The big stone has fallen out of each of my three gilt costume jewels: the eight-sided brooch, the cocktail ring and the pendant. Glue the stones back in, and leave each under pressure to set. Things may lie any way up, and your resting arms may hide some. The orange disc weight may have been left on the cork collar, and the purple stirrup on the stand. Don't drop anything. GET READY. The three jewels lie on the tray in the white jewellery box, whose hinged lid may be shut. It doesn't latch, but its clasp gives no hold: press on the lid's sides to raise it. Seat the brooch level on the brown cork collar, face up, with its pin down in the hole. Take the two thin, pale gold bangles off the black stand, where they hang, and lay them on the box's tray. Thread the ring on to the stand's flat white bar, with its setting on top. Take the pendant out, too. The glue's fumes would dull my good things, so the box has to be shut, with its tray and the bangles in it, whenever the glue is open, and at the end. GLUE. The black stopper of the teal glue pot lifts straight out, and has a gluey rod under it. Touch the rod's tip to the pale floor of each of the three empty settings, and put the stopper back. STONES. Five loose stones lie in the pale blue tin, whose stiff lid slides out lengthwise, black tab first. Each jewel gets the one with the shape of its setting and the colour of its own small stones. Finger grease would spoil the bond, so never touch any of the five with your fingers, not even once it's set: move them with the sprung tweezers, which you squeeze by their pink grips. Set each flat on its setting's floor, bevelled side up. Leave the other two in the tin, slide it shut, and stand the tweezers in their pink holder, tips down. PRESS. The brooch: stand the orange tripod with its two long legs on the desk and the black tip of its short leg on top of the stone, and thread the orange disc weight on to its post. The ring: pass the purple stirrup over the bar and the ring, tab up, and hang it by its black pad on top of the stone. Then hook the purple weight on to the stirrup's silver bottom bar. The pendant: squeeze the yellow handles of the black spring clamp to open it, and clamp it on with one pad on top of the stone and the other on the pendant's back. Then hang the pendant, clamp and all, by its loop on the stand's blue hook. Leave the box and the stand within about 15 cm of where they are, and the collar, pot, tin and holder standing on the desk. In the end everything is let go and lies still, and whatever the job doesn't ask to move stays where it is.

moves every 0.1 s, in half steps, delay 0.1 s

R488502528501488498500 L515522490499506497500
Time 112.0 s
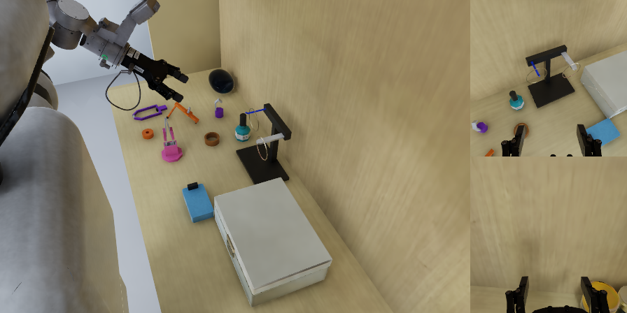C545 R573646282587522543545499411070e445639216 L469620425582557495494499400071e358603373

R479502555501476498500 L530542481498514496500
R463508583501464498481 L543566463496522495462
R452506597502456497481 L552580452496526495462
R438514598501452498460 L552586440496528495460
R433516590501452498468 L549584433498530496467e516500540
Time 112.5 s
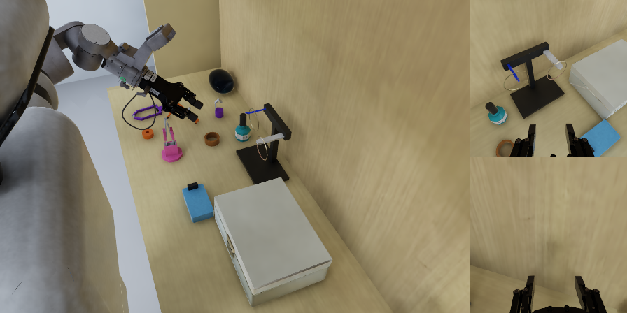C545 R564647300572520567568499427048e449638212 L478634417582554481478499402035e361604377

R422520582498452499464 L541580427497530498471e518500541
R415524573498452499478 L535578421497530498485
R407528559498450499484 L531574416498532496500
R403534547496450500495 L527572411499532497500
R400538532495452501500 L519564416498528499500
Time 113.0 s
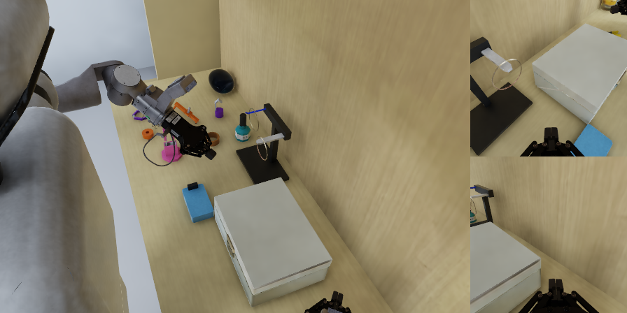C545 R541653319535520591593499464000e456636206 L488653398575551459452500412000e365606386

R397540521495452501500 L512554421498528499500
R405540504494456503500 L507540441499520497500
R414538496494460503500 L506528459499514497500
R438528491495470501500 L502514480500506500500
R458520492495480501500 L503504495
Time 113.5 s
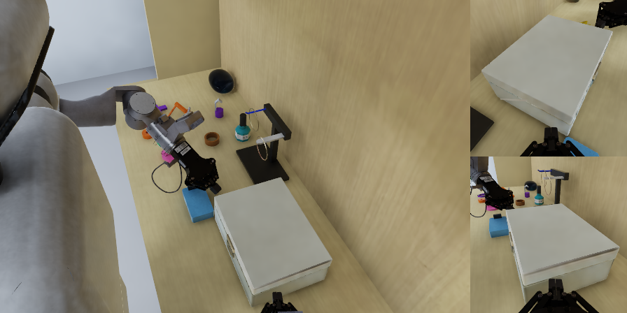C545 R517662322497524597600500503000e462633201 L490664382567550445437500422000e370608391

R481510496497490501500
R494504499
R500500500
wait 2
R499500509 L504502489
R500500519 L509506480
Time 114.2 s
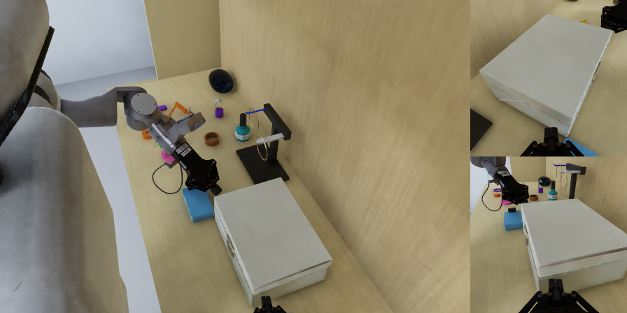C545 R513664322490526596600500510000e464632201 L490664382567550445437500422000e371608392

R500500519 L508502482
R499500513 L504500489
R499500509 L502500492
R499500509 L502500492
R503484506503500499500 L505484496
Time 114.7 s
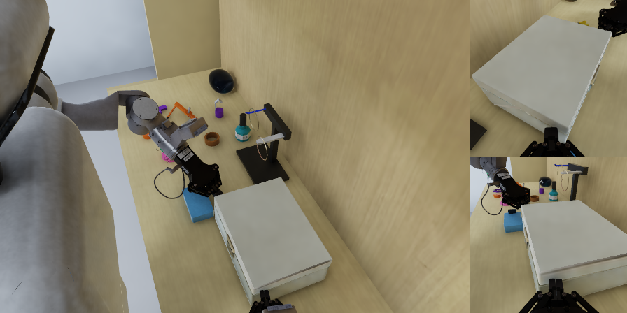C545 R512664325490526596599501510000e465634202 L492665379567550445437500423000e371609392

R505468508504500500500 L506468497
R508446510507500500500 L511446497
R514434508510500499500 L514436496
R521430512510500499500 L520432498
R525434512508500498500 L523434500
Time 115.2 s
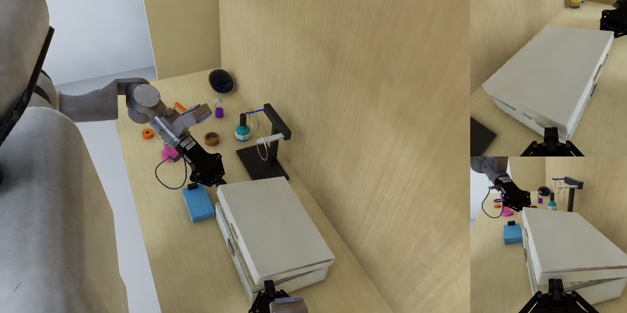C545 R514655326490522597599501510000e466634203 L494656380567551446438500422000e371608393

R530436516508500498500 L530436504
R532438517509500501500 L535438504
R537440520509500501500 L540444507
R542444520510500499500 L542446508
R545450522508500498500 L546452509
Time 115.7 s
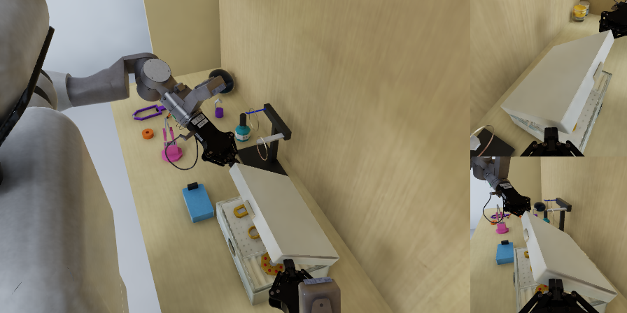C545 R523641329490516598599501510000e472635207 L502642383567551446438500422000e377607400

R545456522507500500500 L548458510
R549460524509500501500 L551466512
R550464525509500501500 L551470512
R552472526507498500500 L553478513
R554476527507498500500 L555482514
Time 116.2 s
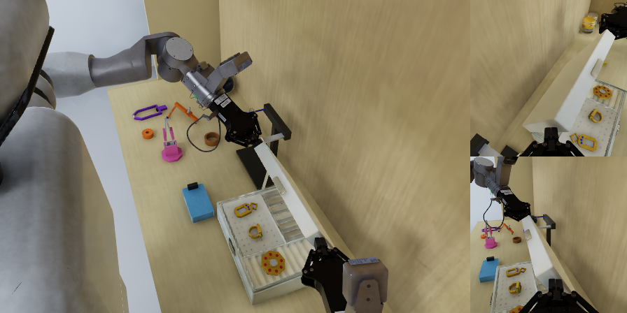C545 R536631334491510599600500510000e482636215 L515632388568550446438501422000e388603411

R553480529509500501500 L555490514
R554486530508500502500 L554496515
R548492528506498501500 L550502513
R545494526507498500500 L546506513
R531496523504498500500 L534506509
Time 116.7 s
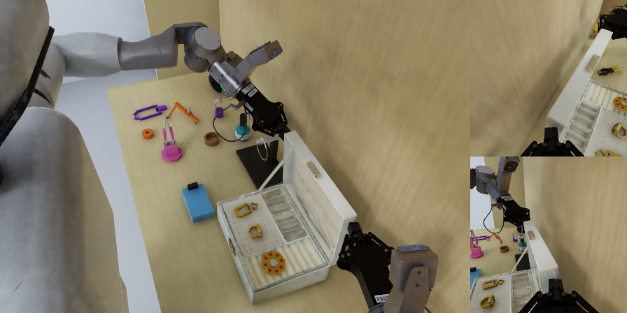C545 R550628339491504600600500509000e491636225 L529630393568550446437501422000e401596420

R519498518504498500500 L526502506
R509496505 L511500509
R502496492 L499500513
R504496486 L495500520
R509496480 L492502521
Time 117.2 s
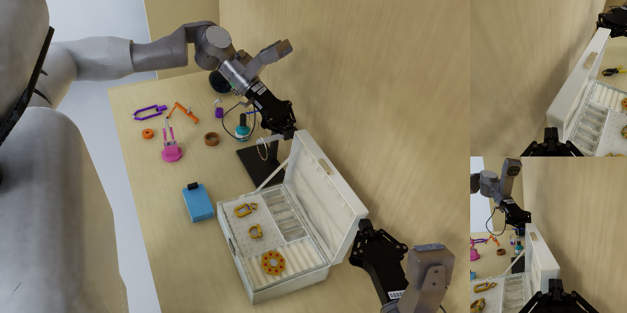C545 R554628340490501599599500510000e495635228 L533631396567550445436501423000e407599420

R508500486e507492483 L495502513
R506500494e507492488 L499502506
hold
hold
hold
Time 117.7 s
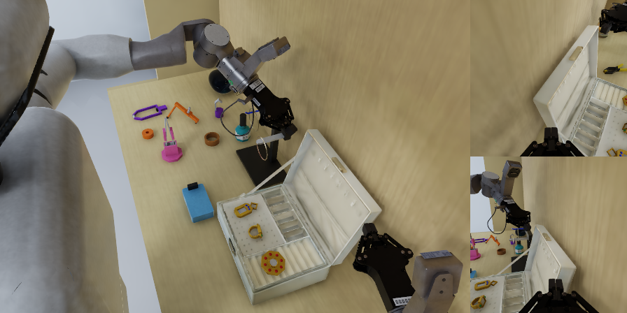C545 R555628338490501599599500510000e496634226 L532631398567550445437500423000e406598420

L488490488504514500500
L476480474512526500500
L469466466518536497514
L461462456523544497507
L464466455528546496511
L467472457529544494505
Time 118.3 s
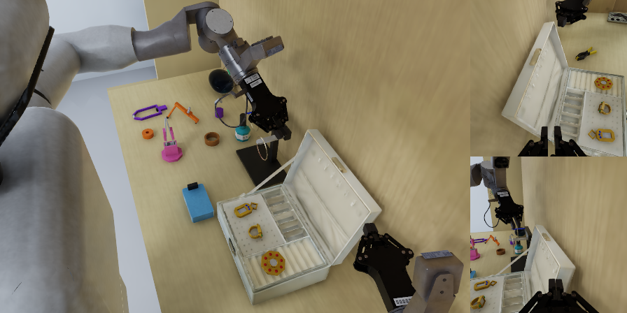C545 R555628338490501599599500510000e496634226 L524626390549559436417510445009e410595422

L470480457531542495514e527480509
L471486459534542494510e526468511
L470492464538540495514
L472496465540538496509
L472500465540536498512
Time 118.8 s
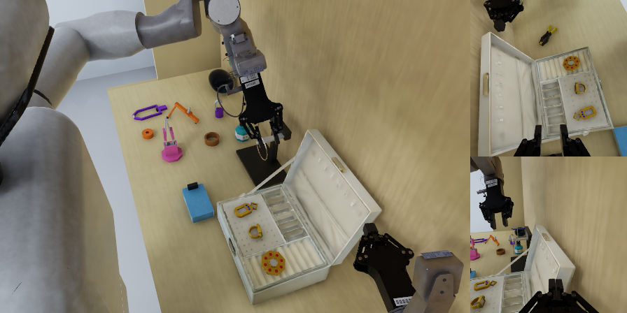C545 R555628338490501599599500510000e496634226 L516624380528577442404524485027e416588424

L472502469540536498508
L473502470543536498508
L475504471545536499505
L474504469544536500500
L475506471544536500500
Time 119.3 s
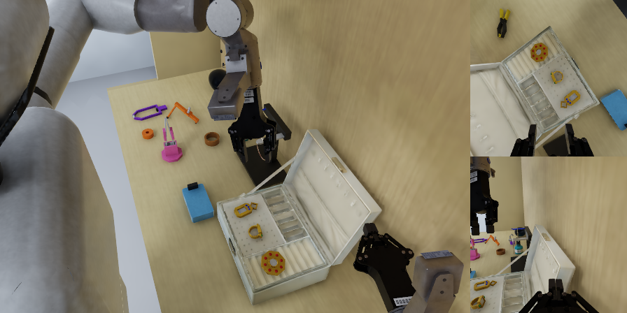C545 R555628338490501599599500510000e496634226 L509626372513594468405522524040e424570426

L475514471543536502500
L476518474542538504500
L475526479538540506500
L478532482537540508500
L483556493527546509500
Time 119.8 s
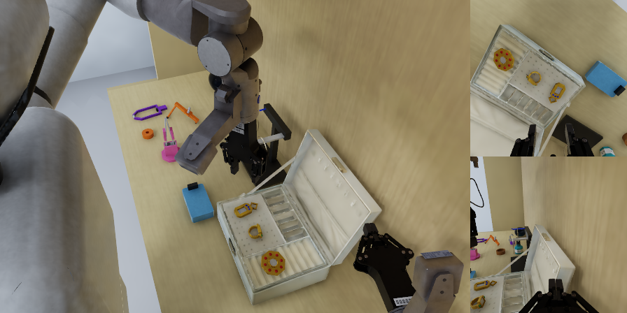C545 R555628338490501599599500510000e496634226 L503631366505600500419504558040e438554421

L487576502516550512500
L494594515498542511500e524508495
L504596525486534508500e504520505
L501574533489522507500
L500554523490512506500
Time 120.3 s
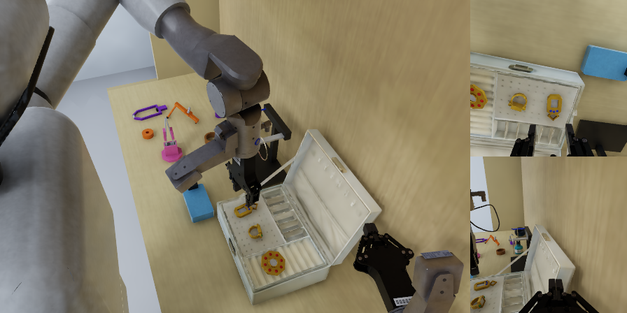C545 R555628338490501599599500510000e496634226 L503650369502600504447498585040e446553419

L501526510494504503500
L498510503
hold
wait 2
L498528499
L499554497
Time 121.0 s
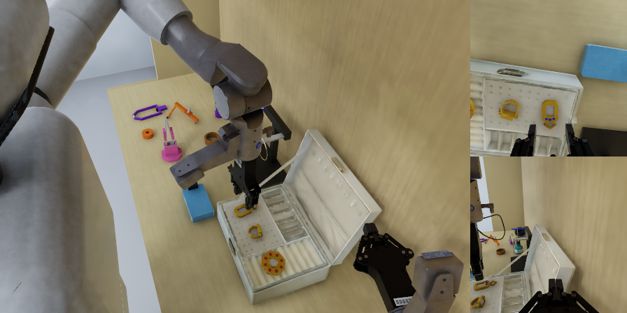C545 R555628338490501599599500510000e496634226 L504655371501600500450500587040e446556420

L494554499
L494542499
L497522501
L497508501e498514503
L502502501500502500483e495512504
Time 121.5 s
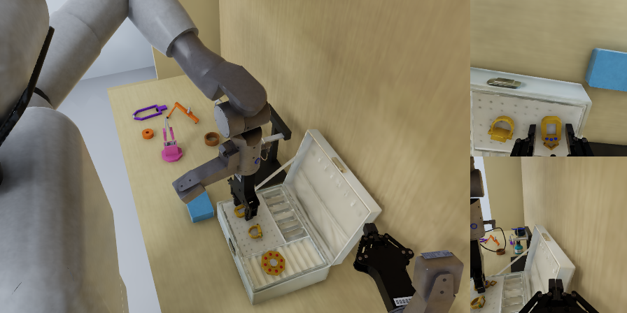C545 R555628338490501599599500510000e496634226 L503665371500600500450500587040e449560419

L501500498498502499483
L500500500500500500489
hold
hold
hold
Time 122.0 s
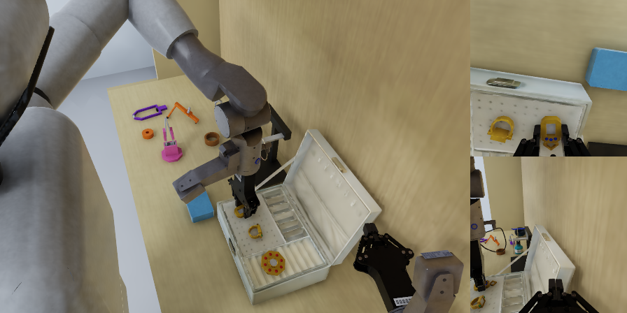C545 R555628338490501599599500510000e496634226 L503665371500600500450500587027e448561420

L500490500500500500507
L500482500
L503470499
L503462499
L503468499
L503478499
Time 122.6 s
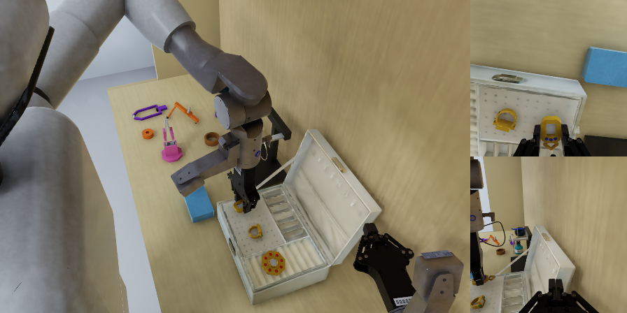C545 R555628338490501599599500510000e496634226 L503659371499600500450500587027e447559420

L500490500
L502496501
hold
hold
L503494506498486499500
L505490515495474497500
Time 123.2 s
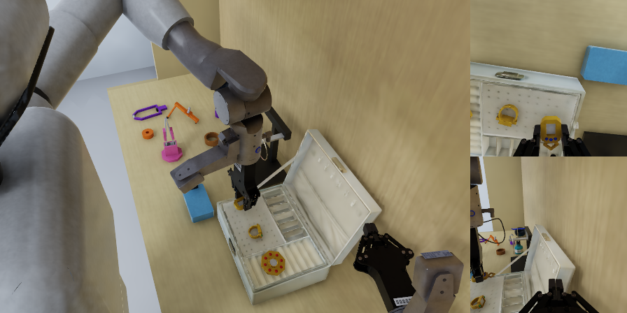C545 R555628338490501599599500510000e496634226 L503657371500600500449500586027e445559420

L508488526493460496500
L508490533493448496500
L506498541495446497500
L504504544496446500500
L498512550497444501500
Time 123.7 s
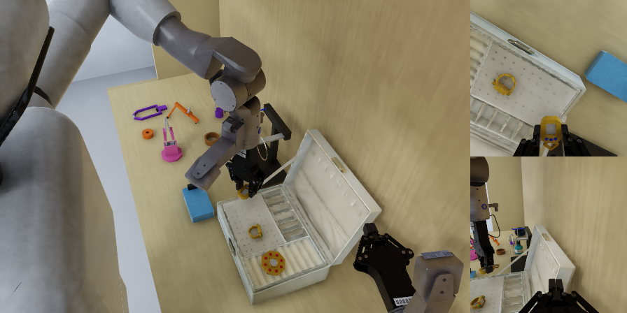C545 R555628338490501599599500510000e496634226 L505656378504600495419506558027e437561423

L494516554497444501500
L485524554499446502500
L481530556499446502500
L473536558500446504500
L466542561500444507500
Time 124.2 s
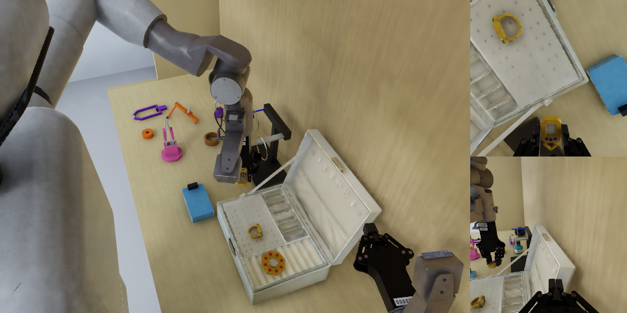C545 R555628338490501599599500510000e496634226 L502660392506600496401506513027e428565425

L465546556500448507500
L462548552503454506500e470532503
L468540539501466505500e477528503
L474530524500476504500
L487516513501488503500
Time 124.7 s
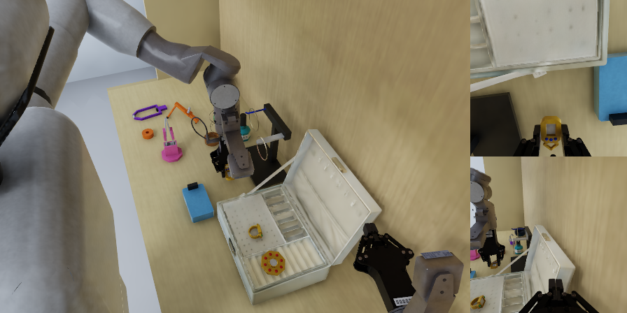C545 R555628338490501599599500510000e496634226 L495670404502600499404502474027e421571426

L494506503
hold
hold
L497516501
L497530501
L497536501
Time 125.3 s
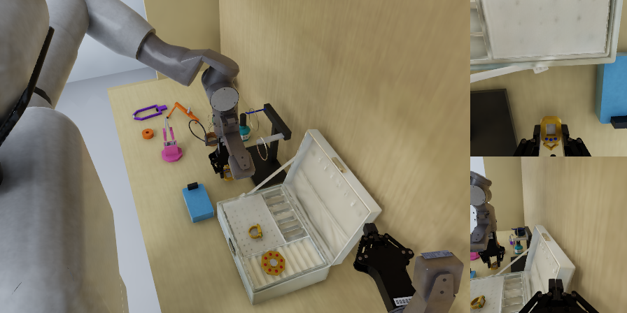C545 R555628338490501599599500510000e496634226 L494673405502600500405501470027e421571426

L497534501
L497524501
L496514500
L498506499
L498504499
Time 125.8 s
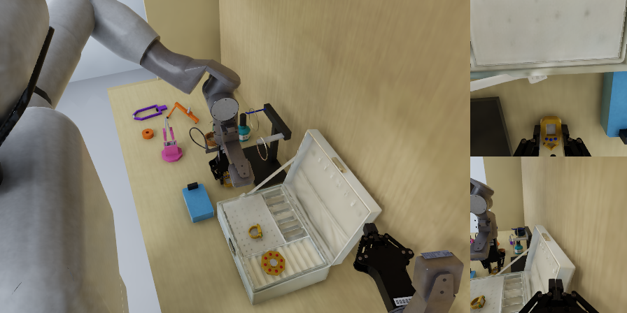C545 R555628338490501599599500510000e496634226 L494679405501600499404501470027e424572426

hold
hold
L500502500500500500514
L500502500500500500512
L500502500500500500508
hold
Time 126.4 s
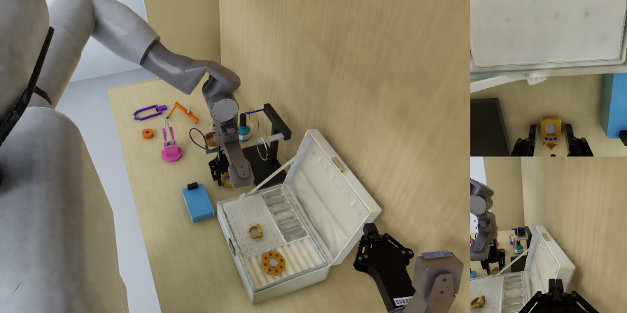C545 R555628338490501599599500510000e496634226 L494679405501600499404501470038e424572426

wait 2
L500492500
L500484500
L502464501
L503446502
L506452501
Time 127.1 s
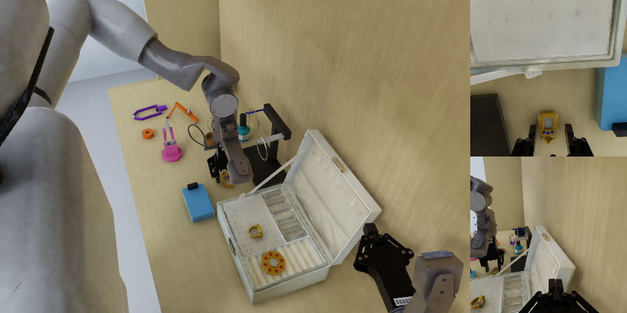C545 R555628338490501599599500510000e496634226 L493675405500600499404500470038e422572426

L507464500
L504482500
L504492500
L503496499
L503496499
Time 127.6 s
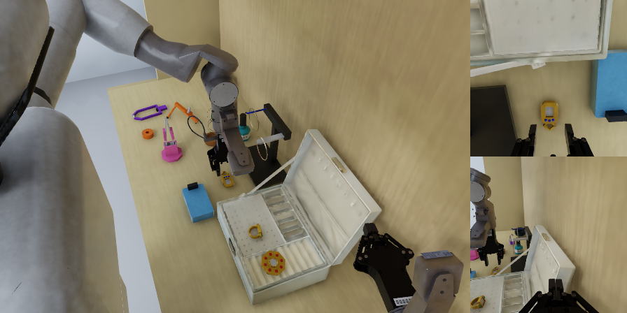C545 R555628338490501599599500510000e496634226 L493670405501600499404500470038e419571426

L503496499
L503496499
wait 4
L498508508504500489500
L494516515510500476500
L482520527516500465509
L478518538522500459509
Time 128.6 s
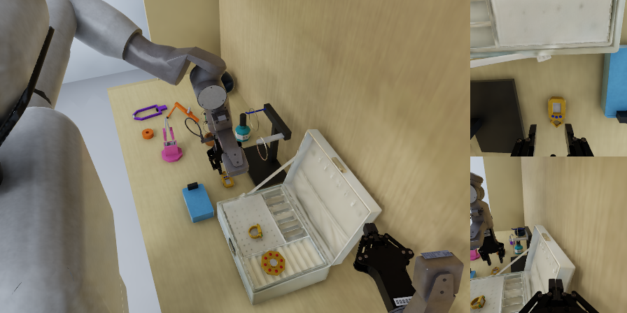C545 R555628338490501599599500510000e496634226 L494670409515599506405516472040e411573425

L476508549525500461518
L476498556527502462513
L481482556529508463517
L481474556531510467511e432482462
L488464544532516470509e451468469
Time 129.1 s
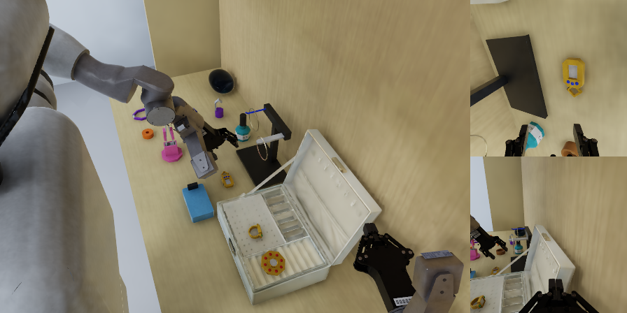C545 R555628338490501599599500510000e496634226 L493667424551581529419557487064e386578416

L489460535534522474500
L498454515530526476500
L506452501529528478500
L516456481527534479500e492472493
L520462466523538481500e505470503
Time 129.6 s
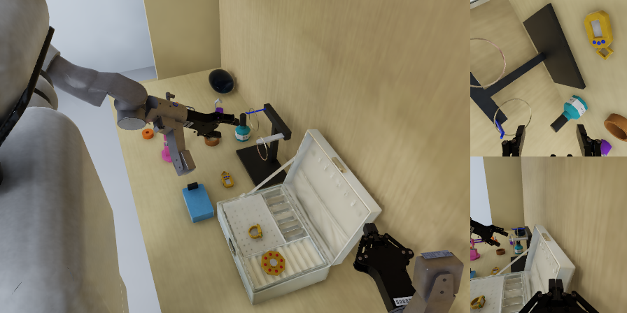C545 R555628338490501599599500510000e496634226 L495652429578553534438575525070e376573409

L527474446519542483500
L531480435516544484500
L530488429511542486500
L527496430507540488500
L521502445504530493500e534494525
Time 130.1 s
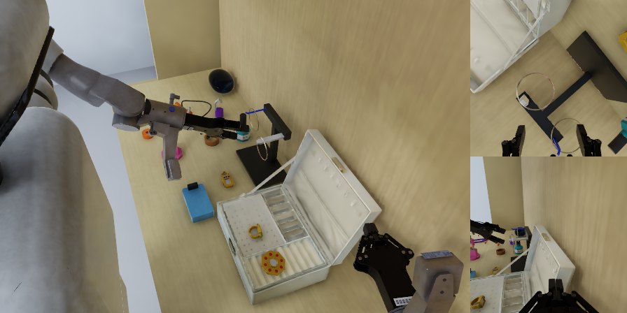C545 R555628338490501599599500510000e496634226 L504644413594534507468577555070e379570412

L513504461502520497500e532492521
L504506481503510499500
L499508497
L499506502
L498504499
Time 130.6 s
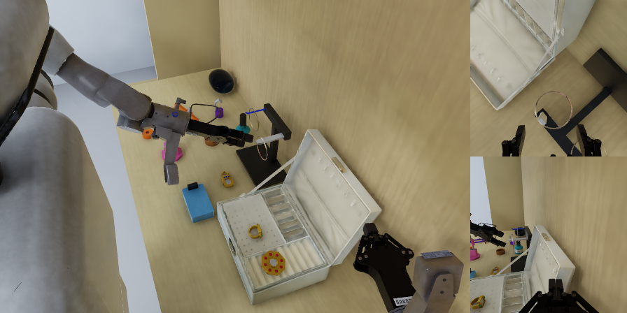C545 R555628338490501599599500510000e496634226 L506644406595531496477576560070e385570415

L498504499
L498504499
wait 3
L523514500
L548528498
L551522495
L541514497
L522504499
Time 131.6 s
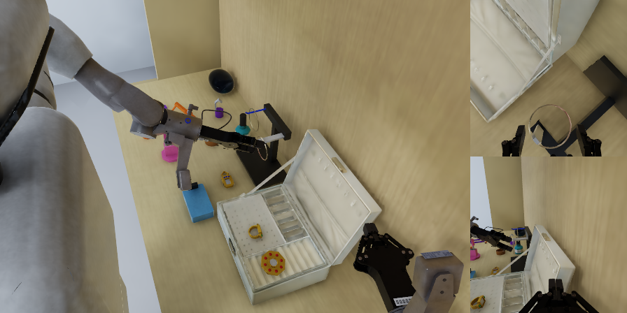C545 R555628338490501599599500510000e496634226 L514649406595532496477576560070e392573419

L507500500
L502498501498500499487
L502498501498500499487
L502498501500500500491
hold
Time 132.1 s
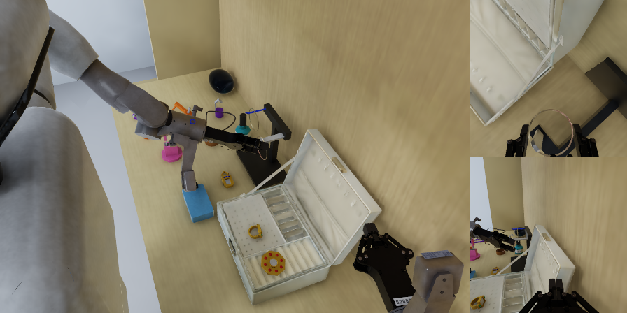C545 R555628338490501599599500510000e496634226 L516649406595532496477577560059e394574420

hold
hold
L498488499
L497476498
L480478491
L462486485
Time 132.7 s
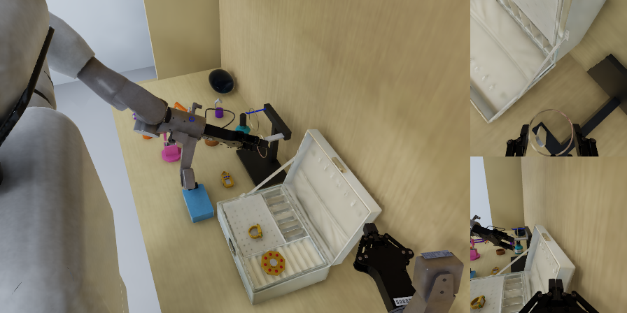C545 R555628338490501599599500510000e496634226 L515647405595532496477577560059e392573419

L464498486
L474502489
L487502495
L494502499
hold
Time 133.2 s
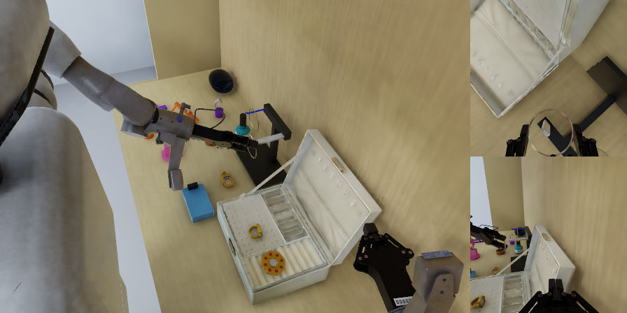C545 R555628338490501599599500510000e496634226 L509645403595531496477577560059e387571417

Le507492504
Le507494504
L499504495
hold
hold
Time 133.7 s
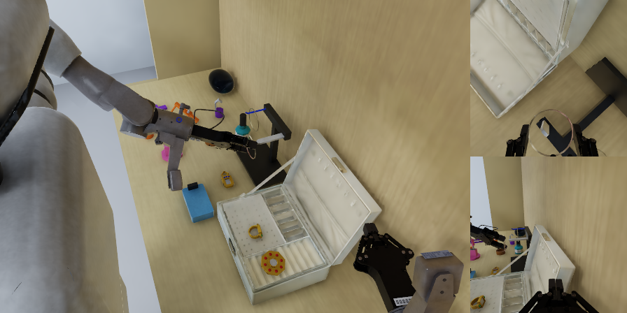C545 R555628338490501599599500510000e496634226 L509646403595532496477577560059e388570417

hold
hold
hold
L495496497488502505500
L489490491475502511500
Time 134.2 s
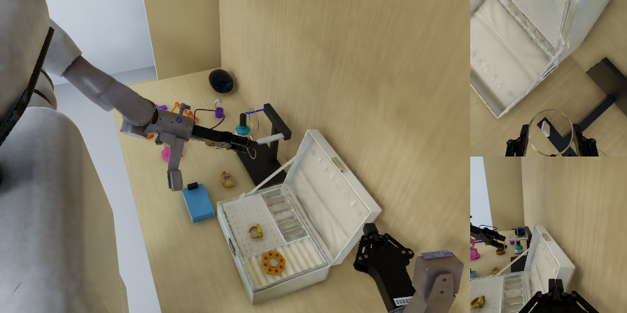C545 R555628338490501599599500510000e496634226 L509646403594532495477578559059e387570417

L483482490466502515500
L481478484459502518500
L484478484458502524500
L488480481460502525500
L496480479463500527500e498484496
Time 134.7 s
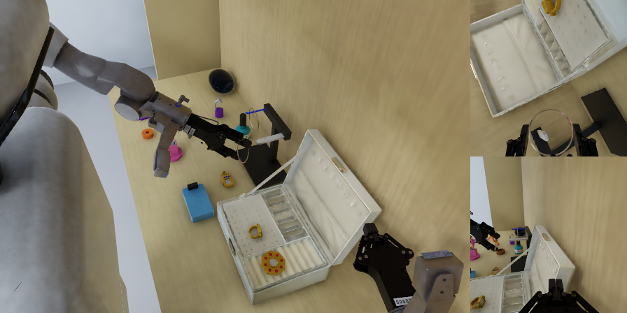C545 R555628338490501599599500510000e496634226 L504643398587545479461588529059e381567413

L502484478465498533500e509488505
L508490470467498536500
L518490466470498536500
L527490462473496538500
L532490465475494539500
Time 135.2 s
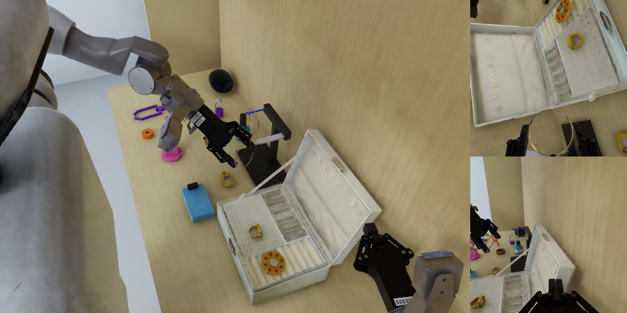C545 R555628338490501599599500510000e496634226 L505642390569562464433574499059e385567415

L533494464477492540500
L531498467479490539500
L521506464481488540500
L513514466482484543500
L498528464485482542500
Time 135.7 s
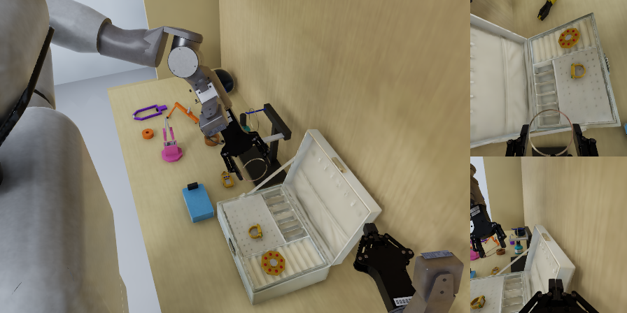C545 R555628338490501599599500510000e496634226 L510643380546577455411540477059e399574422

L488538465487480541500
L477544468491480539500
L472548469496480535500
L475540476498484527500
L480530479498490520500
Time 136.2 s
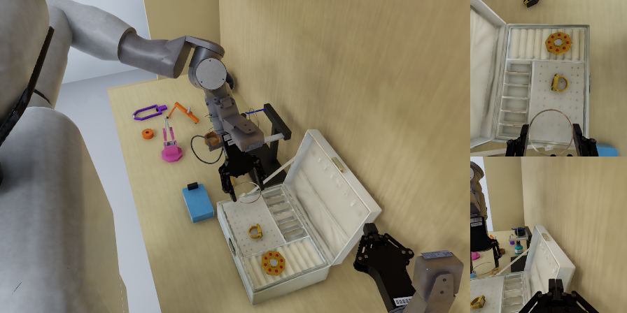C545 R555628338490501599599500510000e496634226 L505653372526585455410506458059e410579425

L491524492499496509500
L497524498e503516499
L499532502e503518499
L497538501
L497530501
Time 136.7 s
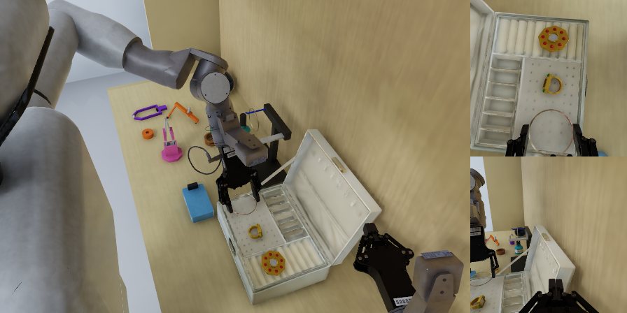C545 R555628338490501599599500510000e496634226 L503660370523586455411501455059e412582425

L499520502
L499510502
L499506502
L501504503
hold
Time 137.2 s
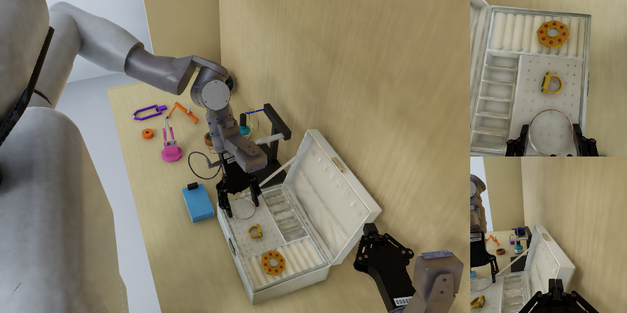C545 R555628338490501599599500510000e496634226 L503663370523587455411500455059e413583425

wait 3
L499500502500500500512
L499500502500500500512
L499500502500500500508
hold
hold
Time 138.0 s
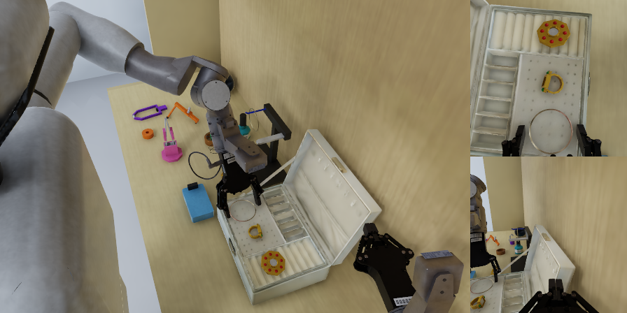C545 R555628338490501599599500510000e496634226 L503664370523586455411500455070e413583425

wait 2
L498494503
L497486505
L495466513
L492450521
L497456521
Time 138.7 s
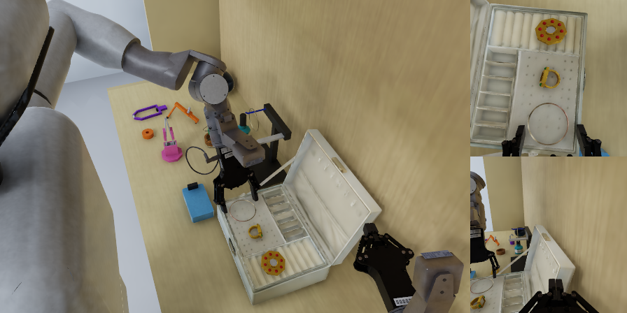C545 R555628338490501599599500510000e496634226 L501660373521587455411499455070e411581425

L499468513
L501482503
L503492499
L502496497
L502496497
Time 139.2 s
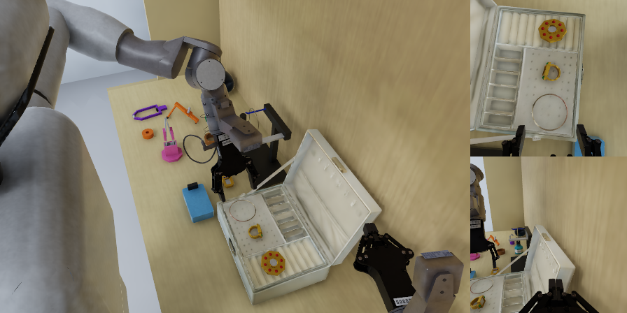C545 R555628338490501599599500510000e496634226 L501655375522587455411500455070e408579425

L502496497
L504496498
L503496499
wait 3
L511500474496508500491
L523500446492518498491
L534500427495532497475
L538500420498542499480
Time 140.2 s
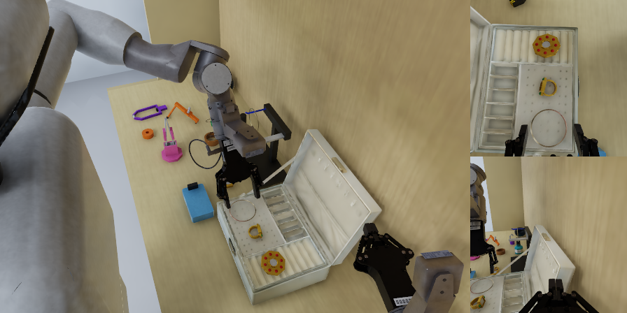C545 R555628338490501599599500510000e496634226 L504655368519585451407500464059e414582425

L530500448503532499488
L518502485509518501500
L508502502506508501500
L504500500
hold
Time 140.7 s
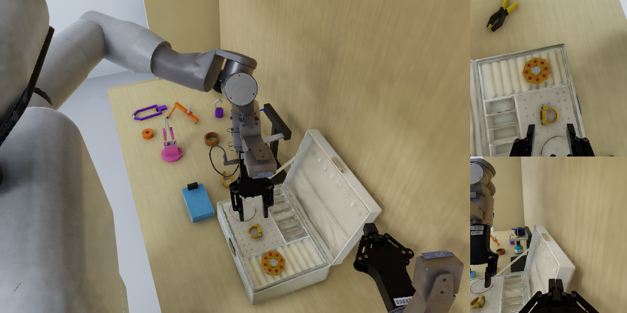C545 R555628338490501599599500510000e496634226 L508655359508587451401500483043e428587425

hold
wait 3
L503524488
L505548475
L497550473
L496538479
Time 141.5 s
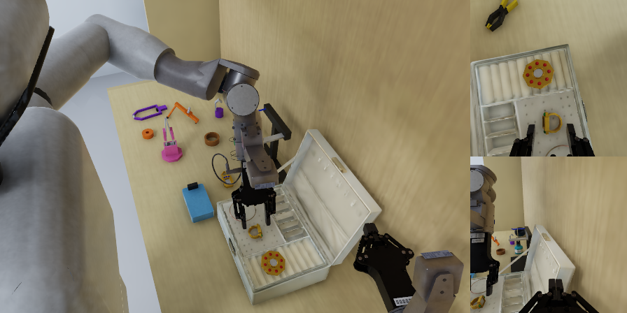C545 R555628338490501599599500510000e496634226 L510660357509587451401501484043e430589424

L499520490
L498510496
L499504502500500500481
L499502502500500500481
L500502500500498500488
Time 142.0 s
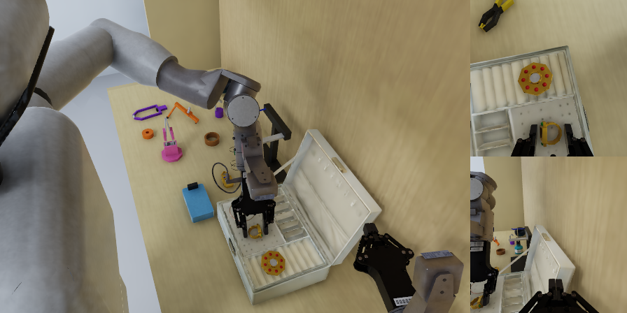C545 R555628338490501599599500510000e496634226 L510663355508586450401500484033e431590424

L497502501
L497502501
hold
L499494502501500503506
L499484502
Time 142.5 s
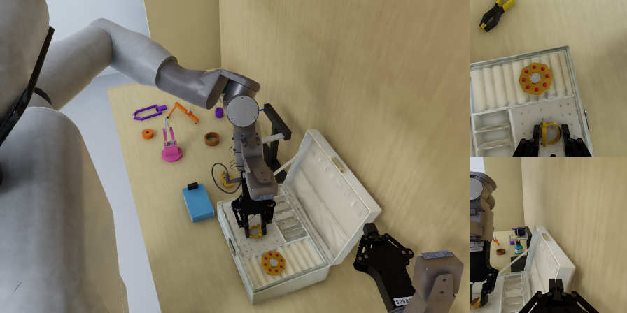C545 R555628338490501599599500510000e496634226 L509663355509587451401500483028e431590424

L503470499
L504458498
L504464498
L505474499
L504486498
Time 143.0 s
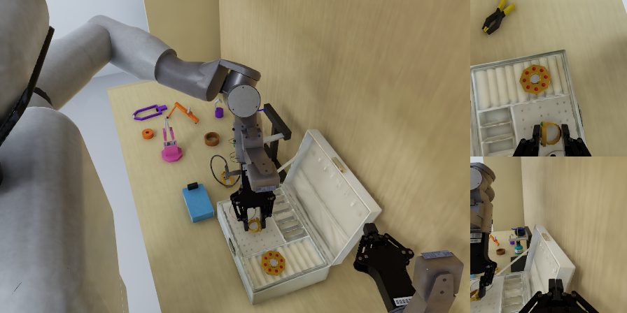C545 R555628338490501599599500510000e496634226 L509658355507587451401499483028e431589424

L504492498
L503494499
L503494499
L504494498
L501496498
hold
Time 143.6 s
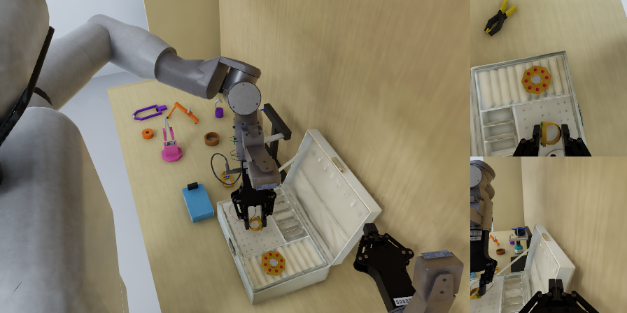C545 R555628338490501599599500510000e496634226 L509657355508587451401499483028e430588424

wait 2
L501496514503498488500
L500492528507496476500
L491492546510494467500
L490490552513494459500
L486490559514494457500
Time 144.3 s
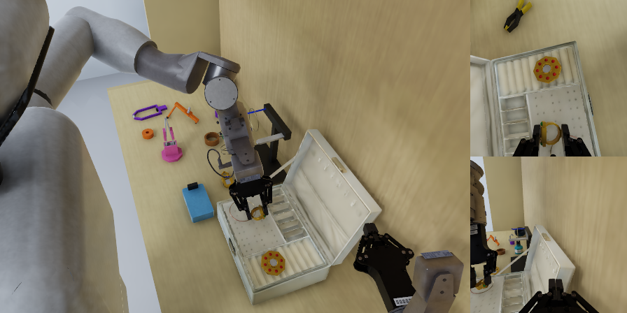C545 R555628338490501599599500510000e496634226 L511654362528585456404522481028e419584425

L484492555513494459500
L483494557512492460500
L483494557512492460500
L482496559512492460500
L481498556512492460500
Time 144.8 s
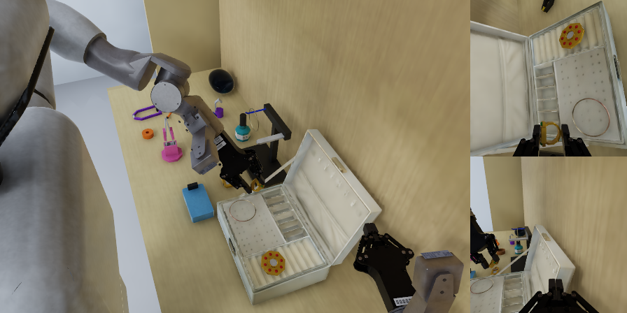C545 R555628338490501599599500510000e496634226 L510649377564570469424562481028e396571421

L481498556512492460500
L483498557512492460500
L484500563512490460500e505480499
L484502563512490460500e517492507
L482506554512492468500
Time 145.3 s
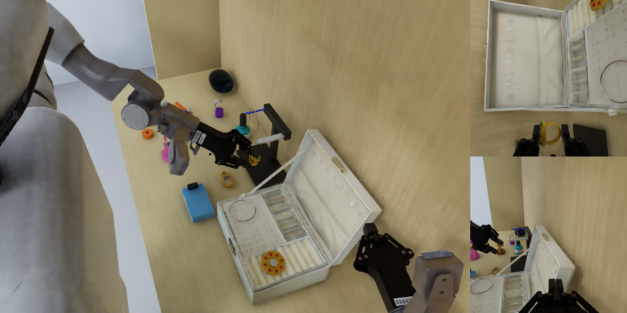C545 R555628338490501599599500510000e496634226 L509643392590539481458590485028e391565418

L485508549510494471500
L490504536507496476500
L493510528506496485500
L495508513504498493500
L495508504
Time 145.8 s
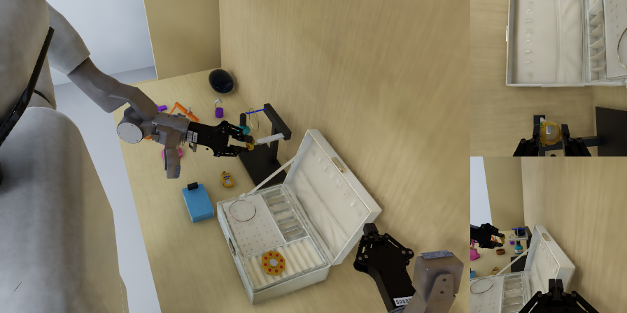C545 R555628338490501599599500510000e496634226 L507642401597518487480598491028e394568420

L497506501
L497506501
L497506501
L497504501
hold
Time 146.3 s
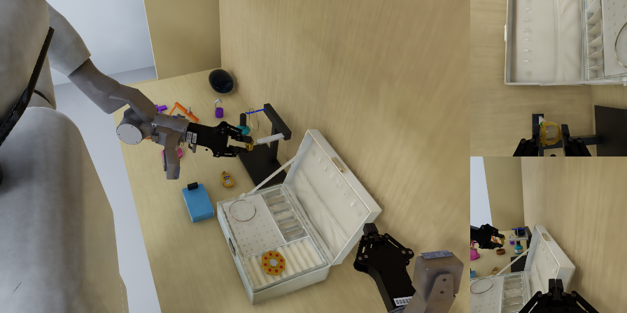C545 R555628338490501599599500510000e496634226 L507643402597518487480598491028e395569420

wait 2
L510500503500498500500
L519500507499496502500
L531496511500494500500
L539494513499492497500
L539494513498492499500
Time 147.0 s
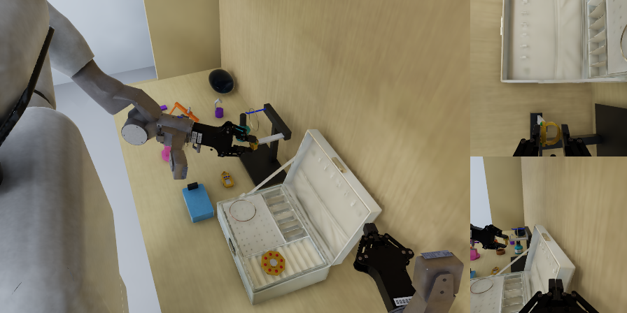C545 R555628338490501599599500510000e496634226 L511644403598520491480597490028e396570421

L537494512
L528494512501496498500
L521494508
L511496502
L505496503
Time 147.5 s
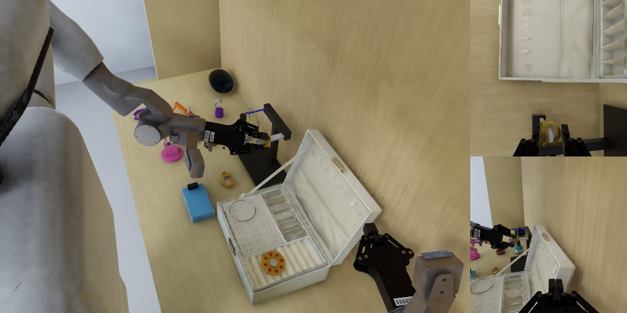C545 R555628338490501599599500510000e496634226 L517644406598520494480597489028e399574422

L503500502
L502504501
hold
hold
hold
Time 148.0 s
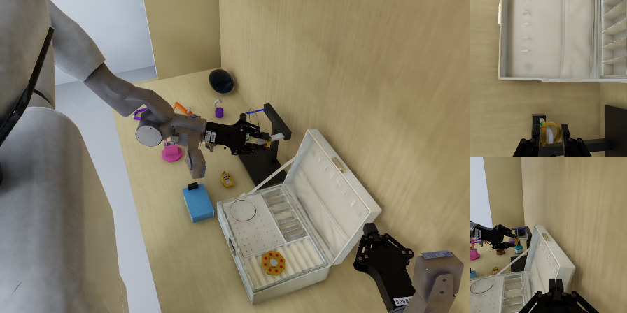C545 R555628338490501599599500510000e496634226 L518644406598519494481597489028e399574422

hold
L500502500500498500514
L500502500500498500512
L501500498499500502508
hold
L502496501
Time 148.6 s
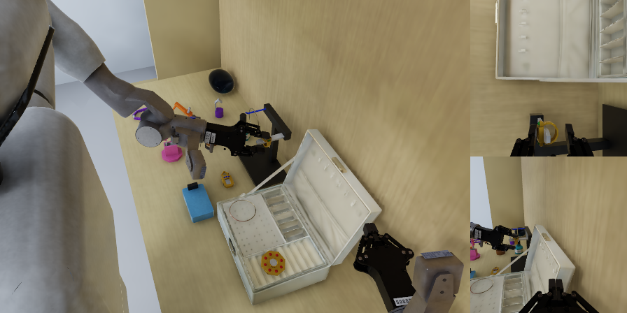C545 R555628338490501599599500510000e496634226 L517645406598520495480597489039e399574422

hold
L495494501
L486492501
L467488501
L449488500
L455492501
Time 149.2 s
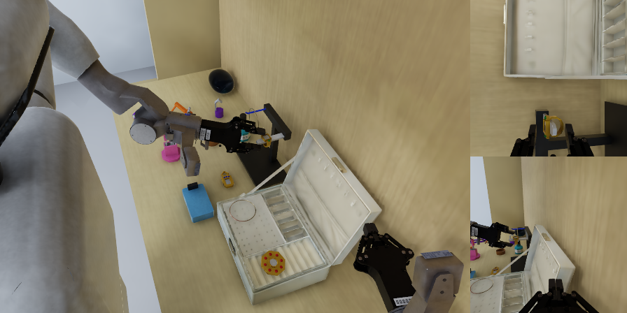C545 R555628338490501599599500510000e496634226 L513642406598519495481598489039e397571421

L467496501
L484498500
L493504500
L497504498
L497504498
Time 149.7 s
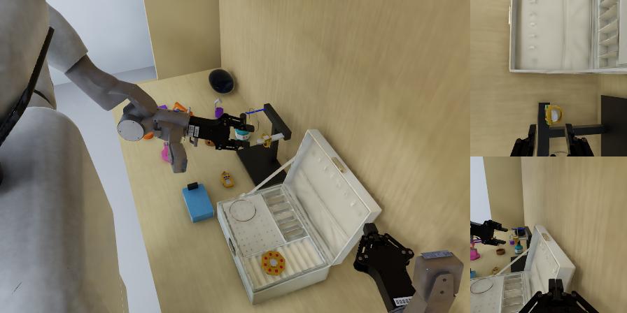C545 R555628338490501599599500510000e496634226 L508640406598519495480597489039e393566420

L498504499
L498504499
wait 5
L495502516513504501500
L492502533526506504500
L489502558541508506526
L488500567550512506526
L488500576554510506522
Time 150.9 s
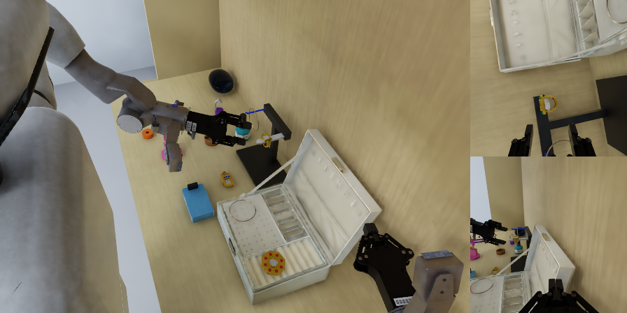C545 R555628338490501599599500510000e496634226 L506642412597524493477597512055e392564419

L489498577554510506509
L490498568548510505500
L490498564544508505500
L493500547533506503500
L495498536522504502500e508488502
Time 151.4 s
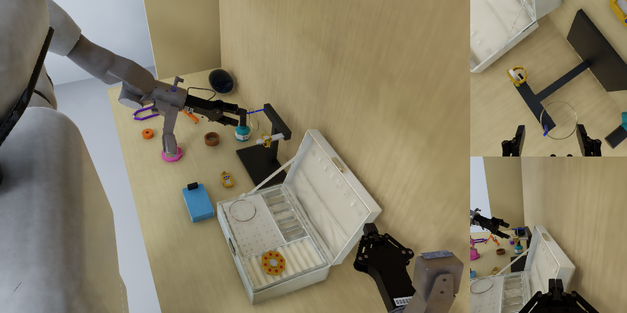C545 R555628338490501599599500510000e496634226 L503643428594532495475581553070e390561417

L498498520511502502500e508490502
L499500506
L501498503
hold
hold
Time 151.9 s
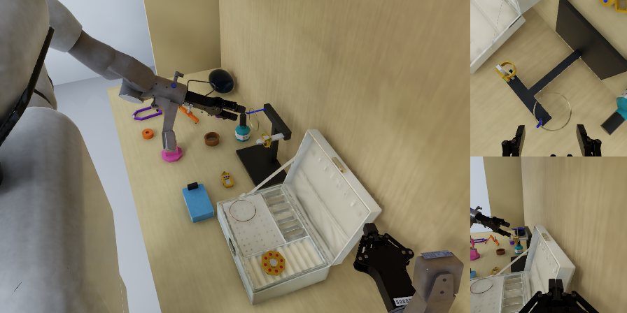C545 R555628338490501599599500510000e496634226 L502643431594534496475577559070e391560418

L518508501
L535518500
L540516496
L536510498
L530506501
L528504500
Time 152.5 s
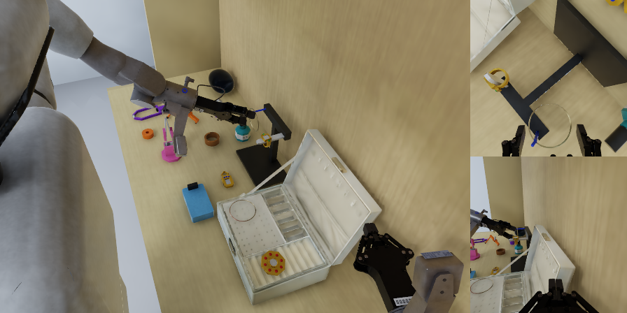C545 R555628338490501599599500510000e496634226 L509647431594534496474577559070e394565420

L518500501
L507498500
L502496501501500498487
L503496499501500498487
L503498499501500498491
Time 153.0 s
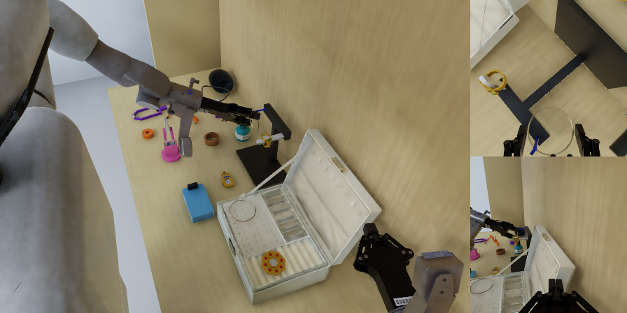C545 R555628338490501599599500510000e496634226 L512647431594534496475576559064e395567421

hold
hold
hold
L498486499500500500506
L494476499
L475480492
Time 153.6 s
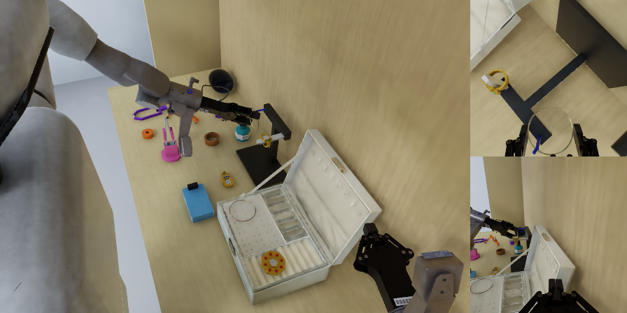C545 R555628338490501599599500510000e496634226 L511646431594533496475576560061e395566420

L458490485
L451502480
L453504482
L464502486
L475502492
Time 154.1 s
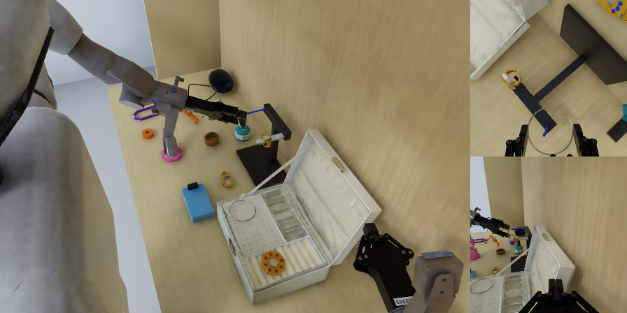C545 R555628338490501599599500510000e496634226 L502643427594533496476576560061e391560417

L486502496e507486500
L494504499e508492502
L497504498
hold
hold
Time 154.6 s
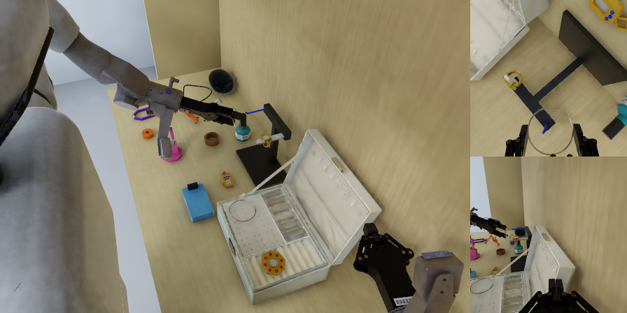C545 R555628338490501599599500510000e496634226 L500643426594533496475576560061e392558417

L504498477486500501500
L509496457475500499500
L517490431462500498500
L524488416452498499500
L524486408450500498500
L524486408451500497500
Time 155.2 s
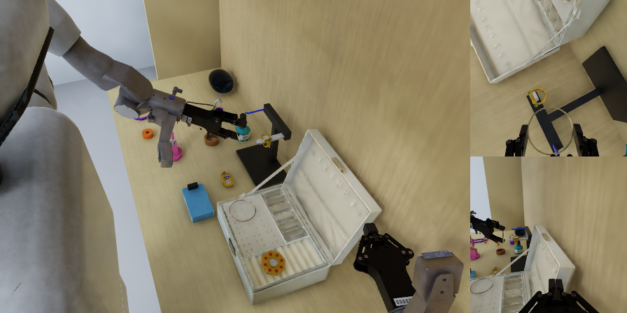C545 R555628338490501599599500510000e496634226 L503642412594531488474591533061e392559418

L525486410450500498500
L525488410449500500500
L526486413449498500500
L525486415450498503500
L527484418450500506500
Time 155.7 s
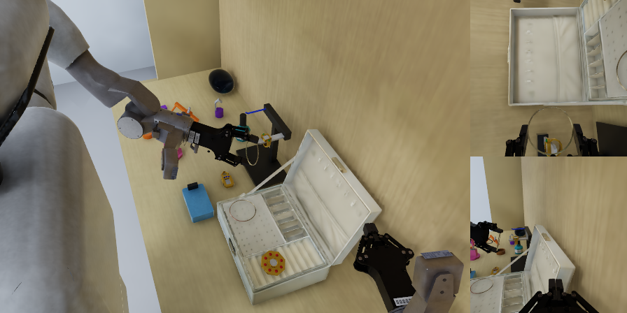C545 R555628338490501599599500510000e496634226 L509639391595523478474596488061e395566420

L530484422450498506500
L538486423453498509500
L543492419452500514500
L556506417459502522500
L565522417464504530500
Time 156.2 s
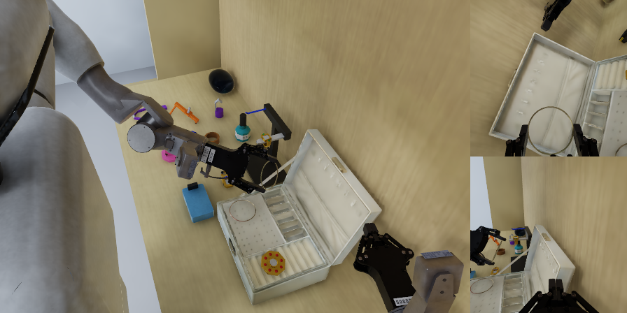C545 R555628338490501599599500510000e496634226 L518639372593524471464578449061e401576423

L566524423477508535500
L561530432486512540500
L552526443494514541500e554574495
L544524449502516540500e562574490
L529516459501514542500
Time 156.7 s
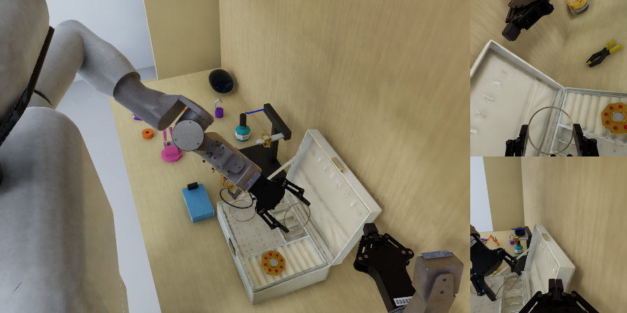C545 R555628338490501599599500510000e496634226 L531649354574552459434549444061e416592423

L520508463502514543500
L511488469506512541500
L501480470508514542500
L487470474510514543500
L482464480510512543500
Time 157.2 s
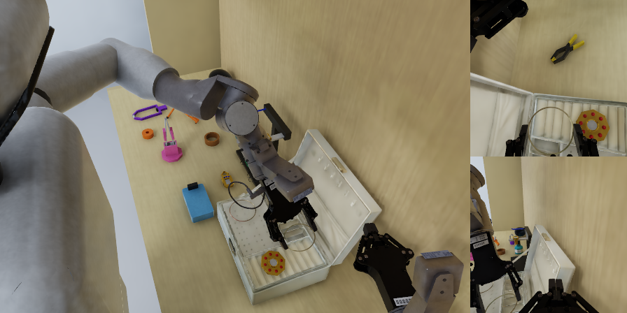C545 R555628338490501599599500510000e496634226 L530652345539580454412517455061e436598421

L475450483510512543500
L468442488510512543500
L461442507507518535500
L455450525507526527500
L464504541501532503500
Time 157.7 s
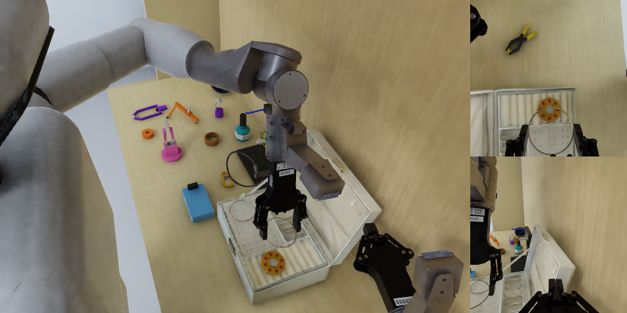C545 R555628338490501599599500510000e496634226 L518641342498590457406484470061e452586419

L474550548491538481500
L464576546488534481500e426504526
L462574538487530483500e437500521
L471554529492522486500
L481540521495514492500
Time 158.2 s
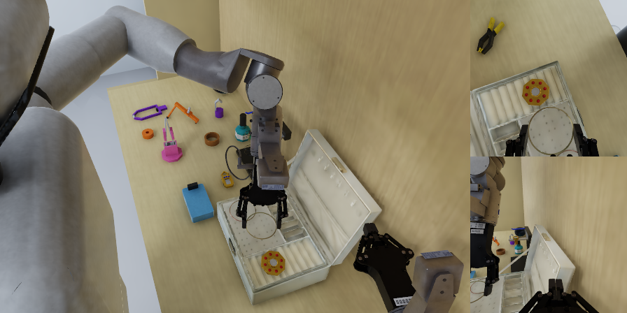C545 R555628338490501599599500510000e496634226 L511652352497587452400497501061e441584423

L489530507498508496500
L495528504
L499532502
L499536502
L497530501e507496500
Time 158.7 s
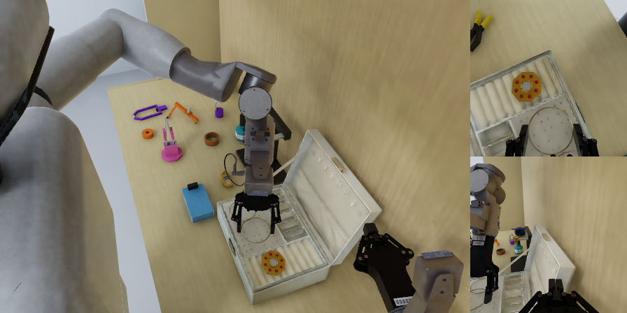C545 R555628338490501599599500510000e496634226 L509660354498587450400501506061e438585424

L498520499e507492500
L502508501
hold
hold
hold
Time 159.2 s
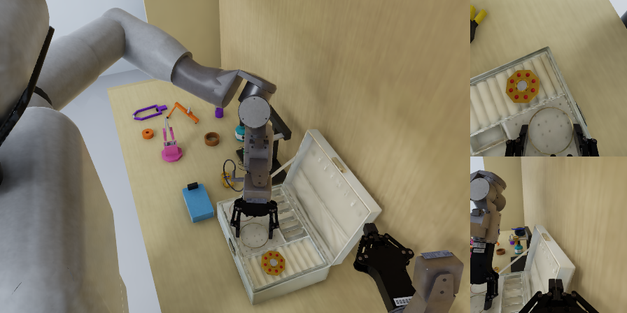C545 R555628338490501599599500510000e496634226 L509664354497587450400500506061e439585423

L502498501500500500514
L502500501500500500510
L500500500500500500507
hold
hold
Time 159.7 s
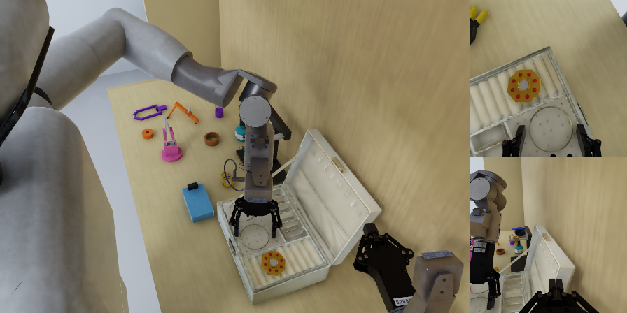C545 R555628338490501599599500510000e496634226 L509663354497587450400500506070e439585423

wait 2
L500494504
L499486509
L503468518
L504454525
L506458522
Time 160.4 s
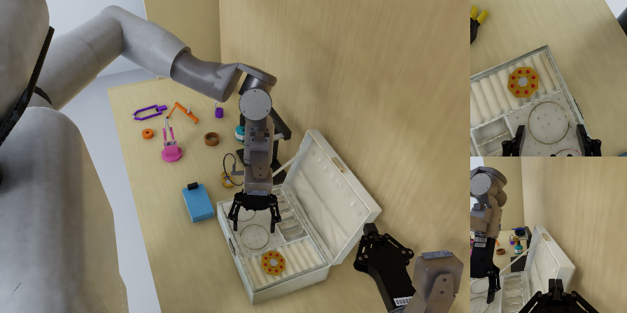C545 R555628338490501599599500510000e496634226 L509660356496587450400499506070e438584424

L505470515
L503486506
L502494504
Le500490500
hold
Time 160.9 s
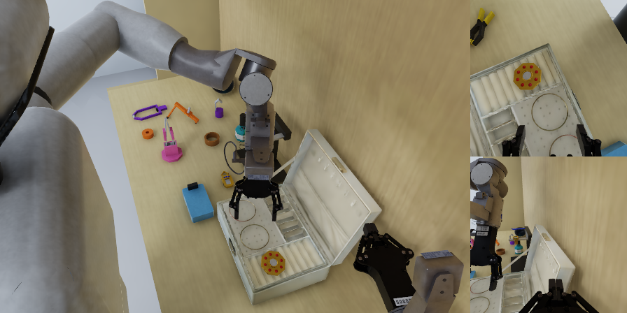C545 R555628338490501599599500510000e496634226 L509655359497587450400500506070e437582424

hold
hold
hold
hold
L500486484491490499500
L502470469483480497500
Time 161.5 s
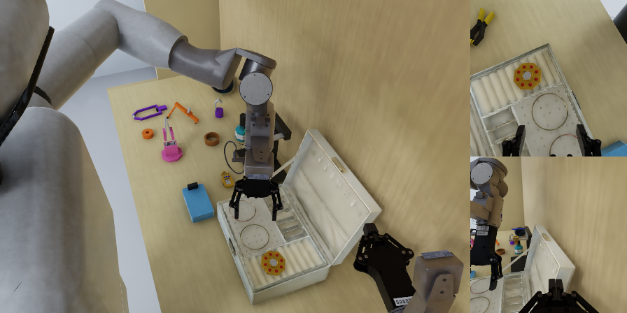C545 R555628338490501599599500510000e496634226 L509654358498586449400500504070e436581425

L501452452478470498500
L502442438472464500500
L506442422476462505496
L506446411483462513500
L492468412505476524494
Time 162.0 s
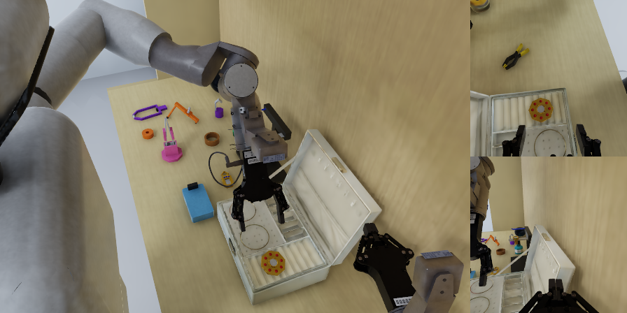C545 R555628338490501599599500510000e496634226 L512641343515574435404495472068e431581425

L477494424522488529500
L472506458534494525500e592506478
L467516492541498522500e580496475
L470518519544498516500
L472522535547498514500
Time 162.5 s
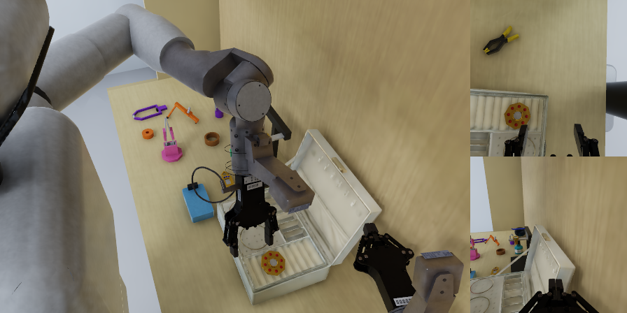C545 R555628338490501599599500510000e496634226 L505642334503590457412483457063e448580421

L500534558547490502500
L527546572543482490500
L546542532514478485500
L560536493489478480500e503502499
L549528485484482484500e500498500
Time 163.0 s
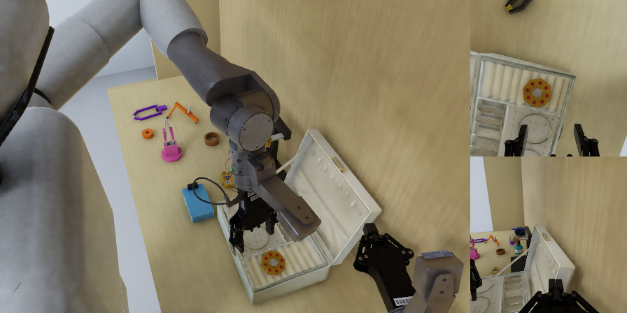C545 R555628338490501599599500510000e496634226 L510651342511598481419498442063e458563416

L531520495490488489500
L516508496497496494500
L502504501
hold
hold
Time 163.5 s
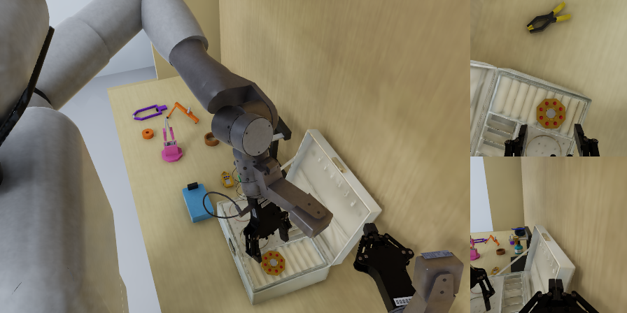C545 R555628338490501599599500510000e496634226 L516654340520595476423500436063e458564416

hold
L501526494
L507552488
L507554488
L505542491
L505522496
L501508498
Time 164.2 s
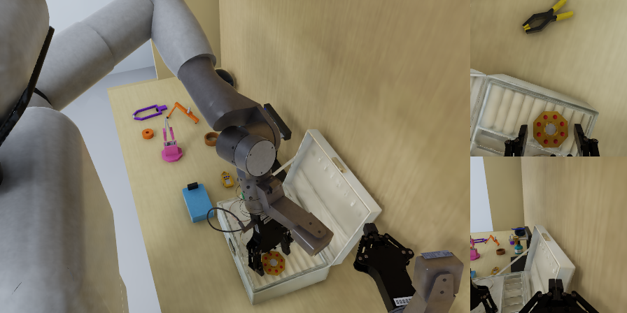C545 R555628338490501599599500510000e496634226 L518663338520595476423500437063e462568414

L502502501500498500481
L502500501499498502481
L500500500499500502488
hold
hold
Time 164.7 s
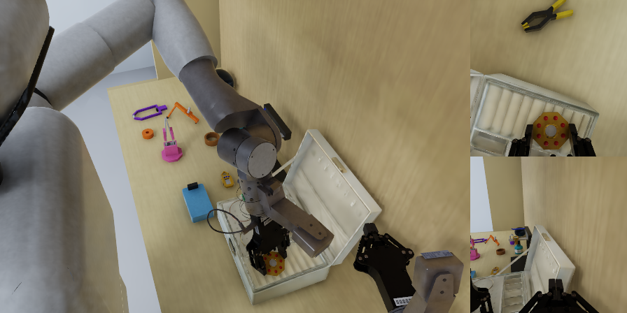C545 R555628338490501599599500510000e496634226 L518664338519595476423499436048e463568414

hold
L502490501500500500506
L502482501
L503470499
L499462497e494466499
L501468498e495464497
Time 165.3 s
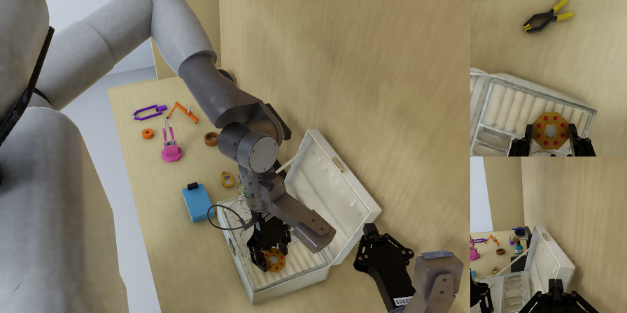C545 R555628338490501599599500510000e496634226 L518660338518595476423499436048e462566414

L502480501
L498492499
L497496498
hold
hold
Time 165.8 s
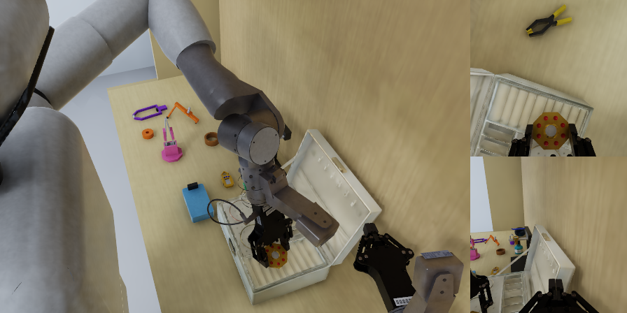C545 R555628338490501599599500510000e496634226 L518657338519595476423499436048e459563414

hold
L491496520488496497500
L484492539476492493500
L476492569464484490500
L469490584454482487500
L465494602454478484500
L462496608456478484500
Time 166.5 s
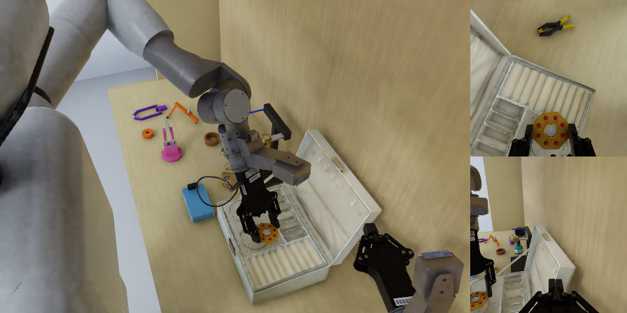C545 R555628338490501599599500510000e496634226 L514654352531582452428488432048e432568424

L460500616462478482500
L460506623468476479500
L459510624479478481500
L457514623487482483500
L460516623497488485500e456490481
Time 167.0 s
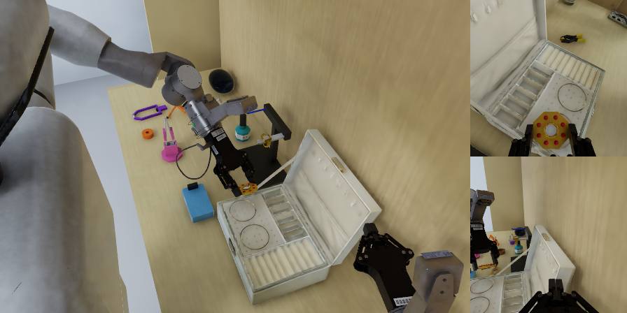C545 R555628338490501599599500510000e496634226 L504652379553558438435481426048e396577421

L458520622505490487500e474482489
L455524620513496494500
L454526621518500497500
L460522623525506501500
L458524622528508507500
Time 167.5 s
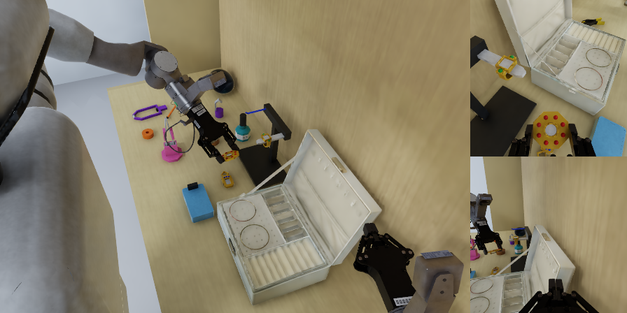C545 R555628338490501599599500510000e496634226 L494657409559558444435493424048e390575419

L464522620531514514500
L465526619533518519500
L474524608532520521500
L475524594528520523500
L484516567520514517500
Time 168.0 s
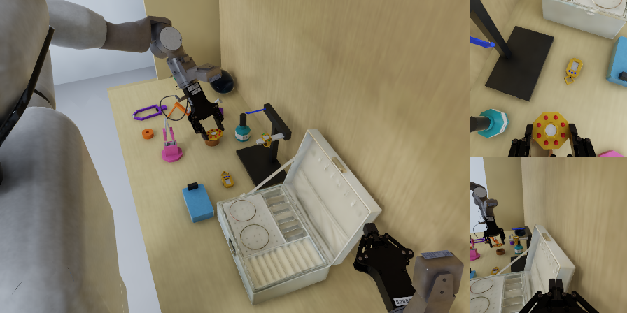C545 R555628338490501599599500510000e496634226 L483664437540580455424501435048e397576421

L490510548514508511500
L495506525506504506500
L499500509
hold
hold
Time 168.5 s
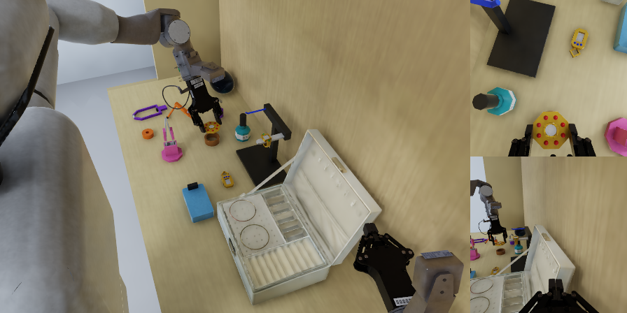C545 R555628338490501599599500510000e496634226 L482666445532586460420501439048e403576423

hold
L497518501
L499534502
L497542498
L496540500
L496528500
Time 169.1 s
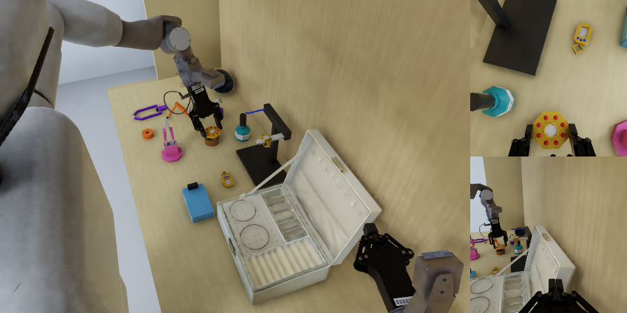C545 R555628338490501599599500510000e496634226 L482672445532586460420502439048e405576424

L496518500
L498510499
L498506499
hold
hold
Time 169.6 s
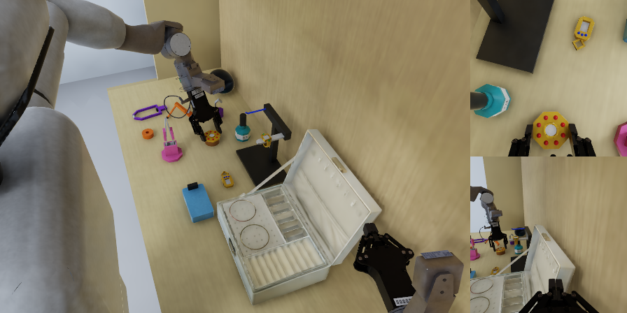C545 R555628338490501599599500510000e496634226 L482675445532586460420501439048e407577424

L498502499500500500514
L500500500500500500512
L500500500500500500508
hold
hold
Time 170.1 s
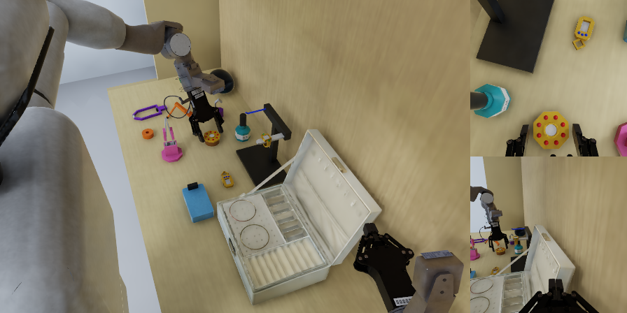C545 R555628338490501599599500510000e496634226 L482675445532586460420501439059e407577424

hold
L496494502
L494486506
L491468516
L490452522
L492458521
L497468517
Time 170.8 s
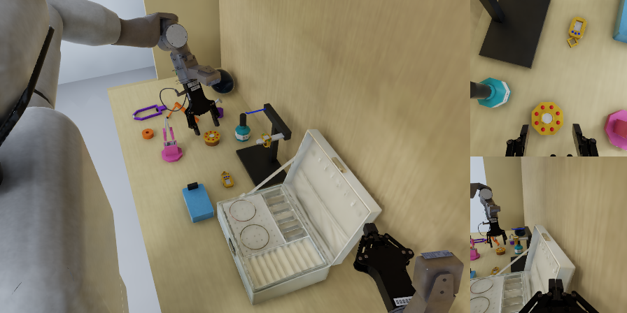C545 R555628338490501599599500510000e496634226 L479669447531586459420500440059e404576424

L499484509
L503492506
L502496504
L502496501
hold
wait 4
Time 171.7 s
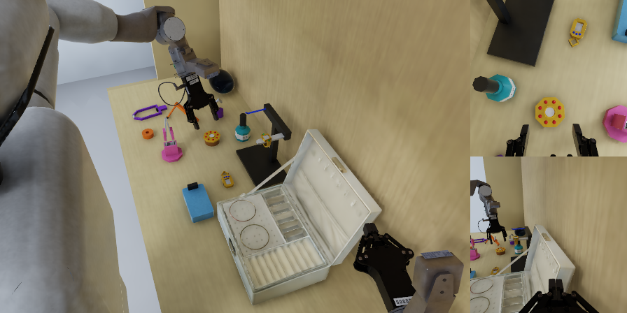C545 R555628338490501599599500510000e496634226 L478666449532586460420501439059e402576423

hold
L502476485502504497500
L503450472503506490500
L517422452505510480487
L525408438505514475487
L546408430505516473468
L559416431506516471474
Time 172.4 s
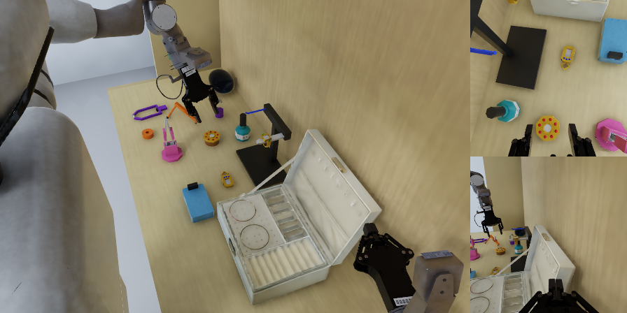C545 R555628338490501599599500510000e496634226 L482651439539583460417514446044e391576419

Re506494490 L572432429506516471469e491486495
Re506492490 L578442430504516470481e505482503
L579460426502518473484
L584466424499516474494
R476486490497506501500 L590474426499516474500
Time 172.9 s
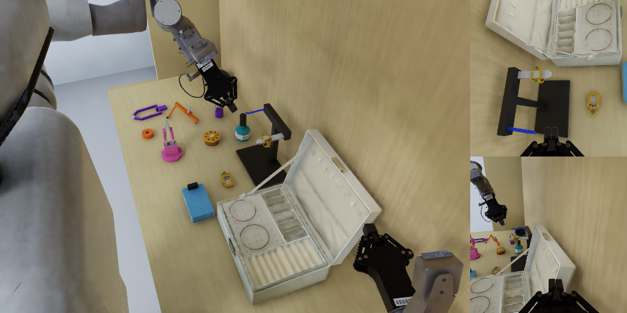C545 R555628338490501599599500510000e495633224 L501634422555572457418538458000e390575419

R452472479497510501500 L592482427497516473500
R458492480496522500500 L596498431495514476500
R485518486490536501500 L599514438496514479500
R519542504492528502500 L591528452497512482500
R547552518495518501500 L583534461495510485500
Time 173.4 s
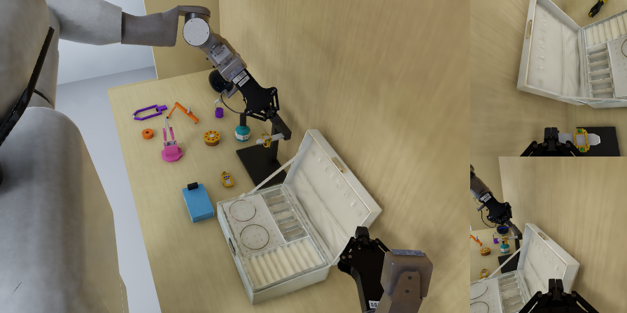C545 R552627335510506599600499490000e486635217 L527631405565556448425557467000e405576424

R552546522496512502500 L559532474496508491500
R537526520 L541526482499504495500e545524503
R519512511 L520516493e518518501
R504504505 L505508496
L499506502
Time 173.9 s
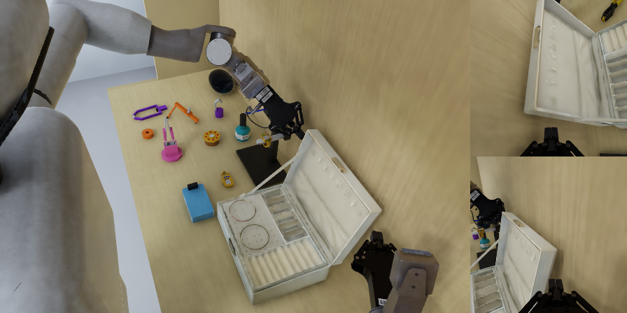C545 R561635338517508598599500483000e488637222 L539636400566550444427562469000e417579426

hold
hold
hold
hold
hold
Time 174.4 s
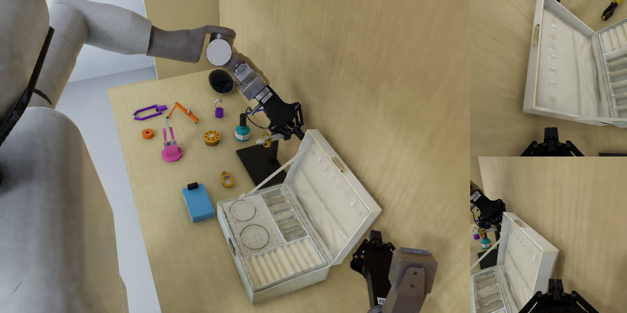C545 R561635339517508598599500483000e488637222 L538636400566550445427561469000e417579426

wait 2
R498502511 L506500490
R496502523 L509500480
R494500522 L506500478
R495498513 L504498486
R498500508 L503498490
R497500510 L503498490
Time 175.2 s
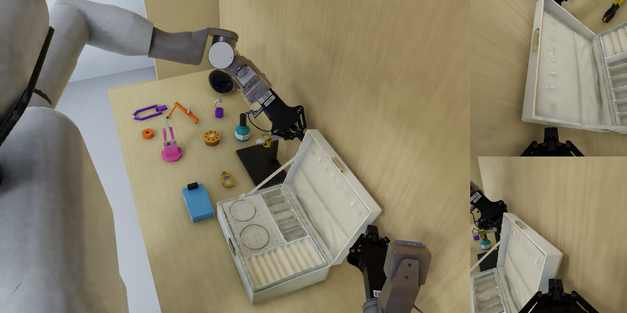C545 R560635342517508598599500483000e488637223 L540637397566550445427561469000e417579426

R483496502497502501500 L487494487
R466492494495502501500 L471488485
R444492485490498501500 L453486477
R435494480487498502500 L442488473
R429502479486498504500 L436494471
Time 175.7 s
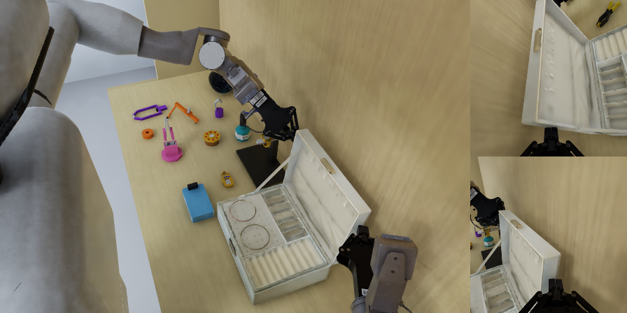C545 R554634340518514597598500482000e485637219 L534635394567551445428561469000e411578425

R429508479486498504500 L436500471
R429516479486498504500 L436510471
R431522480486498504500 L436516471
R432530481486498504500 L437524472
R432536481486498504500 L439530473
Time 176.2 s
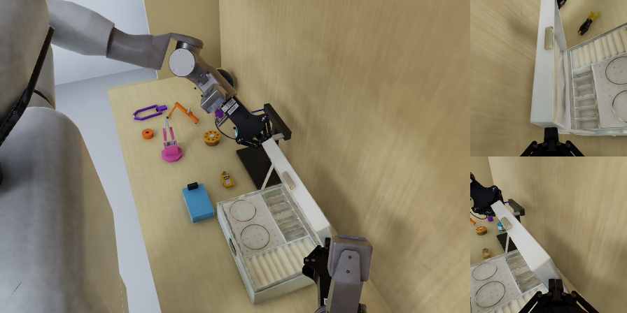C545 R539636334518525595598500481000e477635209 L518636389567550445428562469000e398574422

R435544480485498505500 L444538474
R438548482485498505500 L447544476
R444554485485498505500 L450548478e495484497
R448558486485498505500 L455552478e502486501
R453562489485498505500 L460558481
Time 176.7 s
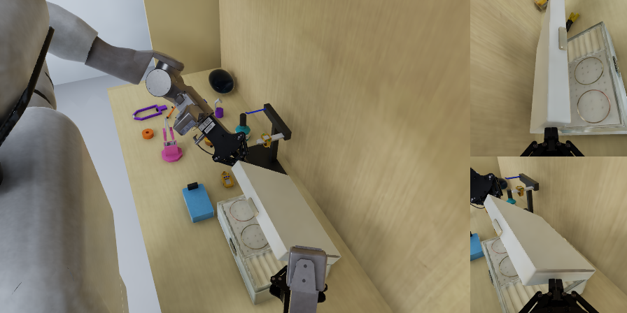C545 R526646329517537591598500482000e470633202 L506647384567550445428562469000e392572420

R459562490486498504500 L466560482
R469558493487498502500 L474558485
R475554495489498503500 L479554488
R483540497492500505500 L487540490
R487530499494500503500 L492530490
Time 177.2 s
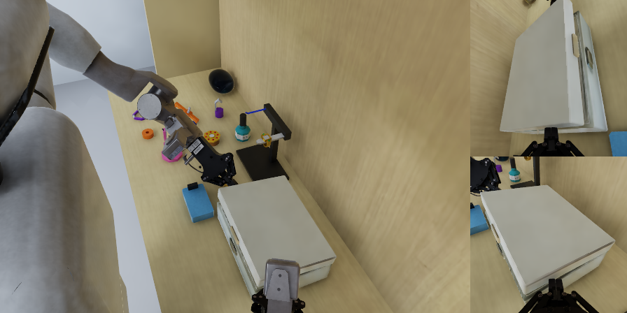C545 R519661327516548586598500482000e468631200 L500660382567550445428562469000e395572421

R494514494 L493516500
R501504487 L490506508
R504500481 L490502517
R506500478 L491502523
R503500488 L494502515
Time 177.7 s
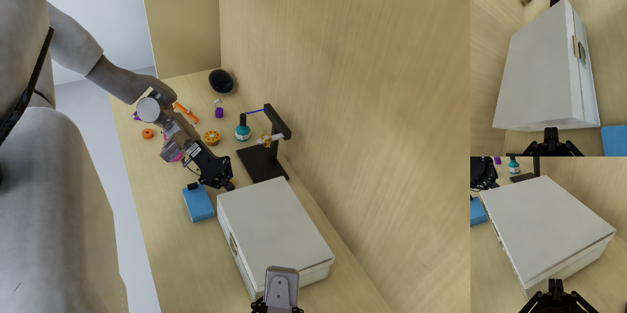C545 R519663324515550585598500482000e467630199 L498663384566550444427561469000e397573421

R500500496 L499502506
hold
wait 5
L500486528495490509514
L501472557491480516506
L509458591492470521513
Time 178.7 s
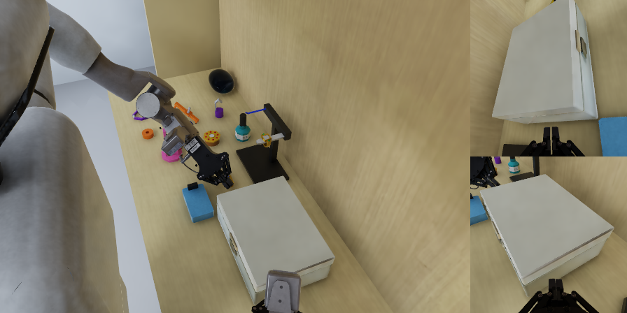C545 R519663323515550585598500482000e467630198 L497662388566552446426556463005e395572421

L509456607489462526508
L510460617488458528522
L508468616490458529517
L510474617490460529514
L510478617488460528506e511492504
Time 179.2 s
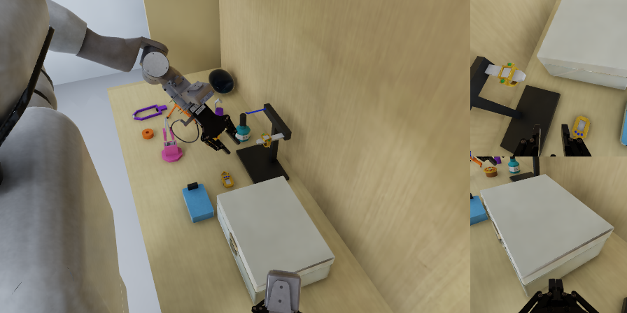C545 R519663323515550585598500482000e467630198 L498655415566565463433530432030e389568418

L512486618488460528500e522496510
L506498615489460531500
L506506604489462526500
L509506596491466523500
L509506571493476517500
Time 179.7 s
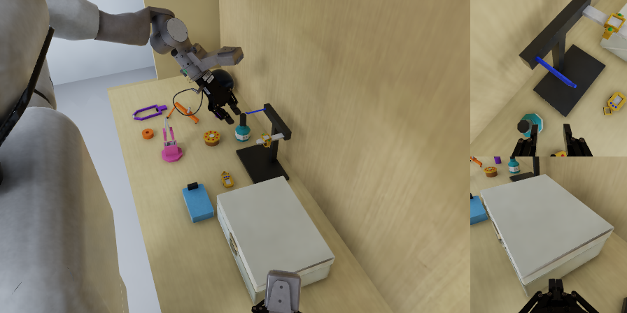C545 R519663323515550585598500482000e467630198 L499654443557579477457505410034e394570420

L512502551496482511500
L505502526497492505500
L506496510
L502498504
hold
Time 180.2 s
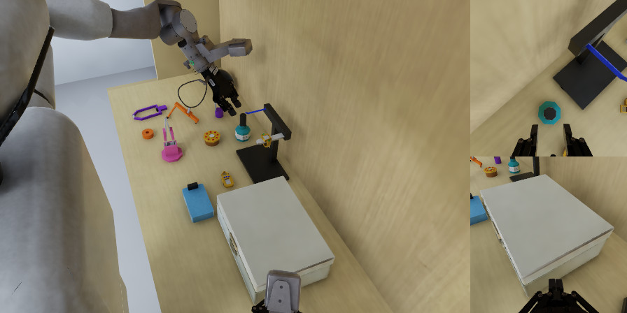C545 R519663323515550585598500482000e467630198 L500656452554582480466499406034e399574422

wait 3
L515520495
L529542489503498499500
L527548486
L517538487
L508520495
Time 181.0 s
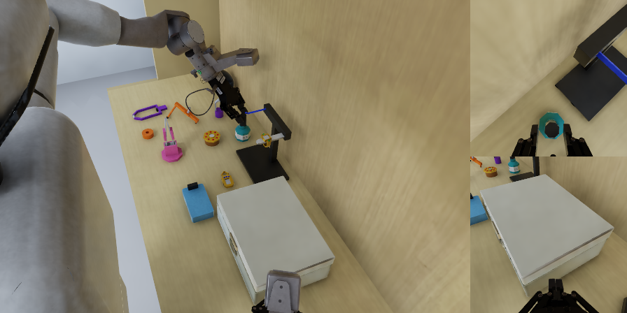C545 R519663323515550585598500482000e467630198 L505662450555582481466501406034e403576423

L500510496
L498504499499500502480
L497504498499500502480
L498502499500500500487
L498502499500500500495
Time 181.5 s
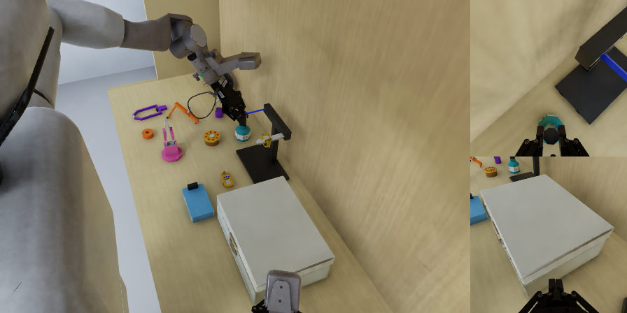C545 R519663323515550585598500482000e467630198 L506663450554582481466500406020e404577424

L498502499499500502495
L498502499499500502495
L500486500500500500505
L500470500
L502448501
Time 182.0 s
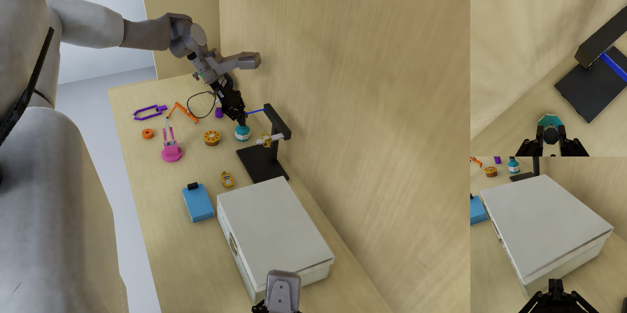C545 R519663323515550585598500482000e467630198 L505662450553582481467500406020e403577424

L503436502
L503446502
L504462500
L503482499
L504490500
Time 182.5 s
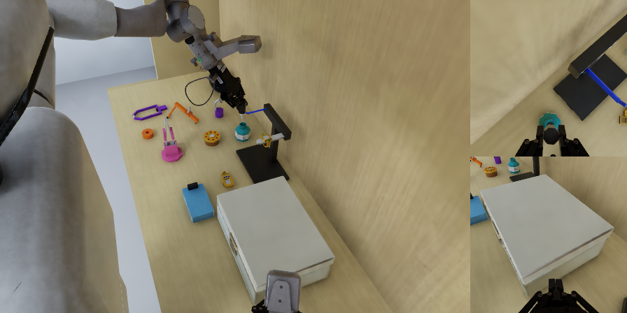C545 R519663323515550585598500482000e467630198 L505652450554582481467500406020e401574423

L502496501
L502496501
hold
L503496499
hold
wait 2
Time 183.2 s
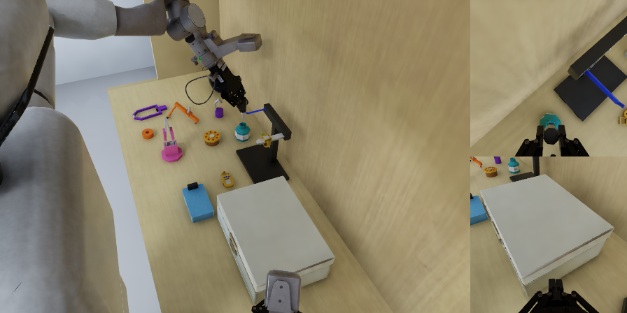C545 R519663323515550585598500482000e467630198 L505651450554582481466500406020e400574422

hold
L487480478500504500500
L476460458498506499500
L471436432497508498500
L470424413497510501500
L486420401498514499500
L503422397498516499500
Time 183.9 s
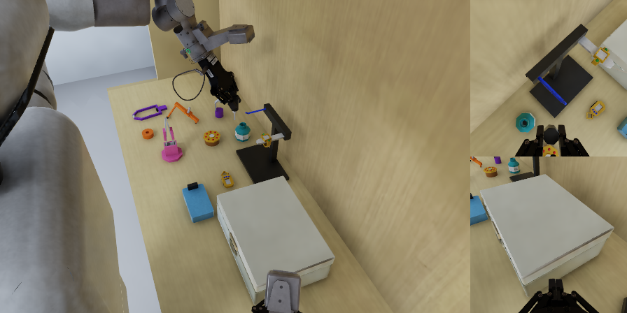C545 R519663323515550585598500482000e467630198 L499638435552582476461498408020e392569419

L527430395501518498500
L548436396502518497500e525506512
L568458412502516497500e555522528
L579480433503514499500
L569496455502510501500
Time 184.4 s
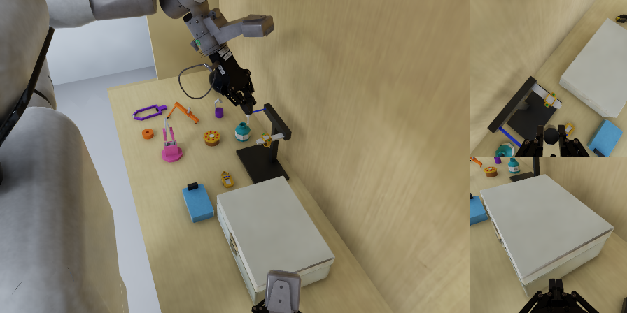C545 R519663323515550585598500482000e467630198 L509624412549582470449499414020e395570420

L554496471501506498500
L528498488
L509498496
hold
hold
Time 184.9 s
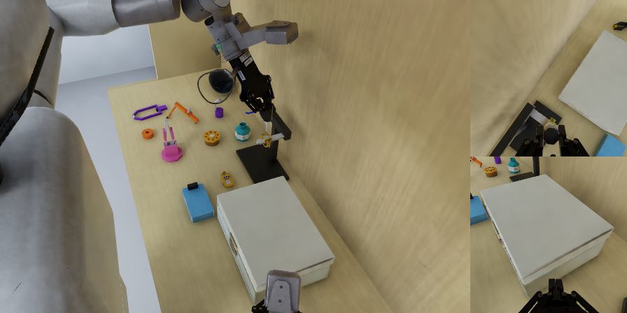C545 R519663323515550585598500482000e467630198 L518623406548582469445500416020e405576424

L501510503
L501520503
L497528501
L496528500
L496522500
L496516500
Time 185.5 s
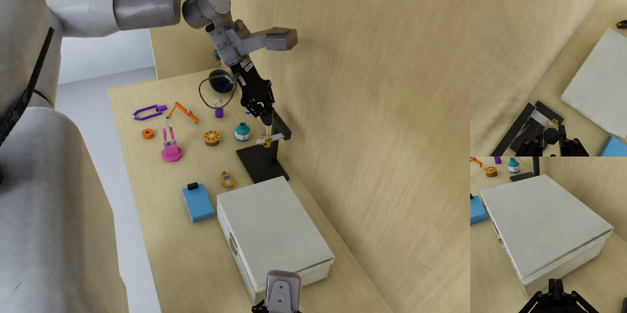C545 R519663323515550585598500482000e467630198 L518627407549582469446501416020e405576424

L498510499
L498510499
L498508499
L497506498
L497506498
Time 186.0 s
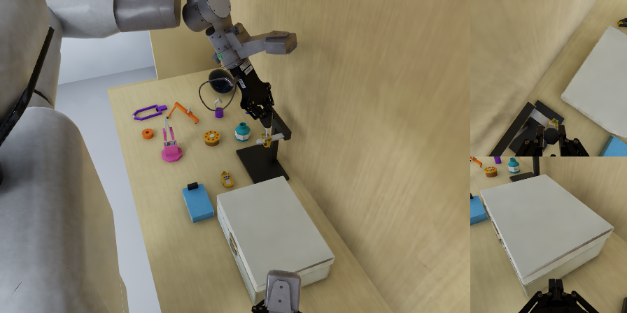C545 R519663323515550585598500482000e467630198 L518629407549582469446501416020e404576424

L498506499
L498506499
L498504499
L498504499
L498504499
L498504499
L498504499
L498504499
L498504499
L498504499
L498492499
L498480499
L496468500
L496460502
L461494507507502500500
L429530509512504503500
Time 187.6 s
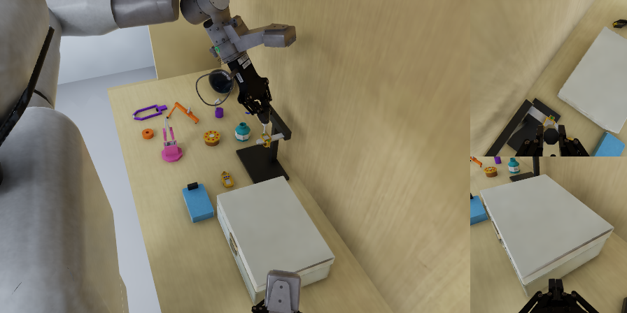C545 R519663323515550585598500482000e467630198 L516625407547583469445500416019e403575423

L421568504509502505500
L429584498
L440596492
L449598488497498501500
L462594482491498499500e500476496
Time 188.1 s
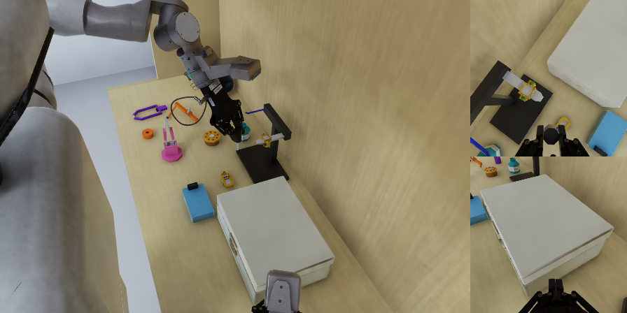C545 R519663323515550585598500482000e467630198 L500643407546584473444504417019e391566418

L470588484491498499500e511486504
L479568492496498500500
L489548491496498500500
L499520497
L502504501
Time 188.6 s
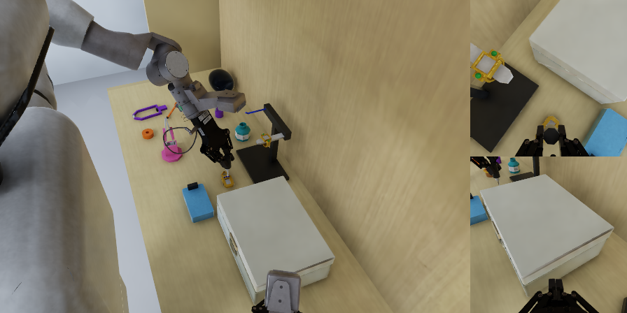C545 R519663323515550585598500482000e467630198 L495661404548582469445500416019e392564419

L505496503
L504496500
L504496500
L503496502
L503496502
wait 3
L500508500
L500518500
L498528499
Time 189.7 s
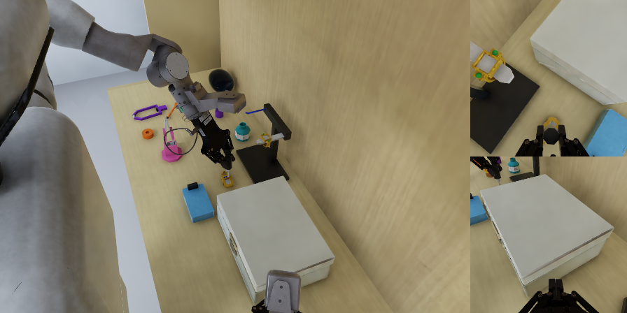C545 R519663323515550585598500482000e467630198 L495661404549582469446500416019e392565419

L497528498
L497520498
L496514500
L496512500
L497510498
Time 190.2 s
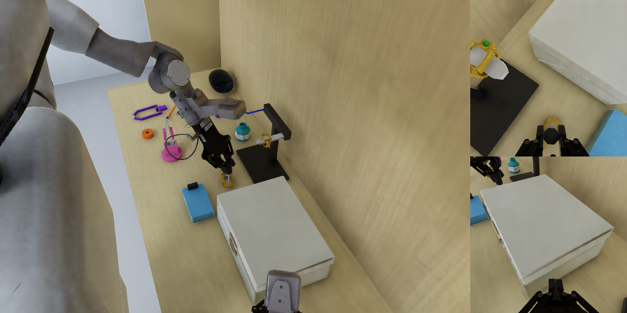C545 R519663323515550585598500482000e467630198 L495666404548582469446500416019e394567420

L497508498
L498506499
L497504501
L496504500
L496504500
L496504500
L496504500
L496504500
L496504500
L496504500
L496504500
L496504500
L496504500
L496492500
L496480500
L499466506
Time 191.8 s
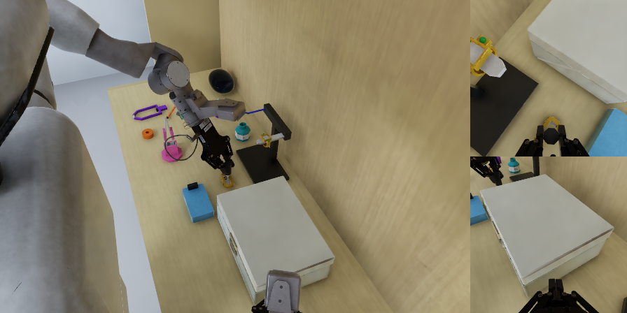C545 R519663323515550585598500482000e467630198 L494666404548582469446500416019e394566420

L504458514501498498500
L497464563505488499500
L488472607507480500500
L476478632505472499500
L469478631504470498500
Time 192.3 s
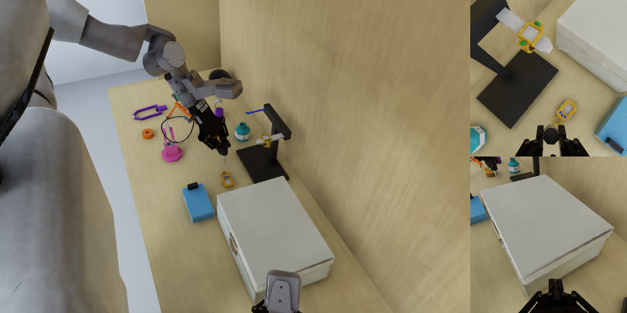C545 R519663323515550585598500482000e467630198 L492659418550583475454501411019e390562417

L463486618501472498500e493470489
L461488605497472498500e498474492
L462498577497478501500
L473500554498484499500
L487502522497492498500
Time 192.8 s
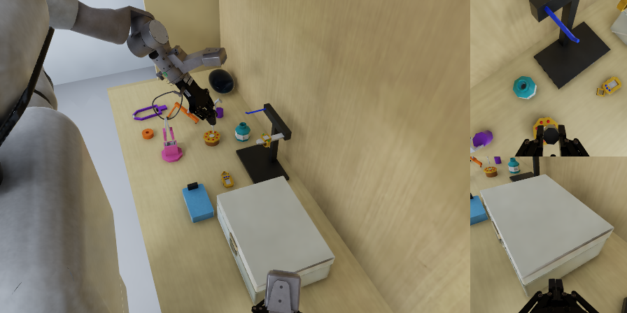C545 R519663323515550585598500482000e467630198 L484656443555582486475501403019e388557415

L495500509
hold
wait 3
L502506501
L502516501
L500524500
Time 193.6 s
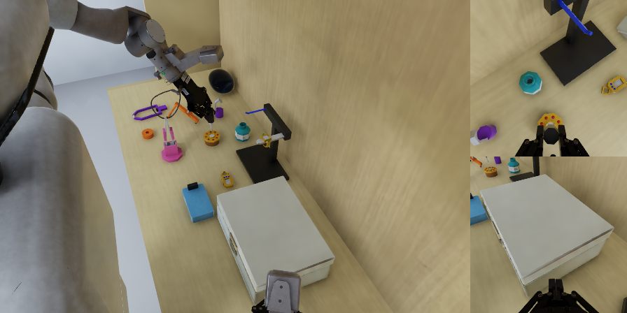C545 R519663323515550585598500482000e467630198 L483657445556581487478500403019e388557415

L498526499
L498518499
L498512499
L500508500
L500508500
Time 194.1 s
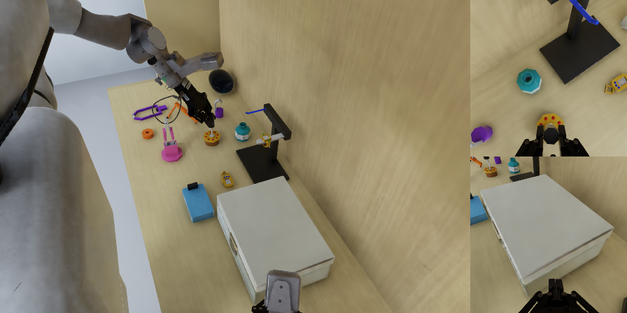C545 R519663323515550585598500482000e467630198 L483661445556581487478500403019e390559416

L500506500
L498504499
L497504501
L497504501
L497504501
L497504501
L497504501
L497504501
L496504500
L496504500
L496504500
L496504500
L496504500
L496492500
L496480500
L502466501
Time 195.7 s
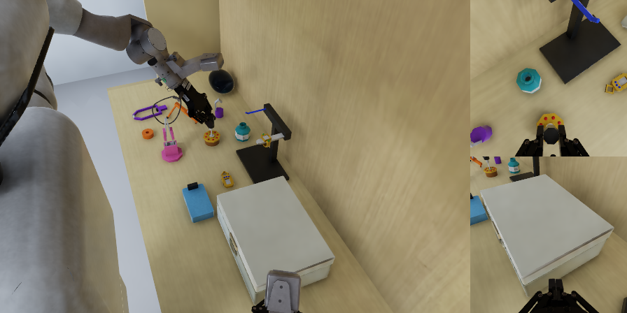C545 R519663323515550585598500482000e467630198 L482661445556582487478499402019e390559417

L512456500501502498500
L553460508501510498500
L593464515501516498500
L610466518500514496500
L602468520500510496500
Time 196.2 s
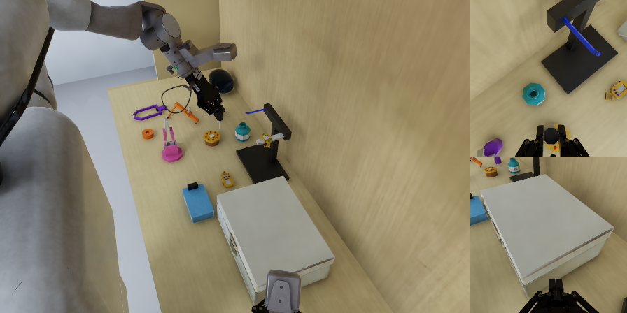C545 R519663323515550585598500482000e467630198 L492655447552584483471499404019e393563419

L577474515500508496500
L559476509499504495500
L531484507
L515486502
L506490501
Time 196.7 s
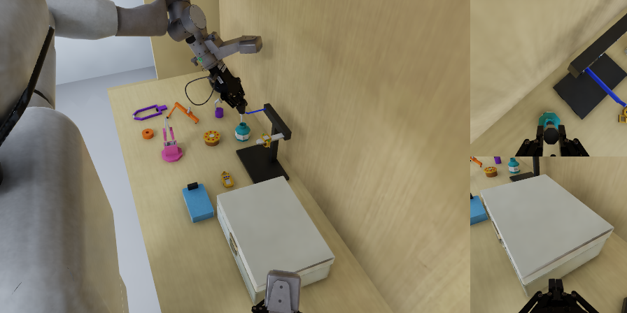C545 R519663323515550585598500482000e467630198 L505652450552583481466499406019e401574423

L507490500
L507490500
L507490500
L503494499
L503496499
hold
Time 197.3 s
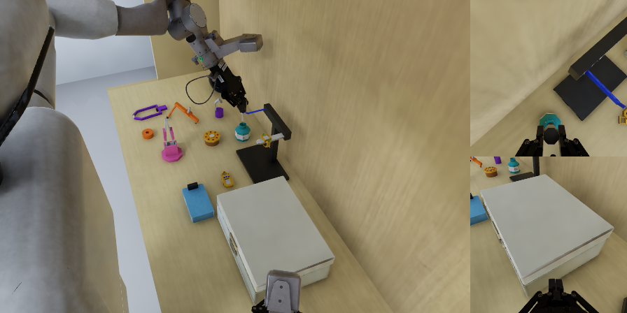C545 R519663323515550585598500482000e467630198 L505651450553583481466499406019e401574423

hold
hold
hold
L500520500
L500542500
L497558498
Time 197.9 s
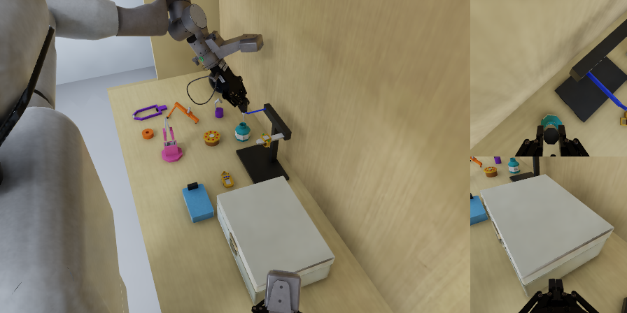C545 R519663323515550585598500482000e467630198 L506653450554582481466500406019e402575423

L494558499
L496544500
L496530500
L497516501
L497508501
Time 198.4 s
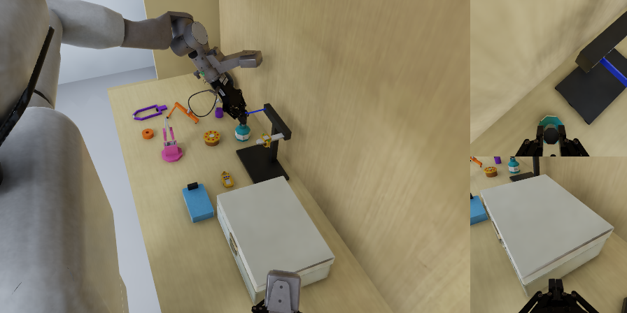C545 R519663323515550585598500482000e467630198 L506662450553582481466500406019e404578424

L497506501
L498506499
L497504501
L496504500
L498504499
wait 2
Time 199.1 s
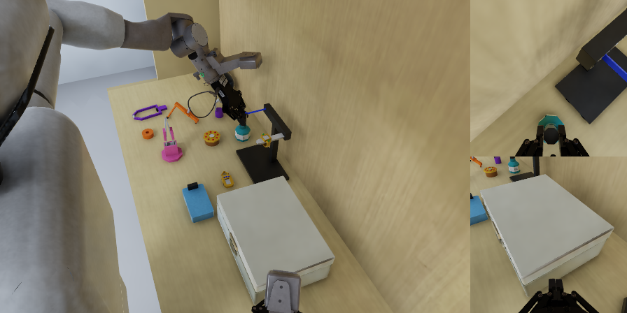C545 R519663323515550585598500482000e467630198 L506663450553582481466500406019e404578424

hold
L500500500500500500514
L500500500500500500512
L500500500500500500508
hold
hold
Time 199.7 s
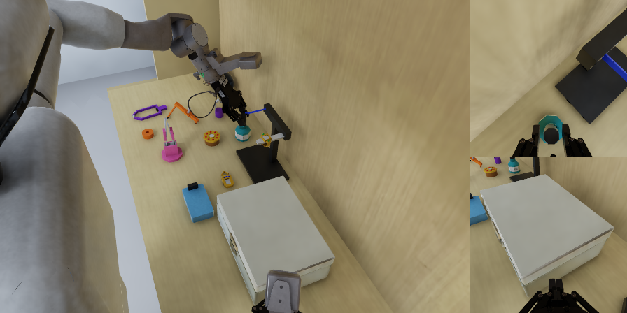C545 R519663323515550585598500482000e467630198 L506663450553582481466500406030e404578424

hold
L495494501
L492488502
L480470507
L474454508
L480458511
L489468507
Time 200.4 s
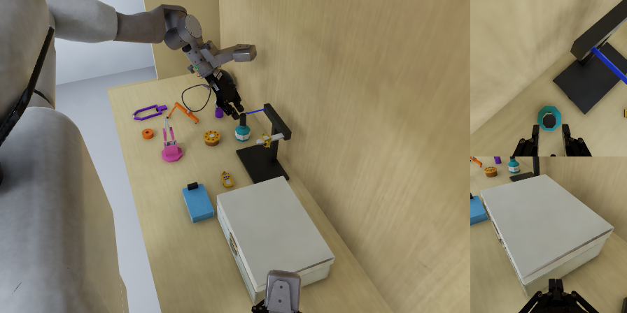C545 R519663323515550585598500482000e467630198 L501658451553583481466499406030e401574423

L494484503
L499490502
L503496499
L503496499
L502496501
L502496501
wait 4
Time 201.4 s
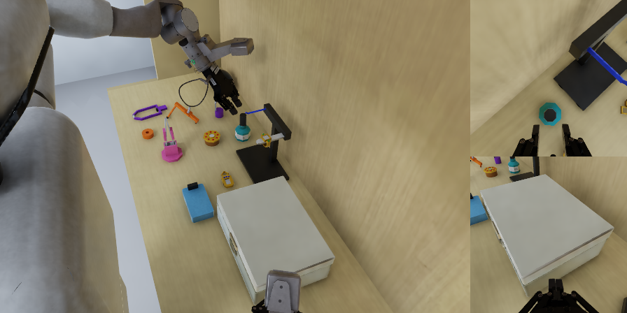C545 R519663323515550585598500482000e467630198 L500655452553582481466499406030e399572422

hold
L486492473502514501500
L470484445502526501500
L450488415503538502506
L436496395504548505506
L431510385503552506508
L434518384501552505505
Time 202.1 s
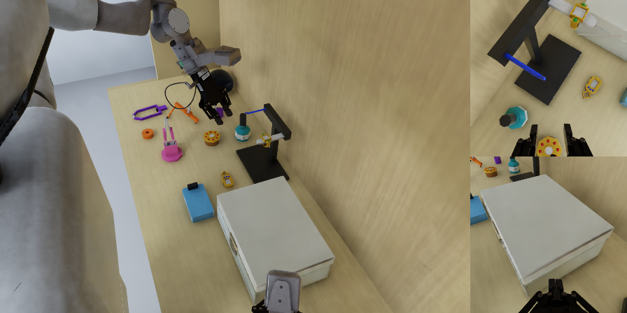C545 R519663323515550585598500482000e467630198 L491652434544584468439502421036e394564419

L432528383501550505500
L434534387501550505500e498466492
L440540397501544505500e506476497
L444546409501538505500
L459538432500528504500
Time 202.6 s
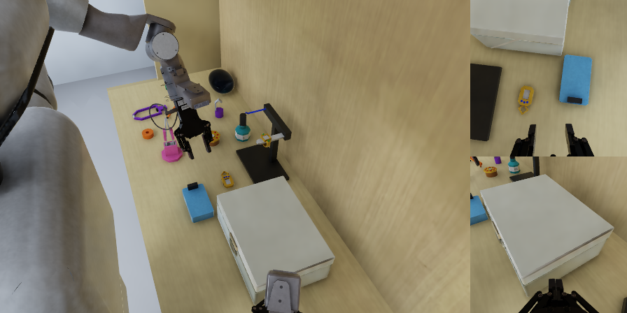C545 R519663323515550585598500482000e467630198 L475659407525586456411502454040e392558417

L471528450498520503500
L487514474499510502500
L494506487
L498504496
L498504496
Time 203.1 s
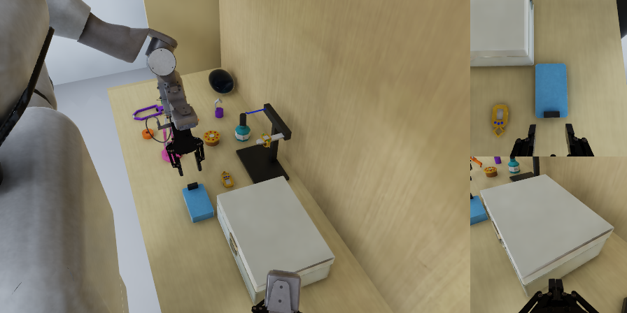C545 R519663323515550585598500482000e467630198 L471664399518587453406500465040e393558418

L498502496
L497502498
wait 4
L503518490
L507534481
L504536477
L504530481
L505524484
L504522489
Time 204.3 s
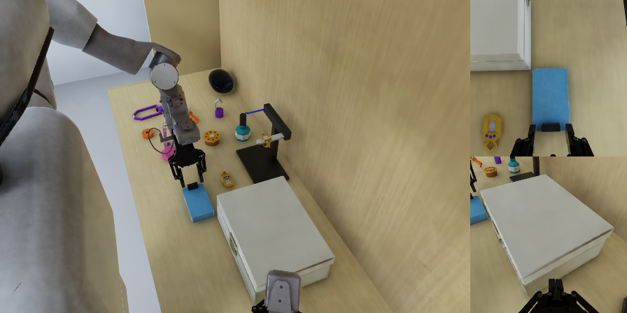C545 R519663323515550585598500482000e467630198 L472671395518587453406500465040e395562420

L501512494
L501504498
L502502501500500500476
L502500501500500500476
L501500503500500500484
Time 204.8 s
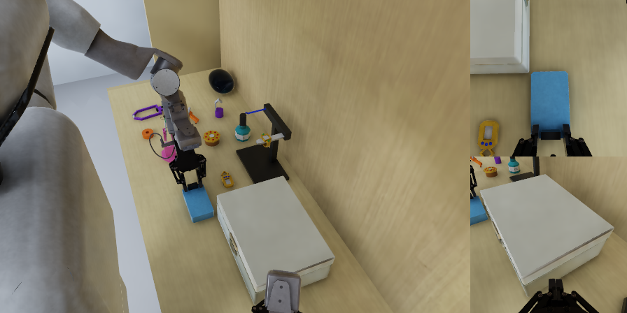C545 R519663323515550585598500482000e467630198 L472673394518587453406500465029e396564420

L501500503500500500490
L501500503500500500490
L500500500500500500490
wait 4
L503496483500504500490
L506492466500508500490
L507492448498514499490
L510494443499516497490
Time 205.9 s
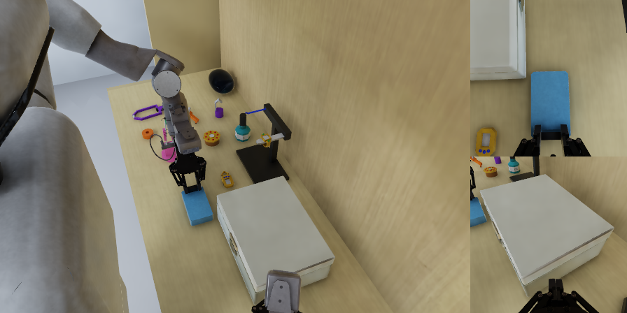C545 R519663323515550585598500482000e467630198 L472672390515587453405499468026e396565421

L511496442499516497490
L512494440498516499490
L510498455498512499490
L508502467499508497490
L505502484
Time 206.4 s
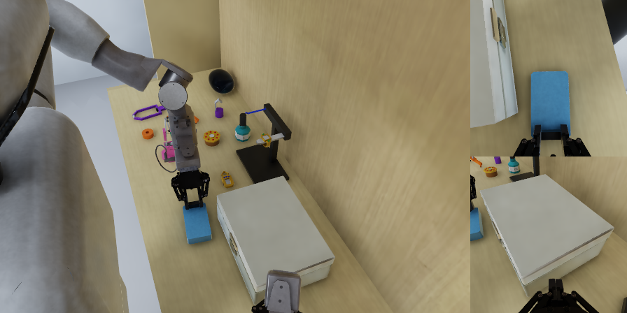C545 R519663323515550585598500482000e467630198 L474673379510587451402500479026e399570422

L502498489
L500498496
L500498496
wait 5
R489506487497496512500
R476510474494492522500
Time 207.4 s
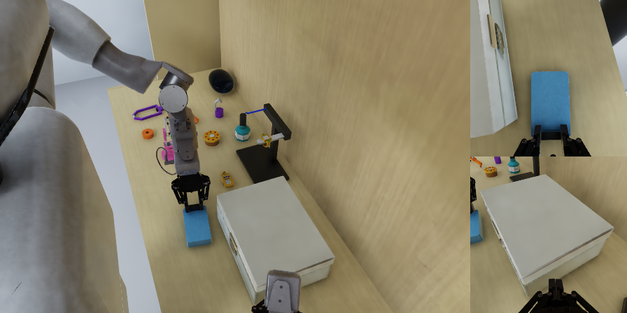C545 R518663323513550585599502483000e467629197 L474673377510587451402500481026e399571422

R467518457489490531514
R457520451488486540508
R441518463490480536531
R430514477492474530525
R415500517501466510540
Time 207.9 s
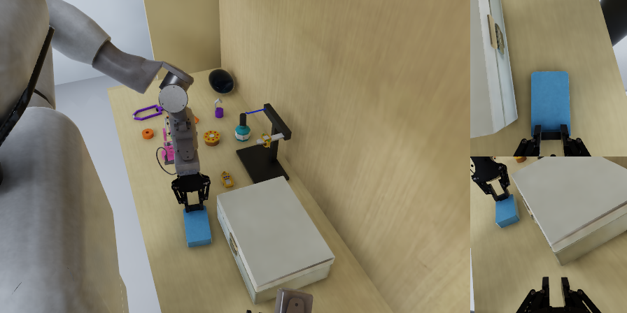C545 R505667314484557581595531496023e470626194 L475673377510587451402500481026e399571422

R418488549511464490529
R416476571518464478528
R424472578521466473515
R427472585522468471508
R430474587520468470500
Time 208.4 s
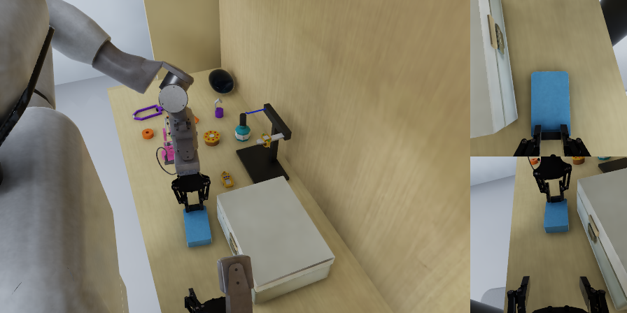C545 R485664328468552579595517528067e476630201 L475673377510587451402500481026e399571422

R444490595515482474500
R460508599513496478500
R487528581505516491500
R512542558500530504500
R517540533498526508500
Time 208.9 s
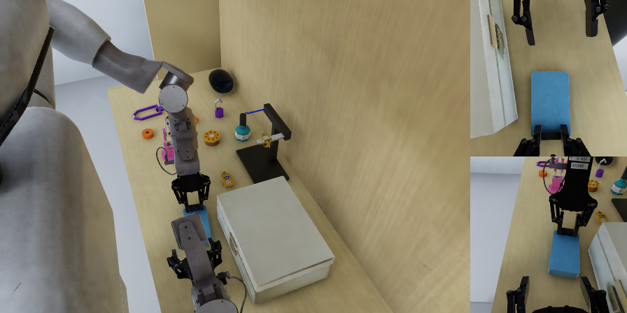C545 R477666350475550583595497530068e476639216 L475673377510587451402500481026e399571422

R510530518499518506500
R509514508499510502500
R502506501
hold
hold
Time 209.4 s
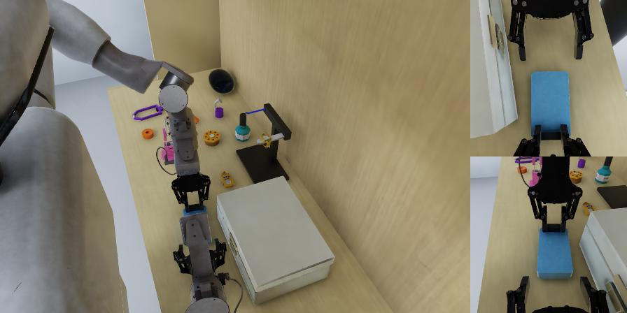C545 R479671353483550585598500520068e470641219 L475673377510587451402500481026e399571422

R500512516
R497524533
R492524537
R494520534
R495514527
R496512523
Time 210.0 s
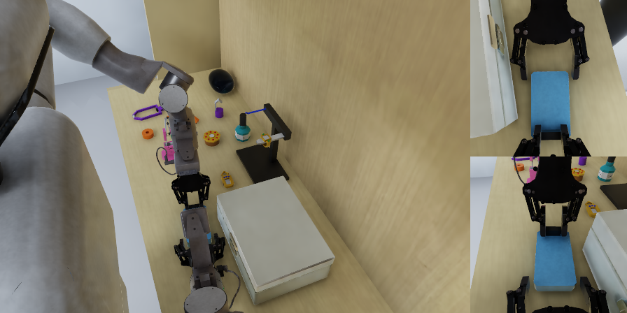C545 R478676360483550585598500519068e470643225 L475673377510587451402500481026e399571422

R497506512
R500502504
R502500501500500500476
R502500501500500500476
R502500501500500500484
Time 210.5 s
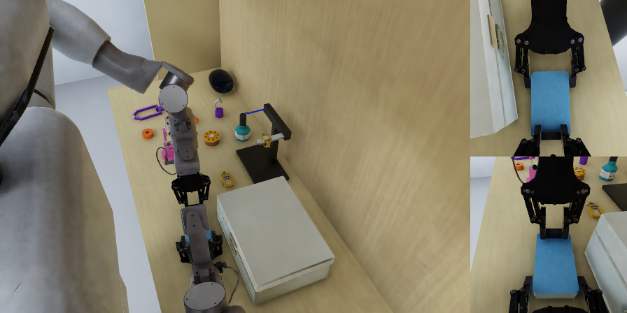C545 R478677362483550585598500519058e470644227 L475672377510587451402500481026e399571422

R500500500500500500489
R500500500500500500489
R500500500500500500489
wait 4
L497502512
L495502525
L491502543
L488502556
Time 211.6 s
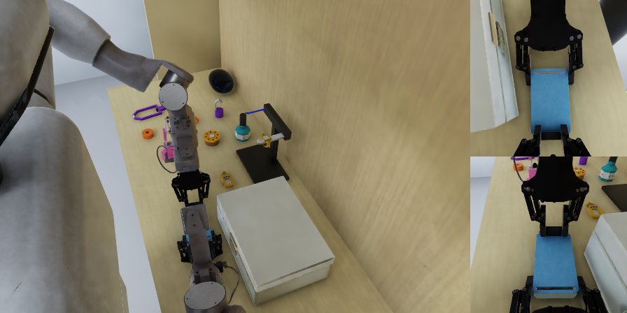C545 R478677362483550585598500519056e470644227 L474672379510586450402501481026e399570422

L488504560
L487504557
L488504556
L488504551
L490504541
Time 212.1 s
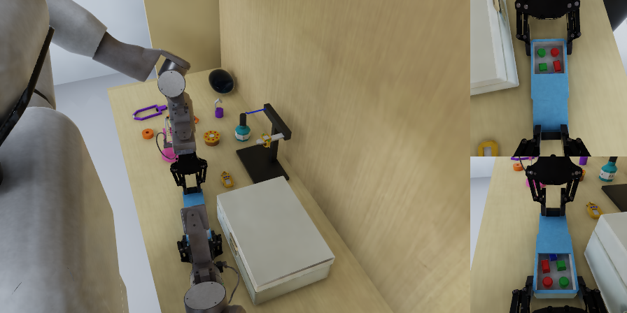C545 R478677362483550585598500519056e470644227 L472672391510586450402501482026e398568421

L493504531
L495504520
L496504511
L498502508
L498502508
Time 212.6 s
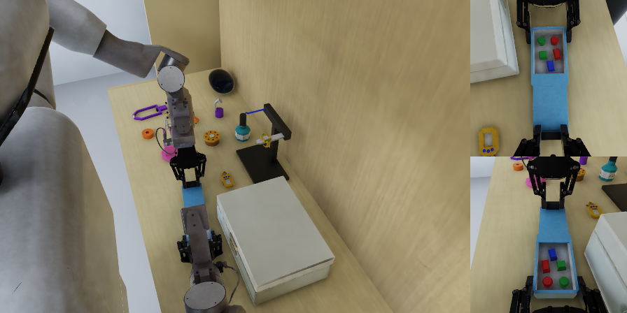C545 R478677362483550585598500519056e470644227 L471672395510586450402501481026e397567421

L498502508
L498502508
L498502508
L498502503
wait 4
R500500500500500500514 L500500500500500500515
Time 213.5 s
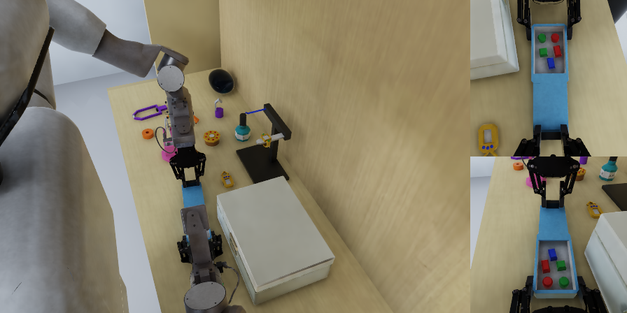C545 R478677362483550585598500519056e470644227 L471673396510587451402501481026e397567421

R500500500500500500514 L500500500500500500515
R500500500500500500511 L501500498500500500512
hold
hold
hold
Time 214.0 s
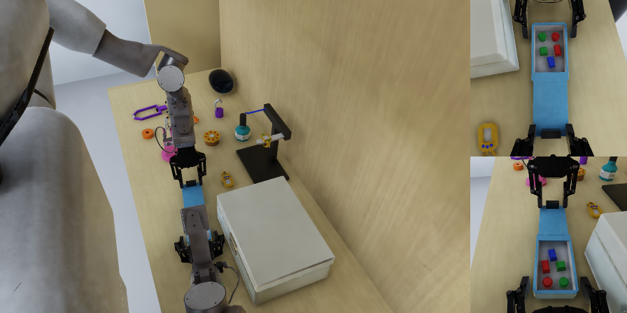C545 R478677362483550585598500519069e470644227 L471673397510587452402500480040e397567421

hold
R503492490 L500488504
R505484480 L498476511
R506478466 L498462522
R506474459 L499456525
R506480466 L501466522
R503486479 L502478517
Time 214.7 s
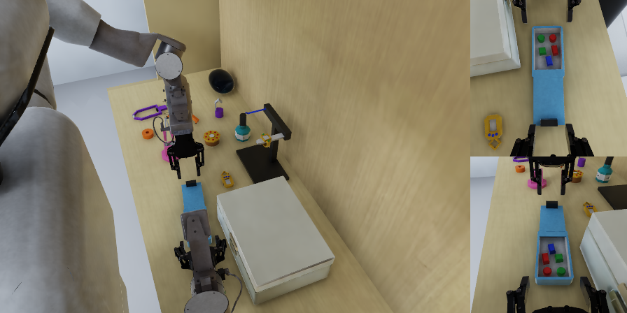C545 R479672356483550585598500519069e471642222 L470666399510587451402500481040e395564420

R502494489 L501488510
R500498496 L500494507
L501498503
L501498503
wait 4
L500488507495498488500
L501478514494494475500
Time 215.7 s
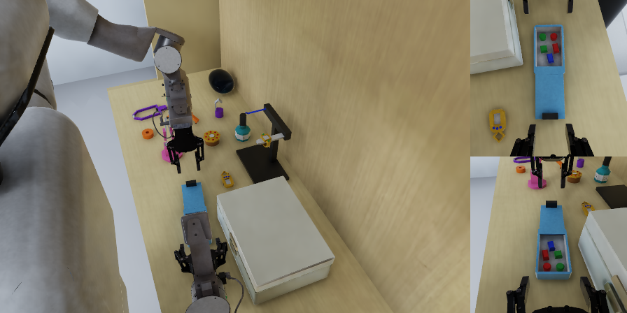C545 R480671354483550585598500519069e471641219 L470663401512586450402502481040e394561419

L494470529493490468500
L492462530490488462500
L487456539489486459500
L485452542488486458500
L471446550492494479500
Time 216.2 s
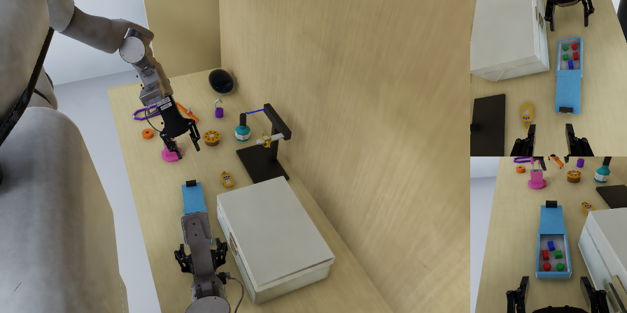C545 R480671354483550585598500519069e471641219 L470652407545571445411534471040e389552414

L459440555497504501500
L461452547506512522500
L463472536511516537500
L463486543514514543500
L461496558517510542500e523498511
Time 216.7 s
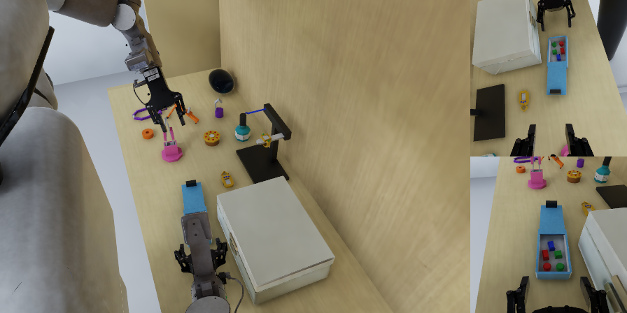C545 R480671354483550585598500519069e471641219 L460641417531576443405522477040e390546412

L466510573517500533500e521504512
L474522580518492525500
L477526563515490518500
L486520543512492512500
L493510519506496506500
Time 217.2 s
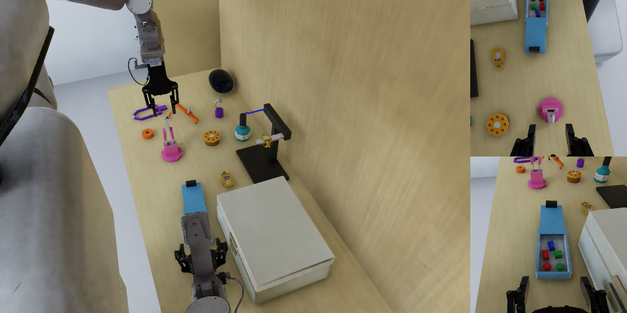C545 R480671354483550585598500519069e471641219 L453645434511589456403501476040e394546414

L500504504e511494502
Le509494501
L496502502
hold
hold
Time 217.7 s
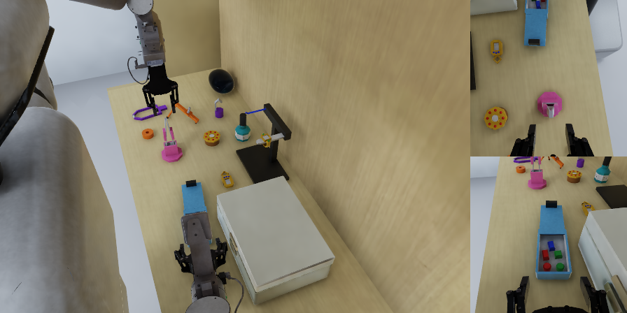C545 R480671354483550585598500519069e471641219 L452646436511590457403500475040e395546414

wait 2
L503520490
L505542480
L503548472
L501542475
L502532480
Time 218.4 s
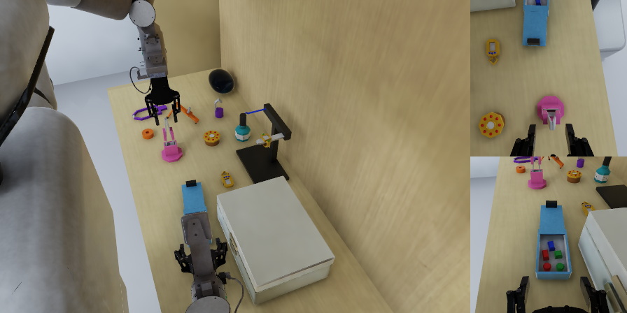C545 R480671354483550585598500519069e471641219 L453653433511590458403500475040e396548416

L501528482
L500516488
L497506494
L498502499499502502491
L499502497499502502491
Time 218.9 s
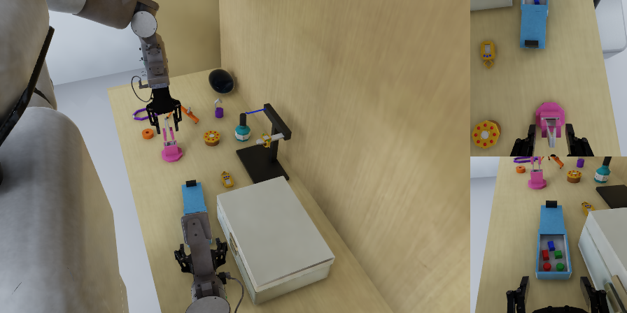C545 R480671354483550585598500519069e471641219 L453657430510590457403499475039e396550416

L501500498500500500484
L500500500500500500489
L498500499500500500493
hold
hold
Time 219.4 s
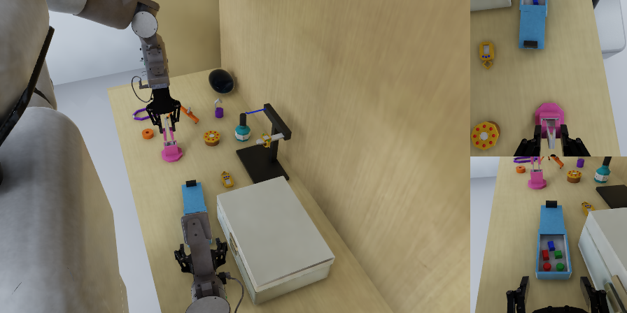C545 R480671354483550585598500519069e471641219 L453657430510590457403499476025e396550417

hold
L500500500500500500490
hold
L500500500500500500485
L500500500500500500486
L500500500500500500487
L500500500500500500491
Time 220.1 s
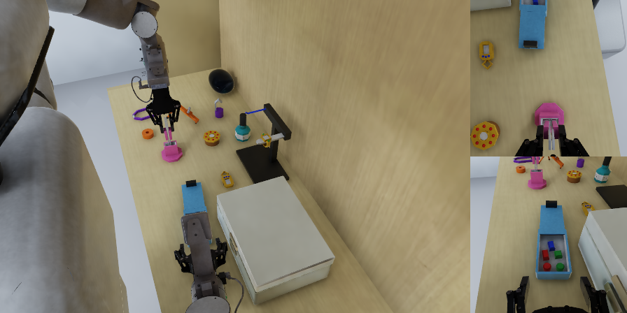C545 R480671354483550585598500519069e471641219 L453657430510590457403499476020e396550417

L500500500500500500491
L500500500500500500491
hold
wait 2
L500500500500500500514
L500500500500500500513
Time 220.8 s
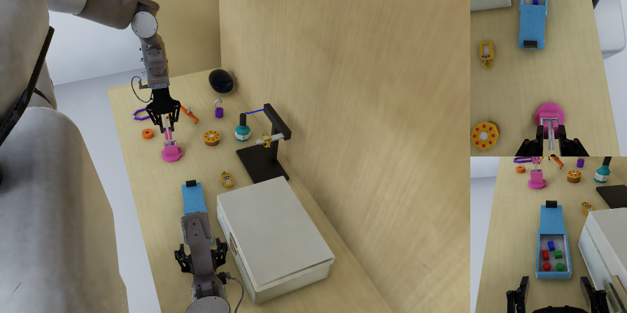C545 R480671354483550585598500519069e471641219 L453657430510590457403499476022e396550417

L500500500500500500508
hold
hold
hold
L500500500500500500492
L500500500500500500492
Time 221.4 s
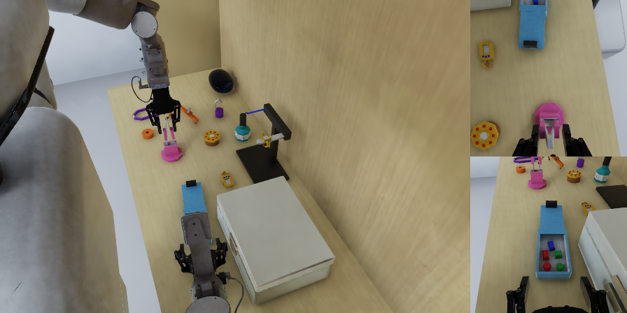C545 R480671354483550585598500519069e471641219 L453657430510590457403499476030e396550416

L500500500500500500494
hold
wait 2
L500484500500500500507
L500468500
L503450502
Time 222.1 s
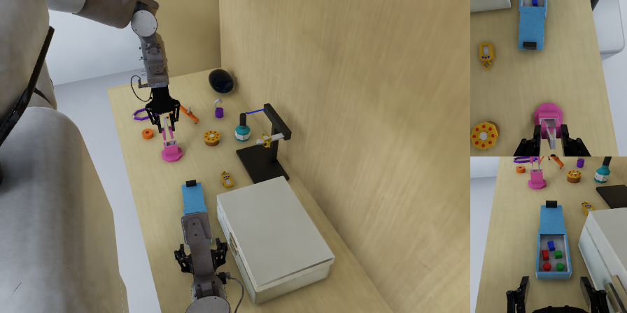C545 R480671354483550585598500519069e471641219 L453655430510590457403499475026e396549416

L503440502
L502452504
L502468504
L502486501
L502494501
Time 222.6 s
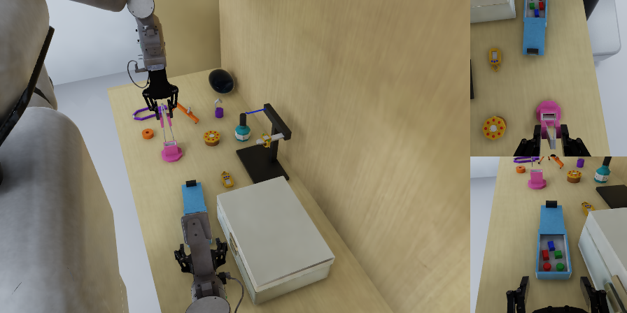C545 R480671354483550585598500519069e471641219 L453645430510590457403499475026e395543413

hold
hold
L515490474496504500500
L530480448493508500500
L546476418490512501500
L553478399489514503500
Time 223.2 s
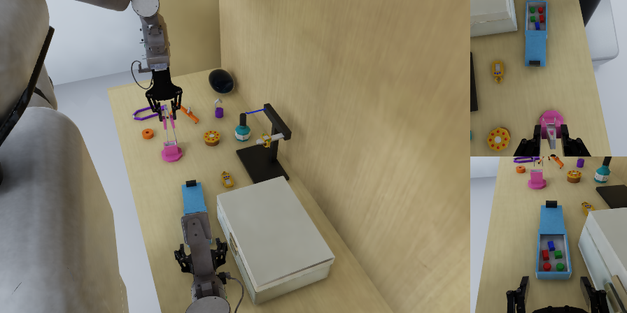C545 R480671354483550585598500519069e471641219 L457642423508588453402498479026e395543413

L551488386488516500500
L548496382487516499500
L542504378488516500500
L537508378489516498500
L531516377489516496500
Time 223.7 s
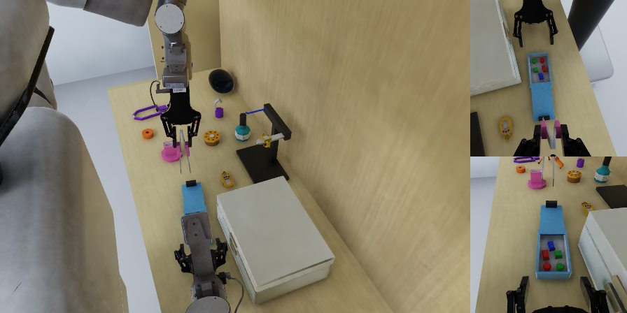C545 R480671354483550585598500519069e471641219 L469641395501583445400496491026e398548416

L526522376489514496500e524544526
L519534388492512498500e525552524
L510544404494510499500
L506536427493504500500
L505526447
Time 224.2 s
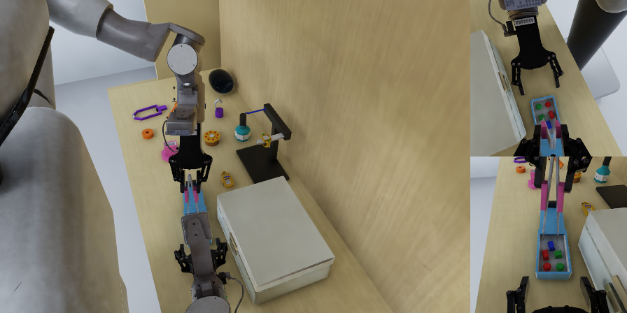C545 R480671354483550585598500519069e471641219 L475648369498580440400498501026e402561422

L503514476
L500504488
hold
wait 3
L500508500499502502500
L500518500
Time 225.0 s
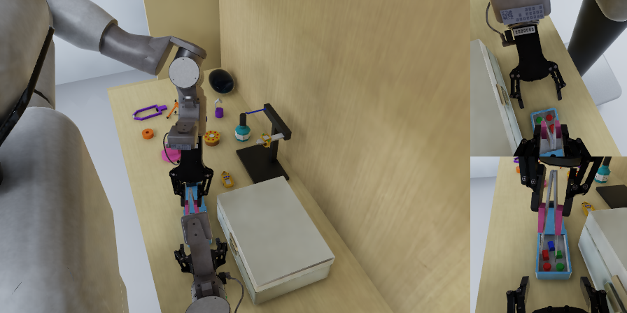C545 R480671354483550585598500519069e471641219 L475651364497579439400498502026e402569423

L503520499
L500522500
L499522502e498534499
L499520502e498534499
L501512503e498524499
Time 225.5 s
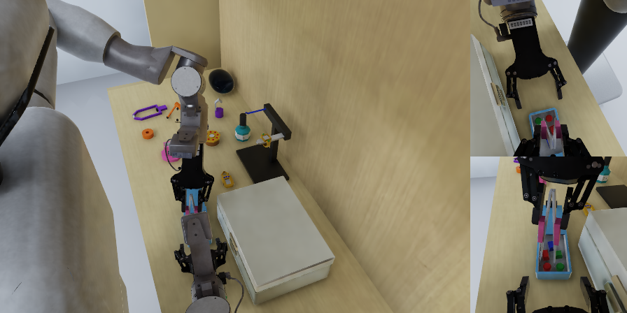C545 R480671354483550585598500519069e471641219 L475656364496579439400498503026e402576423

L500504500
hold
hold
hold
L501500503499500502490e498516499
Le498516499
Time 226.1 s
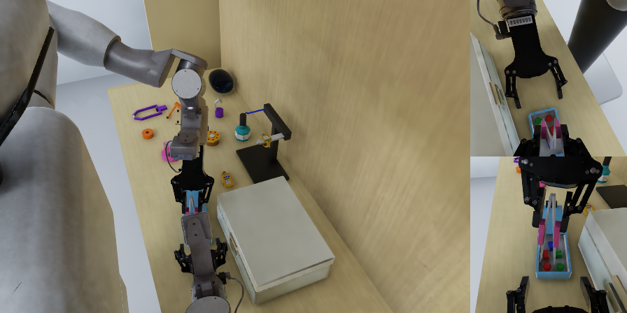C545 R480671354483550585598500519069e471641219 L475657364496579438400497502025e401579423

L504500500501500498488
L502500501501500498489
L498500499500502500491
L497500498499502502491
hold
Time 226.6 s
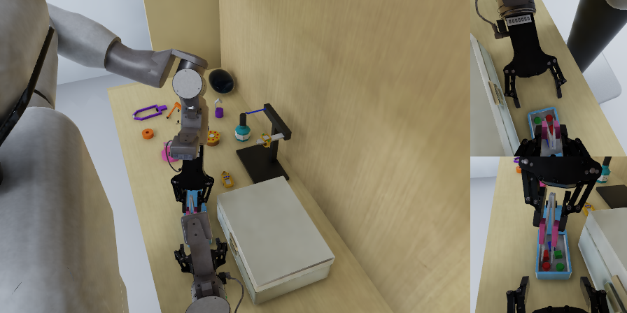C545 R480671354483550585598500519069e471641219 L475657364496579438400497503023e401579423

hold
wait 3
L500480500
L500460500
L496466502
L492480502e516432500
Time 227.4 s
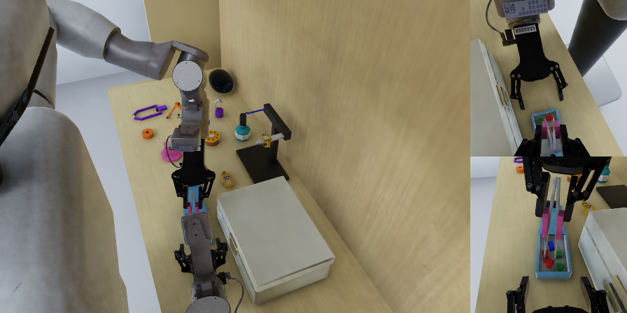C545 R480671354483550585598500519069e471641219 L476652364497578438400497502023e402573423

L494490499e510460499
L494500499
L497502498
L497502498
L497500498
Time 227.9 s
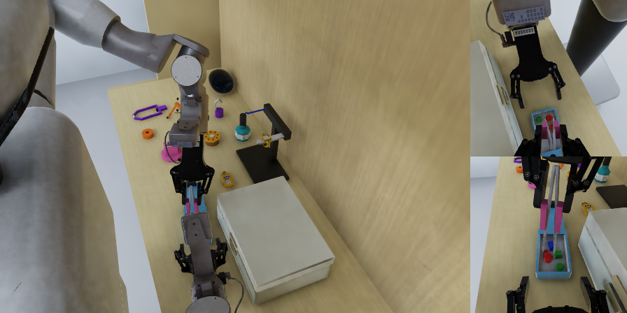C545 R480671354483550585598500519069e471641219 L476650365496579438400497503023e404565423

L497500498
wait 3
L513492526502488501490
L524484554503476502490
L536480596510464503490
L541478615510456503490
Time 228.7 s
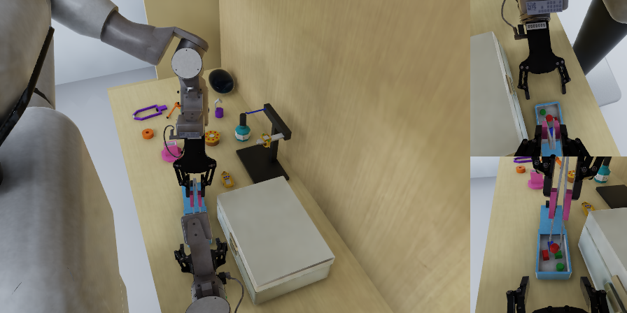C545 R480671354483550585598500519069e471641219 L478648371502579438401495491023e404558422

L538480629509452501490
L531484629507450500490
L520490632506450501490
L512492633506450501490e472492488
L501494635505450499490e468500488
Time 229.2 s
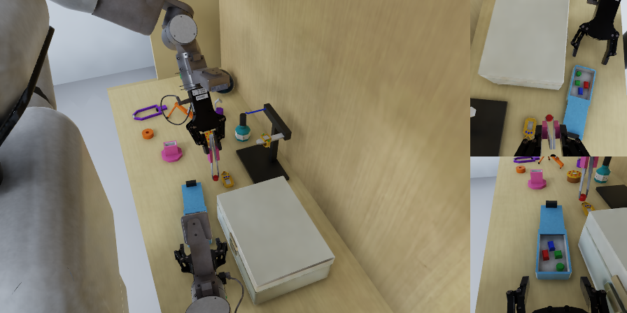C545 R480671354483550585598500519069e471641219 L486644401525582448413495450023e402547417

L497494631501450494490
L484502630500448496490
L475510629500448496490
L467520615498454496490
L465526602498458496490e483520502
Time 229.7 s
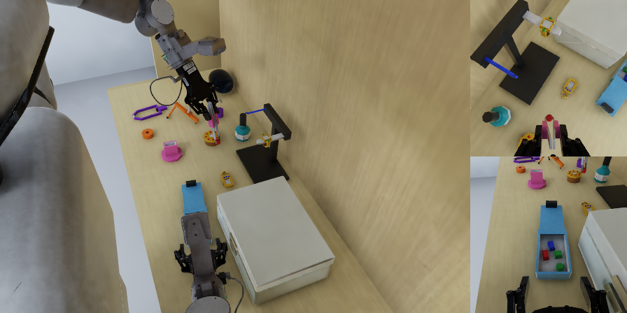C545 R480671354483550585598500519069e471641219 L484644433548580464444497417023e397546415

L472524574497468498490e485522503
L479518551497478498490
L489518526501490498490
L497520510
L502512501
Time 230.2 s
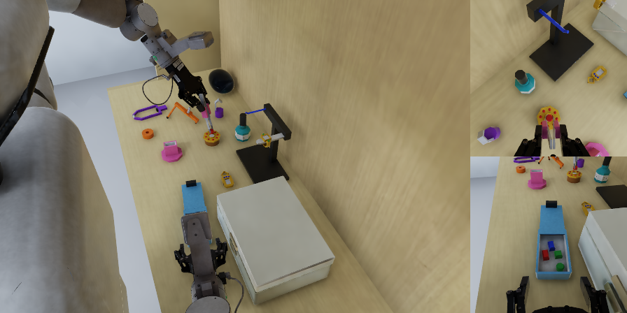C545 R480671354483550585598500519069e471641219 L478650447556579474462497408023e395549415

L499504502
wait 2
L498502503
L498504503
L499506502
L500506500
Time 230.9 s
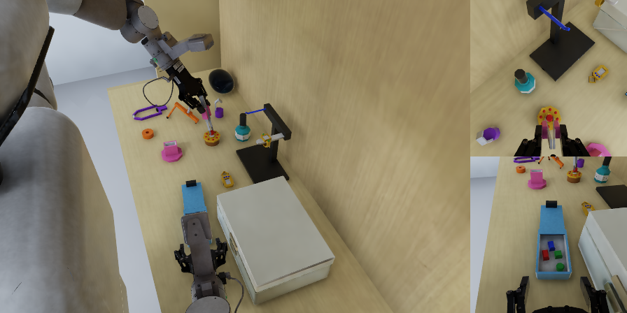C545 R480671354483550585598500519069e471641219 L478651447556579474462497408023e395550416

L500506500
L500506500
L500508500e494514503
L499508502e492516502
hold
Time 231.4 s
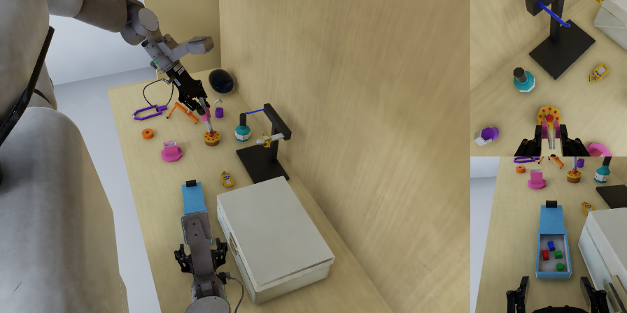C545 R480671354483550585598500519069e471641219 L478653447556579474462497408023e394551416

hold
hold
hold
L500500500500500500509
hold
hold
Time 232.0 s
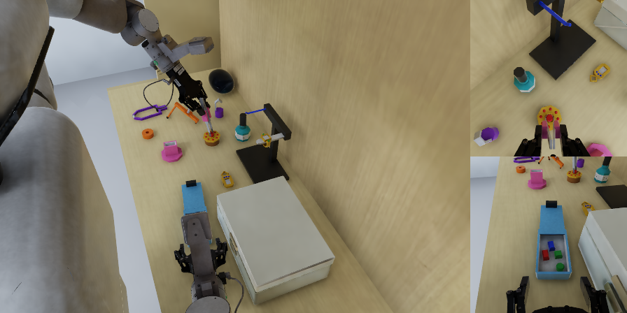C545 R480671354483550585598500519069e471641219 L478653447556579474462497408024e394552416

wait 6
L501484498
L500468500
L503474502
L504490500
L502498497
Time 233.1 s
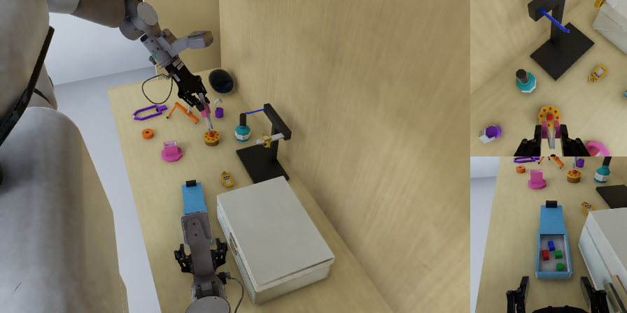C545 R480671354483550585598500519069e471641219 L478649447556579474462497408024e393550415

hold
hold
hold
L500490472496508502509
L497480442494514503500
L495476409491524504500
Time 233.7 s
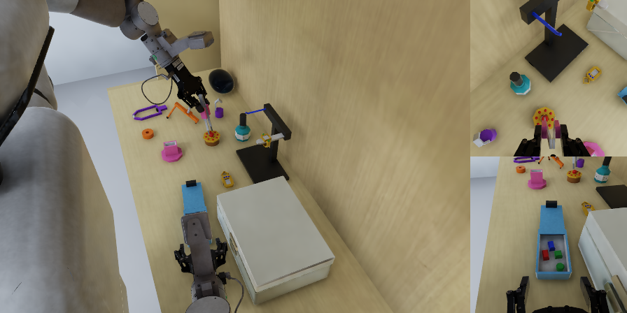C545 R480671354483550585598500519069e471641219 L478648443554579471459495409025e393549415

L494476385490530506500
L494484376491534504500
L492490375492538502500
L493498373494540499500e490506497
L495504374498540496500e488512500
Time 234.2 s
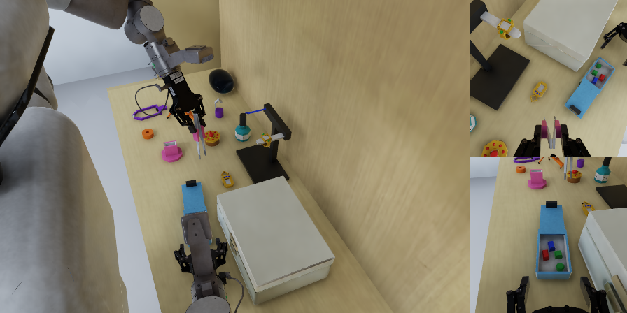C545 R480671354483550585598500519069e471641219 L476644414540578451435487425026e392545412

L496510372500540493500
L493516373502542492500
L494522385505538491500
L495526395505536491500
L494522420504526493500
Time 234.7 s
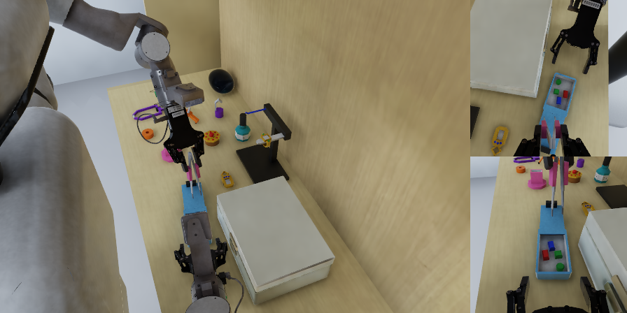C545 R480671354483550585598500519069e471641219 L474648385526578443412494452026e391547413

L496518444503518495500
L496510472503508499500
L498502487
hold
hold
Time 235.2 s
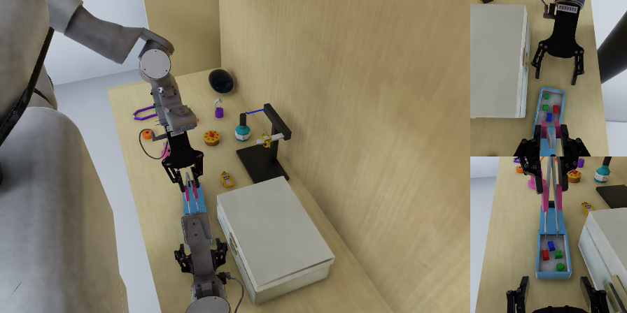C545 R480671354483550585598500519069e471641219 L474651376522579442408498462026e393550415

hold
L498510499498500499500
L500518500494500499500
L497524501
L499526502
L500522500
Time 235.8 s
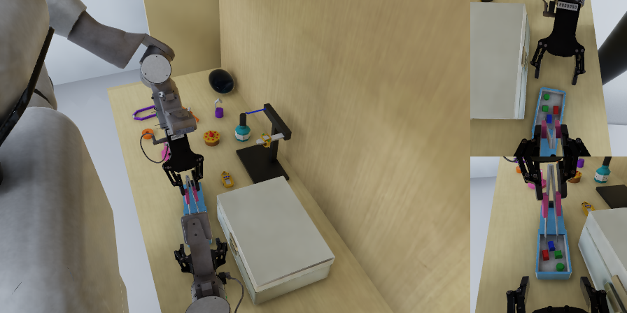C545 R480671354483550585598500519069e471641219 L474654375523577440408498462026e394552416

L500518500
L499512502
L497506501
hold
hold
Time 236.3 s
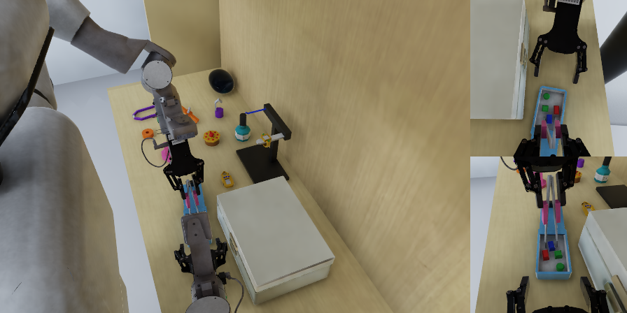C545 R480671354483550585598500519069e471641219 L474657375523577440408497462026e394554417

hold
L499502502500500500490
hold
L501500503502500501488
L500500500502500501490
L500500500500500500491
L500500500500500500491
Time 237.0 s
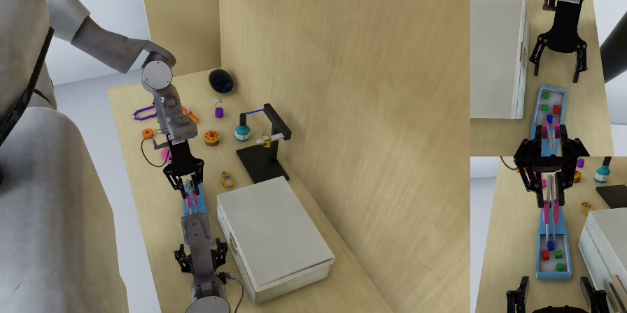C545 R480671354483550585598500519069e471641219 L474657375522577440408497462023e394554417

hold
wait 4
L500480500
L500458500
L503460499
L503474499
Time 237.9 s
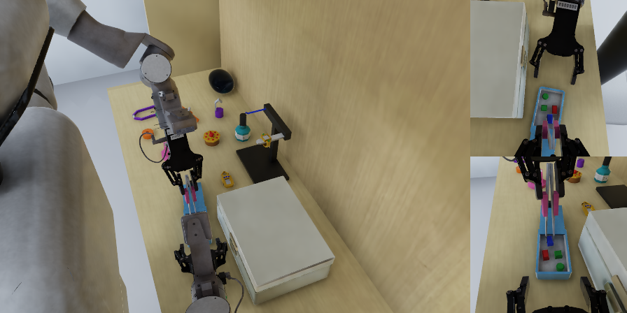C545 R480671354483550585598500519069e471641219 L473653376522577441408497461023e393552416

L501486498
L501494498
L502496497
L502498497
L502498497
L501498498
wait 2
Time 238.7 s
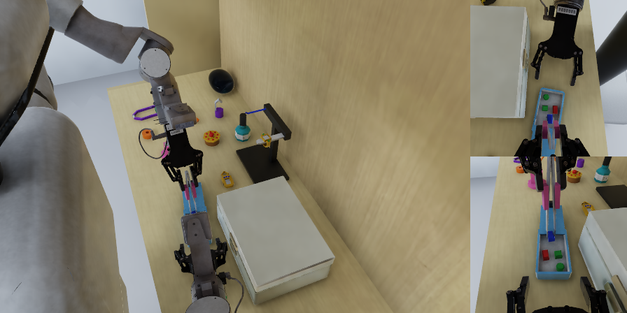C545 R480671354483550585598500519069e471641219 L474651376522577441408497462023e393550415

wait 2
L515486525502504497490
L531472551505508496490
L559476588508508491490
L577486610509510489490
L569510611507504488490
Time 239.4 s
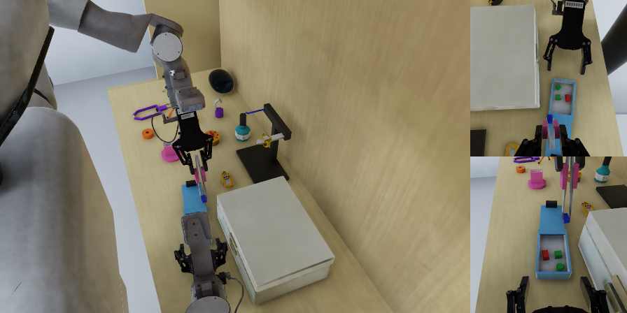C545 R480671354483550585598500519069e471641219 L480647387520579442405501468023e394556417

L559528600504498489490
L532538572501498494490
L521532547
L507528523
L504524509
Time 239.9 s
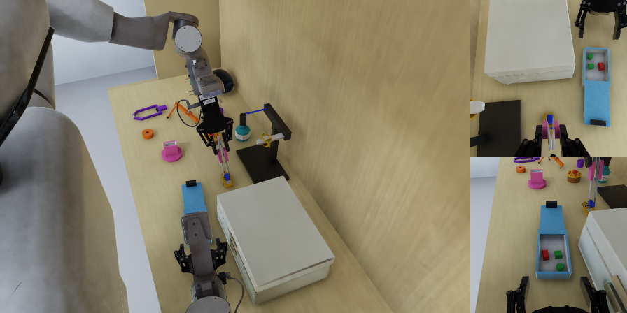C545 R480671354483550585598500519069e471641219 L491653406525578443405509470023e400571422

L499516502
L497508501
L499504502
L499504502
L499504502
L497502501
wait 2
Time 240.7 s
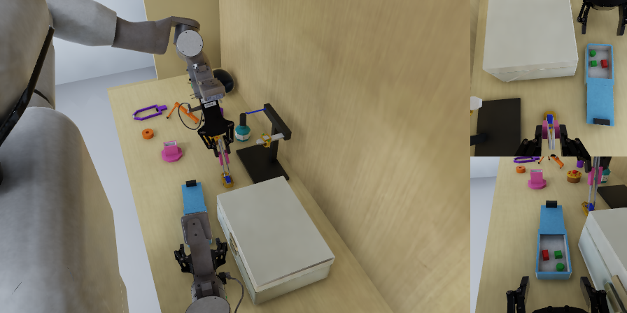C545 R480671354483550585598500519069e471641219 L491655406525578443405508469023e401573423

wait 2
L499502502
L501502503500502500490
L501504503
hold
L502502501
L502504501
L502508501
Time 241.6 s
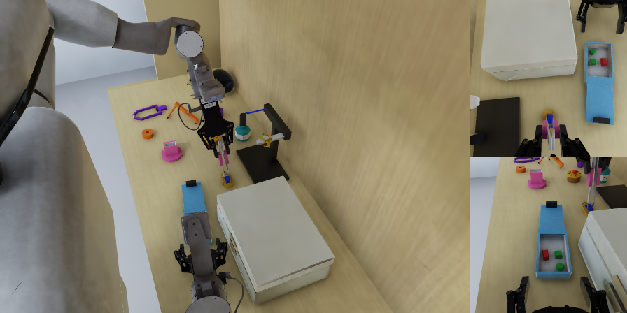C545 R480671354483550585598500519069e471641219 L491656407525579443405508470023e401573423

L502508501
L500506500
hold
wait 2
L500502500500500500509
hold
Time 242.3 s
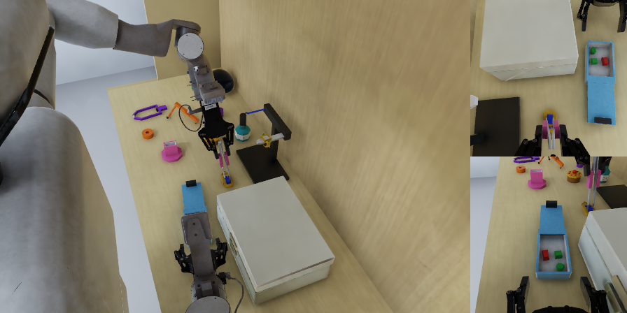C545 R480671354483550585598500519069e471641219 L491657407525578443405508470023e401574423

hold
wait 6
L500484500
L500468500
L503470502
L505484503
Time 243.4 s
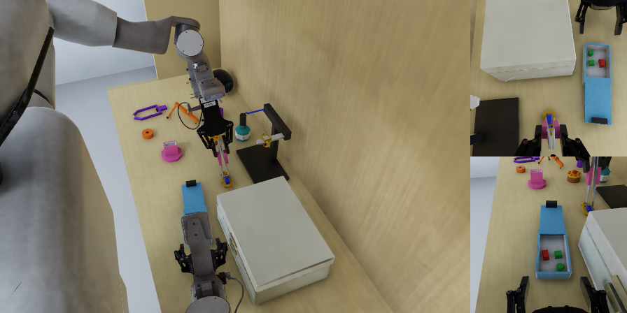C545 R480671354483550585598500519069e471641219 L490655407524578443405507470024e401573423

L503494499
L503494499
L504494500
L503494502
L502496501
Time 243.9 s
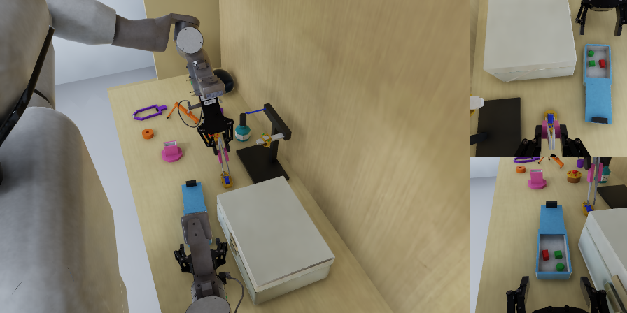C545 R480671354483550585598500519069e471641219 L491654407525579443405508470024e400572423

hold
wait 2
L480482511503502502500
L460464525507502504500
L430456547512504507500
L408456557514504511500
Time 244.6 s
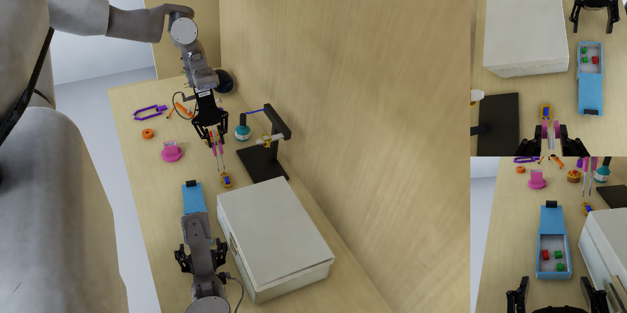C545 R480671354483550585598500519069e471641219 L485648410523581445404508472024e398565421

L399468566516502512500
L394480565516504512500e488410465
L401498562513502513500e498428471
L404514560512500514500
L429520542508500510500
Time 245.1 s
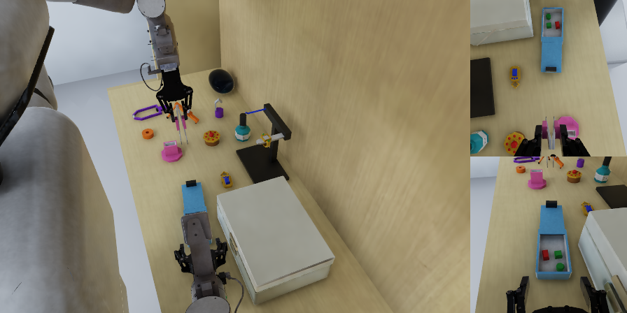C545 R480671354483550585598500519069e471641219 L462643425514588455403503476024e393546414

L452518530506498506500
L476512516
L490504508
hold
hold
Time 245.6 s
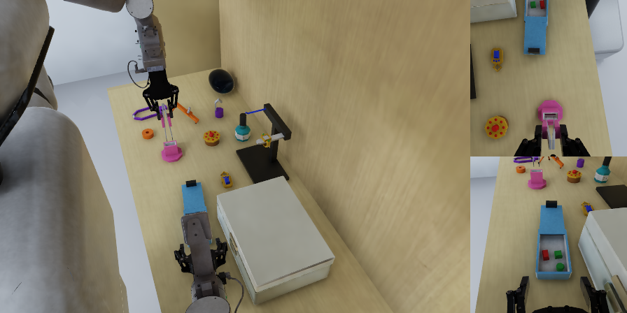C545 R480671354483550585598500519069e471641219 L453645430511590458403500476024e393544412

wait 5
L500510500
L500520500502498501500
L499526497
L499528495
L499536495
L494546494
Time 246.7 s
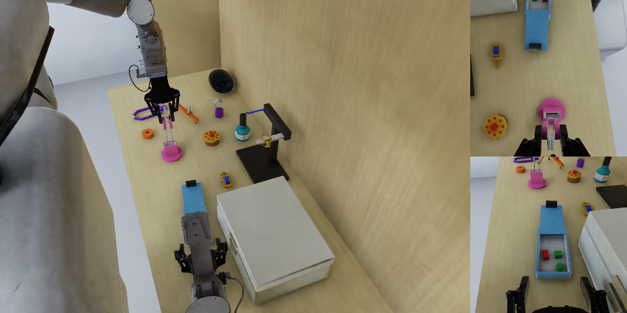C545 R480671354483550585598500519069e471641219 L454650431512591460403501475024e393546413

L494542494
L500500500500500500500
L500500500
L501508498
hold
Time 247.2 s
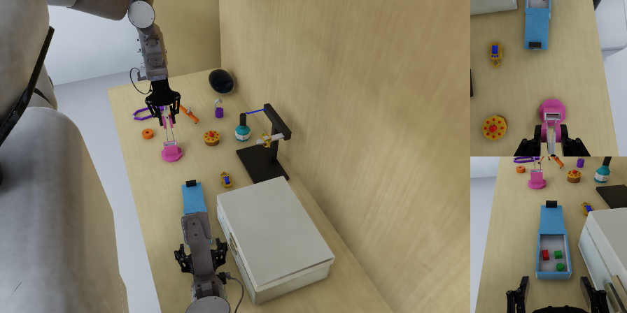C545 R480671354483550585598500519069e471641219 L454651431512591460403502475025e394547414

hold
hold
L496500495498502499508
L492496493494504499500
L493498496494502499500
hold
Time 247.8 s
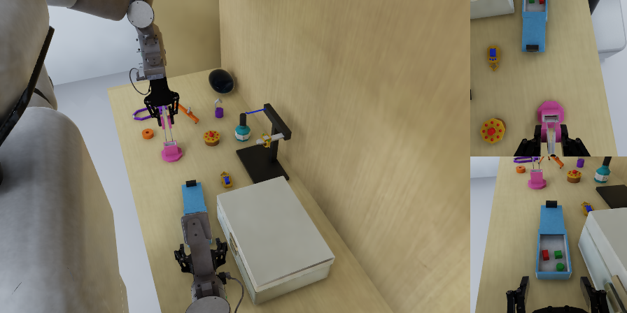C545 R480671354483550585598500519069e471641219 L453651431512590457403501477025e394547414

hold
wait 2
L501504498
L501508498
L500512500
L499512502
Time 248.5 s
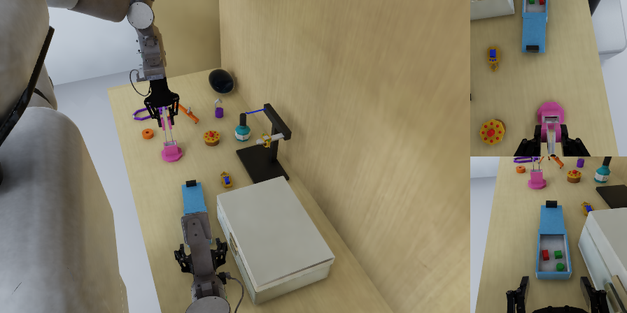C545 R480671354483550585598500519069e471641219 L453652430512589457403502477025e394548415

L497520501
L497528501
L498530499
L500530500
L500526500
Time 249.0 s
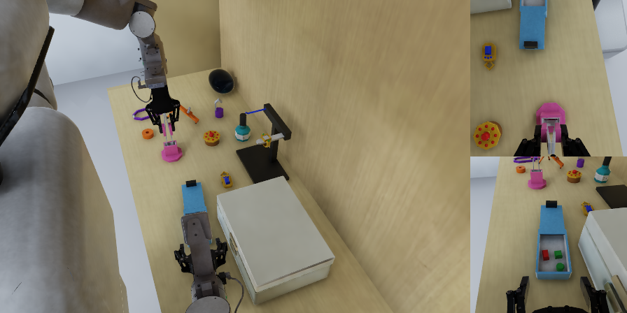C545 R480671354483550585598500519069e471641219 L453658430512589457403502477025e395551416

L498520499
L497510501502500501514
L499504502502500501510
hold
hold
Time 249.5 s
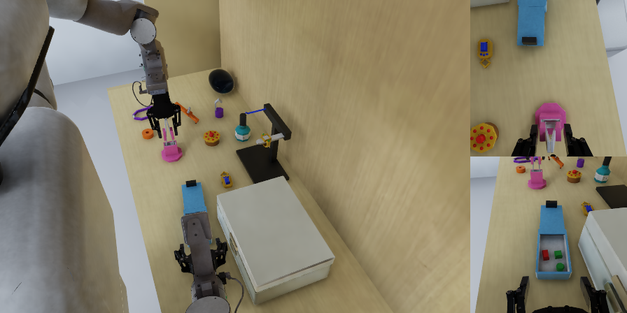C545 R480671354483550585598500519069e471641219 L453661431512590457403502476035e395553417

hold
hold
L499492497
L499486497501500503500
L500480500
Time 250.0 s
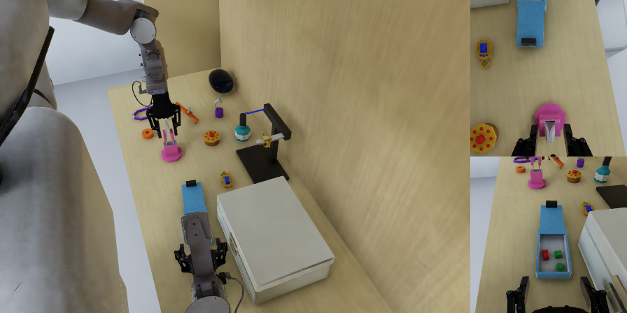C545 R480671354483550585598500519069e471641219 L453660430511590457403501477035e395552417

L503480499
L502488501
L502494501
L502498501500498500488
L502498501500498500488
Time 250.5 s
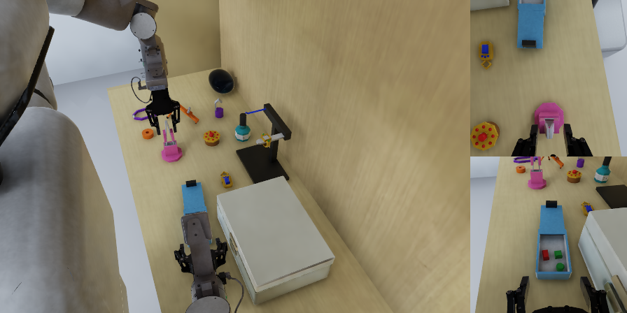C545 R480671354483550585598500519069e471641219 L453658430510590458403500476033e395551416

L502498501500500500493
hold
hold
hold
L500484500
L500468500
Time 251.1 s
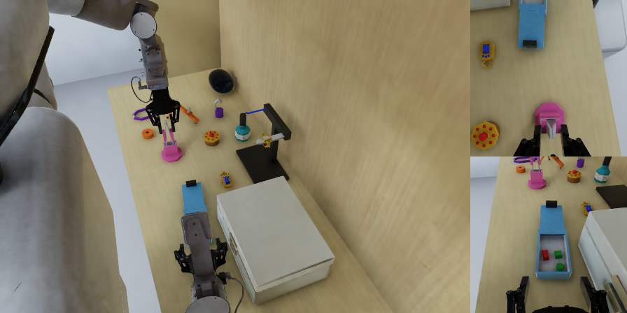C545 R480671354483550585598500519069e471641219 L453657430510590457403500476026e395550416

L502450501
L502442501
L501454503
L499470502
L498486499
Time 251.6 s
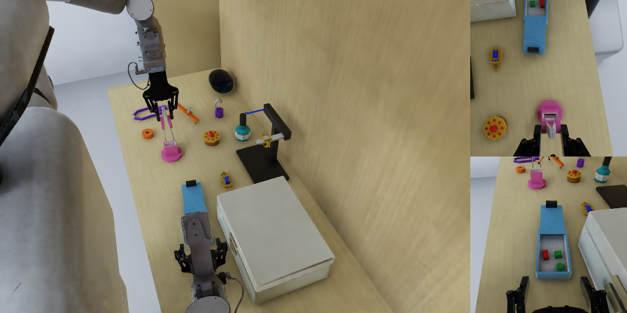C545 R480671354483550585598500519069e471641219 L453646430511590457403500476026e393545413

L500494500
hold
hold
L517498471497498498500
L535494444491498495500
L552496412485498494500
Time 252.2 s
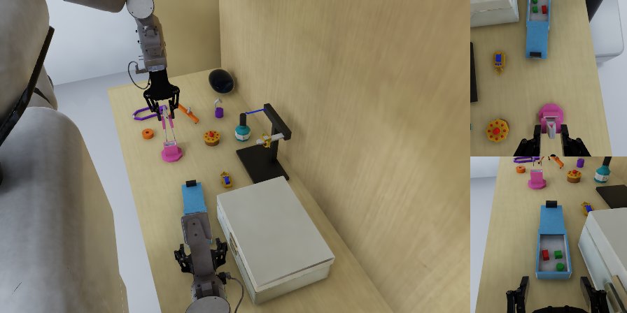C545 R480671354483550585598500519069e471641219 L456645427512589456403501475026e393544412

L560500394482496494500
L559506379480498495500
L553512378480498495500
L545516376480498495500
L538520372480498498500
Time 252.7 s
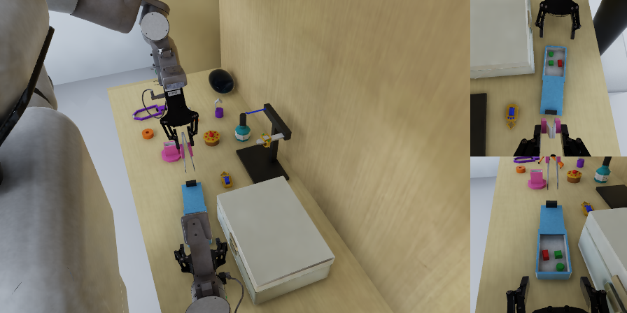C545 R480671354483550585598500519069e471641219 L470646400519580444404502470026e393547414

L529526380482498499500
L521528389484498500500
L510526420490500501500
L504520442492500502500
L500512472
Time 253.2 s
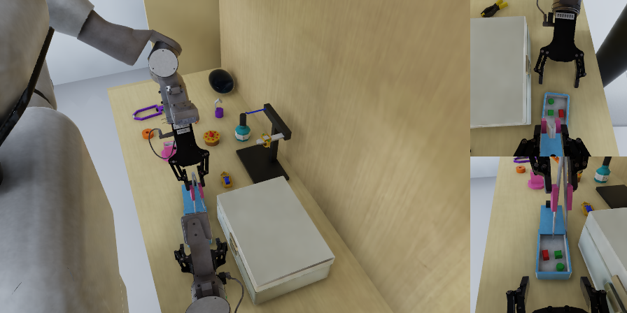C545 R480671354483550585598500519069e471641219 L477651375521573435405499468026e396554418

L497506489
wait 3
L500500500e500500500
L502498501e500500500
L503496499e500500500
Le500500500
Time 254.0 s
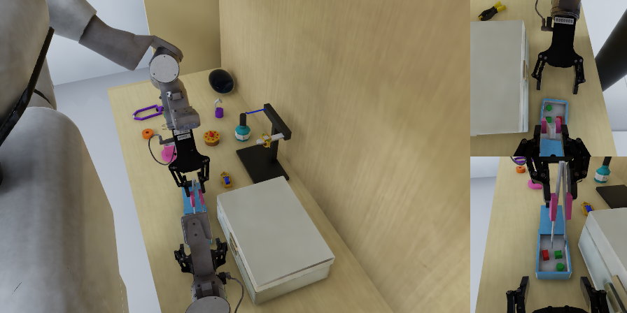C545 R480671354483550585598500519069e471641219 L477652373521572434405498468026e396556419

hold
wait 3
L500508500
L500516500498502499500
L499522502
L499524502
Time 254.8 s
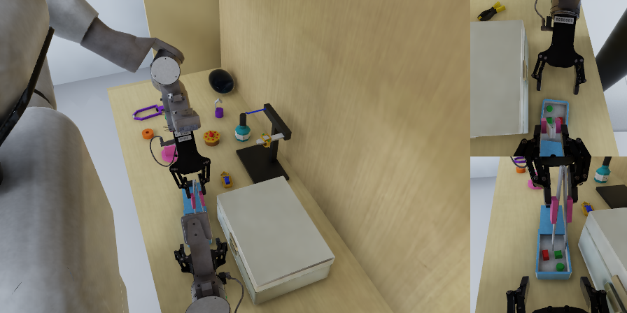C545 R480671354483550585598500519069e471641219 L477654372521571433405499469026e397558419

L501522503
L501520503
L499512502
L499506502
hold
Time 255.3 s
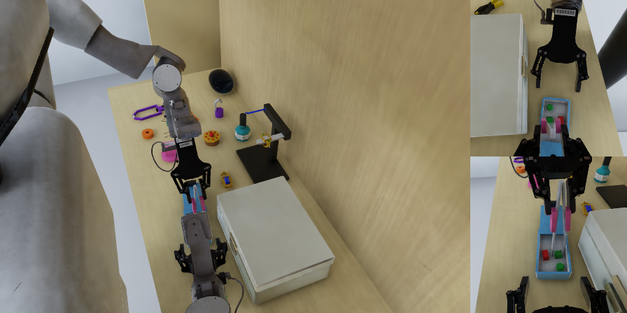C545 R480671354483550585598500519069e471641219 L478658372521571433405498469026e398561420

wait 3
L499502502500500500491
L499500502500500500491
L500500500500500500487
L500500500500500500489
L500500500500500500491
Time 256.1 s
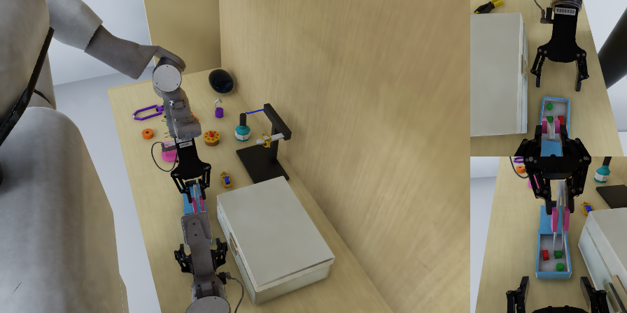C545 R480671354483550585598500519069e471641219 L477658373521571433405498469023e398561420

L500500500500500500491
hold
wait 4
L500480500
L500458500
L502460501
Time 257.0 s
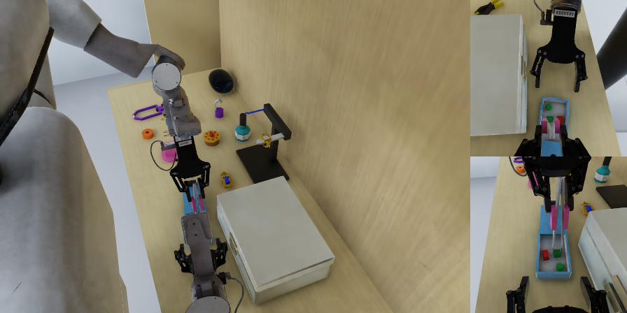C545 R480671354483550585598500519069e471641219 L477656373521571433405498469023e397560420

L502474501
L501486498
L503494499
hold
hold
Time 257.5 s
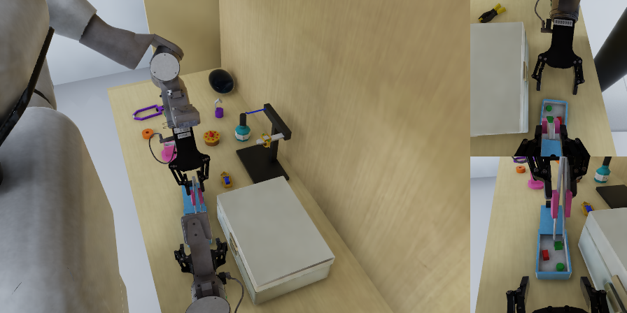C545 R480671354483550585598500519069e471641219 L477651373521571433405498469023e396556418

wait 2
L506468497505506499490
L509440496508510498490
L517406494513516494490
L518390492516520493490
L527380493517518487490
L531380495516514484490
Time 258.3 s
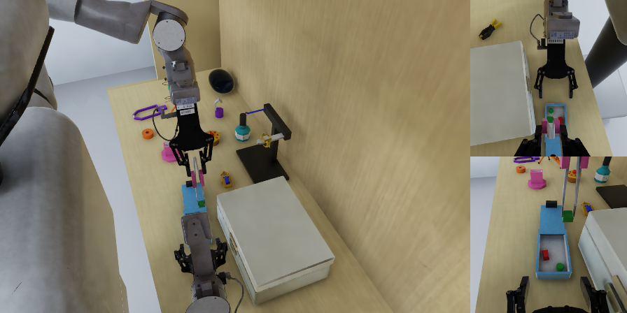C545 R480671354483550585598500519069e471641219 L480632371515577437402502480023e393552416

L537382496516508481490e481506493
L543384498516502477490e486512496
L551386500513500470490
L554388504511500469490
L564398521503498472490
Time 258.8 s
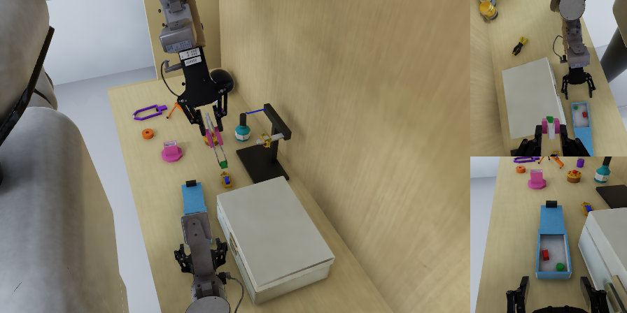C545 R480671354483550585598500519069e471641219 L490603371527580447404522486023e391552415

L572408535496500472490
L575454563489500480490
L575490581482500487490e548504521
L563532595479496497490e542482511
L550558601483490506490
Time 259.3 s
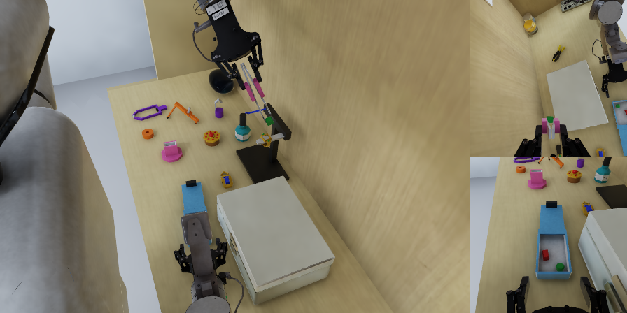C545 R480671354483550585598500519069e471641219 L508589384541569440410540484023e399557420

L529582593483482520490
L515594588484478528490
L504596572488474532490
L498594562493472535490e537480501
L497568540496480526490
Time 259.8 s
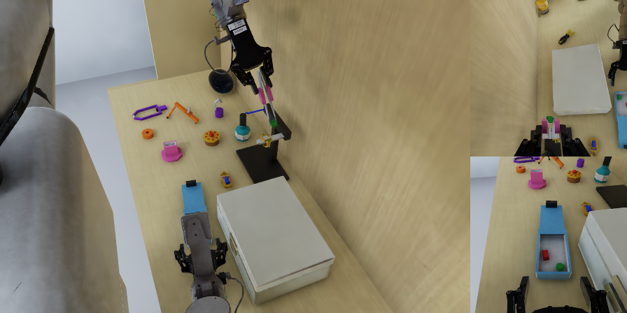C545 R480671354483550585598500519069e471641219 L513608405539568438409519463023e409553421

L496552530499486518490
L498534515499492509490
L499528506
L497516501
L498508499
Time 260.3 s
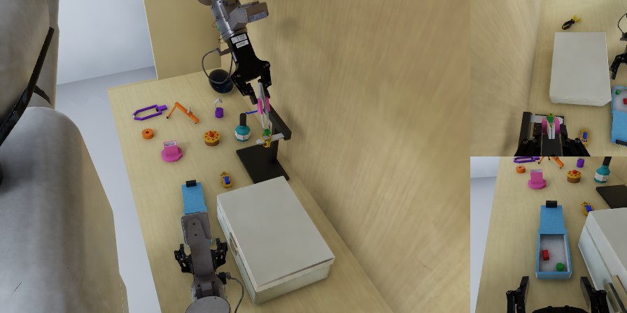C545 R480671354483550585598500519069e471641219 L513618410538572441411509455023e413551422

L498504499
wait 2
L501504498
L501504498
L499506497
L501504498
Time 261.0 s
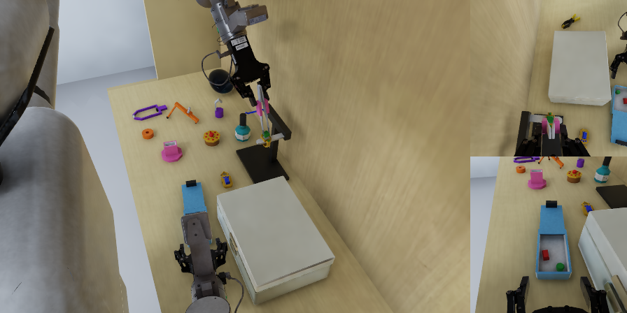C545 R480671354483550585598500519069e471641219 L513619410537572441411509455023e413552422

L500506500
L500506500e498512503
L500508500e497514505
L501508498
L500506500
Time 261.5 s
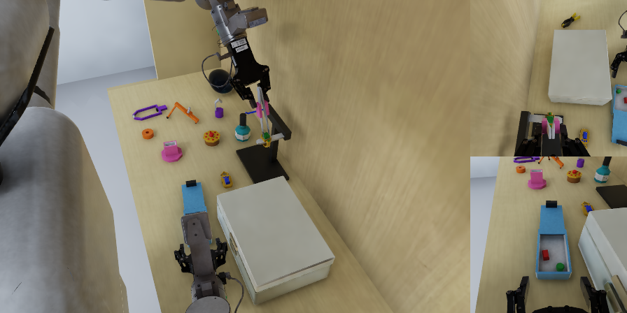C545 R480671354483550585598500519069e471641219 L513620410537572441411509455023e413553422

hold
hold
hold
L500502500500500500509
hold
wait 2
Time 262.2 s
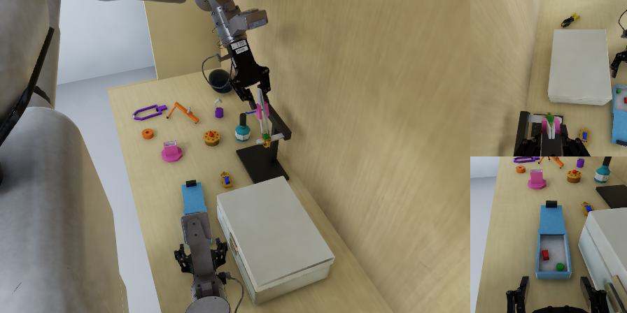C545 R480671354483550585598500519069e471641219 L513621410537572441411509455024e413553422

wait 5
L500484500
L500468500
L502472501
L502488501
L501496503
hold
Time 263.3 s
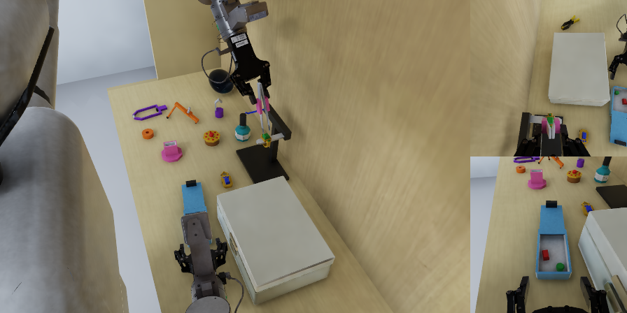C545 R480671354483550585598500519069e471641219 L513617410537572441411509455024e411552422

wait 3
L499486509507498500490
L499474518517496498490
L497462533534494497487
L496458546548492498488
L480468558552502498488
L464484565550510502493
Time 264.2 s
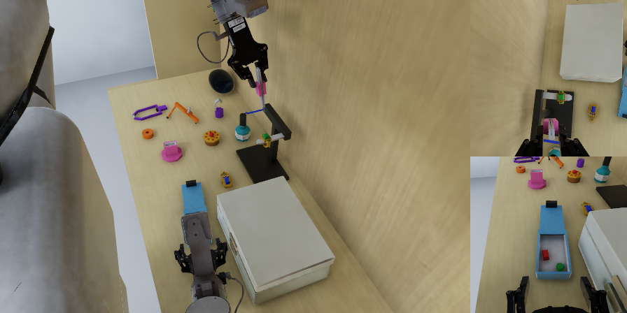C545 R480671354483550585598500519069e471641219 L511611419539585465413522456020e407548419

L447520566539526504493
L435546564528540507493e482520503
L425568560517544510490e489530510
L424572555511546509490
L415576545505540512490
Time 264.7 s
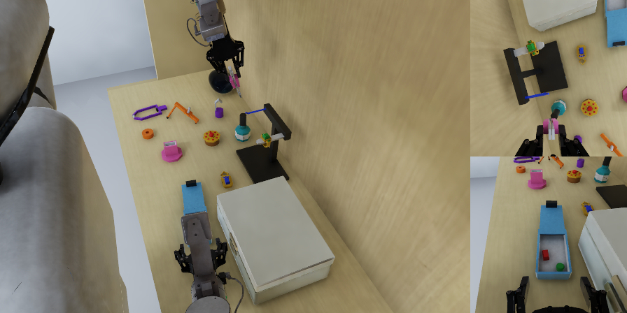C545 R480671354483550585598500519069e471641219 L496620436527594481404526493020e402548418

L410576535500532512490e497502501
L402570517490514513490e496480491
L390566502482496519490
L394556484473480519490
L401548472468468518490
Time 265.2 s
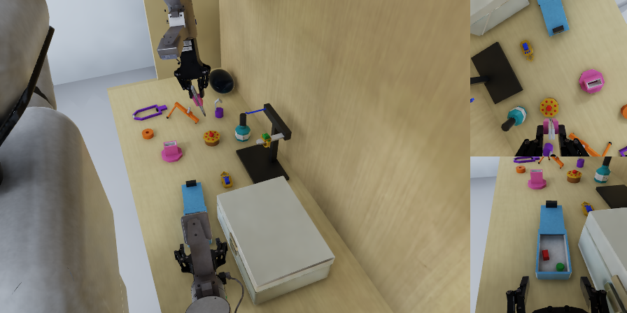C545 R480671354483550585598500519069e471641219 L472637440513594469401515506020e400548417

L415538471468466518490
L429532470472468516490
L448524478481478512490
L461518484485484510490
L480508491492492505490
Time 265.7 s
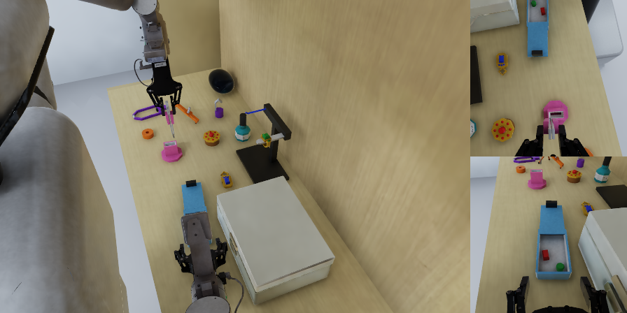C545 R480671354483550585598500519069e471641219 L455645432512586450402502479020e400545416

L489506498e507494500
hold
hold
hold
hold
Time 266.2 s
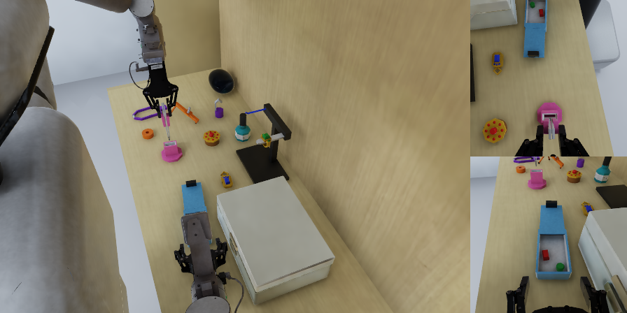C545 R480671354483550585598500519069e471641219 L453646432512585449403500477020e400545416

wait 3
L500506500502498501490
L500514500503496502490
L498518499
L498518499
L498522499
L499526502
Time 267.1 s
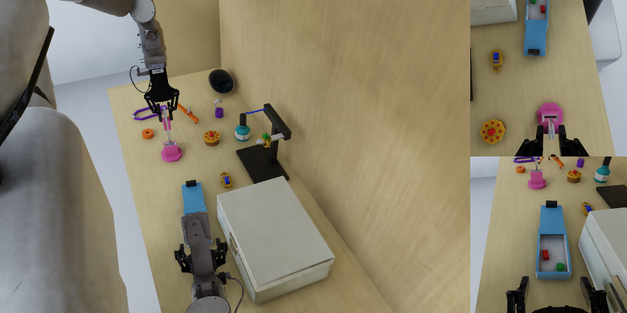C545 R480671354483550585598500519069e471641219 L453649432512586450403499476020e401546416

L499534502
L499540502
L499532502
L499522502
L499512502
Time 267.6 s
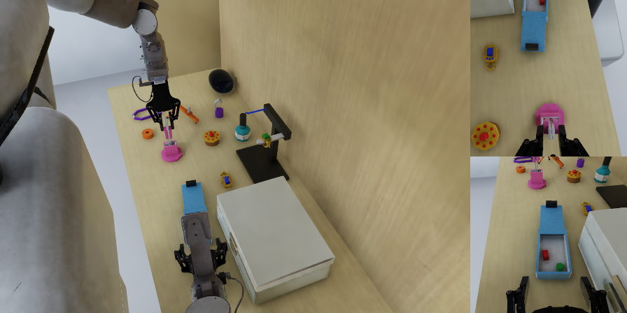C545 R480671354483550585598500519069e471641219 L453657432512586450403499476020e401550418

L499506502
hold
hold
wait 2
L499500502500500500524
L499500502500500500524
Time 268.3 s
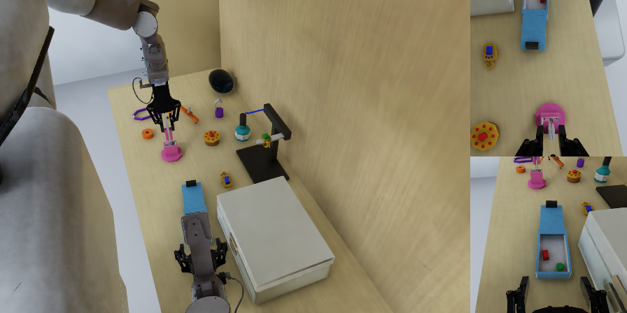C545 R480671354483550585598500519069e471641219 L453658432512586450403499475022e401551419

L498500499500500500517
hold
hold
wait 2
L500490504
L498482511
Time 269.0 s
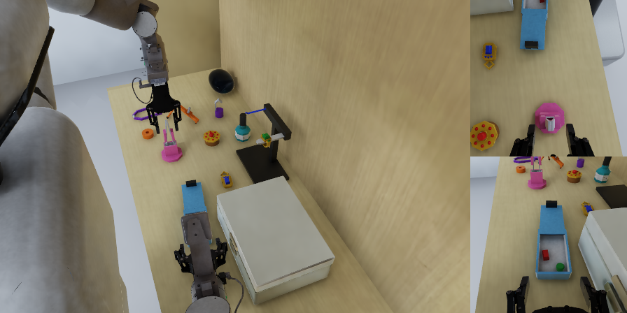C545 R480671354483550585598500519069e471641219 L453658432512586450403499475042e401551419

L495458527
L494438538
L497446537
L498464527
L499482513
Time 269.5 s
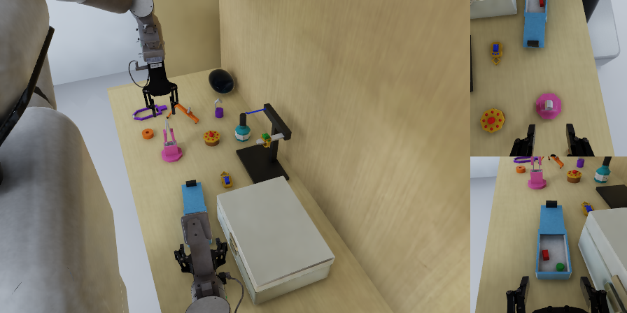C545 R480671354483550585598500519069e471641219 L451647437512586450403499476042e401548417

L502494508
hold
Le507494500
Le507494500
hold
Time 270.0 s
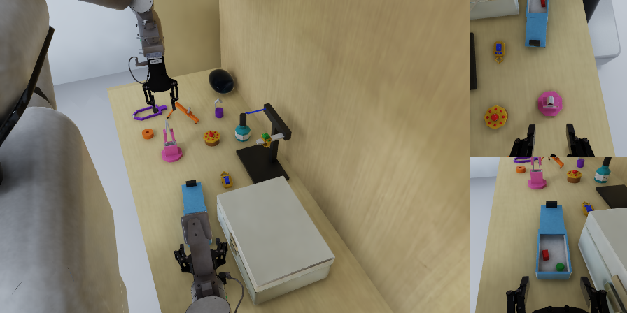C545 R480671354483550585598500519069e471641219 L452646439512586450403499475042e401547417

hold
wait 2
L514486473497500501500
L529470447495500501500
L546484411496502502500
L556506389496504502500
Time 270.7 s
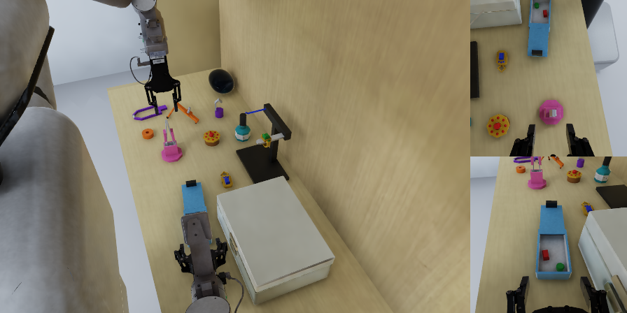C545 R480671354483550585598500519069e471641219 L455643432512585449403498474042e402544416

L552538380497508501500
L547560388500508500500
L536574403501508498500e490552522
L529580420502508497500e486570527
L526560441500504496500
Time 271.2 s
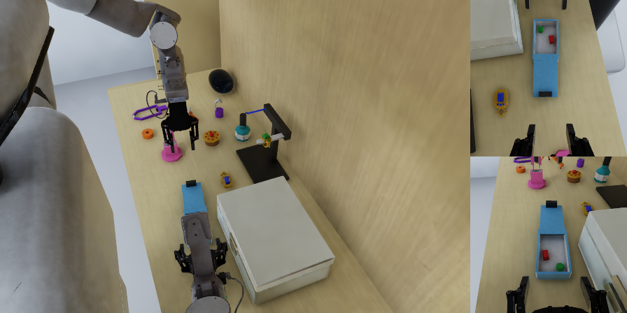C545 R480671354483550585598500519069e471641219 L467656408509587451402498479042e402546417

R499500502 L517542459499502497500
L507522481
L500508488
hold
hold
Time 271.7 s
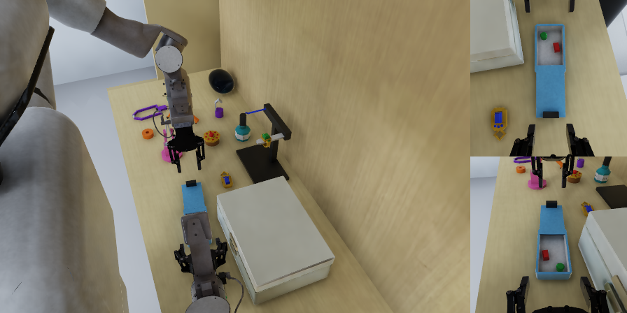C545 R480671354483550585598500519069e471641220 L470664401510587451402500480042e402555420

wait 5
R498512515 L503516490
R496524530 L504534481
R494524534502498501500 L503534476
R494518529 L502528480
R497514524 L504522486
R496510523 L503520488
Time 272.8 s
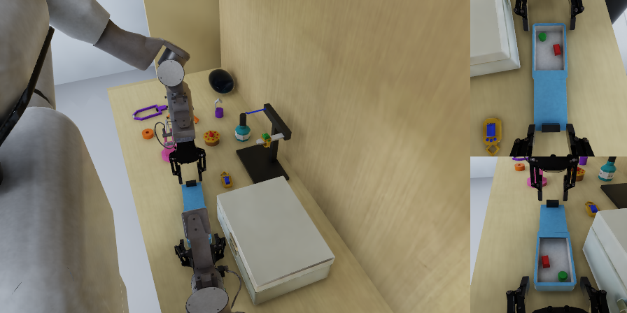C545 R478676360482550585598501520069e470643225 L471671398510587451402500480042e402560422

R499504513 L502512492
R500500504 L502504497
R502498501500500500476 L500500500499500497473
R502498501500500500476 L499500502500500500473
R500498500500500500484 L496500502501500503483
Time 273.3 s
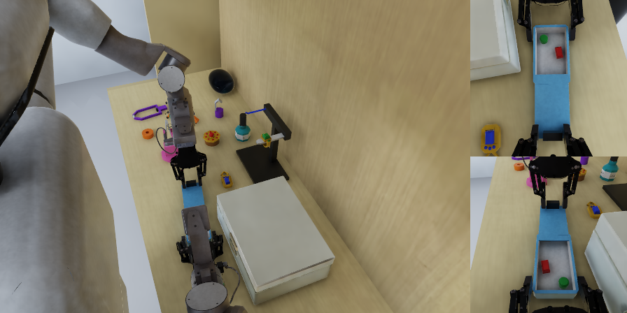C545 R478677362482550585598501520059e470644227 L471673396510586451402501480030e402562422

R500498500500500500489 L499500502500500500490
R500498500500500500489 L499500502500500500490
R500498500500500500489 L499500502500500500490
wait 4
L502500489
L504500477
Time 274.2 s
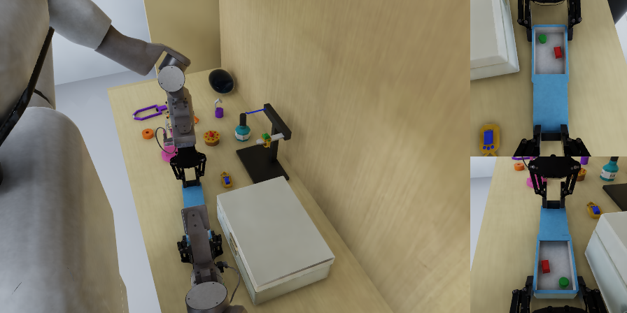C545 R478677362482550585598501520056e470644228 L471673396510587451402500480026e402562422

L509498457
L512498444
L512498440
L512498440
L512498444
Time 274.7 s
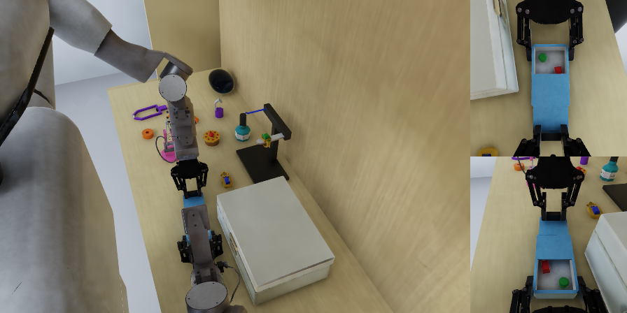C545 R478677362482550585598501520056e470644228 L473673386510587451402500480026e402564422

L510498448
L507498460
L506498471
L503500483
L502500489
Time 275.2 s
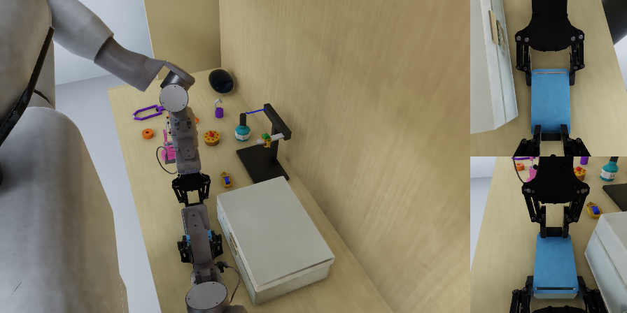C545 R478677362482550585598501520056e470644228 L475673378510587451402500480026e402567423

L501500494
L500500496
L500500496
L500500496
L500500496
L500500496
L500500496
L500500496
L500500496
L500500496
L500500496
L501500498
hold
R500500500500500500514 L501500498500500500515
R502500501500500500514 L501500498500500500515
R500502500500500500511 L501498498500500500512
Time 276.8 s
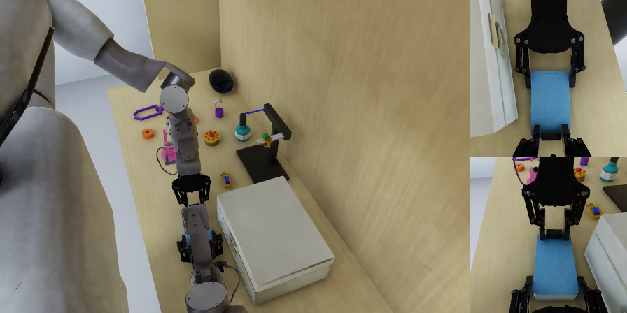C545 R478676363482549585598501520062e470644227 L475673377510587451402500480033e402568423

hold
hold
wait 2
R502494489 L499488506
R505486480 L497478512
R507476465 L497466521
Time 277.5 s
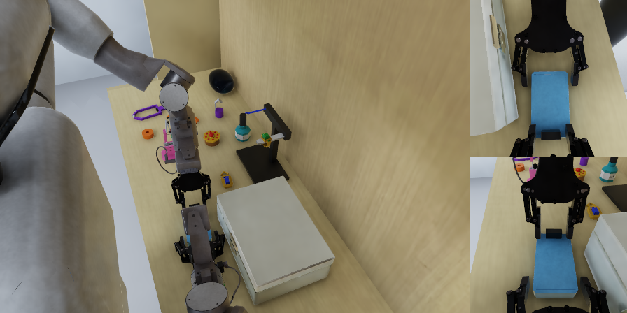C545 R478676361482549585598500520069e471643226 L475671378510587451402500480040e402566422

R508472458 L495460525
R506478466 L497470521
R503486479 L496480514
R500494488 L497490505
R499498495
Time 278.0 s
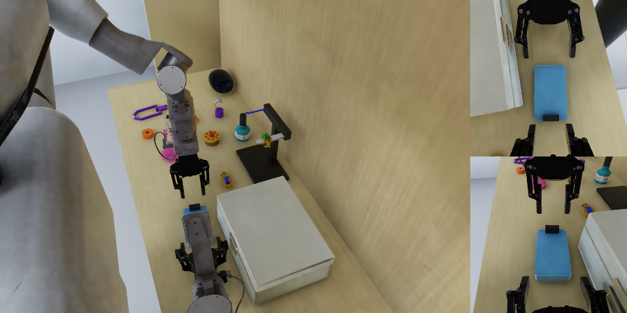C545 R480671355483549585598500520069e471641220 L474664382510587451402500480040e401557421

hold
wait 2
L506498529504490500500
L514494559509480501500
L521490598516468500500
L525486619518462501500
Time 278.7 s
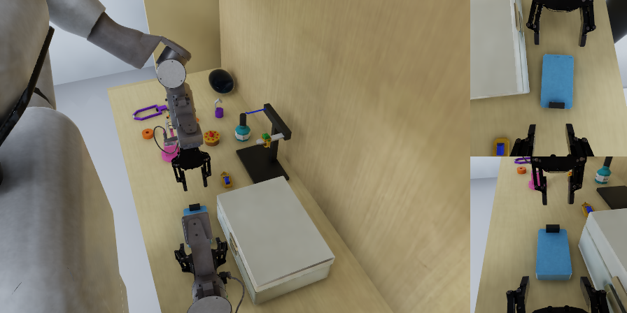C545 R480671354482549585598500520069e471641219 L476663389514588455404501471040e401554420

L519486630520458502500
L514484629518458501500e481488489
L503484629518456501500e477494489
L501482628516454500500
L490484627513454501494
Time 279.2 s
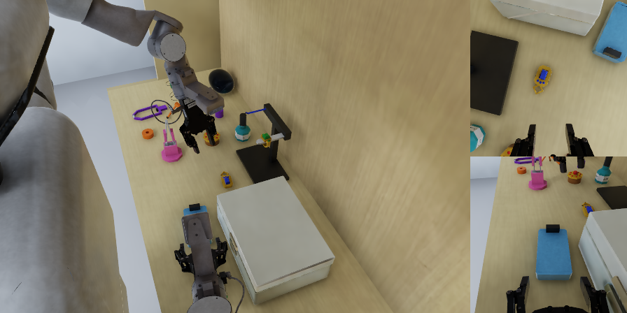C545 R480671354482549585598500520069e471641219 L479659420526594477422506438040e398548417

L483486627513454501494
L470488626511450502495
L464488625508448502500e481512496
L452494620507448504500e479518499
L454496610503448502500
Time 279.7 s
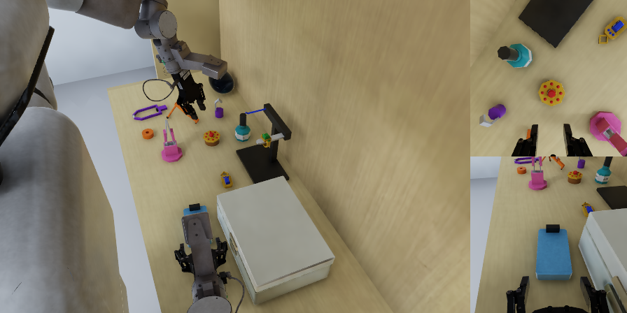C545 R480671354482549585598500520069e471641219 L472656451529596497456511411034e395547415

L442502603502448504500
L437506595501448503500
L431516582498448503500
L429522574495448504500
L428532560492448505500
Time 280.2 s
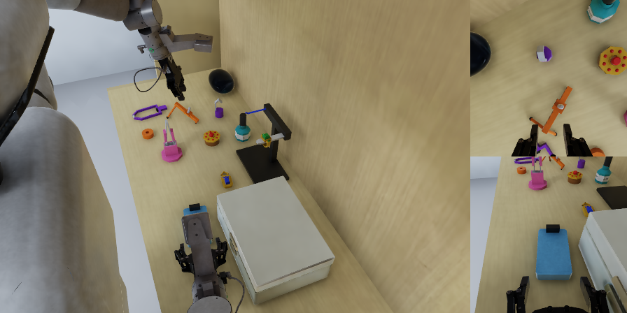C545 R480671354482549585598500520069e471641219 L457658474525596509501509400034e394551416

L428536551490448506500
L436542534488454505500e500538512
L443544527490458506500e500538512
L460536516491470504500
L472526512495480501500
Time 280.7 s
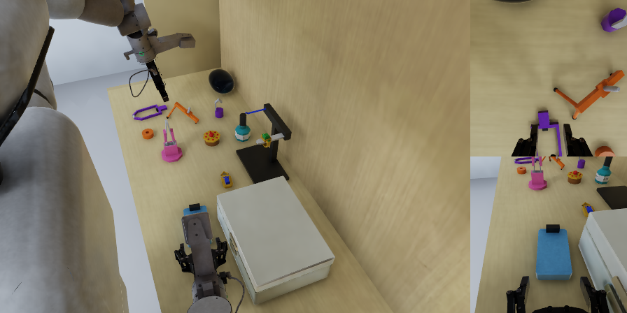C545 R480671354482549585598500520069e471641219 L441667483517598509541501409034e394558418

L486512508497488501500
L492504505
L499500502
hold
hold
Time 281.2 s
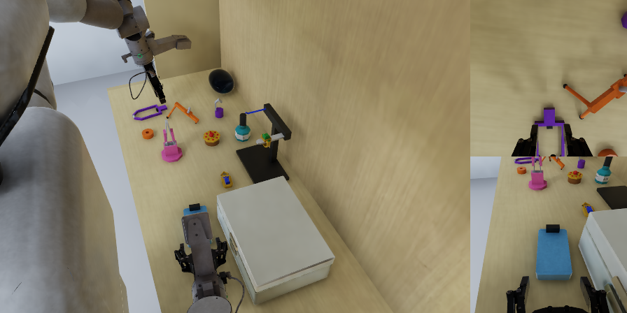C545 R480671354482549585598500520069e471641219 L439669484516598508548499412034e395561419

L504526505
L508552507
L506554501
L500542500
L498522503
L496510500
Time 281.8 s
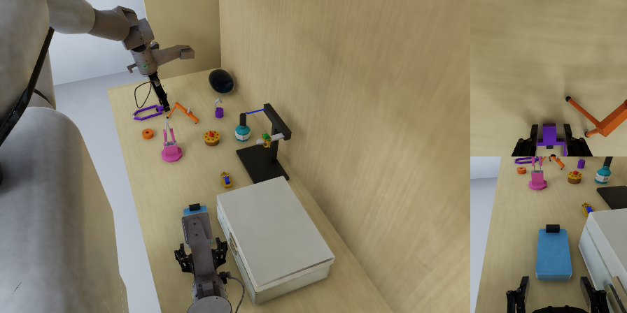C545 R480671354482549585598500520069e471641219 L441679485516598508548499412034e397566421

L497502501500500500478
L497502501500500500478
L496502500499500502486
L496502500499500502495
L498500499500500500495
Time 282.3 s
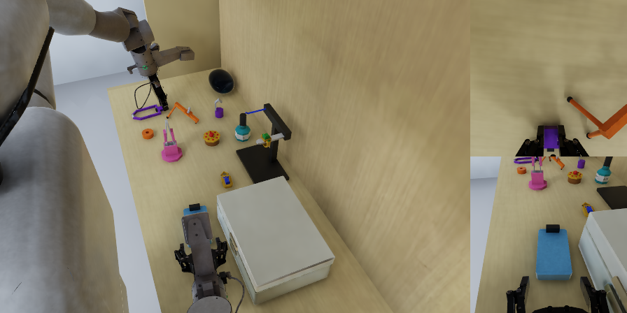C545 R480671354482549585598500520069e471641219 L440679485516598508548499412018e398567421

L498500499500500500495
L498492499500500500505
L500482500
L500470500
L503462502
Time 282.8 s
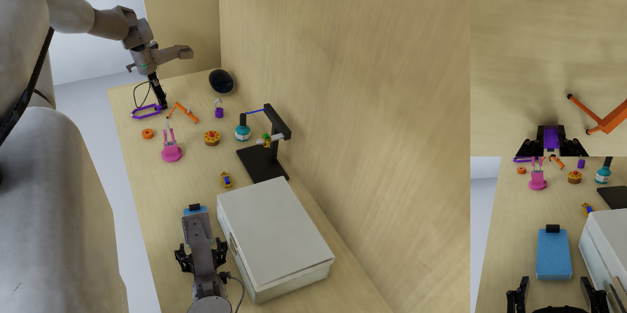C545 R480671354482549585598500520069e471641219 L440677485515599507548499412018e397566421

L503468502
L504478500
L503490499
L504494500
L504496500
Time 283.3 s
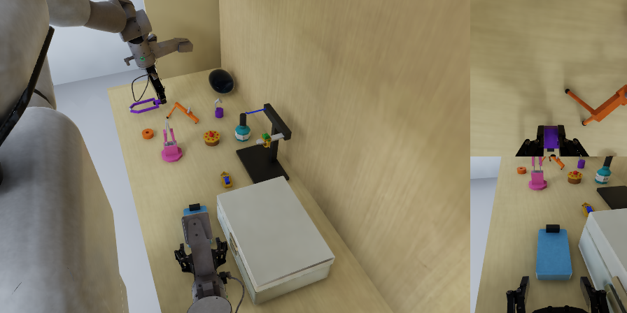C545 R480671354482549585598500520069e471641219 L440672485516598508548499412018e396563420

L503496502
L502498501
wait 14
L504498500e500500500
L511492504501504498500e502498501
L521486508504510498500e506496501
L528480512505512496500e508492502
L539472513504516493500e512492503
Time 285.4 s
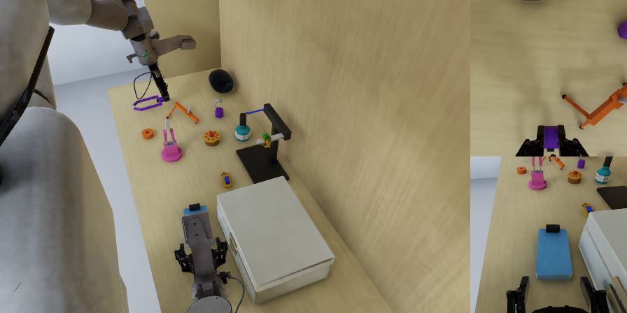C545 R480671354482549585598500520069e471641219 L444670486518598508544500410018e397562420

L546468513504520493500e514492504
L551466512505524491500e519490504
L559466507505528491500e520490505
L560466501503530495500e524492507
L565466492501534494500e526494506
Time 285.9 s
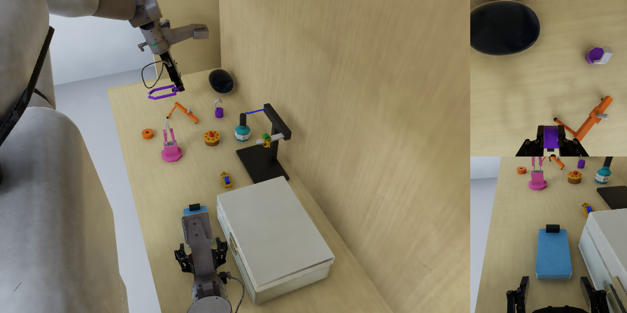C545 R480671354482549585598500520069e471641219 L458661488528596507523500403018e401560421

L566470483501536494500e526494506
L563476477500538496500e528496507
L559480467498538499500e530500508
L552486463497538501500e530504508
L549490457496538500500e530506508
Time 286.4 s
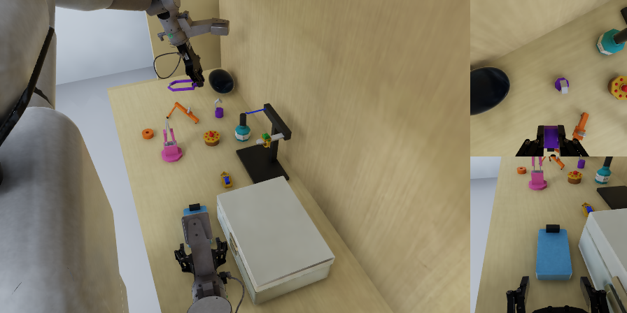C545 R480671354482549585598500520069e471641219 L474654482532595496489500401018e408559423

L540496456495536501500e528510507
L533502457494536503500e528512507
L525504457492534505500e528514507
L517508459492530505500e523512504
L511508465494524503500e519512504
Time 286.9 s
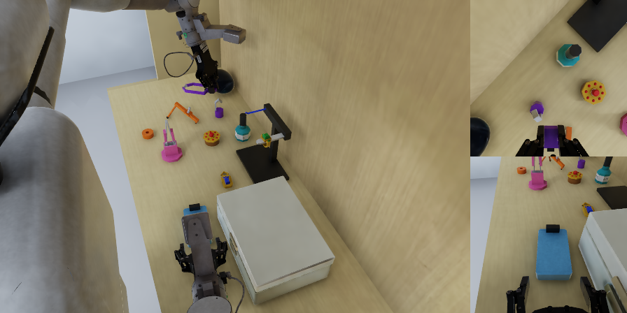C545 R480671354482549585598500520069e471641219 L484653470527594480457494410018e414562424

L506510471495520504500e514510504
L503508476495518504500e512510503
L501506482496514502500e511508502
L498504492499506502500e504506500
L497504498e502502501
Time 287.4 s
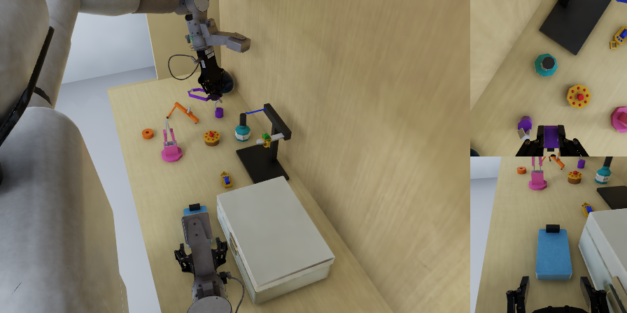C545 R480671354482549585598500520069e471641219 L485654463521594473443489419018e417564425

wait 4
Le500502500
L500502496499502495500e486512501
L499506490497504485500e465526500
L499506486497506477500e444538497
L504498486499508469500e432550493
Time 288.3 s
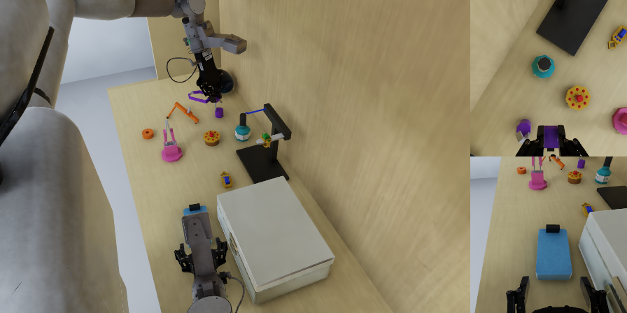C545 R480671354482549585598500520069e471641219 L485655462526592472440492420018e412568425

L509488489502506462500e421562484
L506480494505504456500e415572475
L499470502510502455500e413580463
L497460510517500452500e416590450
L489448519522496450500e420592439
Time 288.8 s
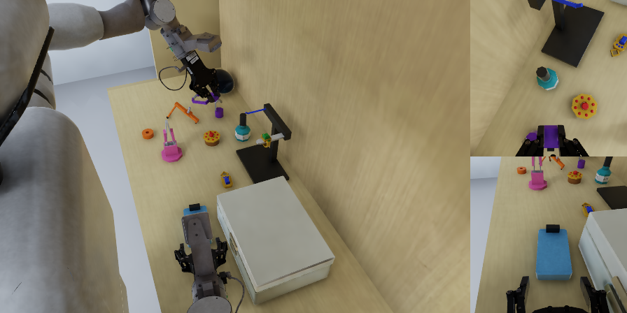C545 R480671354482549585598500520069e471641219 L485652461554581476437519424018e393584418

L470444527525492454500e429594428
L455442534529486459500e440592421
L442444535531482463500e450586415
L431450534532480470500e463578413
L424460530528480477500e474570418
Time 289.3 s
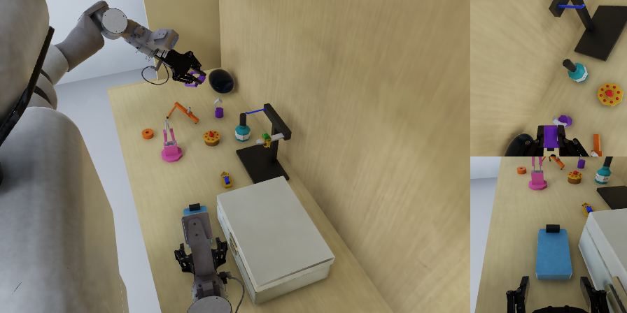C545 R480671354482549585598500520069e471641219 L474640469580560500457557430018e377606400

L426468524525480482500e484558425
L431478519520482489500e491546437
L446486512516486493500e496534451
L468490507509492496500e498520471
L487494502e500508488
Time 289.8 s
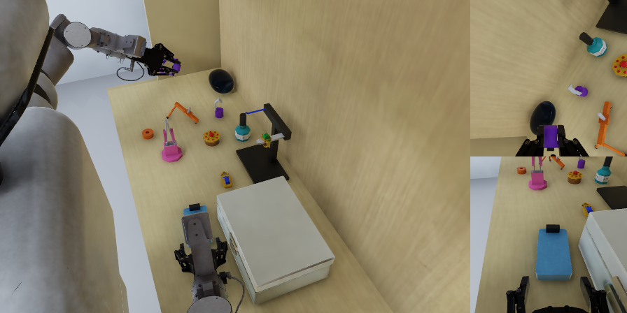C545 R480671354482549585598500520069e471641219 L458634474584549522474573437018e374618384

L497496501
hold
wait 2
L512496491499502495500e499500497
L544484465496510486500e497498498
L584470429493520477500e492492498
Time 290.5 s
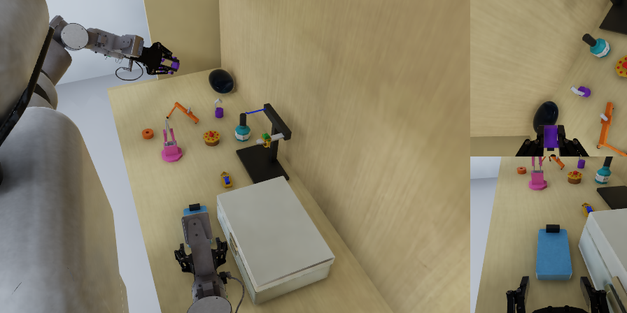C545 R480671354482549585598500520069e471641219 L459632472586546522476574437018e373619383

L611458394486528469500e488488497
L622450363476532462500e485484498
L617444344465532456500e483482497
L603442338455530455500e481480496
L581444343445526459500e481480496
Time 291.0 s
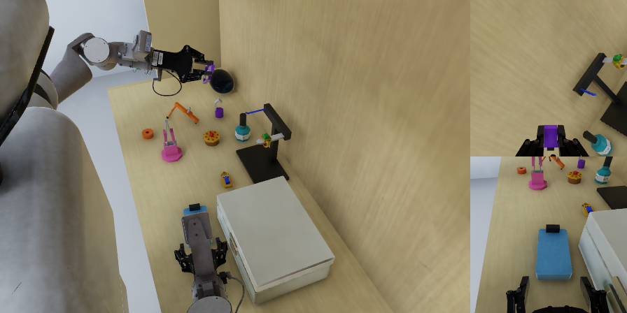C545 R480671354482549585598500520069e471641219 L487617442599512494487567427018e371616383

L561448362441520465500e483480497
L543456388440516472500e485480498
L528468417445512479500e488482500
L517482443456508488500e491486499
L509494466474504494500e494492499
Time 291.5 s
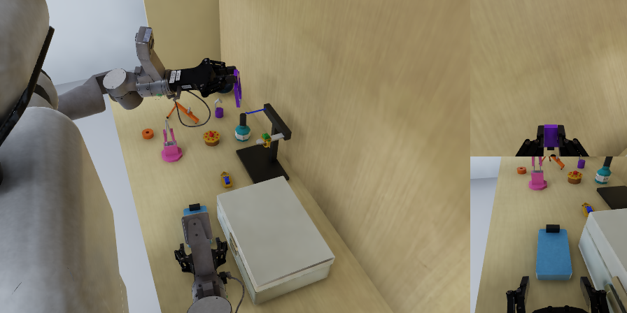C545 R480671354482549585598500520069e471641219 L499603415596476484491526404018e367612382

L504502486489502498500e496496500
L500504496
hold
L501504498
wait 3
L502512501498496503500e499502495
L507540504492486505500e497514477
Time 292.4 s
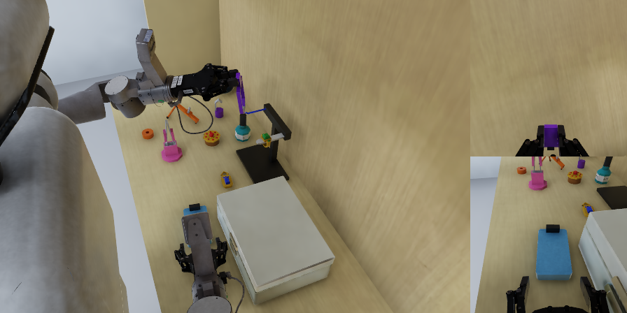C545 R480671354482549585598500520069e471641219 L500603412595473485490519402018e367612381

L511572502486476508500e500530456
L517590494481470509500e505542436
L520590482480464507500e510548424
L523578469479462504500e515548419
L523560458480466502500e521544417
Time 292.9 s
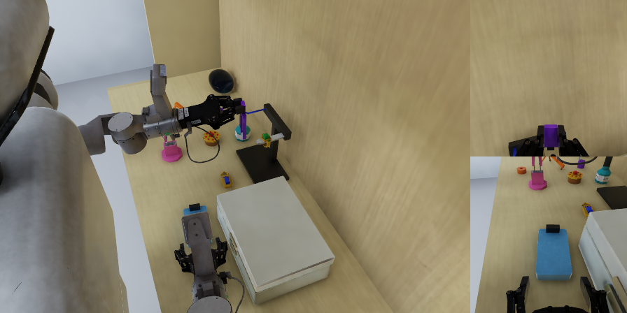C545 R480671354482549585598500520069e471641219 L504623411597481514516507402018e367619368

L521534457483472497500e525538426
L519514465487478495500e523528442
L513502478493486496500e517518464
L506496490497494498500e506508485
L502498497
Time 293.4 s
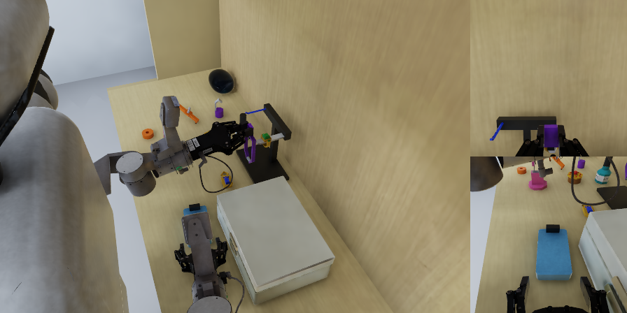C545 R480671354482549585598500520069e471641219 L507630404592483535535498407018e372627354

hold
hold
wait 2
L511498504
L523498509502500501500
L528498512
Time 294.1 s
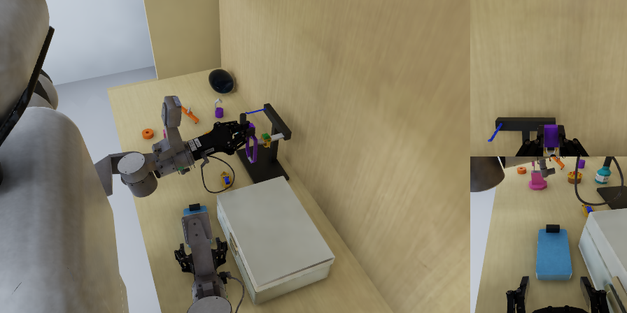C545 R480671354482549585598500520069e471641219 L509630404592483536536497407018e373628354

L526500511
L526500511
L526500511
L523500509
L519504507
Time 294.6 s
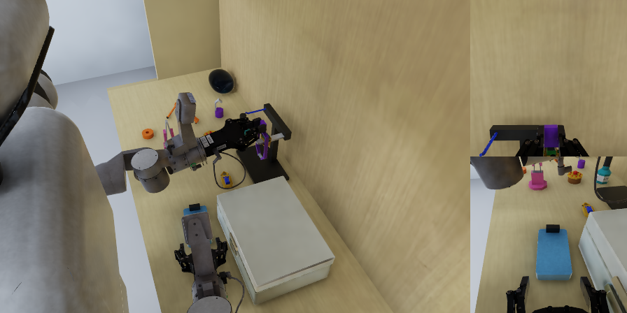C545 R480671354482549585598500520069e471641219 L515630406592483536536498407018e378632357

L511504504
L505502503
hold
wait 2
L500504500
L500504500
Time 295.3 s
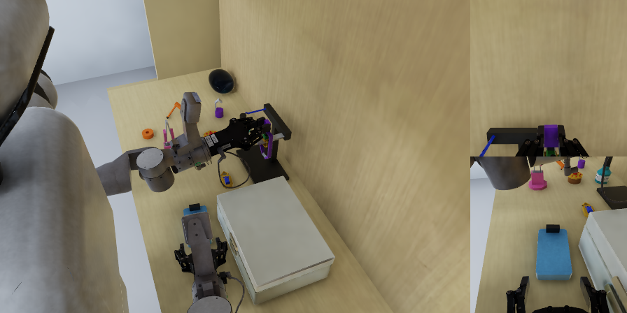C545 R480671354482549585598500520069e471641219 L517630407592483536536498407018e380633357

L500504500
L500504500
hold
hold
hold
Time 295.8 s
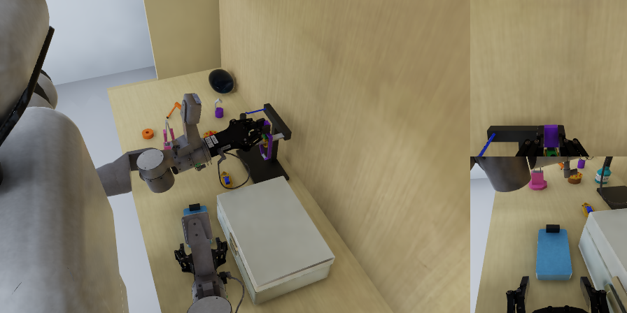C545 R480671354482549585598500520069e471641219 L517631407592483536536498407018e380634358

hold
L500500500500500500514
L500500500500500500512
L500500500500500500508
hold
hold
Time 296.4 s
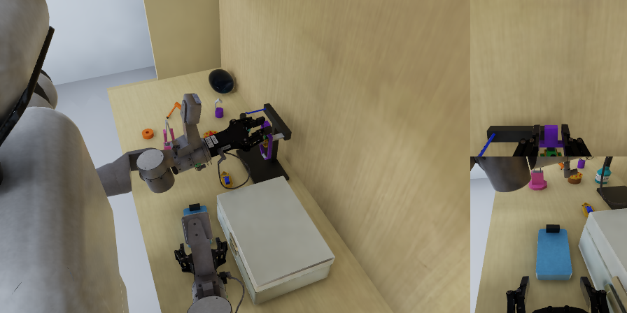C545 R480671354482549585598500520069e471641219 L517631407592483536536498407029e380633357

hold
L492500498
L485500494
L466500487
L452498483
L458500485
L471500490
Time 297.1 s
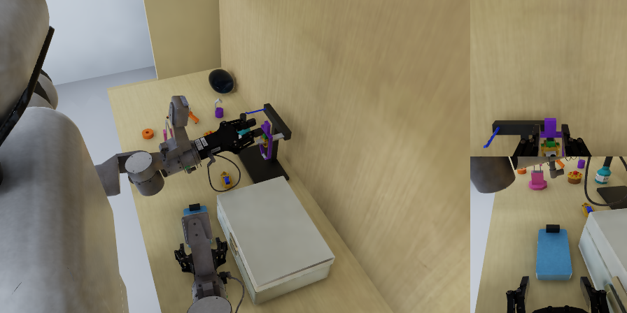C545 R480671354482549585598500520069e471641219 L511630405592483536536498407029e375630355

L484500495
L494500499
hold
hold
L500498523497508510500
L502496548492516521500
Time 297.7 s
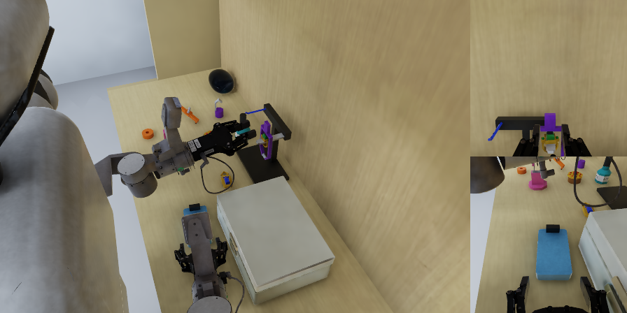C545 R480671354482549585598500520069e471641219 L508631404593485535535497406029e372626356

L505486575493522531500
L506484589492528537500
L505482598491530539500
L501486605491530539500
L496490609489528538500
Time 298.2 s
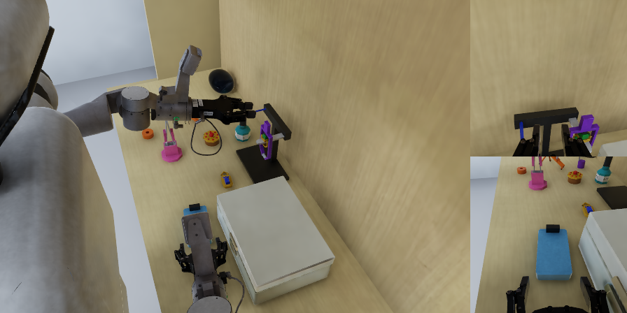C545 R480671354482549585598500520069e471641219 L510631422598518510512491401029e371617381

L494494613487526539500
L484506618483526536507
L474516624481524533507
L456538618483516525509
L445552609487510518505
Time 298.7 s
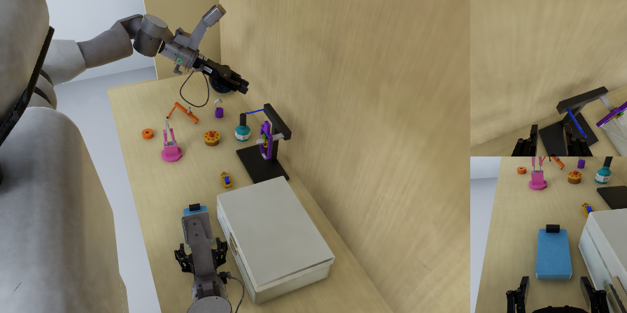C545 R480671354482549585598500520069e471641219 L505633448587546480490476403036e383599409

L431570594492504509505
L426572586497498505500
L423582575502492504500
L427580573509490505500
L435586564517498510500
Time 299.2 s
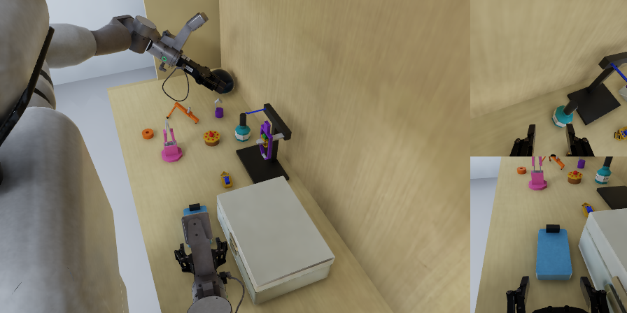C545 R480671354482549585598500520069e471641219 L488650469584550477490472404042e392591417

L444588560527506514500
L471568534531516511500
L496550511532522505500
L509528501523520500500
L507518500514514499500
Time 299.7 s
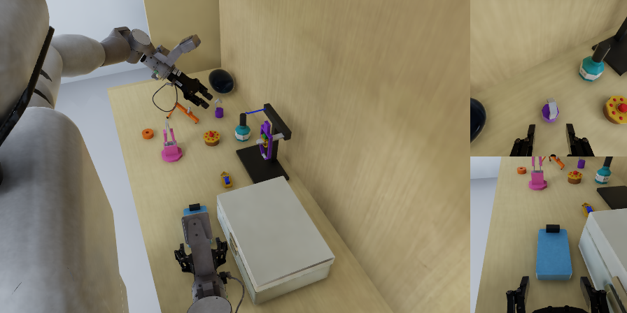C545 R480671354482549585598500520069e471641219 L478669478576562481480495402042e399597419

L506506501507506500500e509496505
Le502490504
hold
hold
hold
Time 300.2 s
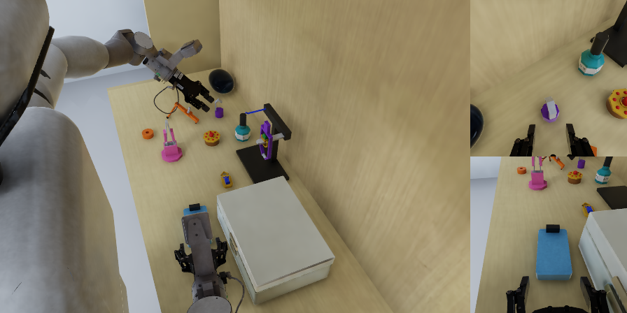C545 R480671354482549585598500520069e471641219 L479671478575563481475500403042e402598419

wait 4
L519518495
L538538490
L539536488
L535524493
L517512498
L505506499
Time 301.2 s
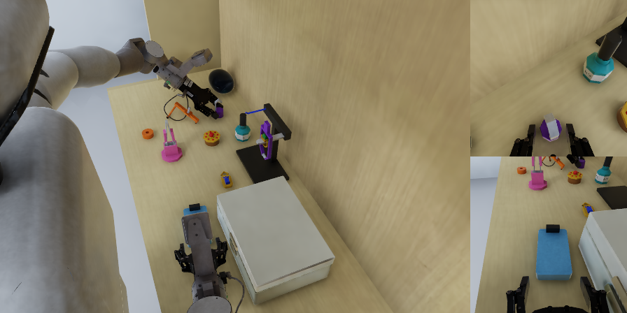C545 R480671354482549585598500520069e471641219 L487677476575563481475500403042e407603419

L497502501500500500479
L497504501500500500479
L498502499500500500487
L498502499500500500492
L498502499499500502492
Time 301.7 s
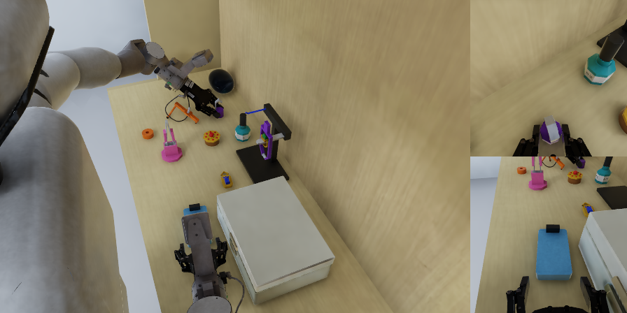C545 R480671354482549585598500520069e471641219 L487677476576563481475500403029e407603418

L498502499499500502492
L498492499
L497484501
L501470503
L503458502
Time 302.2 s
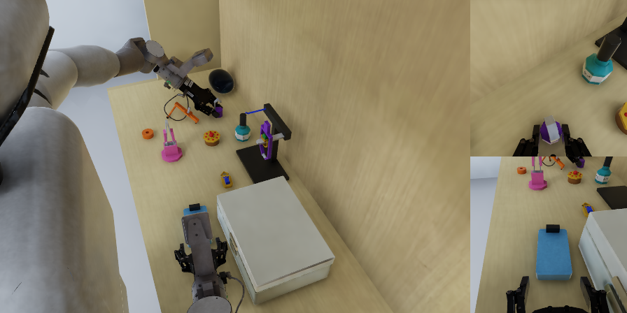C545 R480671354482549585598500520069e471641219 L486676475575563480475499403029e406602419

L502466501
L500478500
L503490499
L503492502
L503494502e502490504
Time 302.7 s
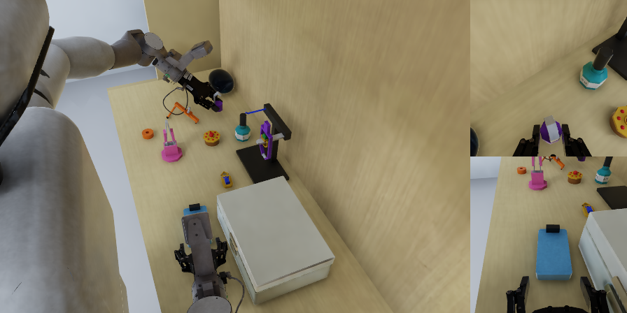C545 R480671354482549585598500520069e471641219 L486670476575563481475500403029e403598420

L503494502e502490504
L502496504
L505494503
L503494502
hold
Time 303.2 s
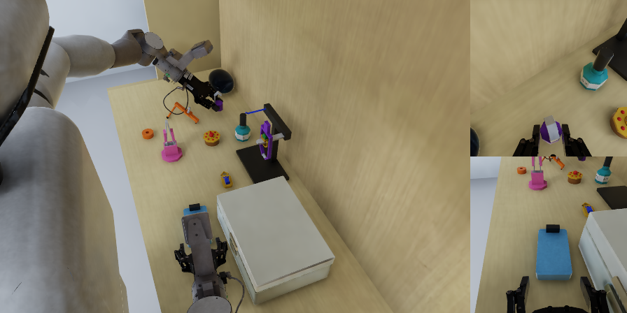C545 R480671354482549585598500520069e471641219 L487670476575563481475500403029e403597420

hold
hold
hold
L501498487499502509490
L501496470499504518490
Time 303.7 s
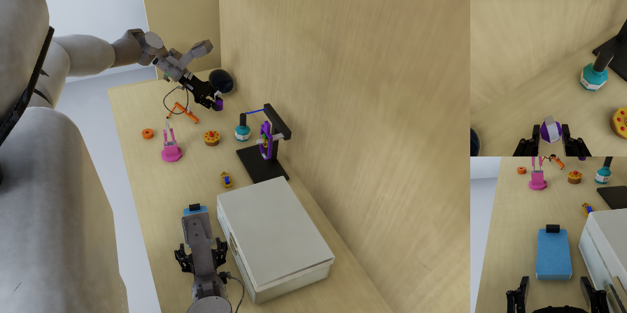C545 R480671354482549585598500520069e471641219 L487670476575564481475499403029e403595420

L499492451499508530490
L497490438498510538490
L500478428499512541490
L503470423498510538490
L507460421502504532490
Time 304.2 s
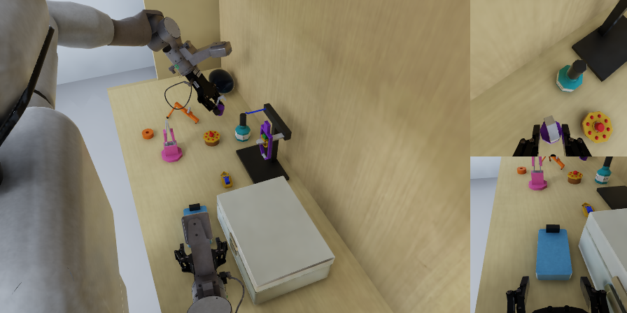C545 R480671354482549585598500520069e471641219 L488665463553581477472490404029e402576423

L507454421505498524490
L501470415509492519490
L512478409511484509490
L515496400511482502490
L517510401510482499490e469496489
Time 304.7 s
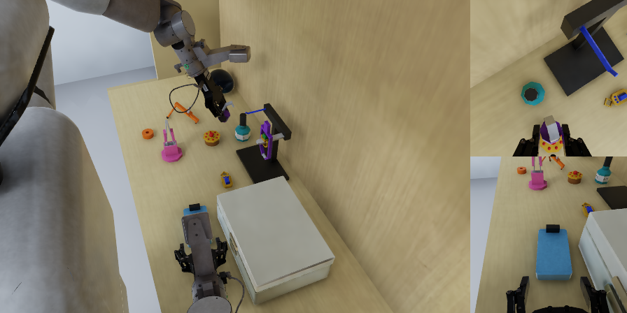C545 R480671354482549585598500520069e471641219 L492657444543589488484494401029e405551420

L520522398508484495490e472524500
L531524400506486490490
L533526401503490483490
L536528403502490478490
L540524412499492469490
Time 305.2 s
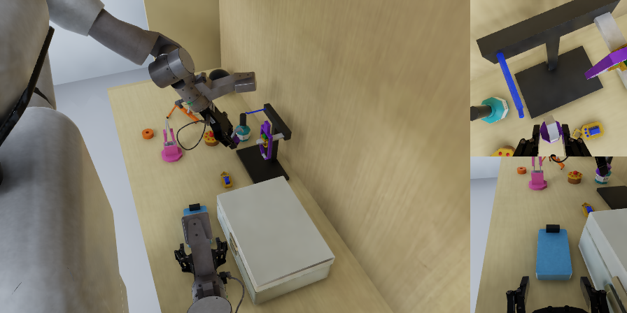C545 R480671354482549585598500520069e471641219 L499662422552585503500504400029e400555420

L543518416495496465490
L534516434495498469490
L530512446494498471490
L521508464496498479490
L512510472496500486490
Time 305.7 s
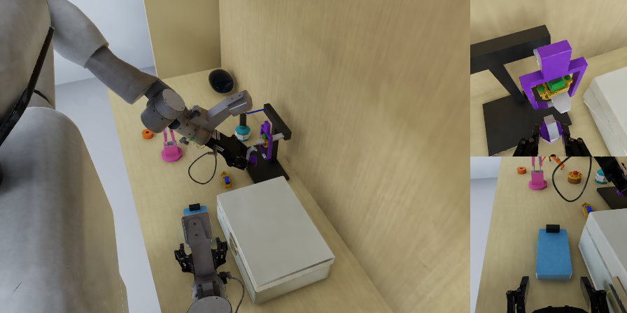C545 R480671354482549585598500520069e471641219 L510664407575566505505502400029e401568423

L506504485498500492490
L499506495
L497504501
hold
hold
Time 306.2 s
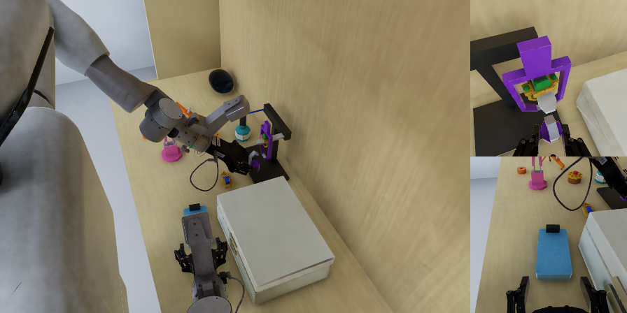C545 R480671354482549585598500520069e471641219 L511664404578562504505500400029e401572423

hold
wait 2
L510500503
L519500507
L527494509
L528494512
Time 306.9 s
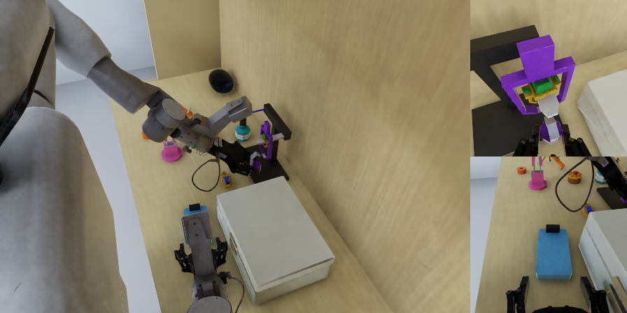C545 R480671354482549585598500520069e471641219 L513665405577563504505500400029e401574423

L528494512
L528494512
L519494507
L510494503
L503506502
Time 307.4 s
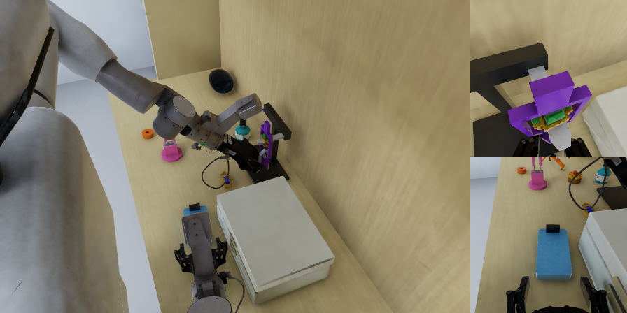C545 R480671354482549585598500520069e471641219 L518665407578563504505500400029e402579423

L503516502
L500520500
L498516499
L500510500
L500508500
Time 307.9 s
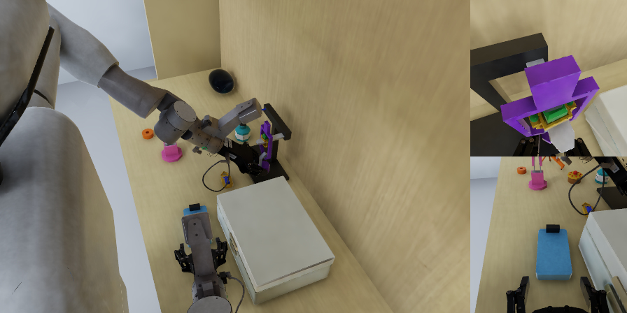C545 R480671354482549585598500520069e471641219 L518668407578562504505500400029e402582423

L500504500
hold
hold
hold
L500502500500500500514
L500502500500500500512
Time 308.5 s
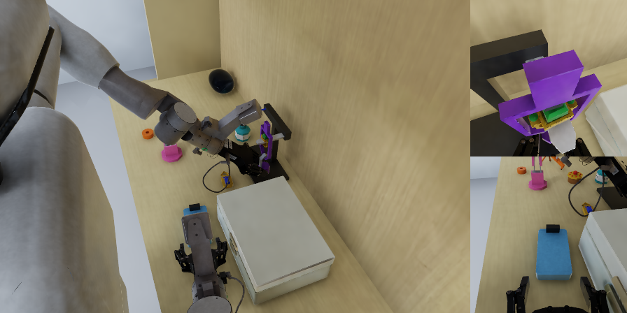C545 R480671354482549585598500520069e471641219 L518669407578562504505500400030e402582423

L498500499500500500509
hold
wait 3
L494496499
L488490500
L472476500
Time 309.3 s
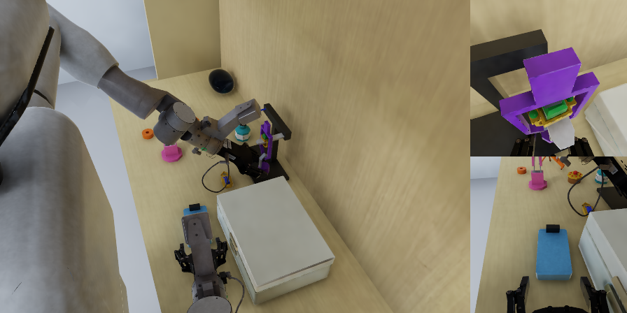C545 R480671354482549585598500520069e471641219 L517668407578562504505500400040e402580423

L462466498
L464472498
L474482496
L487492499
L496498500
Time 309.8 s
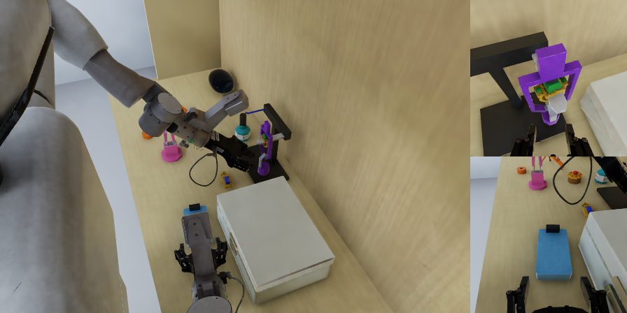C545 R480671354482549585598500520069e471641219 L511662407578562504505500400040e401567423

hold
hold
R506494471492496505500 L487496499503512506500
R510488443487492511500 L475492499506524510500
R527478411483490513500 L467488508512534514500
R532474391479490516500 L461488514516542516500
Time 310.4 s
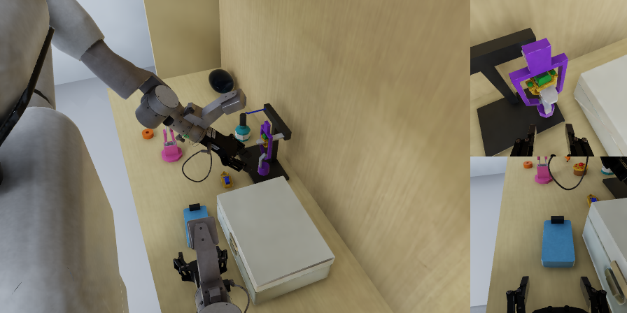C545 R480670346475554581597509524069e474639215 L507661405575566496492502400040e401561421

R548476387478496510491 L467488520516544516500
R557478392480500507491 L473490521516544516500
R577482408489510498485 L481494521516544516500
R596486420496522491490 L483498520516544516500
R606494442506534485489 L487500518516544516500
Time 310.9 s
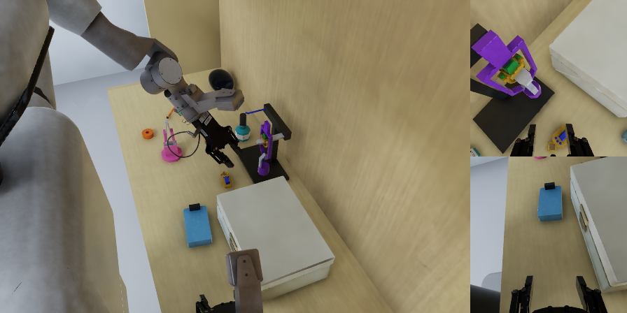C545 R494664320472563573596519521055e479627199 L498659407557579476451510414040e403550419

R614498460512540479493 L491502516515544518500e498532511
R610506463516542481500 L494506510513544517500e497552517
R608512462517542482500 L502506508513542513500
R600524441512542488500 L501514505513542513500
R590528426509542493500 L498520499511544516500
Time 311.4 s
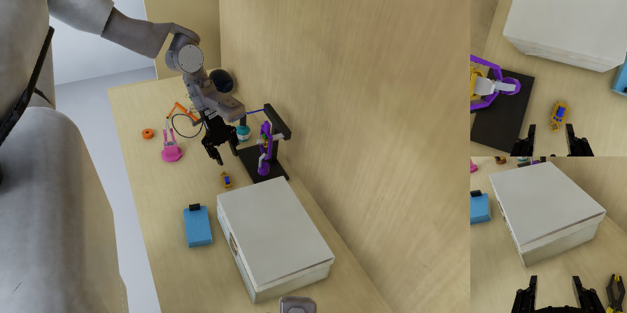C545 R523663310511553584599501487047e468622190 L494662409530590469418508444040e404561421

R571536419505536499500 L500524496510538515500
R553540418503532502500 L507524492507530509500
R536532435502524504500 L523512485502524501500e528568496
R522524455501516503500 L512506495503518502500e527516505
R511512477501508503500 L505504503503508502500
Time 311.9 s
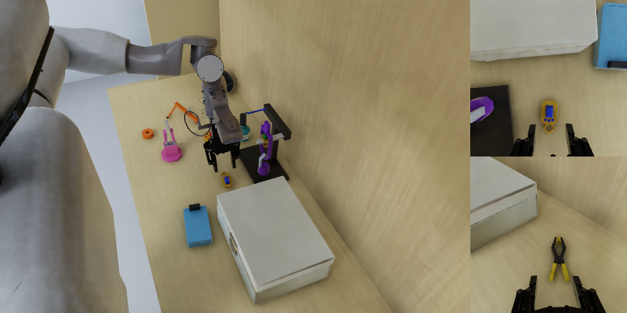C545 R538670292534549580592500461047e458619186 L492669407509595471404501473040e404592422

R502504492 L506500501
L503498502
L502498504
L502498504
L503498502
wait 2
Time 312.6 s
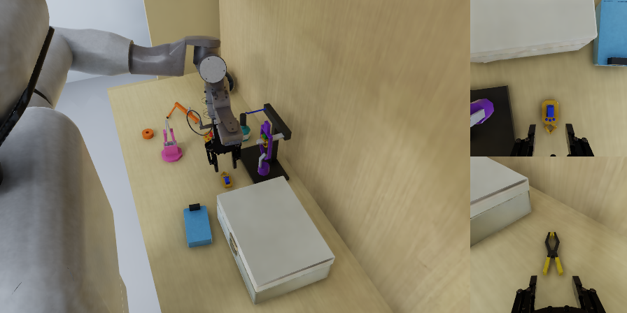C545 R539671290536550579591501458047e457619187 L492669408508595471403501475040e406593422

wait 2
R507512516 L500518496
R513524529 L503536490
R517526531 L501540487
R517518526 L501534487e510498503
R515514523 L501528491e509490505
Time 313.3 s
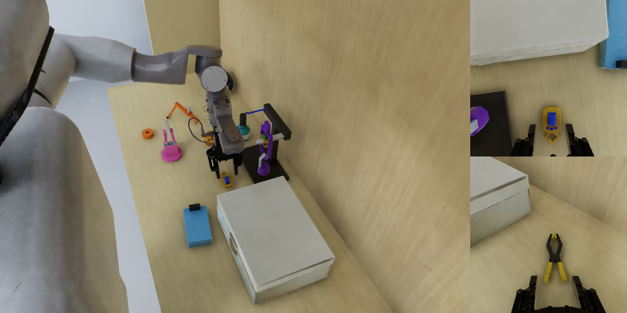C545 R541675295535550579591502459047e459623190 L493675406508595471403501475040e407596421

R514512520 L498522496
R507508511 L501512498
R505502503 L501504498
R503502499499500497460 L501500498500500500479
R503502499499500497460 L500500500500500500479
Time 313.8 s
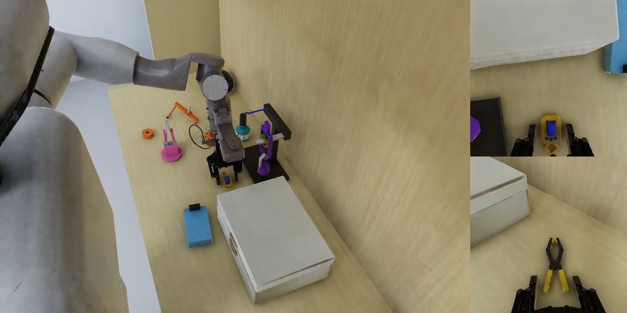C545 R543677298535549579591501459040e461626193 L493679405508595471403500475037e408595422

R503502499498500499466 L500500500500500500487
R503502499498500499482 L501500498500500500493
R501502498498500499485 L501498498500500500493
R501502498500500500486 L500498500500500500493
R501502498500500500486
R500492500 L500490500
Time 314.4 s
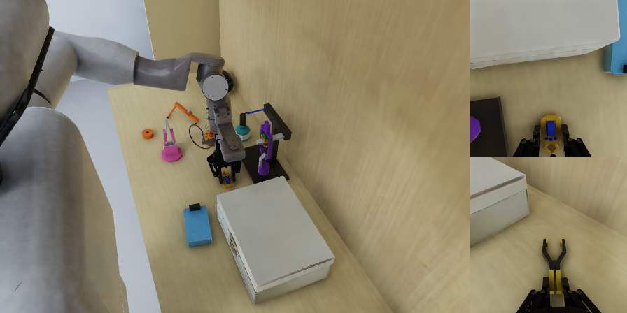C545 R543677298536549579591501459015e461626193 L493679405508596471403500475027e408595422

R500482500 L500482500
R500468500 L502470501
R500460500 L502462501e499464509
R500468500 L502468501e499466509
R500478500 L501480505
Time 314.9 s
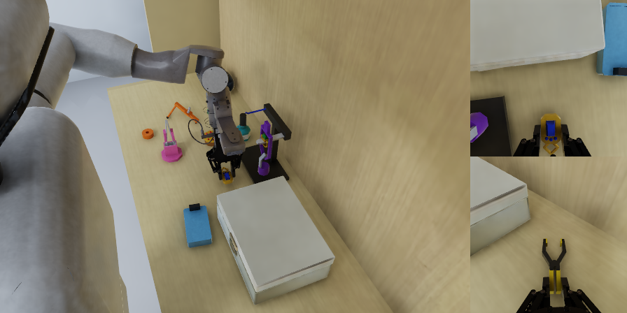C545 R543672298536550579591501459015e461625192 L493673405508595471403500475027e407591423

R500488500 L502492501
R500492500
R500496500
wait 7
R510490503498498487490 L480474502499492497490
R519482507496496475490 L463446504499482497490
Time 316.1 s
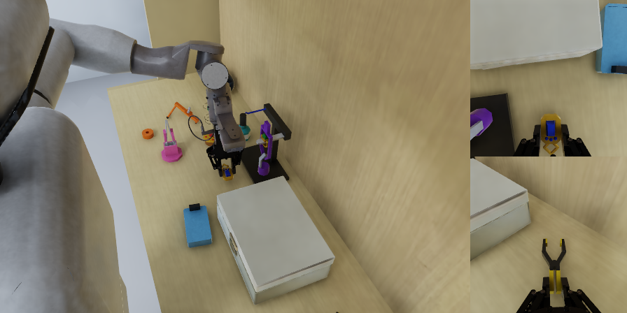C545 R543669298536549579591499459015e461624191 L493670404509595471404501473027e406586423

R524472519495492462490 L447414515505472499490
R527464525495490453490 L445394514508466498490
R521460536496488451490 L470390499513472501490
R516462540495488453490 L506390478513478501490
R507460551497486454490 L549416436505490499490
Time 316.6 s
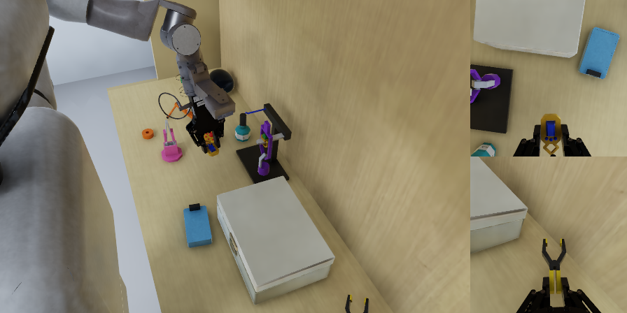C545 R549661304547536581587463467015e464625192 L485646404517596478414504449027e397557419

R503458558498484452490 L573446411
R496458562500482453490 L579482398492508498490
R489458566500482453490 L581498397485506498490
R480460569499480455490 L583500407488508500490e626344495
R473460573500476456490 L582498416496512500490e629294490
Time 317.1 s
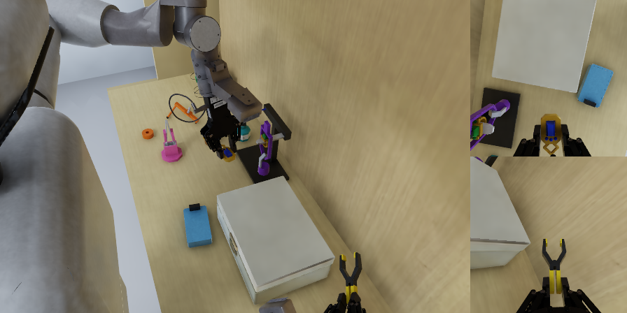C545 R548650318545517587566428480015e469629197 L495639389517596477415502447027e405577424

R468462574500476456490 L561496443502510501490e608280487
R464466574500476456490 L543496467506508501490e582278483
R453468577499472458490 L529494489508506502490e558288481
R448472576498470460490 L519494504509502501490e540306479
R443478578498470460490 L511494516509498501490e525328478
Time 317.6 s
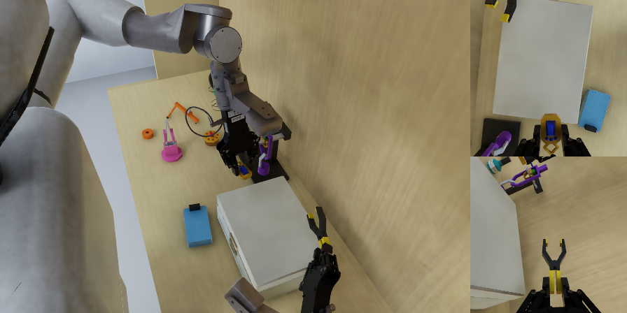C545 R537641337527503596536407493015e477633205 L503640378515595471412499452027e417574426

R437484579498470460490 L507494527509496501490e513358478
R436490574498470464490 L504494537510492499490e501390479
R440492567499472467490 L503492541508490498490e490432485
R457496549498480476490 L503492530505494499490
R467498536500486484490 L504496509
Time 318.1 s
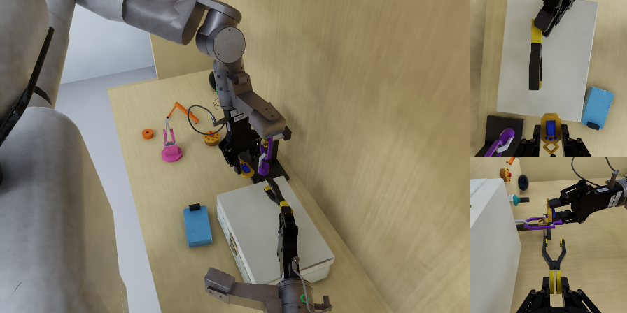C545 R522639354502500600505400500015e485635215 L504639380515595474413500451027e419556424

R484498519501494491490
R495500509
hold
hold
hold
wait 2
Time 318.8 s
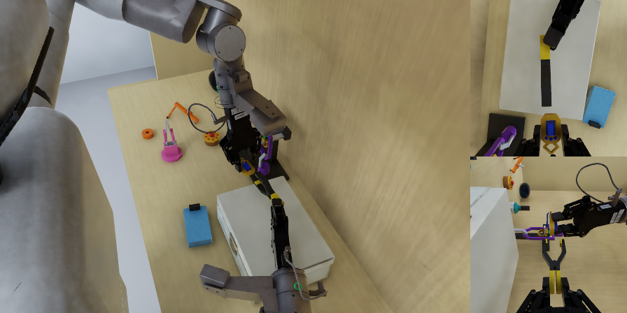C545 R519638357498500600499400500015e487636218 L504639381515596475413501451027e419555423

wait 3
R490500508
R479498516499504502490
R474496520
R475496522
R481498524
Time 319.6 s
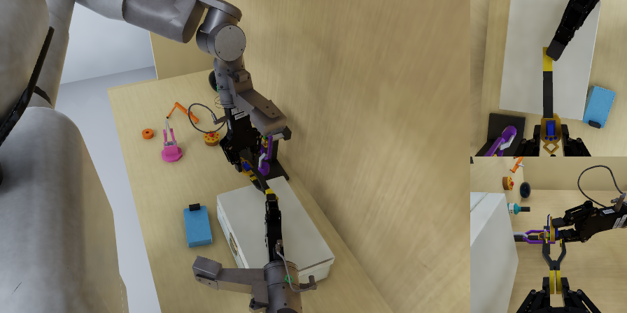C545 R516638360500501600500400501015e486637220 L504639381515596475413501451027e419555423

R483500525
R492500514
R498500503
hold
hold
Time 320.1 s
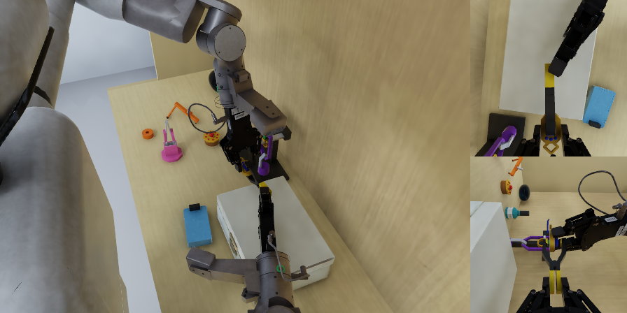C545 R513638364500500600500400500015e485638223 L504639381515596475413501451027e419555423

R500500500500500500522
R500500500500500500522
R500500500500500500516
hold
hold
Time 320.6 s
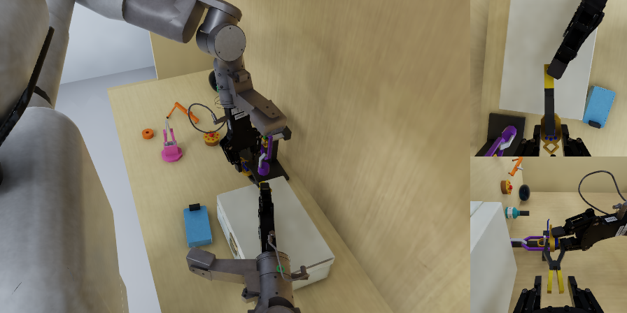C545 R513638364500500600500400500035e485638223 L504639381515596475413501451027e419555423

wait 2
R499500486
R500500472
R501500454
R500500444
R499502455
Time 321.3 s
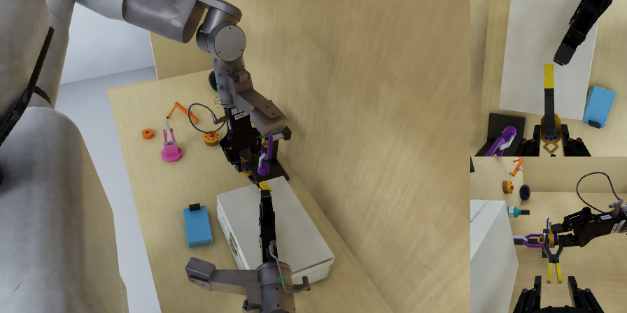C545 R513638358500500600499400500035e485637218 L504639381515596475413501451027e419555423

R498502471
R499498486
R499498495
hold
hold
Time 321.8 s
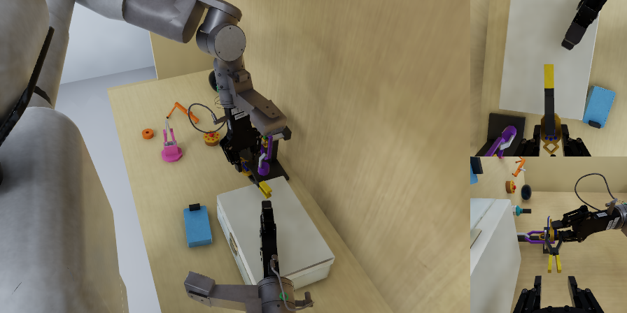C545 R513638353500501600500400501035e484635213 L504639381515596475413501451027e418557423

hold
L492510521506506494490
L485518542512512488490
L475524562517514482490
L473524577524516479490e404620497
L477520579526512480490
L480518581526508480490
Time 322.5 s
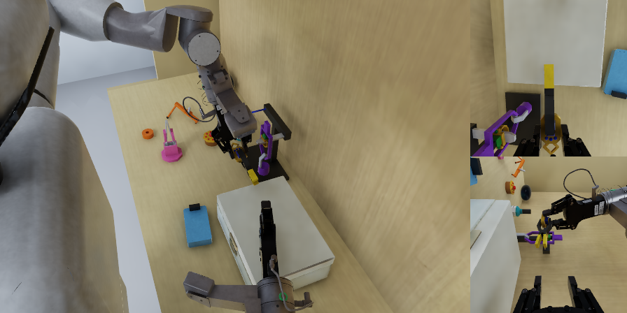C545 R513638353500500600500400500035e483635213 L500644398526596491409521464027e404572423

L487516581529508482490
L490514580531506486490
L488514579535506488490e458506480
L488516576534504490504e460488481
L479524576535506495500
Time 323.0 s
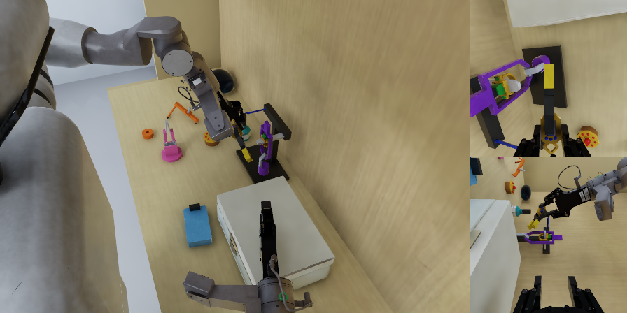C545 R513638353500500600500400500035e483635213 L499646420541590518412544481027e389586417

L476524572535506495490
L474522564535506495490
L468522558536506498490e468478483
L464520546535510500490e468470483
L461516539537512501490
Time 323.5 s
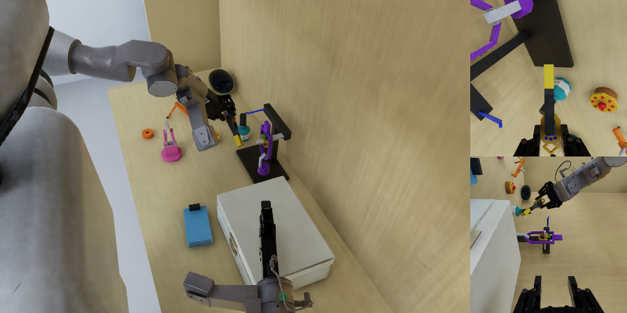C545 R513638353500500600500400500035e483635213 L494649439548576544414552504027e381584412

L463510523535514500490
L468506511532516500490
L480502498531518499490e486462492
L490498489529520498490e497456501
L500498477529524498504
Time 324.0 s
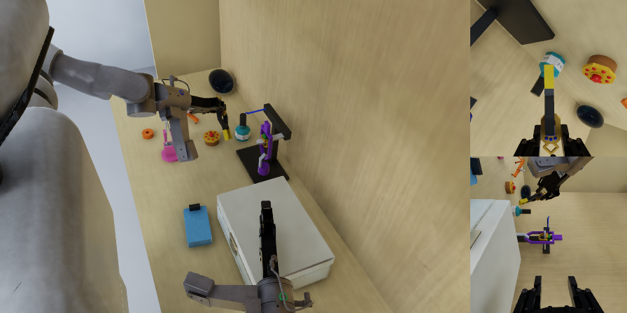C545 R513638353500500600500400500035e483635213 L488649445557557559418548533027e375578408

L504496477529524498500
L512500472528526500490
L516500472527526502490e529474522
L514504473526526504490e532472524
L517504471527528505504
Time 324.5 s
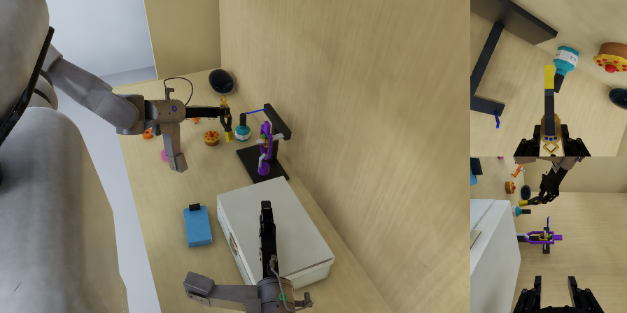C545 R513638353500500600500400500035e483635213 L492646439572540557430536562027e378573411

L515506474527528505500
L516506472525528505490
L514508473524528507490
L516506472525530508504
L514504476524526507500
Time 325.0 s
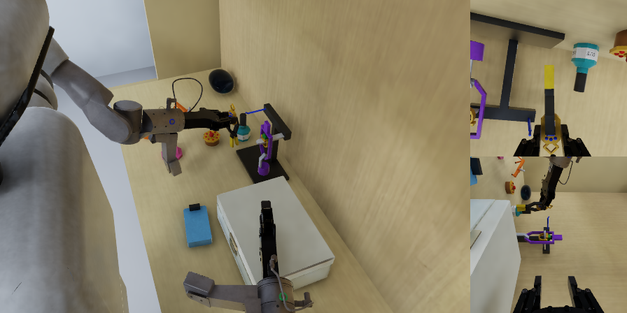C545 R513638353500500600500400500035e483635213 L497646431584530545449515585027e382571414

L512502479519524507490e512490507
L509504484513518505490e510490506
L506504490511512504504
L502504492505506503500
L501502498502502501490
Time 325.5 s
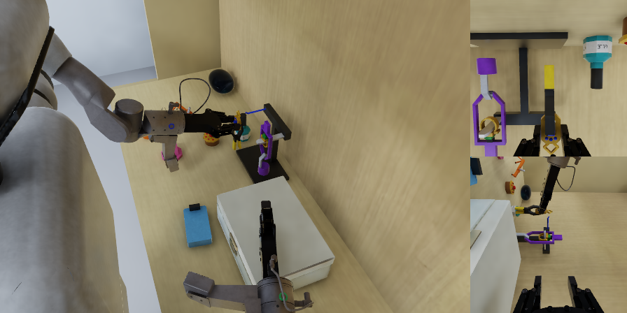C545 R513638353500500600500400500035e483635213 L500646427589529535464500593027e384569415

hold
hold
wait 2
L506500501
L514500504
L518500506
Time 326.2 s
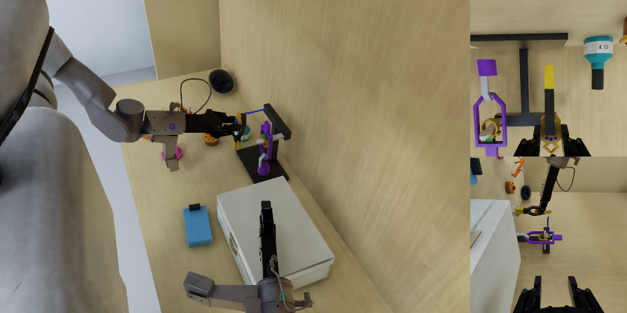C545 R513638353500500600500400500035e483635213 L501647427589529534464500593027e385570415

L518498508
L516498509
L515498506
L516500505
L517502507
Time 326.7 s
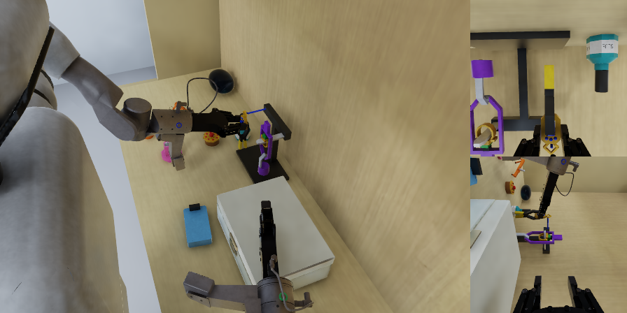C545 R513638353500500600500400500035e483635213 L504647428589529534464500593027e387571417

L518502508
L517500507
L517498507
L517498507
L511500504
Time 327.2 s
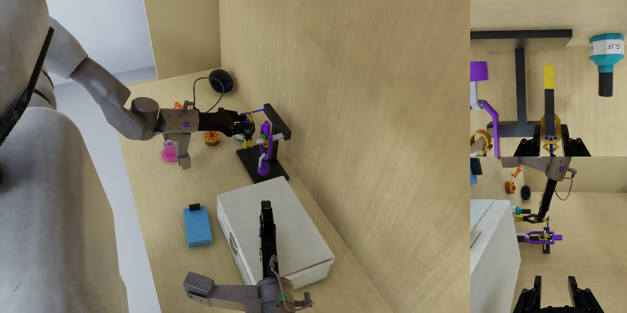C545 R513638353500500600500400500035e483635213 L508648430589529534464500593027e390572419

L505502503
hold
hold
hold
hold
L500500500498500499514
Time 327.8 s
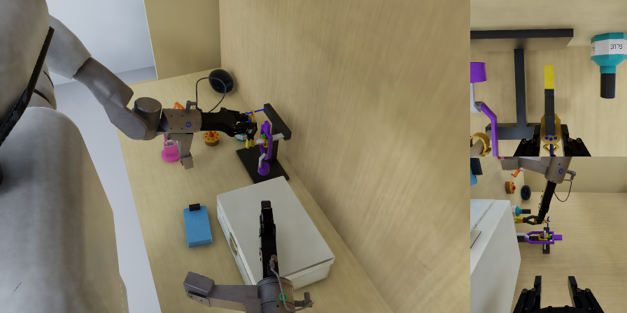C545 R513638353500500600500400500035e483635213 L509648430589529534464500593027e391573419

L500500500498500499512
L500500500500500500509
hold
hold
hold
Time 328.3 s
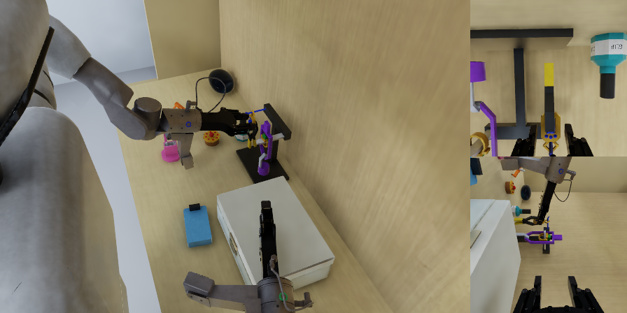C545 R513638353500500600500400500035e483635213 L509648431589529534464500593038e391573419

hold
L493498496
L488494493
L469486486
L453480482
L457484486
L471490490
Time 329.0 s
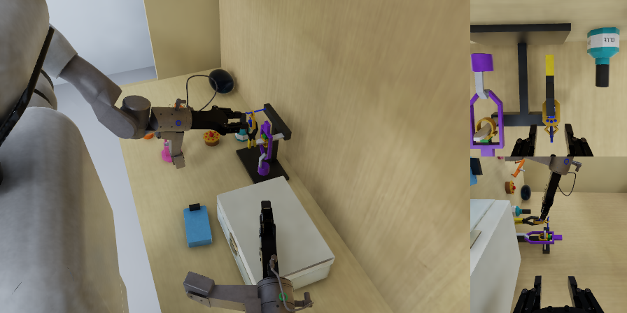C545 R513638353500500600500400500035e483635213 L503645428590528534465500593038e385570416

L485496494
L495500497
hold
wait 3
L497510498490500506500
L494516499481502509500
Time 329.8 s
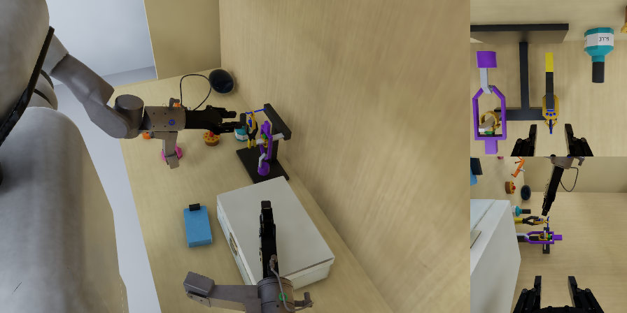C545 R513638353500500600500400500035e483635213 L500645427589530534464501593038e382568413

L491516499471502513500
L490520501467500517500
L491516504465500516500
L489514507463500515500
L483512513463498515494e498484496
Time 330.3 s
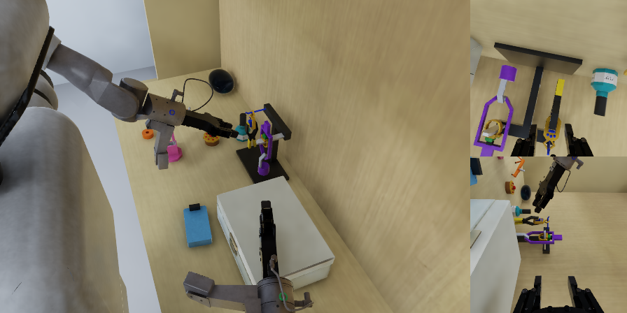C545 R513638353500500600500400500035e483635213 L497652424583552519464525590038e378566410

L480510514466498515494e503482499
L473512514465498516489
L468508518463496515492
L466500526464492514495
L461496530463490515500
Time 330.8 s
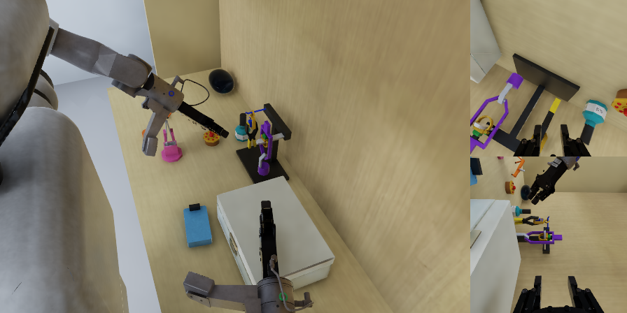C545 R513638353500500600500400500035e483635213 L491655425574567498457550576026e378564410

L456486539465488516500
L453478549468484516500e501482498
L452470562469478517500e504478498
L448468569473476519500
L452458581478470517500
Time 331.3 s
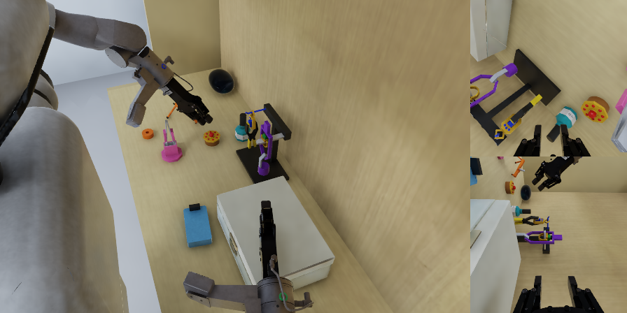C545 R513638353500500600500400500035e483635213 L479650435565575484440563549025e378561409

L454452589481466517500
L461450591484464516500
L467450592486462515500
L473456586491462516500
L476462581493462517500e525466508
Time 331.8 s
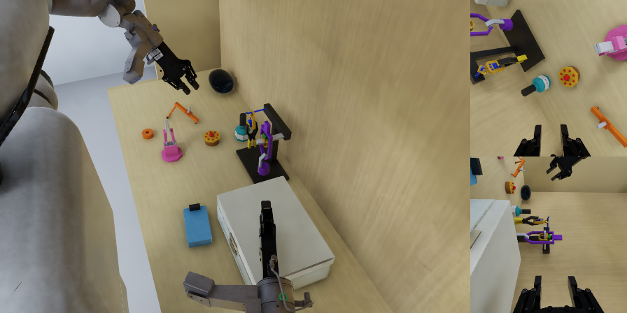C545 R513638353500500600500400500035e483635213 L469638455558581489421559515025e379557409

L482474570490462517500e529470510
L483484564489462519500
L490496552489464519500
L494504545489464519500
L499518534488464521500
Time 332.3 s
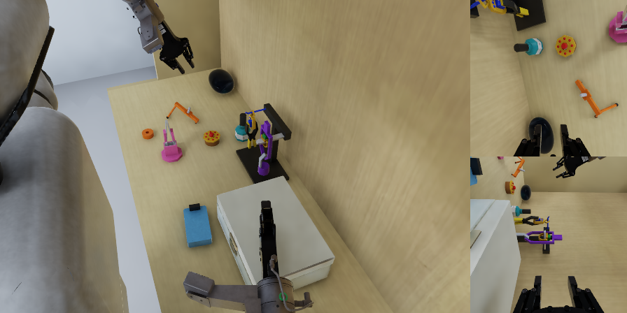C545 R513638353500500600500400500035e483635213 L466634471546589498413545480025e386552412

L503526527486464520500
L503536518484466519500
L501544514484466519500
L496554507485464517500
L492560502485464517500
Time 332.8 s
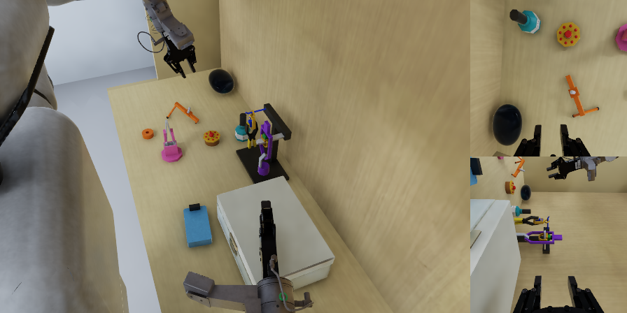C545 R513638353500500600500400500035e483635213 L465642476530596498419524447025e392558418

L480564498484464519500
L475566495485464517500
L470560492486468515500
L466554491487472513500
L471538494492480509500
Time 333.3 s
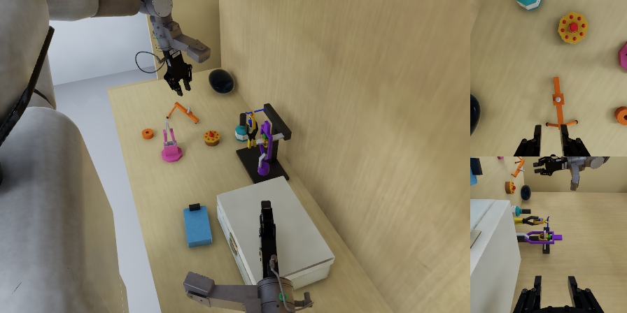C545 R513638353500500600500400500035e483635213 L459658475516598493437505423025e397565421

L477526496494486506500
L489514498498492503500
L495506501
hold
hold
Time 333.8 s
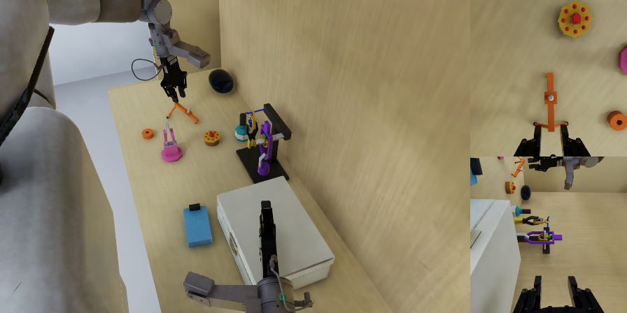C545 R513638353500500600500400500035e483635213 L456662474513599491444500417025e398567421

hold
L502526497
L506552494
L504554493
L502542497
L500520500
L498508499
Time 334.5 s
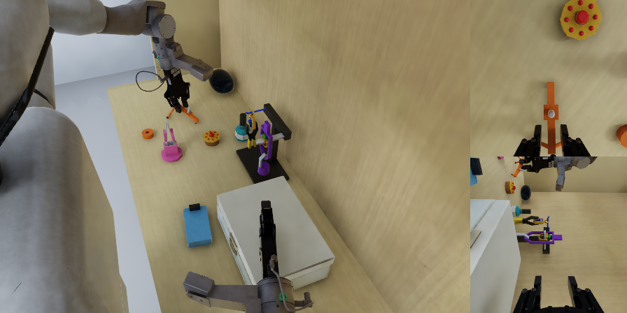C545 R513638353500500600500400500035e483635213 L457672473513599491444500417025e399571422

L499500502500500500482
L499500502500500500482
L499500502500500500490
hold
hold
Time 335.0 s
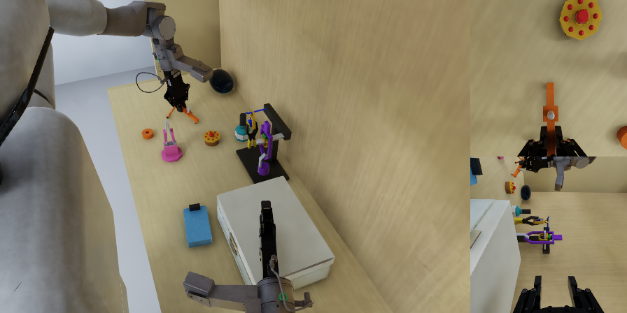C545 R513638353500500600500400500035e483635213 L457672473513599491444500417010e399571422

hold
L500490500
L500482500
L502468501
L504460500
L505466503
L506478501
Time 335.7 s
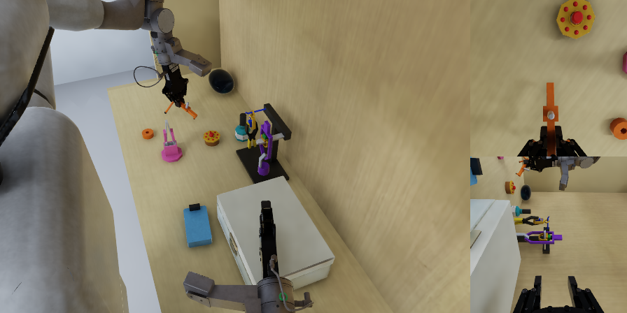C545 R513638353500500600500400500035e483635213 L456667473512599491444500417010e398568422

L504490500
L504494500
L503496499
L504496500
L504496500
L504496500
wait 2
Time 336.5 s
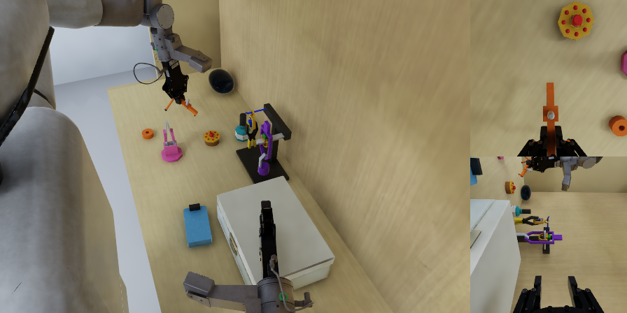C545 R513638353500500600500400500035e483635213 L457665474513599491444500417010e398567421

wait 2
L515502474492502490500
L529506450484506479500
L541504427476508470500
L553500410471508462500
L540500433480506472500
L519502460488504486500
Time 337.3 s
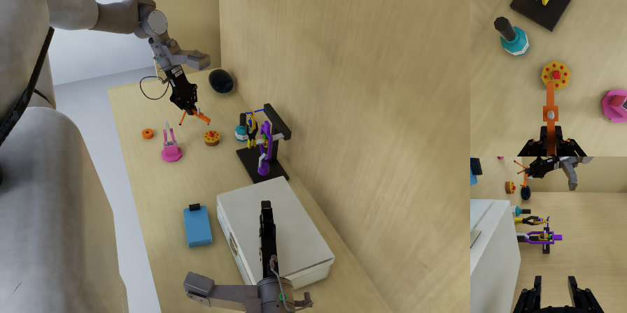C545 R513638353500500600500400500035e483635213 L468664457536589473439500420010e397566421

L509500484495502492500
L503502495
hold
hold
hold
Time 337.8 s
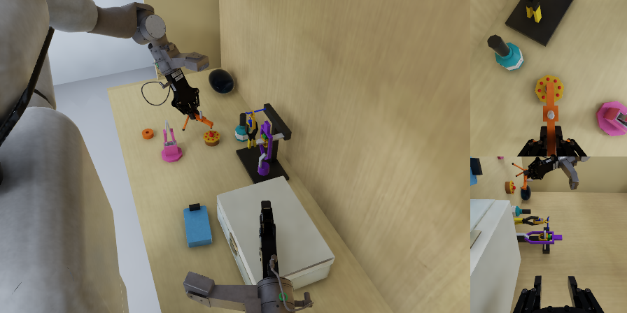C545 R513638353500500600500400500035e483635213 L470665454540586469438500421010e397566421

L500514500
L500528500
L497530501
L496522500
L497510501
L496506500
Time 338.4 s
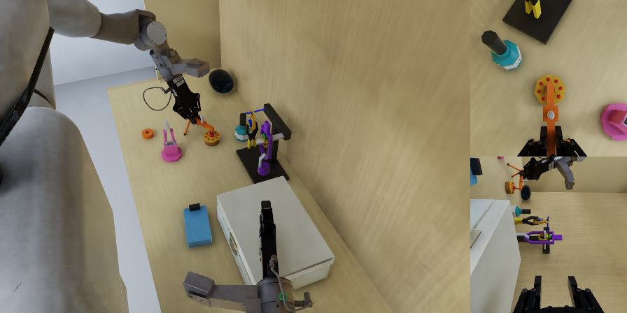C545 R513638353500500600500400500035e483635213 L470669454540586469438501421010e398568422

L496504502
L496502502
L496502502
L495502501
L496502502
L496502502
L497502501
L497502501
L497502501
L497502501
L497502501
L497502501499500502512
L497502501499500502512
L505498496498500499509
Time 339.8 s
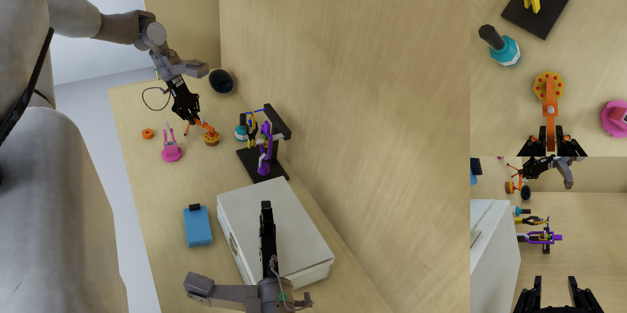C545 R513638353500500600500400500035e483635213 L469670454539587469438500421016e398568422

L506496497
L505496499
L505498499
L504498500
L499492502
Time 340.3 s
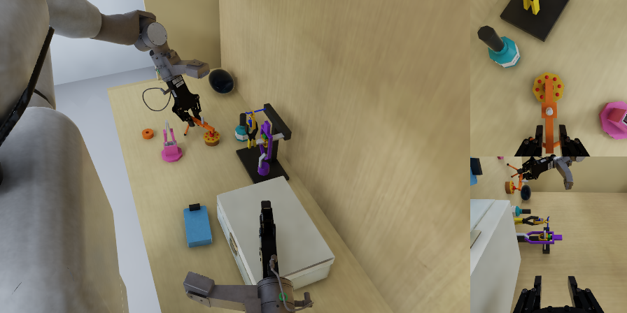C545 R513638353500500600500400500035e483635213 L470670454539586468438499421022e398568422

L494484506
L486468512
L481454517
L485460517
L489472514
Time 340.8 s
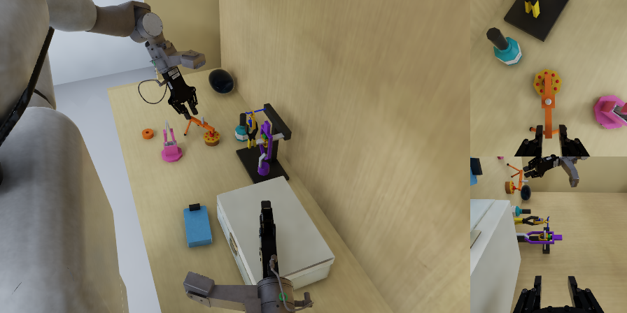C545 R513638353500500600500400500035e483635213 L467663456539586468438499421022e397566421

L494486506
L498494503
hold
hold
L511516493
L522534487502502501500
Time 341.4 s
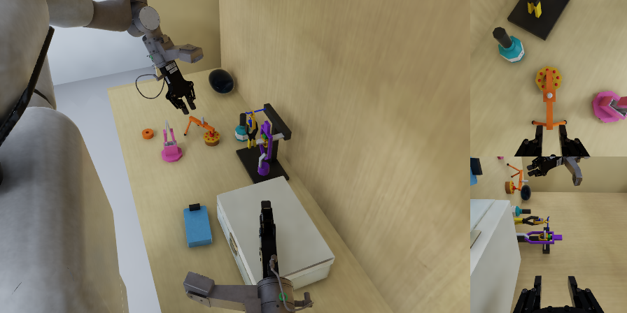C545 R513638353500500600500400500035e483635213 L466661457540586469438500421022e396564420

L520538482
L515530483
L509524489
L506522490
L501514494
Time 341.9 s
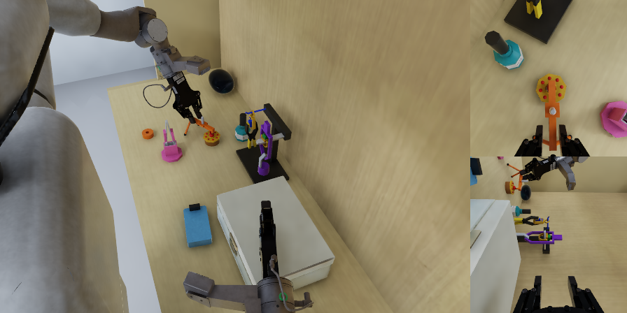C545 R513638353500500600500400500035e483635213 L471668454539587469438500422022e398568421

L498508496
L497506498500500500486
L497504498499500502486
L497504498499500502492
hold
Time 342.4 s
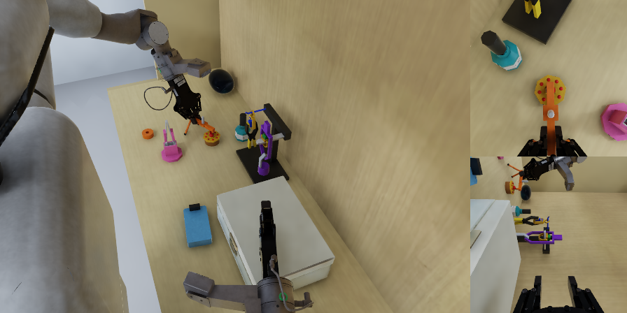C545 R513638353500500600500400500035e483635213 L471669454539586469438500422010e398569422

hold
hold
L498500499
L498496499
L498496499
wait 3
L497498501499500497500
L494500503498498496500
L492502505
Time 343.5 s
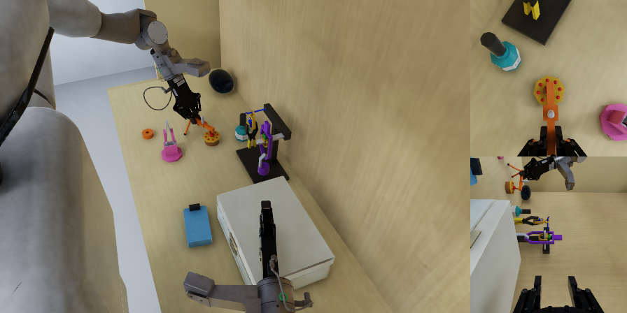C545 R513638353500500600500400500035e483635213 L470669453540586468438500422010e398568422

L497500505
L501500503
hold
L502502501
L502504501
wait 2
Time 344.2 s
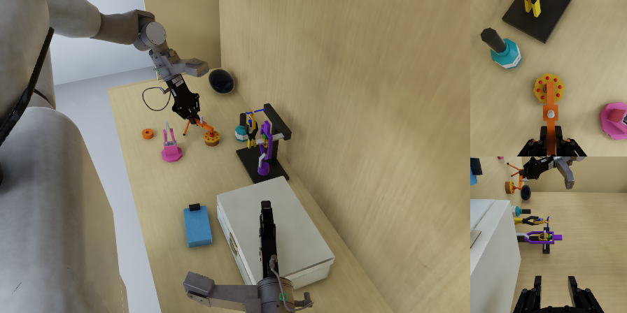C545 R513638353500500600500400500035e483635213 L470669454541586468438500421010e398568422

hold
hold
L499502502500500500512
L499502502500500500512
L500500500500500500509
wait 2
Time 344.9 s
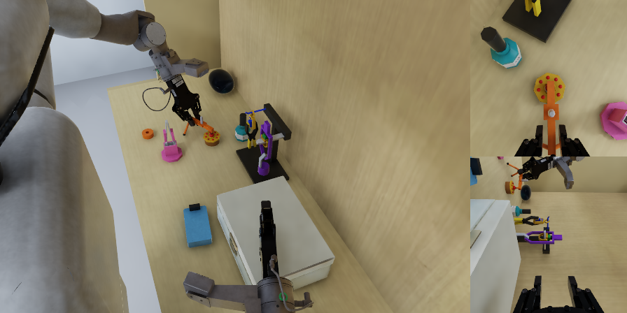C545 R513638353500500600500400500035e483635213 L470669454541586468438500421021e398569422

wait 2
L496492502
L494486506
L488468512
L483454518
L486458520
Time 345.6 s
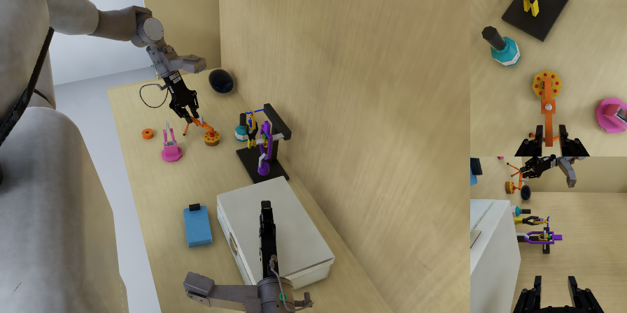C545 R513638353500500600500400500035e483635213 L467666455540586467438499421022e397567421

L491470516
L498484508
L501492505
L503496502
L503496502
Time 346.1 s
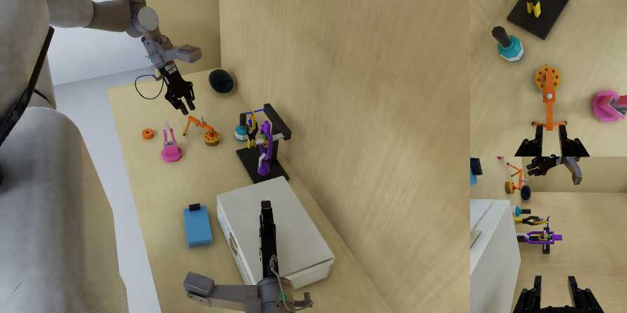C545 R513638353500500600500400500035e483635213 L465661457540586468438499421022e396564420

L502496501
hold
hold
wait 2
L469504501508510507508
L438508503514518511508
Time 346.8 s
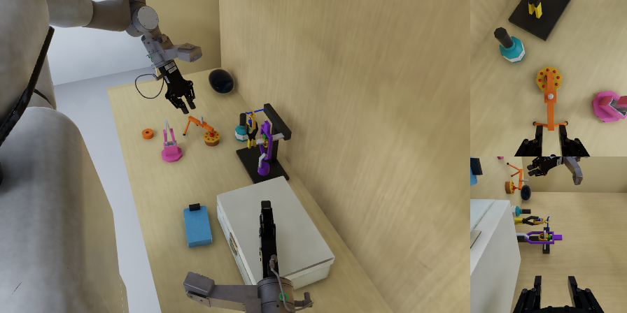C545 R513638353500500600500400500035e483635213 L465660457540586468437500422023e395563420

L400518501520526517524
L378526495522530522520
L381530486516526521513
L395532478511524516500
L421528477506518513500
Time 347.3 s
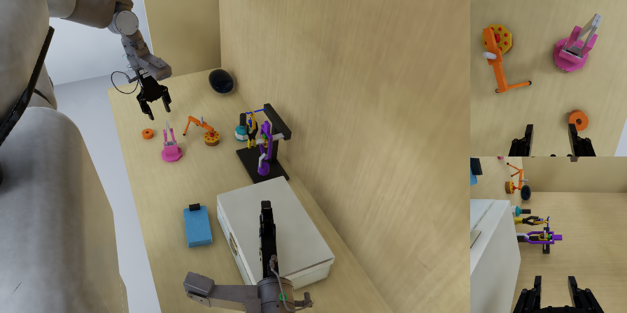C545 R513638353500500600500400500035e483635213 L441665457521595477420503439048e393554416

L445522479502512508500
L472512488500506504500
L487506495
L497502498
Le506494501
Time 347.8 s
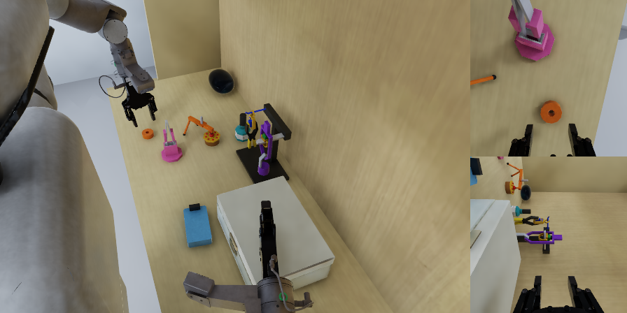C545 R513638353500500600500400500035e483635213 L431669454514596478416500446048e392551415

hold
L496502500
hold
hold
L503526495
L507550488
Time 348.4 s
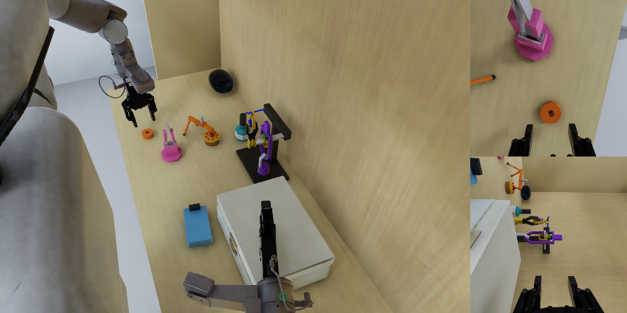C545 R513638353500500600500400500035e483635213 L432670454514596478416500446048e393551416

L505552484
L503540488
L500522496
L499508497
L497502501502500501480
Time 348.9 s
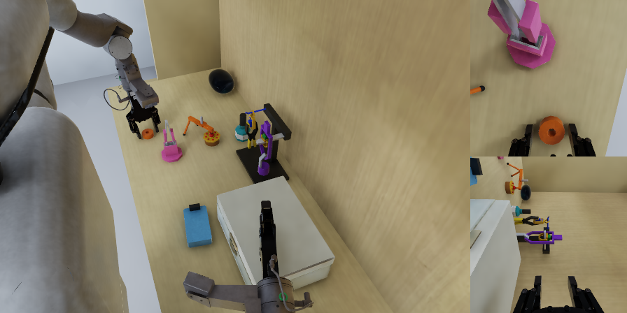C545 R513638353500500600500400500035e483635213 L433678452514596477416500446048e394556418

L498502499502500501480
L499500497500500500487
L500500500500500500494
L500500500500500500494
L500500500500500500494
L500492500500500500504
L500482500
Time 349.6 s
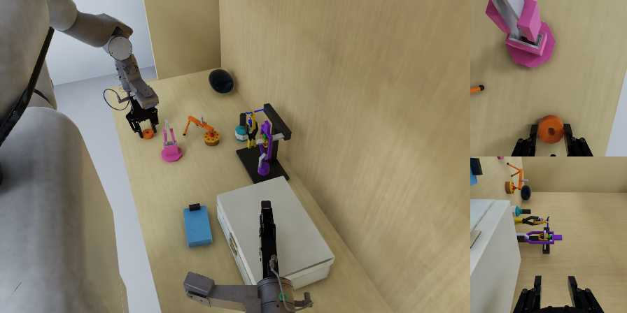C545 R513638353500500600500400500035e483635213 L433678452514597478416500446035e394555418

L502470501
L504462500
L506468501
L506478501
L504490500
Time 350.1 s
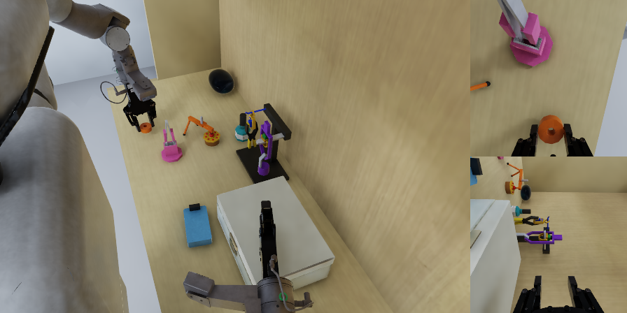C545 R513638353500500600500400500035e483635213 L432672452513597478416499446035e393551416

L504496500
L504498500
L504498500
L504498500
L504498500
L504498500
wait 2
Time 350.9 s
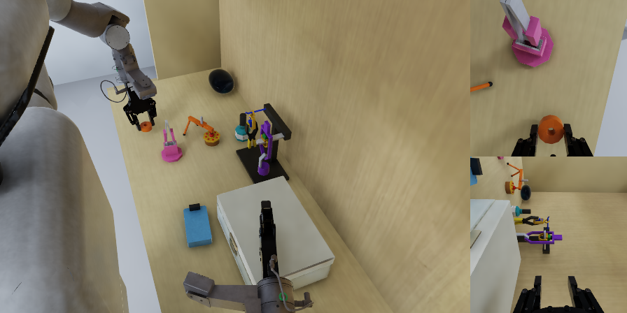C545 R513638353500500600500400500035e483635213 L432671452514597478416500446035e393551415

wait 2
L522480499500492500500
L542460499501486498500
L575444498502478497500
L594438498501470498500
L612446494501466498500
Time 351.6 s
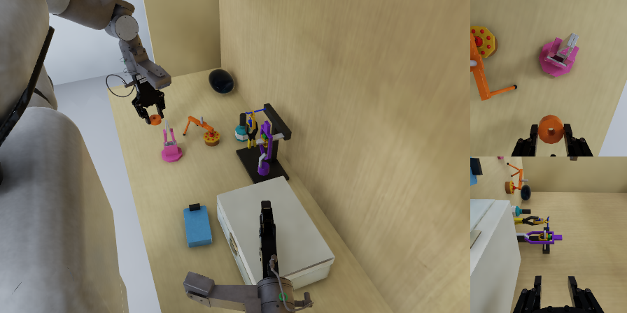C545 R513638353500500600500400500035e483635213 L443663452517597480425500434035e392549414

L617456495501464498500
L613478490499468497500
L606492493502472497500
L578504493501478498500
L554510490499486497500
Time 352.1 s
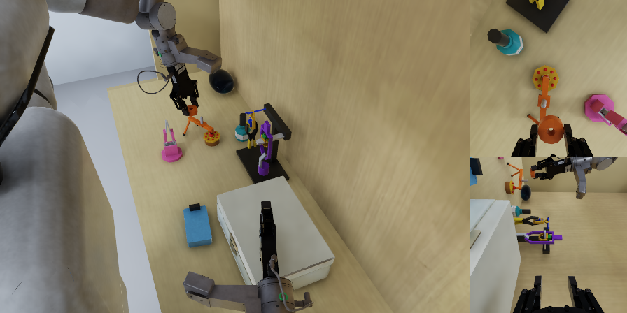C545 R513638353500500600500400500035e483635213 L469656451523597488448502414035e394553417

L525510496498494499500
L506504497
hold
L498502503
hold
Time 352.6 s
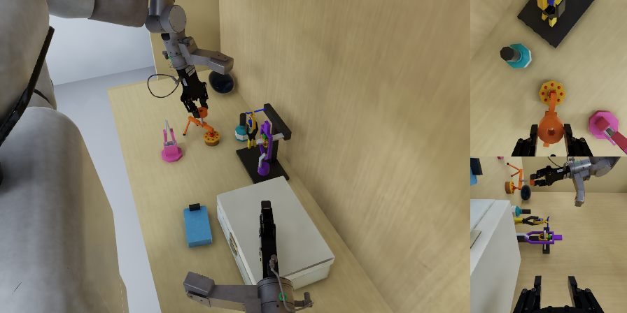C545 R513638353500500600500400500035e483635213 L475657450524596488452501412035e395557418

L497504501
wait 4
L500502500
L500506500
L500508500
L500508500
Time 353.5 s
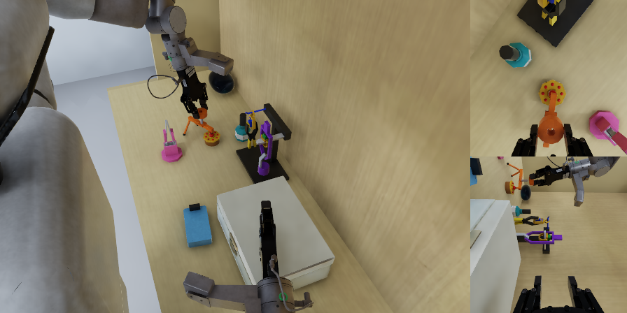C545 R513638353500500600500400500035e483635213 L474658450524596488452501412035e395557419

L501504503
hold
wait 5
L500502500
L500506500
L500508500
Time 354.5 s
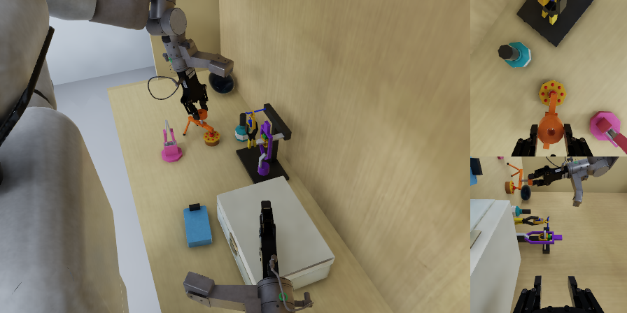C545 R513638353500500600500400500035e483635213 L474658450524596488452501412035e396558419

L500510500
L500512500
L497514501
L498514499
L498514499
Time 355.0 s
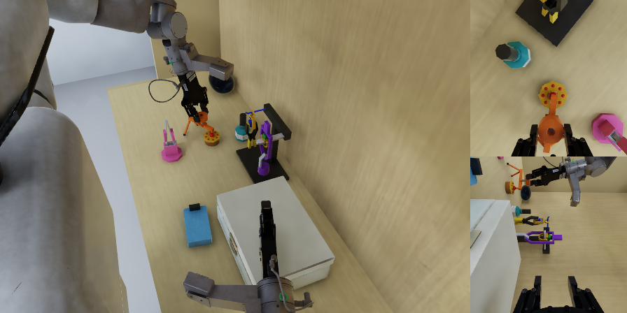C545 R513638353500500600500400500035e483635213 L474661450524596488452501412035e396559419

L498514499
L497514501
L499512502
L500510500
L500506500
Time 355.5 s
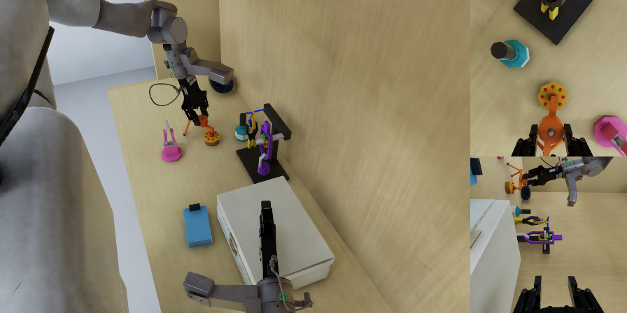C545 R513638353500500600500400500035e483635213 L474664450524596488452501412035e397560420

hold
hold
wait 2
L500502500499500502514
L500500500499500502512
L500500500500500500508
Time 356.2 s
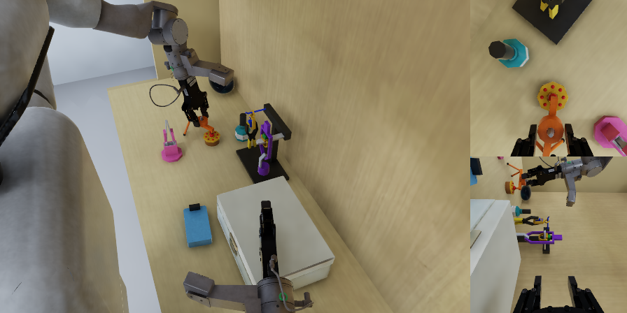C545 R513638353500500600500400500035e483635213 L474665450523597488452501412042e397561420

hold
hold
hold
L498492499
L497484501
L494464506
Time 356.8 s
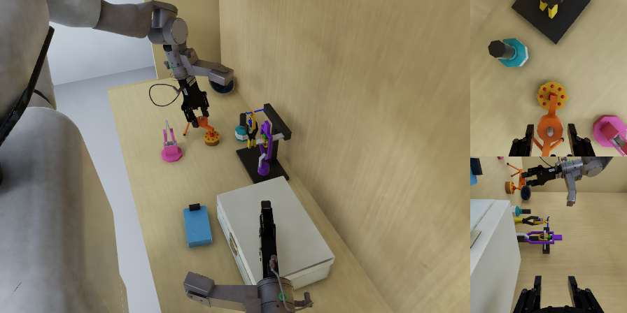C545 R513638353500500600500400500035e483635213 L474664450523597488452500412046e397560420

L491448507
L493454508
L496468507
L499484502
L503492502
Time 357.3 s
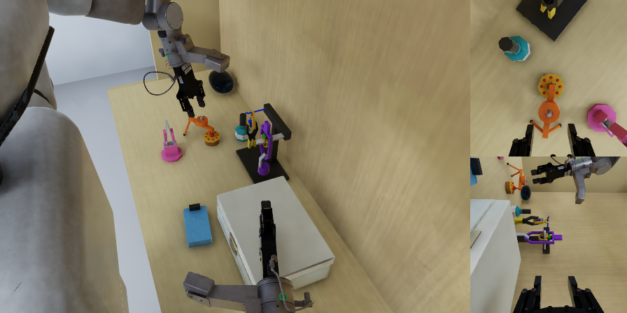C545 R513638353500500600500400500035e483635213 L472655451523597488452500412046e395555418

L504498500
hold
hold
hold
hold
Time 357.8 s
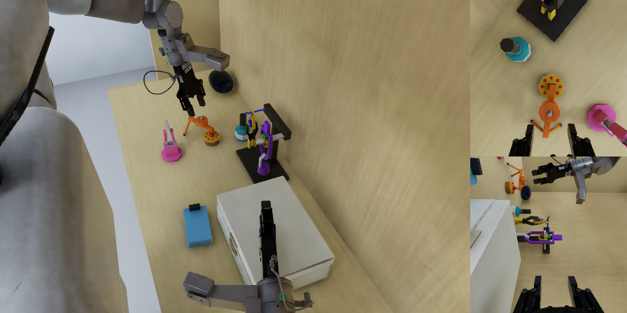C545 R513638353500500600500400500035e483635213 L472655451523597488452501412046e395555418

hold
hold
hold
hold
hold
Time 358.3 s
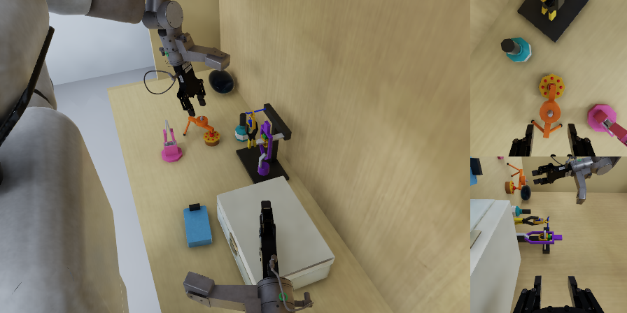C545 R513638353500500600500400500035e483635213 L472655451523597488452501412046e395555418

hold
hold
hold
hold
hold
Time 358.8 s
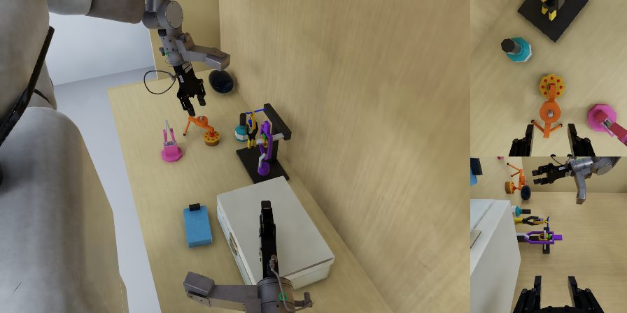C545 R513638353500500600500400500035e483635213 L472655451523597488452501412046e395555418

done
